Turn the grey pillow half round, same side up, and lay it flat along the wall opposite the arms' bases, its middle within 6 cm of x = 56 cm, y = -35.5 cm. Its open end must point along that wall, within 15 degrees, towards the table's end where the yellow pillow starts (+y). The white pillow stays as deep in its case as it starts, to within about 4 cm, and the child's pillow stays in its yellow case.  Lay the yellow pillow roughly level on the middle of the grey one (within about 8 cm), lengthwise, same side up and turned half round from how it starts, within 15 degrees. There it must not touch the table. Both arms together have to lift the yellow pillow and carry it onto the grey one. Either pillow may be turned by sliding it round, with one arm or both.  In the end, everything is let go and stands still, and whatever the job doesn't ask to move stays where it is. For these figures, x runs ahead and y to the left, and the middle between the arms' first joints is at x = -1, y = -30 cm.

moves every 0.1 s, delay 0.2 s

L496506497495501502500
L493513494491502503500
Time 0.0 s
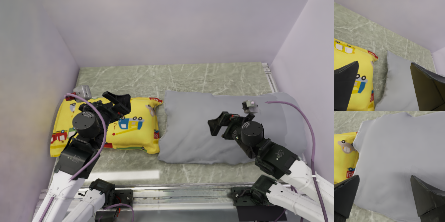C559 R545672340470535589591538515085 L452645349508513599582442501086

L488521490484504506500
L486522487480506507500
L486522483478508509500
L488523481476510509500
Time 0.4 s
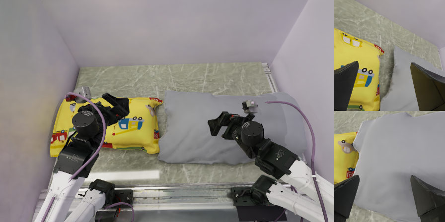C559 R545672340470535589591538515085 L448652347506526596584446509086

L489527478475512510500
L488528477474512510500
L488528477474513509500
L488527476475513509500
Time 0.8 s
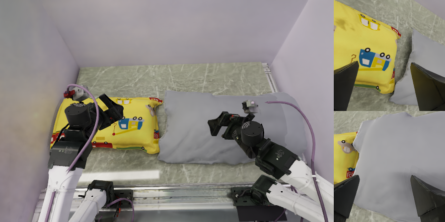C559 R545672340470535589591538515085 L442661343507550586588456518086

L488526477475513509500
L488525477476513509500
L486524477476512509500
L484522477477512509500
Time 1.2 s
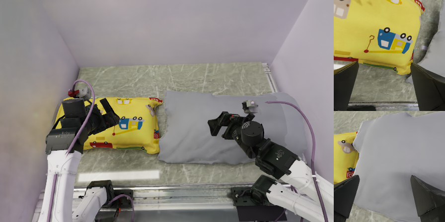C559 R545672340470535589591538515085 L437671338508571570592467522086

L483521478477511509500
L483521478476511510500
L482522479476510510500
L479521479476510511500
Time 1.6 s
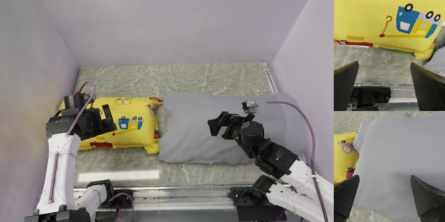C559 R545672340470535589591538515085 L432682332507589545596481521086

L478524480479508510500
L479527482480508509500
L484533486486506507500
L489542487489505505500
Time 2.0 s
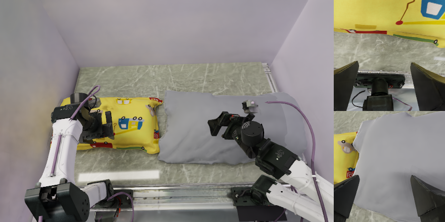C559 R545672340470535589591538515085 L427689327503597525598492517086

L493537490493504504500
L494535501498503503500
L494535510501502502500
L495531519
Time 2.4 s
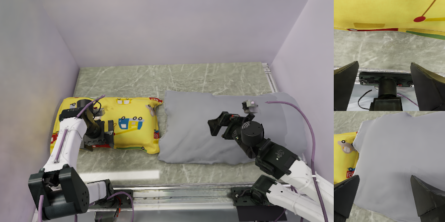C559 R545672340470535589591538515085 L424702323500599512599499514086

L495524527
L495511537504501502500
L496503543505501502500
L495494551508501502500
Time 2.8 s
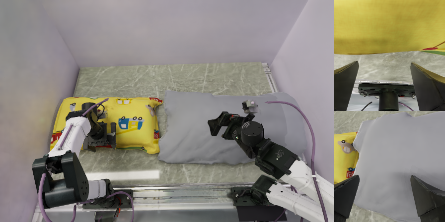C559 R545672340470535589591538515085 L424712327500600509599499514086

L496491559511501502500
L497492548510500502500
L498493548511500502500
L499493550511500502500
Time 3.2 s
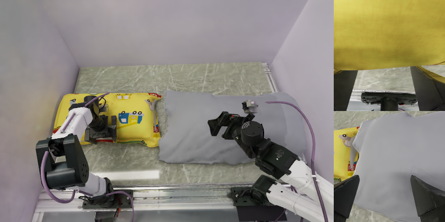C559 R545672340470535589591538515085 L422712339499599513599500513086

L499492555512500501500
L498493561513500501500
L498492562514500501500
L499492561514500501500
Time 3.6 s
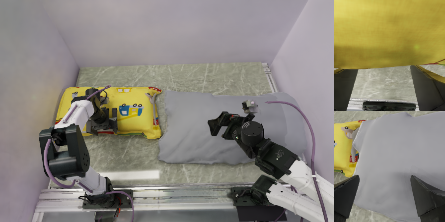C559 R545672340470535589591538515085 L421713350497598519599500513086

L500488557514500501500
L500484554514500501500
L504471537512502500500
L508460522511503500500
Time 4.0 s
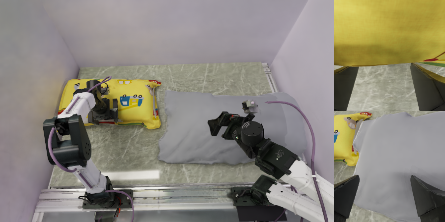C559 R545672340470535589591538515085 L421712362497597526599500513086

L520454510510508498489
L531451502509512496489
L533452499508513495492
R501500500 L538456500507516494478
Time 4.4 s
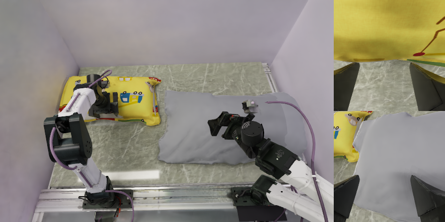C559 R545672340470535589591538515085 L423706368498594533600499509076

R503500499 L542462502506517494479
R504500499 L546466502506519494484
R511501497498502499486 L550467505506520493477
R519501496497503499486 L550466507507521493478
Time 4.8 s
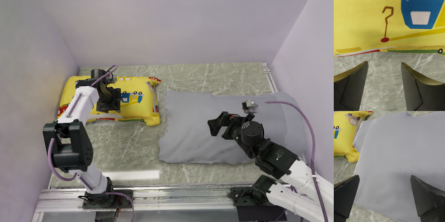C559 R545672340470535589591538516085 L432699368505593537600495497055

R526501495496504499490 L549466510508520493484
R534499493495505499478 L549471513507520493478
R538499491494505499479 L550477514506520493479
R540499489493505498484 L550482516505520493484
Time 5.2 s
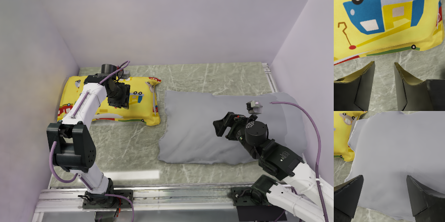C559 R552673339474538589592539510067 L448692371518590540597490477028

R541497488492504498477 L550486517504520493486
R539493487493502499478 L550486518504521493487
R538491487493501499484 L550484519505521492493
R535491485494500499479 L550484518505521492500
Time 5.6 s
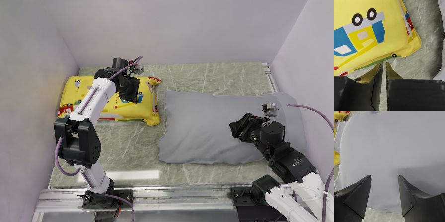C559 R565675337483544588592538499038 L460689376528587540592487463004

R532490484494498499480 L550484516505521492500
R531490485495497499485 L551484516505521492500
R530490485495497499489 L551485516506522492500
R529492485495496498490 L551485516508522491500
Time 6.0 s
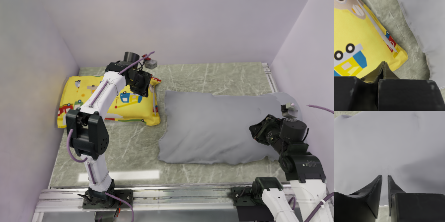C559 R580675334493552585591537485010 L473687383540584538583484447000

R521494487495494499500 L545487513508520492500
R521496485495494498500 L544486515511520490500
R520498484496494498500 L546484520514521489500
R514496487498495498500 L538484519514517489500
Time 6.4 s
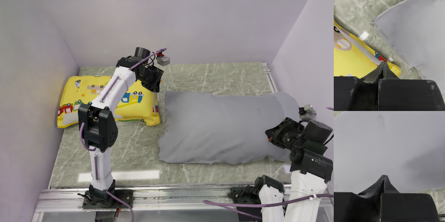C559 R594676329499559581590536475000 L487687389551579533571483432000

R514499485498496498500 L541483522517518488500
R514501483498496498500 L543482523519519487500
R517506480497498498500 L549481528522521486500
R518511478496500498500 L554481531523523486500
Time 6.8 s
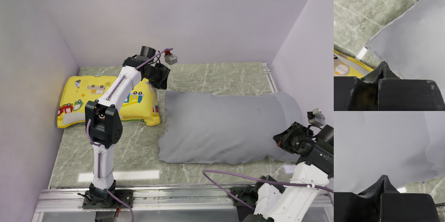C559 R601679324501563577589534471000 L496687395561571534560485421000

R507508485497496498500 L544481524519519488500
R501516485497497498500 L542483523518520489500
R498527483496498499500 L540486522517521490500
R497527485496500500500 L535485520516519491500
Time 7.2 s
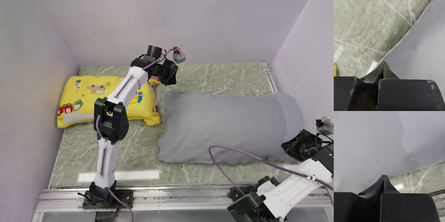C559 R607682318507567574589530465000 L507688403572561532546492412000

R497530485496501500500 L530498514513519493500
R497527489497500499500 L523507505510517495500
R498529489496502499500 L521506504509517495500
R501526491496502498500 L518505503508515495500
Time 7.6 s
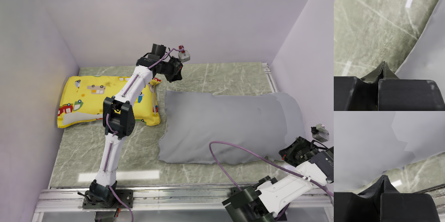C559 R606692314507571570588529462000 L514691410579554528534500406000

R504515495498501497500 L516497502508512495500
R505511497499501496500 L511497498505510496500
R505509498500501496500 L509495497505508496500
R505510498500501497500 L509497498504507496500
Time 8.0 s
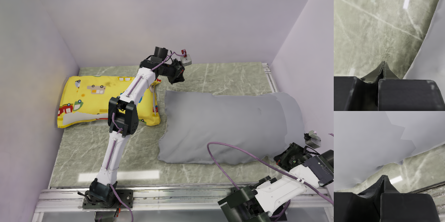C559 R605699312508573567587529459000 L516696412582553524526503404000

R504510498 L508500499504507497500
R505509498 L507504498503506497500
R504509498499500498500 L507507498502506497500
R503508499 L506507499502506497500
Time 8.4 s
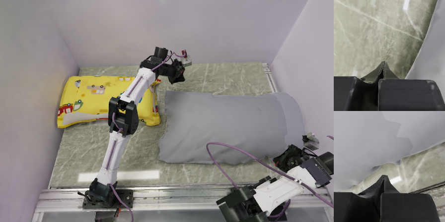C559 R606702311509574567586528458000 L517696412583552523524505403000

R503506499 L506504499502506497500
R503504500 L506502498502505497500
R503501500 L506499498502505497500
R503500500 L506494498502504497500
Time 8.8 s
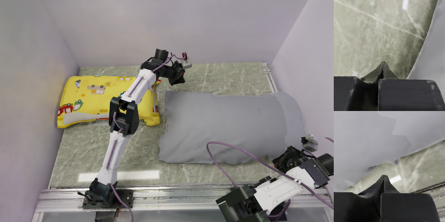C559 R606704310509574566586527457000 L517700412583552521522505403000

R502500500 L505494498502504497500
R502500500 L505494498502504497500
L505494498502504497500
L504495499502503497500
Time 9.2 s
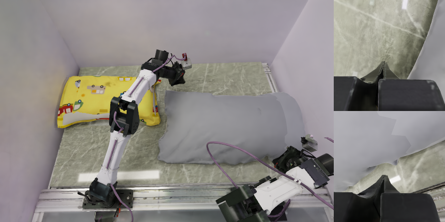C559 R606704310509574566587527458000 L518700412583551521521506402000

L502496500
L501498500
hold
hold
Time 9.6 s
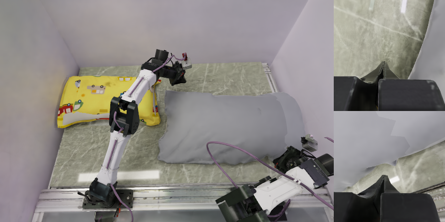C559 R607704310510574566587526458000 L519698412585548519518507402000

L498501499
hold
L499498500
L499497500
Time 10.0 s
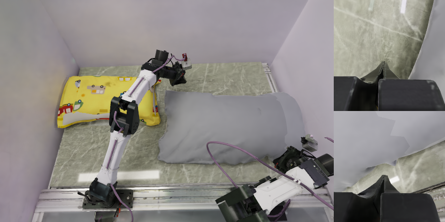C559 R607704310510574566587526458000 L519699412585549519518506402000

L500496500
L499496500
L499496500
L499496500
L500495501
L500494501
L500494501
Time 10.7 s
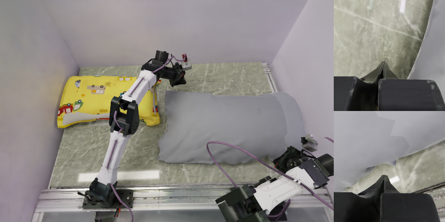C559 R607704310510574566587526458000 L519700411585549519518506402000

R500509501 L499504499499500501500
R499517501 L499514496497500503500
R499525504 L499525490492500506500
R500525508 L498536485488500508500
R505518513 L497539478484500511500
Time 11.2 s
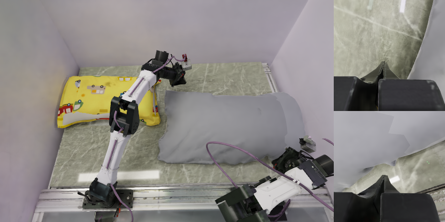C559 R606709310509575566587527458000 L519700411585549518518505402000

R507511517501501497500 L497540474482500512500
R513503516501501497500 L494536467482500512500
R515500513501501497500 L490532461482499511500
R518500508501497497500 L484527454482497510500
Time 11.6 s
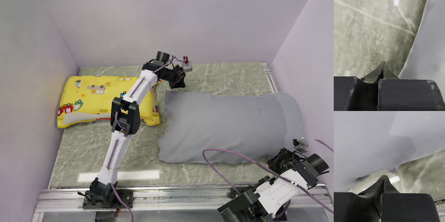C559 R605714313508574567588526460000 L518704407582555514518497402000

R518499505501492496500 L479525446481496511500
R515497504502492496500 L483521458485496509500
R515493505504488494500 L486518461486495508500
R517487508506484492500 L486517460487494507500
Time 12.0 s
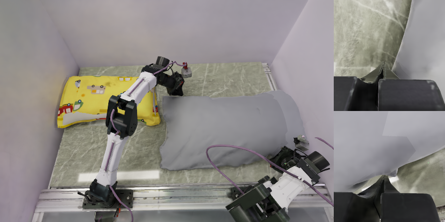C559 R608717314505576565588527461000 L513707393578562506520485403000

R517486509507484492500 L487516459486494507500
R517486510507482492500 L488513453486494507500
R516487509508481492500 L491512453487493506500
R515487509507482492500 L492512455488494506500
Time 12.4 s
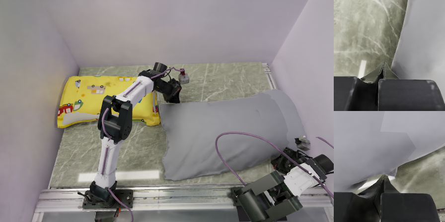C559 R611718314500574567592526471000 L509708384575566505525478406000

R515486515508482493500 L497507457490493505500
R511487521508481495500 L502503461492493504500
R506487534509482497500 L505505466492493504500
R503486542509484498500 L509505473492494504500
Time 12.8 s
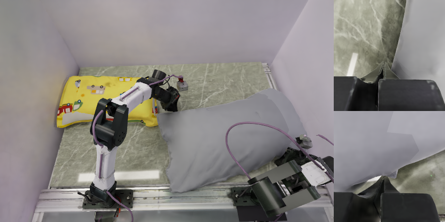C559 R615718314495573568596522483000 L506709373572569504531473409000

R500486541509487498500 L509507484494495504500
R499486538508492500500 L506509490495496503500
R500487534507495501500 L503508492495497503500
R499487532506496502500 L503507493496497503500
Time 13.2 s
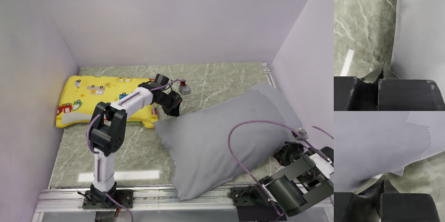C559 R615718322486571569598520499000 L508709367570571505536471411000

R499487530505497502500 L503506494496498503500
R500488526505498502500 L504506494497498503500
R501488521504498502500 L503505494497499502500
R501489519504499502500 L504505495497499502500
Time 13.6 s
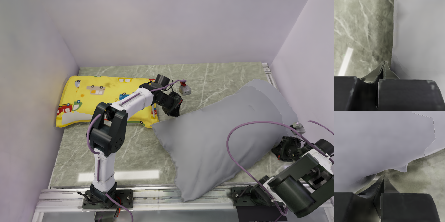C559 R614717328483570570598520503000 L509709367570572506538471412000

R500489519504498501500 L504505495497499502500
R500488521504498501500 L504505495497499502500
R499489521504498501500 L504505495497499502500
R500490518503498501500 L504504495497500501500
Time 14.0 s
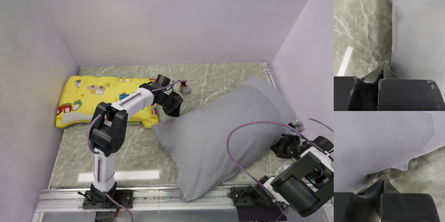C559 R614717330483569570598521503000 L509709367569572506539471413000

R501490515503499501500 L504504495497500501500
R501490513 L504504495
R501490512 L504504496
R501490511 L504504496
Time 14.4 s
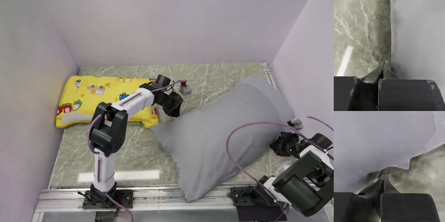C559 R613717332482569571598522504000 L509710367569572507539471413000

R501490511502498500500 L503504497
R501491510 L501503498
R500494506 L500504499
R499497502 L499504500
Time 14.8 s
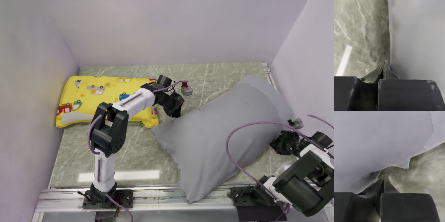C559 R614715335482568571598521505000 L510709366568573506539470413000

R498500499 L499504500
R498500499 L499503500
hold
hold
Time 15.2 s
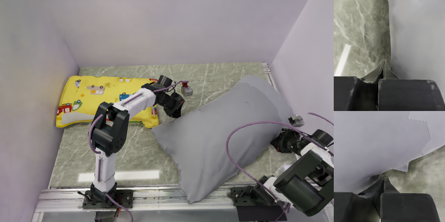C559 R614715336482567572598521505000 L510711365568573505540469414000

hold
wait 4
R493500501501499501500 L500500504
R488500503501498501500 L500500509500499500500
R484501515502495501500 L497500510500498501500
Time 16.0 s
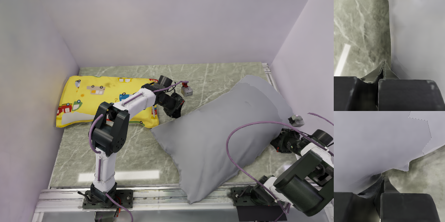C559 R614715335481567572598521506000 L510711365568573505540469414000

R480501526503493501500 L494500511501497501500
R482502537503493501500 L489500509501496502500
R486503543503494502500 L486499509501495502500
R493500545504495500500 L485499508501495503500
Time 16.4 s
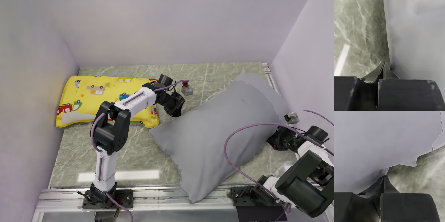C559 R607715341473566570596524514000 L510711367568573505540468414000

R493499547504496499500 L484499507501494503500
R491500547504496499500 L483499506501494504500
R488500549503496499500 L482499505502494504500
R493501537502499498500 L485499502501495503500
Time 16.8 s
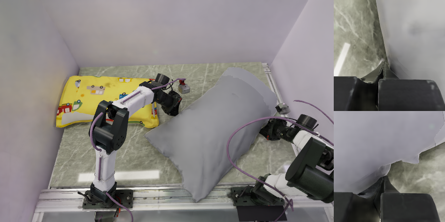C559 R602714353465563569593528522000 L506711369567574507544468416000

R492501536502500497500 L484498501502495504500
R490502536501501497500 L482496501503494504500
R486502544501500497500 L479495502503493504500
R490502537501500497500 L483493502504494503500
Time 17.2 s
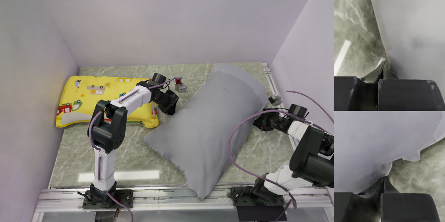C559 R597714363460561568591530527000 L503713371565575509547468418000

R489502536501501497500 L484490505505494503500
R488503536500502497500 L485489506506494503500
R483503543500501497500 L483489508506493503500
R487503536501501497500 L486489506506494503500
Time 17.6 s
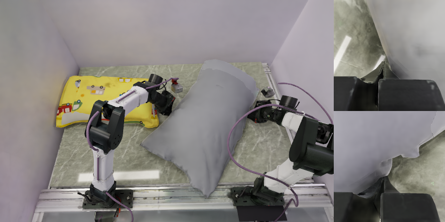C559 R592714373456561566590531530000 L498713371563577511552470420000

R487504536501502497500 L488489508506495503500
R489504537500503497500 L488490509506495503500
R487504545500502497500 L487490510506494503500
R489504537500502496500 L489489509506495502500
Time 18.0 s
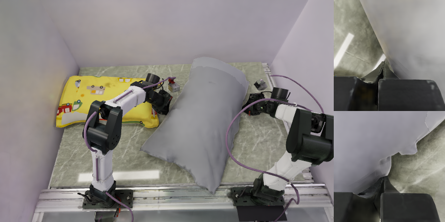C559 R587714383454561565589533533000 L495713372560578514555472422000

R488505534500502497500 L489489509506495503500
R487505534499502497500 L490489510506494503500
R484505542499501498500 L488489511506494503500
R487505533499501497500 L490488510506494503500
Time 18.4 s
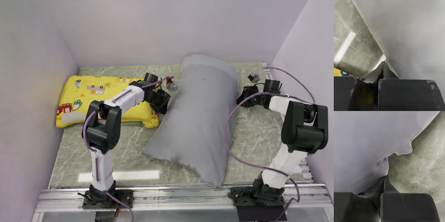C559 R582714394452560564588533535000 L492714374558580516558473423000

R482506529498501497500 L490487512506494503500
R477507527497501498500 L490487513507493504500
R472506531498500498500 L489487515507492504500
R469507532498499498500 L492486518507491504500
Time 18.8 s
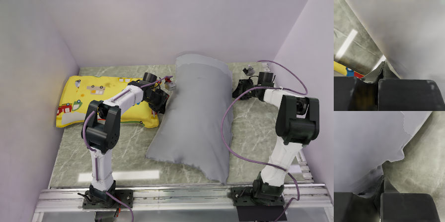C559 R578714404451560563587534536000 L490714375556581518561475425000

R470507529498499498500 L496485522508491504500
R489508522497500498500 L513484523509494501500
R507508517498502497500 L529485524509496499500
R525508509498503496500 L544490518509499497500
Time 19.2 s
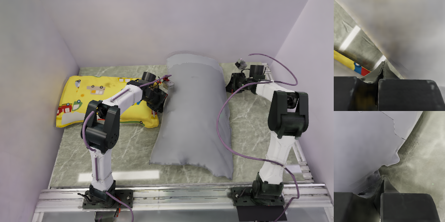C559 R570714414448560561586534539000 L488713378551583523567479429000

R538509506499504495500 L555495513508501496500
R545509504499503495500 L561495509508503494500
R549509504499503495500 L563493510509503493500
R550509504499503494500 L560490513510502492500
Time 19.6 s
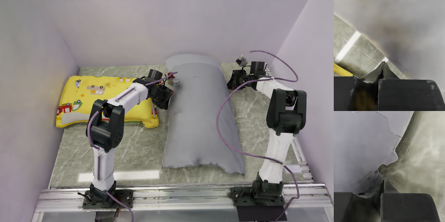C559 R577714417450561562586534537000 L498713380552582524566479428000

R551509504499503494500 L558490513510501492500
R538509502499503494500 L543490513509500493500
R539508503500503494500 L544490512509500493500
R542508503500503493500 L546490512508500493500
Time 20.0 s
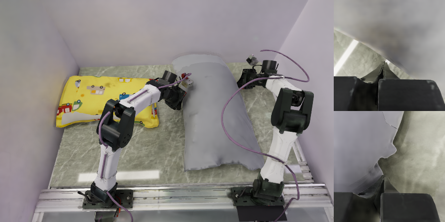C559 R590714419452561563588533535000 L514713380558578524561478424000

R547507505500503493500 L552490513509501493500
R554508505500504492500 L559490511509502492500
R556509503500504493500 L560490508509502492500
R542508502500503493500 L545490508508500493500
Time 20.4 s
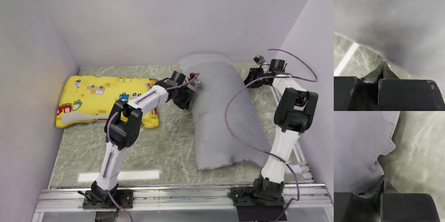C559 R598714420454562564589531534000 L523713381561576524559477423000

R532505501499502494500 L533488509508499494500
R524501501499501494500 L523486510507497495500
R522486502500501495500 L509476513507494496500
R521473502501501495500 L500466512507492497500
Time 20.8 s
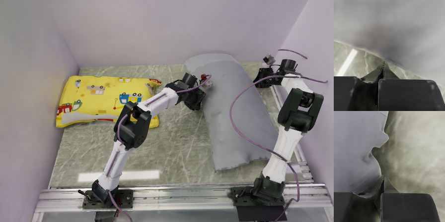C559 R609715421457563564590529532000 L535714380565573523555476420000

R517457497500502495500 L486454511507489499500
R512447493500502495500 L473440511508487500500
R500449486499502496500 L463437512508486500500
R491449481499502496500 L457441512508486500500
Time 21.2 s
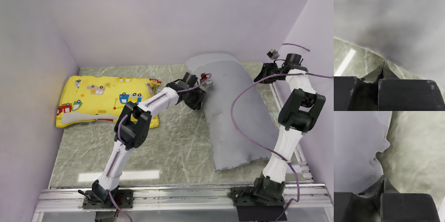C559 R612705422457563565590529533000 L535711380564573525559476423000

R484446479501502495500 L451456514507485502500
R490455484502503494500 L460477512504487503500
R483462483501502495500 L460488510503488504500
R479470482499503495500 L460489509503488504500
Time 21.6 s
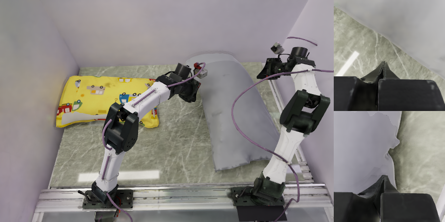C559 R609692417456563564590529533000 L525696382562570535565478427000

R475475478497503496500 L454485510503488504500
R481478481498504495500 L459478513505489502500
R479476482499504494500 L458473515507488502500
R477478481499504494500 L456475512507488502500
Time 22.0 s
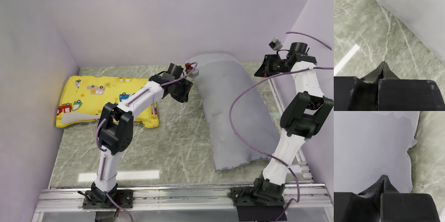C559 R600685412454563562589530535000 L516697383558573536570478432000

R472482478498504494500 L452478510506488503500
R480487483499504494500 L461481509505490503500
R479490483500504494500 L460481511505490503500
R478494483500504494500 L459482510505490504500
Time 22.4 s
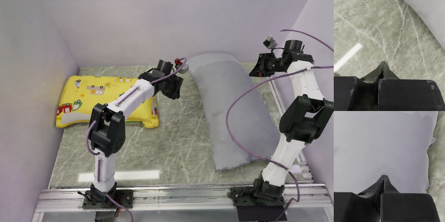C559 R592680408453564561588531536000 L507693385555573541575479437000

R473497481499505493500 L453483509505489504500
R477494488502504493500 L458483508505490504500
R476491490504504493500 L456482509506490504500
R478491491504505493500 L457483510506491505500
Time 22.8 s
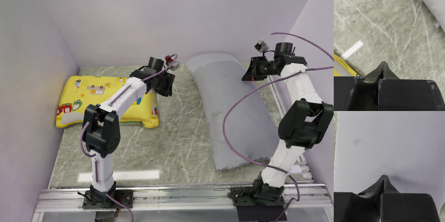C559 R579680400451567556587533536000 L496691388551574545580479443000

R474494488503505493500 L453486510505490505500
R479493492504505494500 L458487509505491505500
R477493491504505494500 L457488509505491506500
R478494491504505494500 L457489508505492506500
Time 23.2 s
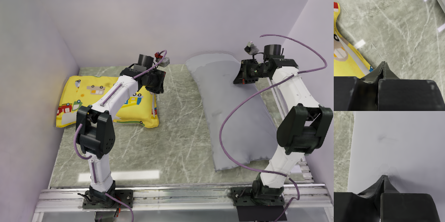C559 R568679395451569554587533538000 L486689391547574548584480449000

R473495488504505494500 L453490509505491506500
R478495491504505494500 L457489509505491506500
R477494492505505494500 L456489509505491506500
R478494494505506494500 L457489509505492506500
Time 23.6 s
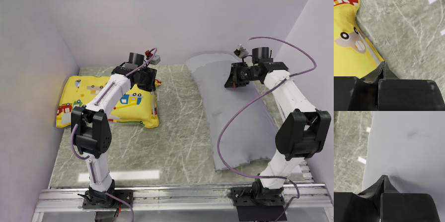C559 R559679390450570551586533539000 L478689393543574551587481454000

R473496492505506494500 L453488510506491506500
R478496494505506495500 L458488509506492505500
R477496495505506495500 L458487510506492505500
R478495497505507496500 L458487509506492506500
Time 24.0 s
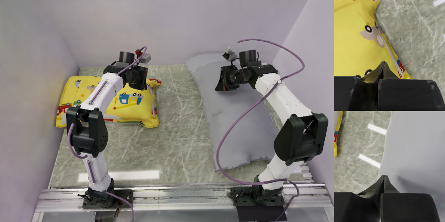C559 R546679384449571548585533541000 L466689396538575554590483461000

R471496496505506495500 L455487511505491506500
R476496497505506496500 L460486510505492506500
R475496497506506496500 L459486511505492506500
R476496500506507496500 L459485513506492506500
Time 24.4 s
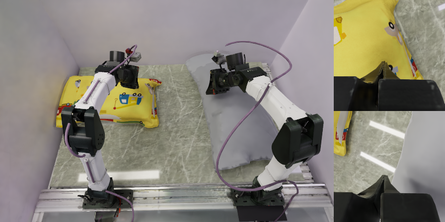C559 R535679380449573546585533542000 L456689398533576556593483467000

R470496499506506496500 L454487515506491506500
R475496501506506496500 L459489514505492506500
R473496503506506497500 L458492515504492506500
R473497507506507497500 L459495515503492507500
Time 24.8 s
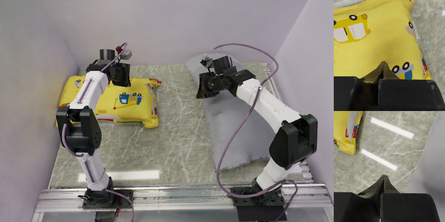C559 R524680374448574544584533543000 L446687400529575559595485473000

R467497507506507497500 L454498516502491507500
R471497508506506497500 L459499512502492506500
R470498507506506497500 L457498512502491507500
R471497507506507497500 L456497512502491507500
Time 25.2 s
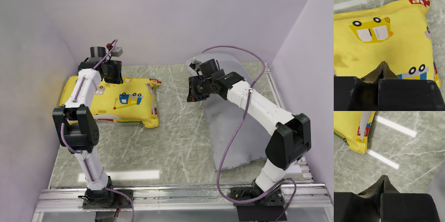C559 R513680370448574542583534544000 L436686404524575561597486478000

R466497506505507497500 L453496515502491507500
R471498505505506497500 L457497513502491507500
R471501504504506497500 L456499511501491507500
R473503504504507496500 L456499511501491507500
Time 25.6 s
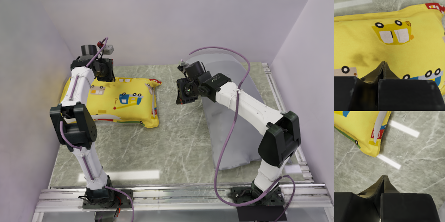C559 R501680368447574541582534545000 L427686407520575563598487485000

R467502504504507496500 L452497513502491507500
R473502504505506496500 L457497511502491507500
R473507504504506496500 L456499510501491507500
R473511506504507496500 L457498511501491508500
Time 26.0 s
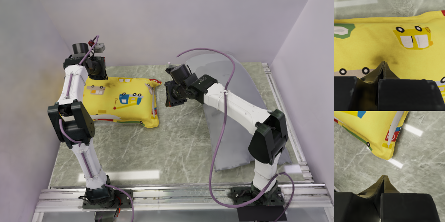C559 R489681365446575539582535546000 L417686410515575565599488491000

R467513509504507497500 L453498515502490508500
R475511509505506497500 L460499510501491508500
R476516508505506497500 L463504512501491507500
R476517511505506497500 L469506516502490508500
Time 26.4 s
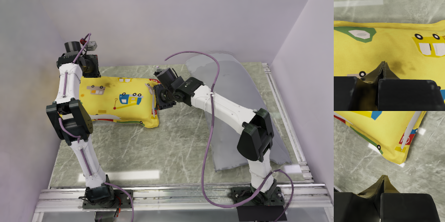C559 R479685363446576536581535546000 L408686414509575566599490497000

R469519514506506498500 L470507523504490508500
R473517513506506498500 L473506519504490507500
R474521510505505497500 L475506525506489507500
R476517512506506498500 L478504529507488507500
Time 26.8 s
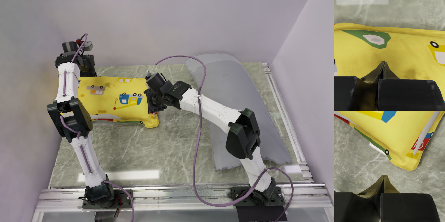C559 R471690362446577535581536546000 L404690417506575565600492500000

R475513515507506499500 L479502533509488507500
R478514513506506498500 L482503531508489507500
R485511512506506498500 L484501523507490506500
R488509512506506497500 L487497522507491506500
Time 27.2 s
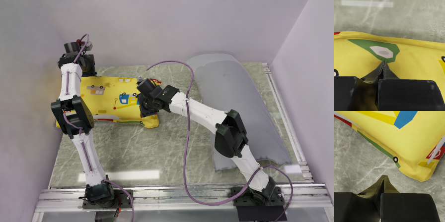C559 R462697361446578533581536546000 L400696423499574567600494507000

R492507512506506497500 L489493520507492506500
R492505513507506498500 L491491521507492506500
R494506512507505497500 L492493519506493505500
R495507511506505497500 L492495517505493505500
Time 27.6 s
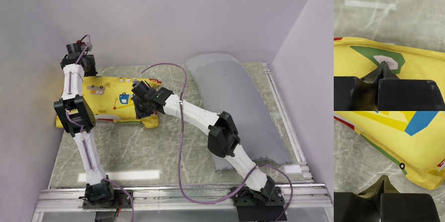C559 R457699362446578532580537546000 L398697427496573568599496511000

R494506512507505497500 L491497514504493505500
R494506512507506497500 L491498512503493505500
R496505511506506497500 L492498510503494505500
R498503511507506497500 L493497508503494504500
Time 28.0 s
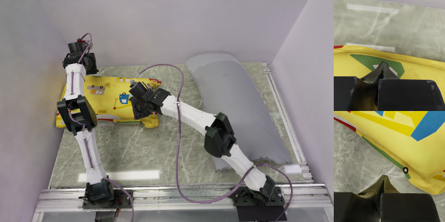C559 R455701361446578532580537547000 L398698430494571570599496512000

R501502511507506497500 L493496505502495504500
R503501512507506497500 L493495505502495504500
R502501512507506497500 L493494505502495504500
R502501512507506498500 L493495504502495504500
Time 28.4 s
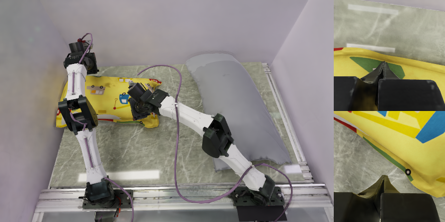C559 R454702361446578531580537547000 L398698432493571570599496513000

R502501511506505498500 L493496503502495504500
R502500510505504498500 L494496503502496504500
R501500509504503499500 L496496503502497503500
R500500507503503500500 L497496503502498502500
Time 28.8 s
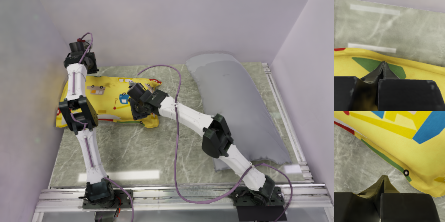C559 R454702362448578535582534546000 L397698432490571570599498516000

R499499505 L498497502
R498498503 L499498501
hold
hold
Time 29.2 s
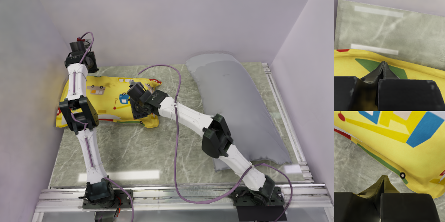C559 R455702364450577539584532544000 L396698433487569571598500518000

hold
L501497499
L501497499
L501497499
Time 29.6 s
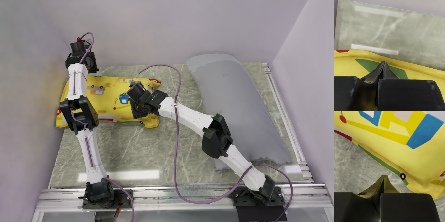C559 R455702364450577539584532544000 L396698433487570571598500518000

L501495500
L500493501
L500492501
L500492501
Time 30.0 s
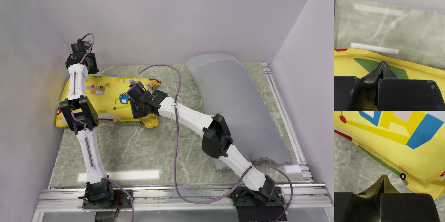C559 R455702364450577539584532544000 L396700432487570570598500518000

R500510499 L501500501501501500500
R499519499 L502508502499500499500
R500527502 L503518501498500499500
R500527506 L504528500496500499500
R500516515 L504532497494501498500
R503512523 L504534492492501498500
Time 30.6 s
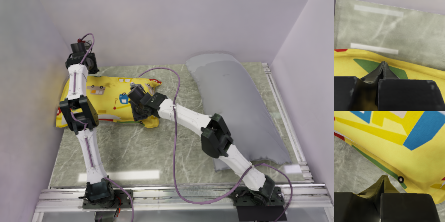C559 R455708364450578538584532544000 L396700433487570570598500518000

R512509527501500501500 L502530486492504498500
R521502533502501502500 L500530479490506498500
R536501540502504502500 L499528468487511498500
R546502546503506503500 L499529458483514498500
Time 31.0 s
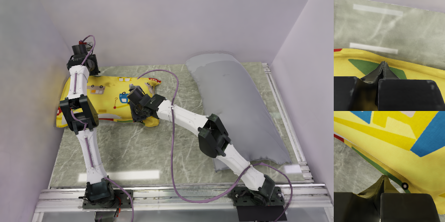C559 R452711366447577536582536545000 L397703433489569571599499517000

R546502544504507501500 L498531458482513498500
R548501548505509501500 L497534449480514498500
R547500549505509502500 L497538441478515498500
R542501542505508502500 L499540440478514498500
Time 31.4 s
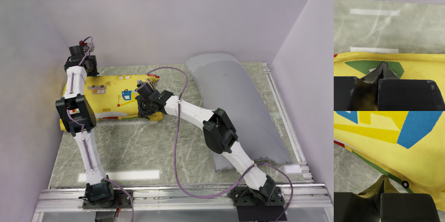C559 R460711374443574536581541542000 L397700430496570572600500505000

R542501545505510504500 L500542432478512495500
R533502537505509502500 L502545442479509495500
R532500535503510504500 L504548436479507493500
R525499527503509502500 L504550447479505493500
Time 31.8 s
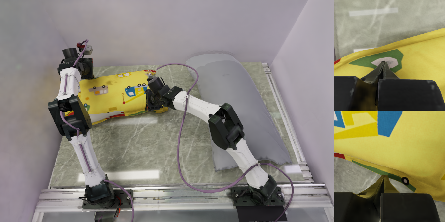C559 R468711382442571540581545538000 L396698420502571571600502495000

R525500525502509503500 L505552446479505492500
R527499530502512505500 L507553438479503488500
R525499527502511504500 L507554442479502489500
R523499524502509502500 L508555445478501489500
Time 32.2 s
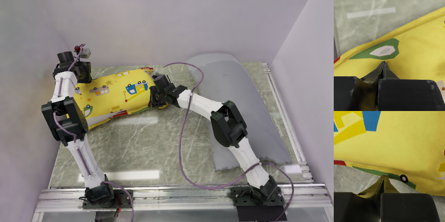C559 R470712386440568543580549535000 L395696415506569572600501490000

R524499527501511504500 L509556442478500487500
R520499521501509503500 L510557449479500488500
R518500518501508503500 L511557450478500489500
R516500514501507501500 L511558457476500489500
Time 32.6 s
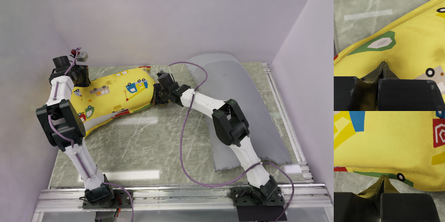C559 R473711391439565546579553530000 L395695409509567574599498490000

R517501515500508502500 L512558453477499488500
R517501514501507501500 L512558453477499488500
R517501514501506501500 L512559454477500488500
R516501512501505500500 L512559457475500489500
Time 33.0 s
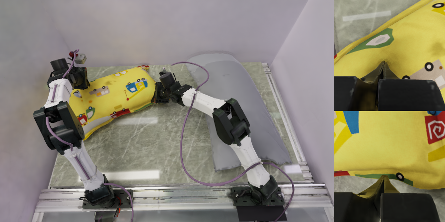C559 R474711393439563548579556527000 L395695406510566575599497490000

R515501509501504499500 L512559460475500489500
R517502517500508503500 L516559446477498485500
R517501517500508503500 L516559446477498485500
R516501516500507502500 L516558447476498485500
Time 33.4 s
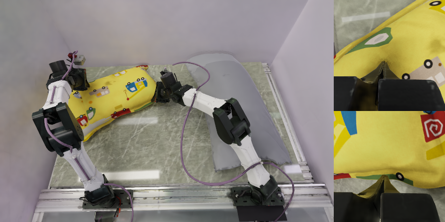C559 R474711394438562549578557526000 L395695405511565575599496489000

R514502512500505500500 L516559455474499487500
R510502507500504499500 L516558460474499488500
R512502515500507503500 L519558446475498483500
R512502515500507503500 L519558446475498483500
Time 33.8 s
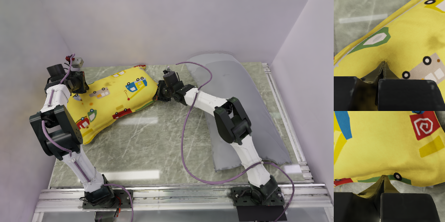C559 R476711396438560550577560523000 L395695402512564576599493490000

R511502515500507503500 L520557447475498484500
R511502513501506501500 L520558451473499486500
R509503510501504500500 L519557456473499487500
R509503510502504499500 L519557456473499488500
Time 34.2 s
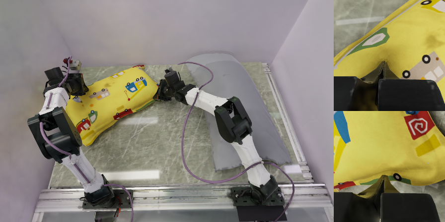C559 R476711397438559551576563519000 L395695400514561578599490490000

R509503510502504499500 L519557456473499488500
R508503509502503499500 L519558456473499488500
R508503509502503499500 L519557456472499488500
R508503509502503498500 L519557456472499488500
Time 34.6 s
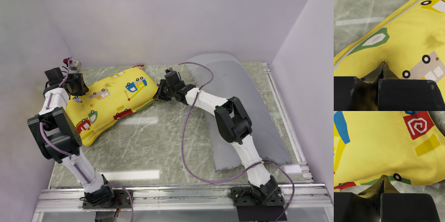C559 R476711398438559551575563518000 L395695400514561578599490490000

R508503509502503498500 L519558456472499488500
R508503509502503498500 L519558456472499488500
R508503509502503498500 L519557456472499488500
R508503509502503498500 L519557456472499488500
R500500500500500500500 L500500500500500500500
hold
L501502499
L501503498
R501500501500500500540 L499500503496501500540
R501500501500500500540 L496497509494502500540
R502502501500500499540 L491496521491503500540
R505508500499501497540 L485495532490504502540
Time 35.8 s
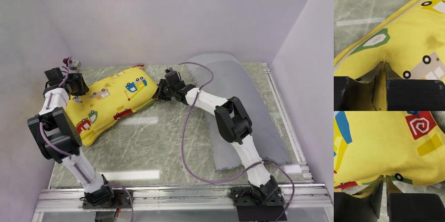C559 R475709398436557551573565519037 L394695400514562577599489491037

R500507496499499498540 L482497539491505504540
R496506492498497498531 L483500539492505505531
R498511490497497497510 L490499525494505505509
R498512490497497495505 L495507518494505505500
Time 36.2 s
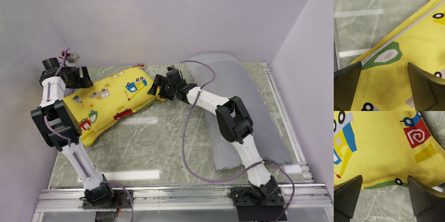C559 R477708401437555555573565519080 L388696411516569571599488490081

R498513490497497494500 L497514512493505505500
R495514490498495491500 L497520512493506506500
R492514491498493488500 L499531508492506507500
R489514492499492485500 L506537494488507506500
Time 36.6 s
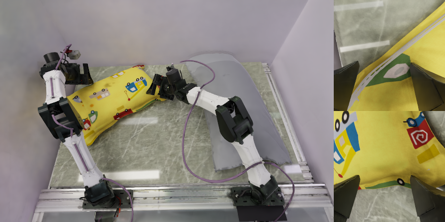C559 R477707400437555555574565520084 L386700416517573566599488488085

R486514492500491483500 L511544485484507505500
R487515490501491485500 L515545477482506503500
R487514490501492487500 L521542468480506501500
R492514488500494493500 L527537457480505497500
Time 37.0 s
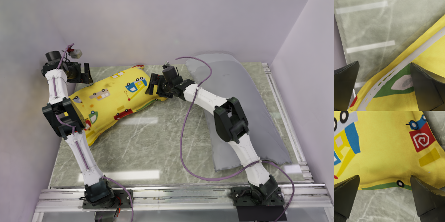C559 R475708402441561553579556524084 L384702419514574566599494486085

R495513488498497497500 L531532449480504494500
R499514486496499502500 L535523442483503492500
R502514486494501506500 L536521439485501490500
R500514485494500506500 L532521451487502491500
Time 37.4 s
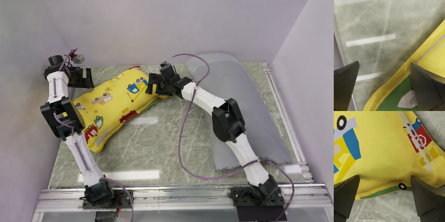C559 R476708404446563555583548526085 L385707412513578561599493487084

R500513488493502508500 L533521450489501489500
R501512490494503509500 L535521451491501487500
R501513490493503508500 L536520450491501487500
R501514494492504510500 L538518446492500484500
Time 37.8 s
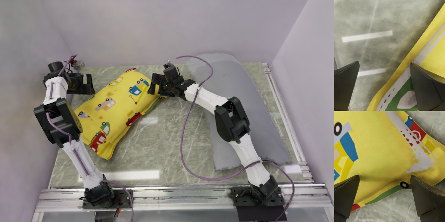C559 R479708404443559557581554524085 L389707400513578561599490491084

R499515497491505512500 L537516449495498483500
R497515495491505511500 L534515454495499484500
R494516497490505512500 L534509456498497481500
R491518498489505513500 L531501462502495479500
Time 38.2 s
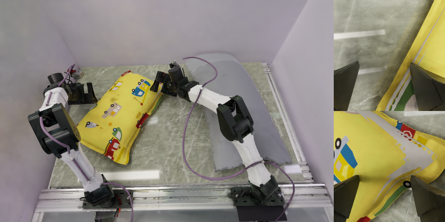C559 R482707408443553563577561518085 L395711385518578560598480497084

R487519500488505515500 L533499457504492476500
R484520503489504517500 L534497456504490474500
R482522503488504518500 L535494461506490473500
R480523502488503518500 L535492466507491473500
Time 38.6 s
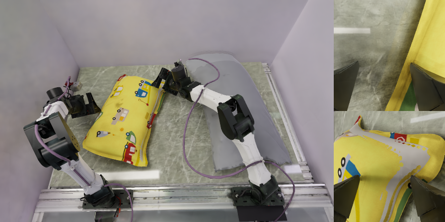C559 R483706413443547567570571510085 L402712372525573564593463506084

R477525499487502518500 L534489471508492474500
R476526496487501517500 L532487475509493475500
R476527492487499514500 L528485482509495478500
R478528489487498512500 L524484487509496481500
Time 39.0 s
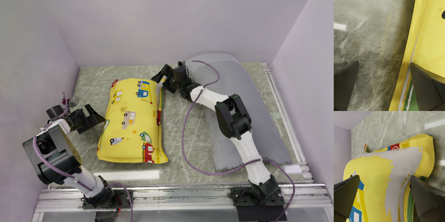C559 R481705419441537572557582505084 L411714359532564570580442517085

R486526483488497509500 L511480497509498484500
R493523478489496507500 L501477503509500486500
R500520463490495507500 L490475513510501483500
R506516450491494508500 L481475520511500481500
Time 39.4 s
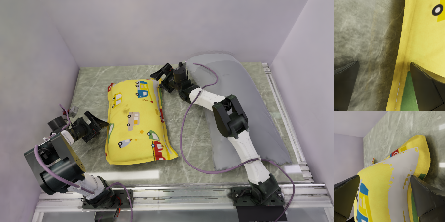C559 R479705422440530574546589502084 L417713354538556573567429520085

R504516452490493505500 L483478521510501485500
R497504452494494507500 L484478528511501487500
R490489452499494508500 L487477533512502488500
R489489442500495509500 L484478540512502486500
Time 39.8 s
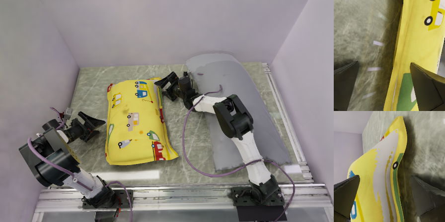C559 R484711412439531573542591497084 L414712355545548576552417521085

R485488452499494507500 L486481534511502490500
R483487456500495508500 L487481532511501491500
R485487462501495507500 L489479531512501492500
R489487462501496507500 L487480533512501492500
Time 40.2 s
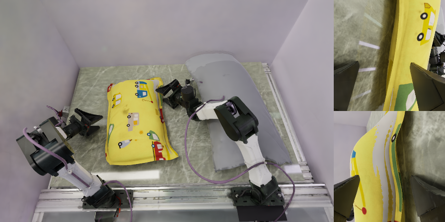C559 R484711400436527572536593498084 L412712362549539578539410520085

R488488463500496506500 L488482531511502493500
R487489467500496506500 L490481528511502495500
R488489474500496505500 L492480523510503498500
R488490477500496504500 L493481522510503499500
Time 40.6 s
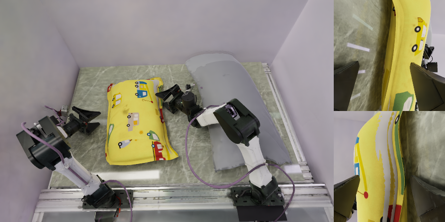C559 R485710393435522573531595499084 L409712368551531580529406518085

R489491478499496503500 L493482522510503499500
R489492477499496503500 L493484522510503498500
R488492476498495503500 L494486521509503498500
R488492476499495503500 L493485521509503498500
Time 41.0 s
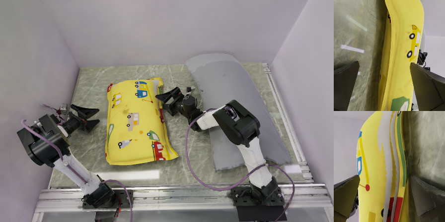C559 R485709390435519574529596500084 L409711371551527581524404517085

R488492477498495502500 L493485521509503500500
R488492479498495502500 L495486518508503501500
R488493482498495501500 L496487514508503503500
R489493485498495501500 L496487512508503504500
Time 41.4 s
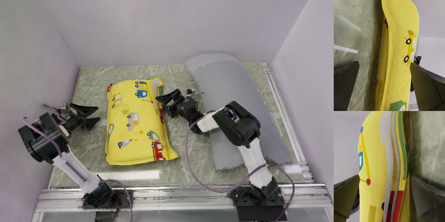C559 R485709388435518574528596501085 L408711374553523582519403515085

R489493485498495501500 L496488511507503504500
R489493485498495501500 L496488510507503504500
R489493485498495501500 L497489510507503504500
R490493487499496501500 L497490509506503503500
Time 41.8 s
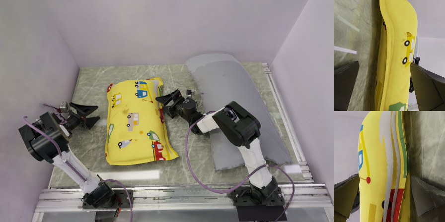C559 R485709387435518574527596500085 L407710375553522582519403514085

R492493492499497501500 L499493506504502502500
R496492497 L500496502
R499492501
R500491503
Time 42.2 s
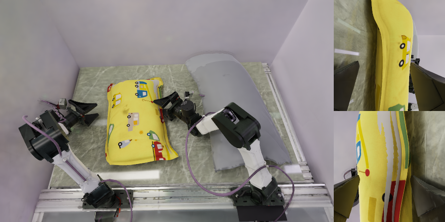C559 R482710383433521571528596499085 L407707377554519582522403508085

R500491504502500502500
R500491504503500502500
R501491504503500502500
R501492504503501502500
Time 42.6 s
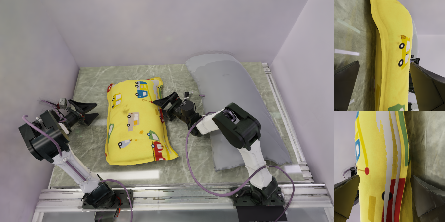C559 R482710383432521570529596498085 L407707377554519582522403508085

R500492504503501502500
R499492503502500502500
R500493503
R500495502
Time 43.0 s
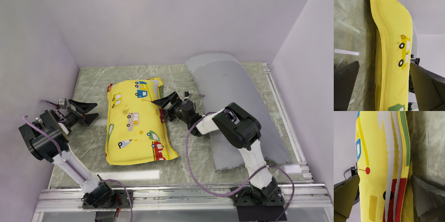C559 R482709383432521570528596499085 L407707377554519582522403508085

R499495502
R499495502
R499496502
R499496502
R499496502
R499496502
R499496501
R499496501
R499496501
R499496501
R499496501
R499496501
R499497501
R499497501
R500498501
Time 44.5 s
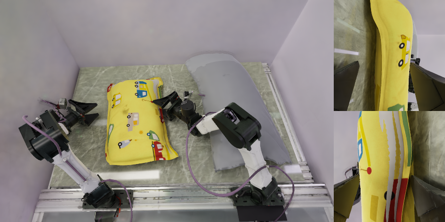C559 R482709383432520570527596499085 L407707377554519582522403508085

hold
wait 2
R501501498 L505501496500499501500
R501502496501499500500 L510502492500498501500
R502504492500497500500 L517502487501496501500
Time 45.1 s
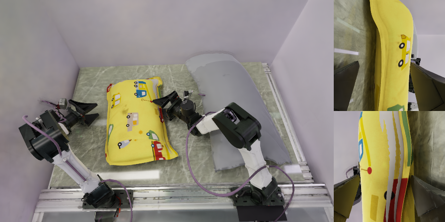C559 R481708383431519570527596500085 L407708377554519582522403509085

R503507488500495499500 L520499487503495502500
R503511484499494499500 L522497487505495504500
R504515481498493498500 L522496488505494504500
R502518480498493497500 L522497490505494504500
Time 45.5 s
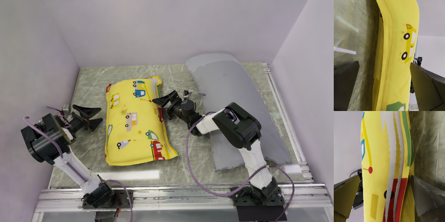C559 R481706383430516569525597503085 L414710370551521583519403513085

R501519481498493497500 L522498491504494504500
R498517484498495497500 L521498496504495503500
R496517485498496496500 L521499500503496503500
R495520486497497496485 L517498504503497502485
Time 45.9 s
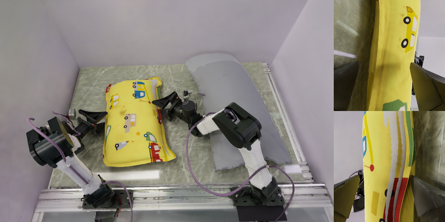C559 R480706380426514566523597505085 L422710365547521586520403512085

R496519487497497496485 L519499504502500501485
R494516486496497496488 L517496503501502499488
R491511483496495497500 L515494502502504500491
R488502481496494498500 L514489501502504500490
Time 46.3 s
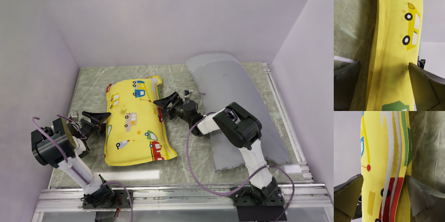C559 R482707382429516568526597505072 L424711366541522588522403513079

R487492480496494499500 L513485501502505499490
R486476480497494499500 L514474501502505499490
R485461480498493500500 L514466501502506499490
R484446480498493500500 L514453501501506498490
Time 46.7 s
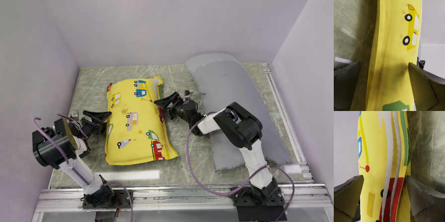C559 R483706382430518569527596503071 L425708367540522589523404513078

R483438480498493500500 L513444501501506498500
R483435481497493499495 L514437502500506497500
R483436479496493499495 L514435503499506497500
R490443479494493497494 L518438502497506496500
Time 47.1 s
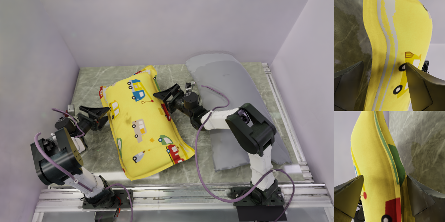C559 R483689383430515569526596505072 L425695367539520590524404511069

R494447478493492497505 L525441502496506496500
R506452478492492497500 L538446500495507495495
R516455478493491498500 L548448500495507496495
R522466477493490499490 L554458499496507496495
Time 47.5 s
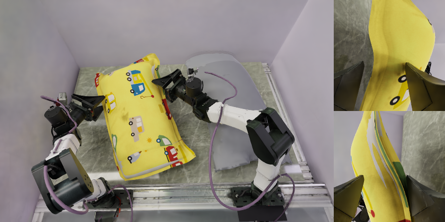C559 R485664383431514571526596506070 L427673368538518590525404509069

R522475476494489499490 L554466499496506497500
R516485475494488499504 L548475500497505498500
R517495475494487500500 L548483501497504498500
R519501475495487501490 L550487502499504499500
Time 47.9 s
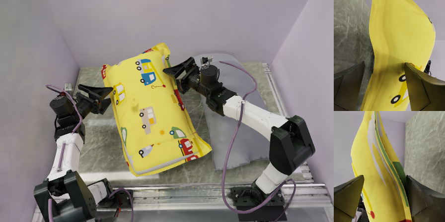C559 R499652384434516573528596504070 L441662368541520589523403511066

R521505474495486502490 L551489502500503500500
R523508473495486502504 L553492502500503500500
R522511473495486502500 L553493502
R521512473495486502500 L552494502
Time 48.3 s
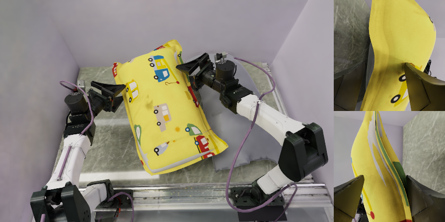C559 R512650385434517574529596504070 L455659368542521588523403512066

R522513473494485502490 L552494502
R521513473494485502490 L552493503
R521513473494485502504 L551492504
R522513473494485503500 L552491506
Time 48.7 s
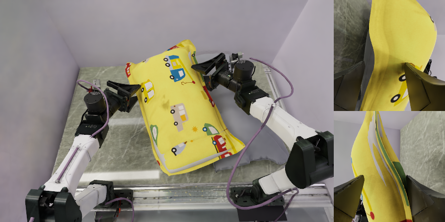C559 R527650385435517574529596504070 L470660367543522588523404513066

R523514474494485503500 L553490507
R522515474493485503500 L553490508
R522516474492485504500 L553489508
R522517474491485504500 L553489508503500499500
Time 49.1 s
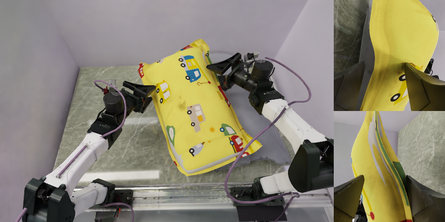C559 R542650384435515574530595506070 L484660366543524587525404514065

R521518474490485504500 L553488507504500498500
R522520474489485505500 L553487507504500498500
R522521474488485505500 L554486507504500497500
R522520475488485506500 L554484508505500497500
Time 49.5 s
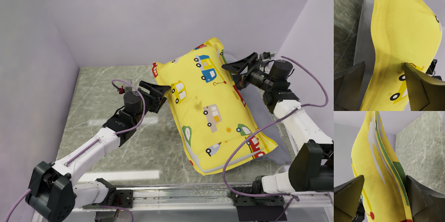C559 R556650384435514575531594509070 L498661366543526586527405515065

R522521476487485506500 L555483508505499496500
R522520478487484507500 L555481508505499496500
R521519480487484508500 L556479507506499495500
R521522482486484509500 L557478506506500495500
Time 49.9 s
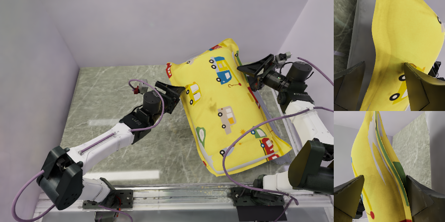C559 R569650383436514576533594510069 L510663366543527586529406516065

R522527482485484510500 L557480505505500495500
R516528482485485511500 L552480505505501495500
R516532483485485513500 L551481503505501496500
R516536483485485515500 L551481502505501496500
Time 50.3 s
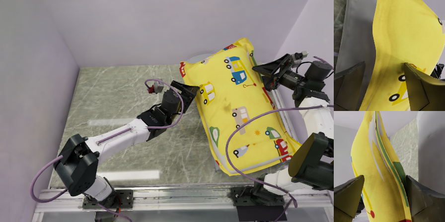C559 R585651382436515575534593511069 L526664367541528587532406515064

R506532484486485515500 L542479502505501496500
R505535485486487515500 L541483499504503496500
R503537485488487515500 L538487497504504496500
R501540486489488514500 L534494496504504496500
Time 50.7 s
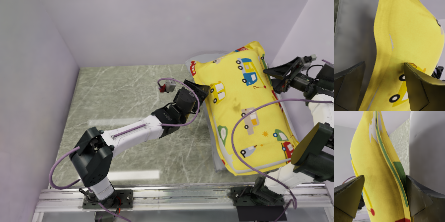C559 R593654382433515573531595508068 L533665369538529588534407516064

R500545488490489513500 L531500495504505495500
R495544489490490512500 L523505494503504495500
R492543489491491511500 L517509496503504495500
R491540488490492512521 L514511496503504495521
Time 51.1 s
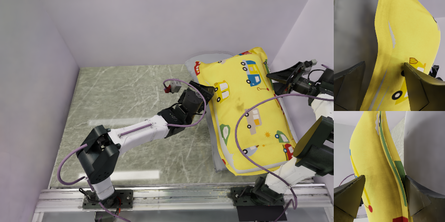C559 R597660381431514571528596508065 L538666369538529588535408515064

R491539488489493512522 L512513497502503496521
R492537489489495511516 L509509499502502497516
R494534490489496510500 L507503500502502498500
R501535492489502506500 L500499500502501500500
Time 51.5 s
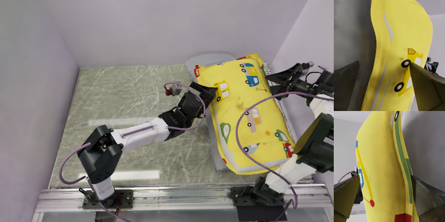C559 R597664381428513568527596511085 L539669367541527587534407514085

R507535494489506503500 L494496499501501502500
R512537495489510501500 L489493499
R514535496490512499500 L486489498501500503500
R512531496491511499500 L486488498502500504500
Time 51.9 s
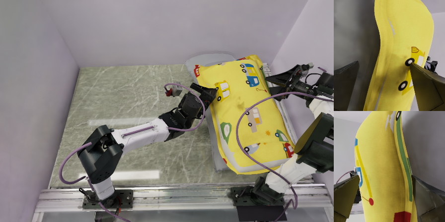C559 R599667381430514570530595510085 L539669366542528586534407514085

R508526496492510499500 L487489501502500504500
R505524496491507501500 L489494503502500504500
R504526495490507502500 L489497503501500504500
R505529495489507503500 L489498502501500504500
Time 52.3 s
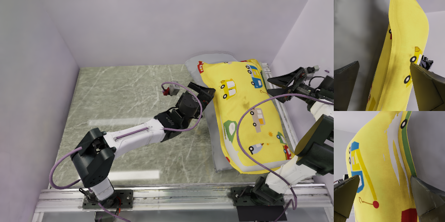C559 R604668382439517577538592510085 L536666365542528586535407513085

R506531495489508503500 L489496501501500504500
R505530494489507503500 L490493502502500504500
R502529493489506504500 L492494503502500503500
R499528493489504505500 L495496503
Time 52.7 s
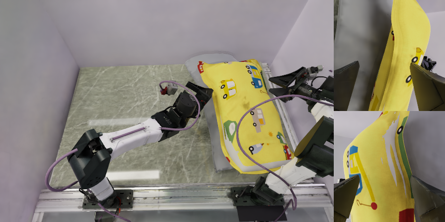C559 R606669382444519581542591508085 L533666364541530586538408514085

R497528492489503507500 L496497504
R496528492489502507500 L497497504
R496528491489501508500 L497496504
R496525492490501507500 L497496504
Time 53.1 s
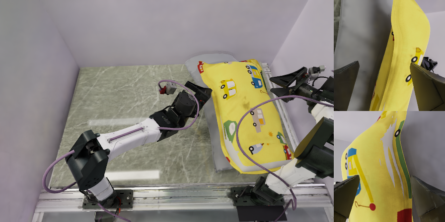C559 R607669382446520582543590507085 L533666364541531586539409514085

R498518495492501506500 L498496504
R498513497493500504500 L499495503
R499509499495500503500 L500495502
R500506500497500502500 L501495501
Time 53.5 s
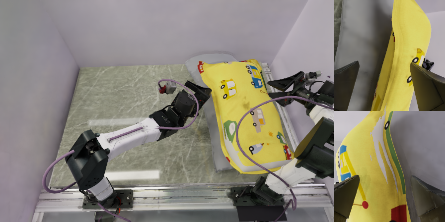C559 R606674381446523581539592500085 L532666365541531586541410514085

R501504501 L501495501
R501502502 L501495501
L501495501
L501495501
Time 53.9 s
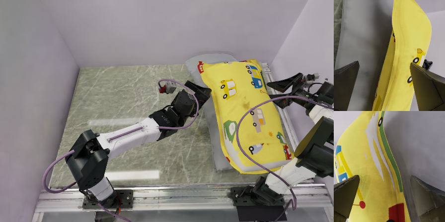C559 R606676380446524580537593497085 L532666365541531586541410513085

R500498501 L501496501
R500498501 L500496501
R500497501 L500497500
R500498501 L500498500
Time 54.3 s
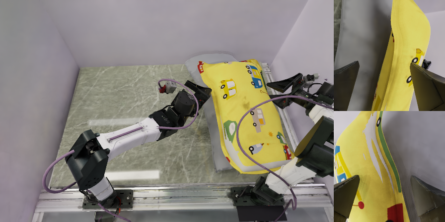C559 R606676380446524580537593497085 L532665365541530586540409513085

R500498501
R500498501
R500498501
hold
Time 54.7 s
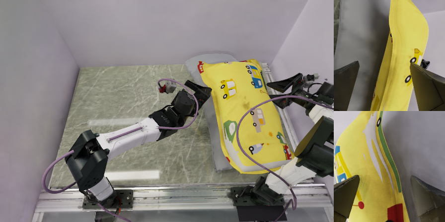C559 R606676380446524580537593497085 L532665365541530586540409512085

hold
hold
R499499493500498504500 L504500494
R499499486500496508500 L509501487501499501500
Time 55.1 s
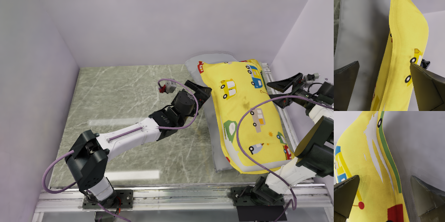C559 R606676380446524581537593498085 L532665365541530586540409512085

R498499476501494515500 L515501478
R496500467501492520500 L521501470502500501500
R491500464500490523500 L524502468502500501500
R487496465501489523500 L523503471503499502500
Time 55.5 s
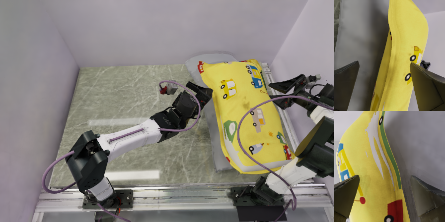C559 R607676378444520580532595499085 L534665362540529587541409511085

R482491472503489519500 L522505480502498502500
R479490476503491515500 L523507488
R479487483503493509494 L523510497500498501494
R480484488503494504494 L523514502499498502494
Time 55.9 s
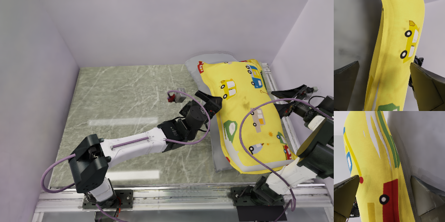C559 R605678369437509577512599498085 L541663353541526587541409508085

R483484492503495501488 L519517502499499502488
R485487492503496500492 L518513501499500502492
R486491493502496501492 L515510497499502501493
R486493493501495502494 L515505496499503499500
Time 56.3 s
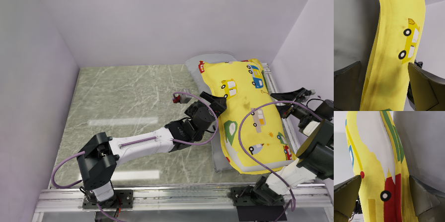C559 R603676367436505577508600501077 L544665354537526589543410508073

R486492493501495502494 L515503494499504498500
R486493493501494501495 L516503494499504498500
R486494493500494502505 L515503494499504498500
R486494494500494501490 L515502495499504498500
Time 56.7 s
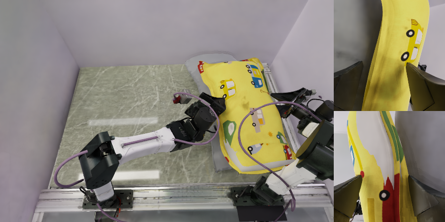C559 R602676367437504577508600501076 L544666355536526590544411509072

R487493495500495501490 L515501496499504498500
R487492499499495501490 L514496500499504497495
R486490502499494501490 L513495503498505496495
R484487507499494500490 L512494509498505495493
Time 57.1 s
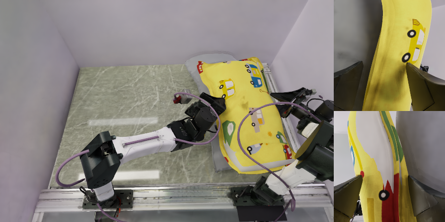C559 R602675367437504578508600502075 L544666355534527590545411509072

R483483511499493499490 L512492512498506494504
R483478515500493498490 L513491515498507492490
R483476516501492497490 L513490517498508491490
R482478517500492496490 L513493519497509491490
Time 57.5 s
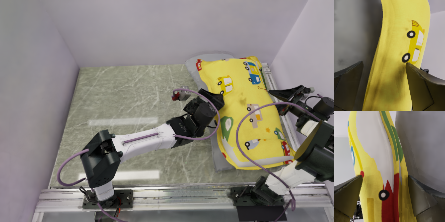C559 R600673372439507579508600498075 L542664361531527591544411511071

R481479519500492495490 L513495520497509490490
R481482520501492495490 L513498520497509490490
R481486520501492495490 L513502519497510490490
R483495517501491496490 L514508515497510491490
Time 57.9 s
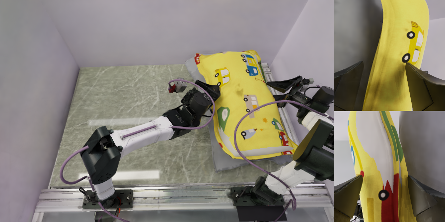C559 R598668379440511579512599496074 L539662369532526591540409512070

R484501516501491497490 L515512511497510492490
R487508511502490498490 L514516504497509494490
R490512508502491499490 L514518499498509494490
R492510505504491499490 L514517494498509494504
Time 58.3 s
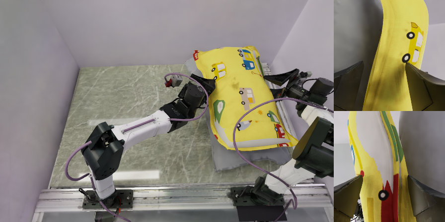C559 R597669384440514579515599493074 L537664376533526591537408513069

R493510504504491498490 L514513491499509493500
R494506503505492498514 L514509490500509494524
R496505502505492497513 L512509490499508495523
R501506501505494494511 L507507488499508497517
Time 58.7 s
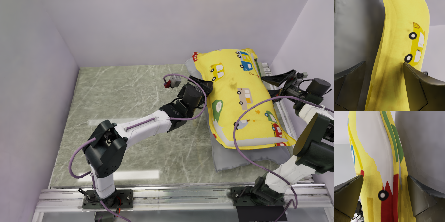C559 R597671385439515578514599492074 L537667377534526590536408513068

R511506501505498491500 L498508486498506501500
R519506501504501488500 L491509484497505504500
R524505501505503487500 L487505482496505505500
R528505502504505486500 L484502483497504505500
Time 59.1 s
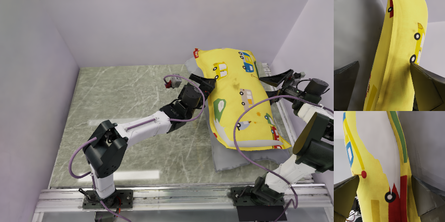C559 R595673384436516575518598495086 L538666376539524589533406511084

R529504503504506487500 L482502485497503506500
R528502504503507489500 L484507489497501507500
R529501505503508489500 L484511491497501508500
R529502505503508489500 L483515492496500509500
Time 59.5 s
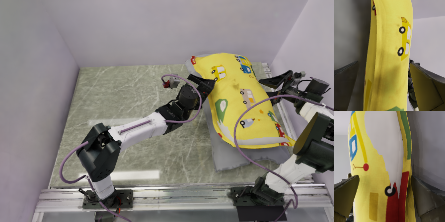C559 R596675383436518575525597498086 L537662372542523588531406510085

R531501506503509488500 L481516491496500509500
R533501506503510487500 L480514491496500509500
R531500507503510488500 L481513492497500508500
R528499507502509489500 L484514494497500508500
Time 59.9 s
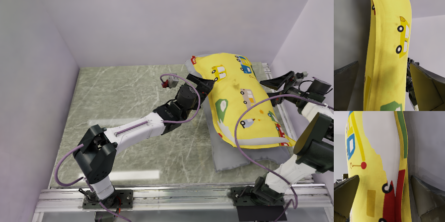C559 R598676382437520575529596498086 L535661371542525587533406511085

R526499507502508491500 L487517495497500508500
R525499507502508492500 L488520495497500508500
R525499507502508493500 L488519495497500508500
R525499507501508493500 L488519496497500507500
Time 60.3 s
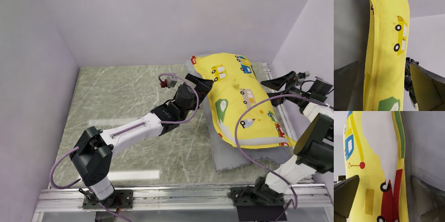C559 R599676382439521576532595499086 L534660370542525587534406510085

R522499507501507494500 L490515497497500506500
R514500505501505495500 L493507499498500504500
R505504503499502498500 L495502501
R500505501 L497500501
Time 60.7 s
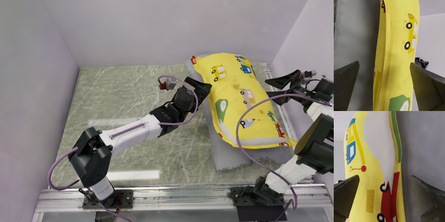C559 R605674384445523580537593499086 L532665369541530586539409513085

R499504500
R499502500
R499501500
hold
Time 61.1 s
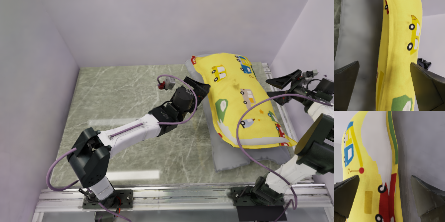C559 R606675384446524581538592498086 L531665369541531586540409513085

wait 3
R499502500
R499502500
R499502500
hold
hold
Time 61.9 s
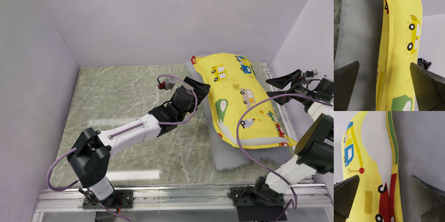C559 R606675384446525581538592497086 L531665369541531586540409513085

hold
hold
R501501500501500496500 L494500499499502499500
R503502501502501491500 L487500498498504499500
R506504501503502483500 L476500495495508499500
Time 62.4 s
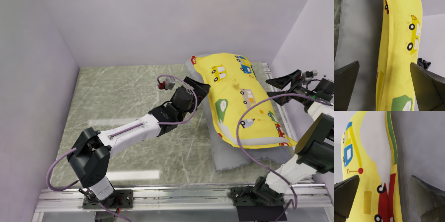C559 R606676384446525580538592497086 L531665369541531586540409513085

R509505502503504477500 L469500493494511500500
R513506503503504473472 L467501490492514500477
R515506504503504470472 L469505486492516501477
R515506507502501468460 L473513480490518502460
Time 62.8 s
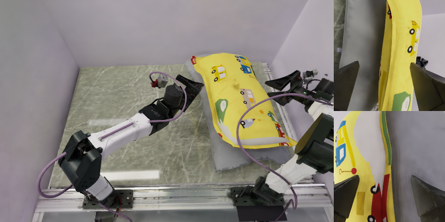C559 R608679384450530581550587498079 L522662369546532583538409514080

R514507509501498467471 L475519476489519503475
R515511511499495467460 L478522471489519503460
R517519512496494468469 L480523468489519503474
R518529512492494470474 L481523465490519502467
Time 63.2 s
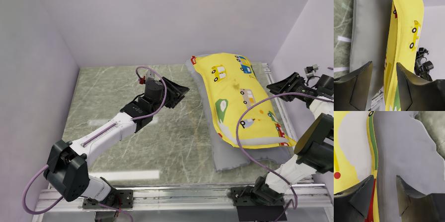C559 R612679388459540582572570502027 L511663366556538573539410517033

R518536510490494471489 L481522464490520502483
R516536507490493471500 L480522465490519502491
R514534506491493470500 L479522465490519502500
R511533504492492470500 L480522464490519501500
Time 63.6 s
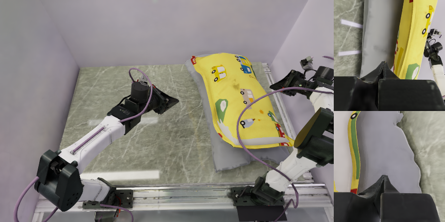C559 R617686393465553577587549505000 L503667358565544562542411519000

R509534503492492470500 L479523463489520501500
R507538501493493473500 L479522463489520501500
R507540501494495475500 L479522462489520500500
R503542499495497481500 L479522461489520500500
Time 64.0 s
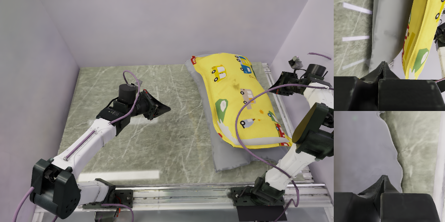C559 R618695394473565571596527511000 L495671351572548549545413520000

R500547497496499486500 L479522459489520500500
R494543495497500491500 L480520461489519500500
R491534496499501493500 L480519461490518499500
R487519498500501495500 L482517464491516499500
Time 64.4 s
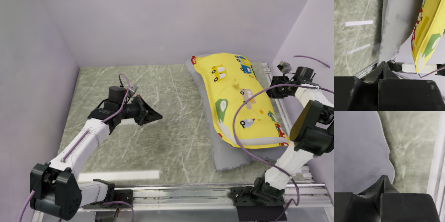C559 R616706394479571567598516514000 L487675344578552536548415520000

R484509499502501495500 L483515467492513498500
R479503498502501496500 L485514470493510498500
R471502494 L486513473494508498500
R457500490499499500500 L487510475495506498500
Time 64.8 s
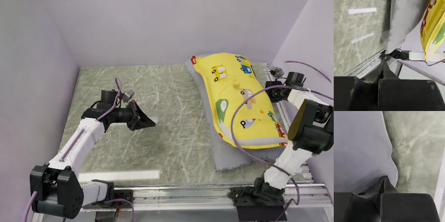C559 R614711394482572567598511515000 L481678338580554527550416520000

R444500487498498502500 L488508477496505497500
R451502486497498503500 L492506480496505497500
R448504483496499504500 L493506481496505497500
R449507481495500504500 L493506482495505497500
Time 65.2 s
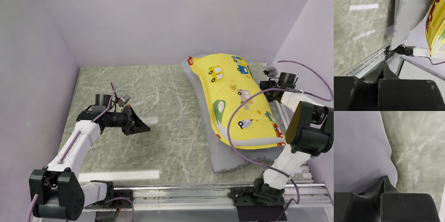C559 R605709395484570569598506517000 L476680334580554525551416519000

R452508480495501504500 L493506482495504497500
R446508478495500504500 L493506482495504497500
R443509477494499505500 L493506481495504496500
R446510476494499504500 L493505482495504496500
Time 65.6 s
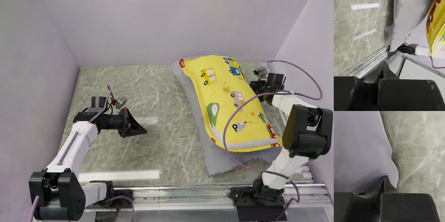C559 R594708394483569570598506519000 L473681332580555524552416519000

R445510475494499504500 L493506481495503496500
R445510474494499503500 L493505481495504496500
R450510474494500503500 L494504481495504496500
R449509475495500503500 L494504481495503495500
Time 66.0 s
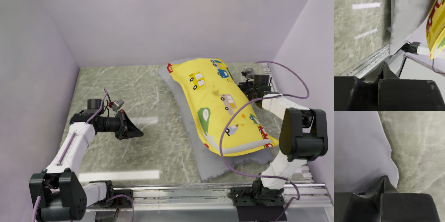C559 R579709392480570569597507521000 L469683330580555524552417519000

R450508475495500503500 L494504481495503495500
R454508475495500502500 L495504481495503495500
R452507475495500502500 L495503482495503495500
R452507474496500502500 L495503481496504495500
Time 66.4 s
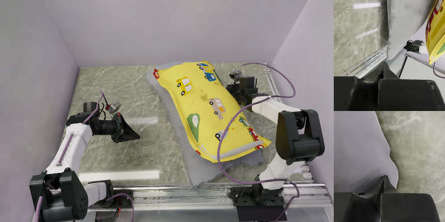C559 R565709389478570568597507524000 L465684328579556524552417519000

R456507475496500501500 L495503482495503494500
R455507474496500501500 L495503481495503494500
R454507474496500501500 L495503481494503494500
R458506475496500501500 L496503482494503494500
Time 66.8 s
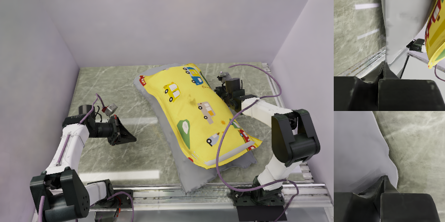C559 R552709386476570567596507526000 L462685326579556525553417517000

R456506476496500501500 L495503481494503493500
R455506477496500501500 L494504481493503493500
R466506481496501501500 L497503483493503493500
R470506484497501501500 L498503482493503493500
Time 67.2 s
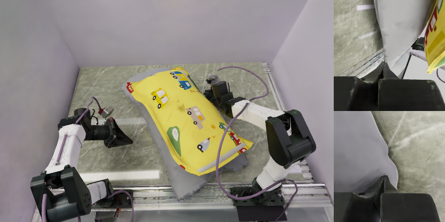C559 R540709382475571566596508528000 L458687324579556525554417516000

R475507486496501501500 L498503482494503493500
R491504491497501500500 L498506483494502493500
R502502495496501500500 L501510485493502493500
R517495499497500500500 L506512487493502493500
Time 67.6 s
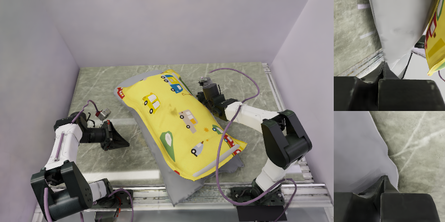C559 R533709380474570566595508529000 L455688321579556524554417516000

R529488503497500500500 L509512490494502493500
R534484504 L509511493495501494500
R537472509 L509510496496501494500
R532463510 L509509497495500494500
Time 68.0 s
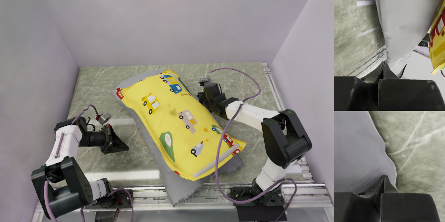C559 R537710380473574561595511529000 L455692319580556522553417517000

R526459510504500500500 L509508497495500494500
R523462508504500500500 L510506496494500493500
R518471504503500499500 L509504496494500493500
R516477502 L509503495493500493500
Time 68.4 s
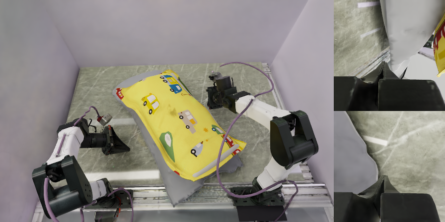C559 R546703383473573562595511528000 L455696320579556523554417515000

R515479501 L510502495493500493500
R514477502503500499500 L510501494493500493500
R514475504504501499500 L510501494493500493500
R513475504505501499500 L509500494493500493500
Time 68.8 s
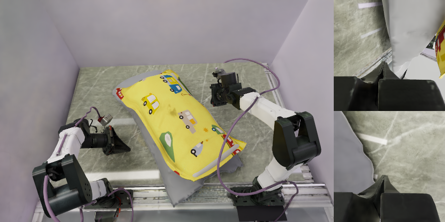C559 R549701384472575560595512529000 L456697320579556523554417515000

R512475504505501499500 L509500494493500493500
R512476503504501499500 L509500494493500493500
R511477503504502499500 L510501493493500493500
R510479503504502499500 L510500493493500493500
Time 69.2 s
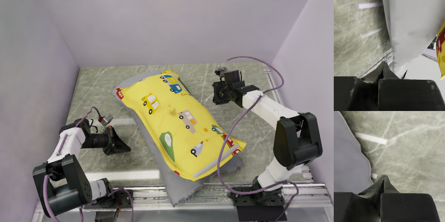C559 R551699384472575560595512530000 L456698320579556524554417515000

R508482502504502499500 L509499493493500493500
R507483501504501499500 L509498493493500493500
R507483502505501499500 L509498493493500493500
R507483503505502499500 L509498493493500493500
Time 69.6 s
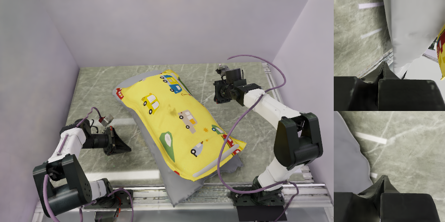C559 R551698384472575560595512530000 L456698320579556524554417515000

R506484503505502500500 L508497494494500493500
R504489502504502500500 L506497495495500495500
R503496502 L503497496497500496500
R501501501 L502498497498500498500
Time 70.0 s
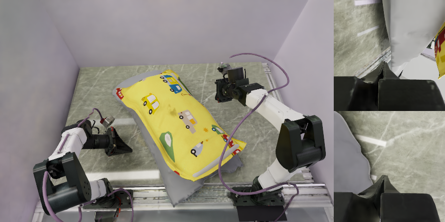C559 R552694385472573562595511530000 L457698319581554522551416518000

R501504501 L501499498
R501504501
R501503501
R500503501
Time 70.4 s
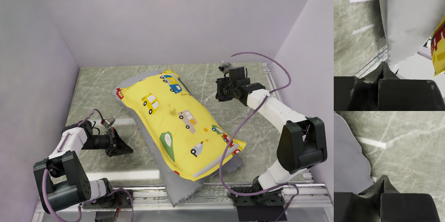C559 R553693385472572563595511530000 L458697319583552520548415520000

R500503501
R500503501
R500503500
R500504500
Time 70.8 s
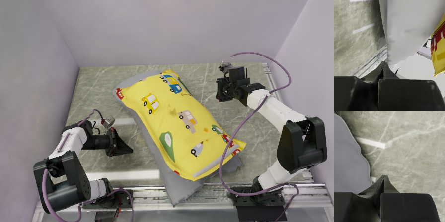C559 R553692385473572564595510529000 L458697319583552520548415520000

R500504499
R500504499
R500504499
R500505498
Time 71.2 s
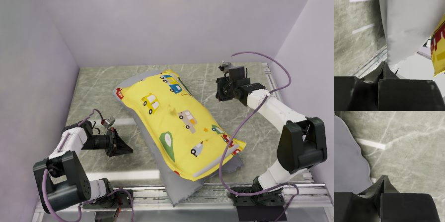C559 R553692385472571564595510529000 L458697319583552520548415520000

R508503503499501500500 L509502497501498500500
R516502507499503501500 L518504494502497498500
R527501514500505502500 L531506491504494497500
R533499519501506503500 L538504495506491495500
R523496516501503502500 L528500504506491495500
R521491519503502503500 L527496513506488494500
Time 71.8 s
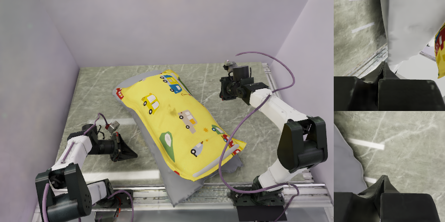C559 R561694388477572565597511522000 L466701311583552521548415521000

R521486523504502504500 L528495520505486493500
R528485527505503505500 L532498519505486493500
R536485529505505505500 L531495524507485494500
R536487529505505504500 L530489537509482494500
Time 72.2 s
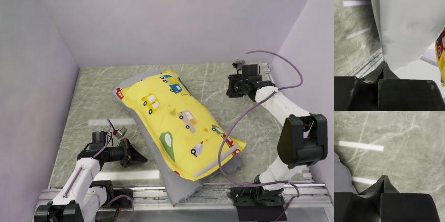C559 R570693393480571567598513515000 L476703308585547525543412521000

R533486528505504504500 L531488541509481494500
R530485528505503504500 L536488542510481494500
R530485527505503504500 L539488545511479494500
R521487522505501504500 L530487543512479495500
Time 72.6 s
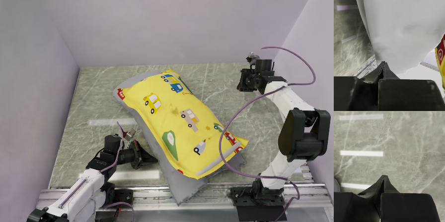C559 R583692400485569571599516506000 L487703310585543530539410520000

R519488519504501504500 L530485547513477494500
R518489519504501504500 L531482549515476493500
R517488520504501503500 L532479548516478492500
R522487520504502504500 L535476551517478491500
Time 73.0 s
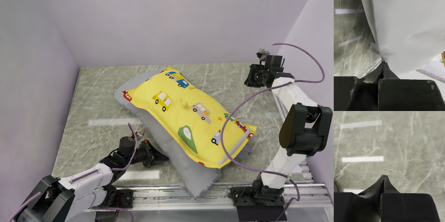C559 R592691406487567573598518502000 L497706314583543536538410522000

R523487519503503504500 L536476554516477492500
R521487518503503504500 L532477553515477493500
R522488517502503504500 L533478554514477493500
R521489515501503505500 L532480554513476494500
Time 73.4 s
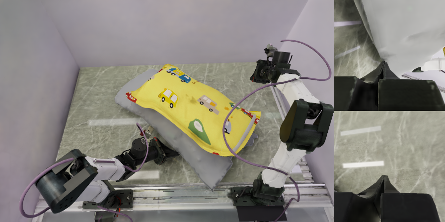C559 R601689412490564577598519497000 L509706320581537546533407517000

R519490514501503505500 L530481552512478494500
R521490514501503506500 L530482553511478495500
R522491513500504506500 L530482553511479496500
R519491513500503506500 L527483550510480496500
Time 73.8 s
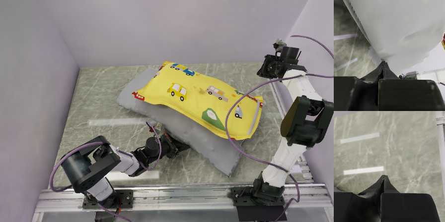C559 R610686417493561579598520493000 L521706328577533555530406514000

R520491512500503506500 L528483552510480497500
R519492511500503506500 L526484553510480497500
R516492510500503506500 L524485551509482498500
R513492509500502505500 L524485553509482498500
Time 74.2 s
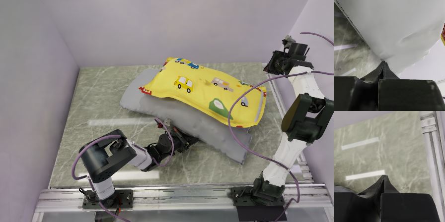C559 R617685421496560580597522488000 L530706336573530562529405512000

R508494506499501505500 L523486554509482499500
R505495505499501505500 L521486551509482499500
R500498502498500505500 L520486553509482500500
R497501500498499505500 L519487555509482500500
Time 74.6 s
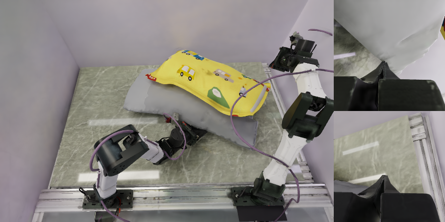C559 R624682425499558581596524484000 L541706347567528569529405510000

R495502498497498504500 L516487553509482500500
R493503498497498504500 L514488558509481500500
R493503498497498504500 L511488560509481500500
R492503498497498504500 L506488555508482500500
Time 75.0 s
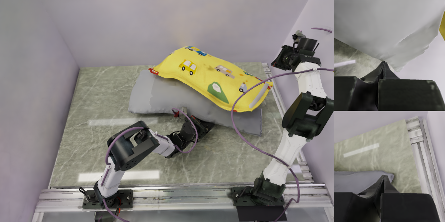C559 R626681425500558582595525483000 L550706356563526573529405508000

R493504498497498504500 L505489557508482500500
R494505498498498504500 L502490558507482501500
R495508498497499504500 L502490562507481501500
R497511498497500505500 L499491563507481501500
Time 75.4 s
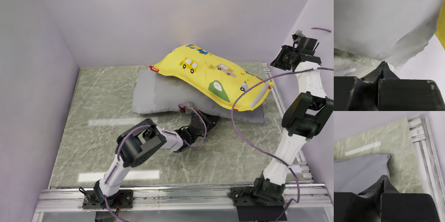C559 R624682425497559581595527483000 L557705365558523578530405506000

R498515499496500506500 L494492559506482500500
R499519499496500508500 L491492556506483500500
R499520499495501509500 L488492551505484500500
R501518500496501509500 L486493545505485500500
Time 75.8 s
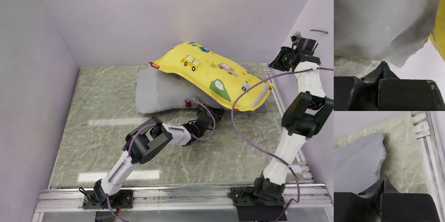C559 R623686425493562578593532483000 L562705374552521582532405504000

R503512501498502508500 L485490529504487499500
R504508502499502507500 L485487516504488499500
R504506502499502507500 L484482502504489499500
R503504504500502506500 L484479494504489499500
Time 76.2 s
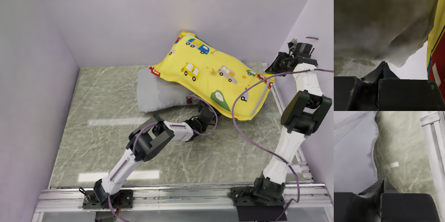C559 R622693424488566574590539480000 L563705379550521584532405505000

R503503503500501505500 L484476488504489499500
R503501502501501503500 L490462488505491496500
R504498503501501502500 L497448490507493492500
R504496503 L498443493508493491500
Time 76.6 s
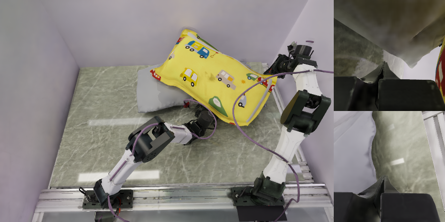C559 R622697424484568572587545478000 L558712375544528586539409509000

R504497503 L497444498508493490500
R505498503502501500500 L495449500508493490500
R505498502 L495453500507493490500
R505499502501501501500 L495455500507493491500
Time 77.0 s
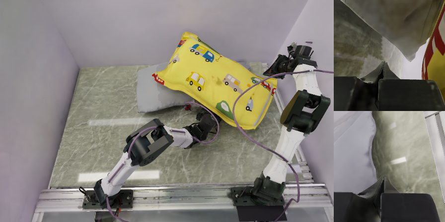C559 R622697424483568571586546477000 L559708371544527586539408508000

R505499502 L497453499507494490500
R505499503 L497452501507494490500
R504498503 L497453503507494490500
R504495503 L497454506507494490500
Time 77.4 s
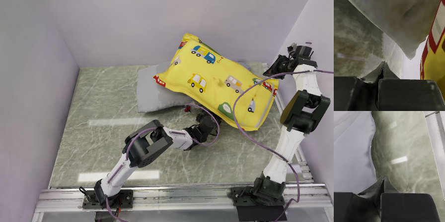C559 R622698424482568571585547477000 L559708368543527586540409508000

R504493503503501499500 L497456507507494490500
R504493503503501499500 L498457506507494490500
R503493504503500499500 L498456506507494490500
R503493504503500499500 L498459506506495490500
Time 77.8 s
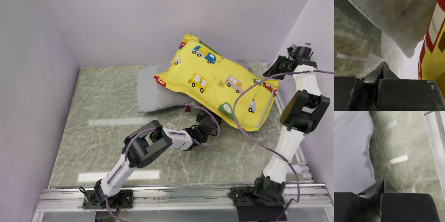C559 R622699423482569570585547476000 L558706368543526587540409508000

R502493504503500499500 L499466505506496492500
R500494504 L500478504504498494500
R498496503 L500492503502499497500
R497497501 L501502502
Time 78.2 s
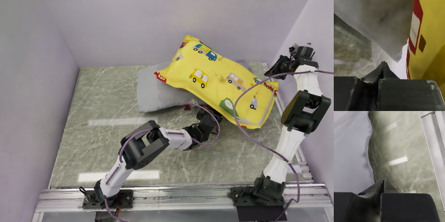C559 R624698424483567572585547476000 L558695369540518590532405505000

R497498500 L501506501
R498498500 L501507501
L501507501
L501507501
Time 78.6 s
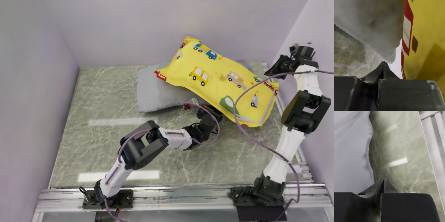C559 R624698424483567572585547476000 L558694369540516590530405504000

L501507500
L501507500
L502507500
L501506500
L501506500
L501506500
R498484499503502501500 L501506500
R496470499505503503500 L501506500
R492449497510506506500 L501505500
R489430496513507508500 L501502500
R484420491516508510500
R478414488517508511500 L501495500
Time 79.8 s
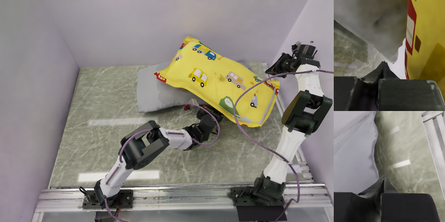C559 R624692424484564575582550474000 L558696369540518590531405505000

R474423480517508512500 L501494500
R474434476515507514500 L501493500
R476453470513505516500 L500494501
R480466469511504518500 L500494501
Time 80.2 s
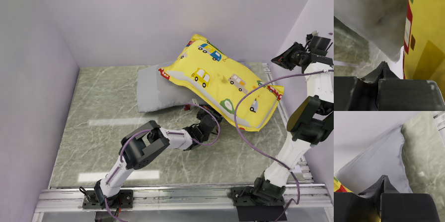C559 R618665417486548587574563477000 L558697369541519589533406505000

R486480473508503516500 L499495501
R489485471507501517518 L500496500
R495487467507501518518 L500496500
R498490466506501517517 L500496500
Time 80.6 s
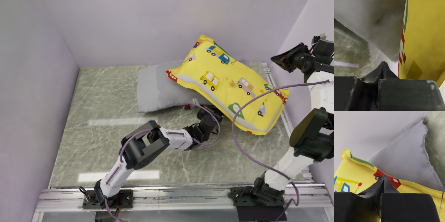C559 R611656409481539590564575481001 L558697369541519589533406505000

R497488462506501518522 L500496500
R494485462508500519521 L500496500
R493489464507499517515 L500496500
R495492462507499518522 L500496500
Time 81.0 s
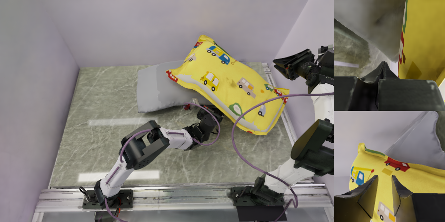C559 R609653396475530592547587485037 L559697369541519589533406505000

R496494461507499519521 L499496500
R498499464505499518516 L500497500
R499501462505499519522 L499498500
R501501461506498519521 L499498500
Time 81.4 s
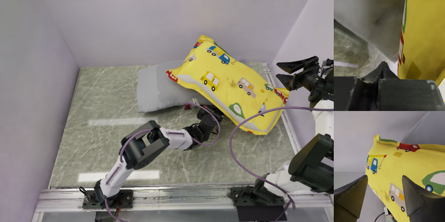C559 R607651383471520594530595489058 L559697369541518589533406504000

R501504463506498518515
R502505460506498518508
R501503459506498517507
R500504461505498515505
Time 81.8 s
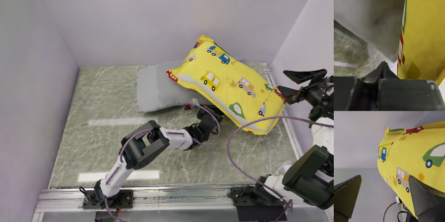C559 R608651371468510594513599494080 L559696369541518590532405504000

R500506460505498513500
R500508459504498511500
R500511467503498509500
R500520472502499506500
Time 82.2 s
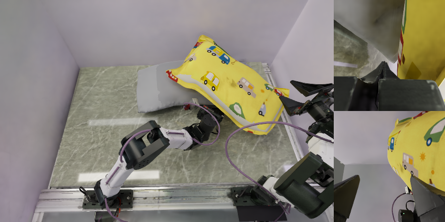C559 R608653359467500594499600499085 L559696369541518590532405504000

R499527478501499503500
R500541485
R502548492
R504539498 L500503500
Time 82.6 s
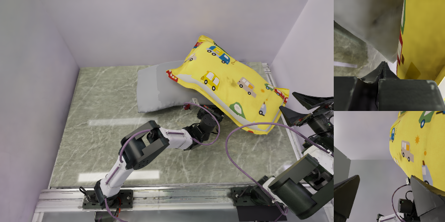C559 R607658350465497594495600501085 L559695369541517590531405504000

R505538501 L500503500
R504533501 L500503500
R504531501 L500503499
R503532501 L500503500
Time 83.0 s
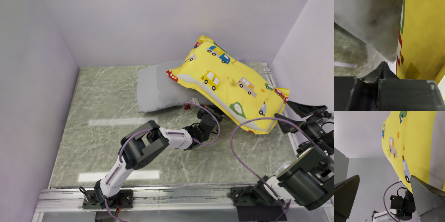C559 R607668350463497593495600501085 L559695369541517590531405504000

R502529501499503501500
R502529501498503502500
R502529501498503503500
R501525501498503503500
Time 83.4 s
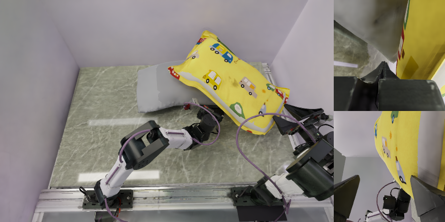C559 R608673350463496593497600503085 L558696369541518589532405505000

R501524501498503504500
R501522500497503504500
R501522500497503504500
R502524501496503505500
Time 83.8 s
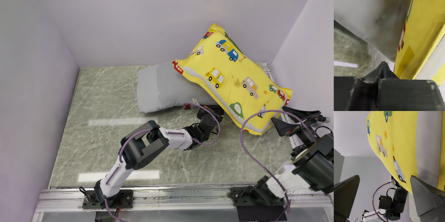C559 R608676351463496593498600504085 L558696369541518589532405505000

R501523501496503505500
R502522501496504506500
R502519500496504505500
R502517500496504505500
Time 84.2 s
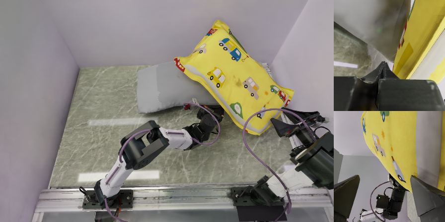C559 R608678351462496593499600504085 L558696369540518590532405505000

R502516501496504506500
R502516501496504506500
R502515501496504505500
R503510502497504504500
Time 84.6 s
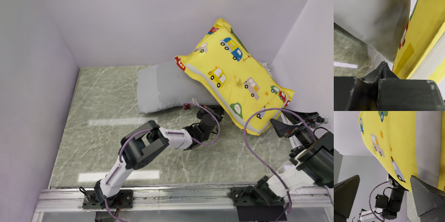C559 R608680350463496593497600503085 L558696370540518590532405505000

R504504503499503501500 L502502498
R504501503 L502502497
R504500503 L502503497
R504500502 L501503497
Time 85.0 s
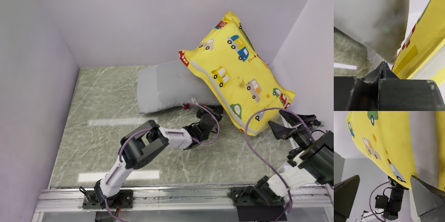C559 R608682350464497593494600501085 L558695370539517590531405504000

R503499502 L501503498
R503499502 L501503498
L501503498
L501503498
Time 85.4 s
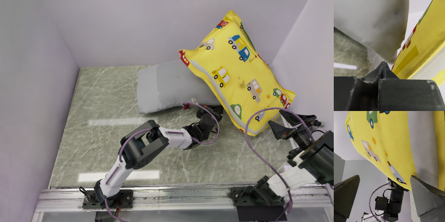C559 R608683350466497594494600501085 L558695370540517590531405504000

L501503498
L501503498
L501503498
L501503498
L501502498
L501503498
L501502498
L501502498
R500498501 L503505497
R499497501 L506507495
R497497502 L509511493
R496497502 L512514491
R494496503 L514515491
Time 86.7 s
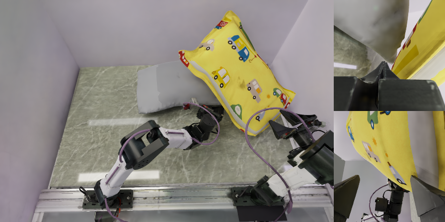C559 R609682351467497594494600501085 L558696369540517590532405504000

R492495503 L515512492
R490494503 L515506495501498497500
R488495502499497501500 L517498497502498495500
R488497502498497502500 L518491499503497493500
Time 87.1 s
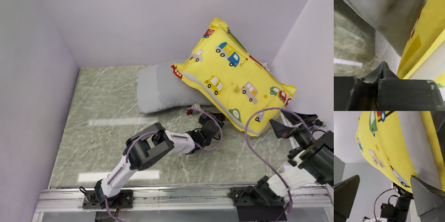C559 R610682352469497595495600502085 L561705365541522589537407506000

R487499501498496503500 L518486501504497492500
R487500499498495502500 L516486503504496492500
R487501498497495502500 L515487504503496492500
R488502495497495501500 L512485506503496492500
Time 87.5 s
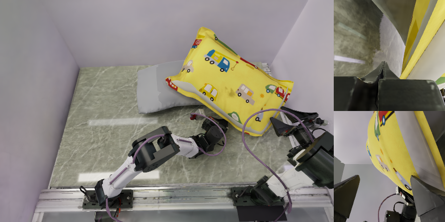C559 R609680353471496596496600503085 L566710360542523588538408506000

R488503493496495500500 L510480508503496492500
R488504490496495498500 L506473511503495491500
R488506488496496498500 L505469513503495491500
R490508486495496498500 L505466513503495491500
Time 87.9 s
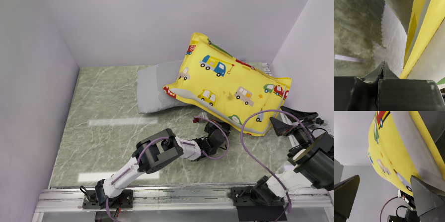C559 R609680353472498596498600501085 L568713358542523588539408505000

R491510485495497498500 L504465513503495492500
R491512484494497499500 L504463514503495492500
R491513483494497499500 L504460514503495492500
R490514484495497500500 L502459515503495492500
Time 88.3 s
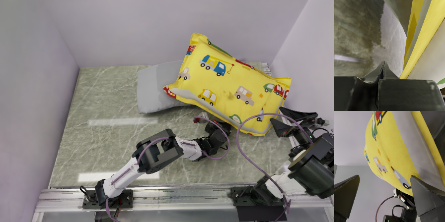C559 R609681352473501596503600500085 L569712358542523588539408505000

R490515485496496501500 L501458515503495492500
R489515487497496502500 L500458515503495492500
R489516488497495503500 L500456515503495492500
R488514489498495504500 L500456516503495491500
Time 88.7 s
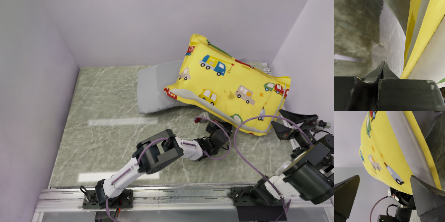C559 R610683350475505597508600497085 L569712358542523587539408506000

R488516489498496505500 L500455516504495491500
R488517489498496505500 L501453516504495490500
R488514489499496504500 L501451516504495489500
R488511490499496504500 L501451516504495489500
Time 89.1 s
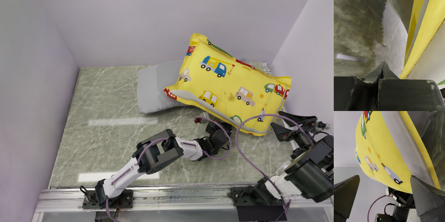C559 R610686349474506596507600495085 L569713357542525587541409506000

R488509490500496503500 L501452515505496489500
R487507490500496503500 L502456512504497490500
R487507490499495504500 L502464510504497491500
R486507491498495505500 L501477507503498493500
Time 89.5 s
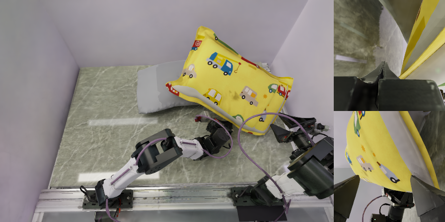C559 R611687349475506597508600496085 L570707359541523588538408506000

R486506491498495505500 L499495504501499497500
R487506491498495505500 L498515499
R487505491499495505500 L498530496497501507500
R487504492499496505500 L499533495496501508500
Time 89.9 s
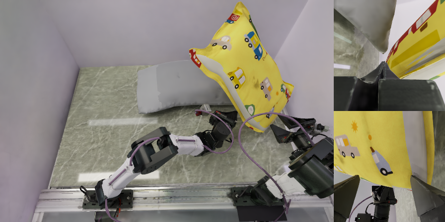C559 R611688349475507597508600495085 L571692363540512591525403501000

R489503493499496504500 L498533495496501508500
R492500496500497503500 L498531496497501507500
R496497498 L498529497497501507500
R498497500 L499528496497502507500
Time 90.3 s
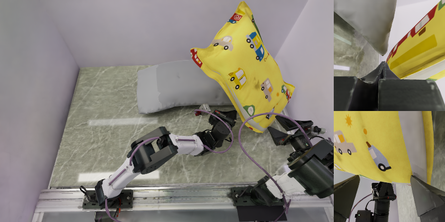C559 R608690347473507596505600494085 L570693363539513591526404502000

R500497500 L500523495498502505500
R501498501 L501513495498502503500
R503498501 L502504496
R503499502 L503495498
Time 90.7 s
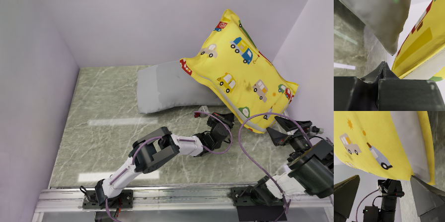C559 R607689346470506595503600494085 L569701363539518590532405505000

R503500502 L503489499
R503500502 L503488499502500497500
R503501502 L503488500502500497500
R503501501 L503488500502500497500
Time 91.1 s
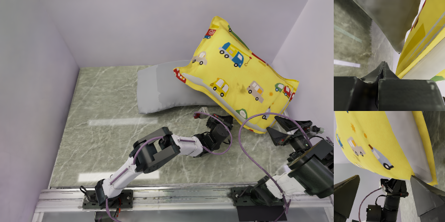C559 R607689346470506595503600495085 L569703362539520590534406506000

R502501501 L502488500502500497500
R503501501 L502488500502500497500
R502501501 L502489500502500497500
R502501501 L502489500502500497500
L502490500
L501491500
L501493501
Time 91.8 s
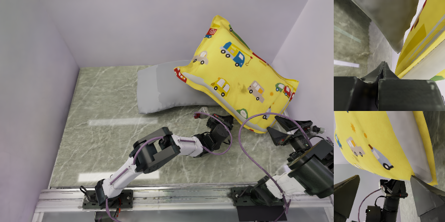C559 R607689347471506596504600495085 L569702362540518590533406505000

L500495501
L500496501
L500497501
L500497500
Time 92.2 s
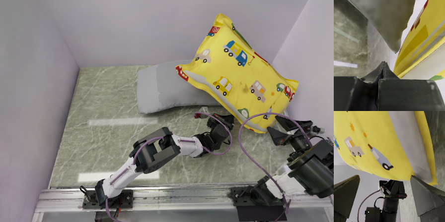C559 R608689347472506596504600495085 L570701362540517590532405504000

L500497500
L500497501
L500497501
L500497500
L500497501
L500497501
L500497501
R497498501 L497497501
R494497501 L493496501
R490496502 L489496501
R486494502500499500500 L484496500
R482494503 L479499501500499500500
R479494503 L477505502
R479495503498499503500 L476510503
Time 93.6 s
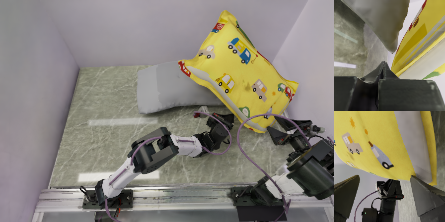C559 R606688347471506596507600496085 L568697361540516590530405503000

R481495503498500504500 L474517504498498504500
R485495503498502504500 L473527503496498507500
R484496503498502504500 L471537504495498510500
R484496503497501504500 L470539506495497510500
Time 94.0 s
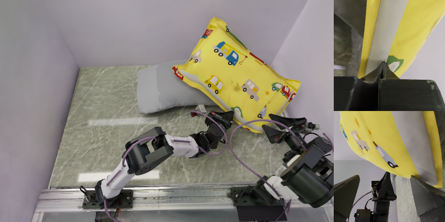C559 R600686348469505595508600497085 L566689360542509590523403499000

R484495503498501504500 L468536508495497510500
R488493504498500504500 L470533509496496509500
R491492504498500505500 L472532510496496509500
R496489506497499505500 L478531510496495509500
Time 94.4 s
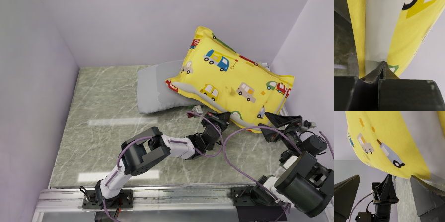C559 R595684349468506595509600497085 L561690359542510590523403500000

R499485508498499504500 L482529509496494509500
R502479510499498503500 L484527510496494509500
R504476511500498502500 L485525510497493509500
R505474512500497501500 L487524510497492509500
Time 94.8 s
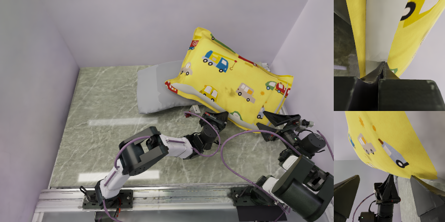C559 R594683350467507594506600494085 L560689359541509591523403500000

R504473511501497501500 L488523510497492509500
R503473510501496501500 L489523511497492509500
R502474509501496500500 L488524512496491510500
R502474509501496501500 L489525511496491511500
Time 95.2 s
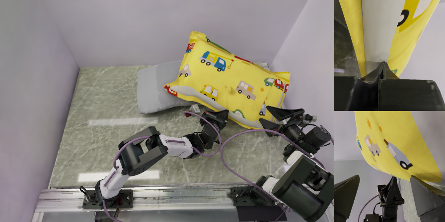C559 R597678353466508594505600494085 L560686360538507592521402499000

R501474509501496501500 L490526511496491512500
R500475508501495501500 L490527510495492512500
R500475508500495501500 L491527509495492512500
R500475507500494501500 L491527510496492512500
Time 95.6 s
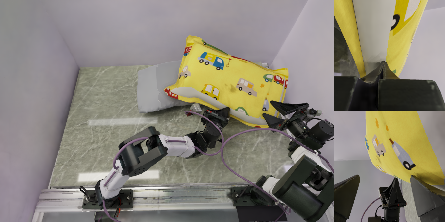C559 R599673356465507593506600494085 L560682361535506594520402499000

R500475507501494501500 L491526510496492511500
R499479505501494501500 L491528510496493511500
R498482504500495501500 L491531510495494512500
R496485502500496501500 L491534509495494513500
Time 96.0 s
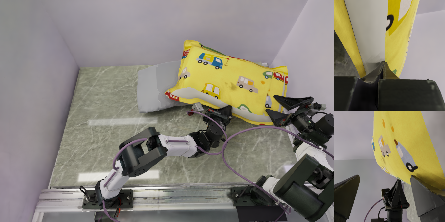C559 R600668358462507592506600494085 L561679362532505595519402499000

R496486501501496500500 L490537508495495513500
R495489500502496500500 L490538508495495513500
R495489500502496500500 L490540507495496513500
R495488500502497499500 L490540508495496513500
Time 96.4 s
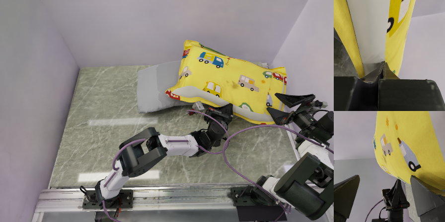C559 R601667359462508592504600493085 L561677362530504595519402499000

R495488500502497499500 L490540507495496513500
R496489500502497499500 L491539507495497513500
R497491499 L493536504495498511500
R498494499 L494533504496498510500
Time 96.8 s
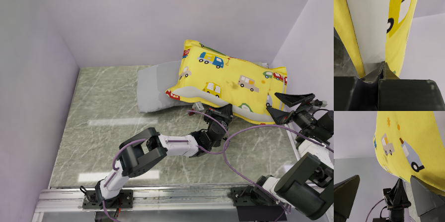C559 R600665359460508591505600494085 L561679362529506596521402500000

R499497499 L495527504497499508500
R499498499 L495519504498499505500
L495514503499499504500
L495514503499499504500
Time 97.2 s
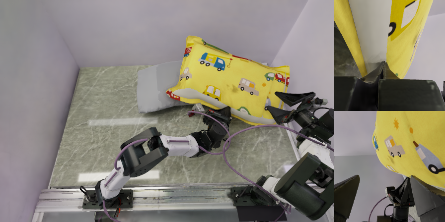C559 R600664359458507591505600495085 L561683362528510596526403502000

L496513503499499504500
L496512503499499503500
L497508503
L497503503
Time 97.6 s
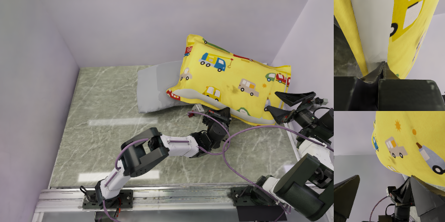C559 R599664359458507591506600495085 L560686362528511595528404503000

L498499503
L498497503
L498497503
L498497503
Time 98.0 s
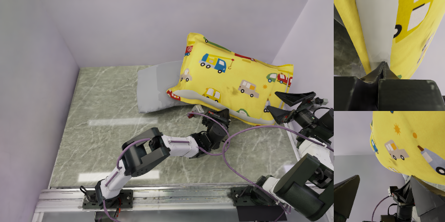C559 R599664359458507591506600495085 L560688362527512595530405503000

L498496503
L498497503
L499497502
L499497502
L499497502
R501499498501499495500 L499497502
R502497495501498490500 L499497502
R504494491502496483500 L499497502
R504491486504494477500 L499497501
R504494482504492474500 L500497501
R505500480503492473500 L500497500
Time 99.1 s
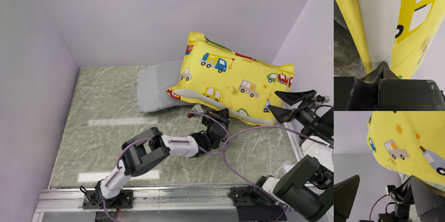C559 R600661358457510590517598497085 L559688363527512596530405504000

R505510479502492473500 L501497499
R504517479501491473500 L502497498
R505525479501491473500 L503497497
R507530480501491473500 L503497497
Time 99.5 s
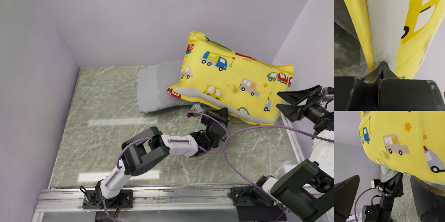C559 R602658354456519588544590503085 L559688364526512596530405504000

R509533481501491473500 L503497497
R510533482501492472500 L503497497
R512531484502492471500 L503497497
R512529484503492471500 L503497497
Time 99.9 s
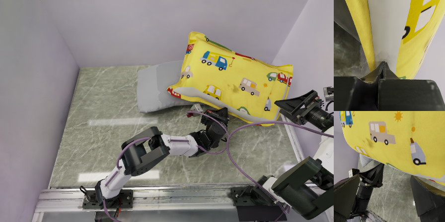C559 R604665350454528584565576509085 L559688364526512596530405504000

R514528485503492470500 L503497497
R515528485503492470500 L503497497
R514527485503492470500 L503497497
R514528484503492471500 L503497497
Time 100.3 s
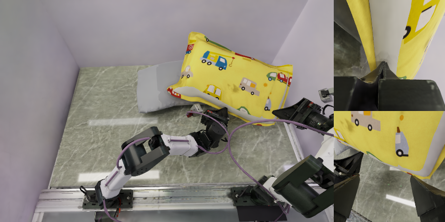C559 R606671347457538582582555518085 L559688364526512596530405504000

R512529483503492471500 L503497497
R511531482502493472500 L503497497
R510533481501493472500 L503497497
R511532482501493472500 L502497497
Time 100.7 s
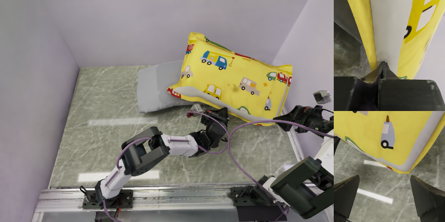C559 R610676344463546581592528526085 L559688364526512596530405504000

R513531483502493471500 L502498497
R515531485503493471500 L503497498
R515531488503493472500 L503497498
R514531492503493474500 L502497498
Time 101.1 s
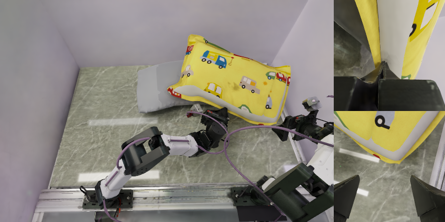C559 R612683339470553580594503533085 L558688364526512596530405504000

R510533500502495479500 L502497499
R507535508502496484500 L501497499
R504537516501498490500 L501497500
R501535521501499494500 L501497500
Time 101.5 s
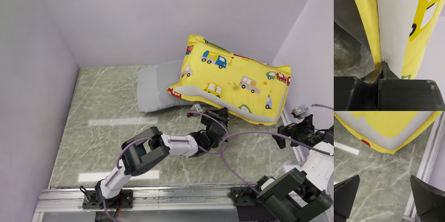C559 R614691338478556580591483538085 L558688364526512596530405504000

R503527518501501497500 L501498500
R503525516 L501498500
R503522514501503499500 L501497499
R501522512 L501497500
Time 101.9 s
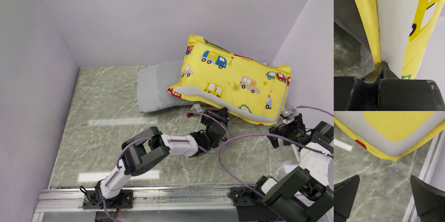C559 R613698343478557579589478541085 L558688364526512596530405504000

R499522509 L501498499
R500518506 L501498500
R500517505 L501498500
R499517504 L500498500
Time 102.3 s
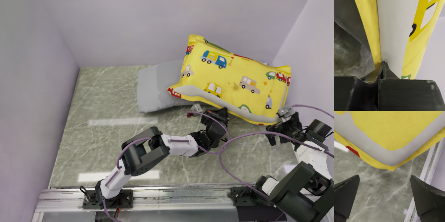C559 R613702347480556580588476540085 L558688364526512596530405504000

R498518503 L500498500
R496519502498501502500 L501498500
R496518502 L500498500
R497516500 L500498500
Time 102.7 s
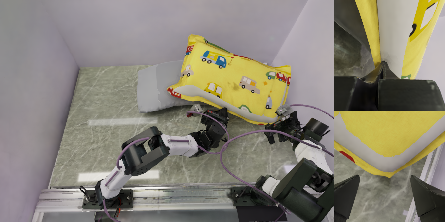C559 R613704349480556580589475539085 L558688364526512596530405504000

R498514498 L500498500
R498513496499501502500 L500498500
R497513495499501502500 L500498500
R496513495498501503500 L500498500
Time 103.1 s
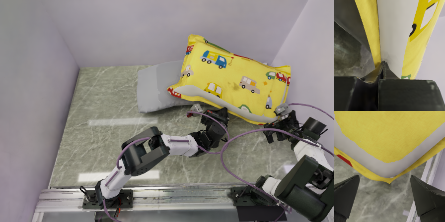C559 R613705351480556580588475539085 L558688364526512596530405504000

R497511495498501503500
R499505498 L500498500
hold
hold
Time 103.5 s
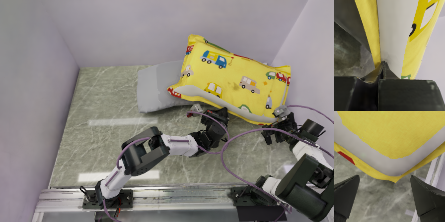C559 R612708350480557580589477539085 L559688364526512596530405504000

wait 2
R498498501499499501500
R496496503497499501500
R495492505495498502500
R493489507493498503500
R494484511493498503500
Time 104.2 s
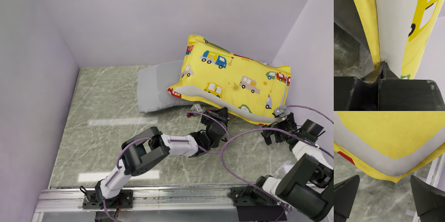C559 R612708349479557579589478539085 L559688364526512596529404504000

R494482511492498503500
R494484509492498504500 L499499501
R493485507491498504500 L498499501
R493485507493497503500 L495497502
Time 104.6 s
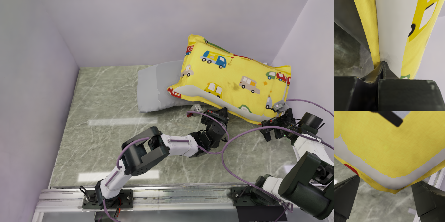C559 R610705353475561575589483543085 L559688364526512596529404504000

R491484509495496502500 L492496503
R490481511497494501500 L489494504500499500500
R489480513499493501500 L484496506
R490479514500493501500 L480500507499498502500
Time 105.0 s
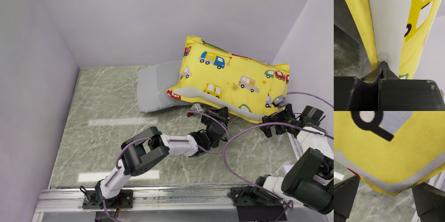C559 R609702355473566571589488545085 L559685364527511596528404503000

R489480514501492501500 L478505508498498504500
R489480514501492501500 L477507509498497504500
R488479514501491500500 L477508509498497504500
R488478515501491500500 L476510510498497505500
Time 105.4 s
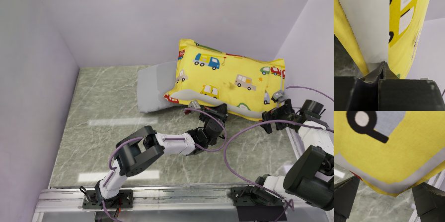C559 R608699358471566569587489548085 L556680365526509596525403502000

R487478516501490500500 L477510510498497505500
R487478517500490501500 L477509511498496505500
R487478517500490501500 L477509511498496505500
R487478517499490501500 L477509512498496505500
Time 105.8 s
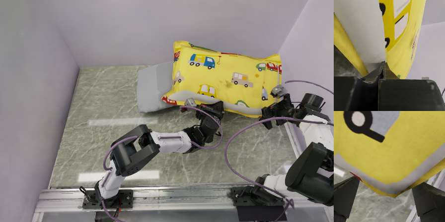C559 R607695362468567567585489552085 L551679367525509596525403503000

R486478517499489502500 L476509512497496505500
R487477518499489502500 L477508512497496505500
R487477517499490502500 L478509511497496506500
R487480512499491502500 L481511508497496505500
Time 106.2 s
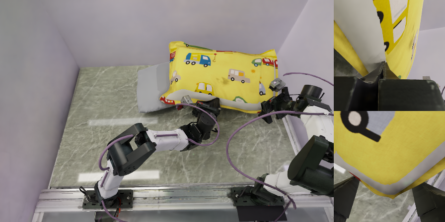C559 R605691367464568563582491557085 L547676370522509597525403503000

R487482509500492502500 L483513506497497505500
R488483508500492502500 L484515505497497505500
R488484509500492502500 L484515506497497506500
R488484509501492502500 L484514506497497505500
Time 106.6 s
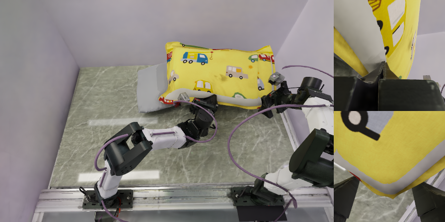C559 R604689370461570560580493560085 L545675372520509597525403504000

R488483509501493502500 L483514506497497505500
R487483509501493502500 L483514506497497505500
R488484508501493502500 L484515506497497505500
R489486507501494502500 L487516504497497505500
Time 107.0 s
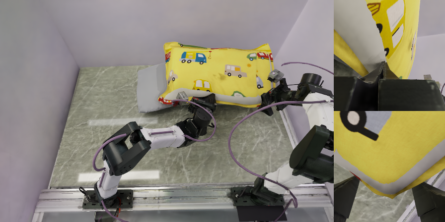C559 R604688372459570558578494562085 L543674373519509598525403504000

R490488504502494502500 L489517503497498505500
R491489503502495502500 L490517502497498505500
R491489503502495501500 L490517502497498505500
R491489503502495501500 L490517502497498505500
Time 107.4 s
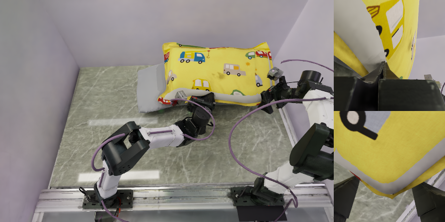C559 R603687373458571557577494563085 L542674374519509598525403504000

R491490503502495501500 L491515502498498505500
R493492502502496502500 L493513502498498504500
R495495500501498502500 L495512502498499504500
R497497500 L497510501498499503500
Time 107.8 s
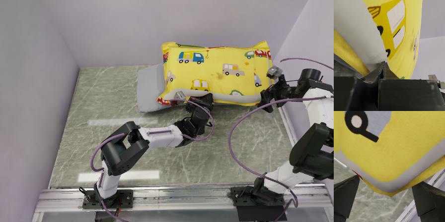C559 R602684374456570556575494566085 L540675374518510598526404505000

L497509501499499503500
L498508501499499503500
L498508501499499503500
L499506501
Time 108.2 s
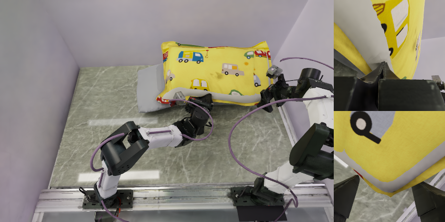C559 R601684374455569556574494567085 L540676374517511598527404506000

L499505501
L499505501
L499505501
L500504501
L500503501
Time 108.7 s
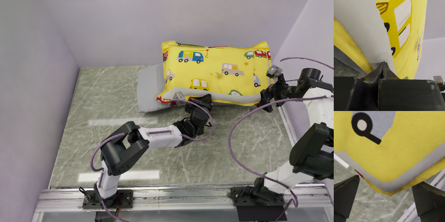C559 R601684374454569556574495567085 L540677374517511598528404506000

L500502501
L501502501
L501502501
L501502501
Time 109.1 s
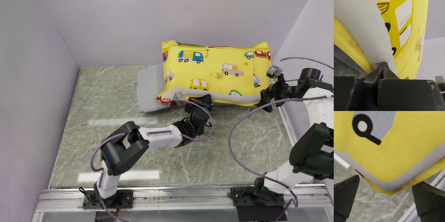C559 R601684374454569556574495567085 L540677374517512598529404507000

L501502501
L501502501
hold
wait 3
L501497500
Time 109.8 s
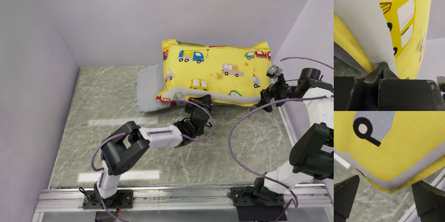C559 R601684374454569556575495566085 L539678374516512598530405507000

L501497500
R502503500502500497500 L501497500
R502506500504501495500 L501497500
R502510500506501492500 L501497500
R501515498507502489500 L501497500
R501517500507502488500 L500497500
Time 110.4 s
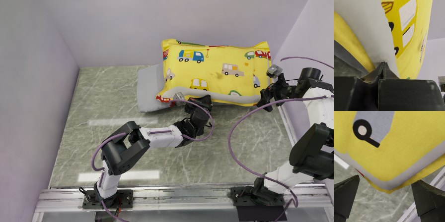C559 R601683374455568558575493566085 L539678374516512598530405507000

R501518503507501487500 L500496501
R500515508506500489500 L499496503
R499511510505499492500 L498496503
R497507512504498495500 L497496504501500498500
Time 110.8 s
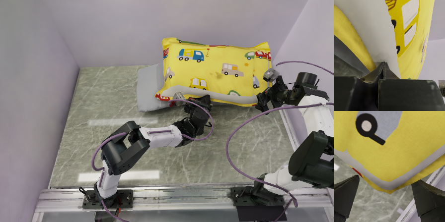C559 R600686374463568563575482564086 L539679375515513598530405508000

R496505513502497497500 L496496506
R495505514501497498500 L495497506
R494505516500497499500 L494497507
R493503518500496500500 L494498507500500499500
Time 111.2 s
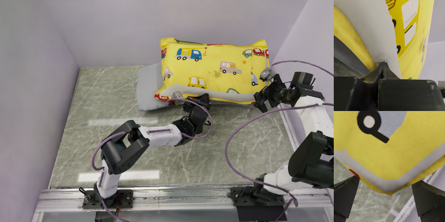C559 R599685377464566565573477564086 L537678377514512598529405508000

R492502518500496501500 L493499507
R492502517500496501500 L494498506
R492500515499496502500 L494497506500500500500
R493498512497496504500 L494495506
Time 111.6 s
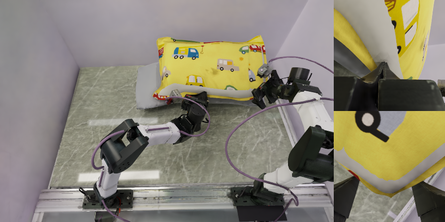C559 R597684382462566565571476566086 L535678379513512598529405508000

R493496510495496505500 L495492506500499500500
R493494508493495506500 L497489506
R493494505491495506500 L498485506500498500500
R492495503490495507500 L498483506
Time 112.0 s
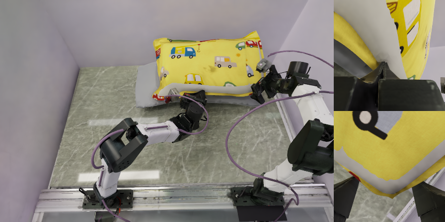C559 R596681387459566563570479568086 L534678381512513598529405509000

R492497500489495507500 L498482505
R491498498488495508500 L498482505501498499500
R491498498488495508500 L498482505
R491498499487495509500 L498481507
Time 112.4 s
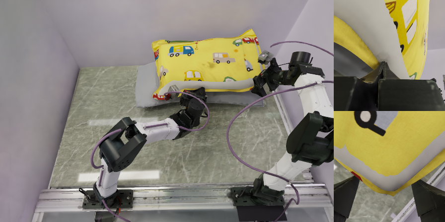C559 R596677391455567559569485571086 L533676383511513599529405509000

R490498498487496509500 L498481507
R490499498486496509500 L498482508
R491501496485497509500 L499485507500499500500
R492501497486497509500 L501487506
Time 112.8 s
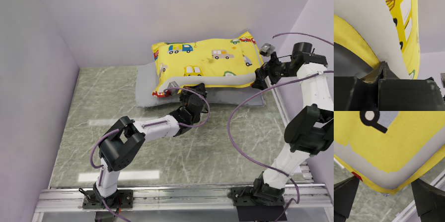C559 R595673394449569552568495573086 L533671387509511599527404509000

R493498500488497509500 L502485506
R494496502492497508500 L503485505
R495494504496498507500 L504487504
R496496505500498505500 L505490501
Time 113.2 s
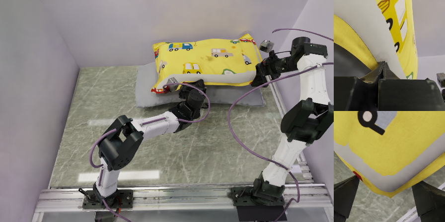C559 R593672394443572540567512574086 L531668389507512599528405510000

R497497506502498503500 L506492499
R498498506503498503500 L506493498
R499500506503499503500 L506494498
R499502506502499503500 L506494497
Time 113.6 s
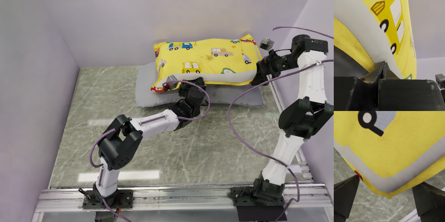C559 R593671394442572538566514574086 L531667390506512599528405510000

R499502506502499503500 L506494497
R499502506502499502500 L505494497
R499501506502499502500 L505494498
R500500506 L504495498
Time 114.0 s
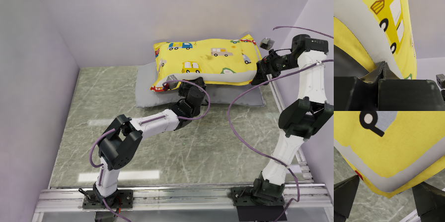C559 R593671394441571538566515574086 L531667391506513599529405510000

R501499505 L504496498
R501497505503499500500 L503497498
R502496504503500499500 L502498498
R501497504503499499500 L501498499
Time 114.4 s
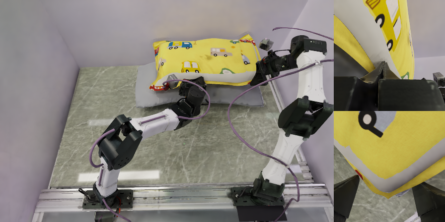C559 R592672394439570537565517574086 L532667391507512599529405510000

R502497504503500499500 L500497500
R502497504503500499500 L500497500
R502497504503500499500 L500498500
R501497504503499499500 L500498500
R501497504503499499500 L500498500
R501497504503499499500 L500498500
R501498504503500499500 L500498500
R501499504 L500498500
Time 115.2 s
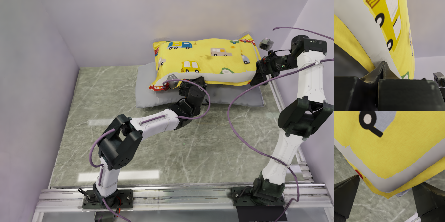C559 R592672394439570537565517574086 L532667391507512599528405510000

R501499504
R501499504
R502499504
R502499503
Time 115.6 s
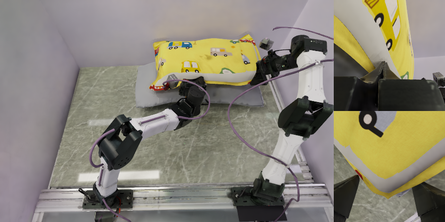C559 R592672394439570537565517574086 L532666391507512599528404509000

R502499503
R501499504
R502499503 L500498499
R503498502 L500496499
R505497500 L500493499
R505497499 L500491498
R507496497503500499500 L499490498
R509495495503501499500 L499491497
R512495493504503499500 L499490495
R514495491505505498500 L498489493
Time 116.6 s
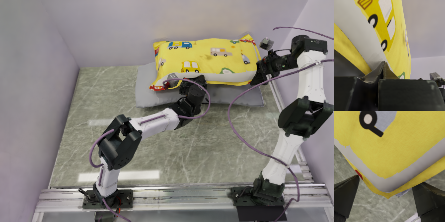C559 R592672394438569537564517575086 L532664391507511599527404509000

R517492487506509498500 L498487492
R520492485505511497500 L498485490
R521493483503513498500 L498481487500501502500
R520496481501515499500 L497478485501501503500
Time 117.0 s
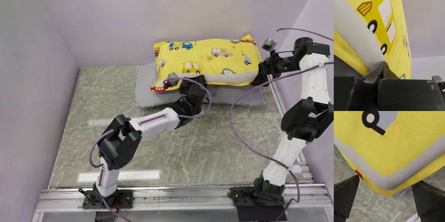C559 R595671394439566545566510575086 L532665391507512599528405510000

R521501482497517502500 L495478481503504508500
R524505482494520504500 L493480478504506513500
R529509484490523508490 L491486474505509519514
R534514487487527511490 L491493471505511523510
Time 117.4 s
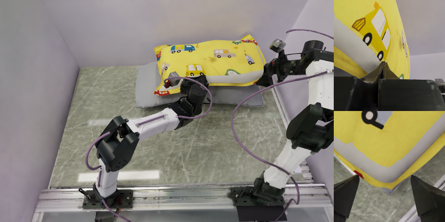C559 R600669393444562556573504569086 L533660388509510599533406507000

R536516490486529513468 L493497469506513525533
R537515495487530513474 L495498469506514526523
R534517504487530513460 L495498468507515527540
R532518513488530512473 L494498468507515527526
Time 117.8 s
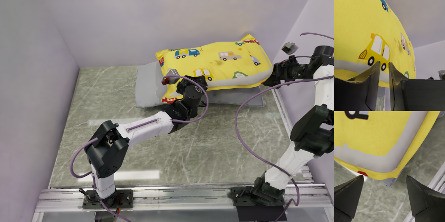C559 R610672390450561561584518551054 L530658381517509598552414499033

R524529515483530515460 L492499469507515527540
R520541513477532519476 L491501470507515527527
R520545514475533519479 L489504470507515527522
R520544515475534519495 L488509471506515529506
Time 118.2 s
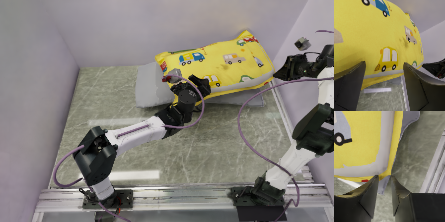C559 R617671399457555572590522537013 L528656374526508596567427488071

R518543516475535518500 L486515471506514530500
R516543518476535517500 L484520474505513532500
R508546515475534518500 L484522473505514532500
R501544514475531517500 L485519472505515531500
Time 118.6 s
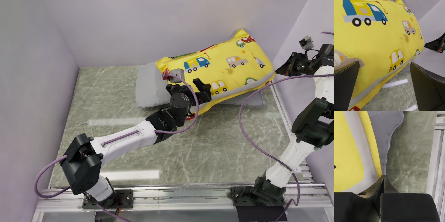C559 R624677411468555577592539511000 L524654366538507592580447471084

R495542515477526515500 L484517471505515530500
R494541514479522512500 L485517470505515530500
R494543513481518509500 L485519470504515531500
R495544511481515507500 L486521469504515531500
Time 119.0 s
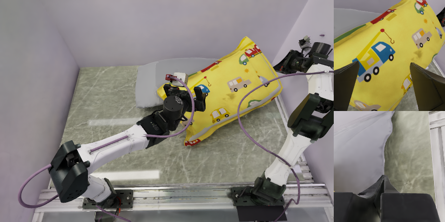C559 R624683421474557578587549493000 L520654360546512588586470458084

R495544510482512505500 L485523469504515531500
R495543509482511504500 L484524469504515531500
R495542500481510504500 L484524470504515531500
R495541493480510505500 L483523470504515531500
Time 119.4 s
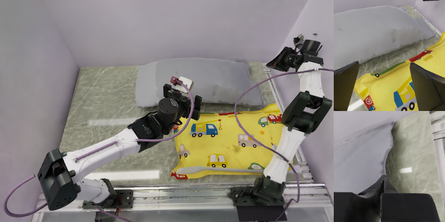C559 R622687432476555580585551490000 L516654353553518583584495447084

R496539484479510505500 L483523470504515531500
R498536479479510505500 L483523471504514530500
R499534477479510504500 L486520477502511524500
R499533477479509504500 L488518480502510521500
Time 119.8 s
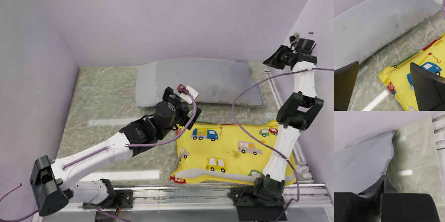C559 R622689436476555580585552489000 L512656347558528577575518437084

R499532477480509504500 L489515483501508518500
R498534477480509504500 L490511484502508516500
R497535477480508504500 L491507484502507513500
R497533478482506504500 L492503488501505509500
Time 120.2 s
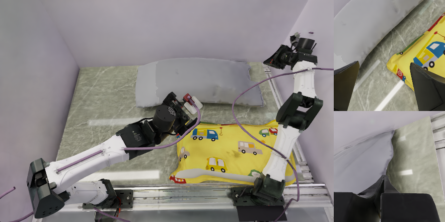C559 R622689435478556580584552486000 L510660342558537573565533432084

R497528480484504503500 L493501488501505508500
R498522483488503503500 L493501489501505508500
R498517486490502502500 L493500488502506509500
R498510490494500502500 L494498489502505507500
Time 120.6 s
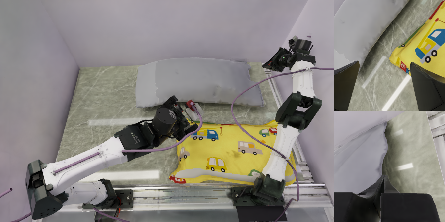C559 R622695432481564574583551476000 L508661340557541571559539429084

R499501495 L495498491501503504500
R499497499 L497498494
R500495502 L497498495
R501494503 L498497496
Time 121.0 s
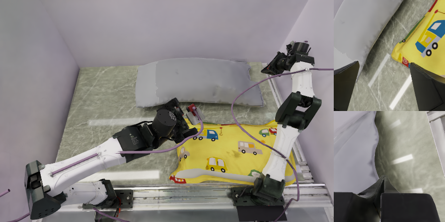C559 R621699429481569569581551471000 L507661339558543569554544428084

R501493503503499499500 L498497496
R501493503 L498497496
R501494503 L499497498
R500494503 L499499499
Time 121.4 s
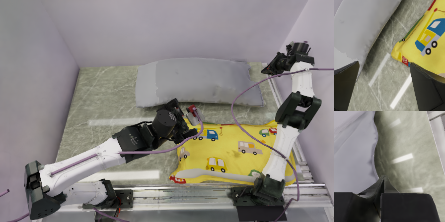C559 R621699429481570569581551471000 L507661338558543569553544428084

R501494503
R501494503
R501495502
R501495502
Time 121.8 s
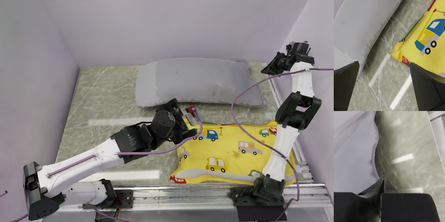C559 R621699429480569570581551472000 L506660337558543569553544428084

R501496501
R500497500
R500497499
R500498499
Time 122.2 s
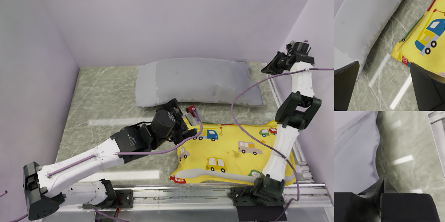C559 R621698430481568571582551473000 L506660337558543569553544428084

R500498499
R500498499
R500498499
R500498499
R500498499
R500498499
R499499499
R499492491499499500500 L491502508499500499500
R497485483499497499500 L481503516498499498500
R496478473498493497500 L471504524497499497500
R493470467498489496500 L465505527497499497500
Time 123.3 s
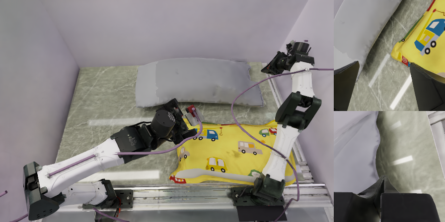C559 R621698429480568570582551474000 L505660339558543569554542427084

R495470470499489495500 L471506521497502498500
R497476466497487495500 L475508519497504498482
R498485461494485494500 L475510520496505498482
R499492461492485494500 L476511519496504498487
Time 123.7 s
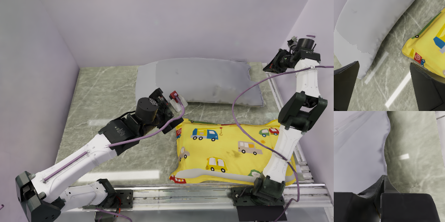C559 R618687423477568570587546484000 L494660349556543571560538430080

R500492458493483494500 L474509520496504497481
R500487457495482493500 L475509520496505497482
R500485458496483493500 L477509519496505497486
R501486455496482493500 L476511522496505497480
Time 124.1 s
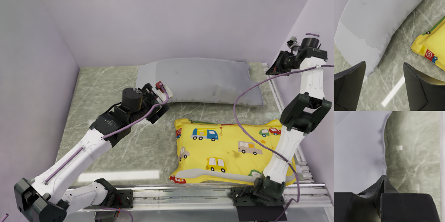C559 R618686413471574561591540494000 L483661357555543571563533430050

R500492452495481493500 L478511523496506497481
R499501453493482495500 L479508522496506497486
R500506451492482495500 L478503525497505496480
R500505451493481494500 L478497525499505495481
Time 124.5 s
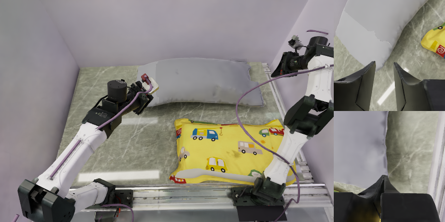C559 R619680403469577556594531510000 L472665364555546570566527430031

R499504453493482495500 L480496523499505495486
R499500452494482494500 L479500525498505496487
R500499451495481493500 L480503528498505496488
R500502453495483494500 L483504526498505496494
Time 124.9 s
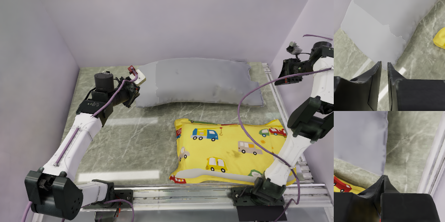C559 R620680392466581548594525525000 L463666373556546569568523430007

R501502451495483492514 L484510527497504496500
R503503451496483491508 L487511529497504495500
R503505454495484491507 L490509529499504496500
R505505454495484491516 L490512532499503496500
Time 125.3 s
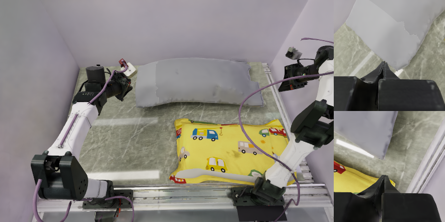C559 R619679380464584542590518540010 L456669382557547568569517430000

R507507454494483490519 L490513534500503496500
R507510455493484491515 L491509534501503495500
R509512453492484491522 L489511537500503495500
R510512452492483490521 L488512537500502495500
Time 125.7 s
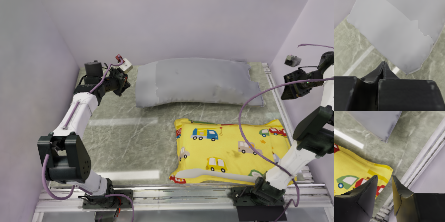C559 R620678370467587537584509554025 L452676392558548566570512430000

R510513454491485491515 L490510535500502495500
R511514453490484491521 L489513534500502495500
R512514452490483491520 L489514535499502495500
R511516454489484492515 L490512533499502495500
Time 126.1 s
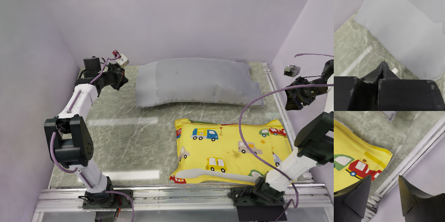C559 R623679361471590532576501564048 L448680401558548566571509430000

R511516452488484492521 L489514535498501495500
R511515451488483492520 L489516533497501494500
R510515453488484493514 L490515530497501494500
R509514454488485493500 L489518527495501493500
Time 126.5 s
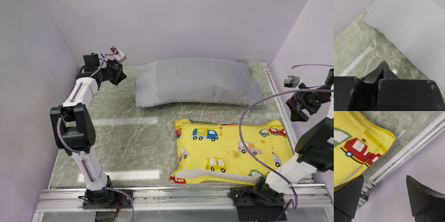C559 R628681350477594525564495576084 L443686414559547566572507431000

R508513458489486494500 L491518521494501494500
R506513461489488495500 L493515518495501494500
R505512465489490497500 L495514513495501494500
R504511472490492498500 L498511508495501494500
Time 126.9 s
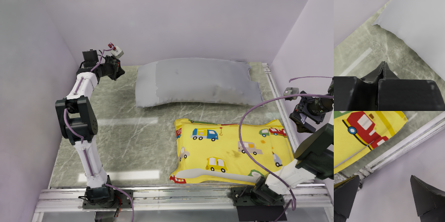C559 R631683341483597518553493585085 L439690424559546567573504432000

R502511475490493499500 L498509506495501495500
R501511476490495500500 L498508505495502495500
R500511476491496501500 L498508504495502495500
R500510476491497501500 L498510503495502495500
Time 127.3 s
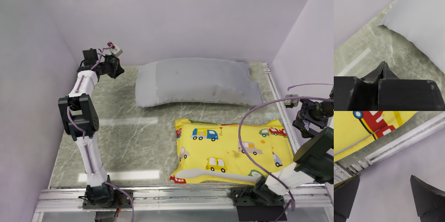C559 R632684337486598514546493589085 L438692428559546566574502433000

R499510477491497501500 L498512502495501496500
R499510478491497501500 L499511502495501496500
R499510479491497501500 L499509502496501496500
R498510481492499502500 L500507500496501496500
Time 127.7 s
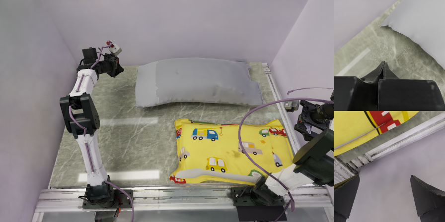C559 R633684334488599513542494590085 L437694430560546566574501433000

R497510483492500503500 L500507497496502496500
R497509485493500503500 L500506496496502496500
R497509485493501503500 L500505496497502496500
R496509485493501503500 L501505496497502497500
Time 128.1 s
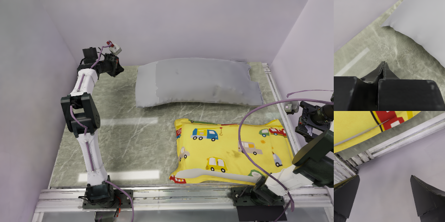C559 R634684333489599512540494591085 L436694431560546566574500433000

R496509486493501503500 L501505496497502497500
R496508487493501503500 L501505497497501497500
R497505491495501503500 L501504498498501498500
R497504493496501502500 L501502498
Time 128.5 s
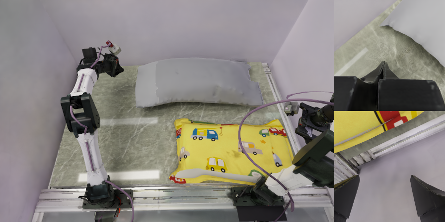C559 R634685331489599509541496591085 L436695431561546564573497432000

R497503495497500502500
R498503498
R499502500
R500502501
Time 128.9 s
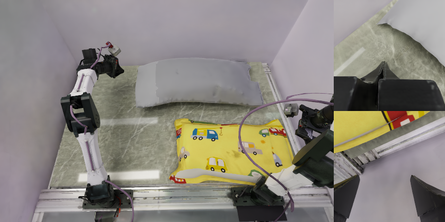C559 R633686329487599506541500591085 L436696430562546564573496432000

R500502502
R500502502
hold
hold
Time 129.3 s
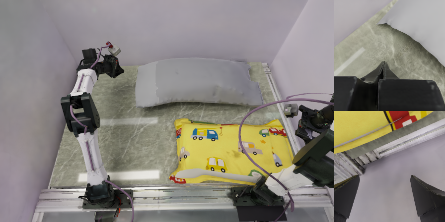C559 R633686329487599505541501591085 L437696430562546564573496432000

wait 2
R501510500500500501500
R502520498
R503534497499500502500
R507542497499500501500
R509531501
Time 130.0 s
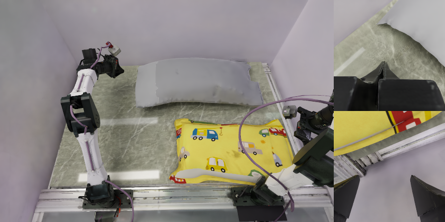C559 R632691327484599502541505591085 L437696430562546564573496432000

R510532503502500499500
R511532505502500498500
R508536503501499499500
R505536503501499500500 L499498501
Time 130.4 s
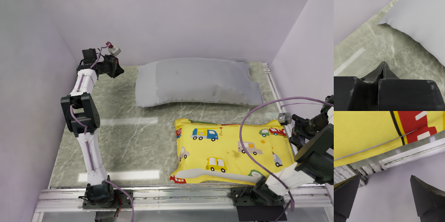C559 R632701326482598500541508591085 L437696430562546563573495432000

R500526505503497500500 L499498501
R495517507504496500500 L499498501
R487508508505494501500 L500498501
R478504508505493502500 L500498501
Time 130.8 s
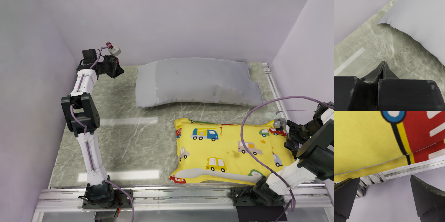C559 R632712325480598497539510592085 L437696430562546563573495432000

R466501508505491504500 L499498501
R457498510506489505500 L499498501
R452495511508488506500 L499498501
R449495511508488507500 L500498501
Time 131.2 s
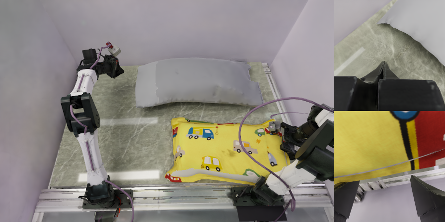C559 R625714325478598496531511594085 L437696430562546563573495432000

R460496510508492506500 L500498501
R458497510507493507500 L500498501
R456497510507494507500 L499498501
R461497509506495507500 L499498501
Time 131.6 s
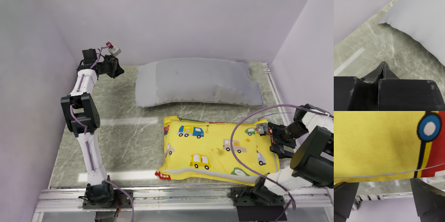C559 R613714326475597496519509598085 L437696430562546563573495432000

R456497509507496508500 L499498501
R455497509507497509500 L500498501
R461497507506498507500 L500498501
R456497507505498509500 L500498501
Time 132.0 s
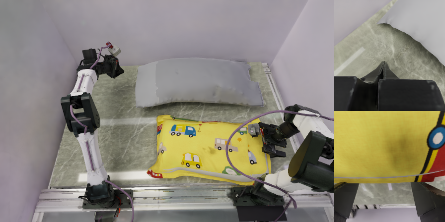C559 R604714328472596497511507599085 L436696430562546563573495432000

R454496507505498509500 L500498500
R460497507505499508500 L500498500
R455497506505499509500
R454497506504501509500
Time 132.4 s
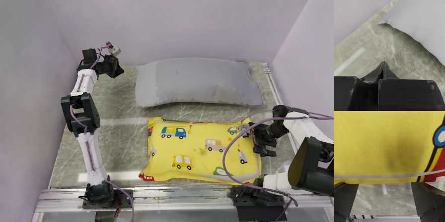C559 R591714329467594497504504600085 L436696430562546564573496432000

R460497507504502508500
R458496507504503508500
R461496507503504507500
R461495507504504506500
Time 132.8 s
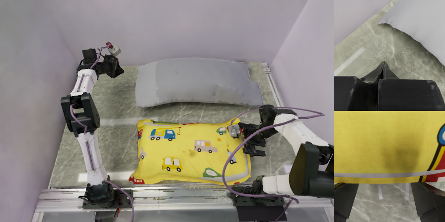C559 R581714329464593497501504600085 L436696430562546564573496432000

R464495508504504506500
R470496507503505505500
R474495507503505505500
R477496507503504505500
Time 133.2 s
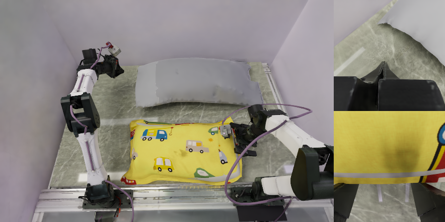C559 R572714329463593496501504600085 L436696430562546564573496432000

R480496508504503505500
R484496508504503505500
R484496508504503505500
R483496507504502504500
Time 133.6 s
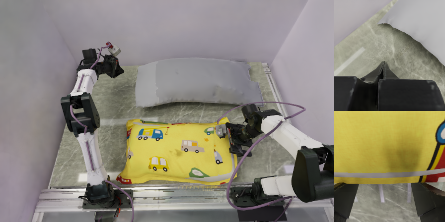C559 R569714329463593496502505600085 L436696430562546564573496432000

R481496507504502504500
R483496507504501504500
R487496508504502504500
R490496508504502504500
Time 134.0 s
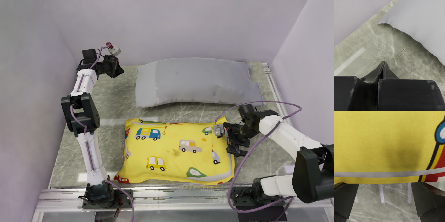C559 R566714329463593497503505600085 L436696430562546564573496432000

R491496508504502504500
R491496508504501504500
R491496507504501504500
R492496507504501504500
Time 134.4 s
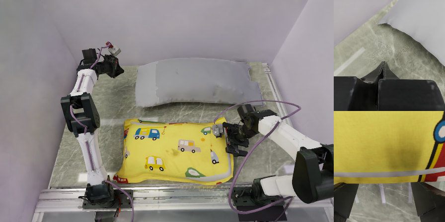C559 R566714329463593497504505600085 L436696430562546564573496432000

R493496505503500504500
R495497503502500503500
R497498501
hold
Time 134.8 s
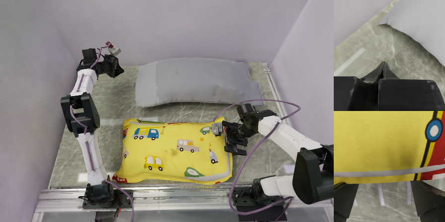C559 R564714331460592500505502600085 L436696430562546564573496432000

hold
hold
hold
hold
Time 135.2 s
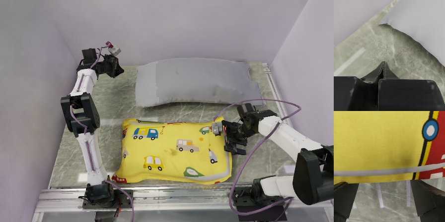C559 R563713331459591501505501600085 L436696430562546564573496432000

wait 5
R494500498
R488500497499500500500
R475500496498502500500
R467500498498503499500
R459500500499505499500
R456501503500507499500
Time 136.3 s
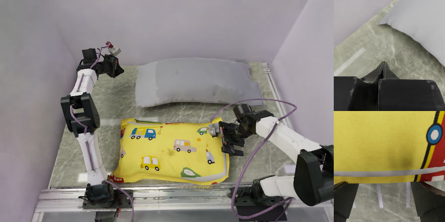C559 R557713329459591498502503600085 L436696430562546564573496432000

R465501507501508499500
R465501511502509498500
R463501513502509498500
R463500514503508497500
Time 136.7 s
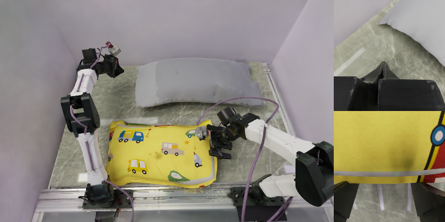C559 R546713326458590496502505600084 L436696430562546564573496432000

R458499517504508498500
R456497519505508499500
R459496521506508500500
R455495524506507500500
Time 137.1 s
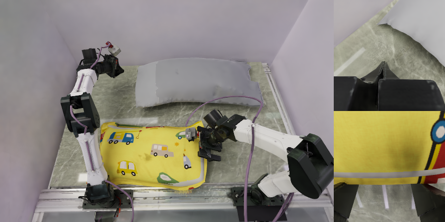C559 R534715324460592495505508600084 L436696430562546564573496432000

R453495525507506501500
R456496525507506501500
R453496524507505501500
R452496524507505501500
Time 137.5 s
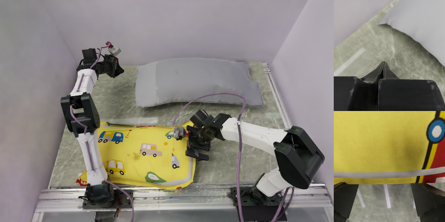C559 R524714325461592495507508599085 L436696430562546564573496432000

R455496525507505501500
R453497524506505501500
R453497523506505500500
R459497522506505500500
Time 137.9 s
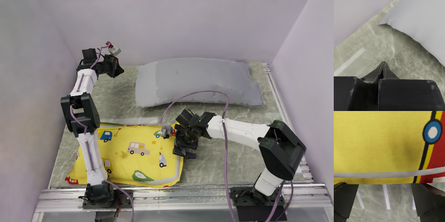C559 R512714327460592496507508599085 L436696430562546564573496432000

R460498519506504500500
R464499517505505499500
R471498518505505499500
R477497517505504499500 L500501500499499499500
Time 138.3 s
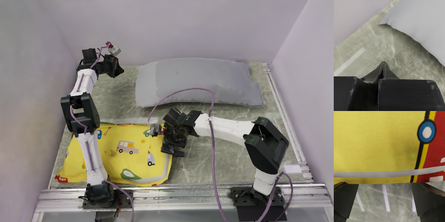C559 R499714329460591497508507599085 L436696430562546564573496432000

R499488515505505499500 L502503498496495499500
R515478515505506499500 L503505496494492499500
R527471516505508499500 L504506495492488498500
R536463518506510500500 L504502495492486498500
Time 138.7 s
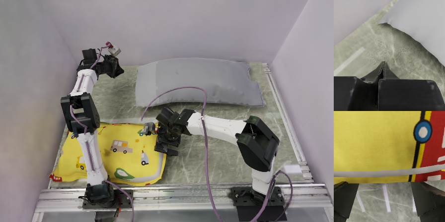C559 R495714329460592497508507599085 L436698429560548564575493434000

R544460520506512500500 L507499497493485498500
R537472517505510499500 L506497500495488499500
R538479516504511497487 L505498500495487499500
R539483516503512496487 L503501499494486499500
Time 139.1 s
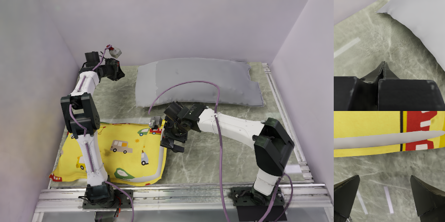C559 R504702332457590502515505599085 L438700426554553566582486444000

R546481518502514496490 L503504496492484499500
R540481518503513497500 L504502498494487499500
R541479518504513497478 L504501499494486499500
R541480516504512497478 L504501498494486499500
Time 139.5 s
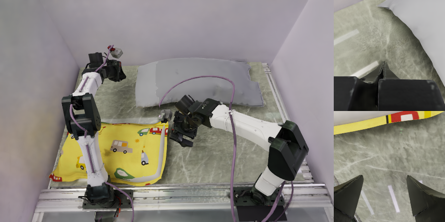C559 R513696335458590506524505597072 L439702424546558567588482455000

R547480517503514496484 L504503497492484499500
R541483516503512496500 L504501498494487499500
R542482516503512496478 L504501498494486499500
R542481515503511496478 L504503496492485499500
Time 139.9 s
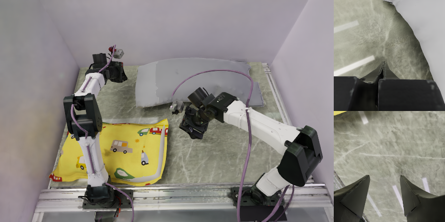C559 R523690339458590511534505594051 L440703423539562569592479467000

R547477518503513496484 L503505495491484498500
R539478517504511497500 L503504495492486499500
R538475518505510498480 L504503496491486499500
R538473520505509498480 L503503496490485499500
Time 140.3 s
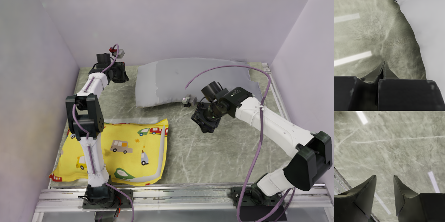C559 R534687341461591514545506589029 L442705422531566569595476480000

R544470523506511498485 L504503497489484498500
R536473520506509499500 L504499500492486499500
R535477520505508499492 L504500503493486499500
R537480521505508499493 L504505502491486499500
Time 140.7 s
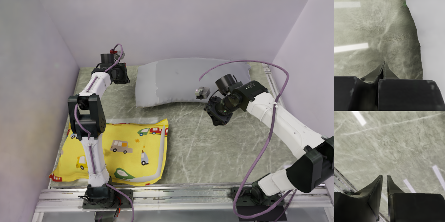C559 R544682344463591518553505584008 L443705420525571566596473492000

R543481527505510499500 L504508502490485499500
R536484524505509498500 L504511503491487499500
R535488524504508498500 L505519501491489500500
R535491526503507498500 L506524499490491500500
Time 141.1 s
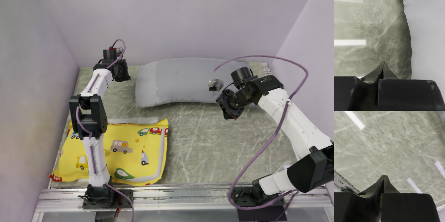C559 R556677350465591524563504577000 L445701421518573566596471505000

R542493531503509498500 L508522500490491500500
R538496529503508498500 L507518501492493500500
R537497528503508498500 L509515502494494501500
R537496528503508498500 L510516501495496501500
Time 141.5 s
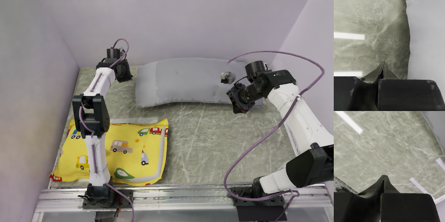C559 R564676355467590527569504572000 L446703421515576563595471513000

R543495533503510498500 L511515502496497501500
R538496530503508498500 L510515503496498501500
R538497528502508497500 L510515503496498501500
R539496528502508498500 L510515503497498502500
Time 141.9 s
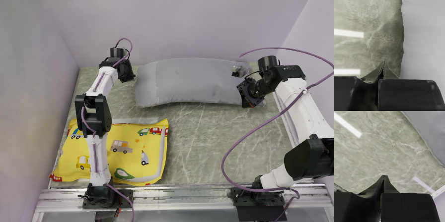C559 R575676362470590532577503564000 L450703420514577562594471516000

R545495531502510498500 L512516503497498502500
R540496527502509498500 L511516502497498502500
R540498525502509497500 L514515503497499501500
R539498525502508497500 L517515502497500501500
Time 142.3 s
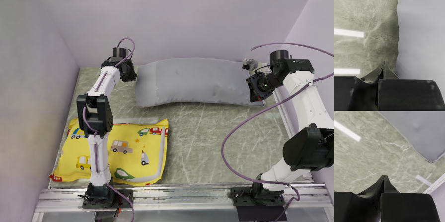C559 R584675368472590534581503558000 L451703421512577562594472517000

R546496530502510497500 L519516502496500500500
R541497526502509497500 L519516502496500500500
R541501527502510498500 L522516502496500499500
R539503527501510498500 L524516501496501499500
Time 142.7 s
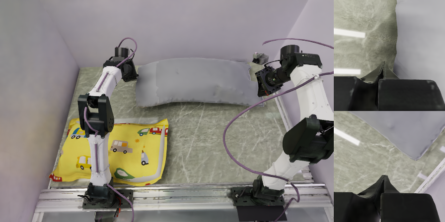C559 R595675376476589538587503549000 L453703421510577563595473518000

R543502534503512498500 L525516501497501499500
R537502529502510497500 L522516501497501499500
R535505529504511497500 L523516501497501499500
R534506533506512497500 L523516502497500499500
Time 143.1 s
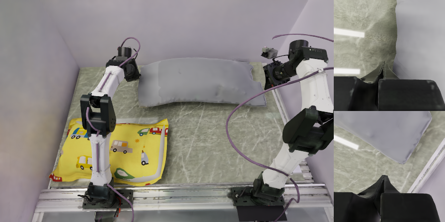C559 R604676384478589541590502543000 L456703421510577562595473518000

R539506540509514496500 L524516502497500500500
R538504538509513496500 L523517502496500500500
R539505541511514495500 L523517501496501500500
R540504544513514494500 L522517501496501499500
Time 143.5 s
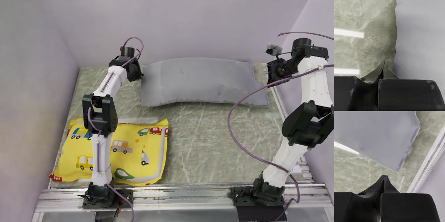C559 R609679391480587545593503536000 L459702421510577563595473518000

R543504551516516493500 L521518500496501499500
R541502545514514493500 L518517500496500499500
R543503545513514493500 L518518500496500500500
R543500544513512493500 L517518500496501500500
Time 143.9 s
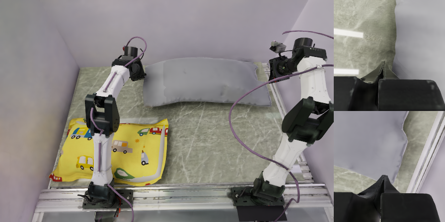C559 R614682400485584553596500528000 L462702422510577563595473518000

R543499544513512493500 L517518500496501500500
R540499539511511493500 L516518499496501500500
R536499531509510494500 L515518499496501500500
R533497526508509494500 L514518499496501500500
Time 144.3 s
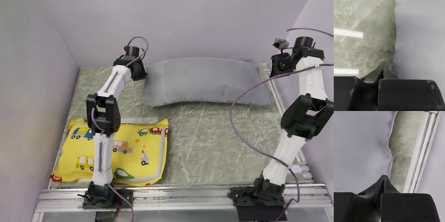C559 R620685409489580559598497521000 L463702422510577563595473518000

R531496523507508494500 L514518499496501499500
R531496521506507494500 L514518499496501499500
R530497520505507494500 L514518499496501499500
R528500516504507494500 L513517499497501500500
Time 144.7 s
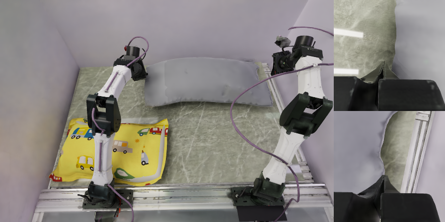C559 R623685415491577563598496519000 L464702422510577563594473519000

R527501513503507495500 L510515497497501500500
R526502511502507495500 L505514496496501500500
R526500511502506495500 L501514496496501500500
R525501507501506496500 L499514496496501500500
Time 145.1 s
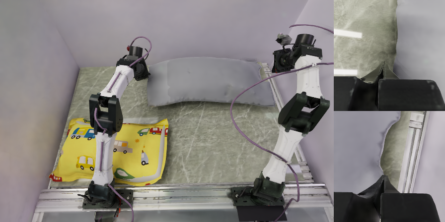C559 R625685419493576565598494518000 L467703423511577563594472518000

R523502503501506496500 L498514494496500501500
R521502500500506496500 L498513494496500501500
R520501501501506496500 L498513495496500501500
R520501501501506496500 L498513495496500501500
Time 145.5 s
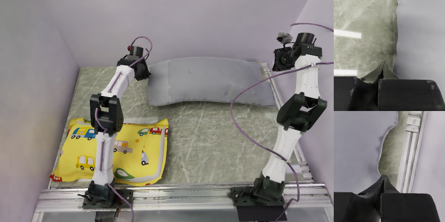C559 R626685420493575565598494518000 L467703423511577563594472518000

R520501501501506496500 L498513494496501501500
R518501501501505496500 L498512495496500501500
R514501502501504497500 L498512495496500501500
R508501503501502498500 L498512495496500501500
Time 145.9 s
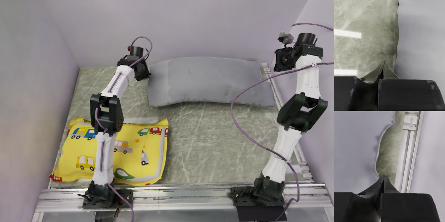C559 R629685420497576565599492514000 L467703423511577563594472518000

R502501504 L498512495496501501500
R499501504 L498512494496501501500
R498501503 L498512494496500501500
R498497503 L498512495496500501500
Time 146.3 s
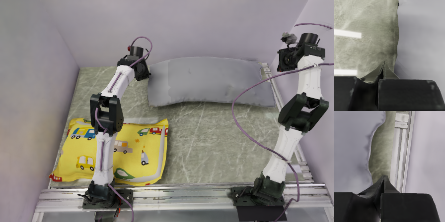C559 R632686420500576565599490512000 L467703423511577563594472518000

R498493502 L498512495496500501500
R498492502 L498511495496501501500
R497495501 L498511494496501501500
R497498500 L498511495496500501500
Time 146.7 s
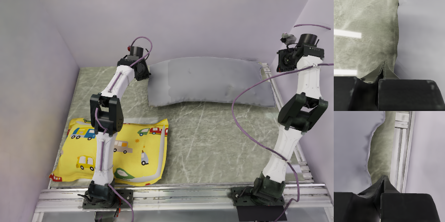C559 R632686420500575566599490512000 L467703423511577563594472518000

R498499500 L498511495496500501500
L498512495496500501500
L498512494496501501500
L498512494496500501500
L498512494496501501500
L498512494496500501500
L498511494496501501500
L498511495496500501500
L498511495496500501500
L498511494496500501500
L498511495496501501500
R498510500498500501500 L498511495497501501500
R498520500497500501500 L499511495497501501500
R498534501495500502500 L499511496497501500500
R499549502493500503500 L500512496497501500500
R499558502492500503500 L500511497
R499563503492500503500 L501511497
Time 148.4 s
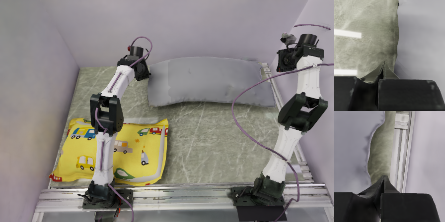C559 R632689420499576565599491512000 L467704423511577563594472518000

R497560501491500503500 L502511498
R495552500492500503500 L502511498
R492539499492500503500 L503511499
R488529497492500503500 L503512498498501500500
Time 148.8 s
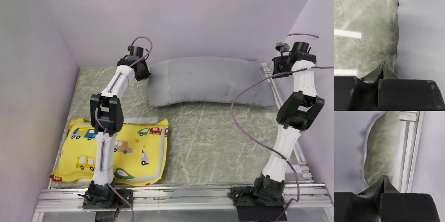C559 R632702421497580560599494513000 L467703423511577563594472518000

R484520494492500502500 L503511499
R482513490491500502500 L503512499
R483509484491501502500 L504512502499501500500
R481508478490501503500 L505511504
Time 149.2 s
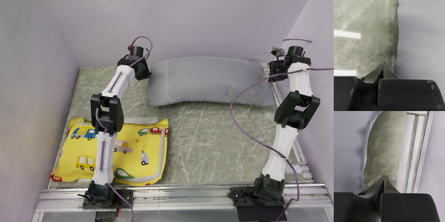C559 R631709421496583555599496513000 L468703424512577563594471517000

R479509472489502504500 L507512507500501499500
R477508464487502505500 L508512509
R474507458486503506500 L509512509500502498500
R472506455485504508500 L509512508500502497500
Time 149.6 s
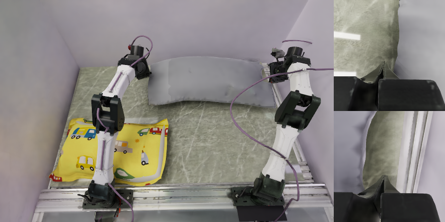C559 R631709417498586552599496510000 L468703427512575565594471517000

R472507451485505509500 L510512505500503496500
R472506449485506509500 L511513504500504496500
R471506446485506509500 L512513504501504495500
R471504447486506508500 L513513504501505495500
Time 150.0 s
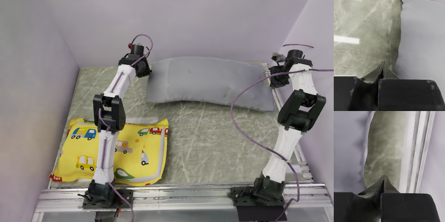C559 R630710407499590544600498505000 L468703430512573568594469516000

R473504459489504508500 L513513501499505495500
R474505462490504508500 L513513499499505495500
R476505465491503507500 L513513498498505495500
R476505464491503507500 L514514497498505496500
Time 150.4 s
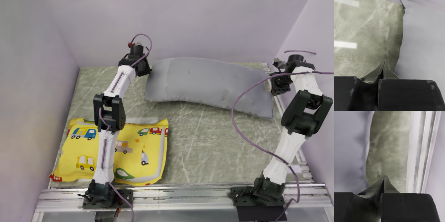C559 R628710397500592538600500500000 L469703433514569571593467514000

R476504466491503507500 L514514496498506496500
R477505471492502507500 L514514495497506496500
R479505473493502506500 L514514493497506496500
R479506473493502506500 L514514492496506496500
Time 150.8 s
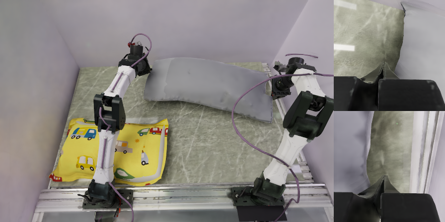C559 R626709391500594535600502496000 L469703435515567572593465513000

R480506475493501506500 L514514491496506497500
R480506477494501506500 L514514490495506497500
R481506477494501506500 L515514489495507497500
R480506476494501506500 L515514489495507497500
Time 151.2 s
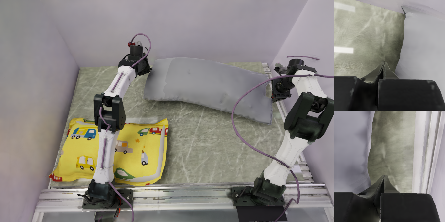C559 R625709389500594534600502494000 L469703436516566573592464512000

R481506478494501506500 L515514489495507497500
R482506481494500506500 L514514488495507497500
R483507483494500506500 L514514488494507497500
R483506484494500506500 L514514488494506498500
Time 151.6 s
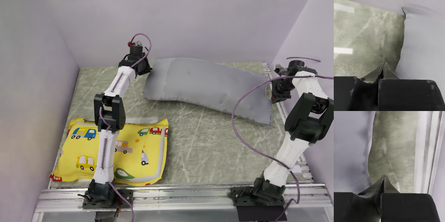C559 R625709386500594533600503493000 L470703436517565574592463512000

R483507484494499506500 L514514487494506498500
R483506484494499506500 L514514487494506498500
R483506485495499505500 L514514487494506498500
R484506487495499505500 L514514487494506498500
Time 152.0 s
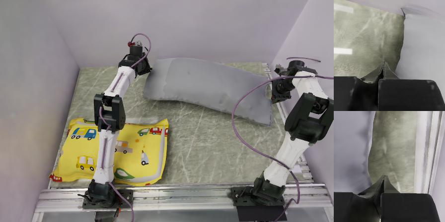C559 R625709386500594533600503493000 L470703437517565574592463511000

R486506490496499505500 L514514486494506498500
R487505494497499505500 L514514486493506498500
R488505495497499504500 L514514485493506498500
R488505496497499504500 L513514485493506498500
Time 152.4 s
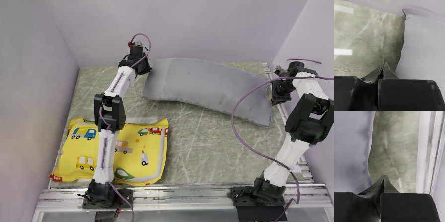C559 R624709384499595532600503492000 L470703437517564575592463511000

R488505496497499504500 L513514485493506498500
R488505496497499504500 L513514485493506498500
R488505496498499504500 L514514485493506498500
R489505496498499504500 L513514485493506498500
R489505496498499504500 L513514485493506498500
R489505497498498504500 L514514485493506498500
R489505497498498504500 L514514485493506498500
R489505498498498504500 L514514485493506498500
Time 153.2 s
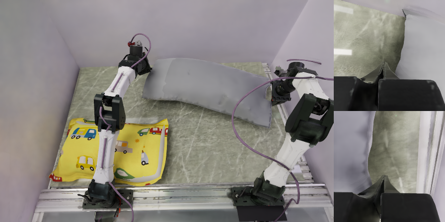C559 R624709383499595531600504492000 L470703437517564575592463511000

R489505498498498504500 L513514485493506498500
R489505498498498504500 L513514485493506498500
R489505498498498504500 L513514485493506498500
R500500500500500500500 L500500500500500500500
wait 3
R498501500499500501500 L502503498499502500500
R496502501499500502500 L503505496498504499500
R494503499498500503500 L505508493497505499500
R492504497497500504500 L507510491496507498500
R490505492497501505500 L510511490496508498500
R488505486496501505500 L512511489496509498500
R485505479496502505500 L514511490497509499500
R483505473496502505500 L517511490498509499500
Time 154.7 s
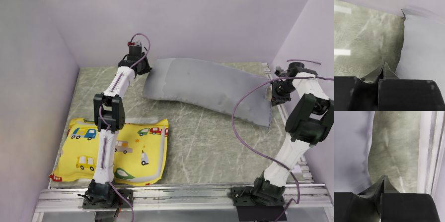C559 R623710382499595530599504490000 L470703437520564575592461509000

R483504469497503505500 L520511491498510498500
R484502470498504505500 L523511491498511498500
R486501470499505504500 L527511491498513497500
R488500470499506504500 L529510492499514496500
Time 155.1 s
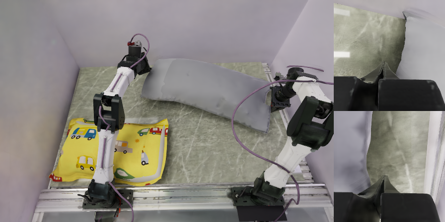C559 R619711372497597525599507486000 L470704438521562576592461507000

R489500471500506503500 L532510492499515495500
R491499473500506503500 L534510491499515494500
R493499477501506502500 L535510490498515494500
R496498482502506501500 L535509489498515495500
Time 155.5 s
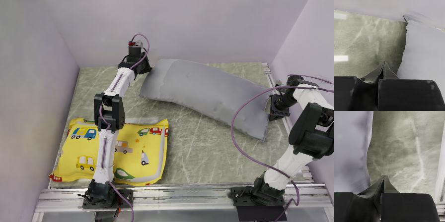C559 R615711359494598520598510480000 L472704441526558577591458501000

R499498487502505500500 L533509488497514495500
R501498493503504500500 L532509487497513496500
R508495501503503499500 L525506486496512497500
R514493505503502499500 L518504486495511498500
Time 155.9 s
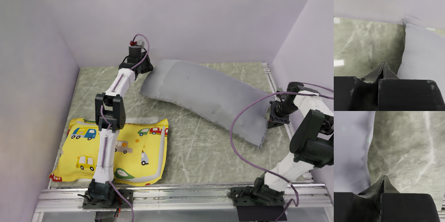C559 R612711352493598518596511476000 L475704442532555577589455495000

R523487509504500499500 L509498487495510499500
R531481513506498498500 L499491488495509500500
R534471523509493497500 L489485484495508502500
R538467527510489496500 L480478482495506504500
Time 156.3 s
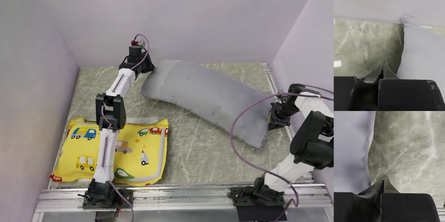C559 R613709351491598518596513474000 L477704441537555575588453492000

R534464530509485495500 L473471475496504507500
R530463529508483494500 L470463467497502509500
R526470524506485494500 L472459466499501509500
R524475526505485493500 L474451464501501509500
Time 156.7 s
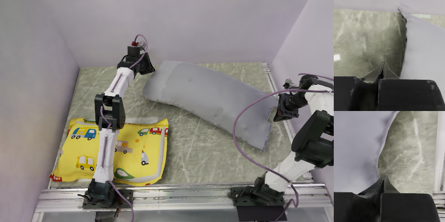C559 R618698359488596527597517485000 L475705435540562568588454490000

R523479530505485493500 L475438469507501508500
R523483531505486493500 L475434475510500508500
R522489523504490493500 L478434487513499506500
R520494528505489493500 L482433489514499507500
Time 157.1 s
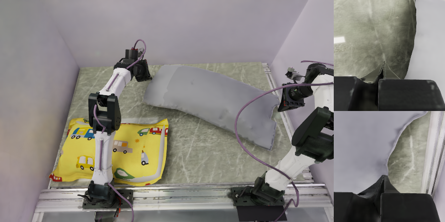C559 R621690367485594530599516497000 L472706420538573557590458493000

R520496537507488493500 L484437483514498508500
R522496546509487492500 L485440478513498508500
R523498551512486491500 L490439473513498509500
R522499551513485490500 L496441473513499509500
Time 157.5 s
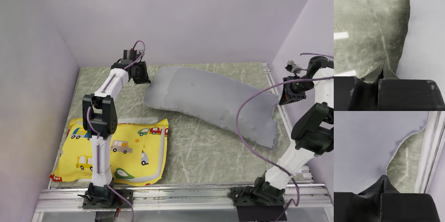C559 R622689373483593532599516505000 L471702413537574556592461492000

R523498551515486489500 L500447472513499508500
R523498555517485488500 L503449470513499508500
R523498558519485488500 L503450470513498508500
R524497557519486488500 L501449477514497507500
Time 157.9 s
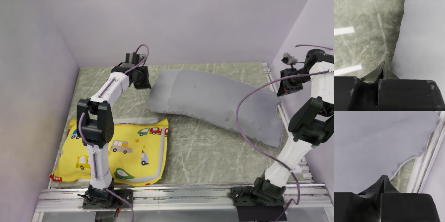C559 R623689386480590538597514520000 L474699399533578553594468490000

R520498559520486487500 L505451477513497506500
R516499560520485487500 L509454476512497506500
R513499557519486487500 L509457479512496505500
R509500557518486488500 L515460480511496505500
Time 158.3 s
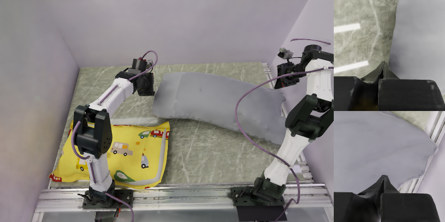C559 R623691398477586546594508532000 L479696388528581552596476487000

R506501554517487489500 L520462483511495504500
R507500548516489489500 L517462490511495503500
R508499541514491490500 L519464494511495502500
R511497533513494490500 L520463499512495500500
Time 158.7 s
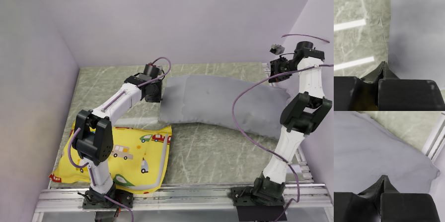C559 R619693410473582551590502545000 L486697378521584549598484485000

R515494530512495490500 L525461502513495498500
R516495526511497491500 L528460505513497496500
R517495524510497491500 L528459511513497492500
R517497521509498492500 L530458515514498490500
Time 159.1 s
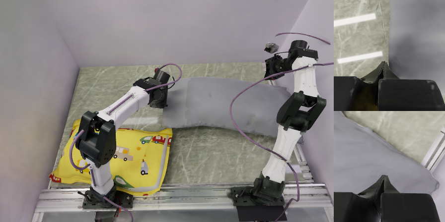C559 R617693414471580553587499549000 L488698371511587548599495487000

R518496520509499492500 L532459518514499489500
R518495518508499492500 L534460517515500488500
R519495518508499492500 L536460516514500487500
R519495518508499492500 L539461515514501486500
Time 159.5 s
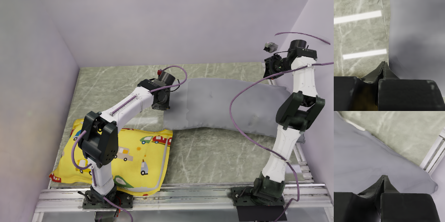C559 R616694415471580553587499550000 L488698370505588547599500489000

R517497515507500492500 L541461514513501485500
R515499509505501494500 L543461514513502485500
R512499505503502495500 L543461514513502483500
R508500501501502497500 L543461515513502482500
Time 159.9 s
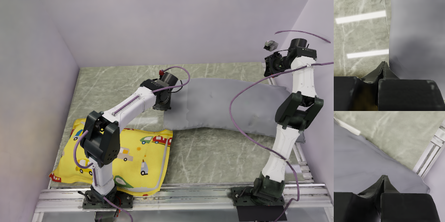C559 R618693419473577557585491552000 L488698370501588548599505490000

R504502498 L543461515513503481500
R501503496 L543461515513503481500
R500502496 L542462515513503481500
R500500497 L542462516513503481500
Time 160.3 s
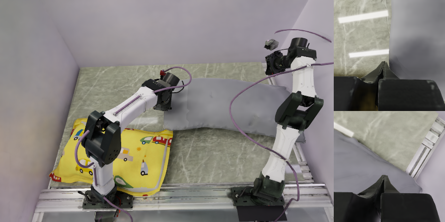C559 R620693420476577559585488551000 L488698370500588548599506490000

R500495498 L542462516513503481500
R500494499 L542462516513503481500
R500494499 L542461516513503481500
R500494499 L542461516513503481500
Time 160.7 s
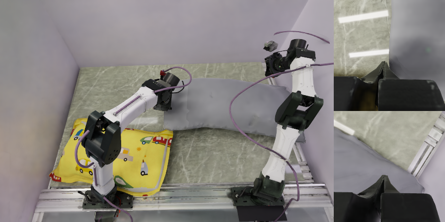C559 R620695420476578558585489551000 L488698369499588548599506490000

R500494499 L542461516513503481500
R500494499 L542461516513503481500
R500494499 L542461516513503481500
R500500500 L500500500500500500500
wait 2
L504492504503500497500
R501498502 L506484508506500495500
R501498501 L507483509507500495500
R500498501 L507483508507500495500
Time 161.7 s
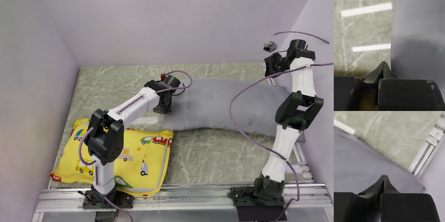C559 R620695419476578557585489551000 L487702367496590543599510490000

L507484508507500495500
L506484508506500495500
L506485508506500495500
L505488508505500497500
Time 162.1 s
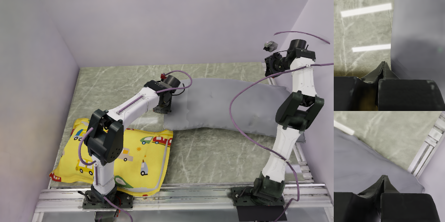C559 R620694420476578558585488551000 L487701367497590544599509490000

L504492507504500498500
L503496506503500499500
L503497506
L503497505
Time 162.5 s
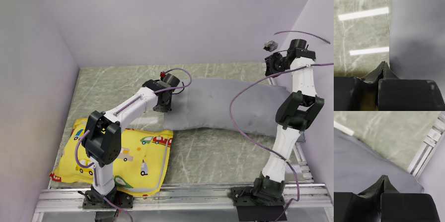C559 R620694420476577559585488551000 L488699368499589546599506490000

L499497506
L496497507
L491498507
L486498507
L481500508
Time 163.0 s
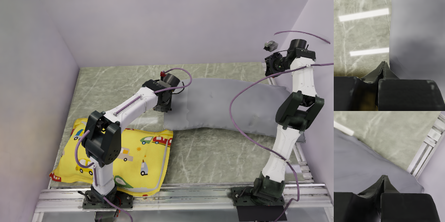C559 R620694420476577559585488551000 L488699368499588547599507489000

L477503505
L474507501497499503500
L471511497495499505500
L469512495494498506500
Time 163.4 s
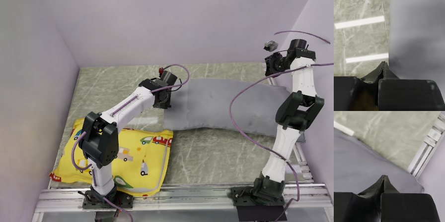C559 R620694420476577559585488551000 L489695373506585552599501488000

L467512494494498507500
L466513493493497508500
L464513492493497509500
L462514491492497510500
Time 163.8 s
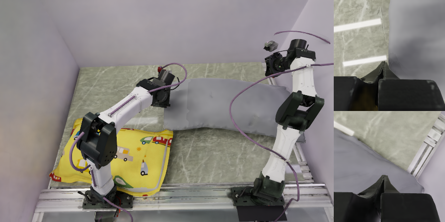C559 R620694420476577559585488551000 L489695374509584553599497487000

L462515490492497510500
L463515489492497511500
L465515489492496511500
L466515488492496511500
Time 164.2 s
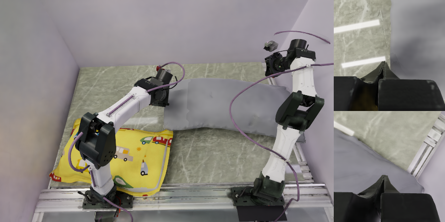C559 R620694420476577559585488551000 L488695375511584554599496486000

L466515488492496511500
L466515488492496511500
L469514488492497510500
L475511488493497509500
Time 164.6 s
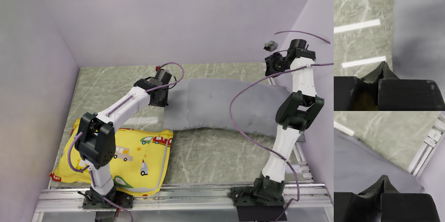C559 R620694420476577559585488551000 L487696374510584553599497486000

L484507488494499507500
L491505490495500505500
L496503493497500503500
L499501496
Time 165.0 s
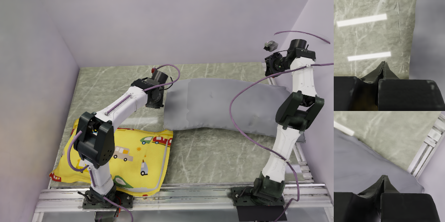C559 R620694420476577559585488551000 L480698373502587549599504489000

hold
L502499500
L502499501
L502499501
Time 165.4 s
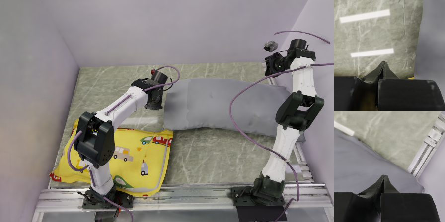C559 R620694420476577559585488551000 L479699371500588547599506489000

L502499501
L502499501
L502499502
L502499502
L502499502
L502499502
R499502503499504502500 L500485499501501498500
R497503505499508504500 L498471496501502498500
R495504508499513507500 L501458490501504498500
R494505512499517508500 L507449484501506497500
R494506513500516507500 L508456483501506498500
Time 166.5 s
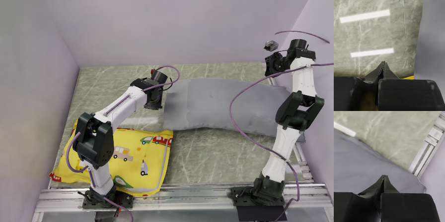C559 R620694420476577559588492547000 L478694370501588548599505489000

R495507514500517506500 L516469475499506499500
R494509515500517507500 L525480468497507500500
R492507516500517506500 L530486467497507500500
R491506518501516506500 L533488467498505500500
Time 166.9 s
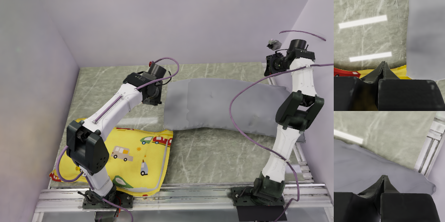C559 R619695421479576561595501532000 L482682366505586551599503484000

R491508518500516506500 L533488470500503499500
R491510517500516507500 L534487471501502499500
R494511515500513505500 L525490480
R494513516499513505500 L527492482501500499500
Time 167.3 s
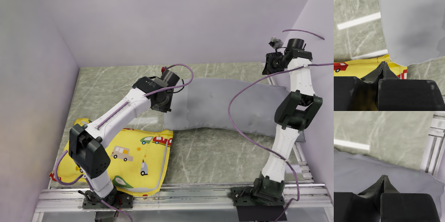C559 R617695423482575564598508518000 L493680356509587549597503476000

R494515516498513505500 L529496484501499499500
R493517517498513506500 L537498482501500499500
R494513516499510504500 L531502485
R494509514500509502500 L533509487499501501500
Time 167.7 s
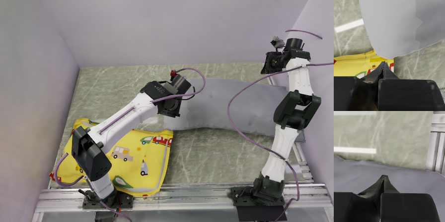C559 R616696425484575564599516506000 L502677350513585551597500474000

R495504514501508501500 L533514488498500502500
R496504514501507501500 L540514487499501502500
R496503514501505500500 L534513488
R497504513502504499500 L532515489
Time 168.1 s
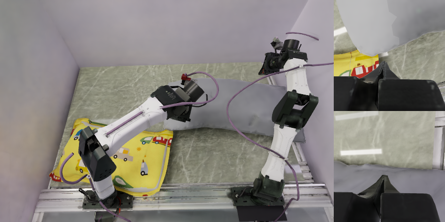C559 R615698426485576564598521498000 L512677345516584551596499471000

R497506510501503498500 L527516493499500502500
R496509508 L528516495
R496509508 L527518494500501502500
R497508508 L523516495
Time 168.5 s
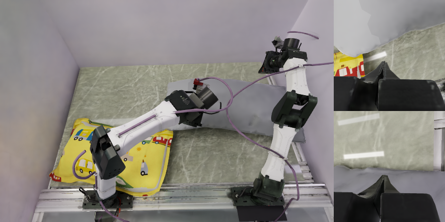C559 R616697427486575565597522495000 L521679342518585550595499469000

R498508506 L519515498
R501507504 L517512502
R503503502 L517512504
R503499501 L516513503501500501500
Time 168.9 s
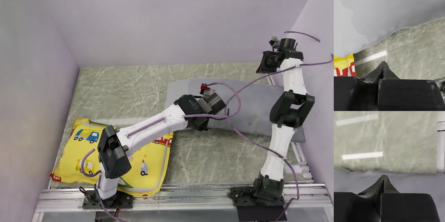C559 R614699429487575565598520496000 L525682340518585550594500467000

R502498500 L516513502
R502498500 L516513502
R501498499 L517513502
R501498499 L515511503
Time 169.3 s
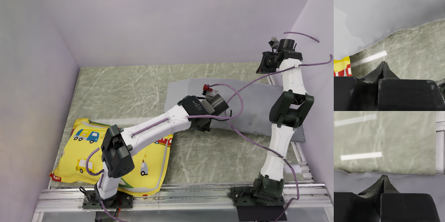C559 R614699429488575565598520495000 L528684340518585550594500467000

R501498499 L512510503
L509508503
L508507503
L508507502
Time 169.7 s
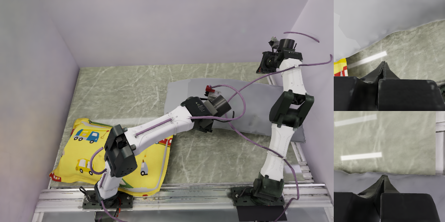C559 R614699429488575565598519495000 L529685340518585550594500467000

R499499499 L508507502
L507507502
L505506501
L502503501
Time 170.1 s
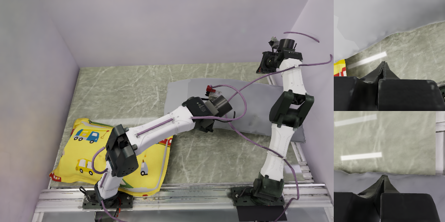C559 R614699429488575565598519495000 L531686340517585550594500467000

hold
L500498500
L500498500
hold
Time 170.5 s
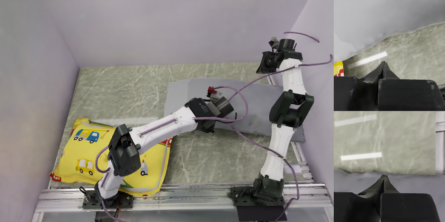C559 R614700429488575565598520495000 L531687340517585550594501467000

R499498500
R499497500
R500497500
R500497500
R500503500499500500500 L500509499
R499510500 L500519499
R499519499497500500500 L500534499
R500529499496500501500 L499546497
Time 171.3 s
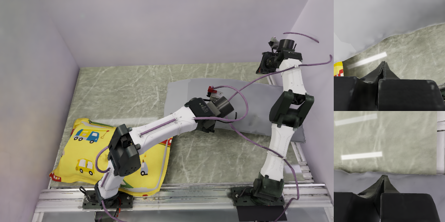C559 R614700429488575565598520495000 L532687341517584551595500467000

R500532498496500501500 L500548498
R501535499496500501500 L504544501
R500536496495500501500 L505537506501501497500
R500530495495500500500 L505532510501501497500
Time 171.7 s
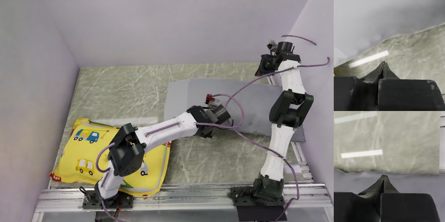C559 R614705428487577563598521495000 L531700340515586549594502467000

R500525492495500500500 L503525516
R501521488495499500500 L500522520
R503515486496498499500 L493519523
R503507486498497499500 L489515525
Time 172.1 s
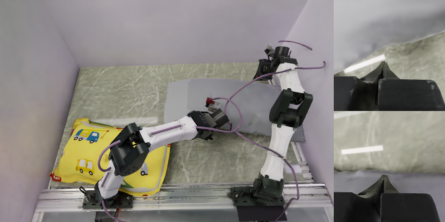C559 R613713425486580558597522493000 L534707342519583552594499467000

R504496489500494497500 L485510529
R504495485498492497500 L483507532500500499500
R505496485496490497500 L481506534
R506498482495488496500 L479507534
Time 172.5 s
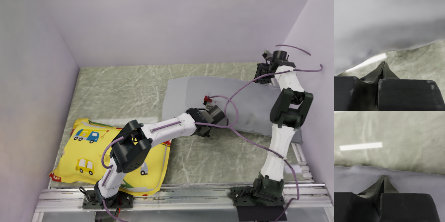C559 R612715424485580558598520498000 L531709347518585550594499467000

R506499477493485496500 L476507534500501498500
R506501473492482495500 L474507534500502498500
R507501468490479494500 L473506534500502497500
R508502465489478494500 L475503532500503496500
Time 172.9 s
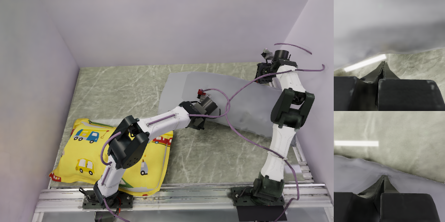C559 R613714423482580557598516508000 L526710355518585549595498468000

R506503469490482496500 L483501522501503497500
R505504469491482497500 L486499518501503497500
R504506469491483497500 L488498515500504497500
R503506469490484497500 L488499514500504497500
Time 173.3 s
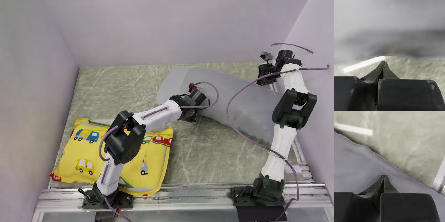C559 R616713417477584550596510526000 L519711364519585550595496470000

R502505467490487498500 L487499515500503497500
R500504468490489499500 L489499514501502497500
R500503470490491500500 L491499511501502497500
R499502469490491500500 L492499510501502497500
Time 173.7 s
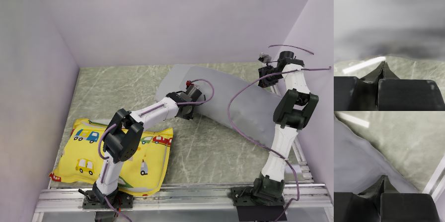C559 R617714414475586545592506539000 L517711368521585548595495469000

R498502471490494501500 L493499508500502497500
R498501471490494501500 L493499508500502497500
R498501470490495502500 L493499507500502498500
R497501471490496502500 L494499507
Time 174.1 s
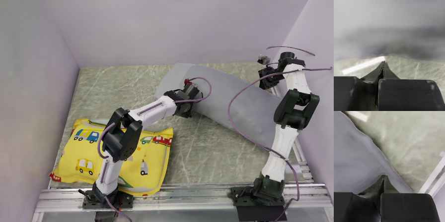C559 R617714411474587542589504545000 L515711369522585548595494468000

R497501473491497502500 L495499506
R497501476491498503500 L496499505
R497501478492499503500 L497499504
R497501479492500503500 L497499503
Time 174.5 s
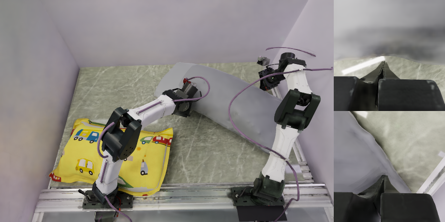C559 R618714410474588540588504548000 L515711370522585548595494468000

R497501480492500503500 L498499503
R497502481492500503500 L498499503
R496502484493500503500
R496502488495500502500
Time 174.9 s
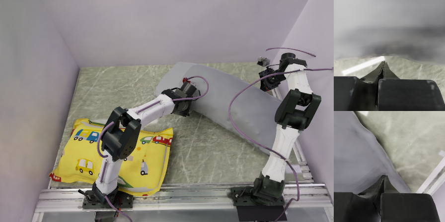C559 R618714407473589538587506548000 L514711371523585548594493467000

R496501492496500502500 L501498498
R496501495 L502497499
R497501498 L502496499
R498501500 L502496499
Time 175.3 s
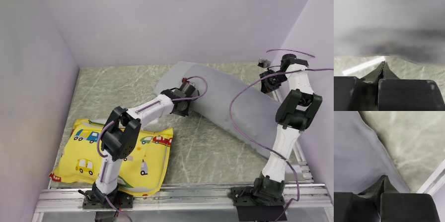C559 R618714405472590534587509548000 L513712371523585548594493467000

R498501501 L502496499
R498501501 L502497499
R499501502 L501498499
R499501503
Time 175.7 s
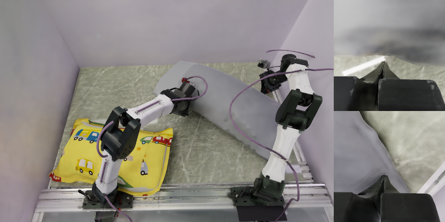C559 R617714404472590533587510548000 L513711371523585548594493467000

R500500504
R500500504
R501500503
R501500503
R502500497500496498500 L497500505500500499500
R503500490499492497500 L495500510
R504500481497487496500 L493500514500500498500
R504501472495485495500 L490500518500501498500
R502501464493486495500 L489500518501503498500
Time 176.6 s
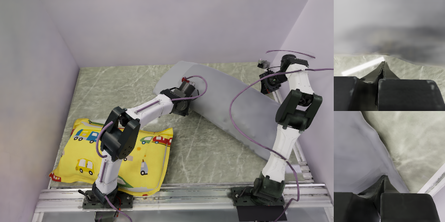C559 R617714403471590532585510551000 L513711372525585547594491467000

R501499459492489495500 L490500516502505498500
R501498456492492494500 L494500513503508498500
R501497456493494493500 L497500509503511498500
R502498455493496493500 L500500507504514498500
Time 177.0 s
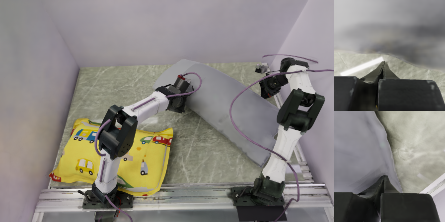C559 R615715394469592523579512560000 L509711376526584548593490466000

R503499456494497493500 L502500507504515497500
R505500459495499492500 L505500507504516497500
R506501459495500493500 L508500509504516496500
R508502471496500493500 L509500508503513497500
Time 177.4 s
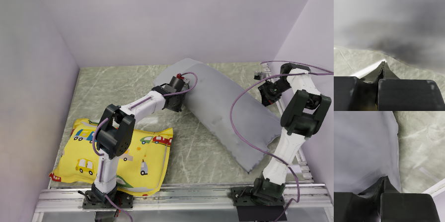C559 R613714383470594516578515561000 L508711378531583547590490458000

R509502473496501494500 L512500508503513497500
R509504476497502495500 L514501509503513497500
R509504473497503495500 L515502510503512497500
R508503474496503495500 L515502512503511496500
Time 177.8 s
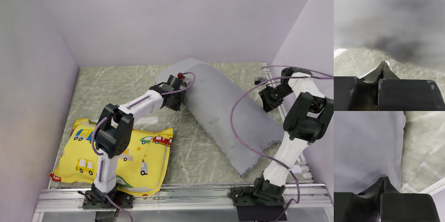C559 R613713374473595513579515560000 L508710379538581545584490447000

R507502478497503495500 L516503513502510496500
R507502482497502496500 L515505513502509497500
R507503482497503496500 L515506514501509497500
R506503485498502497500 L515506513501507497500
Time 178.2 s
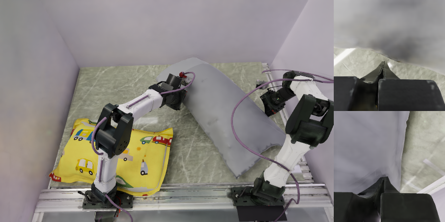C559 R614713369474596511580515558000 L509709380542580543581489442000

R505503484498502497500 L515507513501507497500
R504503484498502497500 L514507512502507497500
R504503485498502497500 L514507512502507497500
R504503488498502497500 L513507511501506498500
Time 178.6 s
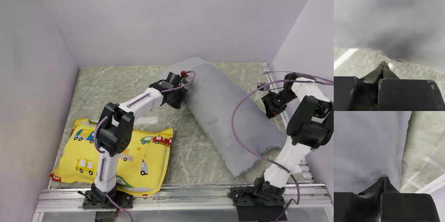C559 R614713366475596511581515556000 L511709381545579541577489438000

R504504490498501497500 L512508509501505498500
R504504492498501497500 L512508509501504498500
R504504492498501497500 L511508508501503497500
R504504492498501497500 L511508509501503497500
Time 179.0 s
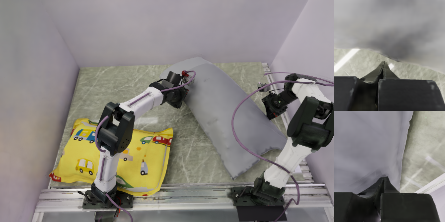C559 R614713365475596511582515556000 L511709382546579541576489436000

R504504492499501497500 L510508508501503498500
R503503494 L509506507
R502501497 L505502505
L502498501
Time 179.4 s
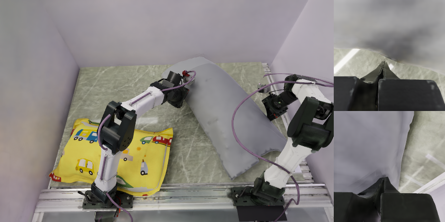C559 R615714362477597509583515554000 L513711384548578540575488434000

R501500503 L500497499
R501500503 L500497499
R501500503 L500497499
R501499502 L500497499
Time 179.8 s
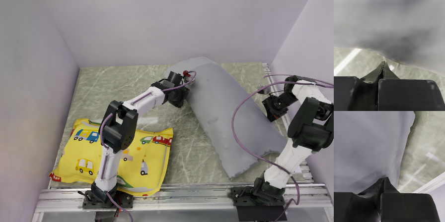C559 R615714362477597509583515554000 L513712385548578540574488434000

R501499502 L500497499
R500499502 L500497499
R500499502 L500497499
R500499502 L500497499
R500499502 L500497499
R502499501500501500500 L504497503500500499500
R503499499500503500500 L508497506501501498500
R505499494499506500500 L515497510502503497500
R507499489498509500500 L521499512503505496500
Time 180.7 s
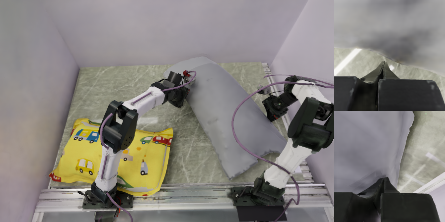C559 R615714362477597509583514554000 L513711385549578540574488434000

R509499481496513500500 L528504512503507495500
R509499475495516501500 L532506510504508494500
R509500472495517500500 L536508508504509494500
R509501471494518500500 L537508506504510494500
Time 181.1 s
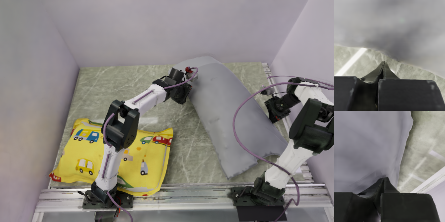C559 R618713358478597510588515546000 L519709390554573542571487431000

R507501474494516500500 L535509503502510494500
R506502477494515501500 L532511501501510495500
R505501482495512500500 L524511497499508497500
R504500485495509500500 L518510495499507498500
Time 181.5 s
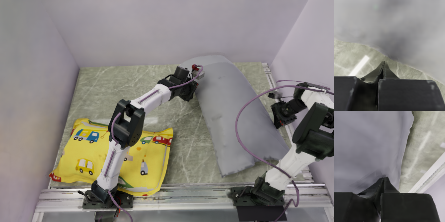C559 R621713351480597511594516531000 L528708394562566542565487425000

R505494490496506500500 L505507491498505499500
R508488493496503500500 L496504490497503500500
R511475494497502500500 L484499488496500501500
R515463497 L473494486494497503500
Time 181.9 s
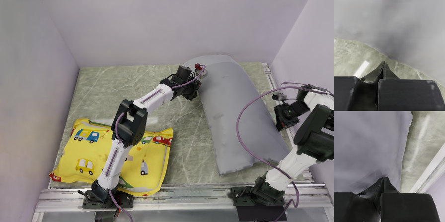C559 R622713349480597510595517524000 L531708395565564541562487423000

R513449499501501500500 L461482481493493505500
R509441497502500501500 L455468478493489505500
R496437491503499502500 L446458471491485506500
R486433489505499503500 L441456466489483508500
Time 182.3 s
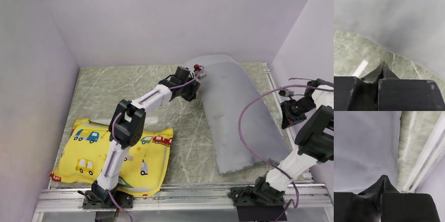C559 R626702350481597512596516521000 L528703392565564541562486423000

R469439486506499505500 L437461461487481510500
R456445485506499506500 L434469457485481511500
R449459486504499507500 L433489458484482512500
R447470489503500508500 L434503461484483512500
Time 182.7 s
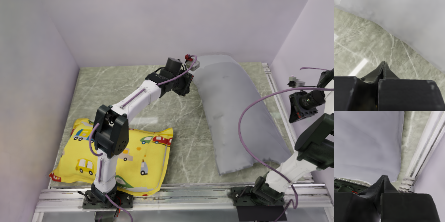C559 R623685347480596519596516522000 L518684386561564547570486430000

R447479490501500508500 L436514465484484511500
R461490492499501508500 L448520472485487510500
R462492491498502507500 L448520472486487510500
R460492492499502507500 L447519472487488509500
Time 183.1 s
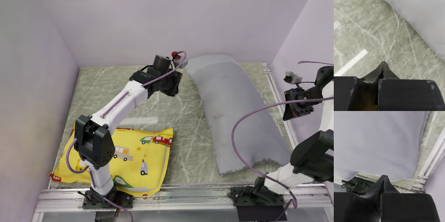C559 R607674344475593525595518525000 L503676377552569550579485440000

R454491490499501507500 L440520468487487509500
R462491493500501506500 L448517472489488508500
R464492491500502506500 L448515472489488508500
R463496489498503506500 L449516471489489508500
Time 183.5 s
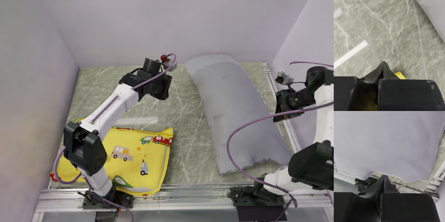C559 R595671341471592527594523526000 L491676373546573551584485447000

R456499487497502507500 L443521467487488509500
R464498491499501505500 L449521471488489508500
R465498492499502505500 L449519470488489508500
R465500492499503505500 L449519468488490508500
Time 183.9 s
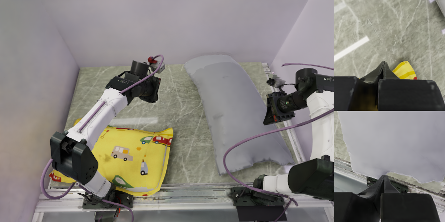C559 R584669336466591526593527525000 L480675369540574553588485454000

R459503490498503505500 L443522465486489509500
R467503494499503504500 L451521468487490508500
R467501495500504503500 L452520467487491508500
R465501496500504503500 L452521465487492508500
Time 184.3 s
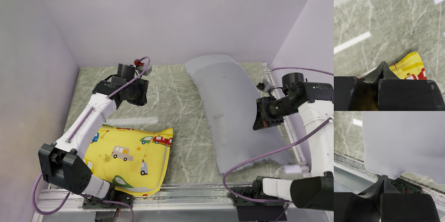C559 R573669330463590524592531525000 L469674364535576555592485463000

R458503493500503503500 L446523462486491509500
R468502496500504501500 L454522465486492508500
R470502498501506501500 L456521463486493507500
R469502499502507501500 L456522461485493507500
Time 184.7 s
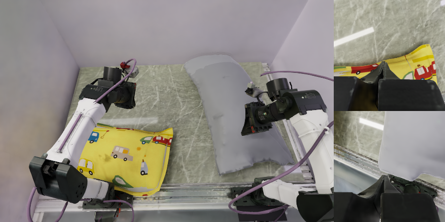C559 R561669325458588523590536526000 L457673360528578556595487471000

R461504496503505501500 L450524457484492507500
R469503499503505501500 L459522460485493506500
R469501501504507501500 L463522458485494505500
R467502501505508501500 L464523455485494504500
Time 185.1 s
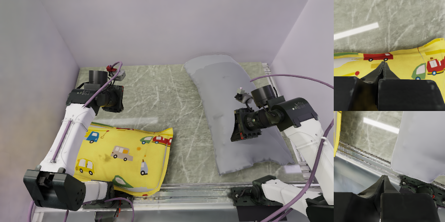C559 R550669319456587523589538527000 L445673355520580557597490479000

R460503498505507501500 L458525451484493504500
R467503500505506501500 L466524455484494503500
R469503501505508502500 L469523454484495503500
R468504499506509502500 L471524453484495502500
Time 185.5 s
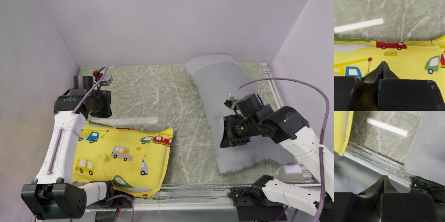C559 R540670313454586523588539528000 L433673349513582556599493487000

R462505493506508503500 L466526448483494502500
R467503496506506503500 L472524453484494501500
R468503498507508503500 L475523452484496501500
R466504496507509503500 L476523452484496500500
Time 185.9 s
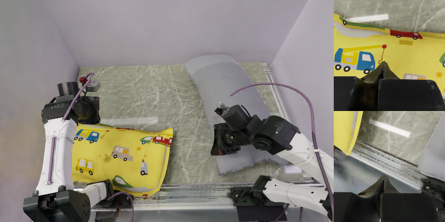C559 R531672306453585524587540527000 L423674342506583555600496495000

R461506489508508504500 L471525448483494499500
R466505493507507504500 L477523453484495498500
R466506496507509504500 L480523453485496498500
R463507496507510503500 L482523453485497497500
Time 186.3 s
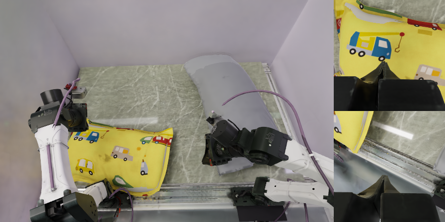C559 R524673299451583526586542528000 L412675334499585553600499504000

R458509490507509503500 L477523449485495497500
R463508492506507503500 L484521455485496496500
R464507494507509504500 L488523456485497495500
R462506493508509505500 L491524456486498494500
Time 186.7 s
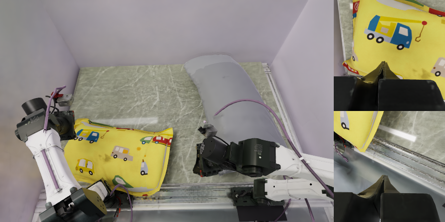C559 R515676292450582528586543528000 L401676325491586549599503512000

R457507486508508505500 L487525452486496493500
R462506490507507505500 L492524457487496493500
R461503492507508506500 L499526458487497492500
R458499491508508508500 L504529458488497491500
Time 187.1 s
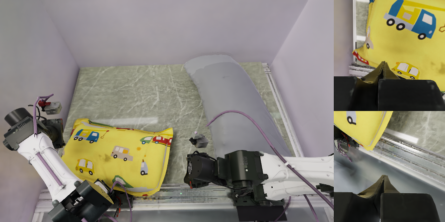C559 R507680285450581531586543527000 L392677317485588546598507519000

R453499484508506508500 L503532453488495491500
R457495487508506508500 L506528458489495491500
R454494489507506509500 L508528459490496492500
R453496490507507509500 L508529457490496492500
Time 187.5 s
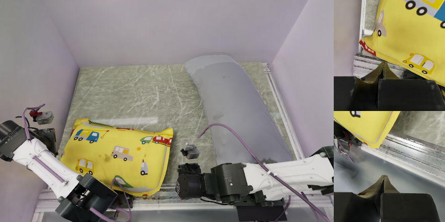C559 R500684278450580534586542527000 L387681308481589541597509524000

R451499487507506509500 L508532453490494492500
R452505488507505508500 L506531454492495492500
R457506492506505507500 L508529461493498492500
R461503497506505507500 L509527467494500491500
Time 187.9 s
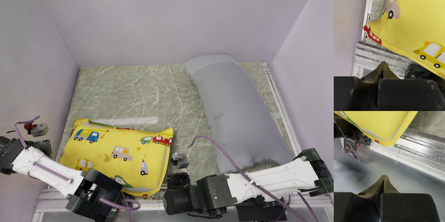C559 R492686273449578536586544526000 L385684299478591536595511530000

R464500499506504507500 L512525474495501491500
R470498500505503507500 L515522481496502490500
R473498501505503507500 L517522484497502489500
R475498501505503506500 L518521487498501489500
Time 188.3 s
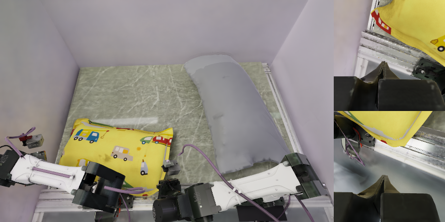C559 R484691271449577537586545525000 L381688289474591532593515533000

R476499501505503506500 L519522488498501488500
R476500501506503505500 L520522489498501487500
R476499501506503505500 L520521489498501487500
R477499501506503505500 L520522489499500487500
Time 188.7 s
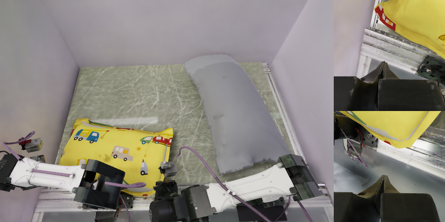C559 R482692270448577537586546525000 L380688287473591531593517532000

R478497502505503505500 L521521491499500487500
R481496503505502505500 L522520493499500487500
R482494503505502505500 L522519496499500486500
R483493503505502505500 L523519496499500486500
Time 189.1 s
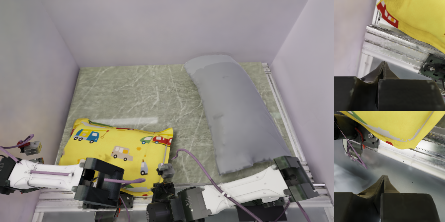C559 R480694269448577538586546525000 L379689285473591531593517532000

R484494503505502504500 L523519496499500486500
R485494504506502504500 L523518496499500487500
R487495503505502504500 L522516497499499488500
R492496503504502503500 L519511498500499490500
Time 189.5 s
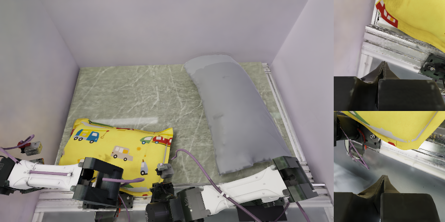C559 R479693269447576538585547524000 L380690284475592531594516531000

R496497502503501501500 L514506499500500493500
R498498502 L509502499500500495500
L505501500
R502502500 L502500500
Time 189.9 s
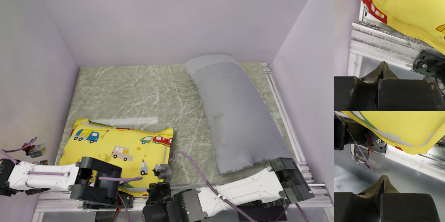C559 R475692270445572542584549525000 L384694284483594531595507531000

R502503499
R502503499 L498499500
R502502499 L497499500
R502502499 L497499500
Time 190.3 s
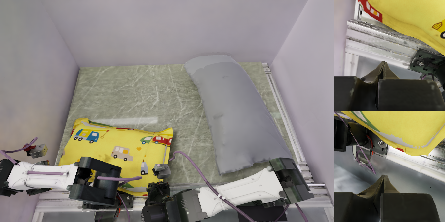C559 R475692270445572543584549525000 L385694284485594530595505531000

R502502500 L498499500
R502502500
R502502500
R502502500
R502502500
R501510500 L498508501
R500518500 L497517502
R498531500 L497531503
R496542500 L496540503
R496544502 L493542505
R494540503 L490541507500499503500
R494527508498500503500 L490532512500499504500
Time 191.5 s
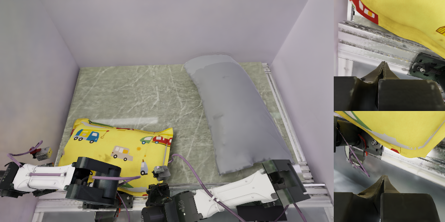C559 R475700270447573543585546525000 L386703284487594530595503531000

R494518513498500504500 L491525516500499504500
R497511519498500504500 L493514521500498504500
R500507526498500503500 L495508524500497504500
R502505530 L498505526499496503500
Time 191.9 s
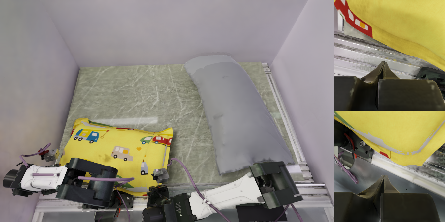C559 R475708271447573543585546526000 L386713287487594531596503529000

R503501529498499502500 L500503526498495502500
R502496530498499503500 L501503527498494501500
R503494532499499504500 L501504528498494500500
R504492537499499504500 L501504532498494500500
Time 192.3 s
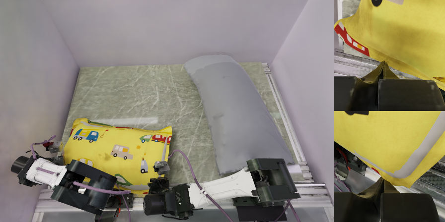C559 R475712279448574543586545525000 L386714296486594533596505526000

R505491539499499504500 L501504537498494500500
R505492541499498504500 L502506543499494500500
R505492542499498504500 L503507545500494500500
R506493541499498504500 L504508546500493500500
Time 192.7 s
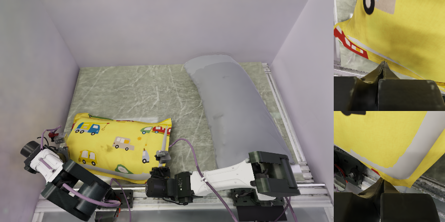C559 R477712292449574543586545524000 L387714307487595530597506525000

R506493540499497504500 L505509546501493499500
R506493537499497504500 L505509544501494499500
R506494534499497503500 L505510541501494499500
R500500500500500500500 L500500500500500500500
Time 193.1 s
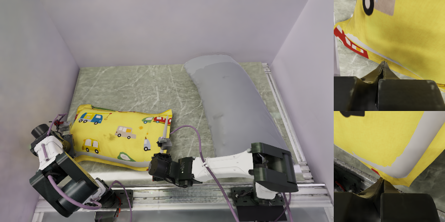C559 R478712305448574543586546523000 L388714319486595529597507525000

R500500500 L500500500500500500500
R500500497 L499501483
R500500502 L500501482
R501499505 L502500489
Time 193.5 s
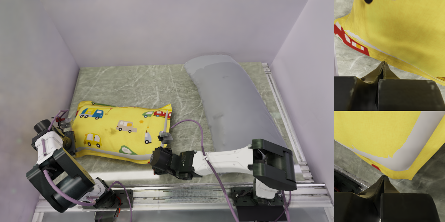C559 R478712307449574543586545525000 L388715320487595529596505526000

R501499505 L501499492
R501499505 L502499496
R501499505 L502500497
R501499504 L502500496
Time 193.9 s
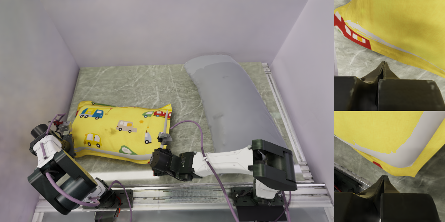C559 R478712306448574543586545525000 L388715317488595529597504526000

R501499504 L501500496
R500499503 L501499497
L500499498
hold
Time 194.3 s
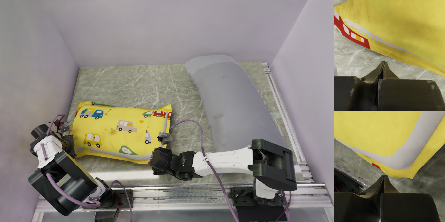C559 R478712307449574543586545524000 L389715317488595529597505525000

hold
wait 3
R499494494 L498500500
R499488488 L498500501
R502477484 L497500503
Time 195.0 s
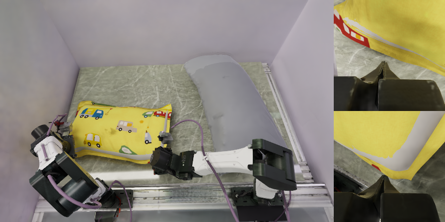C559 R478712308449574543586546523000 L389715317488595529597505525000

R506466483 L496500505500501501500
R511452487 L495500508
R514443495501499502500 L494500510
R515447501 L494500511
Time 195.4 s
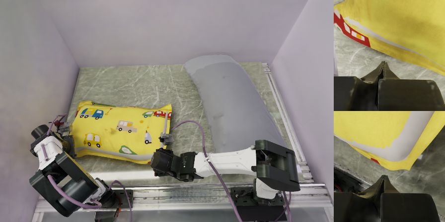C559 R480708304450575542586545522000 L389715316487595529597505526000

R519453507501498500500 L492498516501502502500
R522459512500496498500 L491496521502502502500
R522464515500495497500 L490494524503502503500
R520467521500494498500 L488493526504502503500
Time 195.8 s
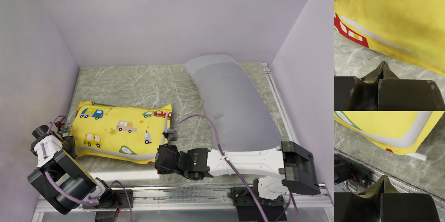C559 R483695305447573543585548522000 L389717316489596526597504525000

R517471525500492499500 L488493527504501503500
R514476526500491500500 L488493527504501503500
R511481531500491500500 L489494529504501502500
R507482532500490501500 L489494529505501502500
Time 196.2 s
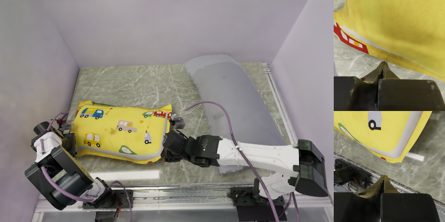C559 R490688317449574544586547521000 L388717320489596526597505522000

R504482535500489502500 L490494530505501502500
R500486526500490501500 L491494527505500502500
R499492525499489500500 L491494528505500501500
R499496526499489500500 L491494529505500501500
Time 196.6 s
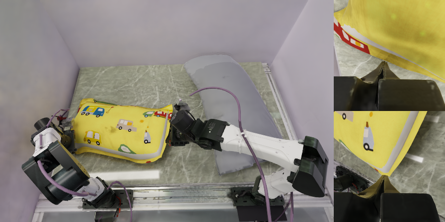C559 R494684330446573543584549523000 L387717324490596526598505520000

R501495534499489500500 L491494532505501501500
R501494529500491501500 L493494529506501501500
R497494529500490501500 L493494529506501500500
R494496528500489501500 L494495530506500500500
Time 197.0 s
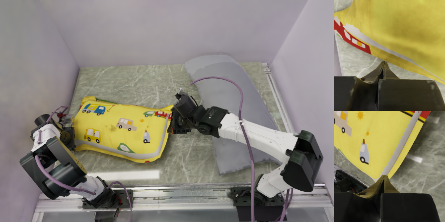C559 R496684341446573541584548525000 L385717328490596526598505519000

R493496536500490502500 L493495534506501500500
R494500541500491501500 L495496536506501499500
R492503540499491501500 L495496536506501499500
R489504537499490501500 L496496535506501498500
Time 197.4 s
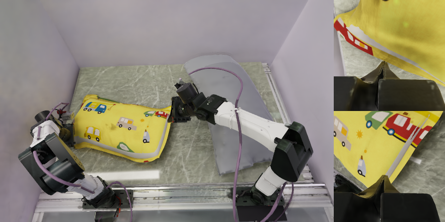C559 R496685353444573539583549527000 L384716332490596527598506518000

R487505536499489502500 L497497535506501498500
R488506536499489502500 L498497535506501498500
R488505535500490502500 L499498535506501498500
R488505536500490502500 L500498535506501497500
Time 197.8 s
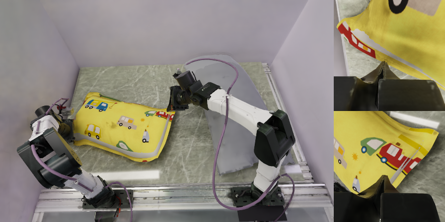C559 R494688367442573537582550530000 L382716337490596528598505517000

R488506535500490502500 L500498536506501497500
R488505532499490502500 L501499535506501497500
R490505527499491501500 L502499537506502496500
R492505522498491501500 L503499539506502496500
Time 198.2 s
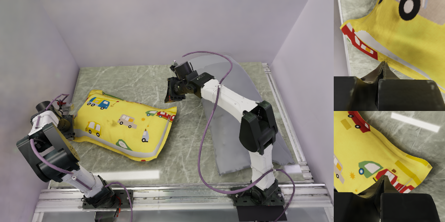C559 R491691381440572535580550534000 L381716343491595529599505516000

R494502511498492501500 L503499541506502496500
R497502504498493500500 L504499541506501495500
R498501496498494500500 L505500532505501495500
R496497494498495501500 L506500530505500495500
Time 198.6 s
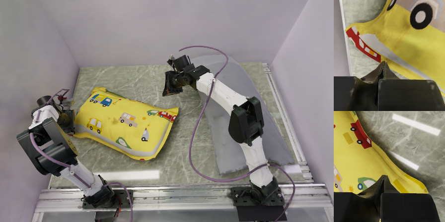C559 R490693389439572533579551535000 L380716351492595532599503514000

R495496494499495502500 L507500528505500495500
R495496495499495502500 L507500528505500496500
R495496495499495502500 L508501528505500496500
R495496496500496501500 L508501526505500496500
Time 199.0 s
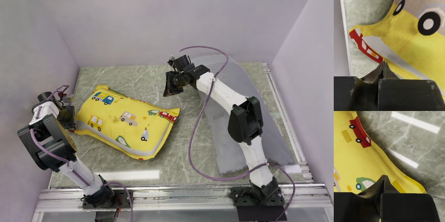C559 R490693388439572532578551536000 L380716356493594533599502515000

R496498497500497501500 L507501525505500496500
R498501498 L506501525505500496500
R499503498 L506502525505500496500
R499502499 L507501526505500496500
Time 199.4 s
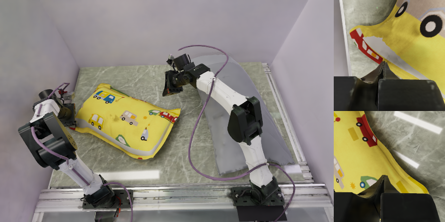C559 R489691388437571530576552538000 L380715358494594534599501515000

L507501523505500496500
L507501521504500496500
L507501518504500496500
L506501517504500497500
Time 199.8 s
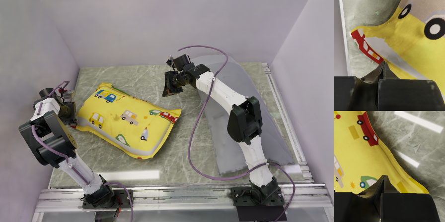C559 R489692387437572529576552538000 L380716360494593535599500516000

L507501516504501497500
L507501516504501497500
L506501515504501497500
L505502511503501497500
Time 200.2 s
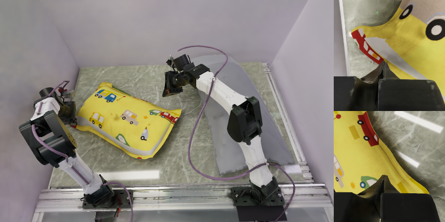C559 R489692387437572529576552538000 L380716362495593536599499516000

L503502506
L502502502
hold
L501501498
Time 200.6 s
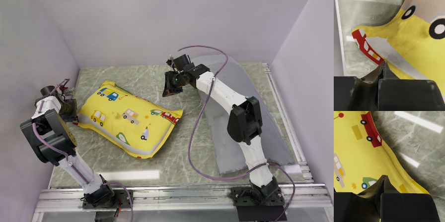C559 R489692387437572529576552538000 L381716365497592539599497515000

L500501498
L500501498
L500501498
L500501498
L500501498
L500501498
L500501498
R500506507 L500500496
R499513513501499501500 L500500495498500501500
R498524517 L500499492
R498535518502497502500 L500498490
R499542514502496503500 L500498488497500501500
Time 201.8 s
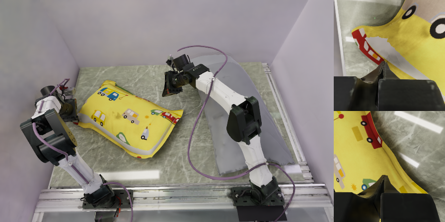C559 R488694389437572529576552538000 L381716365497592539599496515000

R499544510503495504500 L501498486497500502500
R498545502503495504500 L503498485496501502500
R495544497503495504500 L505498485496501502500
R492537490502495504500 L506497486496501503500
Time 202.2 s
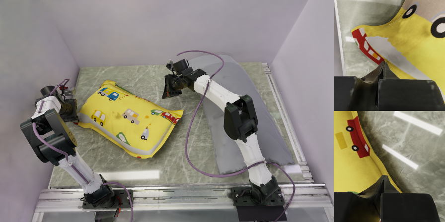C559 R488705392435570530575552541000 L382716365498592538599496515000

R489528485502494504500 L508497486496501503500
R486517481502495504500 L509497488496501503500
R484507478502495504500 L510498490496500503500
R483499476502497503500 L510498496497500502500
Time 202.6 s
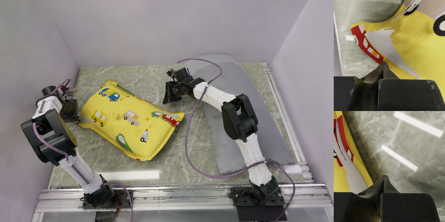C559 R488716390434569529574553541000 L383716365497593538599497514000

R484493474500499501500 L509498501498499501500
R490488474499502499500 L508498507500498500500
R495484476498504498500 L506498512501497499500
R500484477497507497500 L504498518502496498500
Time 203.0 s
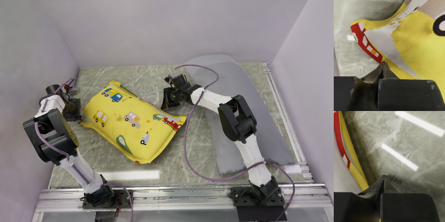C559 R485720385434570528574553543000 L386716366497593537599498513000

R503485478496509496500 L504498523504496498500
R504487475494510497500 L505499526505496497500
R503489470493510498500 L507498529506496496500
R502489467493510500500 L508498533507496495500
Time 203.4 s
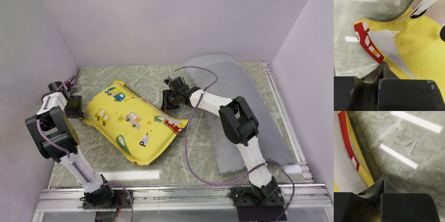C559 R486718382439573532579550536000 L387716371498592538599496515000

R500490466494510502500 L510499535508496495500
R498489467495510503500 L512499535508496494500
R495488469496510505500 L514499534508496494500
R493486472497511506500 L516499534508496493500
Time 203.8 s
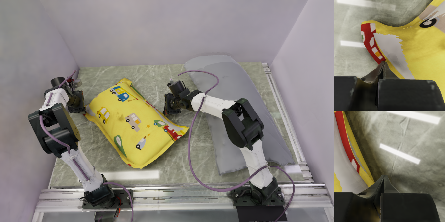C559 R489719374445577533584549524000 L389716380500590543598491517000

R492485473498511507500 L517499533508496492500
R490484474500511508500 L519499532508496491500
R489484475501511509500 L521500531508497491500
R488483476503511510500 L522500529507497491500
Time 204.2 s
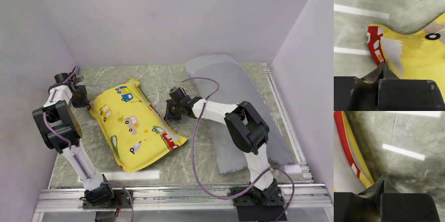C559 R490720366448578535585551513000 L392716390504587550597484519000

R487483478503511511500 L523501528507497491500
R487482481504511511500 L524501526506497490500
R486481484504511511500 L523502524506497491500
R486481487505510511500 L521502521505498491500
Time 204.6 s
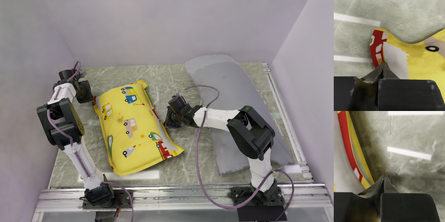C559 R489720358449576540584554504000 L398716398509582556595476520000

R486481488505509511500 L520502519504498492500
R488481491505508510500 L517502514503499493500
R490481494504506509500 L514502511502499494500
R496479498504505508500 L505501505501499496500
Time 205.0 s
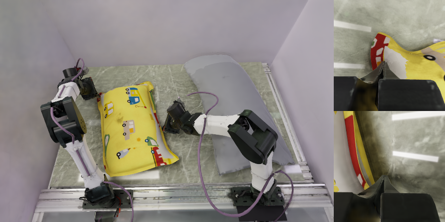C559 R487720354449574545582557498000 L403716404514578561593468520000

R502478500504503507500 L497499502500499497500
R509476502504502506500 L490497499
R512477503504501505500 L484495497
R514480504503501505500 L480494495
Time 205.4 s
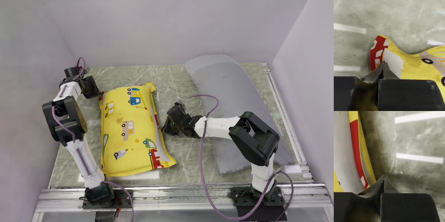C559 R487718353449572547580560496000 L405716406517577562591464519000

R514484503503501504500 L479493494
R513489502502500503500 L480492496
R512491500 L480488498502499503500
R511490500 L480486501503499504500
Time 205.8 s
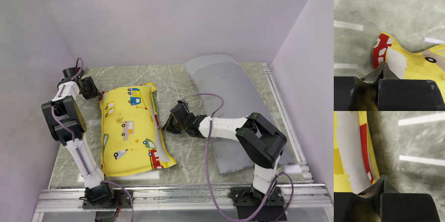C559 R490715354448570549578562496000 L403717404519578559590462521000

R512490500 L479484502503500504500
R513489500 L477484502504499504500
R512490500 L478486501504499504500
R509492499 L481488500503499504500
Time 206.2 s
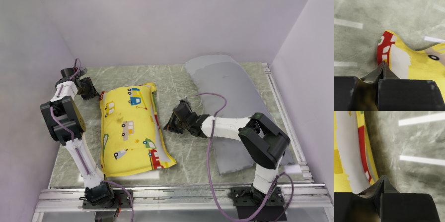C559 R492714355447569549578562496000 L401716404520579558590462521000

R507494498 L484488501503499504500
R506495497 L486488502503500504500
R506496497 L486487503504500504500
R505495497 L485488503504500504500
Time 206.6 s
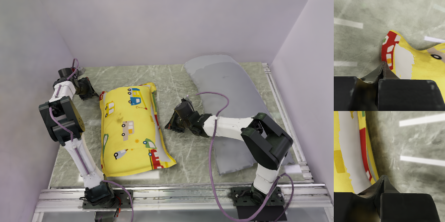C559 R493713355447569549578563496000 L400716403520579558590462522000

R504495499 L487489503504499504500
R502495501 L490490502503499503500
R500497501 L494491503503499503500
L497492503502500502500
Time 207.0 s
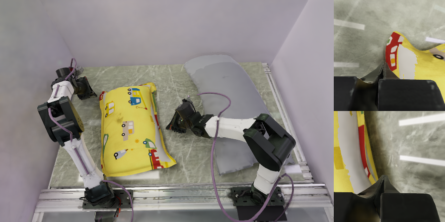C559 R494712354446568549577563497000 L397715403518579559590463521000

L498492504502500502500
L498492503502500502500
L499494502
L500496501
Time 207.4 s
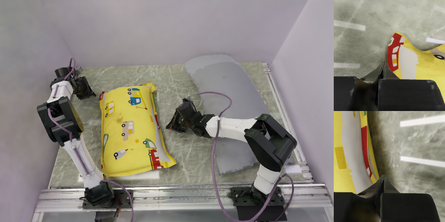C559 R494712355445568549577564498000 L397714404518578560591463520000

L500496501
L500496501
L500496501
L500496501
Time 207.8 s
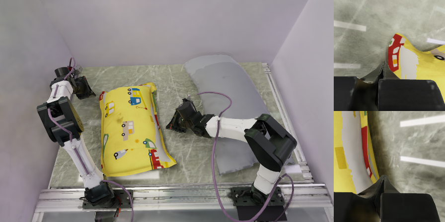C559 R494712355445568549577564498000 L396714404517578560591464521000

L500496501
L500497500
hold
hold
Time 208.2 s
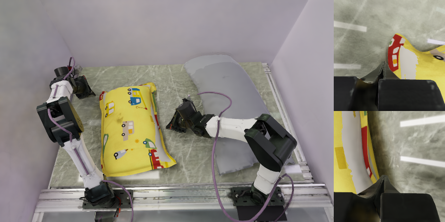C559 R494712355445568549577564498000 L396713404517578560591464521000

hold
L501502500
L501502500
L501502500
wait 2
L500502499
R500499503500501502500 L500499491500499499500
R499497506501502505500 L500496482
R498494510502503509500 L502493469502498494500
R497491514502504513500 L501489460503497490500
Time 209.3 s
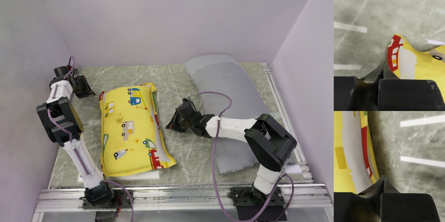C559 R494712355445567549577564498000 L396713404517578561591464520000

R496487518503505516500 L502489455507495484500
R494484520504505517500 L505490455509494479500
R494487515503503514500 L509496469507496482500
R492489514503503514514 L514498471508497480500
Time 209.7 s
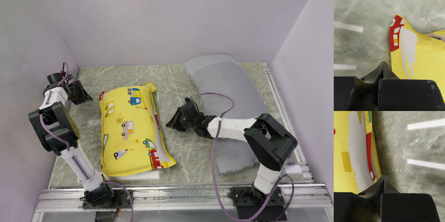C559 R494710358440560553569572497000 L395709390519573565587456524000

R492492514503503514511 L518499471509497478500
R494497511502503511510 L519503471507498480500
R493500512501503512523 L517499467508497478514
R491502512501503513523 L515496468510496478510
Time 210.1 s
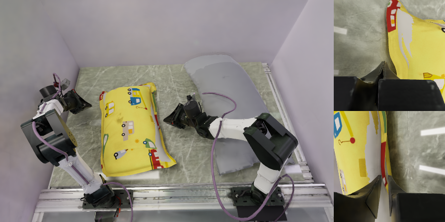C559 R492706361436551557561579498012 L398708381526566570579443524000

R492502511501503511517 L517499471508497480509
R491503512502503512525 L518499467509497478522
R489501512502504514524 L519497468510497478522
R490500511502503512517 L519499470508498480517
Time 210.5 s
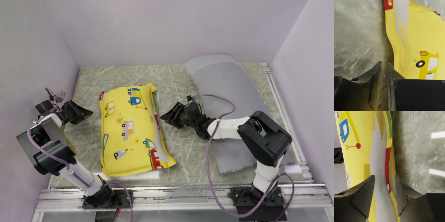C559 R490707363433544560553585498040 L400708371531555577566429524016

R490501511502503513525 L518498471508497479525
R489500509502503512524 L517496477510498479524
R489499509503503512518 L518499476509498479518
R490500508502503511506 L517500478508498479525
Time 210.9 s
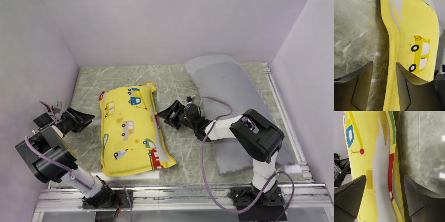C559 R487707366430535562543590498080 L404707362535544583553418521055

R491499508502503510505 L516498483508499481524
R493498508502503509500 L516497485507500483517
R493498507502503508500 L514497487506500485500
R494498506502502506500 L512499489505501487500
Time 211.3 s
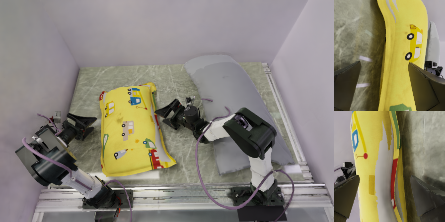C559 R485708368429529564536593498085 L407708357536532587539410517080

R494499506502502505500 L511501489504500488506
R494499505502502505500 L512503488503500487506
R494500505502502504500 L512506486502500486505
R494500505501502504500 L512508486501500486500
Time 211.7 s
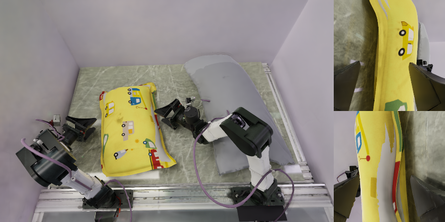C559 R485708369428525565532595499085 L408706356536525590535407512083

R494499504501501503500 L510508489500501488500
R494499503501501503500 L509507491499502490500
R494499503 L509507493498502492500
R495499503 L509509493497502492500
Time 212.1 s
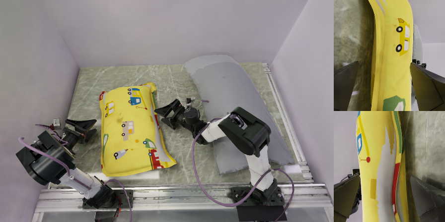C559 R484708369429524566531595499085 L409705354536520591529405510085

R495499503 L509510492497502492500
R495496503 L509511492497502492500
R496493503 L508510493497502493500
R497494502 L505507495498501495500
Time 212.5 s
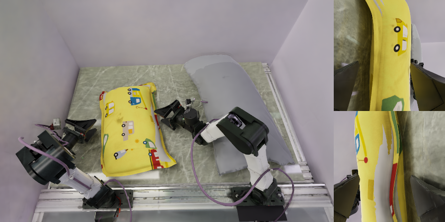C559 R484709369429524566530595498085 L410705354537519591527404509085

R499498501 L502502498
hold
hold
hold
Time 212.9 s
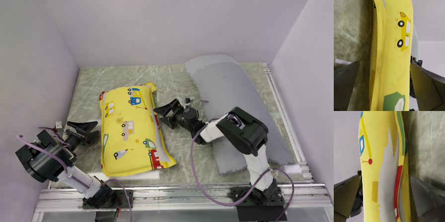C559 R483708370429521567528596499085 L412707352539519590522403510085

R495504498500499500500 L506503502
R490506497501498500500 L511506504
R483508495501496501500 L519508506
R479509494502496502500 L522508509
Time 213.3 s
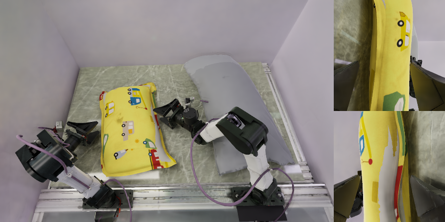C559 R482708370428521566528596500085 L413708352539518590521403510085

R480505494502496502485 L521504511500499502485
R481502495502497502486 L516501512501498503485
R488502495500498500489 L510500511500497503489
R488496494 L509498508
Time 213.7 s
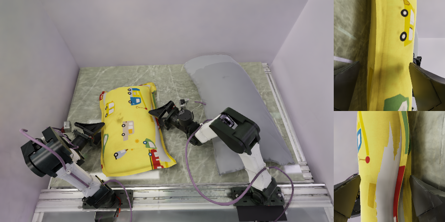C559 R477710369426519565527596502077 L419710353541518589521403510077

R488491491500496500500 L510495506
R487485489500494500500 L510492504
R486473487500494501500 L510484503500502500495
R485462486500493501500 L511476503501502500506
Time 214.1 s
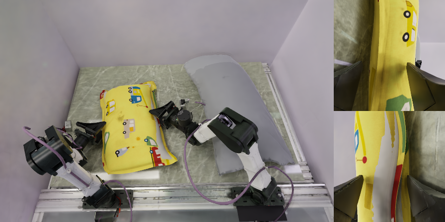C559 R477711371429519568527596501072 L420710355537520591522403512073

R485445485500493501500 L512463502501503500505
R485429485501493502500 L514454501500504499500
R484414485502493502495 L514443501500504498500
R484427484502492503495 L514455502500506498500
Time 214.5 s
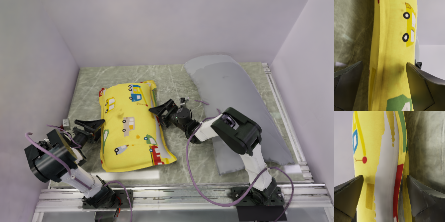C559 R477705372431522568530596499072 L419703355534520592523403512072

R484422483502492504495 L514452503499506498500
R486421482502491504505 L518451502498507498504
R487433481502491504500 L519461501498507498500
R489420480503491506500 L521450501499507499500
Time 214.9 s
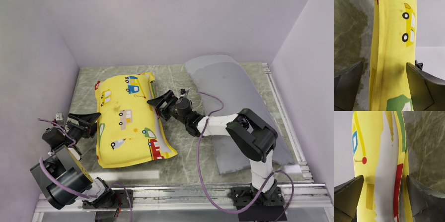C559 R477692373432524569531595498071 L419691356533519593523403512071

R498418480503490506500 L531448501499508498490
R497430480503490506500 L530459501499508499504
R504421480504489507500 L537451501500508499500
R514423480504488507490 L547452501501508499490
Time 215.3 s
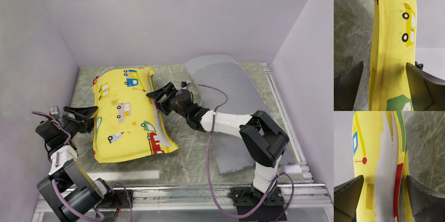C559 R479677374434526571533594496071 L421677357532520592522403513071

R509433480504487507490 L542461502501508500490
R517428480505487508504 L550456501502507500490
R518436478505486508490 L552462501503507501490
R524442478505485509493 L557466503503506502490
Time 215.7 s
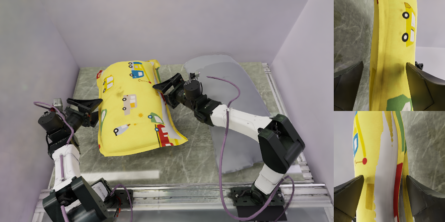C559 R487668376436527572534594495070 L429668358534521592520403515071

R523445476506484509504 L556469502504506502490
R523454474506483510500 L556474502504506503490
R522462470505482510500 L555481503504505504490
R522468469505481510500 L555485503504504504490
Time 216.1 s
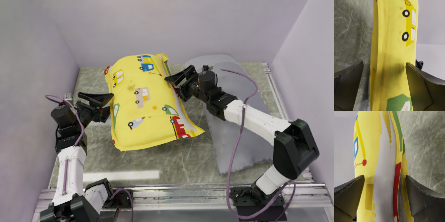C559 R501661380439528574535594494068 L443662360536521591519403515071

R523468469505481510500 L555485503504504504490
R522467469506481510500 L555484503505503504490
R521465470508481510500 L555482503506503503490
R522465472509481509500 L556482504506504503490
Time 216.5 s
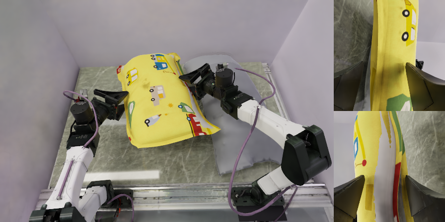C559 R516662381439530573534594490068 L458663362536524590521404518070

R522466473509482509500 L557482504506505502490
R522468474509482508500 L558483503505505502490
R523469474509482508500 L560484502505505502490
R523470474509482507500 L562485501504506502490
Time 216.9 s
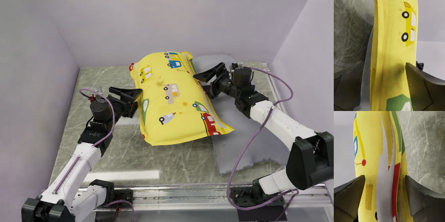C559 R530662382437529572531594490066 L471662364534523591522404516070

R523472475510483507500 L562485499504507501490
R523473476510484506500 L564486498504508501490
R524474476509484506500 L565487496503508501504
R524474477510484505500 L565487496503508500500
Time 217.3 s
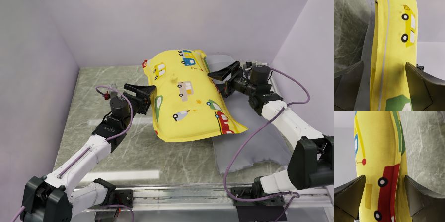C559 R544662383436527572529595490065 L484662367532523592524404515069

R524474478510484505500 L566488495503508500490
R523475479509484504500 L567488495502508499490
R523477481508484504500 L568487493503508500504
R524479483507484504500 L570487492503509500500
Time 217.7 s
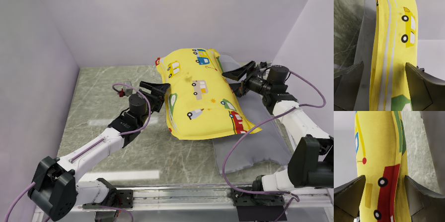C559 R556661383436525572528596492065 L496662370531523592524404515069

R524480486507483504500 L572485490503510500500
R524482487506484504500 L573484488504511499500
R525486487505484504500 L575482486504512499500
R526491486504485504500 L576480484504513500500
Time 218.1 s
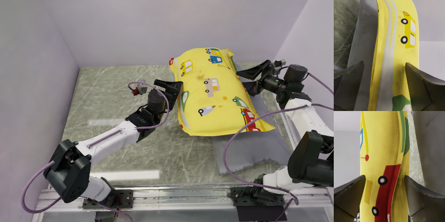C559 R570659384435522572528596495065 L508664374528524593525405517069

R521493485503486505500 L572477482505513499500
R521500486501486507500 L573477480505514500500
R521506486500487508500 L573476478505514501500
R510505487500488508500 L565473476505515500500
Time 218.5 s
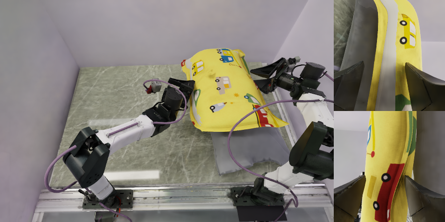C559 R585659385433519572527596499064 L521668378526527593527406519068

R501507486498490507500 L556474472505516499500
R499511487497491507500 L554479468503517499500
R504517489498491507500 L559483468503517499500
R508525491497493507500 L559490468502517500500
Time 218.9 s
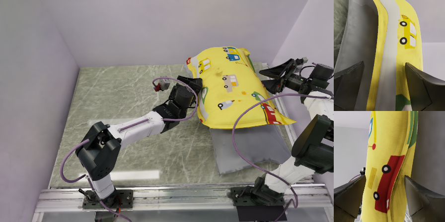C559 R591659385429516569524597502064 L526667380523526594530406519068

R507529492496493507500 L556498466502518499500
R500526491498493505500 L549502463501518498500
R494524491499492504500 L544507463501518498500
R491520490499493504522 L542508463501518498518
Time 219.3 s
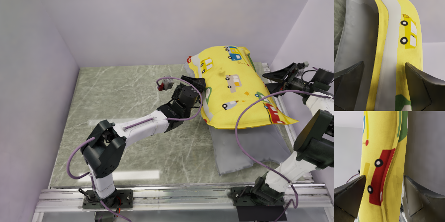C559 R597667385429515568521598501064 L529668381522526594532407518068

R491518490499493505522 L541509463501518498518
R492515489499495504517 L538502465501517498514
R493513489499496503500 L528487475503513496500
R499513490499501500500 L520482477502511498500
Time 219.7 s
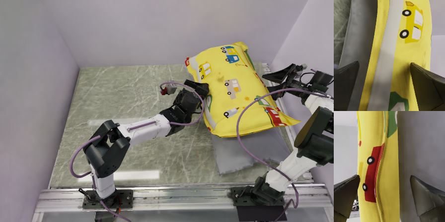C559 R597670386428515568522598502085 L533675377527528592534408518085

R505514492499505497500 L514479476502511499500
R510515493499508494500 L509477474501511501500
R513512494499510493500 L505475474501511502500
R512508494500510492500 L503474476501510502500
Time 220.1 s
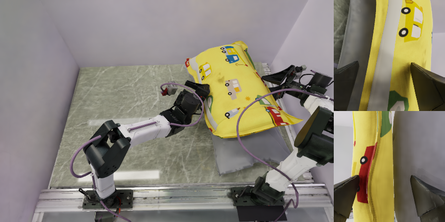C559 R598672386429516569524597502085 L533675376528528592534408517086

R510505492501509493500 L501474479502508502500
R507501491501506494500 L501475483503506501500
R506500491501505495500 L500474485503505501500
R506500492501505495500 L498473487504504501500
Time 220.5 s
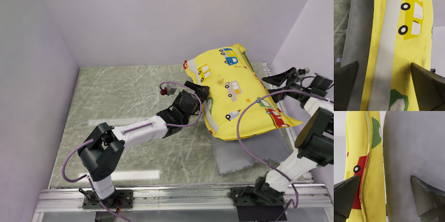C559 R602676387438521576531595498085 L532674372532531589538409518086

R507500492501506495500 L496472488504504501500
R507500491501505495500 L495472489504503501500
R504499490501504496500 L497473490504503500500
R502499489501502497500 L498474492505502499500
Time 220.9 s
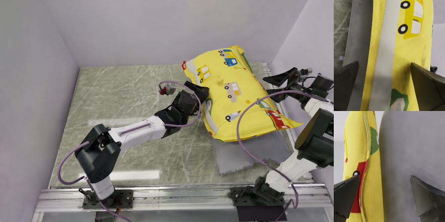C559 R604677388443524579535594497085 L531673371534533588541410518086

R500499488 L498475494505501498500
R499499488 L499475494505501498500
R498499488 L499475495505501498500
R498499488 L499476496505501498500
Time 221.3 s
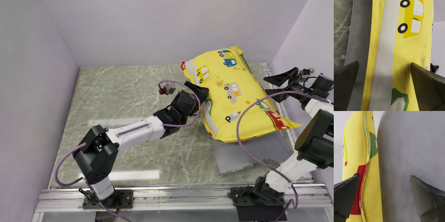C559 R605677389446524580537593497085 L531673370534534588542411518086

R498498489 L500478497504500497500
R498498493 L502483498503500496500
R497500496 L503489499502500496500
R497502498499498502500 L505494500501500497500
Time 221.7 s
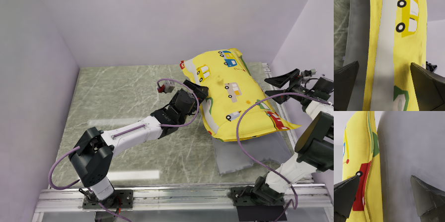C559 R606676386447524581539592498085 L529668369535532588543411515086

R497503498498499503500 L505495500501500497500
R497503498498499503500 L505495500501500497500
R497503499498499502500 L505495500
R498502499 L505495500
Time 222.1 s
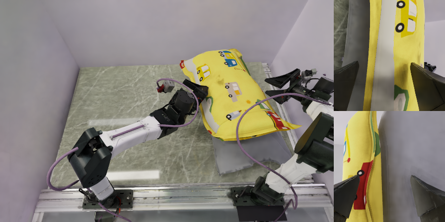C559 R605676386446524581539592498085 L529668369534531589543411515086

L505495500
L505496500
L505496500
L504496500
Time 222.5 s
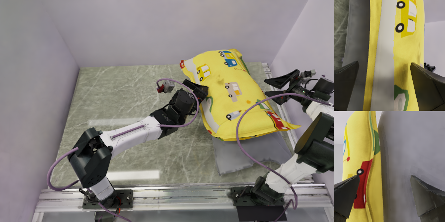C559 R605676385446524580538593497085 L529668369534531589542411515086

L504497500
L503498500
L503499500
L503499500
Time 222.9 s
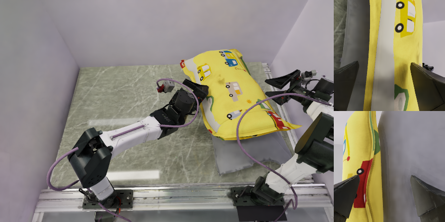C559 R606676385446524581538593497085 L530667369534530589541410514086

L503499500
L503499500
L503499500
L503499500
L503499500
L503498500
L502498499
L502498499
L502498499
R498493501 L502498499
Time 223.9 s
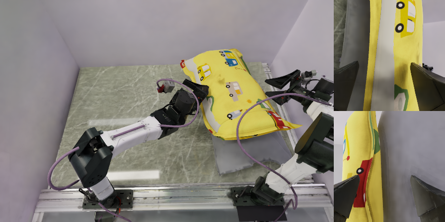C559 R606676385446524581537593497085 L530667369534530589541410515086

R496487501500499501500 L502498499
R490481504500497502500 L501498499
R484476506500494503500 L501499499
R475477510500491505500 L500501500
R467481512499488507500 L499502502500500500500
R463489513498487508500 L498504505501500497500
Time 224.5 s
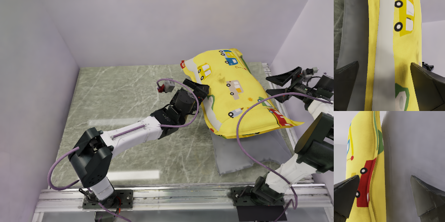C559 R604671387444523580537593499085 L530666369535529589539409514086

R462494511496486509500 L496506509501499495500
R465496506497488508500 L492510514502498493500
R471493501498490507500 L485522520501495495500
R469494497499492505500 L486524519501496493500
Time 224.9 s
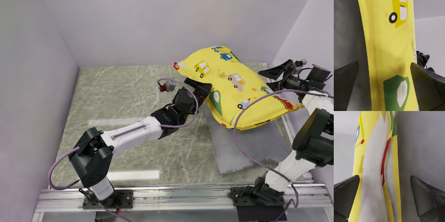C559 R595669391434521572531595501085 L533663369540525588534407511086

R467495495500493504500 L489524518500497493500
R469496495500495502493 L493520513500498495492
R471497492500497502493 L496516508500499496492
R473495491500497502486 L499512503499500497485
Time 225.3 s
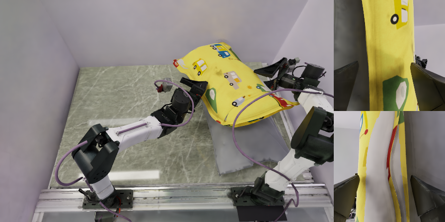C559 R590668392430519569527596501085 L530667375538521590528405510085

R472493489500496502488 L500509500500501497490
R473491490500495502489 L500506500500501497492
R473490490500494502489 L501502498500501497500
R473485489500494502490 L502498498500502497500
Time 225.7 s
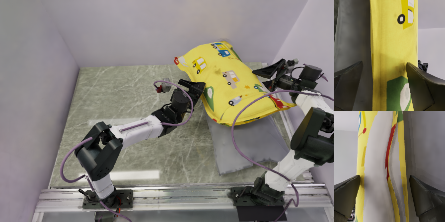C559 R589669392432519570527596500081 L530670377536521591528405512072

R472480489500494502490 L504494498500502497500
R472474488500493503490 L505489498500502498495
R472469487500493503490 L507485498500502499495
R475466486500492504490 L511480497500502500494
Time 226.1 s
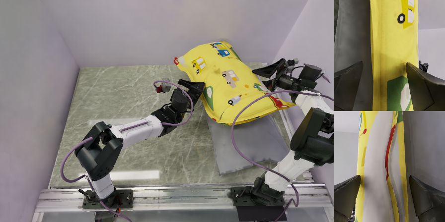C559 R589668392433520571528596500080 L529670377536522591527404512072

R478463484500492504490 L515478495501503500504
R483465481501491505490 L521479492501504500490
R488469478501491505490 L527481488501505501490
R492476476501491506490 L532486485500505502490
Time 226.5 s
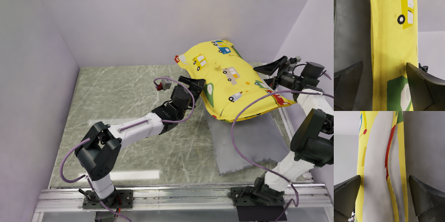C559 R590664393434520573527596498080 L530665379534522591527405513071

R494481475501490506490 L535490483500505502490
R495486475502490507490 L536494482501506503490
R494489476502490506490 L536496481501506503490
R493493476502489507490 L535499481501506503490
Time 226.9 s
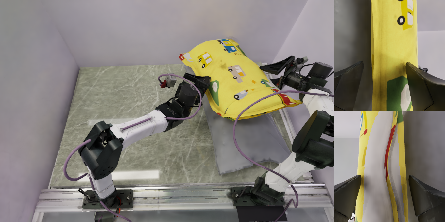C559 R596663391436520574524597495079 L535663378533524591528405514071

R492498477502489507490 L535501480500507504490
R489503478502489507490 L531505480500507505490
R486508480501489507490 L527509481500507505490
R481513483502488506490 L521513482500507505490
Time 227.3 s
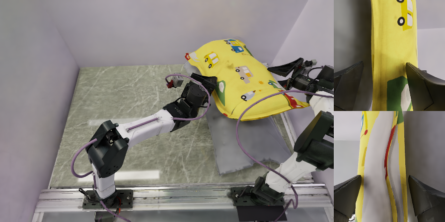C559 R603662388438518576522597495078 L541662377533523592529405514071

R479513486502488506490 L517514483500507505490
R478514487502488506490 L515515483500507505490
R479515488503489506490 L513516483501507504490
R479515488503489505490 L512516483501507504490
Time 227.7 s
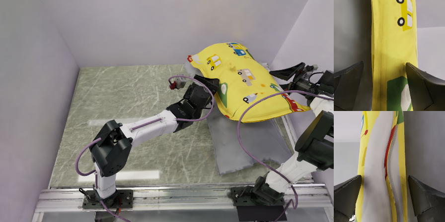C559 R604667387438518577520598493077 L543665376532526591531406516071

R480518489503490505490 L512520482501507504490
R481519490502490504490 L511521482500507504490
R481520490502491504490 L511521482500507504490
R481517491501491503514 L511519483500507504516
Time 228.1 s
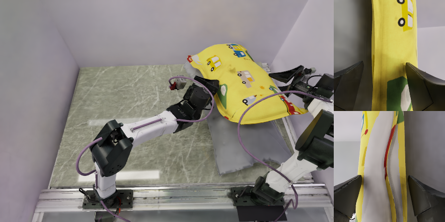C559 R604669386437514576517599496077 L542666376532525591532406514070

R482516490500492503510 L511518483500507504517
R482514491500492502509 L511517483499507504515
R484511493500493501500 L506520487498505504500
R485510494500495501500 L504519489498504504500
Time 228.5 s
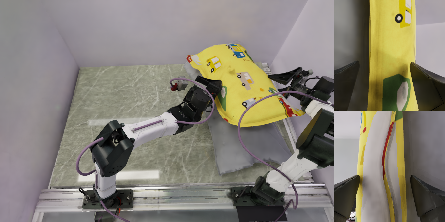C559 R603671386435512575515599496085 L544666374534524591533406512086

R486510494500496501500 L502518489498504505500
R490511495499498502500 L499514490497503506500
R495509497499501503500 L494507494498502505500
R499507499499503503500 L492502495498501505500
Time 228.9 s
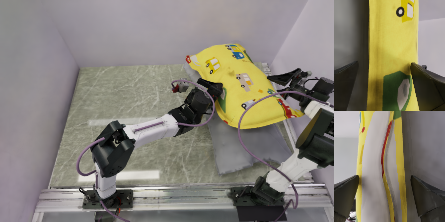C559 R602673385434512574514599496086 L545669372536525590535407512086

R502506501499506503500 L490499494497501506500
R506505503499507502500 L489497494497501506500
R507504504499508502500 L488496493497501506500
R508503506499508500500 L489497494497501505500
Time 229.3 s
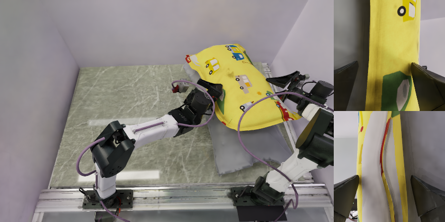C559 R601674384434510574510599496086 L544669372536525590536408512087

R508502507499508500500 L490497495497501505500
R509500508499508499500 L491498495498501504500
R509500507499507499500 L491498496498501504500
R509500507499507499500 L491498496498501504500
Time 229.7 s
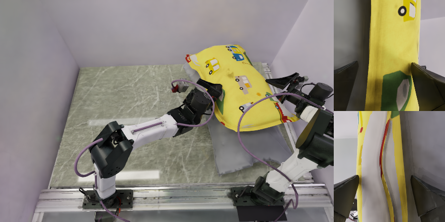C559 R601675383435509575508600495086 L544669372536526590537408512087

R507499506500506499500 L491498496498501504500
R506499504500504499500 L491498496498501504500
R504498502 L492500498498500504500
R503496501 L493501500
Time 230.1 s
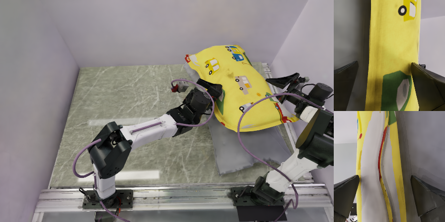C559 R602676385438511578508599492086 L543668371537528589539409513087

R502496500 L494503503
R502496500 L495504504500497502500
R502496500 L495504505500497501500
R502496500 L495504505500497501500
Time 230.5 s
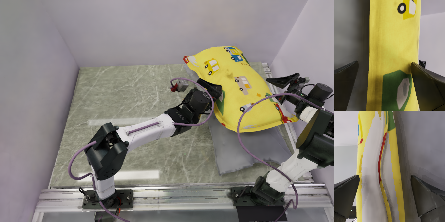C559 R603676385439511579508599492086 L543667369538529588540409513087

R501496500 L495504505500497501500
R501496500 L495504505
R501496500 L495503504
R501496500 L495503504
R501496500 L496503504
R501497500 L496503504
R501497500 L496503504
R501497499 L496503504
R501498499 L497503503
L497503503
L497503503
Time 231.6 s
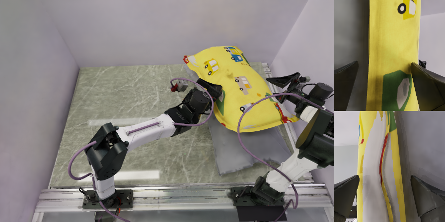C559 R603676385439511579509599493086 L543667369538529588540409513087

L497503503
L497503503
L497503503
L497503502
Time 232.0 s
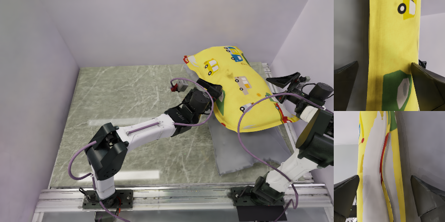C559 R603675385439511578509599493086 L543667369538529588539409513087

L499503501
L500503500
L500504500
L500503500
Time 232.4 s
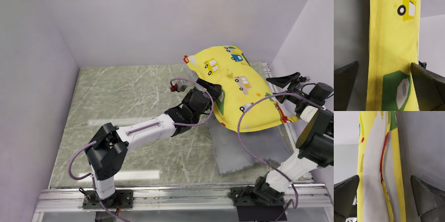C559 R603675385439511578509599494086 L542667370537529588539409513086

L500503500
L501503500
L501503499
L501503499
L501503500
L500503500
L499501499
L498499499
L496495498
L493493497
L489490495
L485488493
L479485492
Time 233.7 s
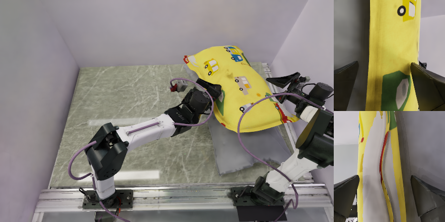C559 R602675385439511578509599493086 L542668370536530588540409514086

L474484491
L479488493
L481492493
L484497493
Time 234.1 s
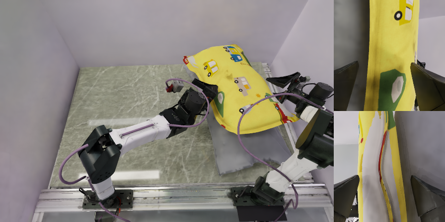C559 R602675385439511578509599493086 L537664368536528589539409513086

L483502493499502502500
L484499494
L488495496
L490493496
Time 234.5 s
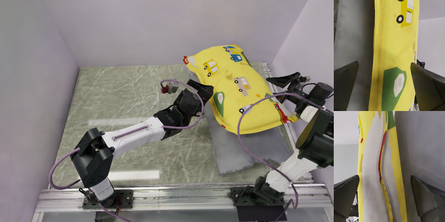C559 R602675385439511578509599493086 L533665367536530588539409515086

L490494495
L487496495
L487495495
L490494496
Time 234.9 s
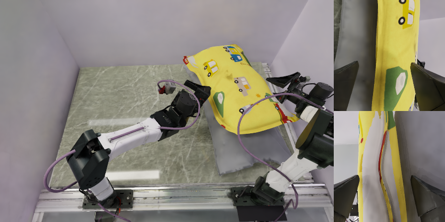C559 R602675385439511578509599493086 L531665366536530588539409515086

L494494497
L496495498
L496496498
L496497498
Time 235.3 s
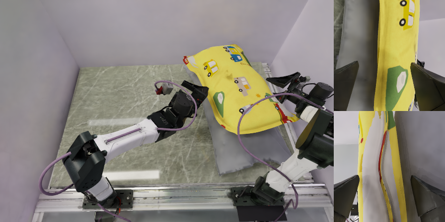C559 R602675385439511578509599493086 L529664365536529588539409514086

L496496498
L496496498
L498497499
hold
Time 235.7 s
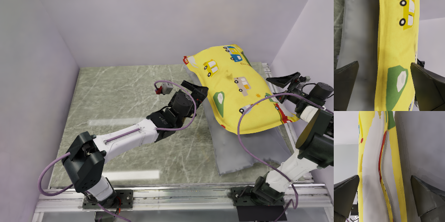C559 R602675385439511578509599493086 L528664365537529588539409513086

L500504499
L500505500
L500504500
L500504500
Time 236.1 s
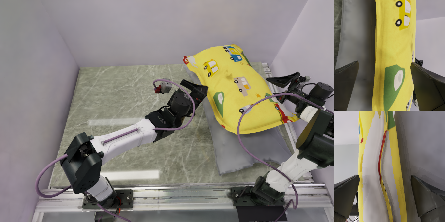C559 R602675385439511578509599493086 L528663365537528588539409513086

L500504500
L500503500
L500503500
L500503500
L500502500
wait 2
R501500501500501496500
R503500501500501491500
R506499502500502485500
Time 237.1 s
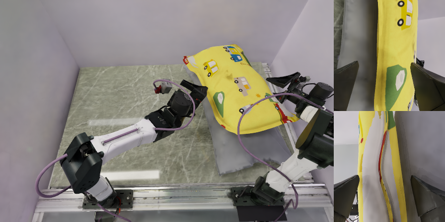C559 R602675385439511578509599493086 L528663365537529588540409513086

R509497503500503481500
R506498500500503484500
R505499499499503483500
R505502498498503482500
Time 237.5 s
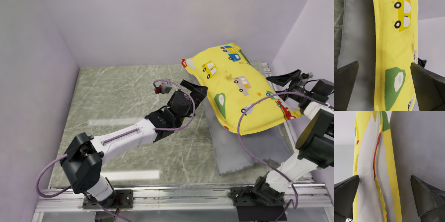C559 R605674387441518579523597495086 L528663365537529588540409513086

R507502499498503482500
R507501498499503483500
R503502497499502488500
R501502497498501492500
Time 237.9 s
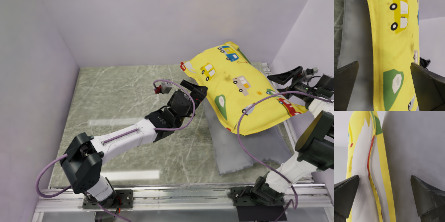C559 R607673387447526581537593494086 L528663365537529588540409513086

R499501497498501495500
R499500498499500497500
R498500498
R498499498
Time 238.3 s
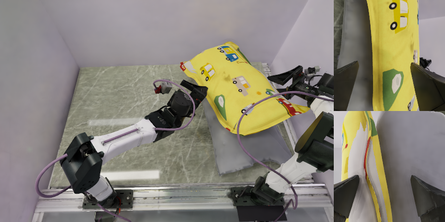C559 R608674387449530581542591493086 L528663365537529588540409513086

R498498498
R498498498
R498498499
R498498499
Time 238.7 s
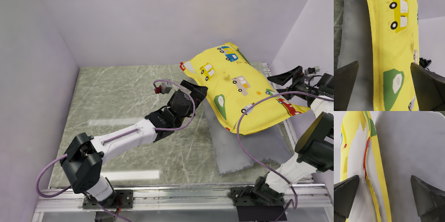C559 R608674387450531581543590492086 L528663365537529588540409513086

R498499500
R498499500
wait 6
L501506505500498498500
L501512509500496495500
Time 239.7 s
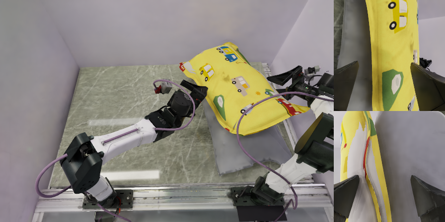C559 R608674386450531581544590492086 L528663365537529588540409513086

L502520515501493491500
L502523520502491488500
L503519523504488484500
L504511524505487482500
L507500522506487481500
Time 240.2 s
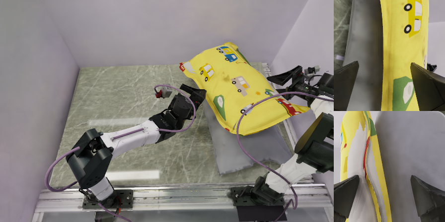C559 R608674386450531581544590492086 L528675368534530589535408518086

L509492520506487481500
L513485517506489483500
L517480515506491485500
R499500500 L521473514506494488500
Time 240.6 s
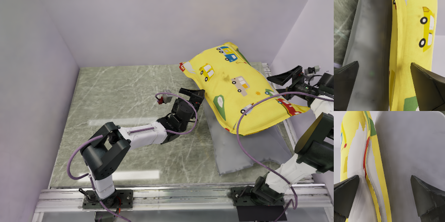C559 R608674386450531581544590492086 L530681374527526593522405520086

R499499501500499501500 L523469511506496491500
R496499502500497503500 L521470507505498494500
R493498503500496505500 L518474505503500498500
R490497505499494507500 L514480502502501501500
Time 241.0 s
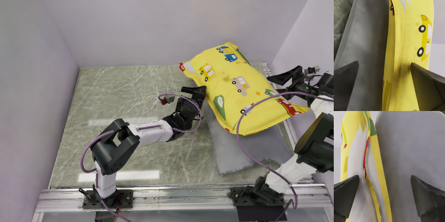C559 R607674386450531581543590492086 L534678379523521595514403518086

R489498507498492509500 L512482500501502503500
R487500509498491510500 L512480499501503504500
R487505509496490511500 L512477499501503504500
R487510508494491512500 L512474499502504505500
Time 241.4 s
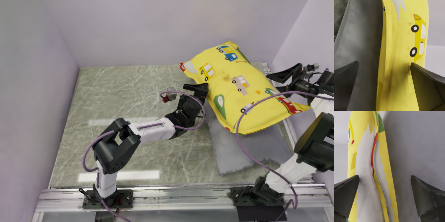C559 R605669388443526578539592498086 L535678380521523595517403520086

R485509508495490512500 L512473499502504505500
R483508506495490512500 L512472499502505504500
R483508506495490512500 L512471499503505503500
R482507503495491511500 L513472498503506502500
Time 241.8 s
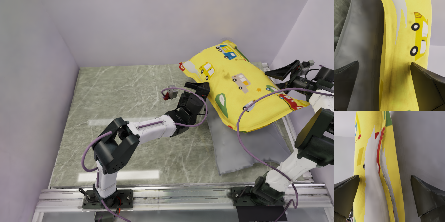C559 R602669390436523573532595499086 L535677381520527594523405522086

R479505501496491510500 L515473497503507502500
R479505499496492508500 L516474495503508501500
R481507498497493507500 L518475494503509500500
R480507496496493507500 L520475493504509499500
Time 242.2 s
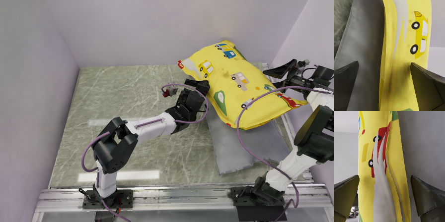C559 R599669391432520570527596499086 L533676382518528594526406523086

R482508495496494507500 L521474492504510498500
R481509494496493507485 L523473491504510498484
R479509492495493508485 L524473491504511498484
R480508492496493507488 L524474490504511498488
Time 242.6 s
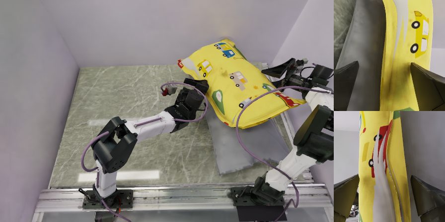C559 R598668391431519570527596500083 L532676383517529594528407523082

R481510492496494506494 L524476489503511498500
R480509492496494506494 L524477489503511497500
R480509492496494505492 L524478489503510496500
R480508492496494505490 L524479489503510495500
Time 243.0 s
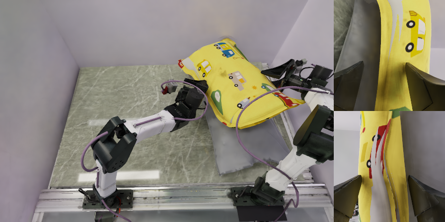C559 R597668391430518569525597500077 L532675384517529594530408523069

R480508491496493505490 L524479488503510494500
R481508491496494505490 L524479488503510494500
R480508491496493505490 L524479488503510494500
R480508491496493505490 L524479488503510494500
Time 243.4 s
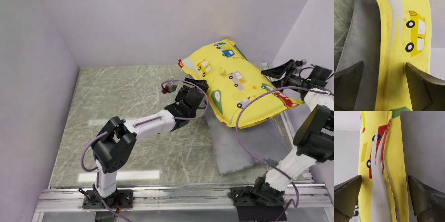C559 R597668391430518570525597500077 L532675384516529594532408523069

R480508491496493505490 L524479488503510494500
R480508491496493505490 L524479488503510494500
R480508491496494505490 L524479488503510494500
R480508491496493505490 L524479488503510494500
R480508491496493505490 L524479488503510494494
R480507491496493505490 L525479488503510494494
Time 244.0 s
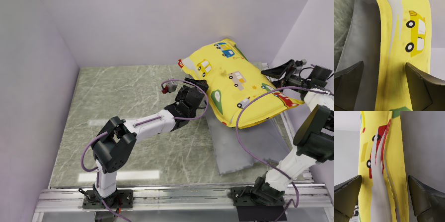C559 R597668391430518570524597500077 L532675384516529594532408523069

R481507492496493505490 L524480488503510494495
R481507492496494505490 L523482488503510494500
R481507492496494504490 L523483488502510494500
R481507492496494504490 L523483488502510494500
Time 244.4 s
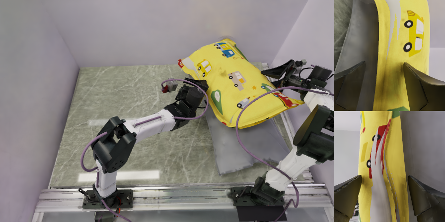C559 R597668391430517570524597500077 L532674384517529594532408522063

R482507492496494504490 L523483488502510494500
R482507492496494504490 L523482488502510494500
R482507492496494504490 L523483488502510494500
R481507492496494504490 L523483488502510494500
R481507492496494504490 L523483488502510494500
R482507492496494504490 L523482488502510494500
R481507492496494504490 L523482488502510494500
R481507492496494504490 L523483488502510494500
R482507492496494504490 L523483488502510494500
R482507492496494504490 L523483488502510494500
R482507492496494504490 L523483488502510494500
R481507492496494504490 L523483488502510494500
R481507492496494504490 L523483488502510494500
R481507492496494504490 L523483488502510494500
R482507492496494504490 L523483488502510494500
R500500500500500500490 L500500500500500500500
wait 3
R499501497 L504496499
R500502494500501501490 L507494498500502501500
R502504490499501502490 L510490497500503502500
R503506485499502503490 L513487497500504502500
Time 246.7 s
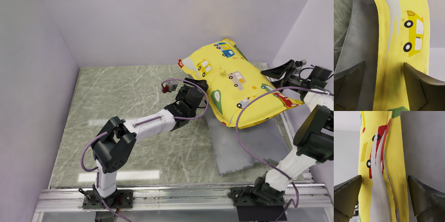C559 R597668391430517570524597500076 L532674384516529594532408523063

R505508483499503504490 L517485495500505502500
R506510481499503504490 L519484493501506500500
R508511480500503504490 L521484491501507499500
R508512481500503504490 L523484489502507498500
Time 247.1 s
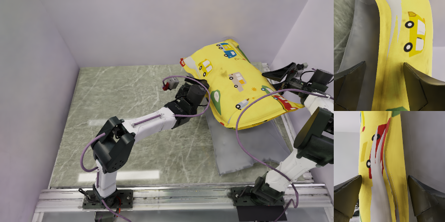C559 R598669387432516572521598498076 L532673384516532593539411524062

R509513480500503504490 L523484488501508499500
R509513481501503503490 L524484487501508499500
R509513481501504502490 L524484486501508499500
R509514481502504502490 L524485486501508498500
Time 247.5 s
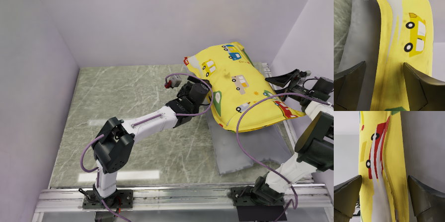C559 R600671381434513574515599495076 L534672382518534592544413523062

R509514481502504501490 L525485486502509498500
R509515482502504501490 L526484486502509498500
R509515483502504501490 L526484486502509498500
R509516483502504501490 L526484486501509498500
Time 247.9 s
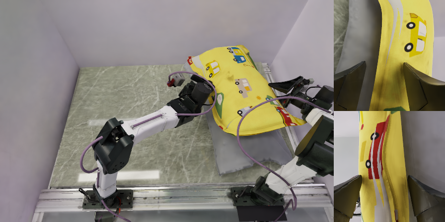C559 R602672375436511576510599494076 L537670380520535591548415522062

R508514487503503499490 L525486487501508497500
R507514488503502498490 L525487487501508497500
R507513489504502498490 L524488487501507496500
R506513488504502497490 L523488488501507496500
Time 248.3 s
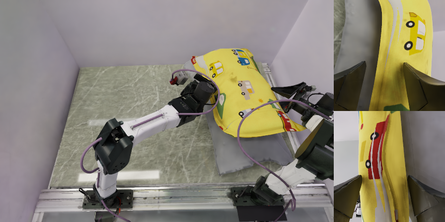C559 R604674372438509578505600492076 L539669378522536590552417521062

R505513489504502497490 L522488489501507495500
R504513490503502497490 L522488490501507495500
R504514489503501498490 L523487489502506495500
R504514491503501498490 L522487490502506495500
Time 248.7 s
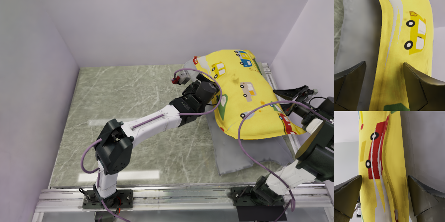C559 R605674369440508580504600493076 L540669377524538590554418520062

R503513492503501498490 L522487491502505494500
R502512494502500497490 L520488491502505494500
R502512495502500497490 L520488492502505493500
R502512495502500497490 L520488492502505493500
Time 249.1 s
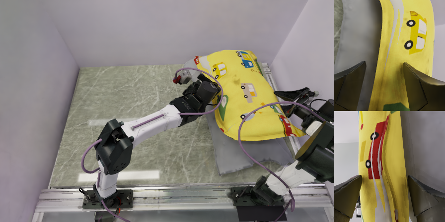C559 R605675368441507580503600493076 L541668376524538589556419519062

R502511495502500497490 L520488492502505493500
R502511496502500497490 L519488492502504493500
R501511496502499497490 L518488492502504493500
R499511496502499497490 L515489493502504493500
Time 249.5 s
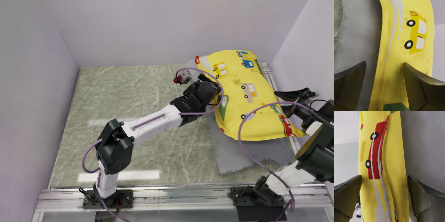C559 R606675368441507581503600493076 L541668376525538589556419519062

R498511497502499497490 L514488494502504494500
R498511497503499496490 L514489494502503494500
R498511497503499496490 L514489494502503494500
R498511497503499496490 L514489494502503494500
R498511497503499496490 L514489494502503494500
R498510497503498496490 L514488494502503494500
R498511497503498496490 L514489494502503494500
R498510497503498496490 L514488494502503494500
R498510497503498496490 L513489494502503494500
R498511497503498496490 L513489494502503494500
R497511495502498497490 L513489492501503494500
R497512493502498497490 L513489490501502495500
R496513490501498497490 L513490486501501496500
R495513488501498497490 L512491484501500497500
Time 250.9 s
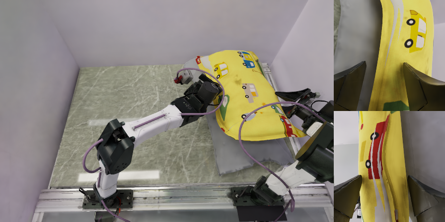C559 R607675367442507581502600492076 L542668376525538589556419519062

R494513489501497497490 L510492485501500497500
R492514488502497496490 L509493485500500497500
R491515487501496497490 L508493484500500498500
R491515488501496497490 L508494485
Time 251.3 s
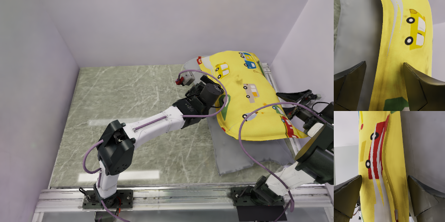C559 R607675366443508582501600491076 L543668374523537590556420519062

R491516487501496498490 L508494484
R490517488501495498490 L508495484499501498500
R489518489501495498490 L507495485
R489518489501495498490 L507495486498502498500
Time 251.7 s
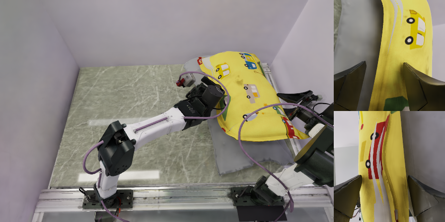C559 R607675365444509582501599490076 L543667373521537591556420519062

R489518490502495497490 L507496487498502498500
R490518490502495497490 L507496488499503498500
R490518490502495497490 L507496488499503498500
R490518491502495497490 L508496488499503497500
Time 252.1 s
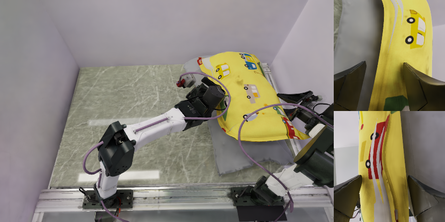C559 R607675364444509582500599489076 L543667372520537591557420520062

R490518491502495497490 L508496489499503497500
R490518491502495497490 L507496489499503497500
R490518491502495497490 L507496489499503497500
R490517491502495497490 L507496489499503497500
R490518491502495497490 L507496489499503497500
R490518491502495497490 L508496489499503497500
R490518491502495497490 L508496489499503497500
R500500500500500500490 L500500500500500500500
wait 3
L501500499500500500506
L501500499500500500506
L501500499500500500505
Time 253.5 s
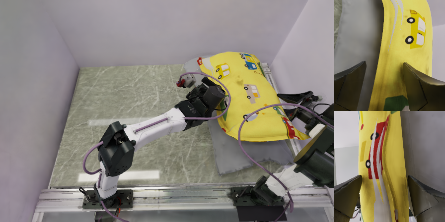C559 R607675364444509582500599489076 L543667372520537591557420520062

hold
hold
hold
R500501500500500500514 L501499499500500499511
L502499500500500499511
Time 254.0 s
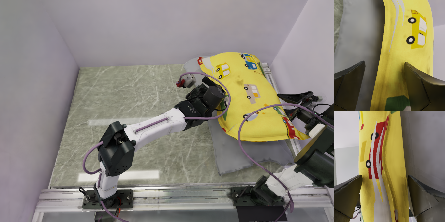C559 R607675364444509582500599489076 L543667372520537591557420520066

R502501500500499499509 L503498500500500499517
R503501500 L501499501500499500510
R506500501 L494505506499497503507
R507501501 L495503507500497502500
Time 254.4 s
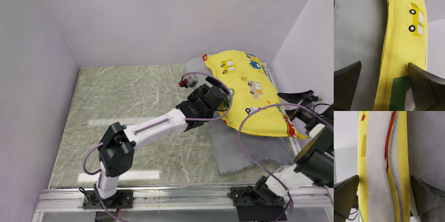C559 R607675364444509582500599489086 L546665370524536590555419518083

R508502501 L495503506500497502500
R508503501 L495503506499497502500
R507503501 L494503506499497502500
R507504500 L494503506499497502500
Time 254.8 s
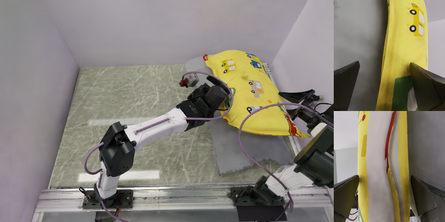C559 R608674365444510582500599488086 L546665371524536590555419518083

R505504500 L492504505500497502500
R505504500 L492505505500497502500
R505504500 L492505505500497502500
R505504500 L492504505500497502500
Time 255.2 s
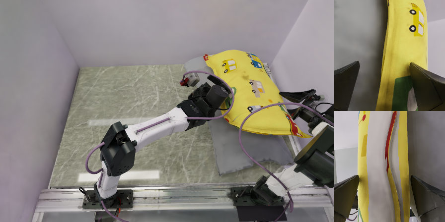C559 R609674365444510582500599488086 L547665371524537590556419518083

R504504500 L492504505500496502500
R502504500 L491505506500496502500
R503500501 L482508512499493504500
R503499501499502502500 L483508512499493504500
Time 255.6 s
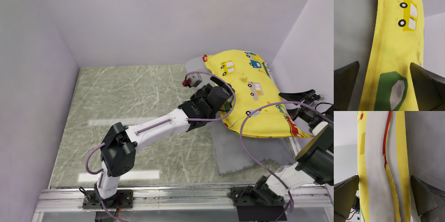C559 R609675365443509581503600491086 L550664369528536589555418516085

R503499501499502502500 L484508511499494504500
R503499501499501502500 L486508508499494504500
R503499501 L487507508499495504500
L489507506499496504500
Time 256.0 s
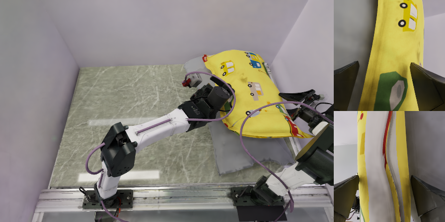C559 R609675365442509581503600491086 L549664369527536589554418517085

L493505503499497503500
L497504501
L500502499
L502501499
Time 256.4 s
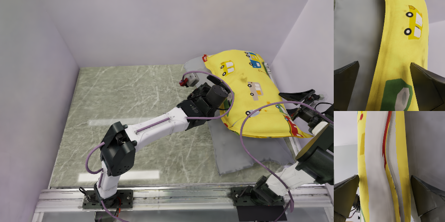C559 R609675365442509581501599490086 L546665371522537590556420520085

L502499499
L502498499
L502498499
L502498499
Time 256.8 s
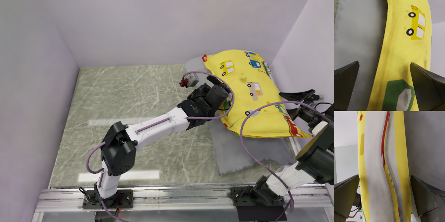C559 R609675365442509581500599489086 L546666371521538590557420520085

L502498499
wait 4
R501500500500502497500
R501501501500503495500
R502501501501504492500
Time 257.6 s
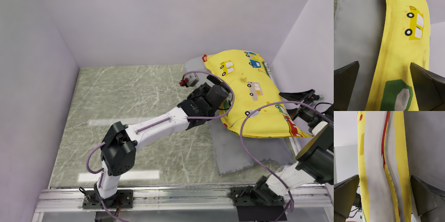C559 R609675365442509581501599490086 L546665371521538590556420520085

R502501501500506491500
R503501502499507489500
R503501503499507486500
R504503504498507484500
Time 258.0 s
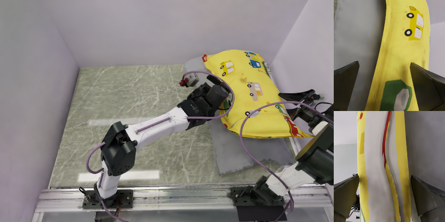C559 R609675365443510581505600492086 L546665371521538590556420520085

R505507504497507482500
R505511504496506481500
R506513506496506480500
R508517506495507480500
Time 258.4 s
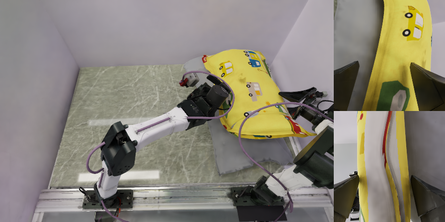C559 R608672364443513581513599493086 L546666371521538590556420520085

R510520506495508480500
R511522506495509482500
R512523507495509483500
R512524507495509484500
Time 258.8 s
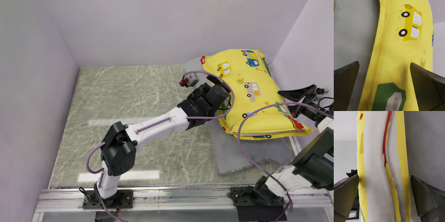C559 R607670364443515581518598494086 L546666371521538590556420520085

R512524507495509484500
R513524508494510484500
R513524508494510485500
R514524508494510485500
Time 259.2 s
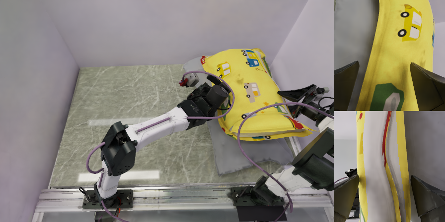C559 R607670364442515580519598495086 L546666371521538590556420520085

R515524508494511486500
R516525508494511486500
R516525508494511486500
R515525508494511487500
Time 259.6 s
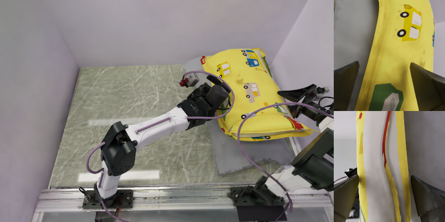C559 R607670364442516580520598495086 L546666371521538590556420520085

R516525508494511487500
R516525508494511487500
R500500500500500500500
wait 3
L493500499
L487500499
L478499497
L468497496
L462487492502500498500
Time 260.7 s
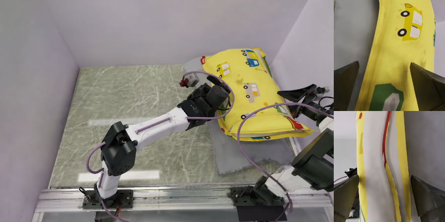C559 R607669364442516580520598495086 L545669371522539589558421521085

L462478488504501497500
L469476475506503496500
L476478464507504496500
L483484469506504498500
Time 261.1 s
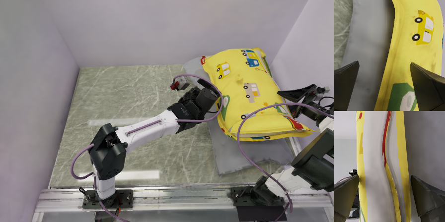C559 R607669364442516580520598495086 L536668368521539589557421521085

L489484465506504498500
L491485461507504498500
L488490458507503499500
L487487454507503498500
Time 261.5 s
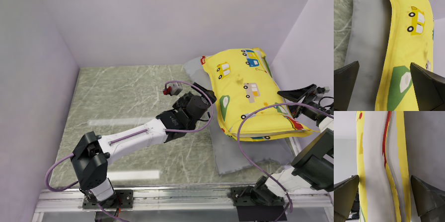C559 R607669364442516580520598495086 L532664358527535590555418515085

L486483456508502497500
L485485459508501497500
L487488458508501498500
L489491458507501498500
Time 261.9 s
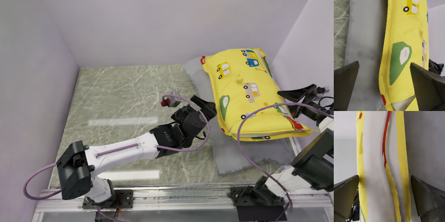C559 R607669364442516580520598495086 L531662345533530589553416509085

L490493460507501499500
L492495460507500499500
L493496460507500499500
L495497461507500499500
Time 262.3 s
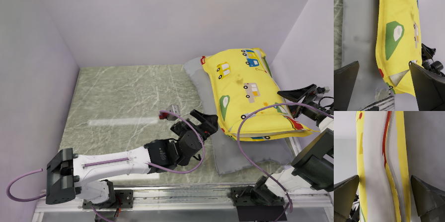C559 R607669364442516580520598495086 L531659331539524589551414501085

L496498461507500499500
L497497461507499498500
L497497464507499498500
L503498466507499498500
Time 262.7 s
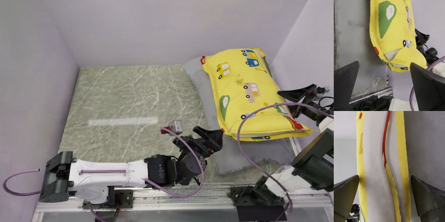C559 R607669364442516580520598495086 L534657315544518588548412493085

L509502469507499499500
L511506475507499501500
L517509479506500502500
L518505485506500501500
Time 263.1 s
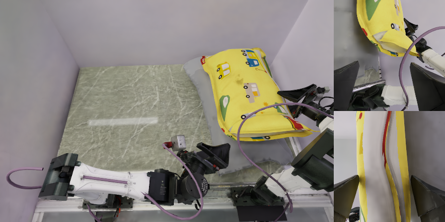C559 R607669364442516580520598495086 L538656304548511587543411487085

L518501488505500500500
L517496489505500499500
L512493491504500499500
L509492493503500499500
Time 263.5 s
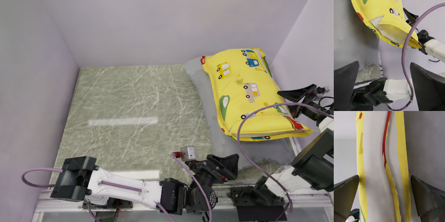C559 R607669364443516580520598495086 L545659299549508587544412483085

L508494494503500499500
L508496494
L508498494503500501500
L507499494503500501500
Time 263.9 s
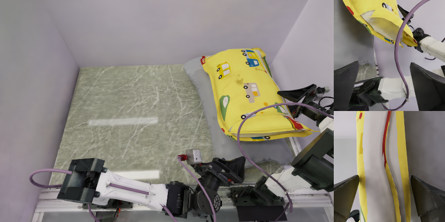C559 R607669364443516580520598495086 L548658298550505587542411481085

L507498494
L505498494
L503498495
L501498497
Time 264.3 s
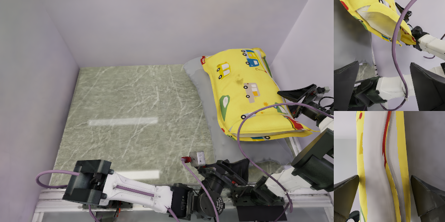C559 R607669364443516580520598495086 L551658296550503586541411480085

L499498498
L499499498
L499500498502500503500
L499500498502500503500
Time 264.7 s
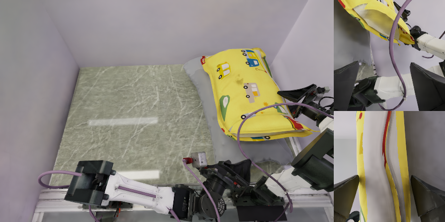C559 R607669364443516580520598495086 L551658296550503586540411480085

L499500498
hold
hold
hold
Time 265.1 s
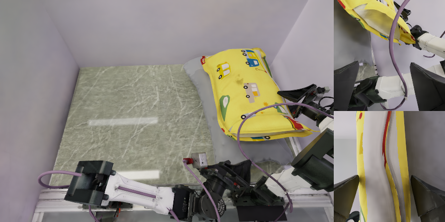C559 R607669364443516580520598495086 L551658296550503586542412478085

hold
hold
R500502500500501502500 L503501502498499498500
R500504500499501503500 L506502504497498497500
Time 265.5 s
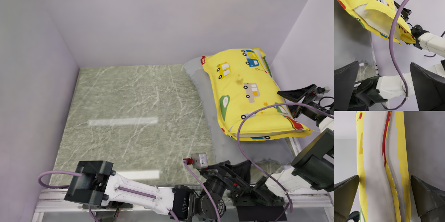C559 R607670364443516580520598495086 L551658296550503587543412478085

R500507501499501506500 L511504508495497495500
R499509500498501509500 L514508511494496494500
R498511500497501511500 L515512514493495494500
R498512499496501513500 L514513517493494494500
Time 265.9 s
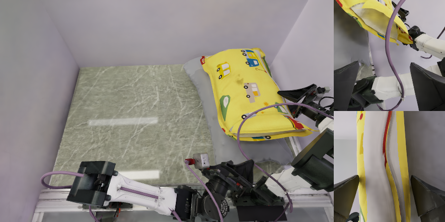C559 R608670364443515581520598496086 L554657295550503587539410481085

R498512499496501514500 L513512519492494494500
R498512499496500515500 L513511518492494494500
R499511500496500514500 L513511517492494494500
R499509499496499514500 L512512517492494494500
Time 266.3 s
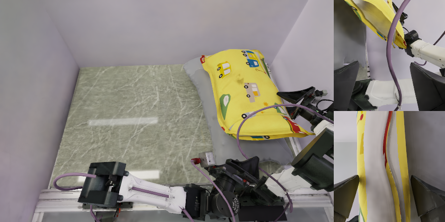C559 R607673364444512582514599495086 L560659298546505589534407488085

R498506498496499512500 L508513515494494496500
R497505497496499512500 L505512514495495497500
R496504497496498511500 L503510513495495497500
R496504497496498511500 L504509513495495497500
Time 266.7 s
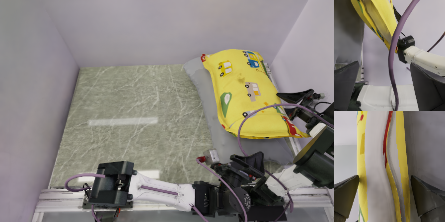C559 R608675365446510583509599494086 L564661301543508590529404494085

R496504497497497511500 L504508513496495498500
R495504496497497511500 L503510513496495498500
R495504495497496511500 L502511513496495499500
R494502494497496510500 L501510512497496499500
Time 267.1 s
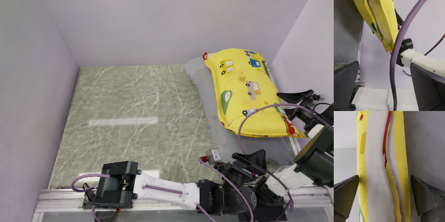C559 R608676366447509584506600492086 L567661302542509590525403498085

R494501494497495509500 L499508511498496500500
R493500493498495508500 L497507510499497500500
R493500493498495508500 L497506509499497501500
R493500493498495508500 L496505509499497501500
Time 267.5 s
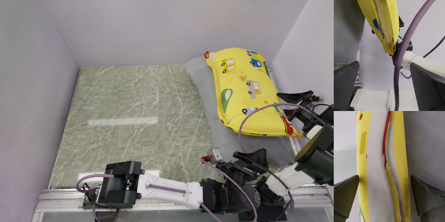C559 R609677366448509585504600492086 L568662303540511591524403501085

R493499494498494507500 L496505509499497501500
R493497494499494506500 L497505508
R493497494499495505500 L498504505
R494497495499496504500 L499502502
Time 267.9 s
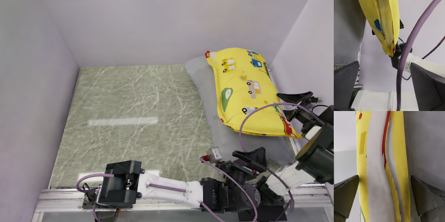C559 R609678366447508585501600491086 L567663305539511591524403502085

R494497495499496504500
R495497495499496503500
R495497495499496503500
R496497496499497502500
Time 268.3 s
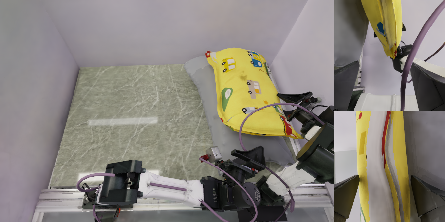C559 R608678366447508584500600491086 L567664306538512592525403502085

R497497497500497502500
R499497499
R500497500
R501498502
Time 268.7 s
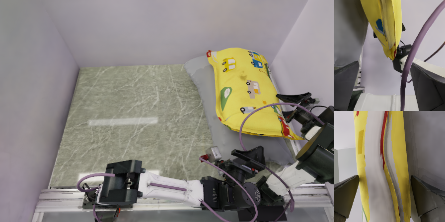C559 R607678365443507582496599489086 L567664306538512592525403502085

R502498502
R502498502
R502498502
R502498502
R502499502
R502499502
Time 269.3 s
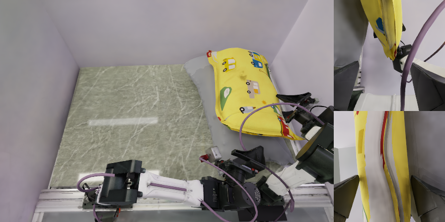C559 R607677364443507582496599489086 L567664306538512592525403502085

R502499501
R501500501
hold
hold
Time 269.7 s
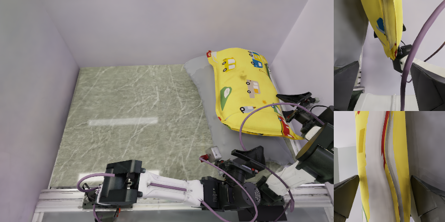C559 R607677365443507582497599490086 L567664306538512592525403502085

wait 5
L496498506
L492497512
L487496521
L481496527
L481496529
L484495527
L491498523499503500500
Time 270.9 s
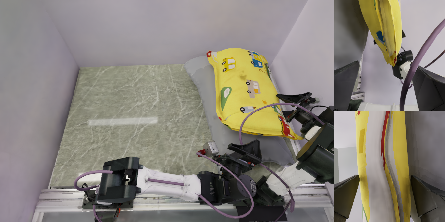C559 R607677365444507582497599490086 L563662313535511593525403503085

L496504520499504501500
L500507517499504501500
L501508515500504501500
L501509511500504501500
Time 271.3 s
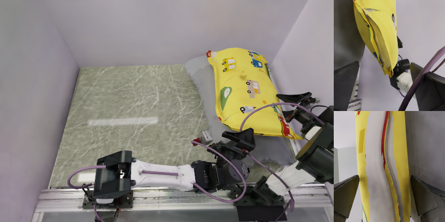C559 R607677365444507582497599490086 L561660321535511593523403503085

L501510509500503502500
L501513509499503503500
L501514509499502503500
L501514509499502503500
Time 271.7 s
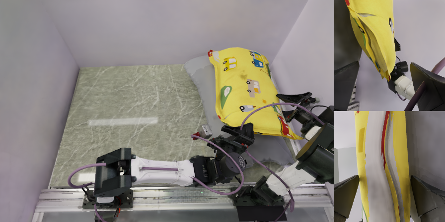C559 R607677365444507582497599490086 L562659324536510593522402502085

L502514509499502503500
L503514509499502503500
L503514507499502503481
L503514506500502503481
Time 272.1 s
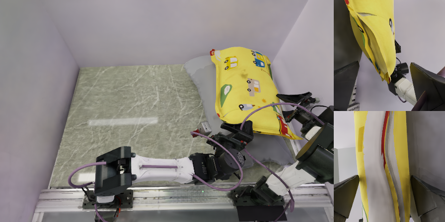C559 R607677365444507582497599490086 L561659326537511592522402503085

L503513504500502502469
L503512502500502502482
L502513502499501502488
L502514501
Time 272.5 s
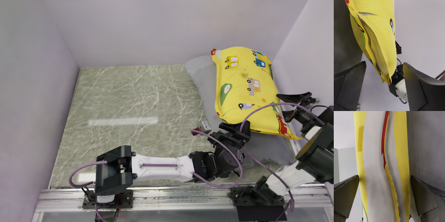C559 R607677365444507582497599490086 L562660328537511592522403502056

L502513501
L501511500
L500508499499501501483
L500505499499501500483
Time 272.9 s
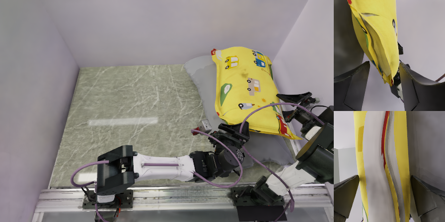C559 R607677365444507583497599490086 L562662329537511592524403502050

L499503499500500500488
L499503500
L498502500
L498502500
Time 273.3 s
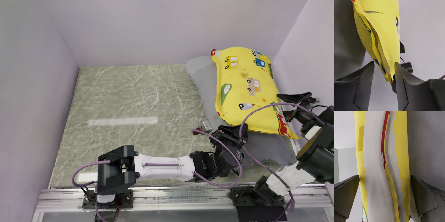C559 R607677365444507583497599490086 L562662328538512592523403502035

L498502500
L498502500500499501483
L498502500500499501483
L499502500500500501484
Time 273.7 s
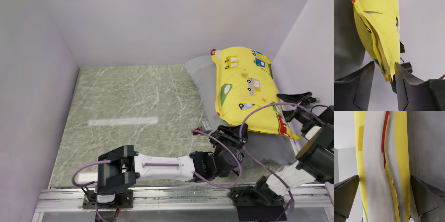C559 R607677365444507583498599490086 L562662328538511592523403502034

R497503496498498502500 L498504500500500503489
R496503496497498503500 L498505500500500503491
R496503496497498503500 L498505500499500503492
R495503495497498503500 L498505500499500503492
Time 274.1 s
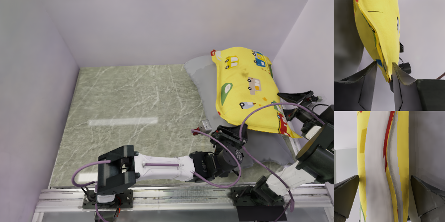C559 R608676366446507584500600492086 L563661328539510592521402502026

R495504495497498503500 L498505500500500503485
R495504495497498503500 L498504500
R495504495497498503500 L498504500
R495504495497498503500 L498504500500500503490
R495504495497497504500 L498504500500500503490
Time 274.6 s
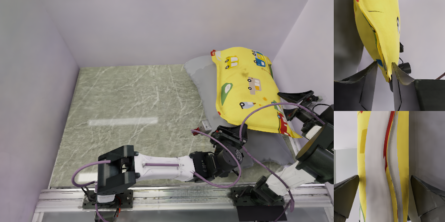C559 R609676366446507584500600492086 L563661328539510592521402502025

R494504495497497504500 L499504500500500503490
R494505495497497504500 L499504500
R494505495497497504500 L499504500
R495505494497497504500 L499504500
R495505494497497504500 L499504500
R494505494497497504500 L499503500
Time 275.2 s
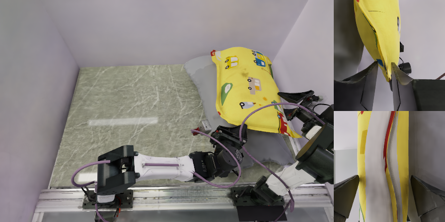C559 R609676366447507584501600493086 L563662328539511592521402502023

R493505494497496504500 L499503501
R493505494497496504500 L499503501
R493505494497496504500 L499503501
R494505494496496505500 L499503501
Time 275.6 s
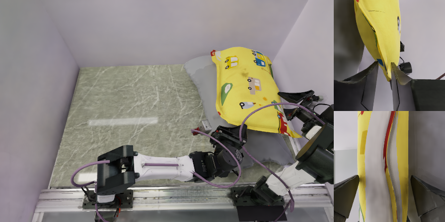C559 R609676367447507585501600493086 L563662328539511591522402502022

R494505493496496505500 L499503501
R494505493497496504500 L499503501
R493505493497496504500 L499502501
R492505493497496504500 L499502501
R492505493497496504500 L499502501
R493505493497496505500 L499502501
R493505493496496505500 L499502501
R493505493496496505500 L499502501
R492505493496496505500 L499502501
R491504493497496505500 L499501499
R490504492497495505500 L500500496500498500490
R488504491496495505500 L500499493
R486503490496495505500 L500498490500496500490
R483503489496494505500 L501495487500496499492
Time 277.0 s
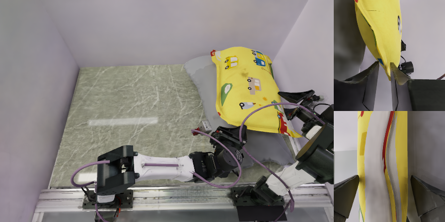C559 R609676367448507585502600493086 L562662327539512591524403502020

R482503488497494505500 L503494486500496498493
R481504487497494505500 L505492486499497496495
R482504488497495505500 L509482487499498490500
R485501491498497503500 L514468487499500482500
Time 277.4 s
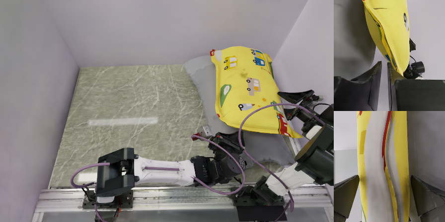C559 R608676366446507584500600491086 L559670325531516594539408503011

R484500491498497503500 L518459484499501477500
R484500490498496503500 L521455483499502474500
R484500491498496503500 L523453484499502473500
R485500491498496503500 L524452484498502472500
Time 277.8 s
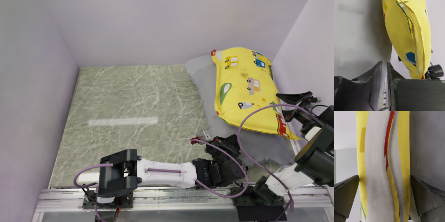C559 R606676364446507584500600491086 L556673324526518595547412503011

R484500491498496503500 L524452484498502472500
R485501491499497503500 L524453486498502472500
R486501492499497503500 L523455488498503472500
R487501493499497503500 L523455490498503472500
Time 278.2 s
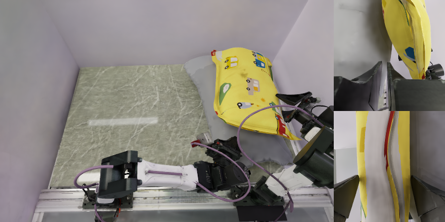C559 R605676364445508583500600491086 L556673321525517595547412503011

R488500494499497502500 L523455491498504472500
R489500495499497502500 L524455491498504472500
R490500495499497502500 L524455491497504472500
R492500497499497502500 L523457491498504473500
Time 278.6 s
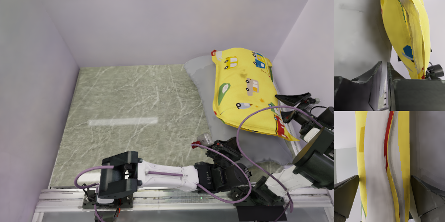C559 R605676363445507583499600491086 L556672321525516596547412503011

R496501497499498502500 L519464492498504476500
R497501498 L513476495499503482500
R498501498 L509483498499502487500
L506486500499501491500
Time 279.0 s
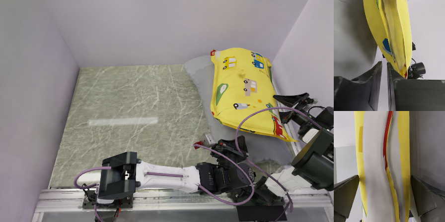C559 R603676362444507582499600490086 L561665319529514595533406504011

L503490501500500494500
L501494501500500496500
L500498501
hold
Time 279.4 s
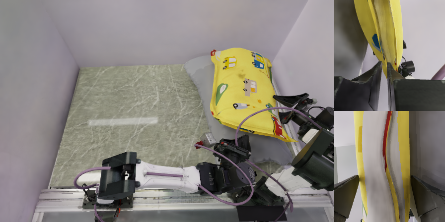C559 R602676362443507582498599490086 L563661319531512594524403504011

L498503501
L498503501
L498503501
L498503501
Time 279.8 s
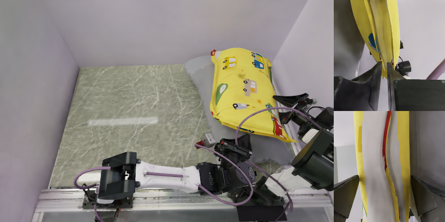C559 R602676362443507582498599490086 L563660319532511594522403504011

L498503501
L498503501
L498503501
L498503501
L495504494500501502500
L492505488500503501500
L489506484500504500509
L488498481500505498509
L490487481500504494507
L492481485499504492500
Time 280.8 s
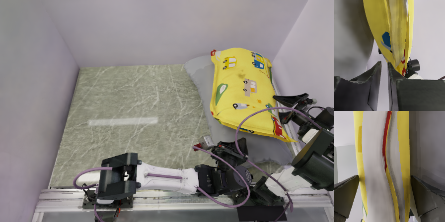C559 R602676362443507582498599490086 L561667317532513594528404504015

L494483489499503493500
L494487491499502494531
L495489490499502494531
L494490488499503494523
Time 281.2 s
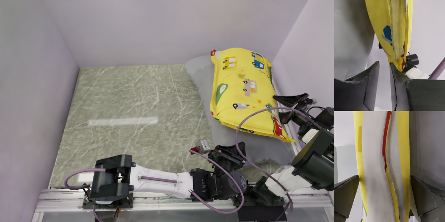C559 R602676362443507582498599490086 L559665313536513593527404503027

L494489489499503493500
L495487491499502493530
L497485494499501492530
L499486495499501493528
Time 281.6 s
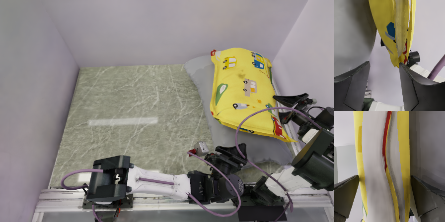C559 R602676362443507582498599490086 L557667311537513592527404503057

L499487495499501493507
L498487496499501494505
L498488496499501494500
L498489497499501495500
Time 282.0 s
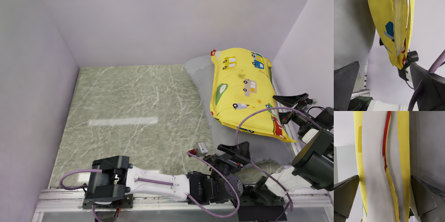C559 R602676362443507582498599490086 L557666310538513592526403503085

L499492498500500496500
L500497499
hold
L500503500
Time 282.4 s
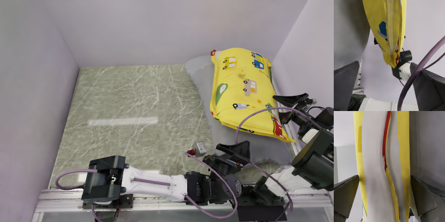C559 R602676362443507582498599490086 L557662309539511591520402504085

L500503501
L500503501
L500503501
L500503501
L500503501
L500503501
L500503501
L500503501
L500503501
L500503501
L487502502500501502500
L473501503499503502500
L460498506498504501500
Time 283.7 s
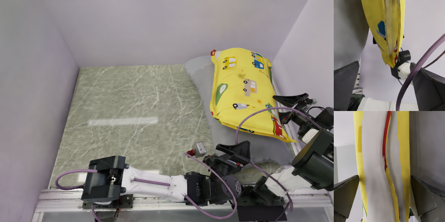C559 R602676362443507582498599490086 L557663309539511591521402503085

L454484509498505497500
L459478509498506495500
L464485519498506497500
L471492526497507498500
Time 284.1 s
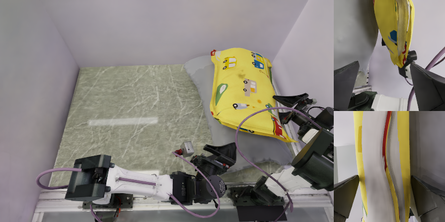C559 R602676362443507582498599490086 L543664310541513590524403504085

L479496525497507499500
L486496530497508499500
L492495531498509498500
L494497535498510499500
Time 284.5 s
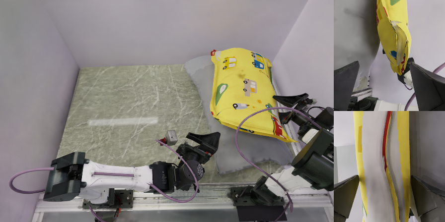C559 R602676362443507582498599490086 L533663320543515589524403506085

L495497538498510499500
L498493537499511497500
L500491535499512496500
L504491536499512496500
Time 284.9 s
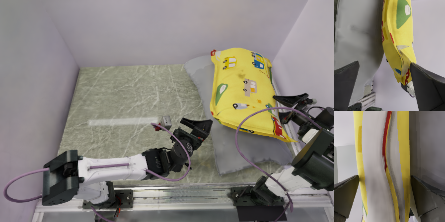C559 R602676362443507582498599490086 L530666332544519588527404508085

L509493537499512496500
L514493536499512497500
L519488538500512495500
L522480539502512494500
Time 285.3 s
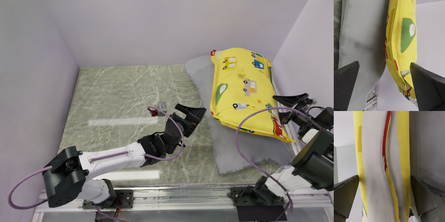C559 R602676362443507582498599490086 L526670347547525584529405511085

L522478540502511493500
L522478541502511493500
L521479542502511494500
L520479542503511494500
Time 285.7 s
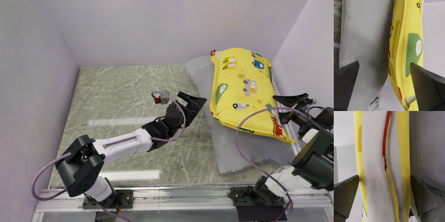C559 R602676362443507582498599490086 L529672359552527581530405513085

L522481542503510495500
L523484541502510495500
L521484530502509496500
L525486520501508496500
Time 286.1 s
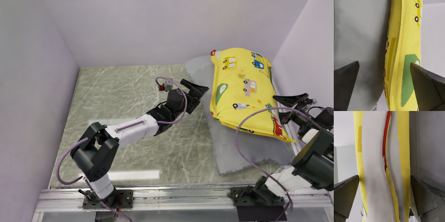C559 R602676362443507582498599490086 L534672374557527578528405512085

L528487511501507497500
L525484507502505496500
L524486503502504497500
L524487497502504497500
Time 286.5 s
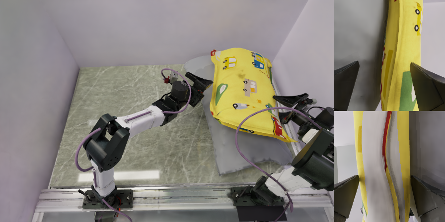C559 R602676362443507582498599490086 L540673381560527576528405511085

L527485496502504496500
L525484497503503496500
L520485499502502496500
R500500500499500500500 L517485500502501496500
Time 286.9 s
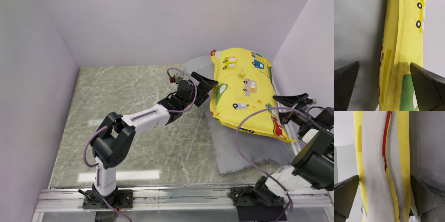C559 R602676362443507582498599490086 L545674380561527574529405511085

L518486498501502497500
L517488496501502497500
R501500501497500500500 L518490495501503497500
R501499501496501500500 L519493493500503497500
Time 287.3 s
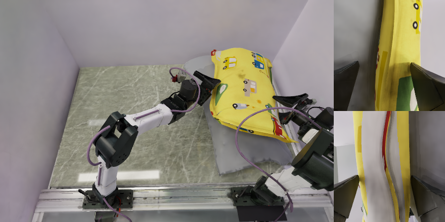C559 R602676362442507581497599489086 L547672381560525576528404510085

R501500501496501499500 L519493493500504497500
R501501501495502500500 L518493492500505497500
R501502501493502500500 L518494491500505498500
R501503501492503500500 L519494490500506497500
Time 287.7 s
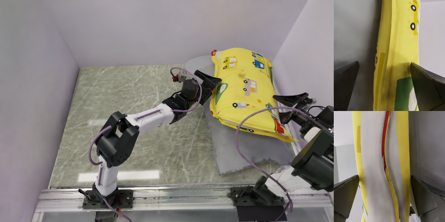C559 R602675362441509581498599487086 L547672382558525577528404510085

R501504501492503500500 L518494490500506497500
R501506502491504501493 L519494489500506497494
R503508503492505500493 L518493488500507498494
R503508504493505500488 L517493487500507498489
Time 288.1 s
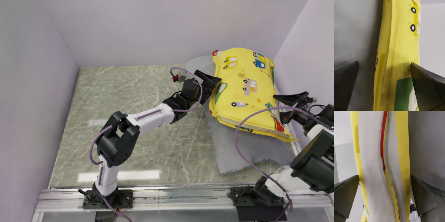C559 R601674361440511579498599485086 L547672383557525578527404510084

R503508505494506499488 L515495486500507498493
R503508506494506499488 L513497486500507499495
R503508505494505499490 L512498486499507499500
R503508505495505499490 L512499486500507499500
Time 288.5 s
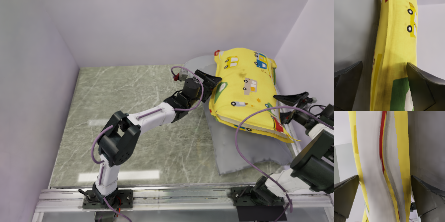C559 R601674360439511579497599484086 L548671384557524578526404510073

R503508506495505499490 L512499486500507499500
R503508506495505499490 L512499486500507499500
R503508506495505499490 L512499486500507499500
R503508506495505499490 L512499486500507499500
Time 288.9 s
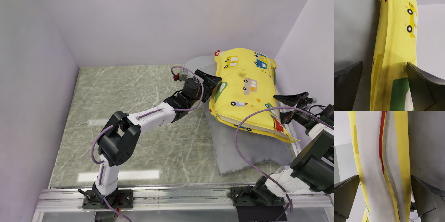C559 R601674360439511579497599484086 L548671384557524578526404510073

R503508506495505499490 L512499486500507499500
R503508506495505499490 L512499486500507499500
R503508506495505499490 L512499486500507499500
R503508506495505499490 L512499486500507499500
R503508506495505499490 L512499486500507499500
R503508506495505499490 L512499486500507499500
R503508506495505499490 L512499486500507499500
R503508506495505499490 L512499486500507499500
R503508506495505499490 L512499486500507499500
R503508506495505499490 L512499486500507499500
R503508506495505499490 L512499486500507499500
R503508506495505499490 L512499486500507499500
R503508506495505499490 L512498486499509499500
R503508506495505499490 L513498487499511499500
R503508506495505499490 L513497487499513498494
R503508506495505499490 L513497487498516498494
R503508506495505499490 L513497487498519497486
R503508506495505499490 L513498487497520497490
R503508506495505498490 L512498487497520497482
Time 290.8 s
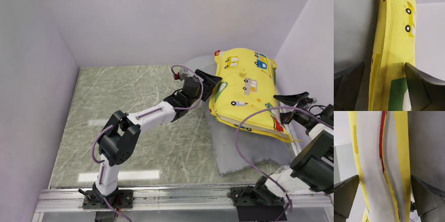C559 R601674360440511579497599483086 L549670384561524576525404510066

R503508506495505499490 L512497486498519498482
R502508506496504498490 L511496484498516498484
R502508506496504498490 L511495482499514498488
R500508505497503497490 L511493476500510498494
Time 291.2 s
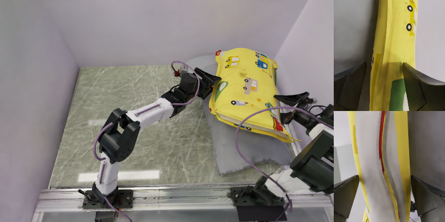C559 R602674360440511579496598483086 L549671385567526570525404511054

R499507505498502497490 L509492472501508498495
R498506504498502497490 L507491468501505498495
R497506503499501497490 L505491463502502499505
R497505503 L504489460501500499500
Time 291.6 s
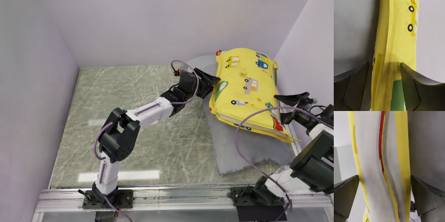C559 R602674360440511579496598483086 L549671385567525570525404511053

R497505504497501499490 L504487458501500499500
R497505504497501499490 L506487461
R498504505496501500490 L508487462501503498500
R498504506496502499490 L509487462501504498500
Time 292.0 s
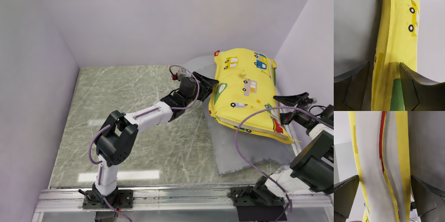C559 R601674359439511578498599485085 L547671382561526575526404512050

R499504507496502499490 L510486462501504497500
R499504507496502499490 L510487462500506497500
R500504508496502499490 L511487462500506497500
R500504508496502499490 L511487461500506497500
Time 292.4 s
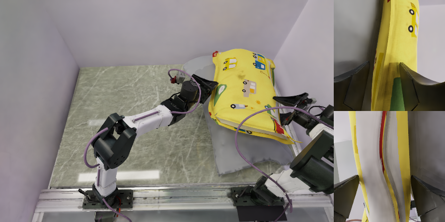C559 R600674359438510578498599485085 L545671380555525580527404512050

R501504509496503499490 L512487463500507496500
R501504509496503499490 L513487465500509496500
R501504509496503499490 L514488467499510496500
R501505509496503499490 L515488467499511496500
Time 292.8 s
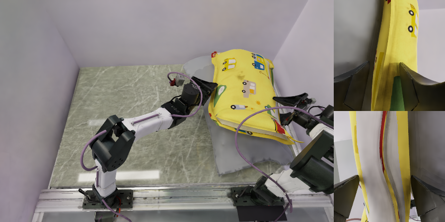C559 R600674359437510577497599485085 L544671378552525582527404512050

R501504509496503499490 L515488467499511496500
R501504509496503499490 L515488468499511496500
R501505509496503499490 L515488468499511496500
R501504509496503499490 L515488468499511496500
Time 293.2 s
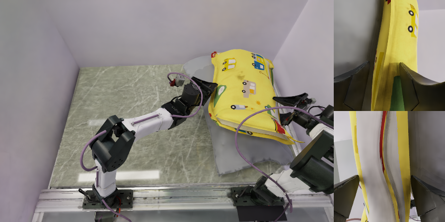C559 R600674359437510577498599485085 L544671378551525582527405512050

R501504509496503499490 L515488468499511496500
R501505509496503499490 L515488468499511496500
R501505509496503499490 L515488468499512496500
R501504509496503499490 L515488468499512496500
R501504509496503499490 L515488467499512496500
R500500500500500500490 L500500500500500500500
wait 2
L501499498
L501499498
L501499498
L501499498
R501501501499501500514 L501499498
L501499498
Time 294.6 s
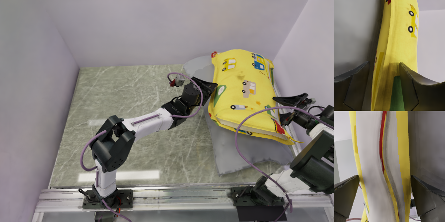C559 R600674358437510577497599485085 L544671378551525582527405512050

L501499498
L501499498
L501499498
L501499498
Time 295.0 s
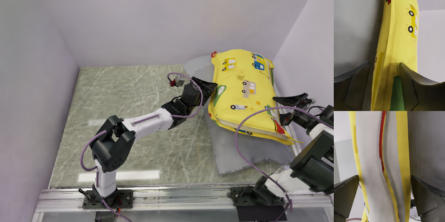C559 R600674358437510577497599485086 L544671378551525582527405512050

L501499497
R500500501 L502499496500502499500
L502498493500504498500
R500500502499500499500 L502497489500506498500
L503496485499509497500
R500501502498500499500 L504494480499512496500
R501500503497500499500 L504493476499514495500
R501501503496500499500 L505491472498516494500
R500502503496500500500 L505490469499515495500
R500505502496500500500 L505489469499513495500
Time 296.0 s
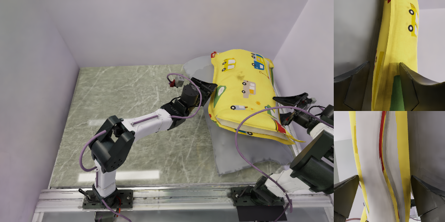C559 R600673359437511577498599485086 L544671377553524581526404512050

R499506502496500501500 L505489472500511496500
R500506503496501501500 L505488474500508496500
R500506503496501501500 L506488474501506497500
R500506503496501501500 L505489475501504497500
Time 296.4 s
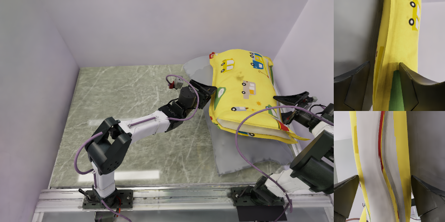C559 R600673359437511577500599485086 L544671374557525579525404512049

R500506503497501501500 L504490475501502498500
R500506504497501501500 L504490474501501498500
R500506503497501501500 L504490476501502498500
R500506503497501501500 L505491479501504498500
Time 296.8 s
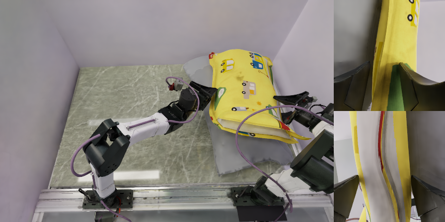C559 R600673359437511577499599485086 L543670371555524580525404512049

R499506503497501501500 L506492481500505497500
R499505503497501500500 L506492482500506497500
R499505503497501500500 L506492482500506497500
R499505503497501500500 L506492482500506497500
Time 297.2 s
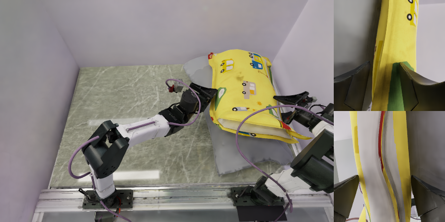C559 R601673359436511576499599484086 L543670370553524581525404512049

R500505503497501500500 L506492482500506497500
R500505503497501500500 L506492482500506497500
R500505503497501500500 L506492482500506497500
R499505503497501500500 L506492482500506497500
R499505503497501500500 L506492482500506497500
R499505503497501500500 L506492482500506497500
R499505502497501500500 L506492482500506497500
R503505502497503500500 L506492482500506497500
R507505502498505499500 L506492482500506497500
R512506502498507499500 L506492482500506497500
R516506501498509498500 L506492482500506497500
R515507500498509499500 L505492483500506498500
R515507499498509500500 L503493485500506498500
R514507498498509500500 L501494489500505498500
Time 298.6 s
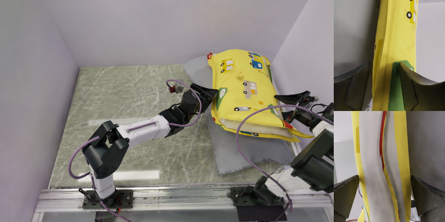C559 R602673360439512578501599485086 L544669369554524581524404512049

R515506498498509500500 L499495490500504498500
R515506498498509499500 L499496492500504499500
R516506498498509499500 L497497497
R517506497499509499500 L496498503
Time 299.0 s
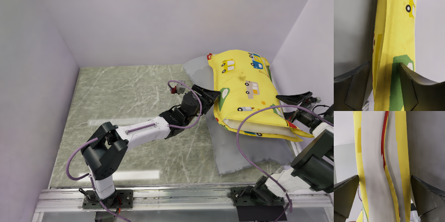C559 R605673360442512580500599486086 L546668365559523578524403511049

R516506497499509499500 L495499506
R515506497499509499500 L495499507
R514505498499508499500 L495499507501497500500
R513505499499508498500 L495499507501497500500
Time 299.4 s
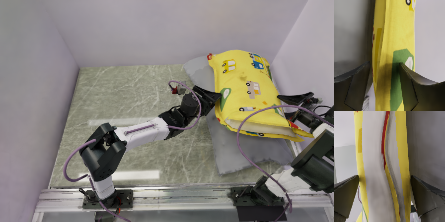C559 R605674360442512581500599486086 L546668363560523576524403511049

R514504499499508498500 L495498507501497500500
R514504499499508498500 L495499507501497500500
R513503499499507498500 L495499507501497500500
R512503500499506497500 L494498508501496500500
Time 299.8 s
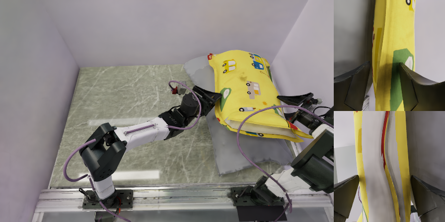C559 R606674360443511581499599485086 L547668363561523575524403510049

R509502501500505497500 L493499509501495500500
R506502501500503497500 L492499510501494500500
R503501501 L492499510501494500500
L493499509501495500500
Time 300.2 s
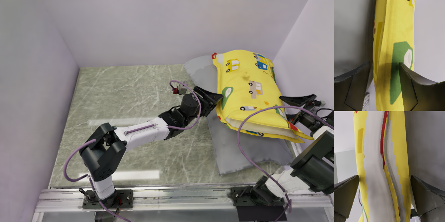C559 R608675360448513584499599485086 L547668362563523574524403510048

L494499507501496500500
L497500504
L498500502
L499501501
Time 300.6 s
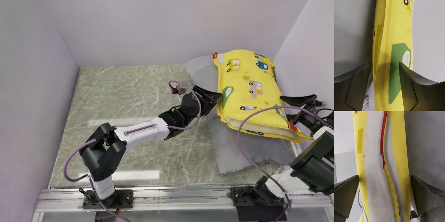C559 R608675360448513584500599484086 L546667364560522577523403510048

hold
hold
L500501500499500500514
L500501500499500500513
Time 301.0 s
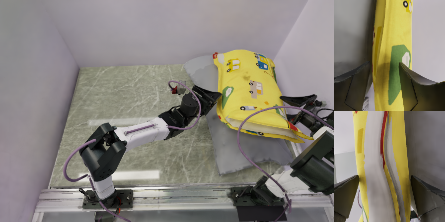C559 R609675360448513585500599484086 L546667364560522577523403510048

L500500500499500500509
hold
hold
hold
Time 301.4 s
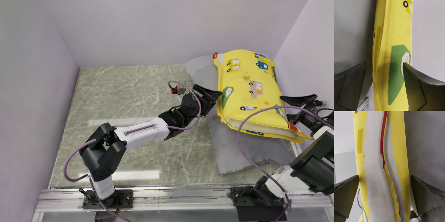C559 R609675360448513584500599485086 L546667364560522577523403510061

L501500500499500500523
L501500500499501500523
R499501500 L505500500499502500519
R498501500 L508499501499504499500
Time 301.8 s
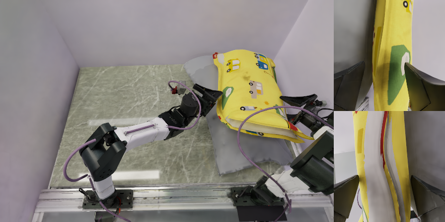C559 R609675360448513584501599485086 L546668364560522577523403510083

R497500500 L513498501499506499500
R495500500 L518497502499508498500
R495500500 L517498502499507499500
R493500500500501500500 L518505502498507500500
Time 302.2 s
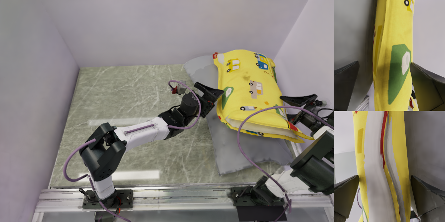C559 R609675360448513584501599485086 L547666364562522575523403510085

R492500500 L517510502497507501500
R491500500 L517510502498507501500
R492501500 L515509503498506501500
R492501501 L515508502498506500500
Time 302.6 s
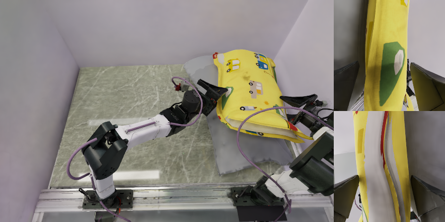C559 R608674360450514585501599485086 L550665364566522572522403509085

R491501502500500500500 L516506502498506500500
R491501502 L514506502499505500500
R490501501 L513505501499505500500
R491501501501499500483 L511504500499504500500
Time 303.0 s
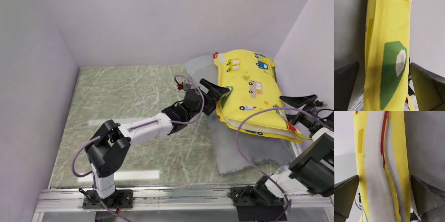C559 R608674360451514586501599485086 L552666364568523569523403510085

R491502500500499501483 L510503501500503499500
R491502500500499501484 L510503501
R491501500 L510503500
R492501500 L509502500
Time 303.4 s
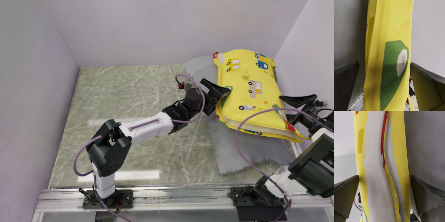C559 R608674360451514586502599485086 L553667364569524568524403511085

R493501500 L506499500501502499489
R494502499 L504497500501501499488
R495502498 L502497500501501499489
R495502498500498502490 L502496499
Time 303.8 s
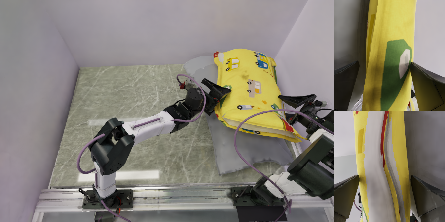C559 R607674361452514587502599485086 L554668365570525567524403511085

R495502497500497502490 L502497499
R495502498500497502490 L502496499
R495501498500497501490 L502496499
R496501498 L502496499
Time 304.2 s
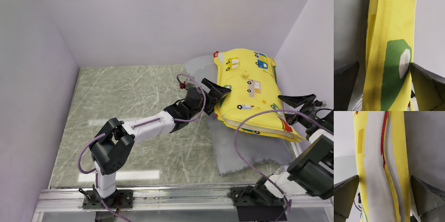C559 R607674361453514587502599485086 L554668365570525567524403511085

R496501498 L502496499
R496501498 L502496499
R496501498 L502497499
R496501498 L502497499
R496501498 L502497499
R496501498 L502497499
R496501498 L502497499
R496501498 L502497499
R496501498 L502497499
R496501498 L502497499
R496501498 L502497499
R496501498 L502497499
R496501498 L502497499
R496501498 L502497499
R496501498 L502496499
R496501498 L502497499
R496501498 L502497499
R496501498 L501497499
R496501498 L502497499
R496501498 L502497499
R496501498 L502497499
R496501498 L501497499
R496498499 L501495497500500499490
R495495499 L500493495500499500490
R494493500500497501490 L498490491501497500490
R493491500500496501490 L497488487501496500490
R490490500500494501490 L494487483501494501490
R488489499500492501490 L491486479501493501490
R486489498501490501490 L489485475501493501490
R484490497502489502490 L488486471501494501490
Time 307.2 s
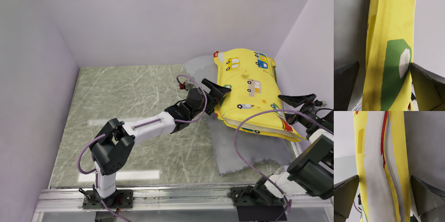C559 R607674361453515587502599484086 L554668365566525571524404511085

R484491496503488502490 L489486468501495501490
R484491496504487502490 L489487467501496501490
R485491497504487501490 L490487466501496501490
R486492498504487501490 L491488466501497501490
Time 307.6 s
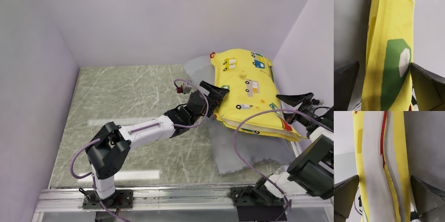C559 R604673360447515584501599483086 L551666363558525578525404513084

R488492499505489500490 L493488469
R488493499505490500490 L495490471501500500490
R489493499505490500490 L495491472501500500490
R489494499505490500490 L495492471501500500490
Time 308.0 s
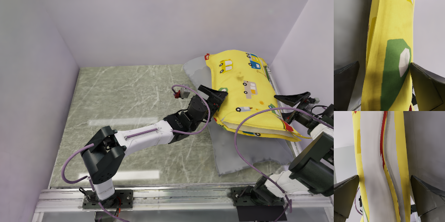C559 R602674360442514580500599483086 L548666359552526581525404514084

R490494500505491499490 L496492473
R490495499505492499490 L496493474501502500490
R490496500505492499490 L497494475501502500490
R491495501505493499490 L498494476
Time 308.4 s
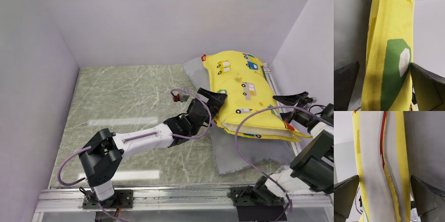C559 R601674360438513578499599483086 L547665357549526584526404514084

R492495501505493499490 L499494478501503499490
R493494501505495498490 L500494480501504499490
R494494501505495498490 L500494481500505499490
R494494502505495498490 L500494481500505499490
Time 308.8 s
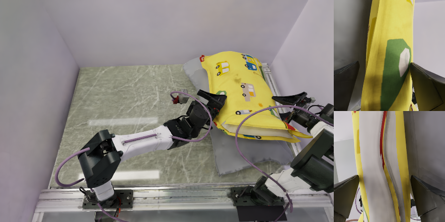C559 R600674359437512576499599484086 L547665356547525585526405514084

R494494502505495498490 L500494481500505499490
R495494502504495498490 L501494482500505499490
R497494502504496498490 L503494485500505499490
R500493502504498498490 L506494489501505499490
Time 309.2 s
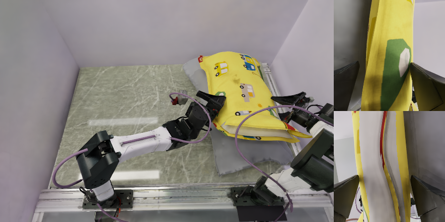C559 R598674359435511575499599484086 L545665354547525585526405514084

R501493503503499498490 L506495493501504499490
R501493503503499498490 L506495495501504499490
R501493503503499498490 L506495495501504499490
R501493503503499498490 L506495495501504499490
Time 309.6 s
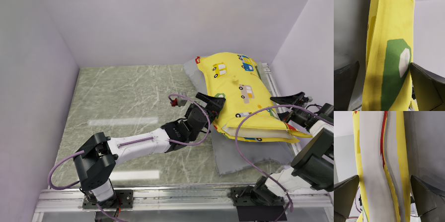C559 R598674359434511574499599485086 L545665352547526584526405514084

R501493503503499498490 L506495495501504499490
R501493503503499498490 L506495495501504499490
R501493503503499498490 L506495495501504499490
R501493503503499498490 L506495495501504499490
R501493503503499498490 L506495495501504499490
R501493503503499498490 L506495495501504498490
R501493503503499498490 L506495495501504498490
R501495503502499498514 L506495495501504498490
R502497503501500498500 L506495496501504499490
R503499504 L506495496501504499490
R505502504500502498500 L506496496501503499490
R508504503499504497500 L506496496501503499490
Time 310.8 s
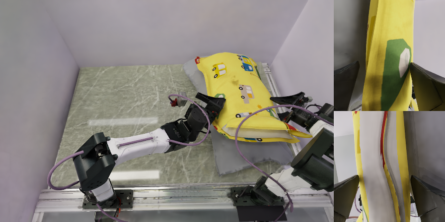C559 R598675359434511574499599485086 L545665352547526584526405514084

R512506503498505497500 L506495496501503498490
R518508503497508497500 L506495496501503498490
R524509503497511496500 L506495496501503498490
R523509504497511496500 L505495498501503499490
R525510505496513496500 L503495500
R528509506496514496500 L503495501
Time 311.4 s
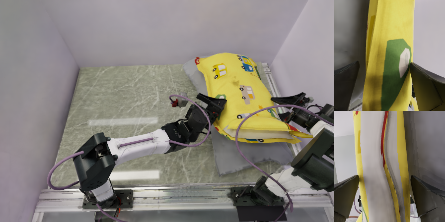C559 R599675358435510575499599486086 L546665351549526583527405514084

R531509507496515495500 L503495501
R532509509496516494500 L502495501
R531508510496515494500 L502495501
R532507511497516493500 L501495502
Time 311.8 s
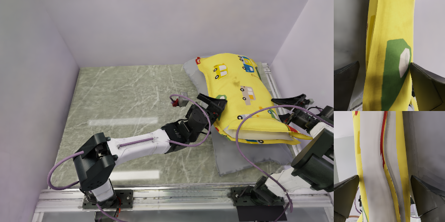C559 R600676358436510576497599484086 L546665351550526583528405513084

R527498508501511495500 L497497505499497497461
R522492505503508497500 L490500514499492499463
R517487502506504498500 L489500515499492499464
R514485501507502499500 L489500515499492499464
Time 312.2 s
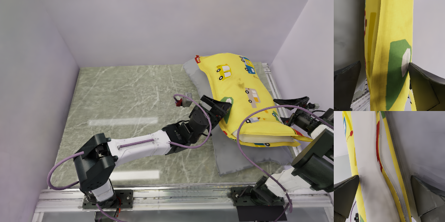C559 R606682360449522583501597475086 L550664347556524579528404510079

R512483500508501500500 L490500514499492499490
R511483499508501500500 L490500513499493499490
R511484499508501500500 L492500511499494499490
R511483498508500500500 L493500510499494499490
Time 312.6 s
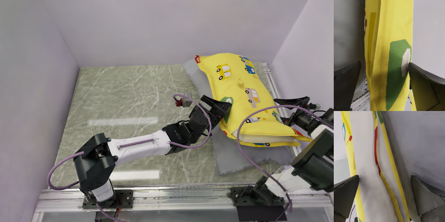C559 R607683361451523584502597474086 L549664347556524579528404510079

R508484499507499500500 L493501509499495499490
R506485498507498500500 L495501507500496501490
R502486499506497500500 L496502505500497502490
R500488499505497500500 L496503504501498502490
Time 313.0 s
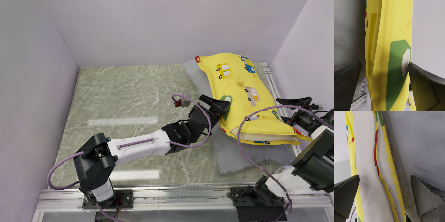C559 R609682361453522586501597476086 L549663348554524581524404512078

R500491500504498500500 L497504503
R500493500 L498504501
R501495501 L499505499501501503490
R501498501 L500505498501501503490
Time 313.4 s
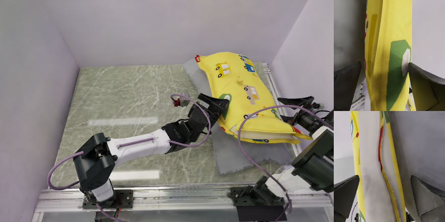C559 R609679361451518585501598480086 L548663350552524582524404513078

L500505498501501503490
L500504498
L500504499
L500504498
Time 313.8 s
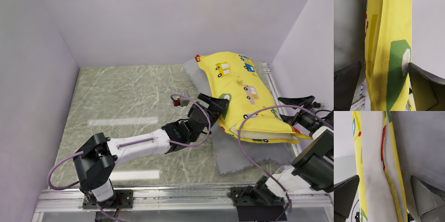C559 R609679361450517585501598481086 L548663350552524582524404513078

L500504498
L500504498
L500504499
L500504499
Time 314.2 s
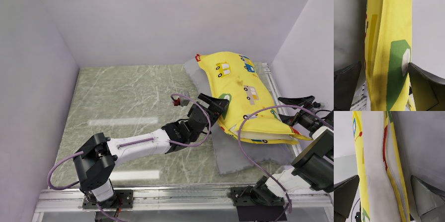C559 R609679361450517585501598481086 L548663350552524582525404512078

L499504497
L497504496
R502500505499501495500 L494505495
R503501510499501492500 L491505493
R505503518499502485500 L490504492
R505507523499503480500 L489504491
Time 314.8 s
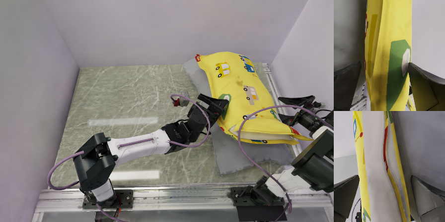C559 R610678362452518586503598482086 L547664350552523582524404511078

R504512528498502476500 L491504491499501502490
R504515530497500474500 L494505492498502503490
R504520528496497473479 L497505492498503503490
R504525526495495474479 L499506493498504503490
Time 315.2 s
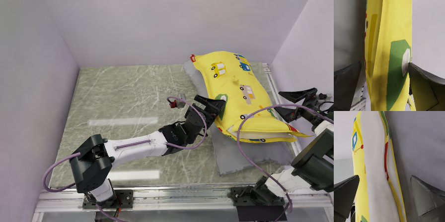C559 R613676369459525588524596484086 L544663350549522584523403512078

R503531522493492474466 L500506492498504503490
R501533519492490474480 L500506491498504503490
R501532518492489474467 L500506491498504503490
R500532517493488473480 L500506492498504503490
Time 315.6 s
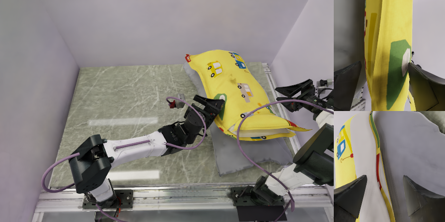C559 R616677377462535586549586486047 L544663350549522584523403512078

R500532516492488474468 L500506494498503503490
R501532516492488473481 L500507496498502503490
R501532515493487473477 L500507498
R501533513493487473490 L500507499
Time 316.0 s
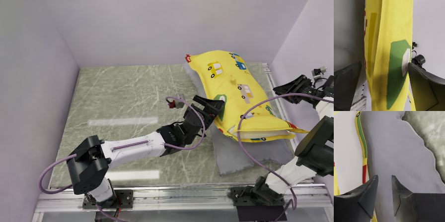C559 R617680384464546581571570491010 L543663348551522583524404512077

R501536510493485474500 L500507500
R501538508494484475500 L500507500
R501539505494482475500 L500507500
R500540503495481476500 L500507500
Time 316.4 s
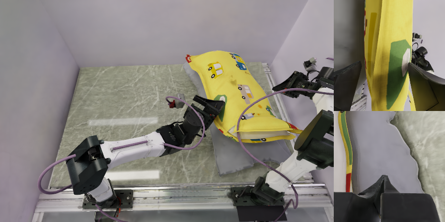C559 R618684390468556577587550500000 L544663348552523583524404512077

R500539503495480476500 L500507500
R500539504496479476500 L499506500
R499540503496480478500 L500506500
R497542502496482479500 L500506500
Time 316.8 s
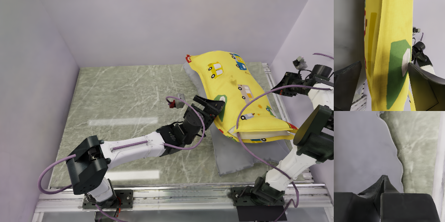C559 R619691392469563571594529515000 L544663348552523583524404512077

R496542499496486485500 L499506501
R495540498496490489500 L499506501
R494540497496493494500 L499506501
R493540495495495496500 L500505500
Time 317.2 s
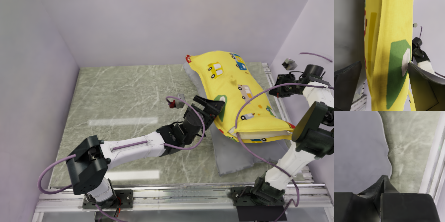C559 R619697393471568568595513527000 L544663348552523582524404512077

R492537495494496498500 L499505501
R491534495495497499500 L500504501
R490533495495497499500 L500503501
R490534494495497500500 L500502501
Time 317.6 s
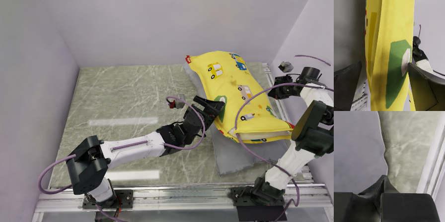C559 R620701394472569567595510529000 L544663348552524582525404513077

R489535494494497500500 L500502501
R490534494495498500500 L500502501
R490532493494498501500
R490529493494498501500
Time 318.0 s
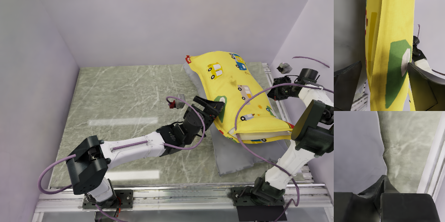C559 R620703394472569567595509530000 L544664348552524582525404513076

R490525494495498501500
R490524494495498501500
R490524493495498501500
R490525493494498501500
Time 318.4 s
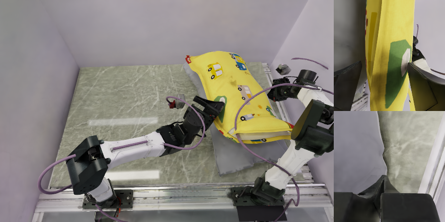C559 R620704394472569567595509530000 L544664348552524582525404513076

R491523493494498501500
R495516495496498500500
R498507497
hold
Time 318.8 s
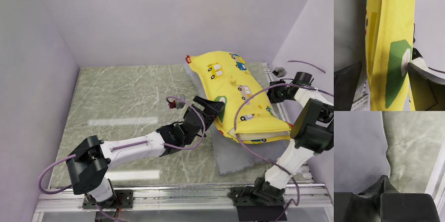C559 R617710392471571564595511531000 L544664348552524582525404513076

R501497499
R501497500
R500497500
R500498499
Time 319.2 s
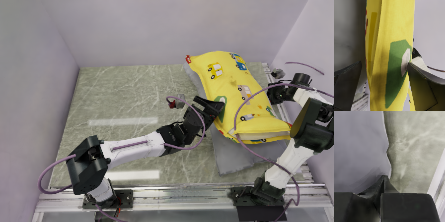C559 R617711392471572563594511531000 L544664348552524582525404513076

R500498499
R500498500
R500498500
R500498500
R500498500
R496498499
R492499498
R487500497
R482498497
R480494500 L499499500
R477492500 L499499499
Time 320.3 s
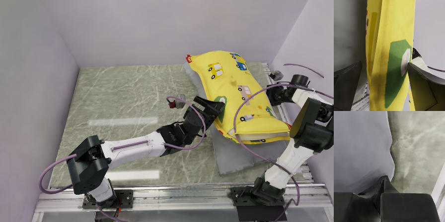C559 R615713390470573561594512532000 L544664348552525582527404512076

R472494499502500503500 L496499498
R468496497501500505500 L493499497
R464497496500499506500 L488499495
R460498495499498506500 L483499493
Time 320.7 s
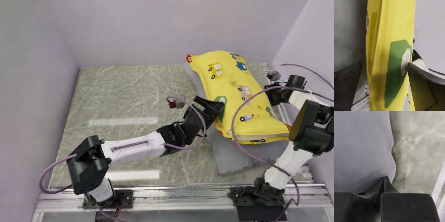C559 R613712390476573564595505530000 L543664348551525582527404512076

R456499494498497507500 L479497489500499498490
R454500492498497507500 L477496487
R453501490497497507500 L475495485
R453502489497498507500 L473494485
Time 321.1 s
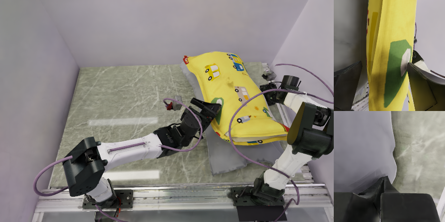C559 R606711390475572565595504531000 L539665346550526583527405513075

R453503488497498507500 L471493484501499498490
R453503488497498507500 L471493483
R455503488497499506500 L472493482
R456503489497499506500 L473492481501500498490
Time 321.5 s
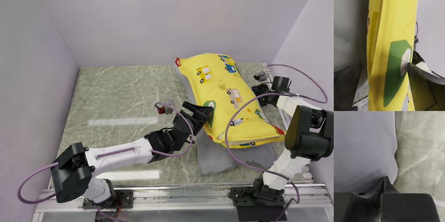C559 R596711388473571565594505534000 L531666343548526584527405514075

R459502490497499505500 L475492481
R463502490497499505500 L478491482501500497490
R471502492498500505500 L484492485502501497490
R475502492498500505500 L488491487502501496490
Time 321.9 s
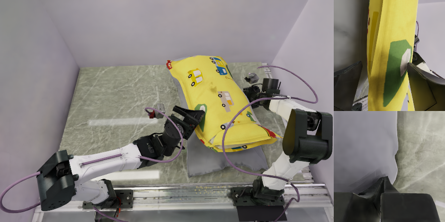C559 R587711386471572563593506535000 L524666340546527585528405515075

R478501493498500504500 L490491489502502496490
R478501494498500504500 L491491490502502496490
R480500494498500504500 L492490490502502496490
R480501494499499504500 L493491491502502496490
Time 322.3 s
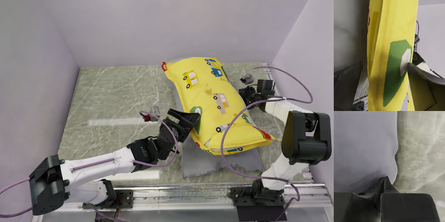C559 R582711385471572563593507535000 L520666337545527585528405515075

R480501494499499504500 L493490491502502496490
R481501494499499504500 L493490491502502496490
R482500494498499504500 L493490492502502496490
R483500494498499504500 L495490492502502496490
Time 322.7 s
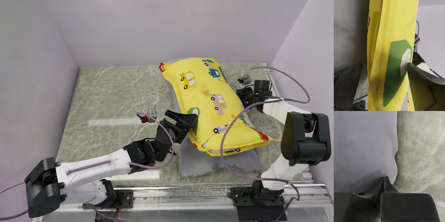C559 R579711384471572563593506536000 L517666336544527586528405515075

R485500495498499504500 L497490493502502496490
R487501495498500504500 L498490494502502496490
R488501495498500504500 L499491494502502495490
R488500495498499504500 L499491494502502495490
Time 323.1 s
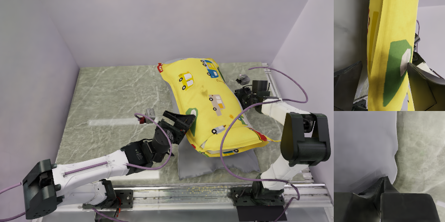C559 R578711384471572563593506536000 L516666336544527586528405515075

R489500495498499504500 L499490494502502495490
R489501495499499504500 L500490495502502496490
R490501495499499504500 L502490497501502496490
R491500496499499503500 L503490499501502496490
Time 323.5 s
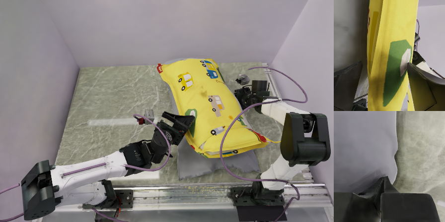C559 R577711384471572563593507535000 L515666335545527585528405515075

R493500497499499503500 L504490499501502496490
R495501498 L503490499502501496490
R497501498 L503490500502501496490
R497501499 L503490500502501496490
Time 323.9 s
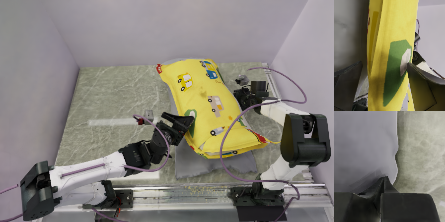C559 R576711383470572563593509535000 L515666334545527585528405515075

R498501499 L503490500502501496490
L502490501502500497490
L501491501502500497490
L501491502502500497490
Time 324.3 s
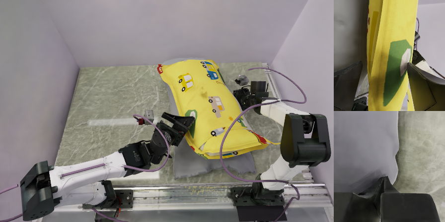C559 R575711383468571562593511536000 L515666334546527584528405515074

L501491502501499497490
L500493502
L500495502
L500495502
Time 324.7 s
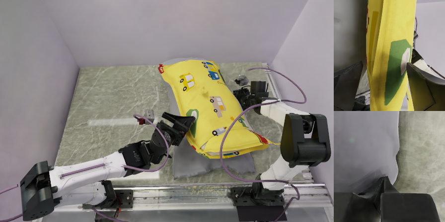C559 R575711383468571562593511536000 L516665334547526584526405514073

L500495502
L500495501
L500495502
L500495502
L500495501
L500496501
L500496501
L500496501
L500496501
L500496501
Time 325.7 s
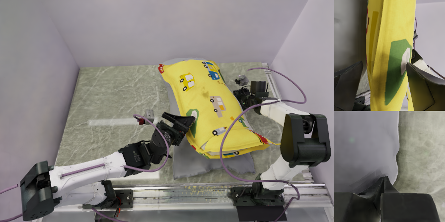C559 R575711383468571562593511536000 L516665334547525585526405514073

L500497501
hold
hold
hold
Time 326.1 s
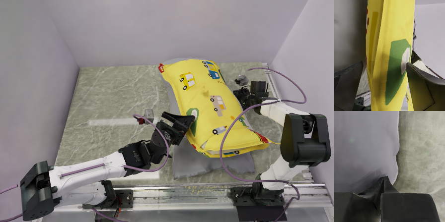C559 R575711383468571562593511536000 L516664334546525585525404514072

hold
R505500504
R510500508
R511500518500502500500
R513500528
R510498540501504500500
R508494547503504500500
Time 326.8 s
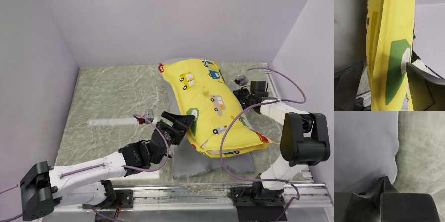C559 R575713385468573561593511536000 L516664334546525585525404514072

R503491544504505500500
R502488540505506500500
R496487530505506500500 L500500499
R493487523504507499500 L499500499
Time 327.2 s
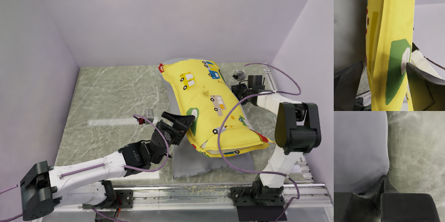C559 R575715394467573560593513535000 L516664334546525585525404514072

R492488519504507499500 L495500498
R490487517505506499500 L492500498
R485487517505504500500 L486501497
R482487517505503501500 L481506497500501502474
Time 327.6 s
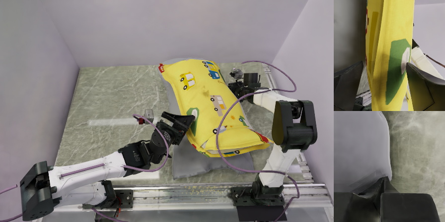C559 R571715396470574561594511533000 L515663334547524585524404514070

R479487518505502501500 L476518497498501506500
R475487518505501502500 L473535497496501512500
R500500500500500500500 L500500500500500500500
R500500500 L500500500500500500500
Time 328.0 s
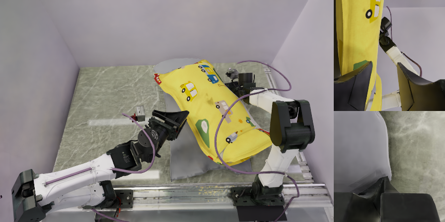C559 R566715396471574561594510533000 L509648334548510587507401507043

R505500500 L506508501499500503500
R503499501 L502522501497500508500
R506499501 L502533500496500512500
R505499501 L503537501495500513500
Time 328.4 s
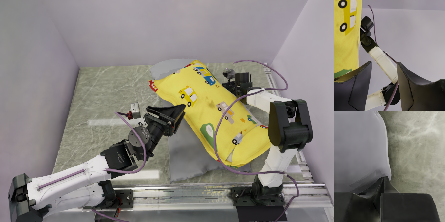C559 R565715396470574560594511534000 L509639334549500587496400503043

R505499501 L503538501495500514500
R505499501 L504539501495500514500
R505499501 L504539501495500514500
R505499501 L504538501495500514500
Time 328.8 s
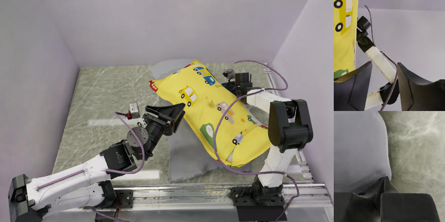C559 R565715396470574560594511534000 L508639334548500588495400503043

R504499501 L503535500495501513500
R503499501 L501528499496501510500
R502499501 L500517499498501507500
R502499501 L500507499499501503500
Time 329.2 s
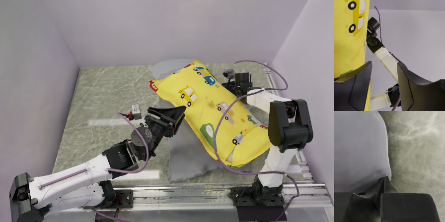C559 R565715396470574560594511534000 L509646335548508588505400507043

R502499501
R502499501 L500498500
R502499501 L500496500
R501499501 L500496500
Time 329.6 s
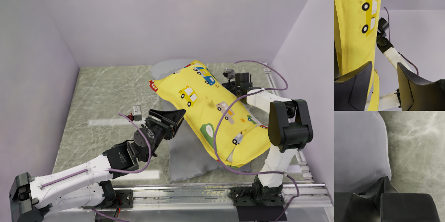C559 R565715395470574560594511533000 L509649335547511587509401508043

R501499502 L500496500
R501499502 L500496500
R500497502501503503500 L491496497499503499500
R499494502500506507500 L481495493497505501500
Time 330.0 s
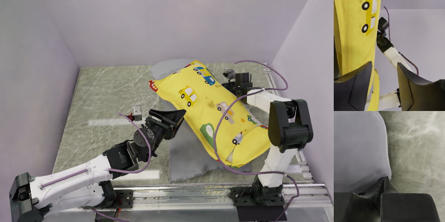C559 R565715395470574560594511533000 L509649334548511587509401508043

R498491502500510512500 L468496489495509502500
R496487502500513517500 L458501487492512504500
R495487503501510514500 L471506489493510505500
R493483503501511516500 L474517488491513507486
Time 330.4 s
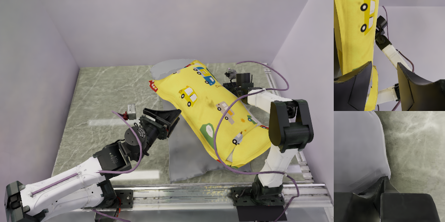C559 R566715395470574560595519525000 L500645333552511585507401509043

R491479505501511517500 L476524487489516509486
R491478505502509516500 L480522490490515508489
R489475506503510518500 L475520490491515507485
R487472506503510519500 L476515484492520505486
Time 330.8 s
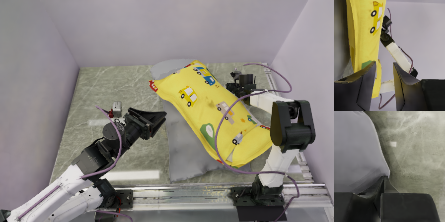C559 R566715394469573561594531511000 L488649334555522580513402517029

R486473506504508517500 L481512485493518504489
R484470506504508520500 L478511486493517503489
R484468506503510522500 L484507481494521503490
R483467505502511525500 L486502483496519502488
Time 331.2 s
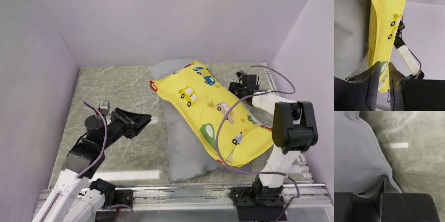C559 R566713394468570563591542500000 L479654333560529574518404523014

R482466504501512526500 L488497487498515501500
R482465503501511527500 L501494485500514500500
R482464502500511527500 L506492486501511499500
R482464502500511528500 L504488491503507499500
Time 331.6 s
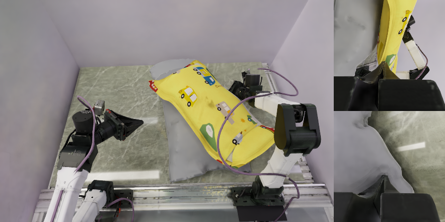C559 R564708394464565567579560485000 L473658330568536563524407527000

R483464502499511528500 L502487496503504499500
R485463503499511528500 L501487498503502499500
R487462504499510528500 L500487499503501499500
R488460504500510527500 L500489500
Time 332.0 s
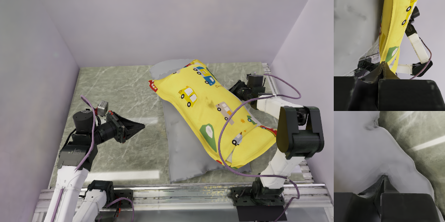C559 R562704393459560568559575470000 L474658328572536560525407526000

R490459505501509526500 L500494500
R491460504503509522500 L500498500
R494463504505510518500
R495465502509510513500
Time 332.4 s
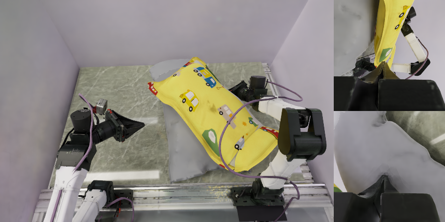C559 R560700393454556569539583460000 L474655328572534560524406523000

R495467502511509508500
R496470502512509505500
R497473504513510503500
R497475504513510502500
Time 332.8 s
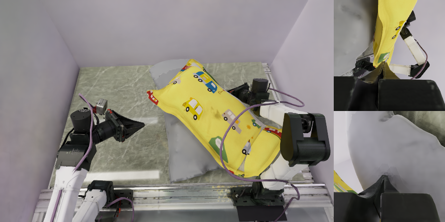C559 R560695391455549574523587456000 L474655328572534560524406523000

R495476503513510502500
R494475503513509501500
R495475503513510501500
R495474502513510501500
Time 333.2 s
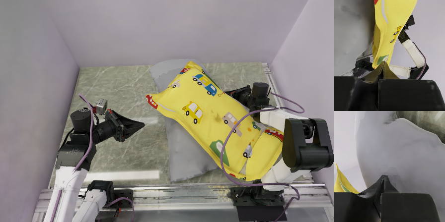C559 R560694389462545581516589458000 L474655328572534560524406523000

R495474502513510501500
R495474502513509501500
R496475503513509500500
R496476503512507500500
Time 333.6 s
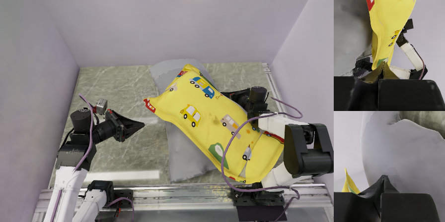C559 R560692388469541586512591461000 L474655328572534560524406523000

R496479504511505500500
R496481504509503500500
R496483504508502500500
R495485503507501499500
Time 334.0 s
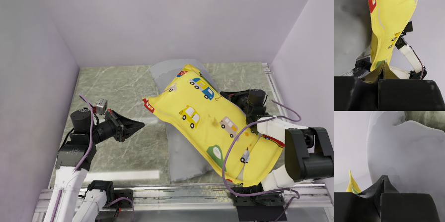C559 R560690387473537589509593464000 L474655328572534560524406523000

R495485503507501499500
R495486503507501499500
R496487503506500499500
R497490502505500499500
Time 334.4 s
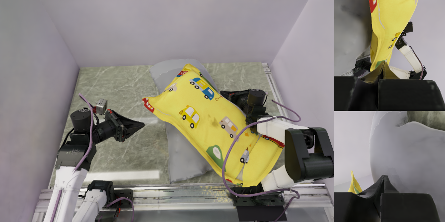C559 R560689388475535590509594466000 L474655328572534560524406523000

R498493501503500499500
R499496501
R499498500
hold
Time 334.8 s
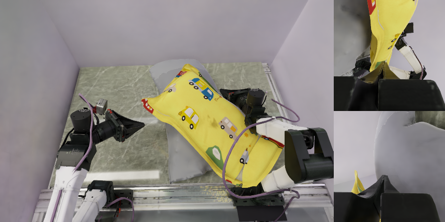C559 R559686389475532592509595470000 L474655328572534560524406523000

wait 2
L504503501503497501521
L508505502507495501521
L513510504511490502540
L516515506515487502540
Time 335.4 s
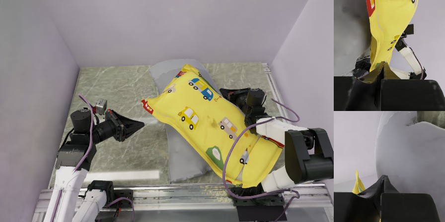C559 R559686389475531592509595470000 L475656329571534562525406523019

L516517512517483502540
L514515519519479502540
L511512523520476502526
L508510524519476501515
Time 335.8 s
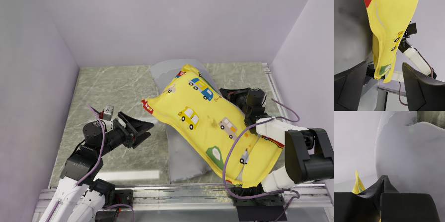C559 R559686389475531592509595470000 L482660325568528568527404512065

L502503523518477499500
L498499522516479498500
L498500519514482499500
L500503514512486500500
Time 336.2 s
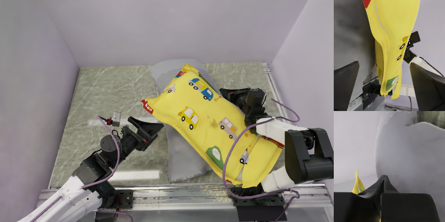C559 R559686389475531592509595470000 L487664328556517581528404500085

L501506511511488501500
L499505509509490501500
L500505507509491502500
L501506506509492502500
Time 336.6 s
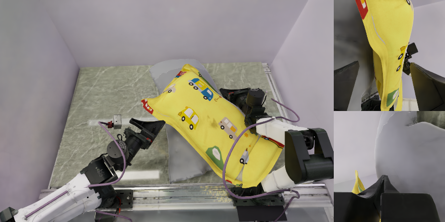C559 R559686389475531592509595470000 L489664331547509588529404495085

L501508504507494502500
L499508503505495502500
L497505502504496501500
L498505501503498501500
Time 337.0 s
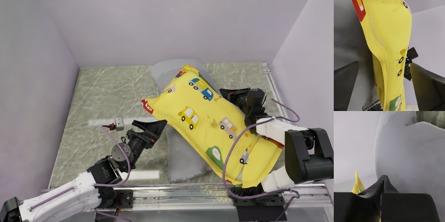C559 R559686388475531592509595470000 L490665333542505591530405492085

L499509500
L499511499
L499510499
L500505499
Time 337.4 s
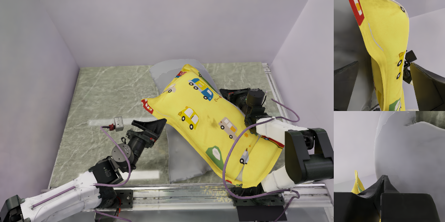C559 R559686388475532592509595470000 L489665333540503591529405490085

hold
hold
hold
hold
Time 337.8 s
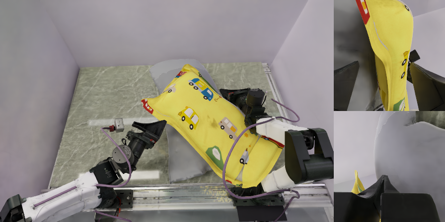C559 R559686388475532592509595470000 L489666333540503591530405489085

hold
L502501505
L505501510
L508500517
L511498523
L512491525
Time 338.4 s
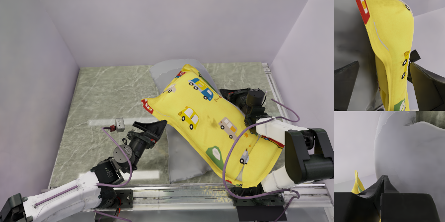C559 R559686388475532592509595470000 L490668335540504592532406490085

L513481525503502496500
L512474518504502494500
L511469516505502493500
L511473514505502494500
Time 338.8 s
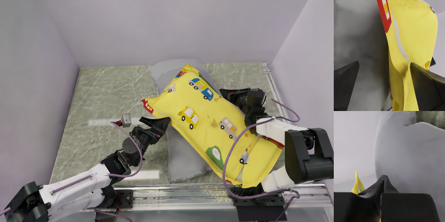C559 R559686388476532592509595470000 L492674341538511592537407495085

L509477515504501495500
L508479515504501495500
L508480513503502496500
L508480513503502496500
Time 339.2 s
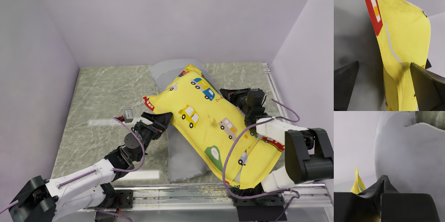C559 R559687389476532592510595470000 L495672345539508592535407494085

L507481510503502496500
L507482509503502497492
L507483509503502497492
L507484509502502497484
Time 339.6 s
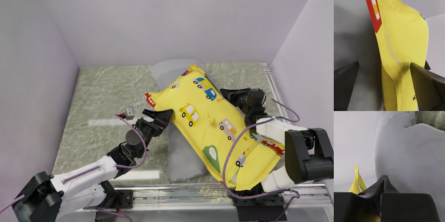C559 R559687389477532592510595470000 L495671347539507592534406493084

L506485508502502498484
L505486505502502498484
L505487504502502498484
L505488504501502498484
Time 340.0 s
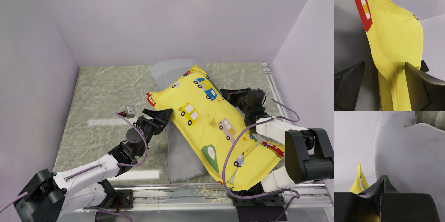C559 R559687389476532592510595470000 L496670349539506592533406492062

L504489504501501499486
L503493504500501500493
L502496502500501500495
hold
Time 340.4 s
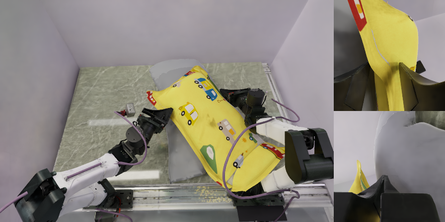C559 R559687388476532592510595470000 L497667349540504592532406490048

hold
L501500499499500500506
L501500499500500500490
hold
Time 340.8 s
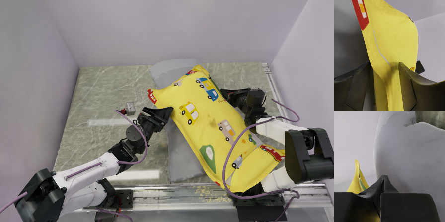C559 R559687388476532592510595470000 L497667350540504592532406490047

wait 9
R497498501502497501500
R494496502503494502500
R490494502506489503500
R486492503508485504500
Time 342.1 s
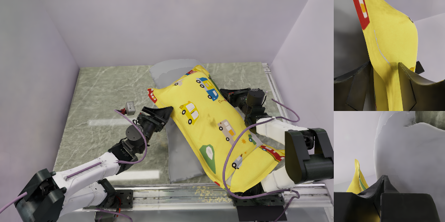C559 R559686388476532592510595470000 L497667350540504592532406490046

R483492504509482504500 L500502500499500500507
R482493504509482503500 L500502499
R484495502508484502500 L501502499499502500524
R487498501507487501500 L502502499499502500524
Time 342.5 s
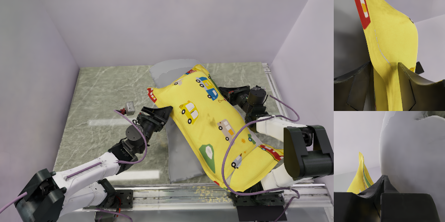C559 R556683390465525590508597477000 L496666350539504592532406490045

R492501500505490501500 L504501501499504500536
R497505500502494500500 L504500504500504500518
R500509501500497499500 L505498508500506499513
R501511501 L505495511501506499500
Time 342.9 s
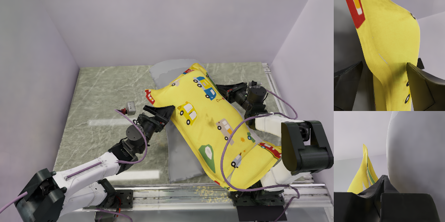C559 R551680390453517586508599485000 L498668350542505590532406490084

R502511501 L507492511501506498500
R502510501 L509489509502507498500
R500510500 L508489509502507499500
R499509499 L507489508502506499500
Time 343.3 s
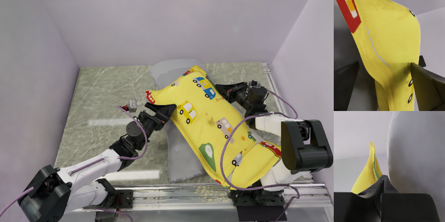C559 R552680391453516587508599485000 L499669352547507588532406490085

R498507498 L507489507503505499492
R497506497 L507489505503505499492
R497505497 L506490504503504499484
R497505497 L505492503502503500484
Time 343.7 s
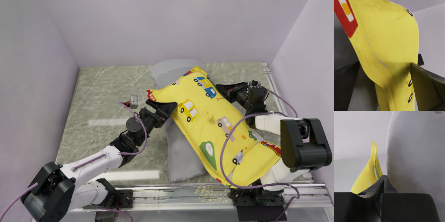C559 R553681391454517587509599486000 L500668354550506586530405489078

R496505497 L504494502501502500485
R496504497 L504494502501502500488
R496504497 L503495502501501500492
R496504497 L503495502501501500492
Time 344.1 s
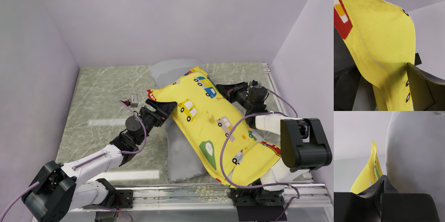C559 R553681391454517587509599486000 L500667354552505585529405488072

R496504497 L502496501501501500492
R496503497 L501496501
R496503497 L501496500
R495503496 L501497500
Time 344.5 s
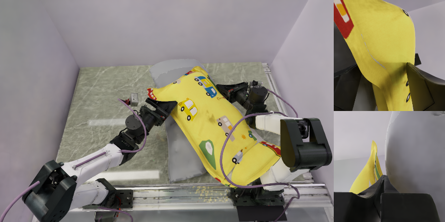C559 R554682391454517587509599486000 L500667355552505585529405488072

R495503496 L501497500
R495503496 L501497500
R495503496 L501497500
R495502496 L501497500
R495503496 L501497500
R495502496 L501497500
R495502496 L501497500
R495503496 L501497500
R495502496 L501497500
R495502496 L501497500
R495502496 L501497500
R495502496 L501497499
R495502496 L501497499
R495502496 L501498500
R495502496 L501497500
R495502496 L501497500
R495502497 L500497502
R495502499498499500500 L499497505500502500490
R495502500497501499500 L497497509500503499490
R494502502496502499500 L496497512499504499490
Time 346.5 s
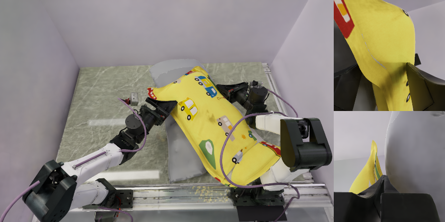C559 R554682391454517587509599485000 L500667355552505585529405488071

R494501503496502499500 L496497513498505498490
R493501504495503499500 L495497515498505498490
R493500505495504498500 L494497516497505498490
R493500506495505498500 L493497517497505498490
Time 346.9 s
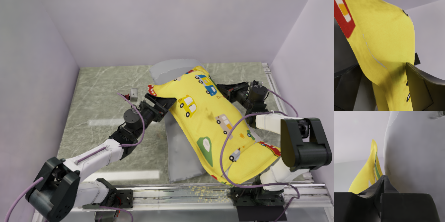C559 R555682393457520588509598483000 L500667360557507582528405489070

R493499506495505498500 L493497517497505498490
R493497506495506498500 L493496517497505497490
R493496506495506499500 L494496518497505497490
R494496506496507499500 L494496518497506497490
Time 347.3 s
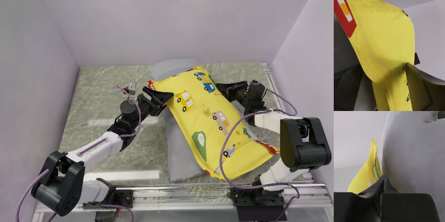C559 R554683394461524589511597478000 L498666365560509579526404491069

R494494507496507499500 L494496519497506497490
R494493507496507500500 L494495519497506497490
R494492508496507500500 L495495518497506497490
R495492508496508500500 L495495518496506497490
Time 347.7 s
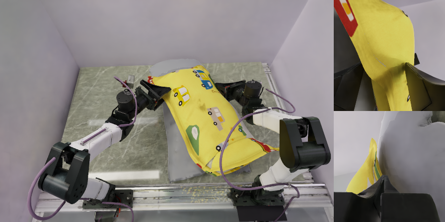C559 R554685396467530589512595472000 L495667372565512575524403494068

R496492508496508500500 L496497517495506497490
R496492508497509501500 L496498517495506497490
R496492509497509501500 L497499516494507497490
R497492509497509501500 L497500516493507497490
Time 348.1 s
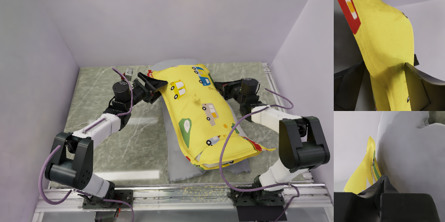C559 R553685398472535589513594467000 L492666380570512571522403495066

R497493510497509501500 L497500516493507498490
R497493509497510501500 L497501515493507498490
R497492510498510502500 L498502514493506498490
R498492509498510501500 L498503513494506498490
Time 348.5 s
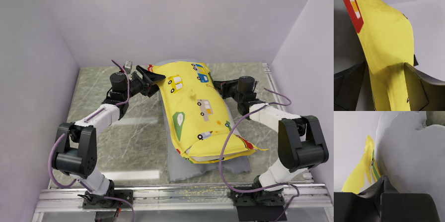C559 R552685399477539589512592463000 L491665386574513566521402496064

R498493509499510502500 L499504511494506499490
R498492509500509501500 L499504509495505499490
R499493508500508502500 L500504505495504499490
R499493507501507501500 L501504503496503500490
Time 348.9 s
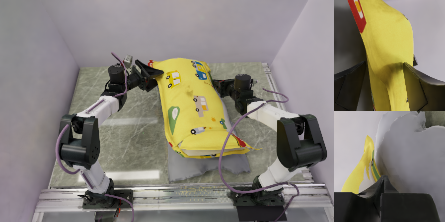C559 R552685401483541589509591460000 L489665392578514561519402498062

R499492507501507502500 L501504504496503500490
R499492507501507501500 L500504505496503500490
R498492507501507502500 L500504505497503500490
R498491507502507502500 L500504505497502500490
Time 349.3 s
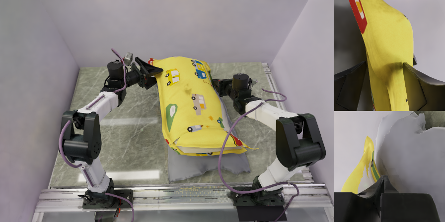C559 R551685402485542590509591459000 L489664394580514558519402498061

R499491506502506502500 L500504502497501500490
R499491506502505501500 L501504500
R499491505502504501500 L501504498
R499491505502504501500 L501504498
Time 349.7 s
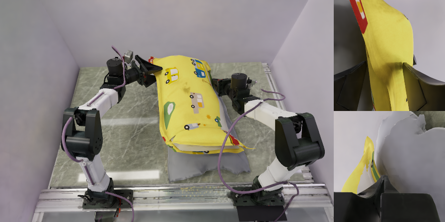C559 R551685403488542590507591458000 L488664396582514556518402499061

R499491505502504501500 L501504498
R499491505502504502500 L501504498
R499491504502504502500 L502504498
R499491504503503502500 L502504498
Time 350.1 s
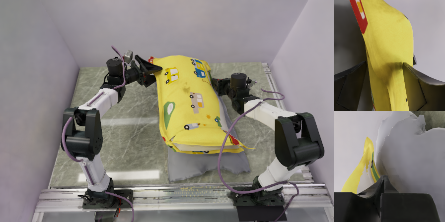C559 R551685403489543590508590458000 L488664396582514556518402499061

R499492503503502502500 L502504498
R499492503503500501500 L502504498
R499492502503500501500 L502503498
R498492502503499501500 L502503498
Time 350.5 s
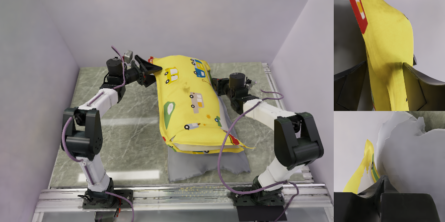C559 R551685403492543590506590457000 L488664396582514556518402499060

R498492502 L502503498
R498492502 L502503498
R498493502 L502502497
R498493502 L502502497
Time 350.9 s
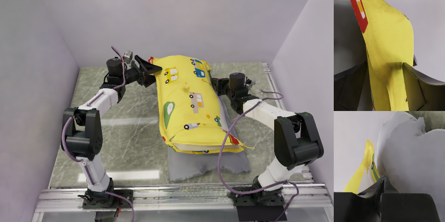C559 R551685403492543590506590457000 L488665396581515556518402500060

R498493502 L502502497
R498493502 L502501497
R498494502 L502501496
R498494502 L502501497
R498494501 L502501497
R498494501 L503501497
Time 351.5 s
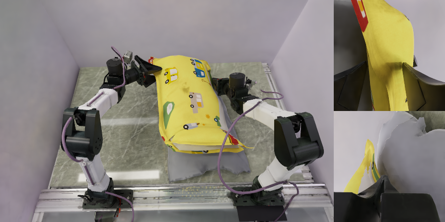C559 R551685403492543590506590458000 L488665396581516557519402500060

R498495501 L502501498
R499495501 L503500498
R499495501 L503500498
R498495501 L503500498
R498496501 L503500498
R499496501 L503500498
R499496501 L503500498
R499496501 L502500498
R499496501 L503500498
R499496501 L503500498
R498496501 L503500498
R500496500 L504501497
R502496500 L505501497
R504496500 L507502497
R507497499 L509502496
R508498498 L510502496500502500509
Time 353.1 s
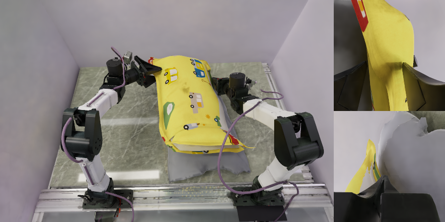C559 R551684404492542591505591459000 L487665396580516557519402501059

R508499497 L510501496
R505500496 L509499497501502500514
R503502495 L507498498502502500512
R503503494 L505497497503502500522
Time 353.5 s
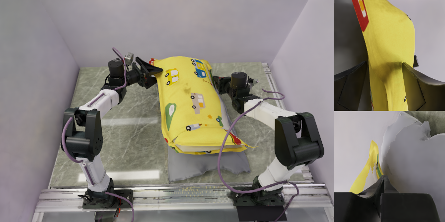C559 R553683405493540591504592460000 L489667396580518557519402504062

R506505494 L500494499505501500512
R507505494 L496493497505501500511
R508506494497500499500 L493490497506501500500
R508506494497500499500 L493489497507501500500
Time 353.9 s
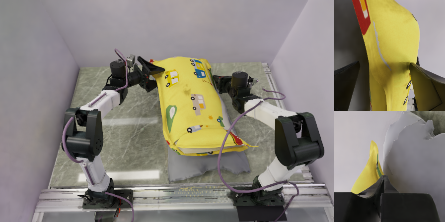C559 R553682405490539592504592462000 L490669394581519556519402506083

R508506494497500499500 L491488497507501500500
R509506494497500499500 L489487497507501500500
R509507494497501499500 L487487497507501499500
R510507495497501498500 L486486497507501499500
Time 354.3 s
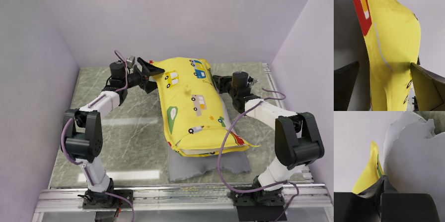C559 R552682405489538592504592462000 L490669393581520556519402507085

R510507495497502498500 L484486498508501500500
R510508495497502498500 L485484501509501500500
R511509496496503498500 L486483502509500500500
R511512496496504497500 L486482504510500500500
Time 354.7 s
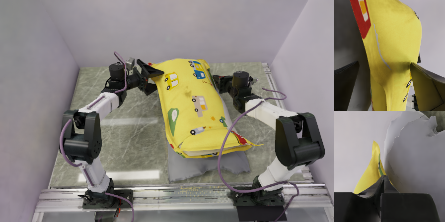C559 R552681405486538592504593463000 L489670390582521554519402509085

R511515498496504497500 L486482506510499500500
R509516498495504497500 L486482507510498500500
R508514499496503497500 L485482507510498500500
R506511500497503498500 L488483506510498500500
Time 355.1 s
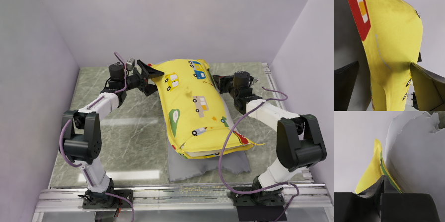C559 R552680403486538592504593463000 L489670390583521552519402509085

R505508501498502498500 L489484507509498500500
R504503502 L493487506507498500500
R503500503 L497491504505499499500
R502499503 L500494503503500499500
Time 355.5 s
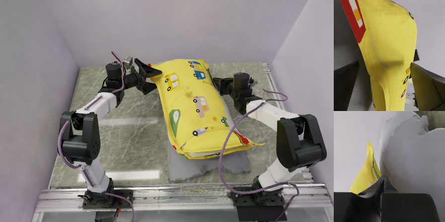C559 R553683402488541590506591459000 L486667391582518555519402503085

R501499503 L501496502
R501499503 L500498501
R500499503 L500500501
R500499503
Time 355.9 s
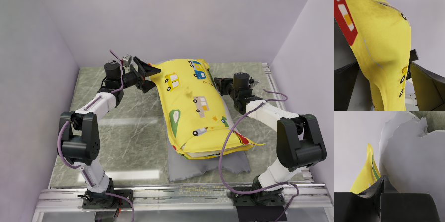C559 R553683403489541590506591459000 L486665391582515555519402499085

R500499503
R500498502
R500496502
R499495502
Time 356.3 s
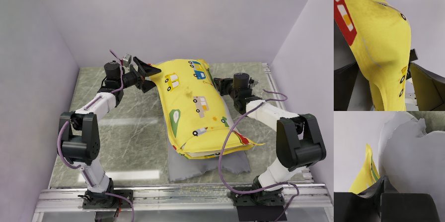C559 R553684403489542590506591458000 L486665391582515555519402499085

R499495502
R499496501
R499497501
R499497501
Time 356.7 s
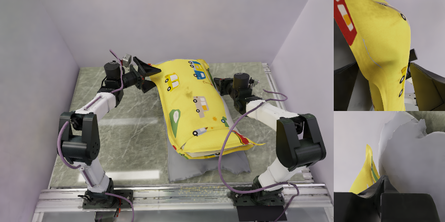C559 R554684403489541590506591459000 L486665391582515555518402500085

R499498501
R499498500
hold
L501501501
L501503501
L501505501
L501507501
L502508502
L502510502
L502511502
L503512502
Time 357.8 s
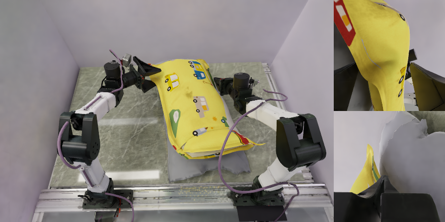C559 R553684403489541591506591459000 L486665391582515555518402499085

L503512502
L503512501
L502512501
L502512501
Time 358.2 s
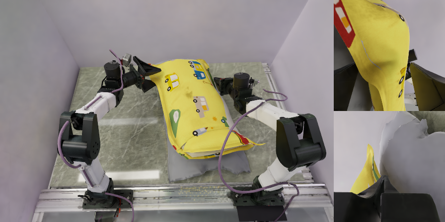C559 R553684403489541591506591460000 L487665391582514555518402499085

L502512501
L502511500
L501509500
L500506499
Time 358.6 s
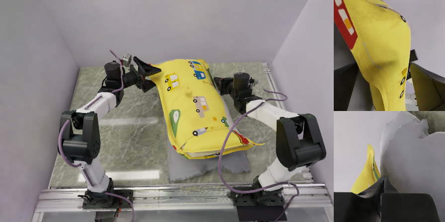C559 R553683403489541591506591460000 L487666392582515555518402499085

L500505499
L500505499
L500504499
L500502500
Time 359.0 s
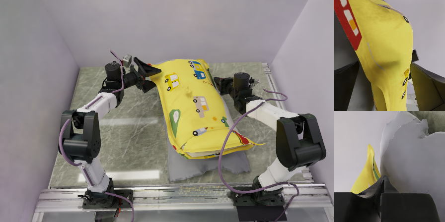C559 R553683403489541591506591460000 L487667392582515555518402499085

hold
hold
hold
R502500500
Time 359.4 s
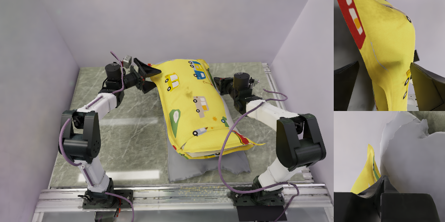C559 R553683403489541591506591460000 L486668392582515555518402500085

R503501501
R506501501
R509502502
R512502502
R512502502
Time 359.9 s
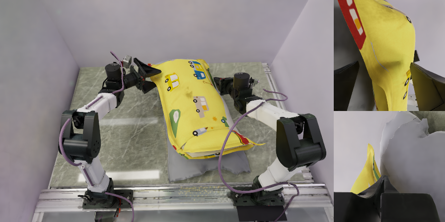C559 R554683403488541591505591460000 L486668392582515556518402500085

R510503502
R508503501
R505503501
R504503500
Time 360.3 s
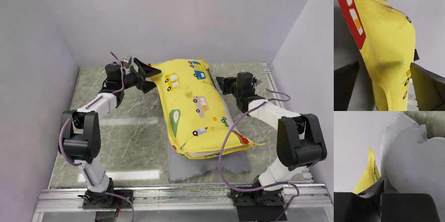C559 R557683404489541591505591460000 L486668392582515556518402500085

R503503500
R503503500
R503503501
R503503501
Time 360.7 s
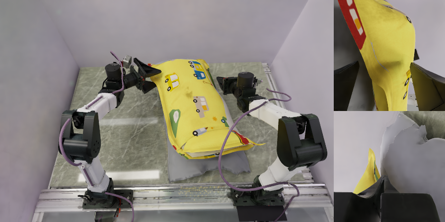C559 R557683404488541591505591460000 L486668392582515556518402500085

R503503501
R502503500
R501503500
R500503500
R500504499
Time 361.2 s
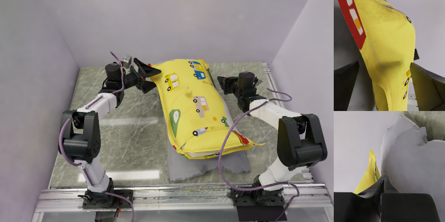C559 R558683404489540591505592460000 L486668392582515556518402500085

R500505499
R500505499
R505509495497497496500 L496500497
R511512491496494493500 L493499495
R519517485495490487500 L488498491
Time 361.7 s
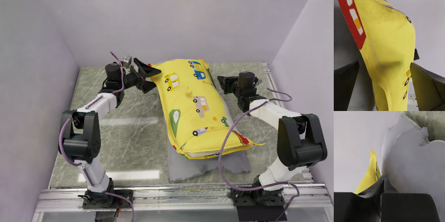C559 R558683404488540591506592461000 L486668392582515556518402500085

R524523479493486483500 L483496488
R525527473491483480500 L477491484
R523525470491480478500 L471484482503500500500
R519524470492479478500 L466482478504501501500
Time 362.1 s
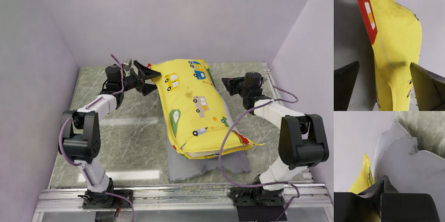C559 R566688403487544589521589459000 L484671390582518555518402505085

R515524470492477477500 L464484474504503502500
R507527474492477478500 L463492469502505503479
R502531477492478478500 L462500465500507505479
R497524483494483484500 L473502470499507504484
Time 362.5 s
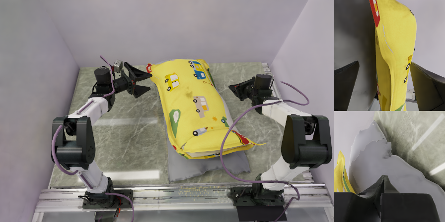C559 R574695397482553583545579459000 L474668386581518556518402504080

R495528488493484485500 L475506467498508505475
R494532491493485485500 L476510464497510505476
R494529493493487486500 L477509465497509505482
R490523495495488487500 L475509462497509506474
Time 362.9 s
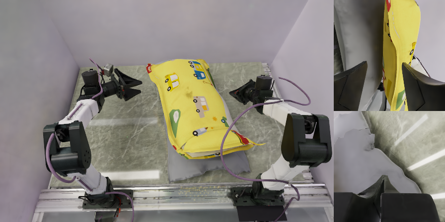C559 R574701394479558578561570464000 L466670380582523553522403507050

R489516498496489489500 L478508459497510506475
R487509500498491491500 L484501464499510505482
R485507499498494494500 L489501460500510505482
R484506497498496495500 L494503456499510505484
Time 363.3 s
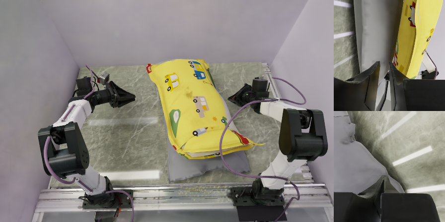C559 R573710393477565573573561469000 L458678370583533545530406515016

R486503498498498497500 L497501460500509503490
R485503498498499497500 L498504458499509503500
R485503498 L499508455498509504500
R487503498 L500510458497507503500
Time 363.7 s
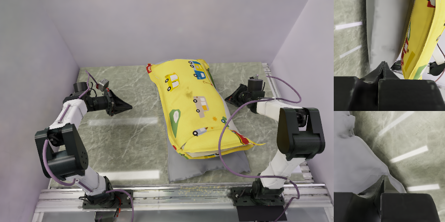C559 R570711393477566572576558471000 L456681360584539538536408515000

R486502498499500499500 L500513455495507504500
R486502498 L499515454495507505500
R487502498 L498513460496506505500
R483502498498500500500 L499515457495506505500
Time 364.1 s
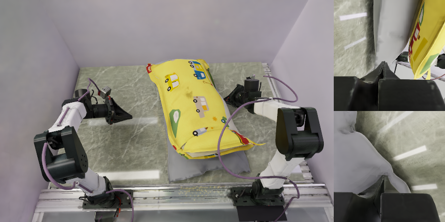C559 R567711392477566572577557472000 L457686349585544530541410517000

R480502498 L499515456496505505500
R476502497498499501500 L500514457496504504500
R469502497498498502500 L499511461497503503500
R461502496498496502500 L500508468
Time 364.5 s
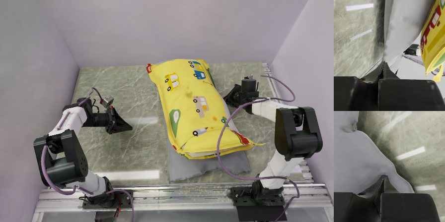C559 R566711393479566572578556472000 L457691340584549524546413518000

R455502494497495503500 L500506472
R452503493496494503500 L500506473
R451504491495494504500 L500504474
R451505490495494503500 L501505474
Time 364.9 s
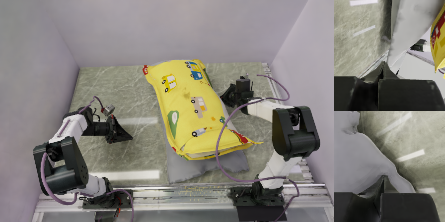C559 R558711394479564574580555475000 L457695330583552521549415519000

R452506488494494503500 L502505474
R452507487494494503500 L502504476
R453507486493494503500 L501503479
R457508485493494503500 L500501484
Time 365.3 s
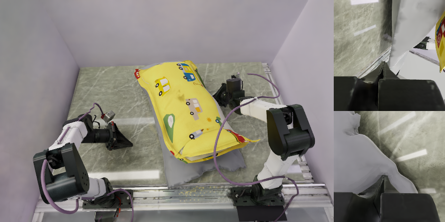C559 R548710394476563574580556479000 L457698324583552521549415519000

R459508484493495502500 L501499487
R463509483493495502500 L501497490
R465509483493495502500 L501497492
R468510483492495502500 L501496493
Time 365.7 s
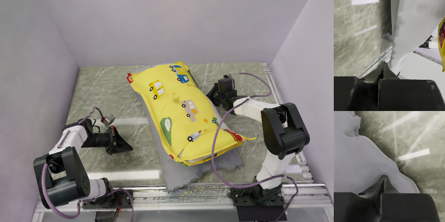C559 R540710394473563573581556481000 L457699321582552521549415518000

R471510483492495502500 L501496493
R478509484492496501500 L501496493
R483509485492496501500 L501497494
R490508486492496501500 L501497495
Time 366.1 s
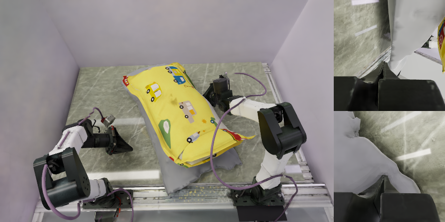C559 R536709394472562573581557482000 L457699321582552521549415518000

R493507487492496501500 L501498497
R496506488492496501500 L501498499
R498505489492496501500
R500504490492496501500 L501499501
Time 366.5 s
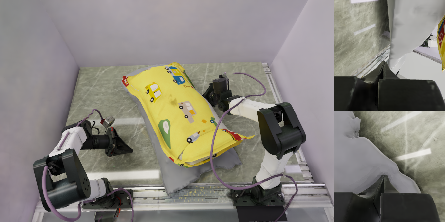C559 R536710394472563573581556482000 L457698319583552521549415519000

R500503490493496501500 L501499502
R501502491494497501500 L501499502
R502501493495497500500 L501499502
R501500494496498500500 L500499502
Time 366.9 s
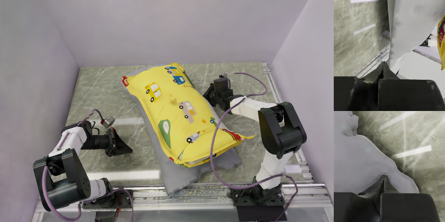C559 R537710393470565570580557482000 L457698319583552521549415519000

R500499495496498500500
R499498496497499500500
R499498496497499500500
R498498497
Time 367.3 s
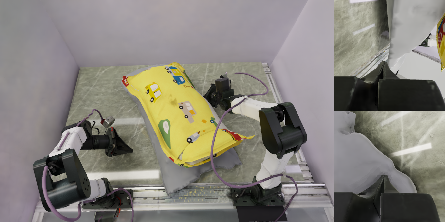C559 R538711392469565569580557482000 L458698319583551521548414519000

R498498497
R498498497
R498498497
R498498498
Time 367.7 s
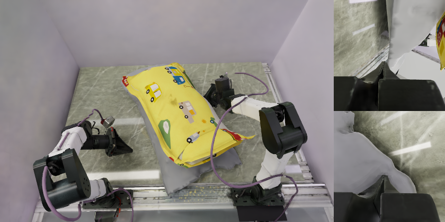C559 R538711392469567568581556481000 L458698319583551521548414519000

R499499498
R499499498
R498499498
R499499498
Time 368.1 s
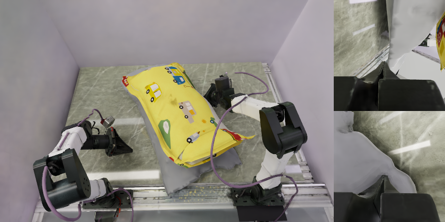C559 R538710392469567567581556481000 L458698319583551521548414519000

R499499499
hold
R499499499
R499499499
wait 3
R507489502501501499500 L508501500
R516479506503503497500 L515502501501499500500
R525469509505504495500 L524504501501498499500
R533459514508506494500 L530504499501498498500
R535456518509506493500 L527503501501497498500
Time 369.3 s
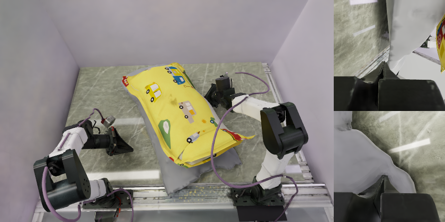C559 R539709390469569565581555480000 L460699320583552522549414518000

R538457516510507492500 L526503505500495497500
R540460513509507491500 L526503507500494497500
R541465509508508490500 L526504506500495498500
R544463510508509490500 L525503508501495498500
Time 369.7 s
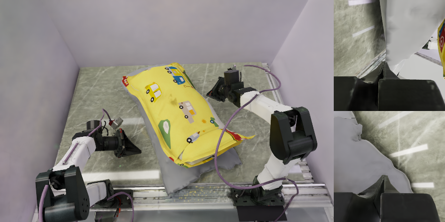C559 R547698393473566570582554482000 L468700319584550522547413518000

R546460511509509490500 L522503511502494499500
R545461510509509490500 L519505512502493500500
R547461509509509489500 L517504513502493501500
R547461509509509489500 L515502515503492501500
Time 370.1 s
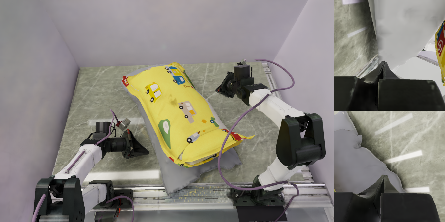C559 R556690394478564574584551480000 L475701318585547522544412518000

R545462508509509489500 L513502515503493501500
R546461508509509489500 L512502513503493501500
R547460506509509489500 L511502513503493501500
R546461506509509490500 L511503511503493501500
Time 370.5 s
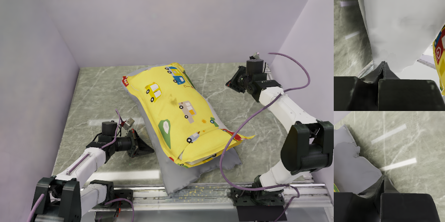C559 R566681395486561578586547479000 L480701320585546525543412519000

R548461503509509490500 L511503510503493501500
R548462500509509489500 L510504510503493501500
R546464498509509489500 L509504510503493502500
R546464495509509489500 L509505511504493502500
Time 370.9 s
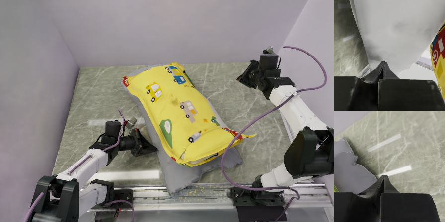C559 R578671395494557582587543477000 L484700321585545526541411519000

R547464493509509489500 L509505511504493502500
R547465492509509490500 L509506511504492502500
R549464491509509490500 L508506511503492502500
R548464491509509490500 L509507512503492502500
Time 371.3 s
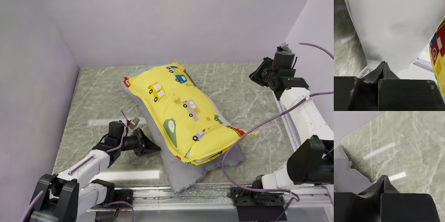C559 R588664392500553585589539475000 L487700322586544528540410519000

R545465491509508490500 L508507512503492502500
R544464491509507490500 L510507512504491502500
R544464490509507490500 L510507512504490502500
R542464490508506490500 L510507512504490502500
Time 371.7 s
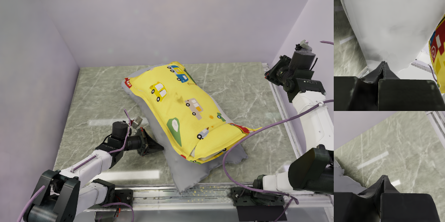C559 R602656387511547587589534470000 L491700322586542529538409518000

R543464489508507490500 L512507514503490502500
R543464489508506490500 L513507514503489501500
R541465489508506491500 L513507515503489501500
R541466489508506491500 L517506517505487501500
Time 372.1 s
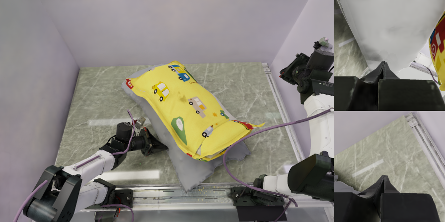C559 R612649384517542589590531468000 L495700323586541530537409518000

R540465489508506491500 L521505520505486500500
R532471492507505492500 L526504522506484499500
R525475495506504493500 L528502524507483498500
R515482499505503494500 L529497528509481497500
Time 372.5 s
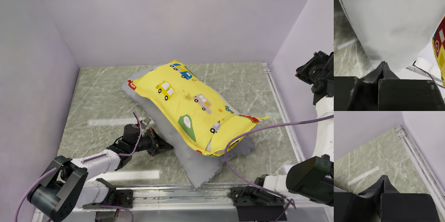C559 R623642380524537590589528465000 L501701323585540533536409518000

R510485501504502495500 L530492531511480495500
R509487501504503495500 L531486535512479493500
R509487501504503496500 L534481537513480492500
R510487501504503496500 L532481538513479492500
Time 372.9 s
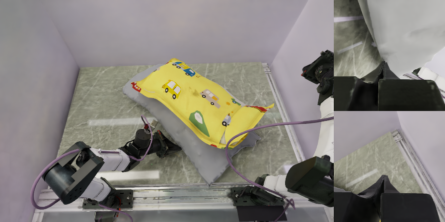C559 R625640379524535590590527465000 L511706325582540540536408518000

R510487501504503496500 L530481538513479492500
R510487501504503496500 L527482537512479493500
R508488502504503496500 L523482536511480493500
R505491502503502497500 L515482532509482494500
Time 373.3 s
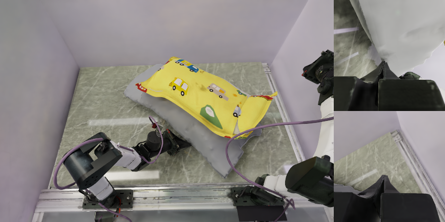C559 R626639378525535590590526465000 L522706330580534550531406514000

R504494502503502498500 L511483530508484495500
R503496501 L509483527507485495500
R502498500 L510483526507486495500
L510483525507486495500
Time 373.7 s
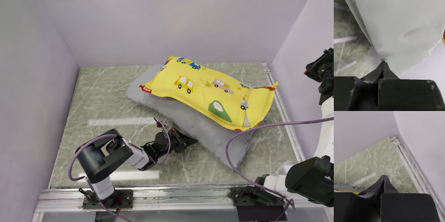C559 R627637379527531591590525465000 L527706333577532555530405513000

R500503500 L508483525507487495500
R499504500 L507484524506487496500
R499504500 L505484522506488496500
R499504500 L505484520506489496500
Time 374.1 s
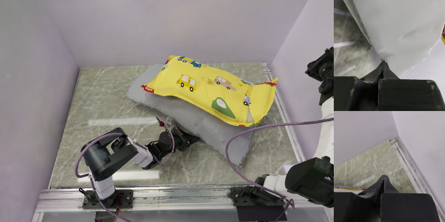C559 R628635379528530591590524465000 L530706336575530559529405512000

R499504500 L505484520506489496500
R499504500 L503484519505490496500
R499504500 L502484518505490496500
R499504500 L500484516505490496500
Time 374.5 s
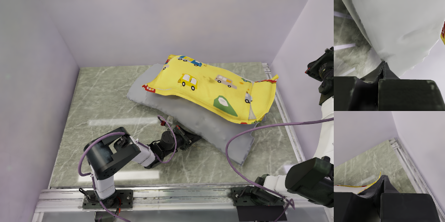C559 R628635379528530591590524464000 L532706338574530561529405511000

R499504500 L501484515505491496500
R499504500 L500484516505491496500
R499504500 L500484516505491496500
R499504500 L500485515505491496500
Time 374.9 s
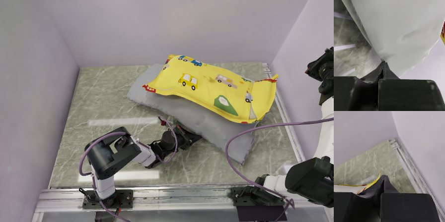C559 R628635379528530591590524464000 L532706338574530561529405511000

R499504500 L500485513504492496500
R499504500 L499488510503494496500
R499504500 L499489507503496496500
R499504500 L500489505502498496500
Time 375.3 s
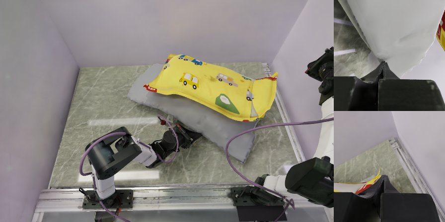C559 R628635379528530591590524464000 L532705340570528566528405511000

R499503500 L501490503502499496500
L502490502502500496500
L502490501502501497500
L502491500501501497500
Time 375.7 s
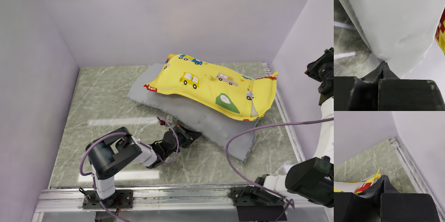C559 R628636379528530591590524464000 L532705341568528567528405511000

L502492500501501497500
L502492500501501497500
L502492500501501497500
L502493500
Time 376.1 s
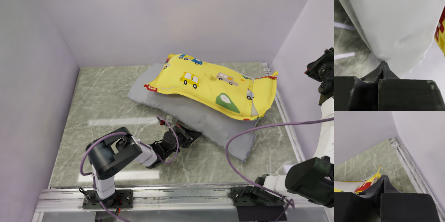C559 R628636379528530591590524464000 L532704341568527568527404510000

L502494499
L502495499
L499506497499501503500
L495521494496502508500
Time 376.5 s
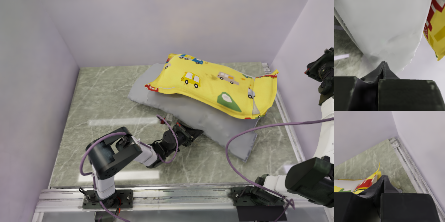C559 R628636379528530591590525464000 L534697343570517569518402506000

L494524494495501509500
L500500500500500500500
L500500500
hold
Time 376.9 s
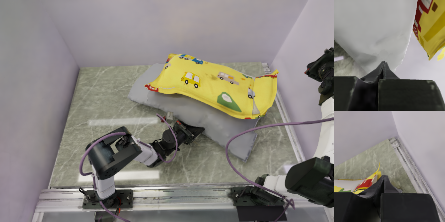C559 R628636379528530591590525464000 L534697343570517569518402506000

hold
L500503500
L500504500
L499504500
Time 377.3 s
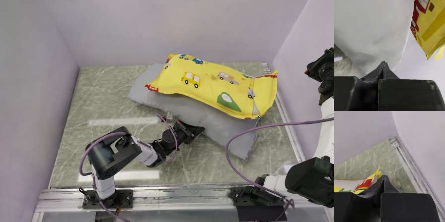C559 R628636379528530591590525464000 L534695343570515569516401505000

R487499504499500500500 L500504500
R475497508497500500500 L500504500
R463496511496500499514 L500504499
R457492513495500499510 L500504499
R464486512497502498509 L500504499
R468483512497504497519 L500504499
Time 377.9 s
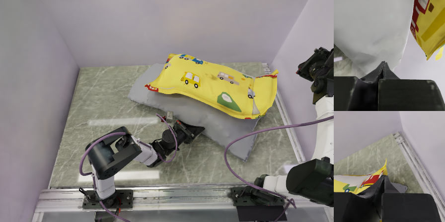C559 R619638381525535591591524466006 L534695343570515570516401505000

R468488514496505498519 L500504499
R467493515494505498515 L500504499
R466496515494504498522 L500504499
R467498514494505498521 L500503499
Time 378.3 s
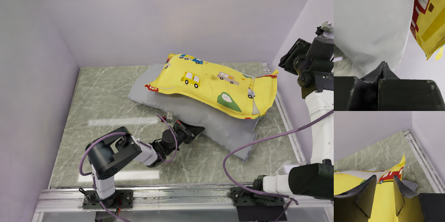C559 R603634385523537590592521468029 L534695343570515570516401505000

R470498513494505498515 L500504499
R469501514494505498521 L500503499
R469505516494505498520 L500503499
R473508514495505498515 L500503499
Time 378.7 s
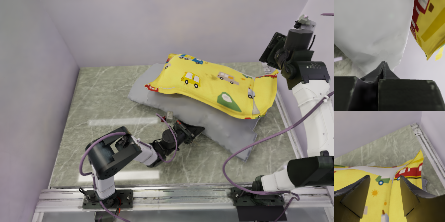C559 R590634390523542588593518467055 L534695343570515570516401505000

R473513515495505498517 L500503499
R473515516495505498516 L500503499
R476511515496504498512 L500503499
R473512517496504498500 L500502500
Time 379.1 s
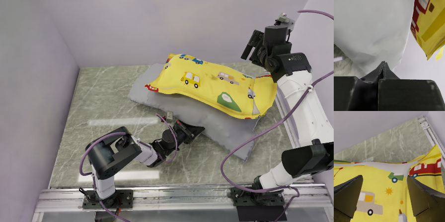C559 R580639394523548585593514466084 L534696343570515570517401505000

R472514517496503497500 L500502500
R475512516497504497500 L500502500
R472515516496503497500
R472516517496503498500
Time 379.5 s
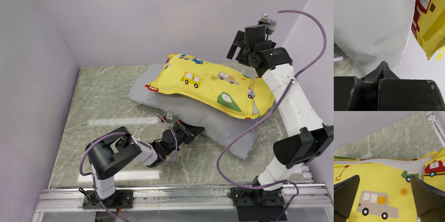C559 R570645399523552582593512466085 L534696343570516569517402505000

R475512516496503498500
R473516517496503498500
R473519517495503497500
R480516513496503497500
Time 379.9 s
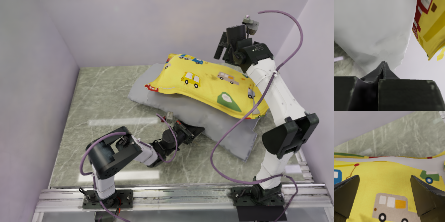C559 R561649403523555580594510466085 L534696343570516569517402505000

R485520514495503497500
R492524514495503496500
R500524518497503497500
R504528520498503497500
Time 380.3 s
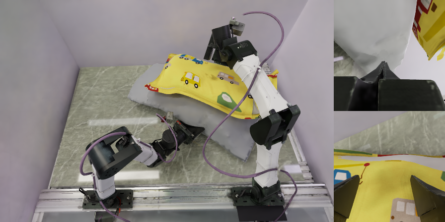C559 R553656409523559577594508466085 L534696343570516569517402505000

R507526520500503497500
R508524522501502498500
R508520519501502498500
R510519521501502498500
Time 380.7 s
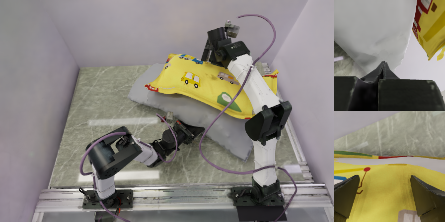C559 R552662412524561576594506466085 L534696343570516569517402505000

R509518520
R507516517
R507516516
R506514514
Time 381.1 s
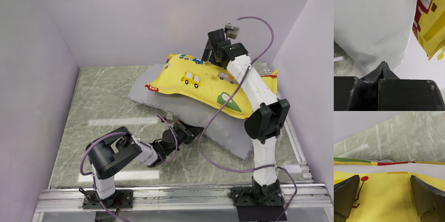C559 R554666416525560576593506464085 L534696343570516569517402505000

R506514514
R506514514
R506515514
R506515513
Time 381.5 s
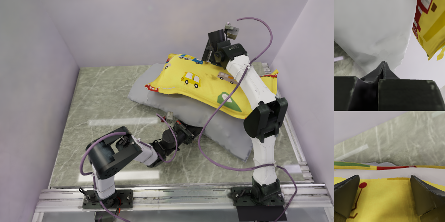C559 R555668418525560576593507464085 L534696343570516569517402505000

R506514512
R505512510
R504511508
R503510507
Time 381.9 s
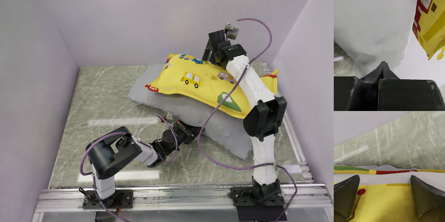C559 R555669420526559576593507464085 L534696343570516569517402505000

R503509506
R503509506
R503509506
R503508505
R503506502
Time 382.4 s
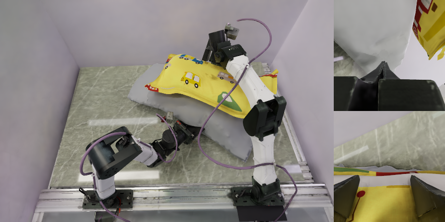C559 R556670421526559577593507464085 L534696343570516569517402505000

R501504499
R500503498
R499502497
R499502497
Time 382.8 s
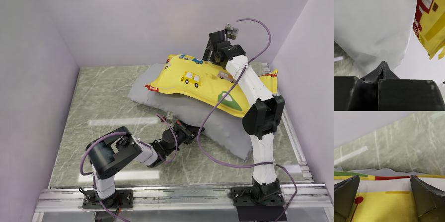C559 R556671422526559577593506464085 L534696343570516569517402505000

R500502497
R500502497
R500502497
R500502497
R500502497
R501502497
R499504496
R498505494
R495506491499502500500
R494507488499503500500
R491506484498503499500
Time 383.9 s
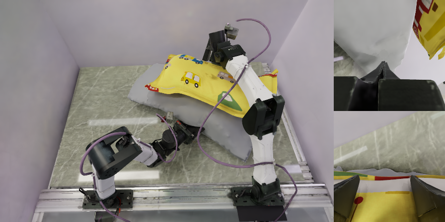C559 R556671423526559577593506464085 L534696343570516569517402505000

R487504480498502499500
R483503477497502499500
R480503474497502500500
R477503473497501500500
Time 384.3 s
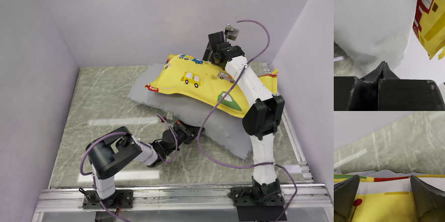C559 R557671422530557576591506460085 L534696343570516569517402505000

R475503473497501501500
R473504472496500502500
R473505473496500502500
R476507476496500502500
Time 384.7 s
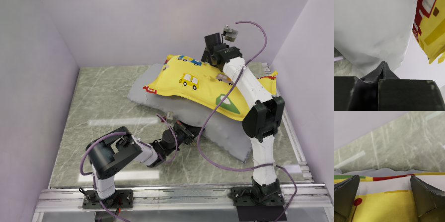C559 R555670418533556576590505457085 L534696343570516569517402505000

R477507477496499502500
R478508478496499503500
R477508478496499503500
R478509479496499503500
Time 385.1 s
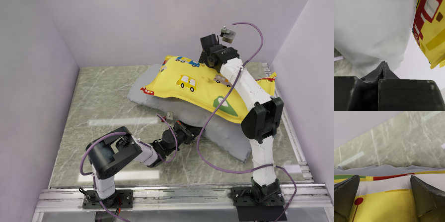C559 R552669415536555575589504455085 L534696343571516569517402505000

R477509479496499503500
R476509478496498503500
R477509480496498504500
R478510481496497504500
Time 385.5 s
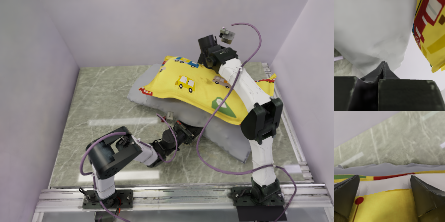C559 R551668414537555575588503453085 L534696343571516569517402505000

R480511484496497504500
R481511485496497504500
R481511486496497504500
R481511486496497504500
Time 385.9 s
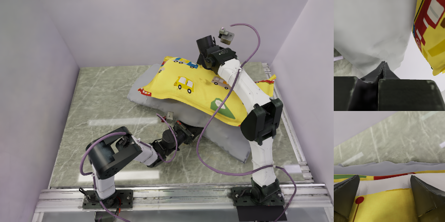C559 R550668412538555575588503453085 L534696343571516569517402505000

R483511487496497503500
R485512489496498503500
R487512491496498503500
R489512493496498503500
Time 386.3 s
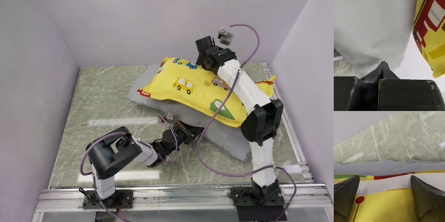C559 R549667411537555575589504454085 L534696343571516569517402505000

R489513494496498503500
R489512494496498503500
R490512494496498503500
R490512494496498503500
R490512494496498503500
R490512494496498503500
R490512494496498503500
R490512494496498503500
R489512494496498503500
R491510496496498503500 L497501495499499502500
R492507498496498503500 L494501491499499503500
R494501501497498503500 L490505486498498505500
R495496504498498503500 L488507482498497506500
R497487506 L492509479498498506500
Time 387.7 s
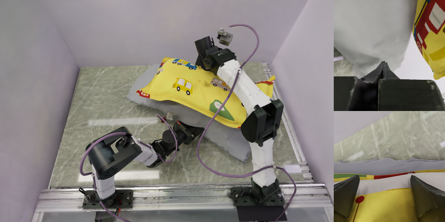C559 R548667410536557574589503454085 L533698342569518570519402506000

R499478507502500503500 L495511480499498506500
R504465503505500503500 L497514487499498506500
R510453499509500503500 L499515493499498506500
R521447494511501503500 L501512500499499504500
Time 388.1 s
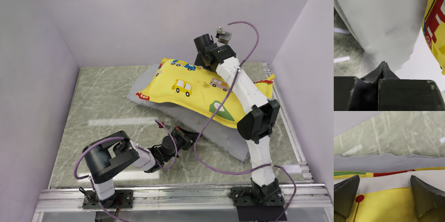C559 R547666409533561572590502457085 L531701337567522571524403508000

R530439492514502503500 L504512504499500504500
R534434491516502503500 L506510505499501503500
R539430491518502503500 L508504507
R545432495519503503500 L511499508
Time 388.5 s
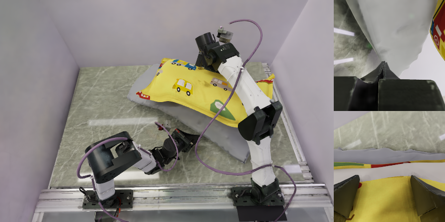C559 R549662403531563571591501459085 L531705337565526572527404510000

R547439498518503503500 L512498509
R547441498518503502500 L512499509501500501500
R546440498519502502500 L512500509
R544440497519502502500 L511500508
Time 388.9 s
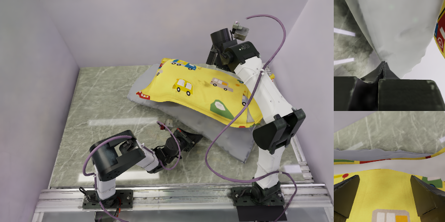C559 R559652397531561573591504459085 L533705339564525572527404509000

R546441496520502502500 L512501509
R549442496520502502500 L512502510501499502500
R547447497519502502500 L511503510
R549452499520502502500 L511504511
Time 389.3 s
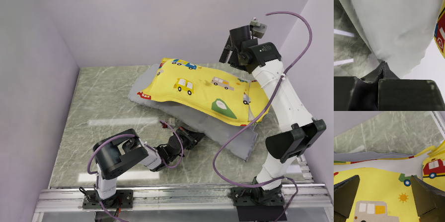C559 R570645391530558576591507459085 L536705341564524573526404508000

R551457500520501501500 L511504512501498502500
R550463500520501500500 L511505513500497503500
R552462502521501500500 L512505515501496503500
R551462503522500500500 L512506516501496503500
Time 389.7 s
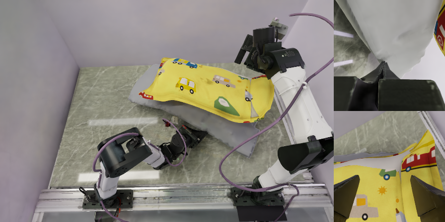C559 R583643387529557577590510458085 L539705343564523573526404507000

R551463504522500499500 L512506517501496503500
R553463503522500498500 L513507518501495504500
R553462503523500497500 L513507520501495504500
R551461503523499497500 L513507521500494505500
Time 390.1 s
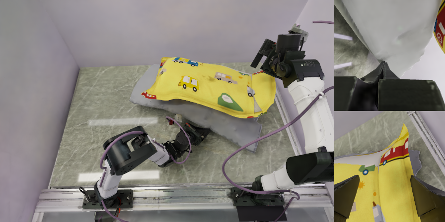C559 R596644383528555579589515458085 L544705347563521575525403506000

R552461503523499496500 L513507522500494505500
R553460502523499495500 L513508523500494505500
R552461502522499494500 L512508523501494505500
R552461501522499493500 L514508527501493505500
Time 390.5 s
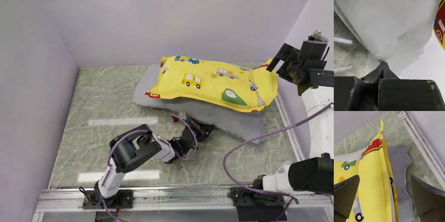C559 R609646380526552581588521458085 L549705352561520577525403506000

R552460500522498492500 L514509531501492506500
R542459502521498491500 L516509535501492506500
R533457503519498490500 L514509537501492506500
R520455506518498489500 L512510538501492506500
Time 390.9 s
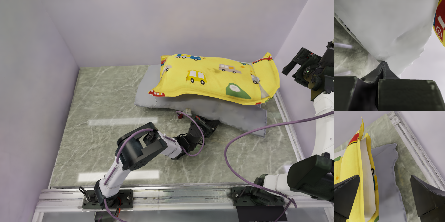C559 R623648377526548584587527458085 L555705358557518580525403504000

R516456507517499489500 L510510539501491507500
R516458506516501489500 L508510540501491507500
R517459505515502489500 L506511541501491507500
R518460504515503489500 L503511540500491507500
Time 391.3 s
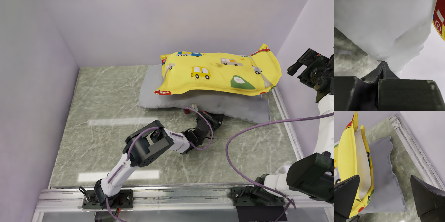C559 R623647378523546586588528462085 L561705366554517583526403503000

R518460504514503489500 L501512539500491507500
R517462504514503490500 L499512536500491507500
R513468505512502491500 L497512534500492507500
R509475506510501493500 L494512531499492507500
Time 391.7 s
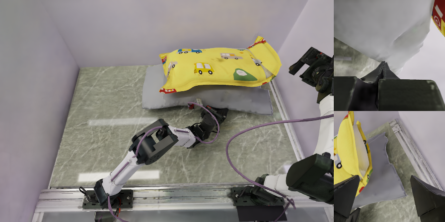C559 R625643378525541588589527462085 L567705375549515586526404501000

R506482507507501495500 L492513529499493507500
R504489506504501497500 L490513525498493507500
R503494504 L489513523498494507500
R502497502 L488512517498494507500
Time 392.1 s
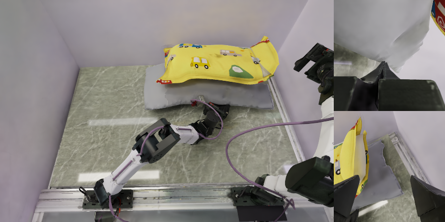C559 R627638378527533590590525464085 L569705379547514587527404501000

R501499501 L487511513498494506500
L487508507498494506500
L487506501498494506500
L486503493498494506500
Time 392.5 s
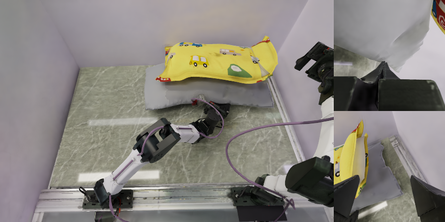C559 R628637379528532591590524464085 L570705380547514587528404501000

L486500485498495506500
L488500487498496506500
L492492485499498503500
R500502501 L500478481
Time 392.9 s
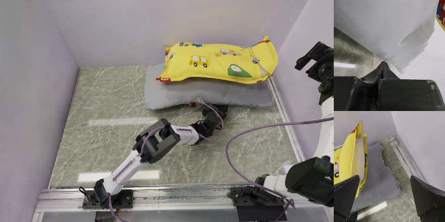C559 R628636379529531591590524463085 L565710378541519589533406505000

R500503501 L502474478
R500503501 L503471480502501498500
R499503500 L503471486502501497500
R499502499 L501473489502500497500
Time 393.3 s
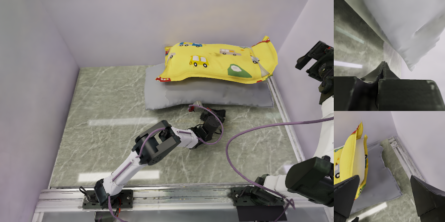C559 R628636379529531591590524463085 L564711374540521589535407506000

L501475490501500497500
L501476488501501497500
L502475486501501496500
L502474487501501496500
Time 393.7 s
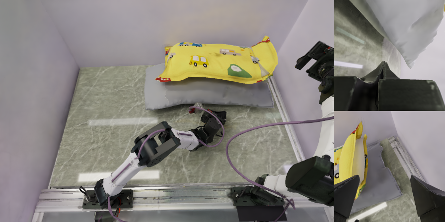C559 R628636379529532591590524463085 L564710372539521590536407506000

L502474490502501496500
L503474493502501495500
L502475495502501495500
L502475496501501495500
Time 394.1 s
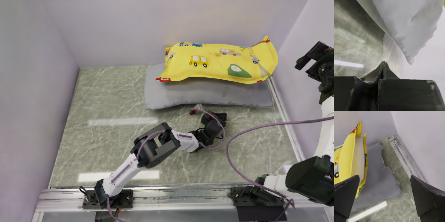C559 R628637379528532590590524463085 L564710369539521590537407505000

L502476496501501496500
L502476496501501496500
L503477496501501496500
L502485496
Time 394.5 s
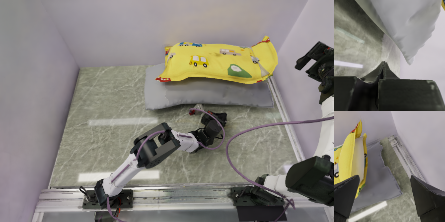C559 R628637379528532590590524463085 L564707369540519590535407505000

L501497497
L500507499
L499510500
L500509500
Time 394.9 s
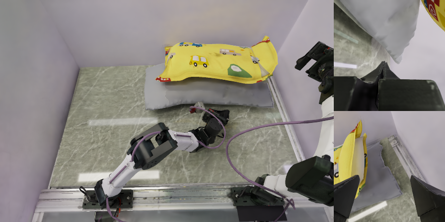C559 R628637379528532590590524463085 L565701368541517590531405503000

L500509500
L500508500
L500508500
L500508500
L500507500
L500507500
L500506501
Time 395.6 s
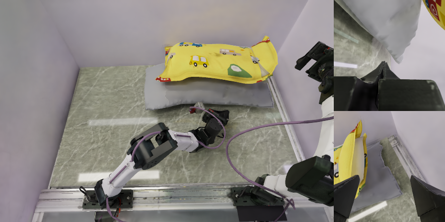C559 R628637379528532590590524463085 L565702368541517590532405504000

L500506501
R500508509500499501487 L497502497501501504500
R501517517500499501487 L494498493503503507500
R502527527499497501466 L491493489505504511500
R504538537497496502475 L490483486507506513500
R503543537496496503482 L493469488509506510500
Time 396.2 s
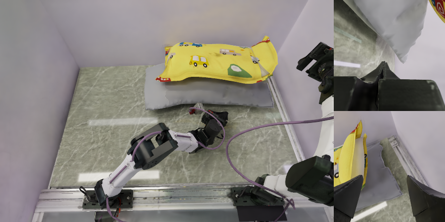C559 R628637380528531591590524464066 L563707367540521589538408504000

R502546537494494503475 L494456487510507508500
R500542536495493503476 L495452486511508508500
R499535534496492502482 L494459486510507508500
R498536536496490502479 L493463486510507510514
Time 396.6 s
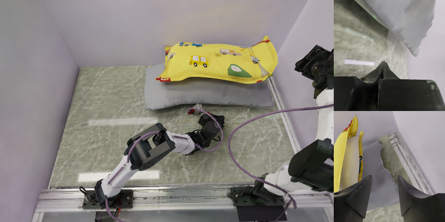C559 R630647389525537590590525464034 L560706364543522588548413499000

R498533537496489501480 L492466485510508511512
R498524534498489500487 L491469486509507511510
R497527533498489500496 L490467487510508511523
R495531531497489501500 L489466488510508511523
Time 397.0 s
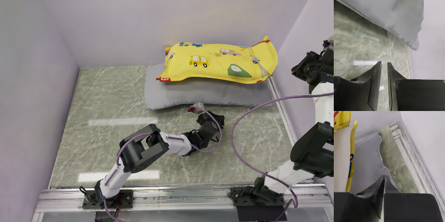C559 R631661398517545588591527469001 L557701360546522586558420490012

R495530528498489500500 L489468489510507511518
R495535529497489501500 L487469490510507511526
R494538528497488501500 L486469491510507512524
R495533527497489501500 L486471491509507511518
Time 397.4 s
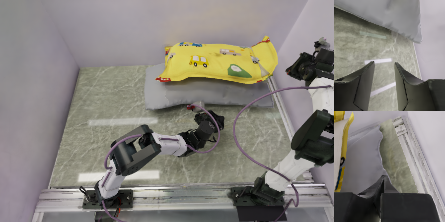C559 R631672404509550586593528474000 L553697357548522585566427481041

R494536528497488501500 L485470492509507511525
R493538527496488501500 L483470493510508512524
R493535525497488501500 L483473494509507511518
R491541523495488502500 L482473493510507512500
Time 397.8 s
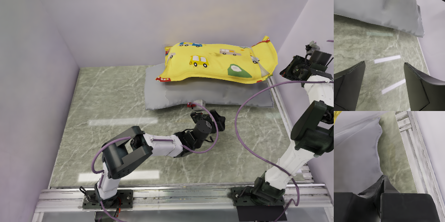C559 R631682411501554584594529480000 L549694354551524582573437473081

R490545520494487503500 L481472493510507513500
R490538517494489503500 L482475495509506511500
R488543513494489503500 L480473495510507512500
R486546510493490503500 L478473495511508514500
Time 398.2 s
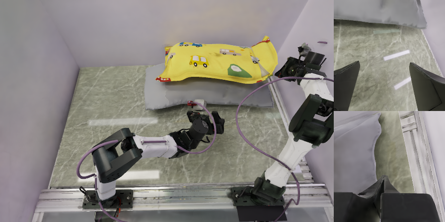C559 R632692418494557582595529487000 L545690351554525580578448464082

R483545509495491503500 L474473494511508517500
R481543508496492502500 L473471493512509517500
R478534505497494502500 L472471493512509518500
R477525505499495502500 L471474492512509519500
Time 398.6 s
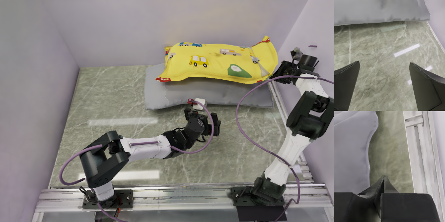C559 R629704420488562578595531490000 L539685349557527578581462454082

R476521503498497503500 L471477492512509519500
R476522500496498505500 L471479492512509520500
R476521498494500508500 L471480492511509520500
R471521496492501511500 L471479492511509520500
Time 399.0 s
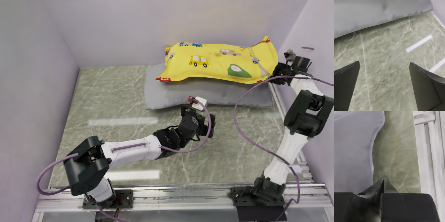C559 R626705422486561578595531493000 L532679346559530575581481444082

R463521496490502515500 L471479492511509520500
R455522495488502517500 L471477492512509519500
R446522495486502520500 L472476493512509519500
R440521494484501522500 L472476493512510518500
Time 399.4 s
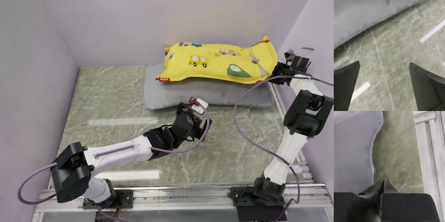C559 R624705422486561578593536488000 L525676343559535573577501437082

R436521493483501524500 L472475493512510518500
R434521492483501524500 L473473493512510518500
R433524489482499523500 L473470493512509518500
R432524488483497522500 L474468493513509517500
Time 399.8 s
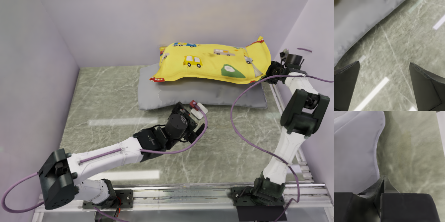C559 R615705423482564575587546482000 L518673341559540570570518431082

R432522489485493519500 L477467494512509515500
R433519489487490516500 L479468494512508513500
R438516490490487513500 L484471497510506509500
R443513491491486511500 L489474498508505506500
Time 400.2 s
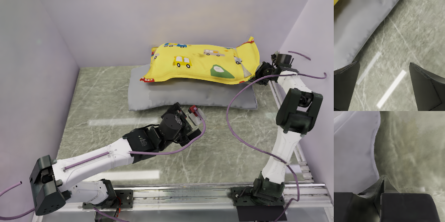C559 R601708422474568568580555476000 L509669338557546569558537427082

R450512491493487510500 L494477500506503502500
R455511491493488509500 L497477501505502500500
R461511491494489508500 L499476502505501497500
R464510491495490507500 L500475502505501496500
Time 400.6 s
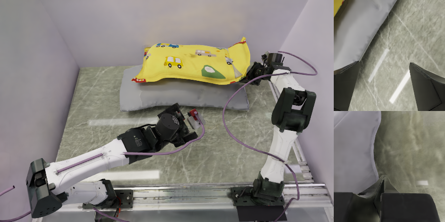C559 R593708422467569564580557480000 L507668337555549568552544427082

R469510492495491507500 L501475502505501495500
R471510492495491507500 L501475502504500495500
R479508491495492506500 L501477502504500495500
R485506490496492506500 L501483502503500496500
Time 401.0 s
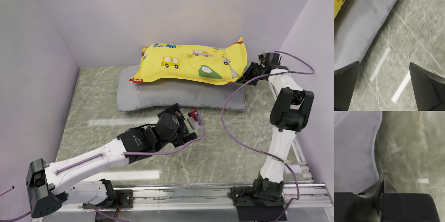C559 R590708421464570562580557481000 L506666337556548568551545427082

R490504489496492506500 L500494501
R495503489496493506500
R499502490496494506500 L502502501
R500502491496494506500 L501502501
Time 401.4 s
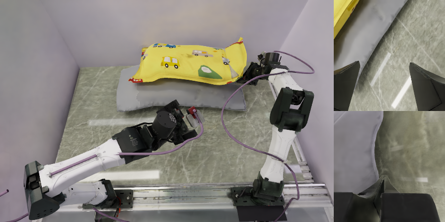C559 R589708421463570561580557483000 L506662337557544569552545428082

R498504492497495506500 L501502501
R500506492497496505500 L501502501
R502508492496497504500 L502502500
R505508492496497504500 L501502500
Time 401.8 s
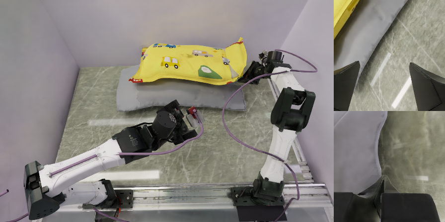C559 R590706420460569560579559485000 L506662338557544569552545428082

R507507493496497503500 L501503500
R507507494497498503500 L500503501
R504510494497498503500 L500503500
R501513493496498503500 L500504500
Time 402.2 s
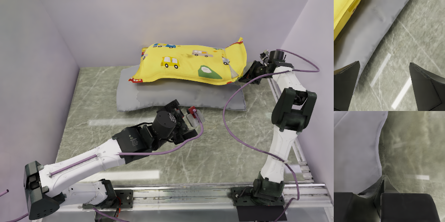C559 R592704419458569560579560486000 L507661338558543569553545428082

R499513494496498503500 L500504499
R499513494496498503500 L500504500
R499513494496498502500 L500504500
R500512495496498502500 L500503500
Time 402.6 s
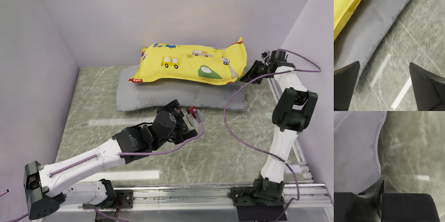C559 R592704419458569559579560486000 L507661338558543569553545428082

R500508496497499501500 L500503500
R501503498 L499502500
R501498500
R500495502
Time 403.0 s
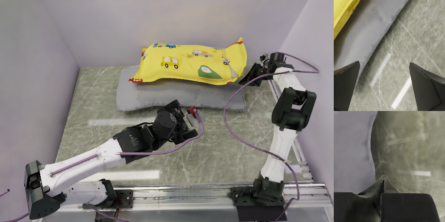C559 R592709417456571555578561484000 L507662338558544569552545428082

R500495502
R500496502
R500497501
hold
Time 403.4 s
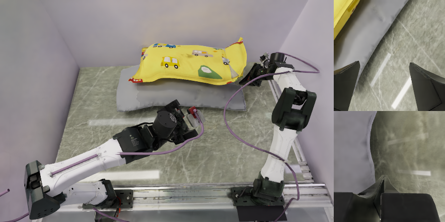C559 R592708418456570556578561485000 L507662338558544569552545428082

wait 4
R506491497502500500500
R512483493503500500500
R519472487504501499500
R524461482505501499500
R523450476507501499521
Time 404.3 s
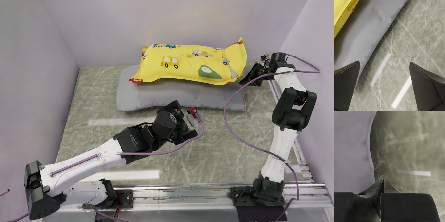C559 R594707417456570557577561485000 L507662338557544569552545428082

R519445472507500499521
R515449467506500499540
R512453467505499500531
R510459466503499500540
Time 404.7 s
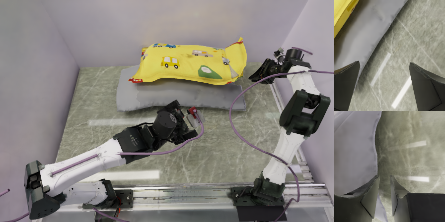C559 R603691412459565564578561488026 L507662338557544569552545428082

R509463467503499500536
R506470470502499501532
R503475473501499501517
R499486481500499501506
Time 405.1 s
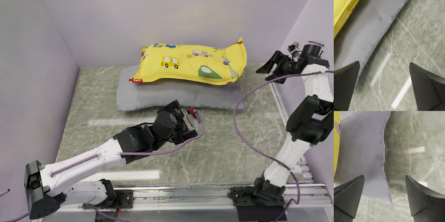C559 R608678405461562568579560490079 L507662338557544569552545428082

R496495486
R495501490
R495502491
R495502492
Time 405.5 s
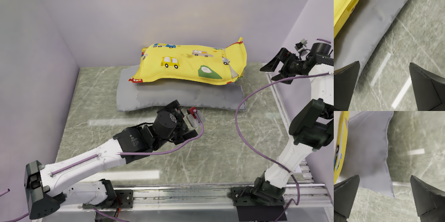C559 R609674402461561569579560491085 L507662338557544569552545428082

R495502492
R496501493
R498498496
R499497498
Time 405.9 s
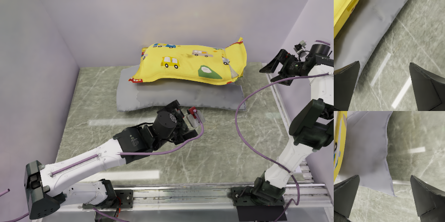C559 R609675401460562568579561491085 L507662338557544569552545428082

R500498500
hold
hold
hold
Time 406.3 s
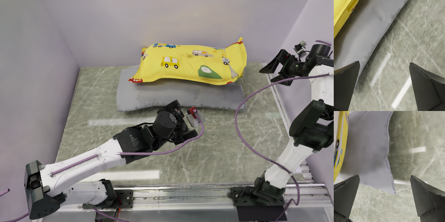C559 R608674400460561568579561491085 L507662338557544569552545428082

hold
hold
hold
hold
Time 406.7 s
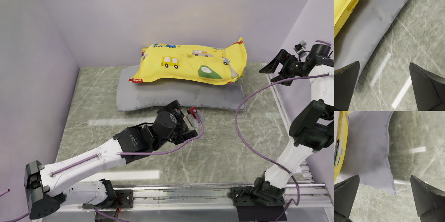C559 R608674400460561568579561491085 L507662338557544569552545428082

hold
hold
hold
hold
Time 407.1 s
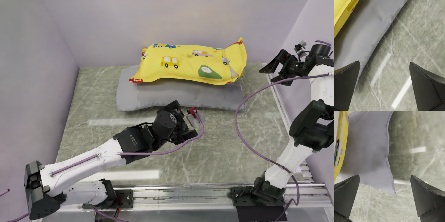C559 R608674400460561568579561491085 L507662338557544569552545428082

hold
hold
hold
hold
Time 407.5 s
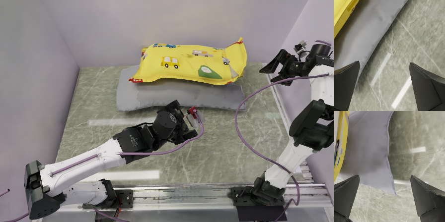C559 R608674400460561568579561491085 L507662338557544569552545428082

done
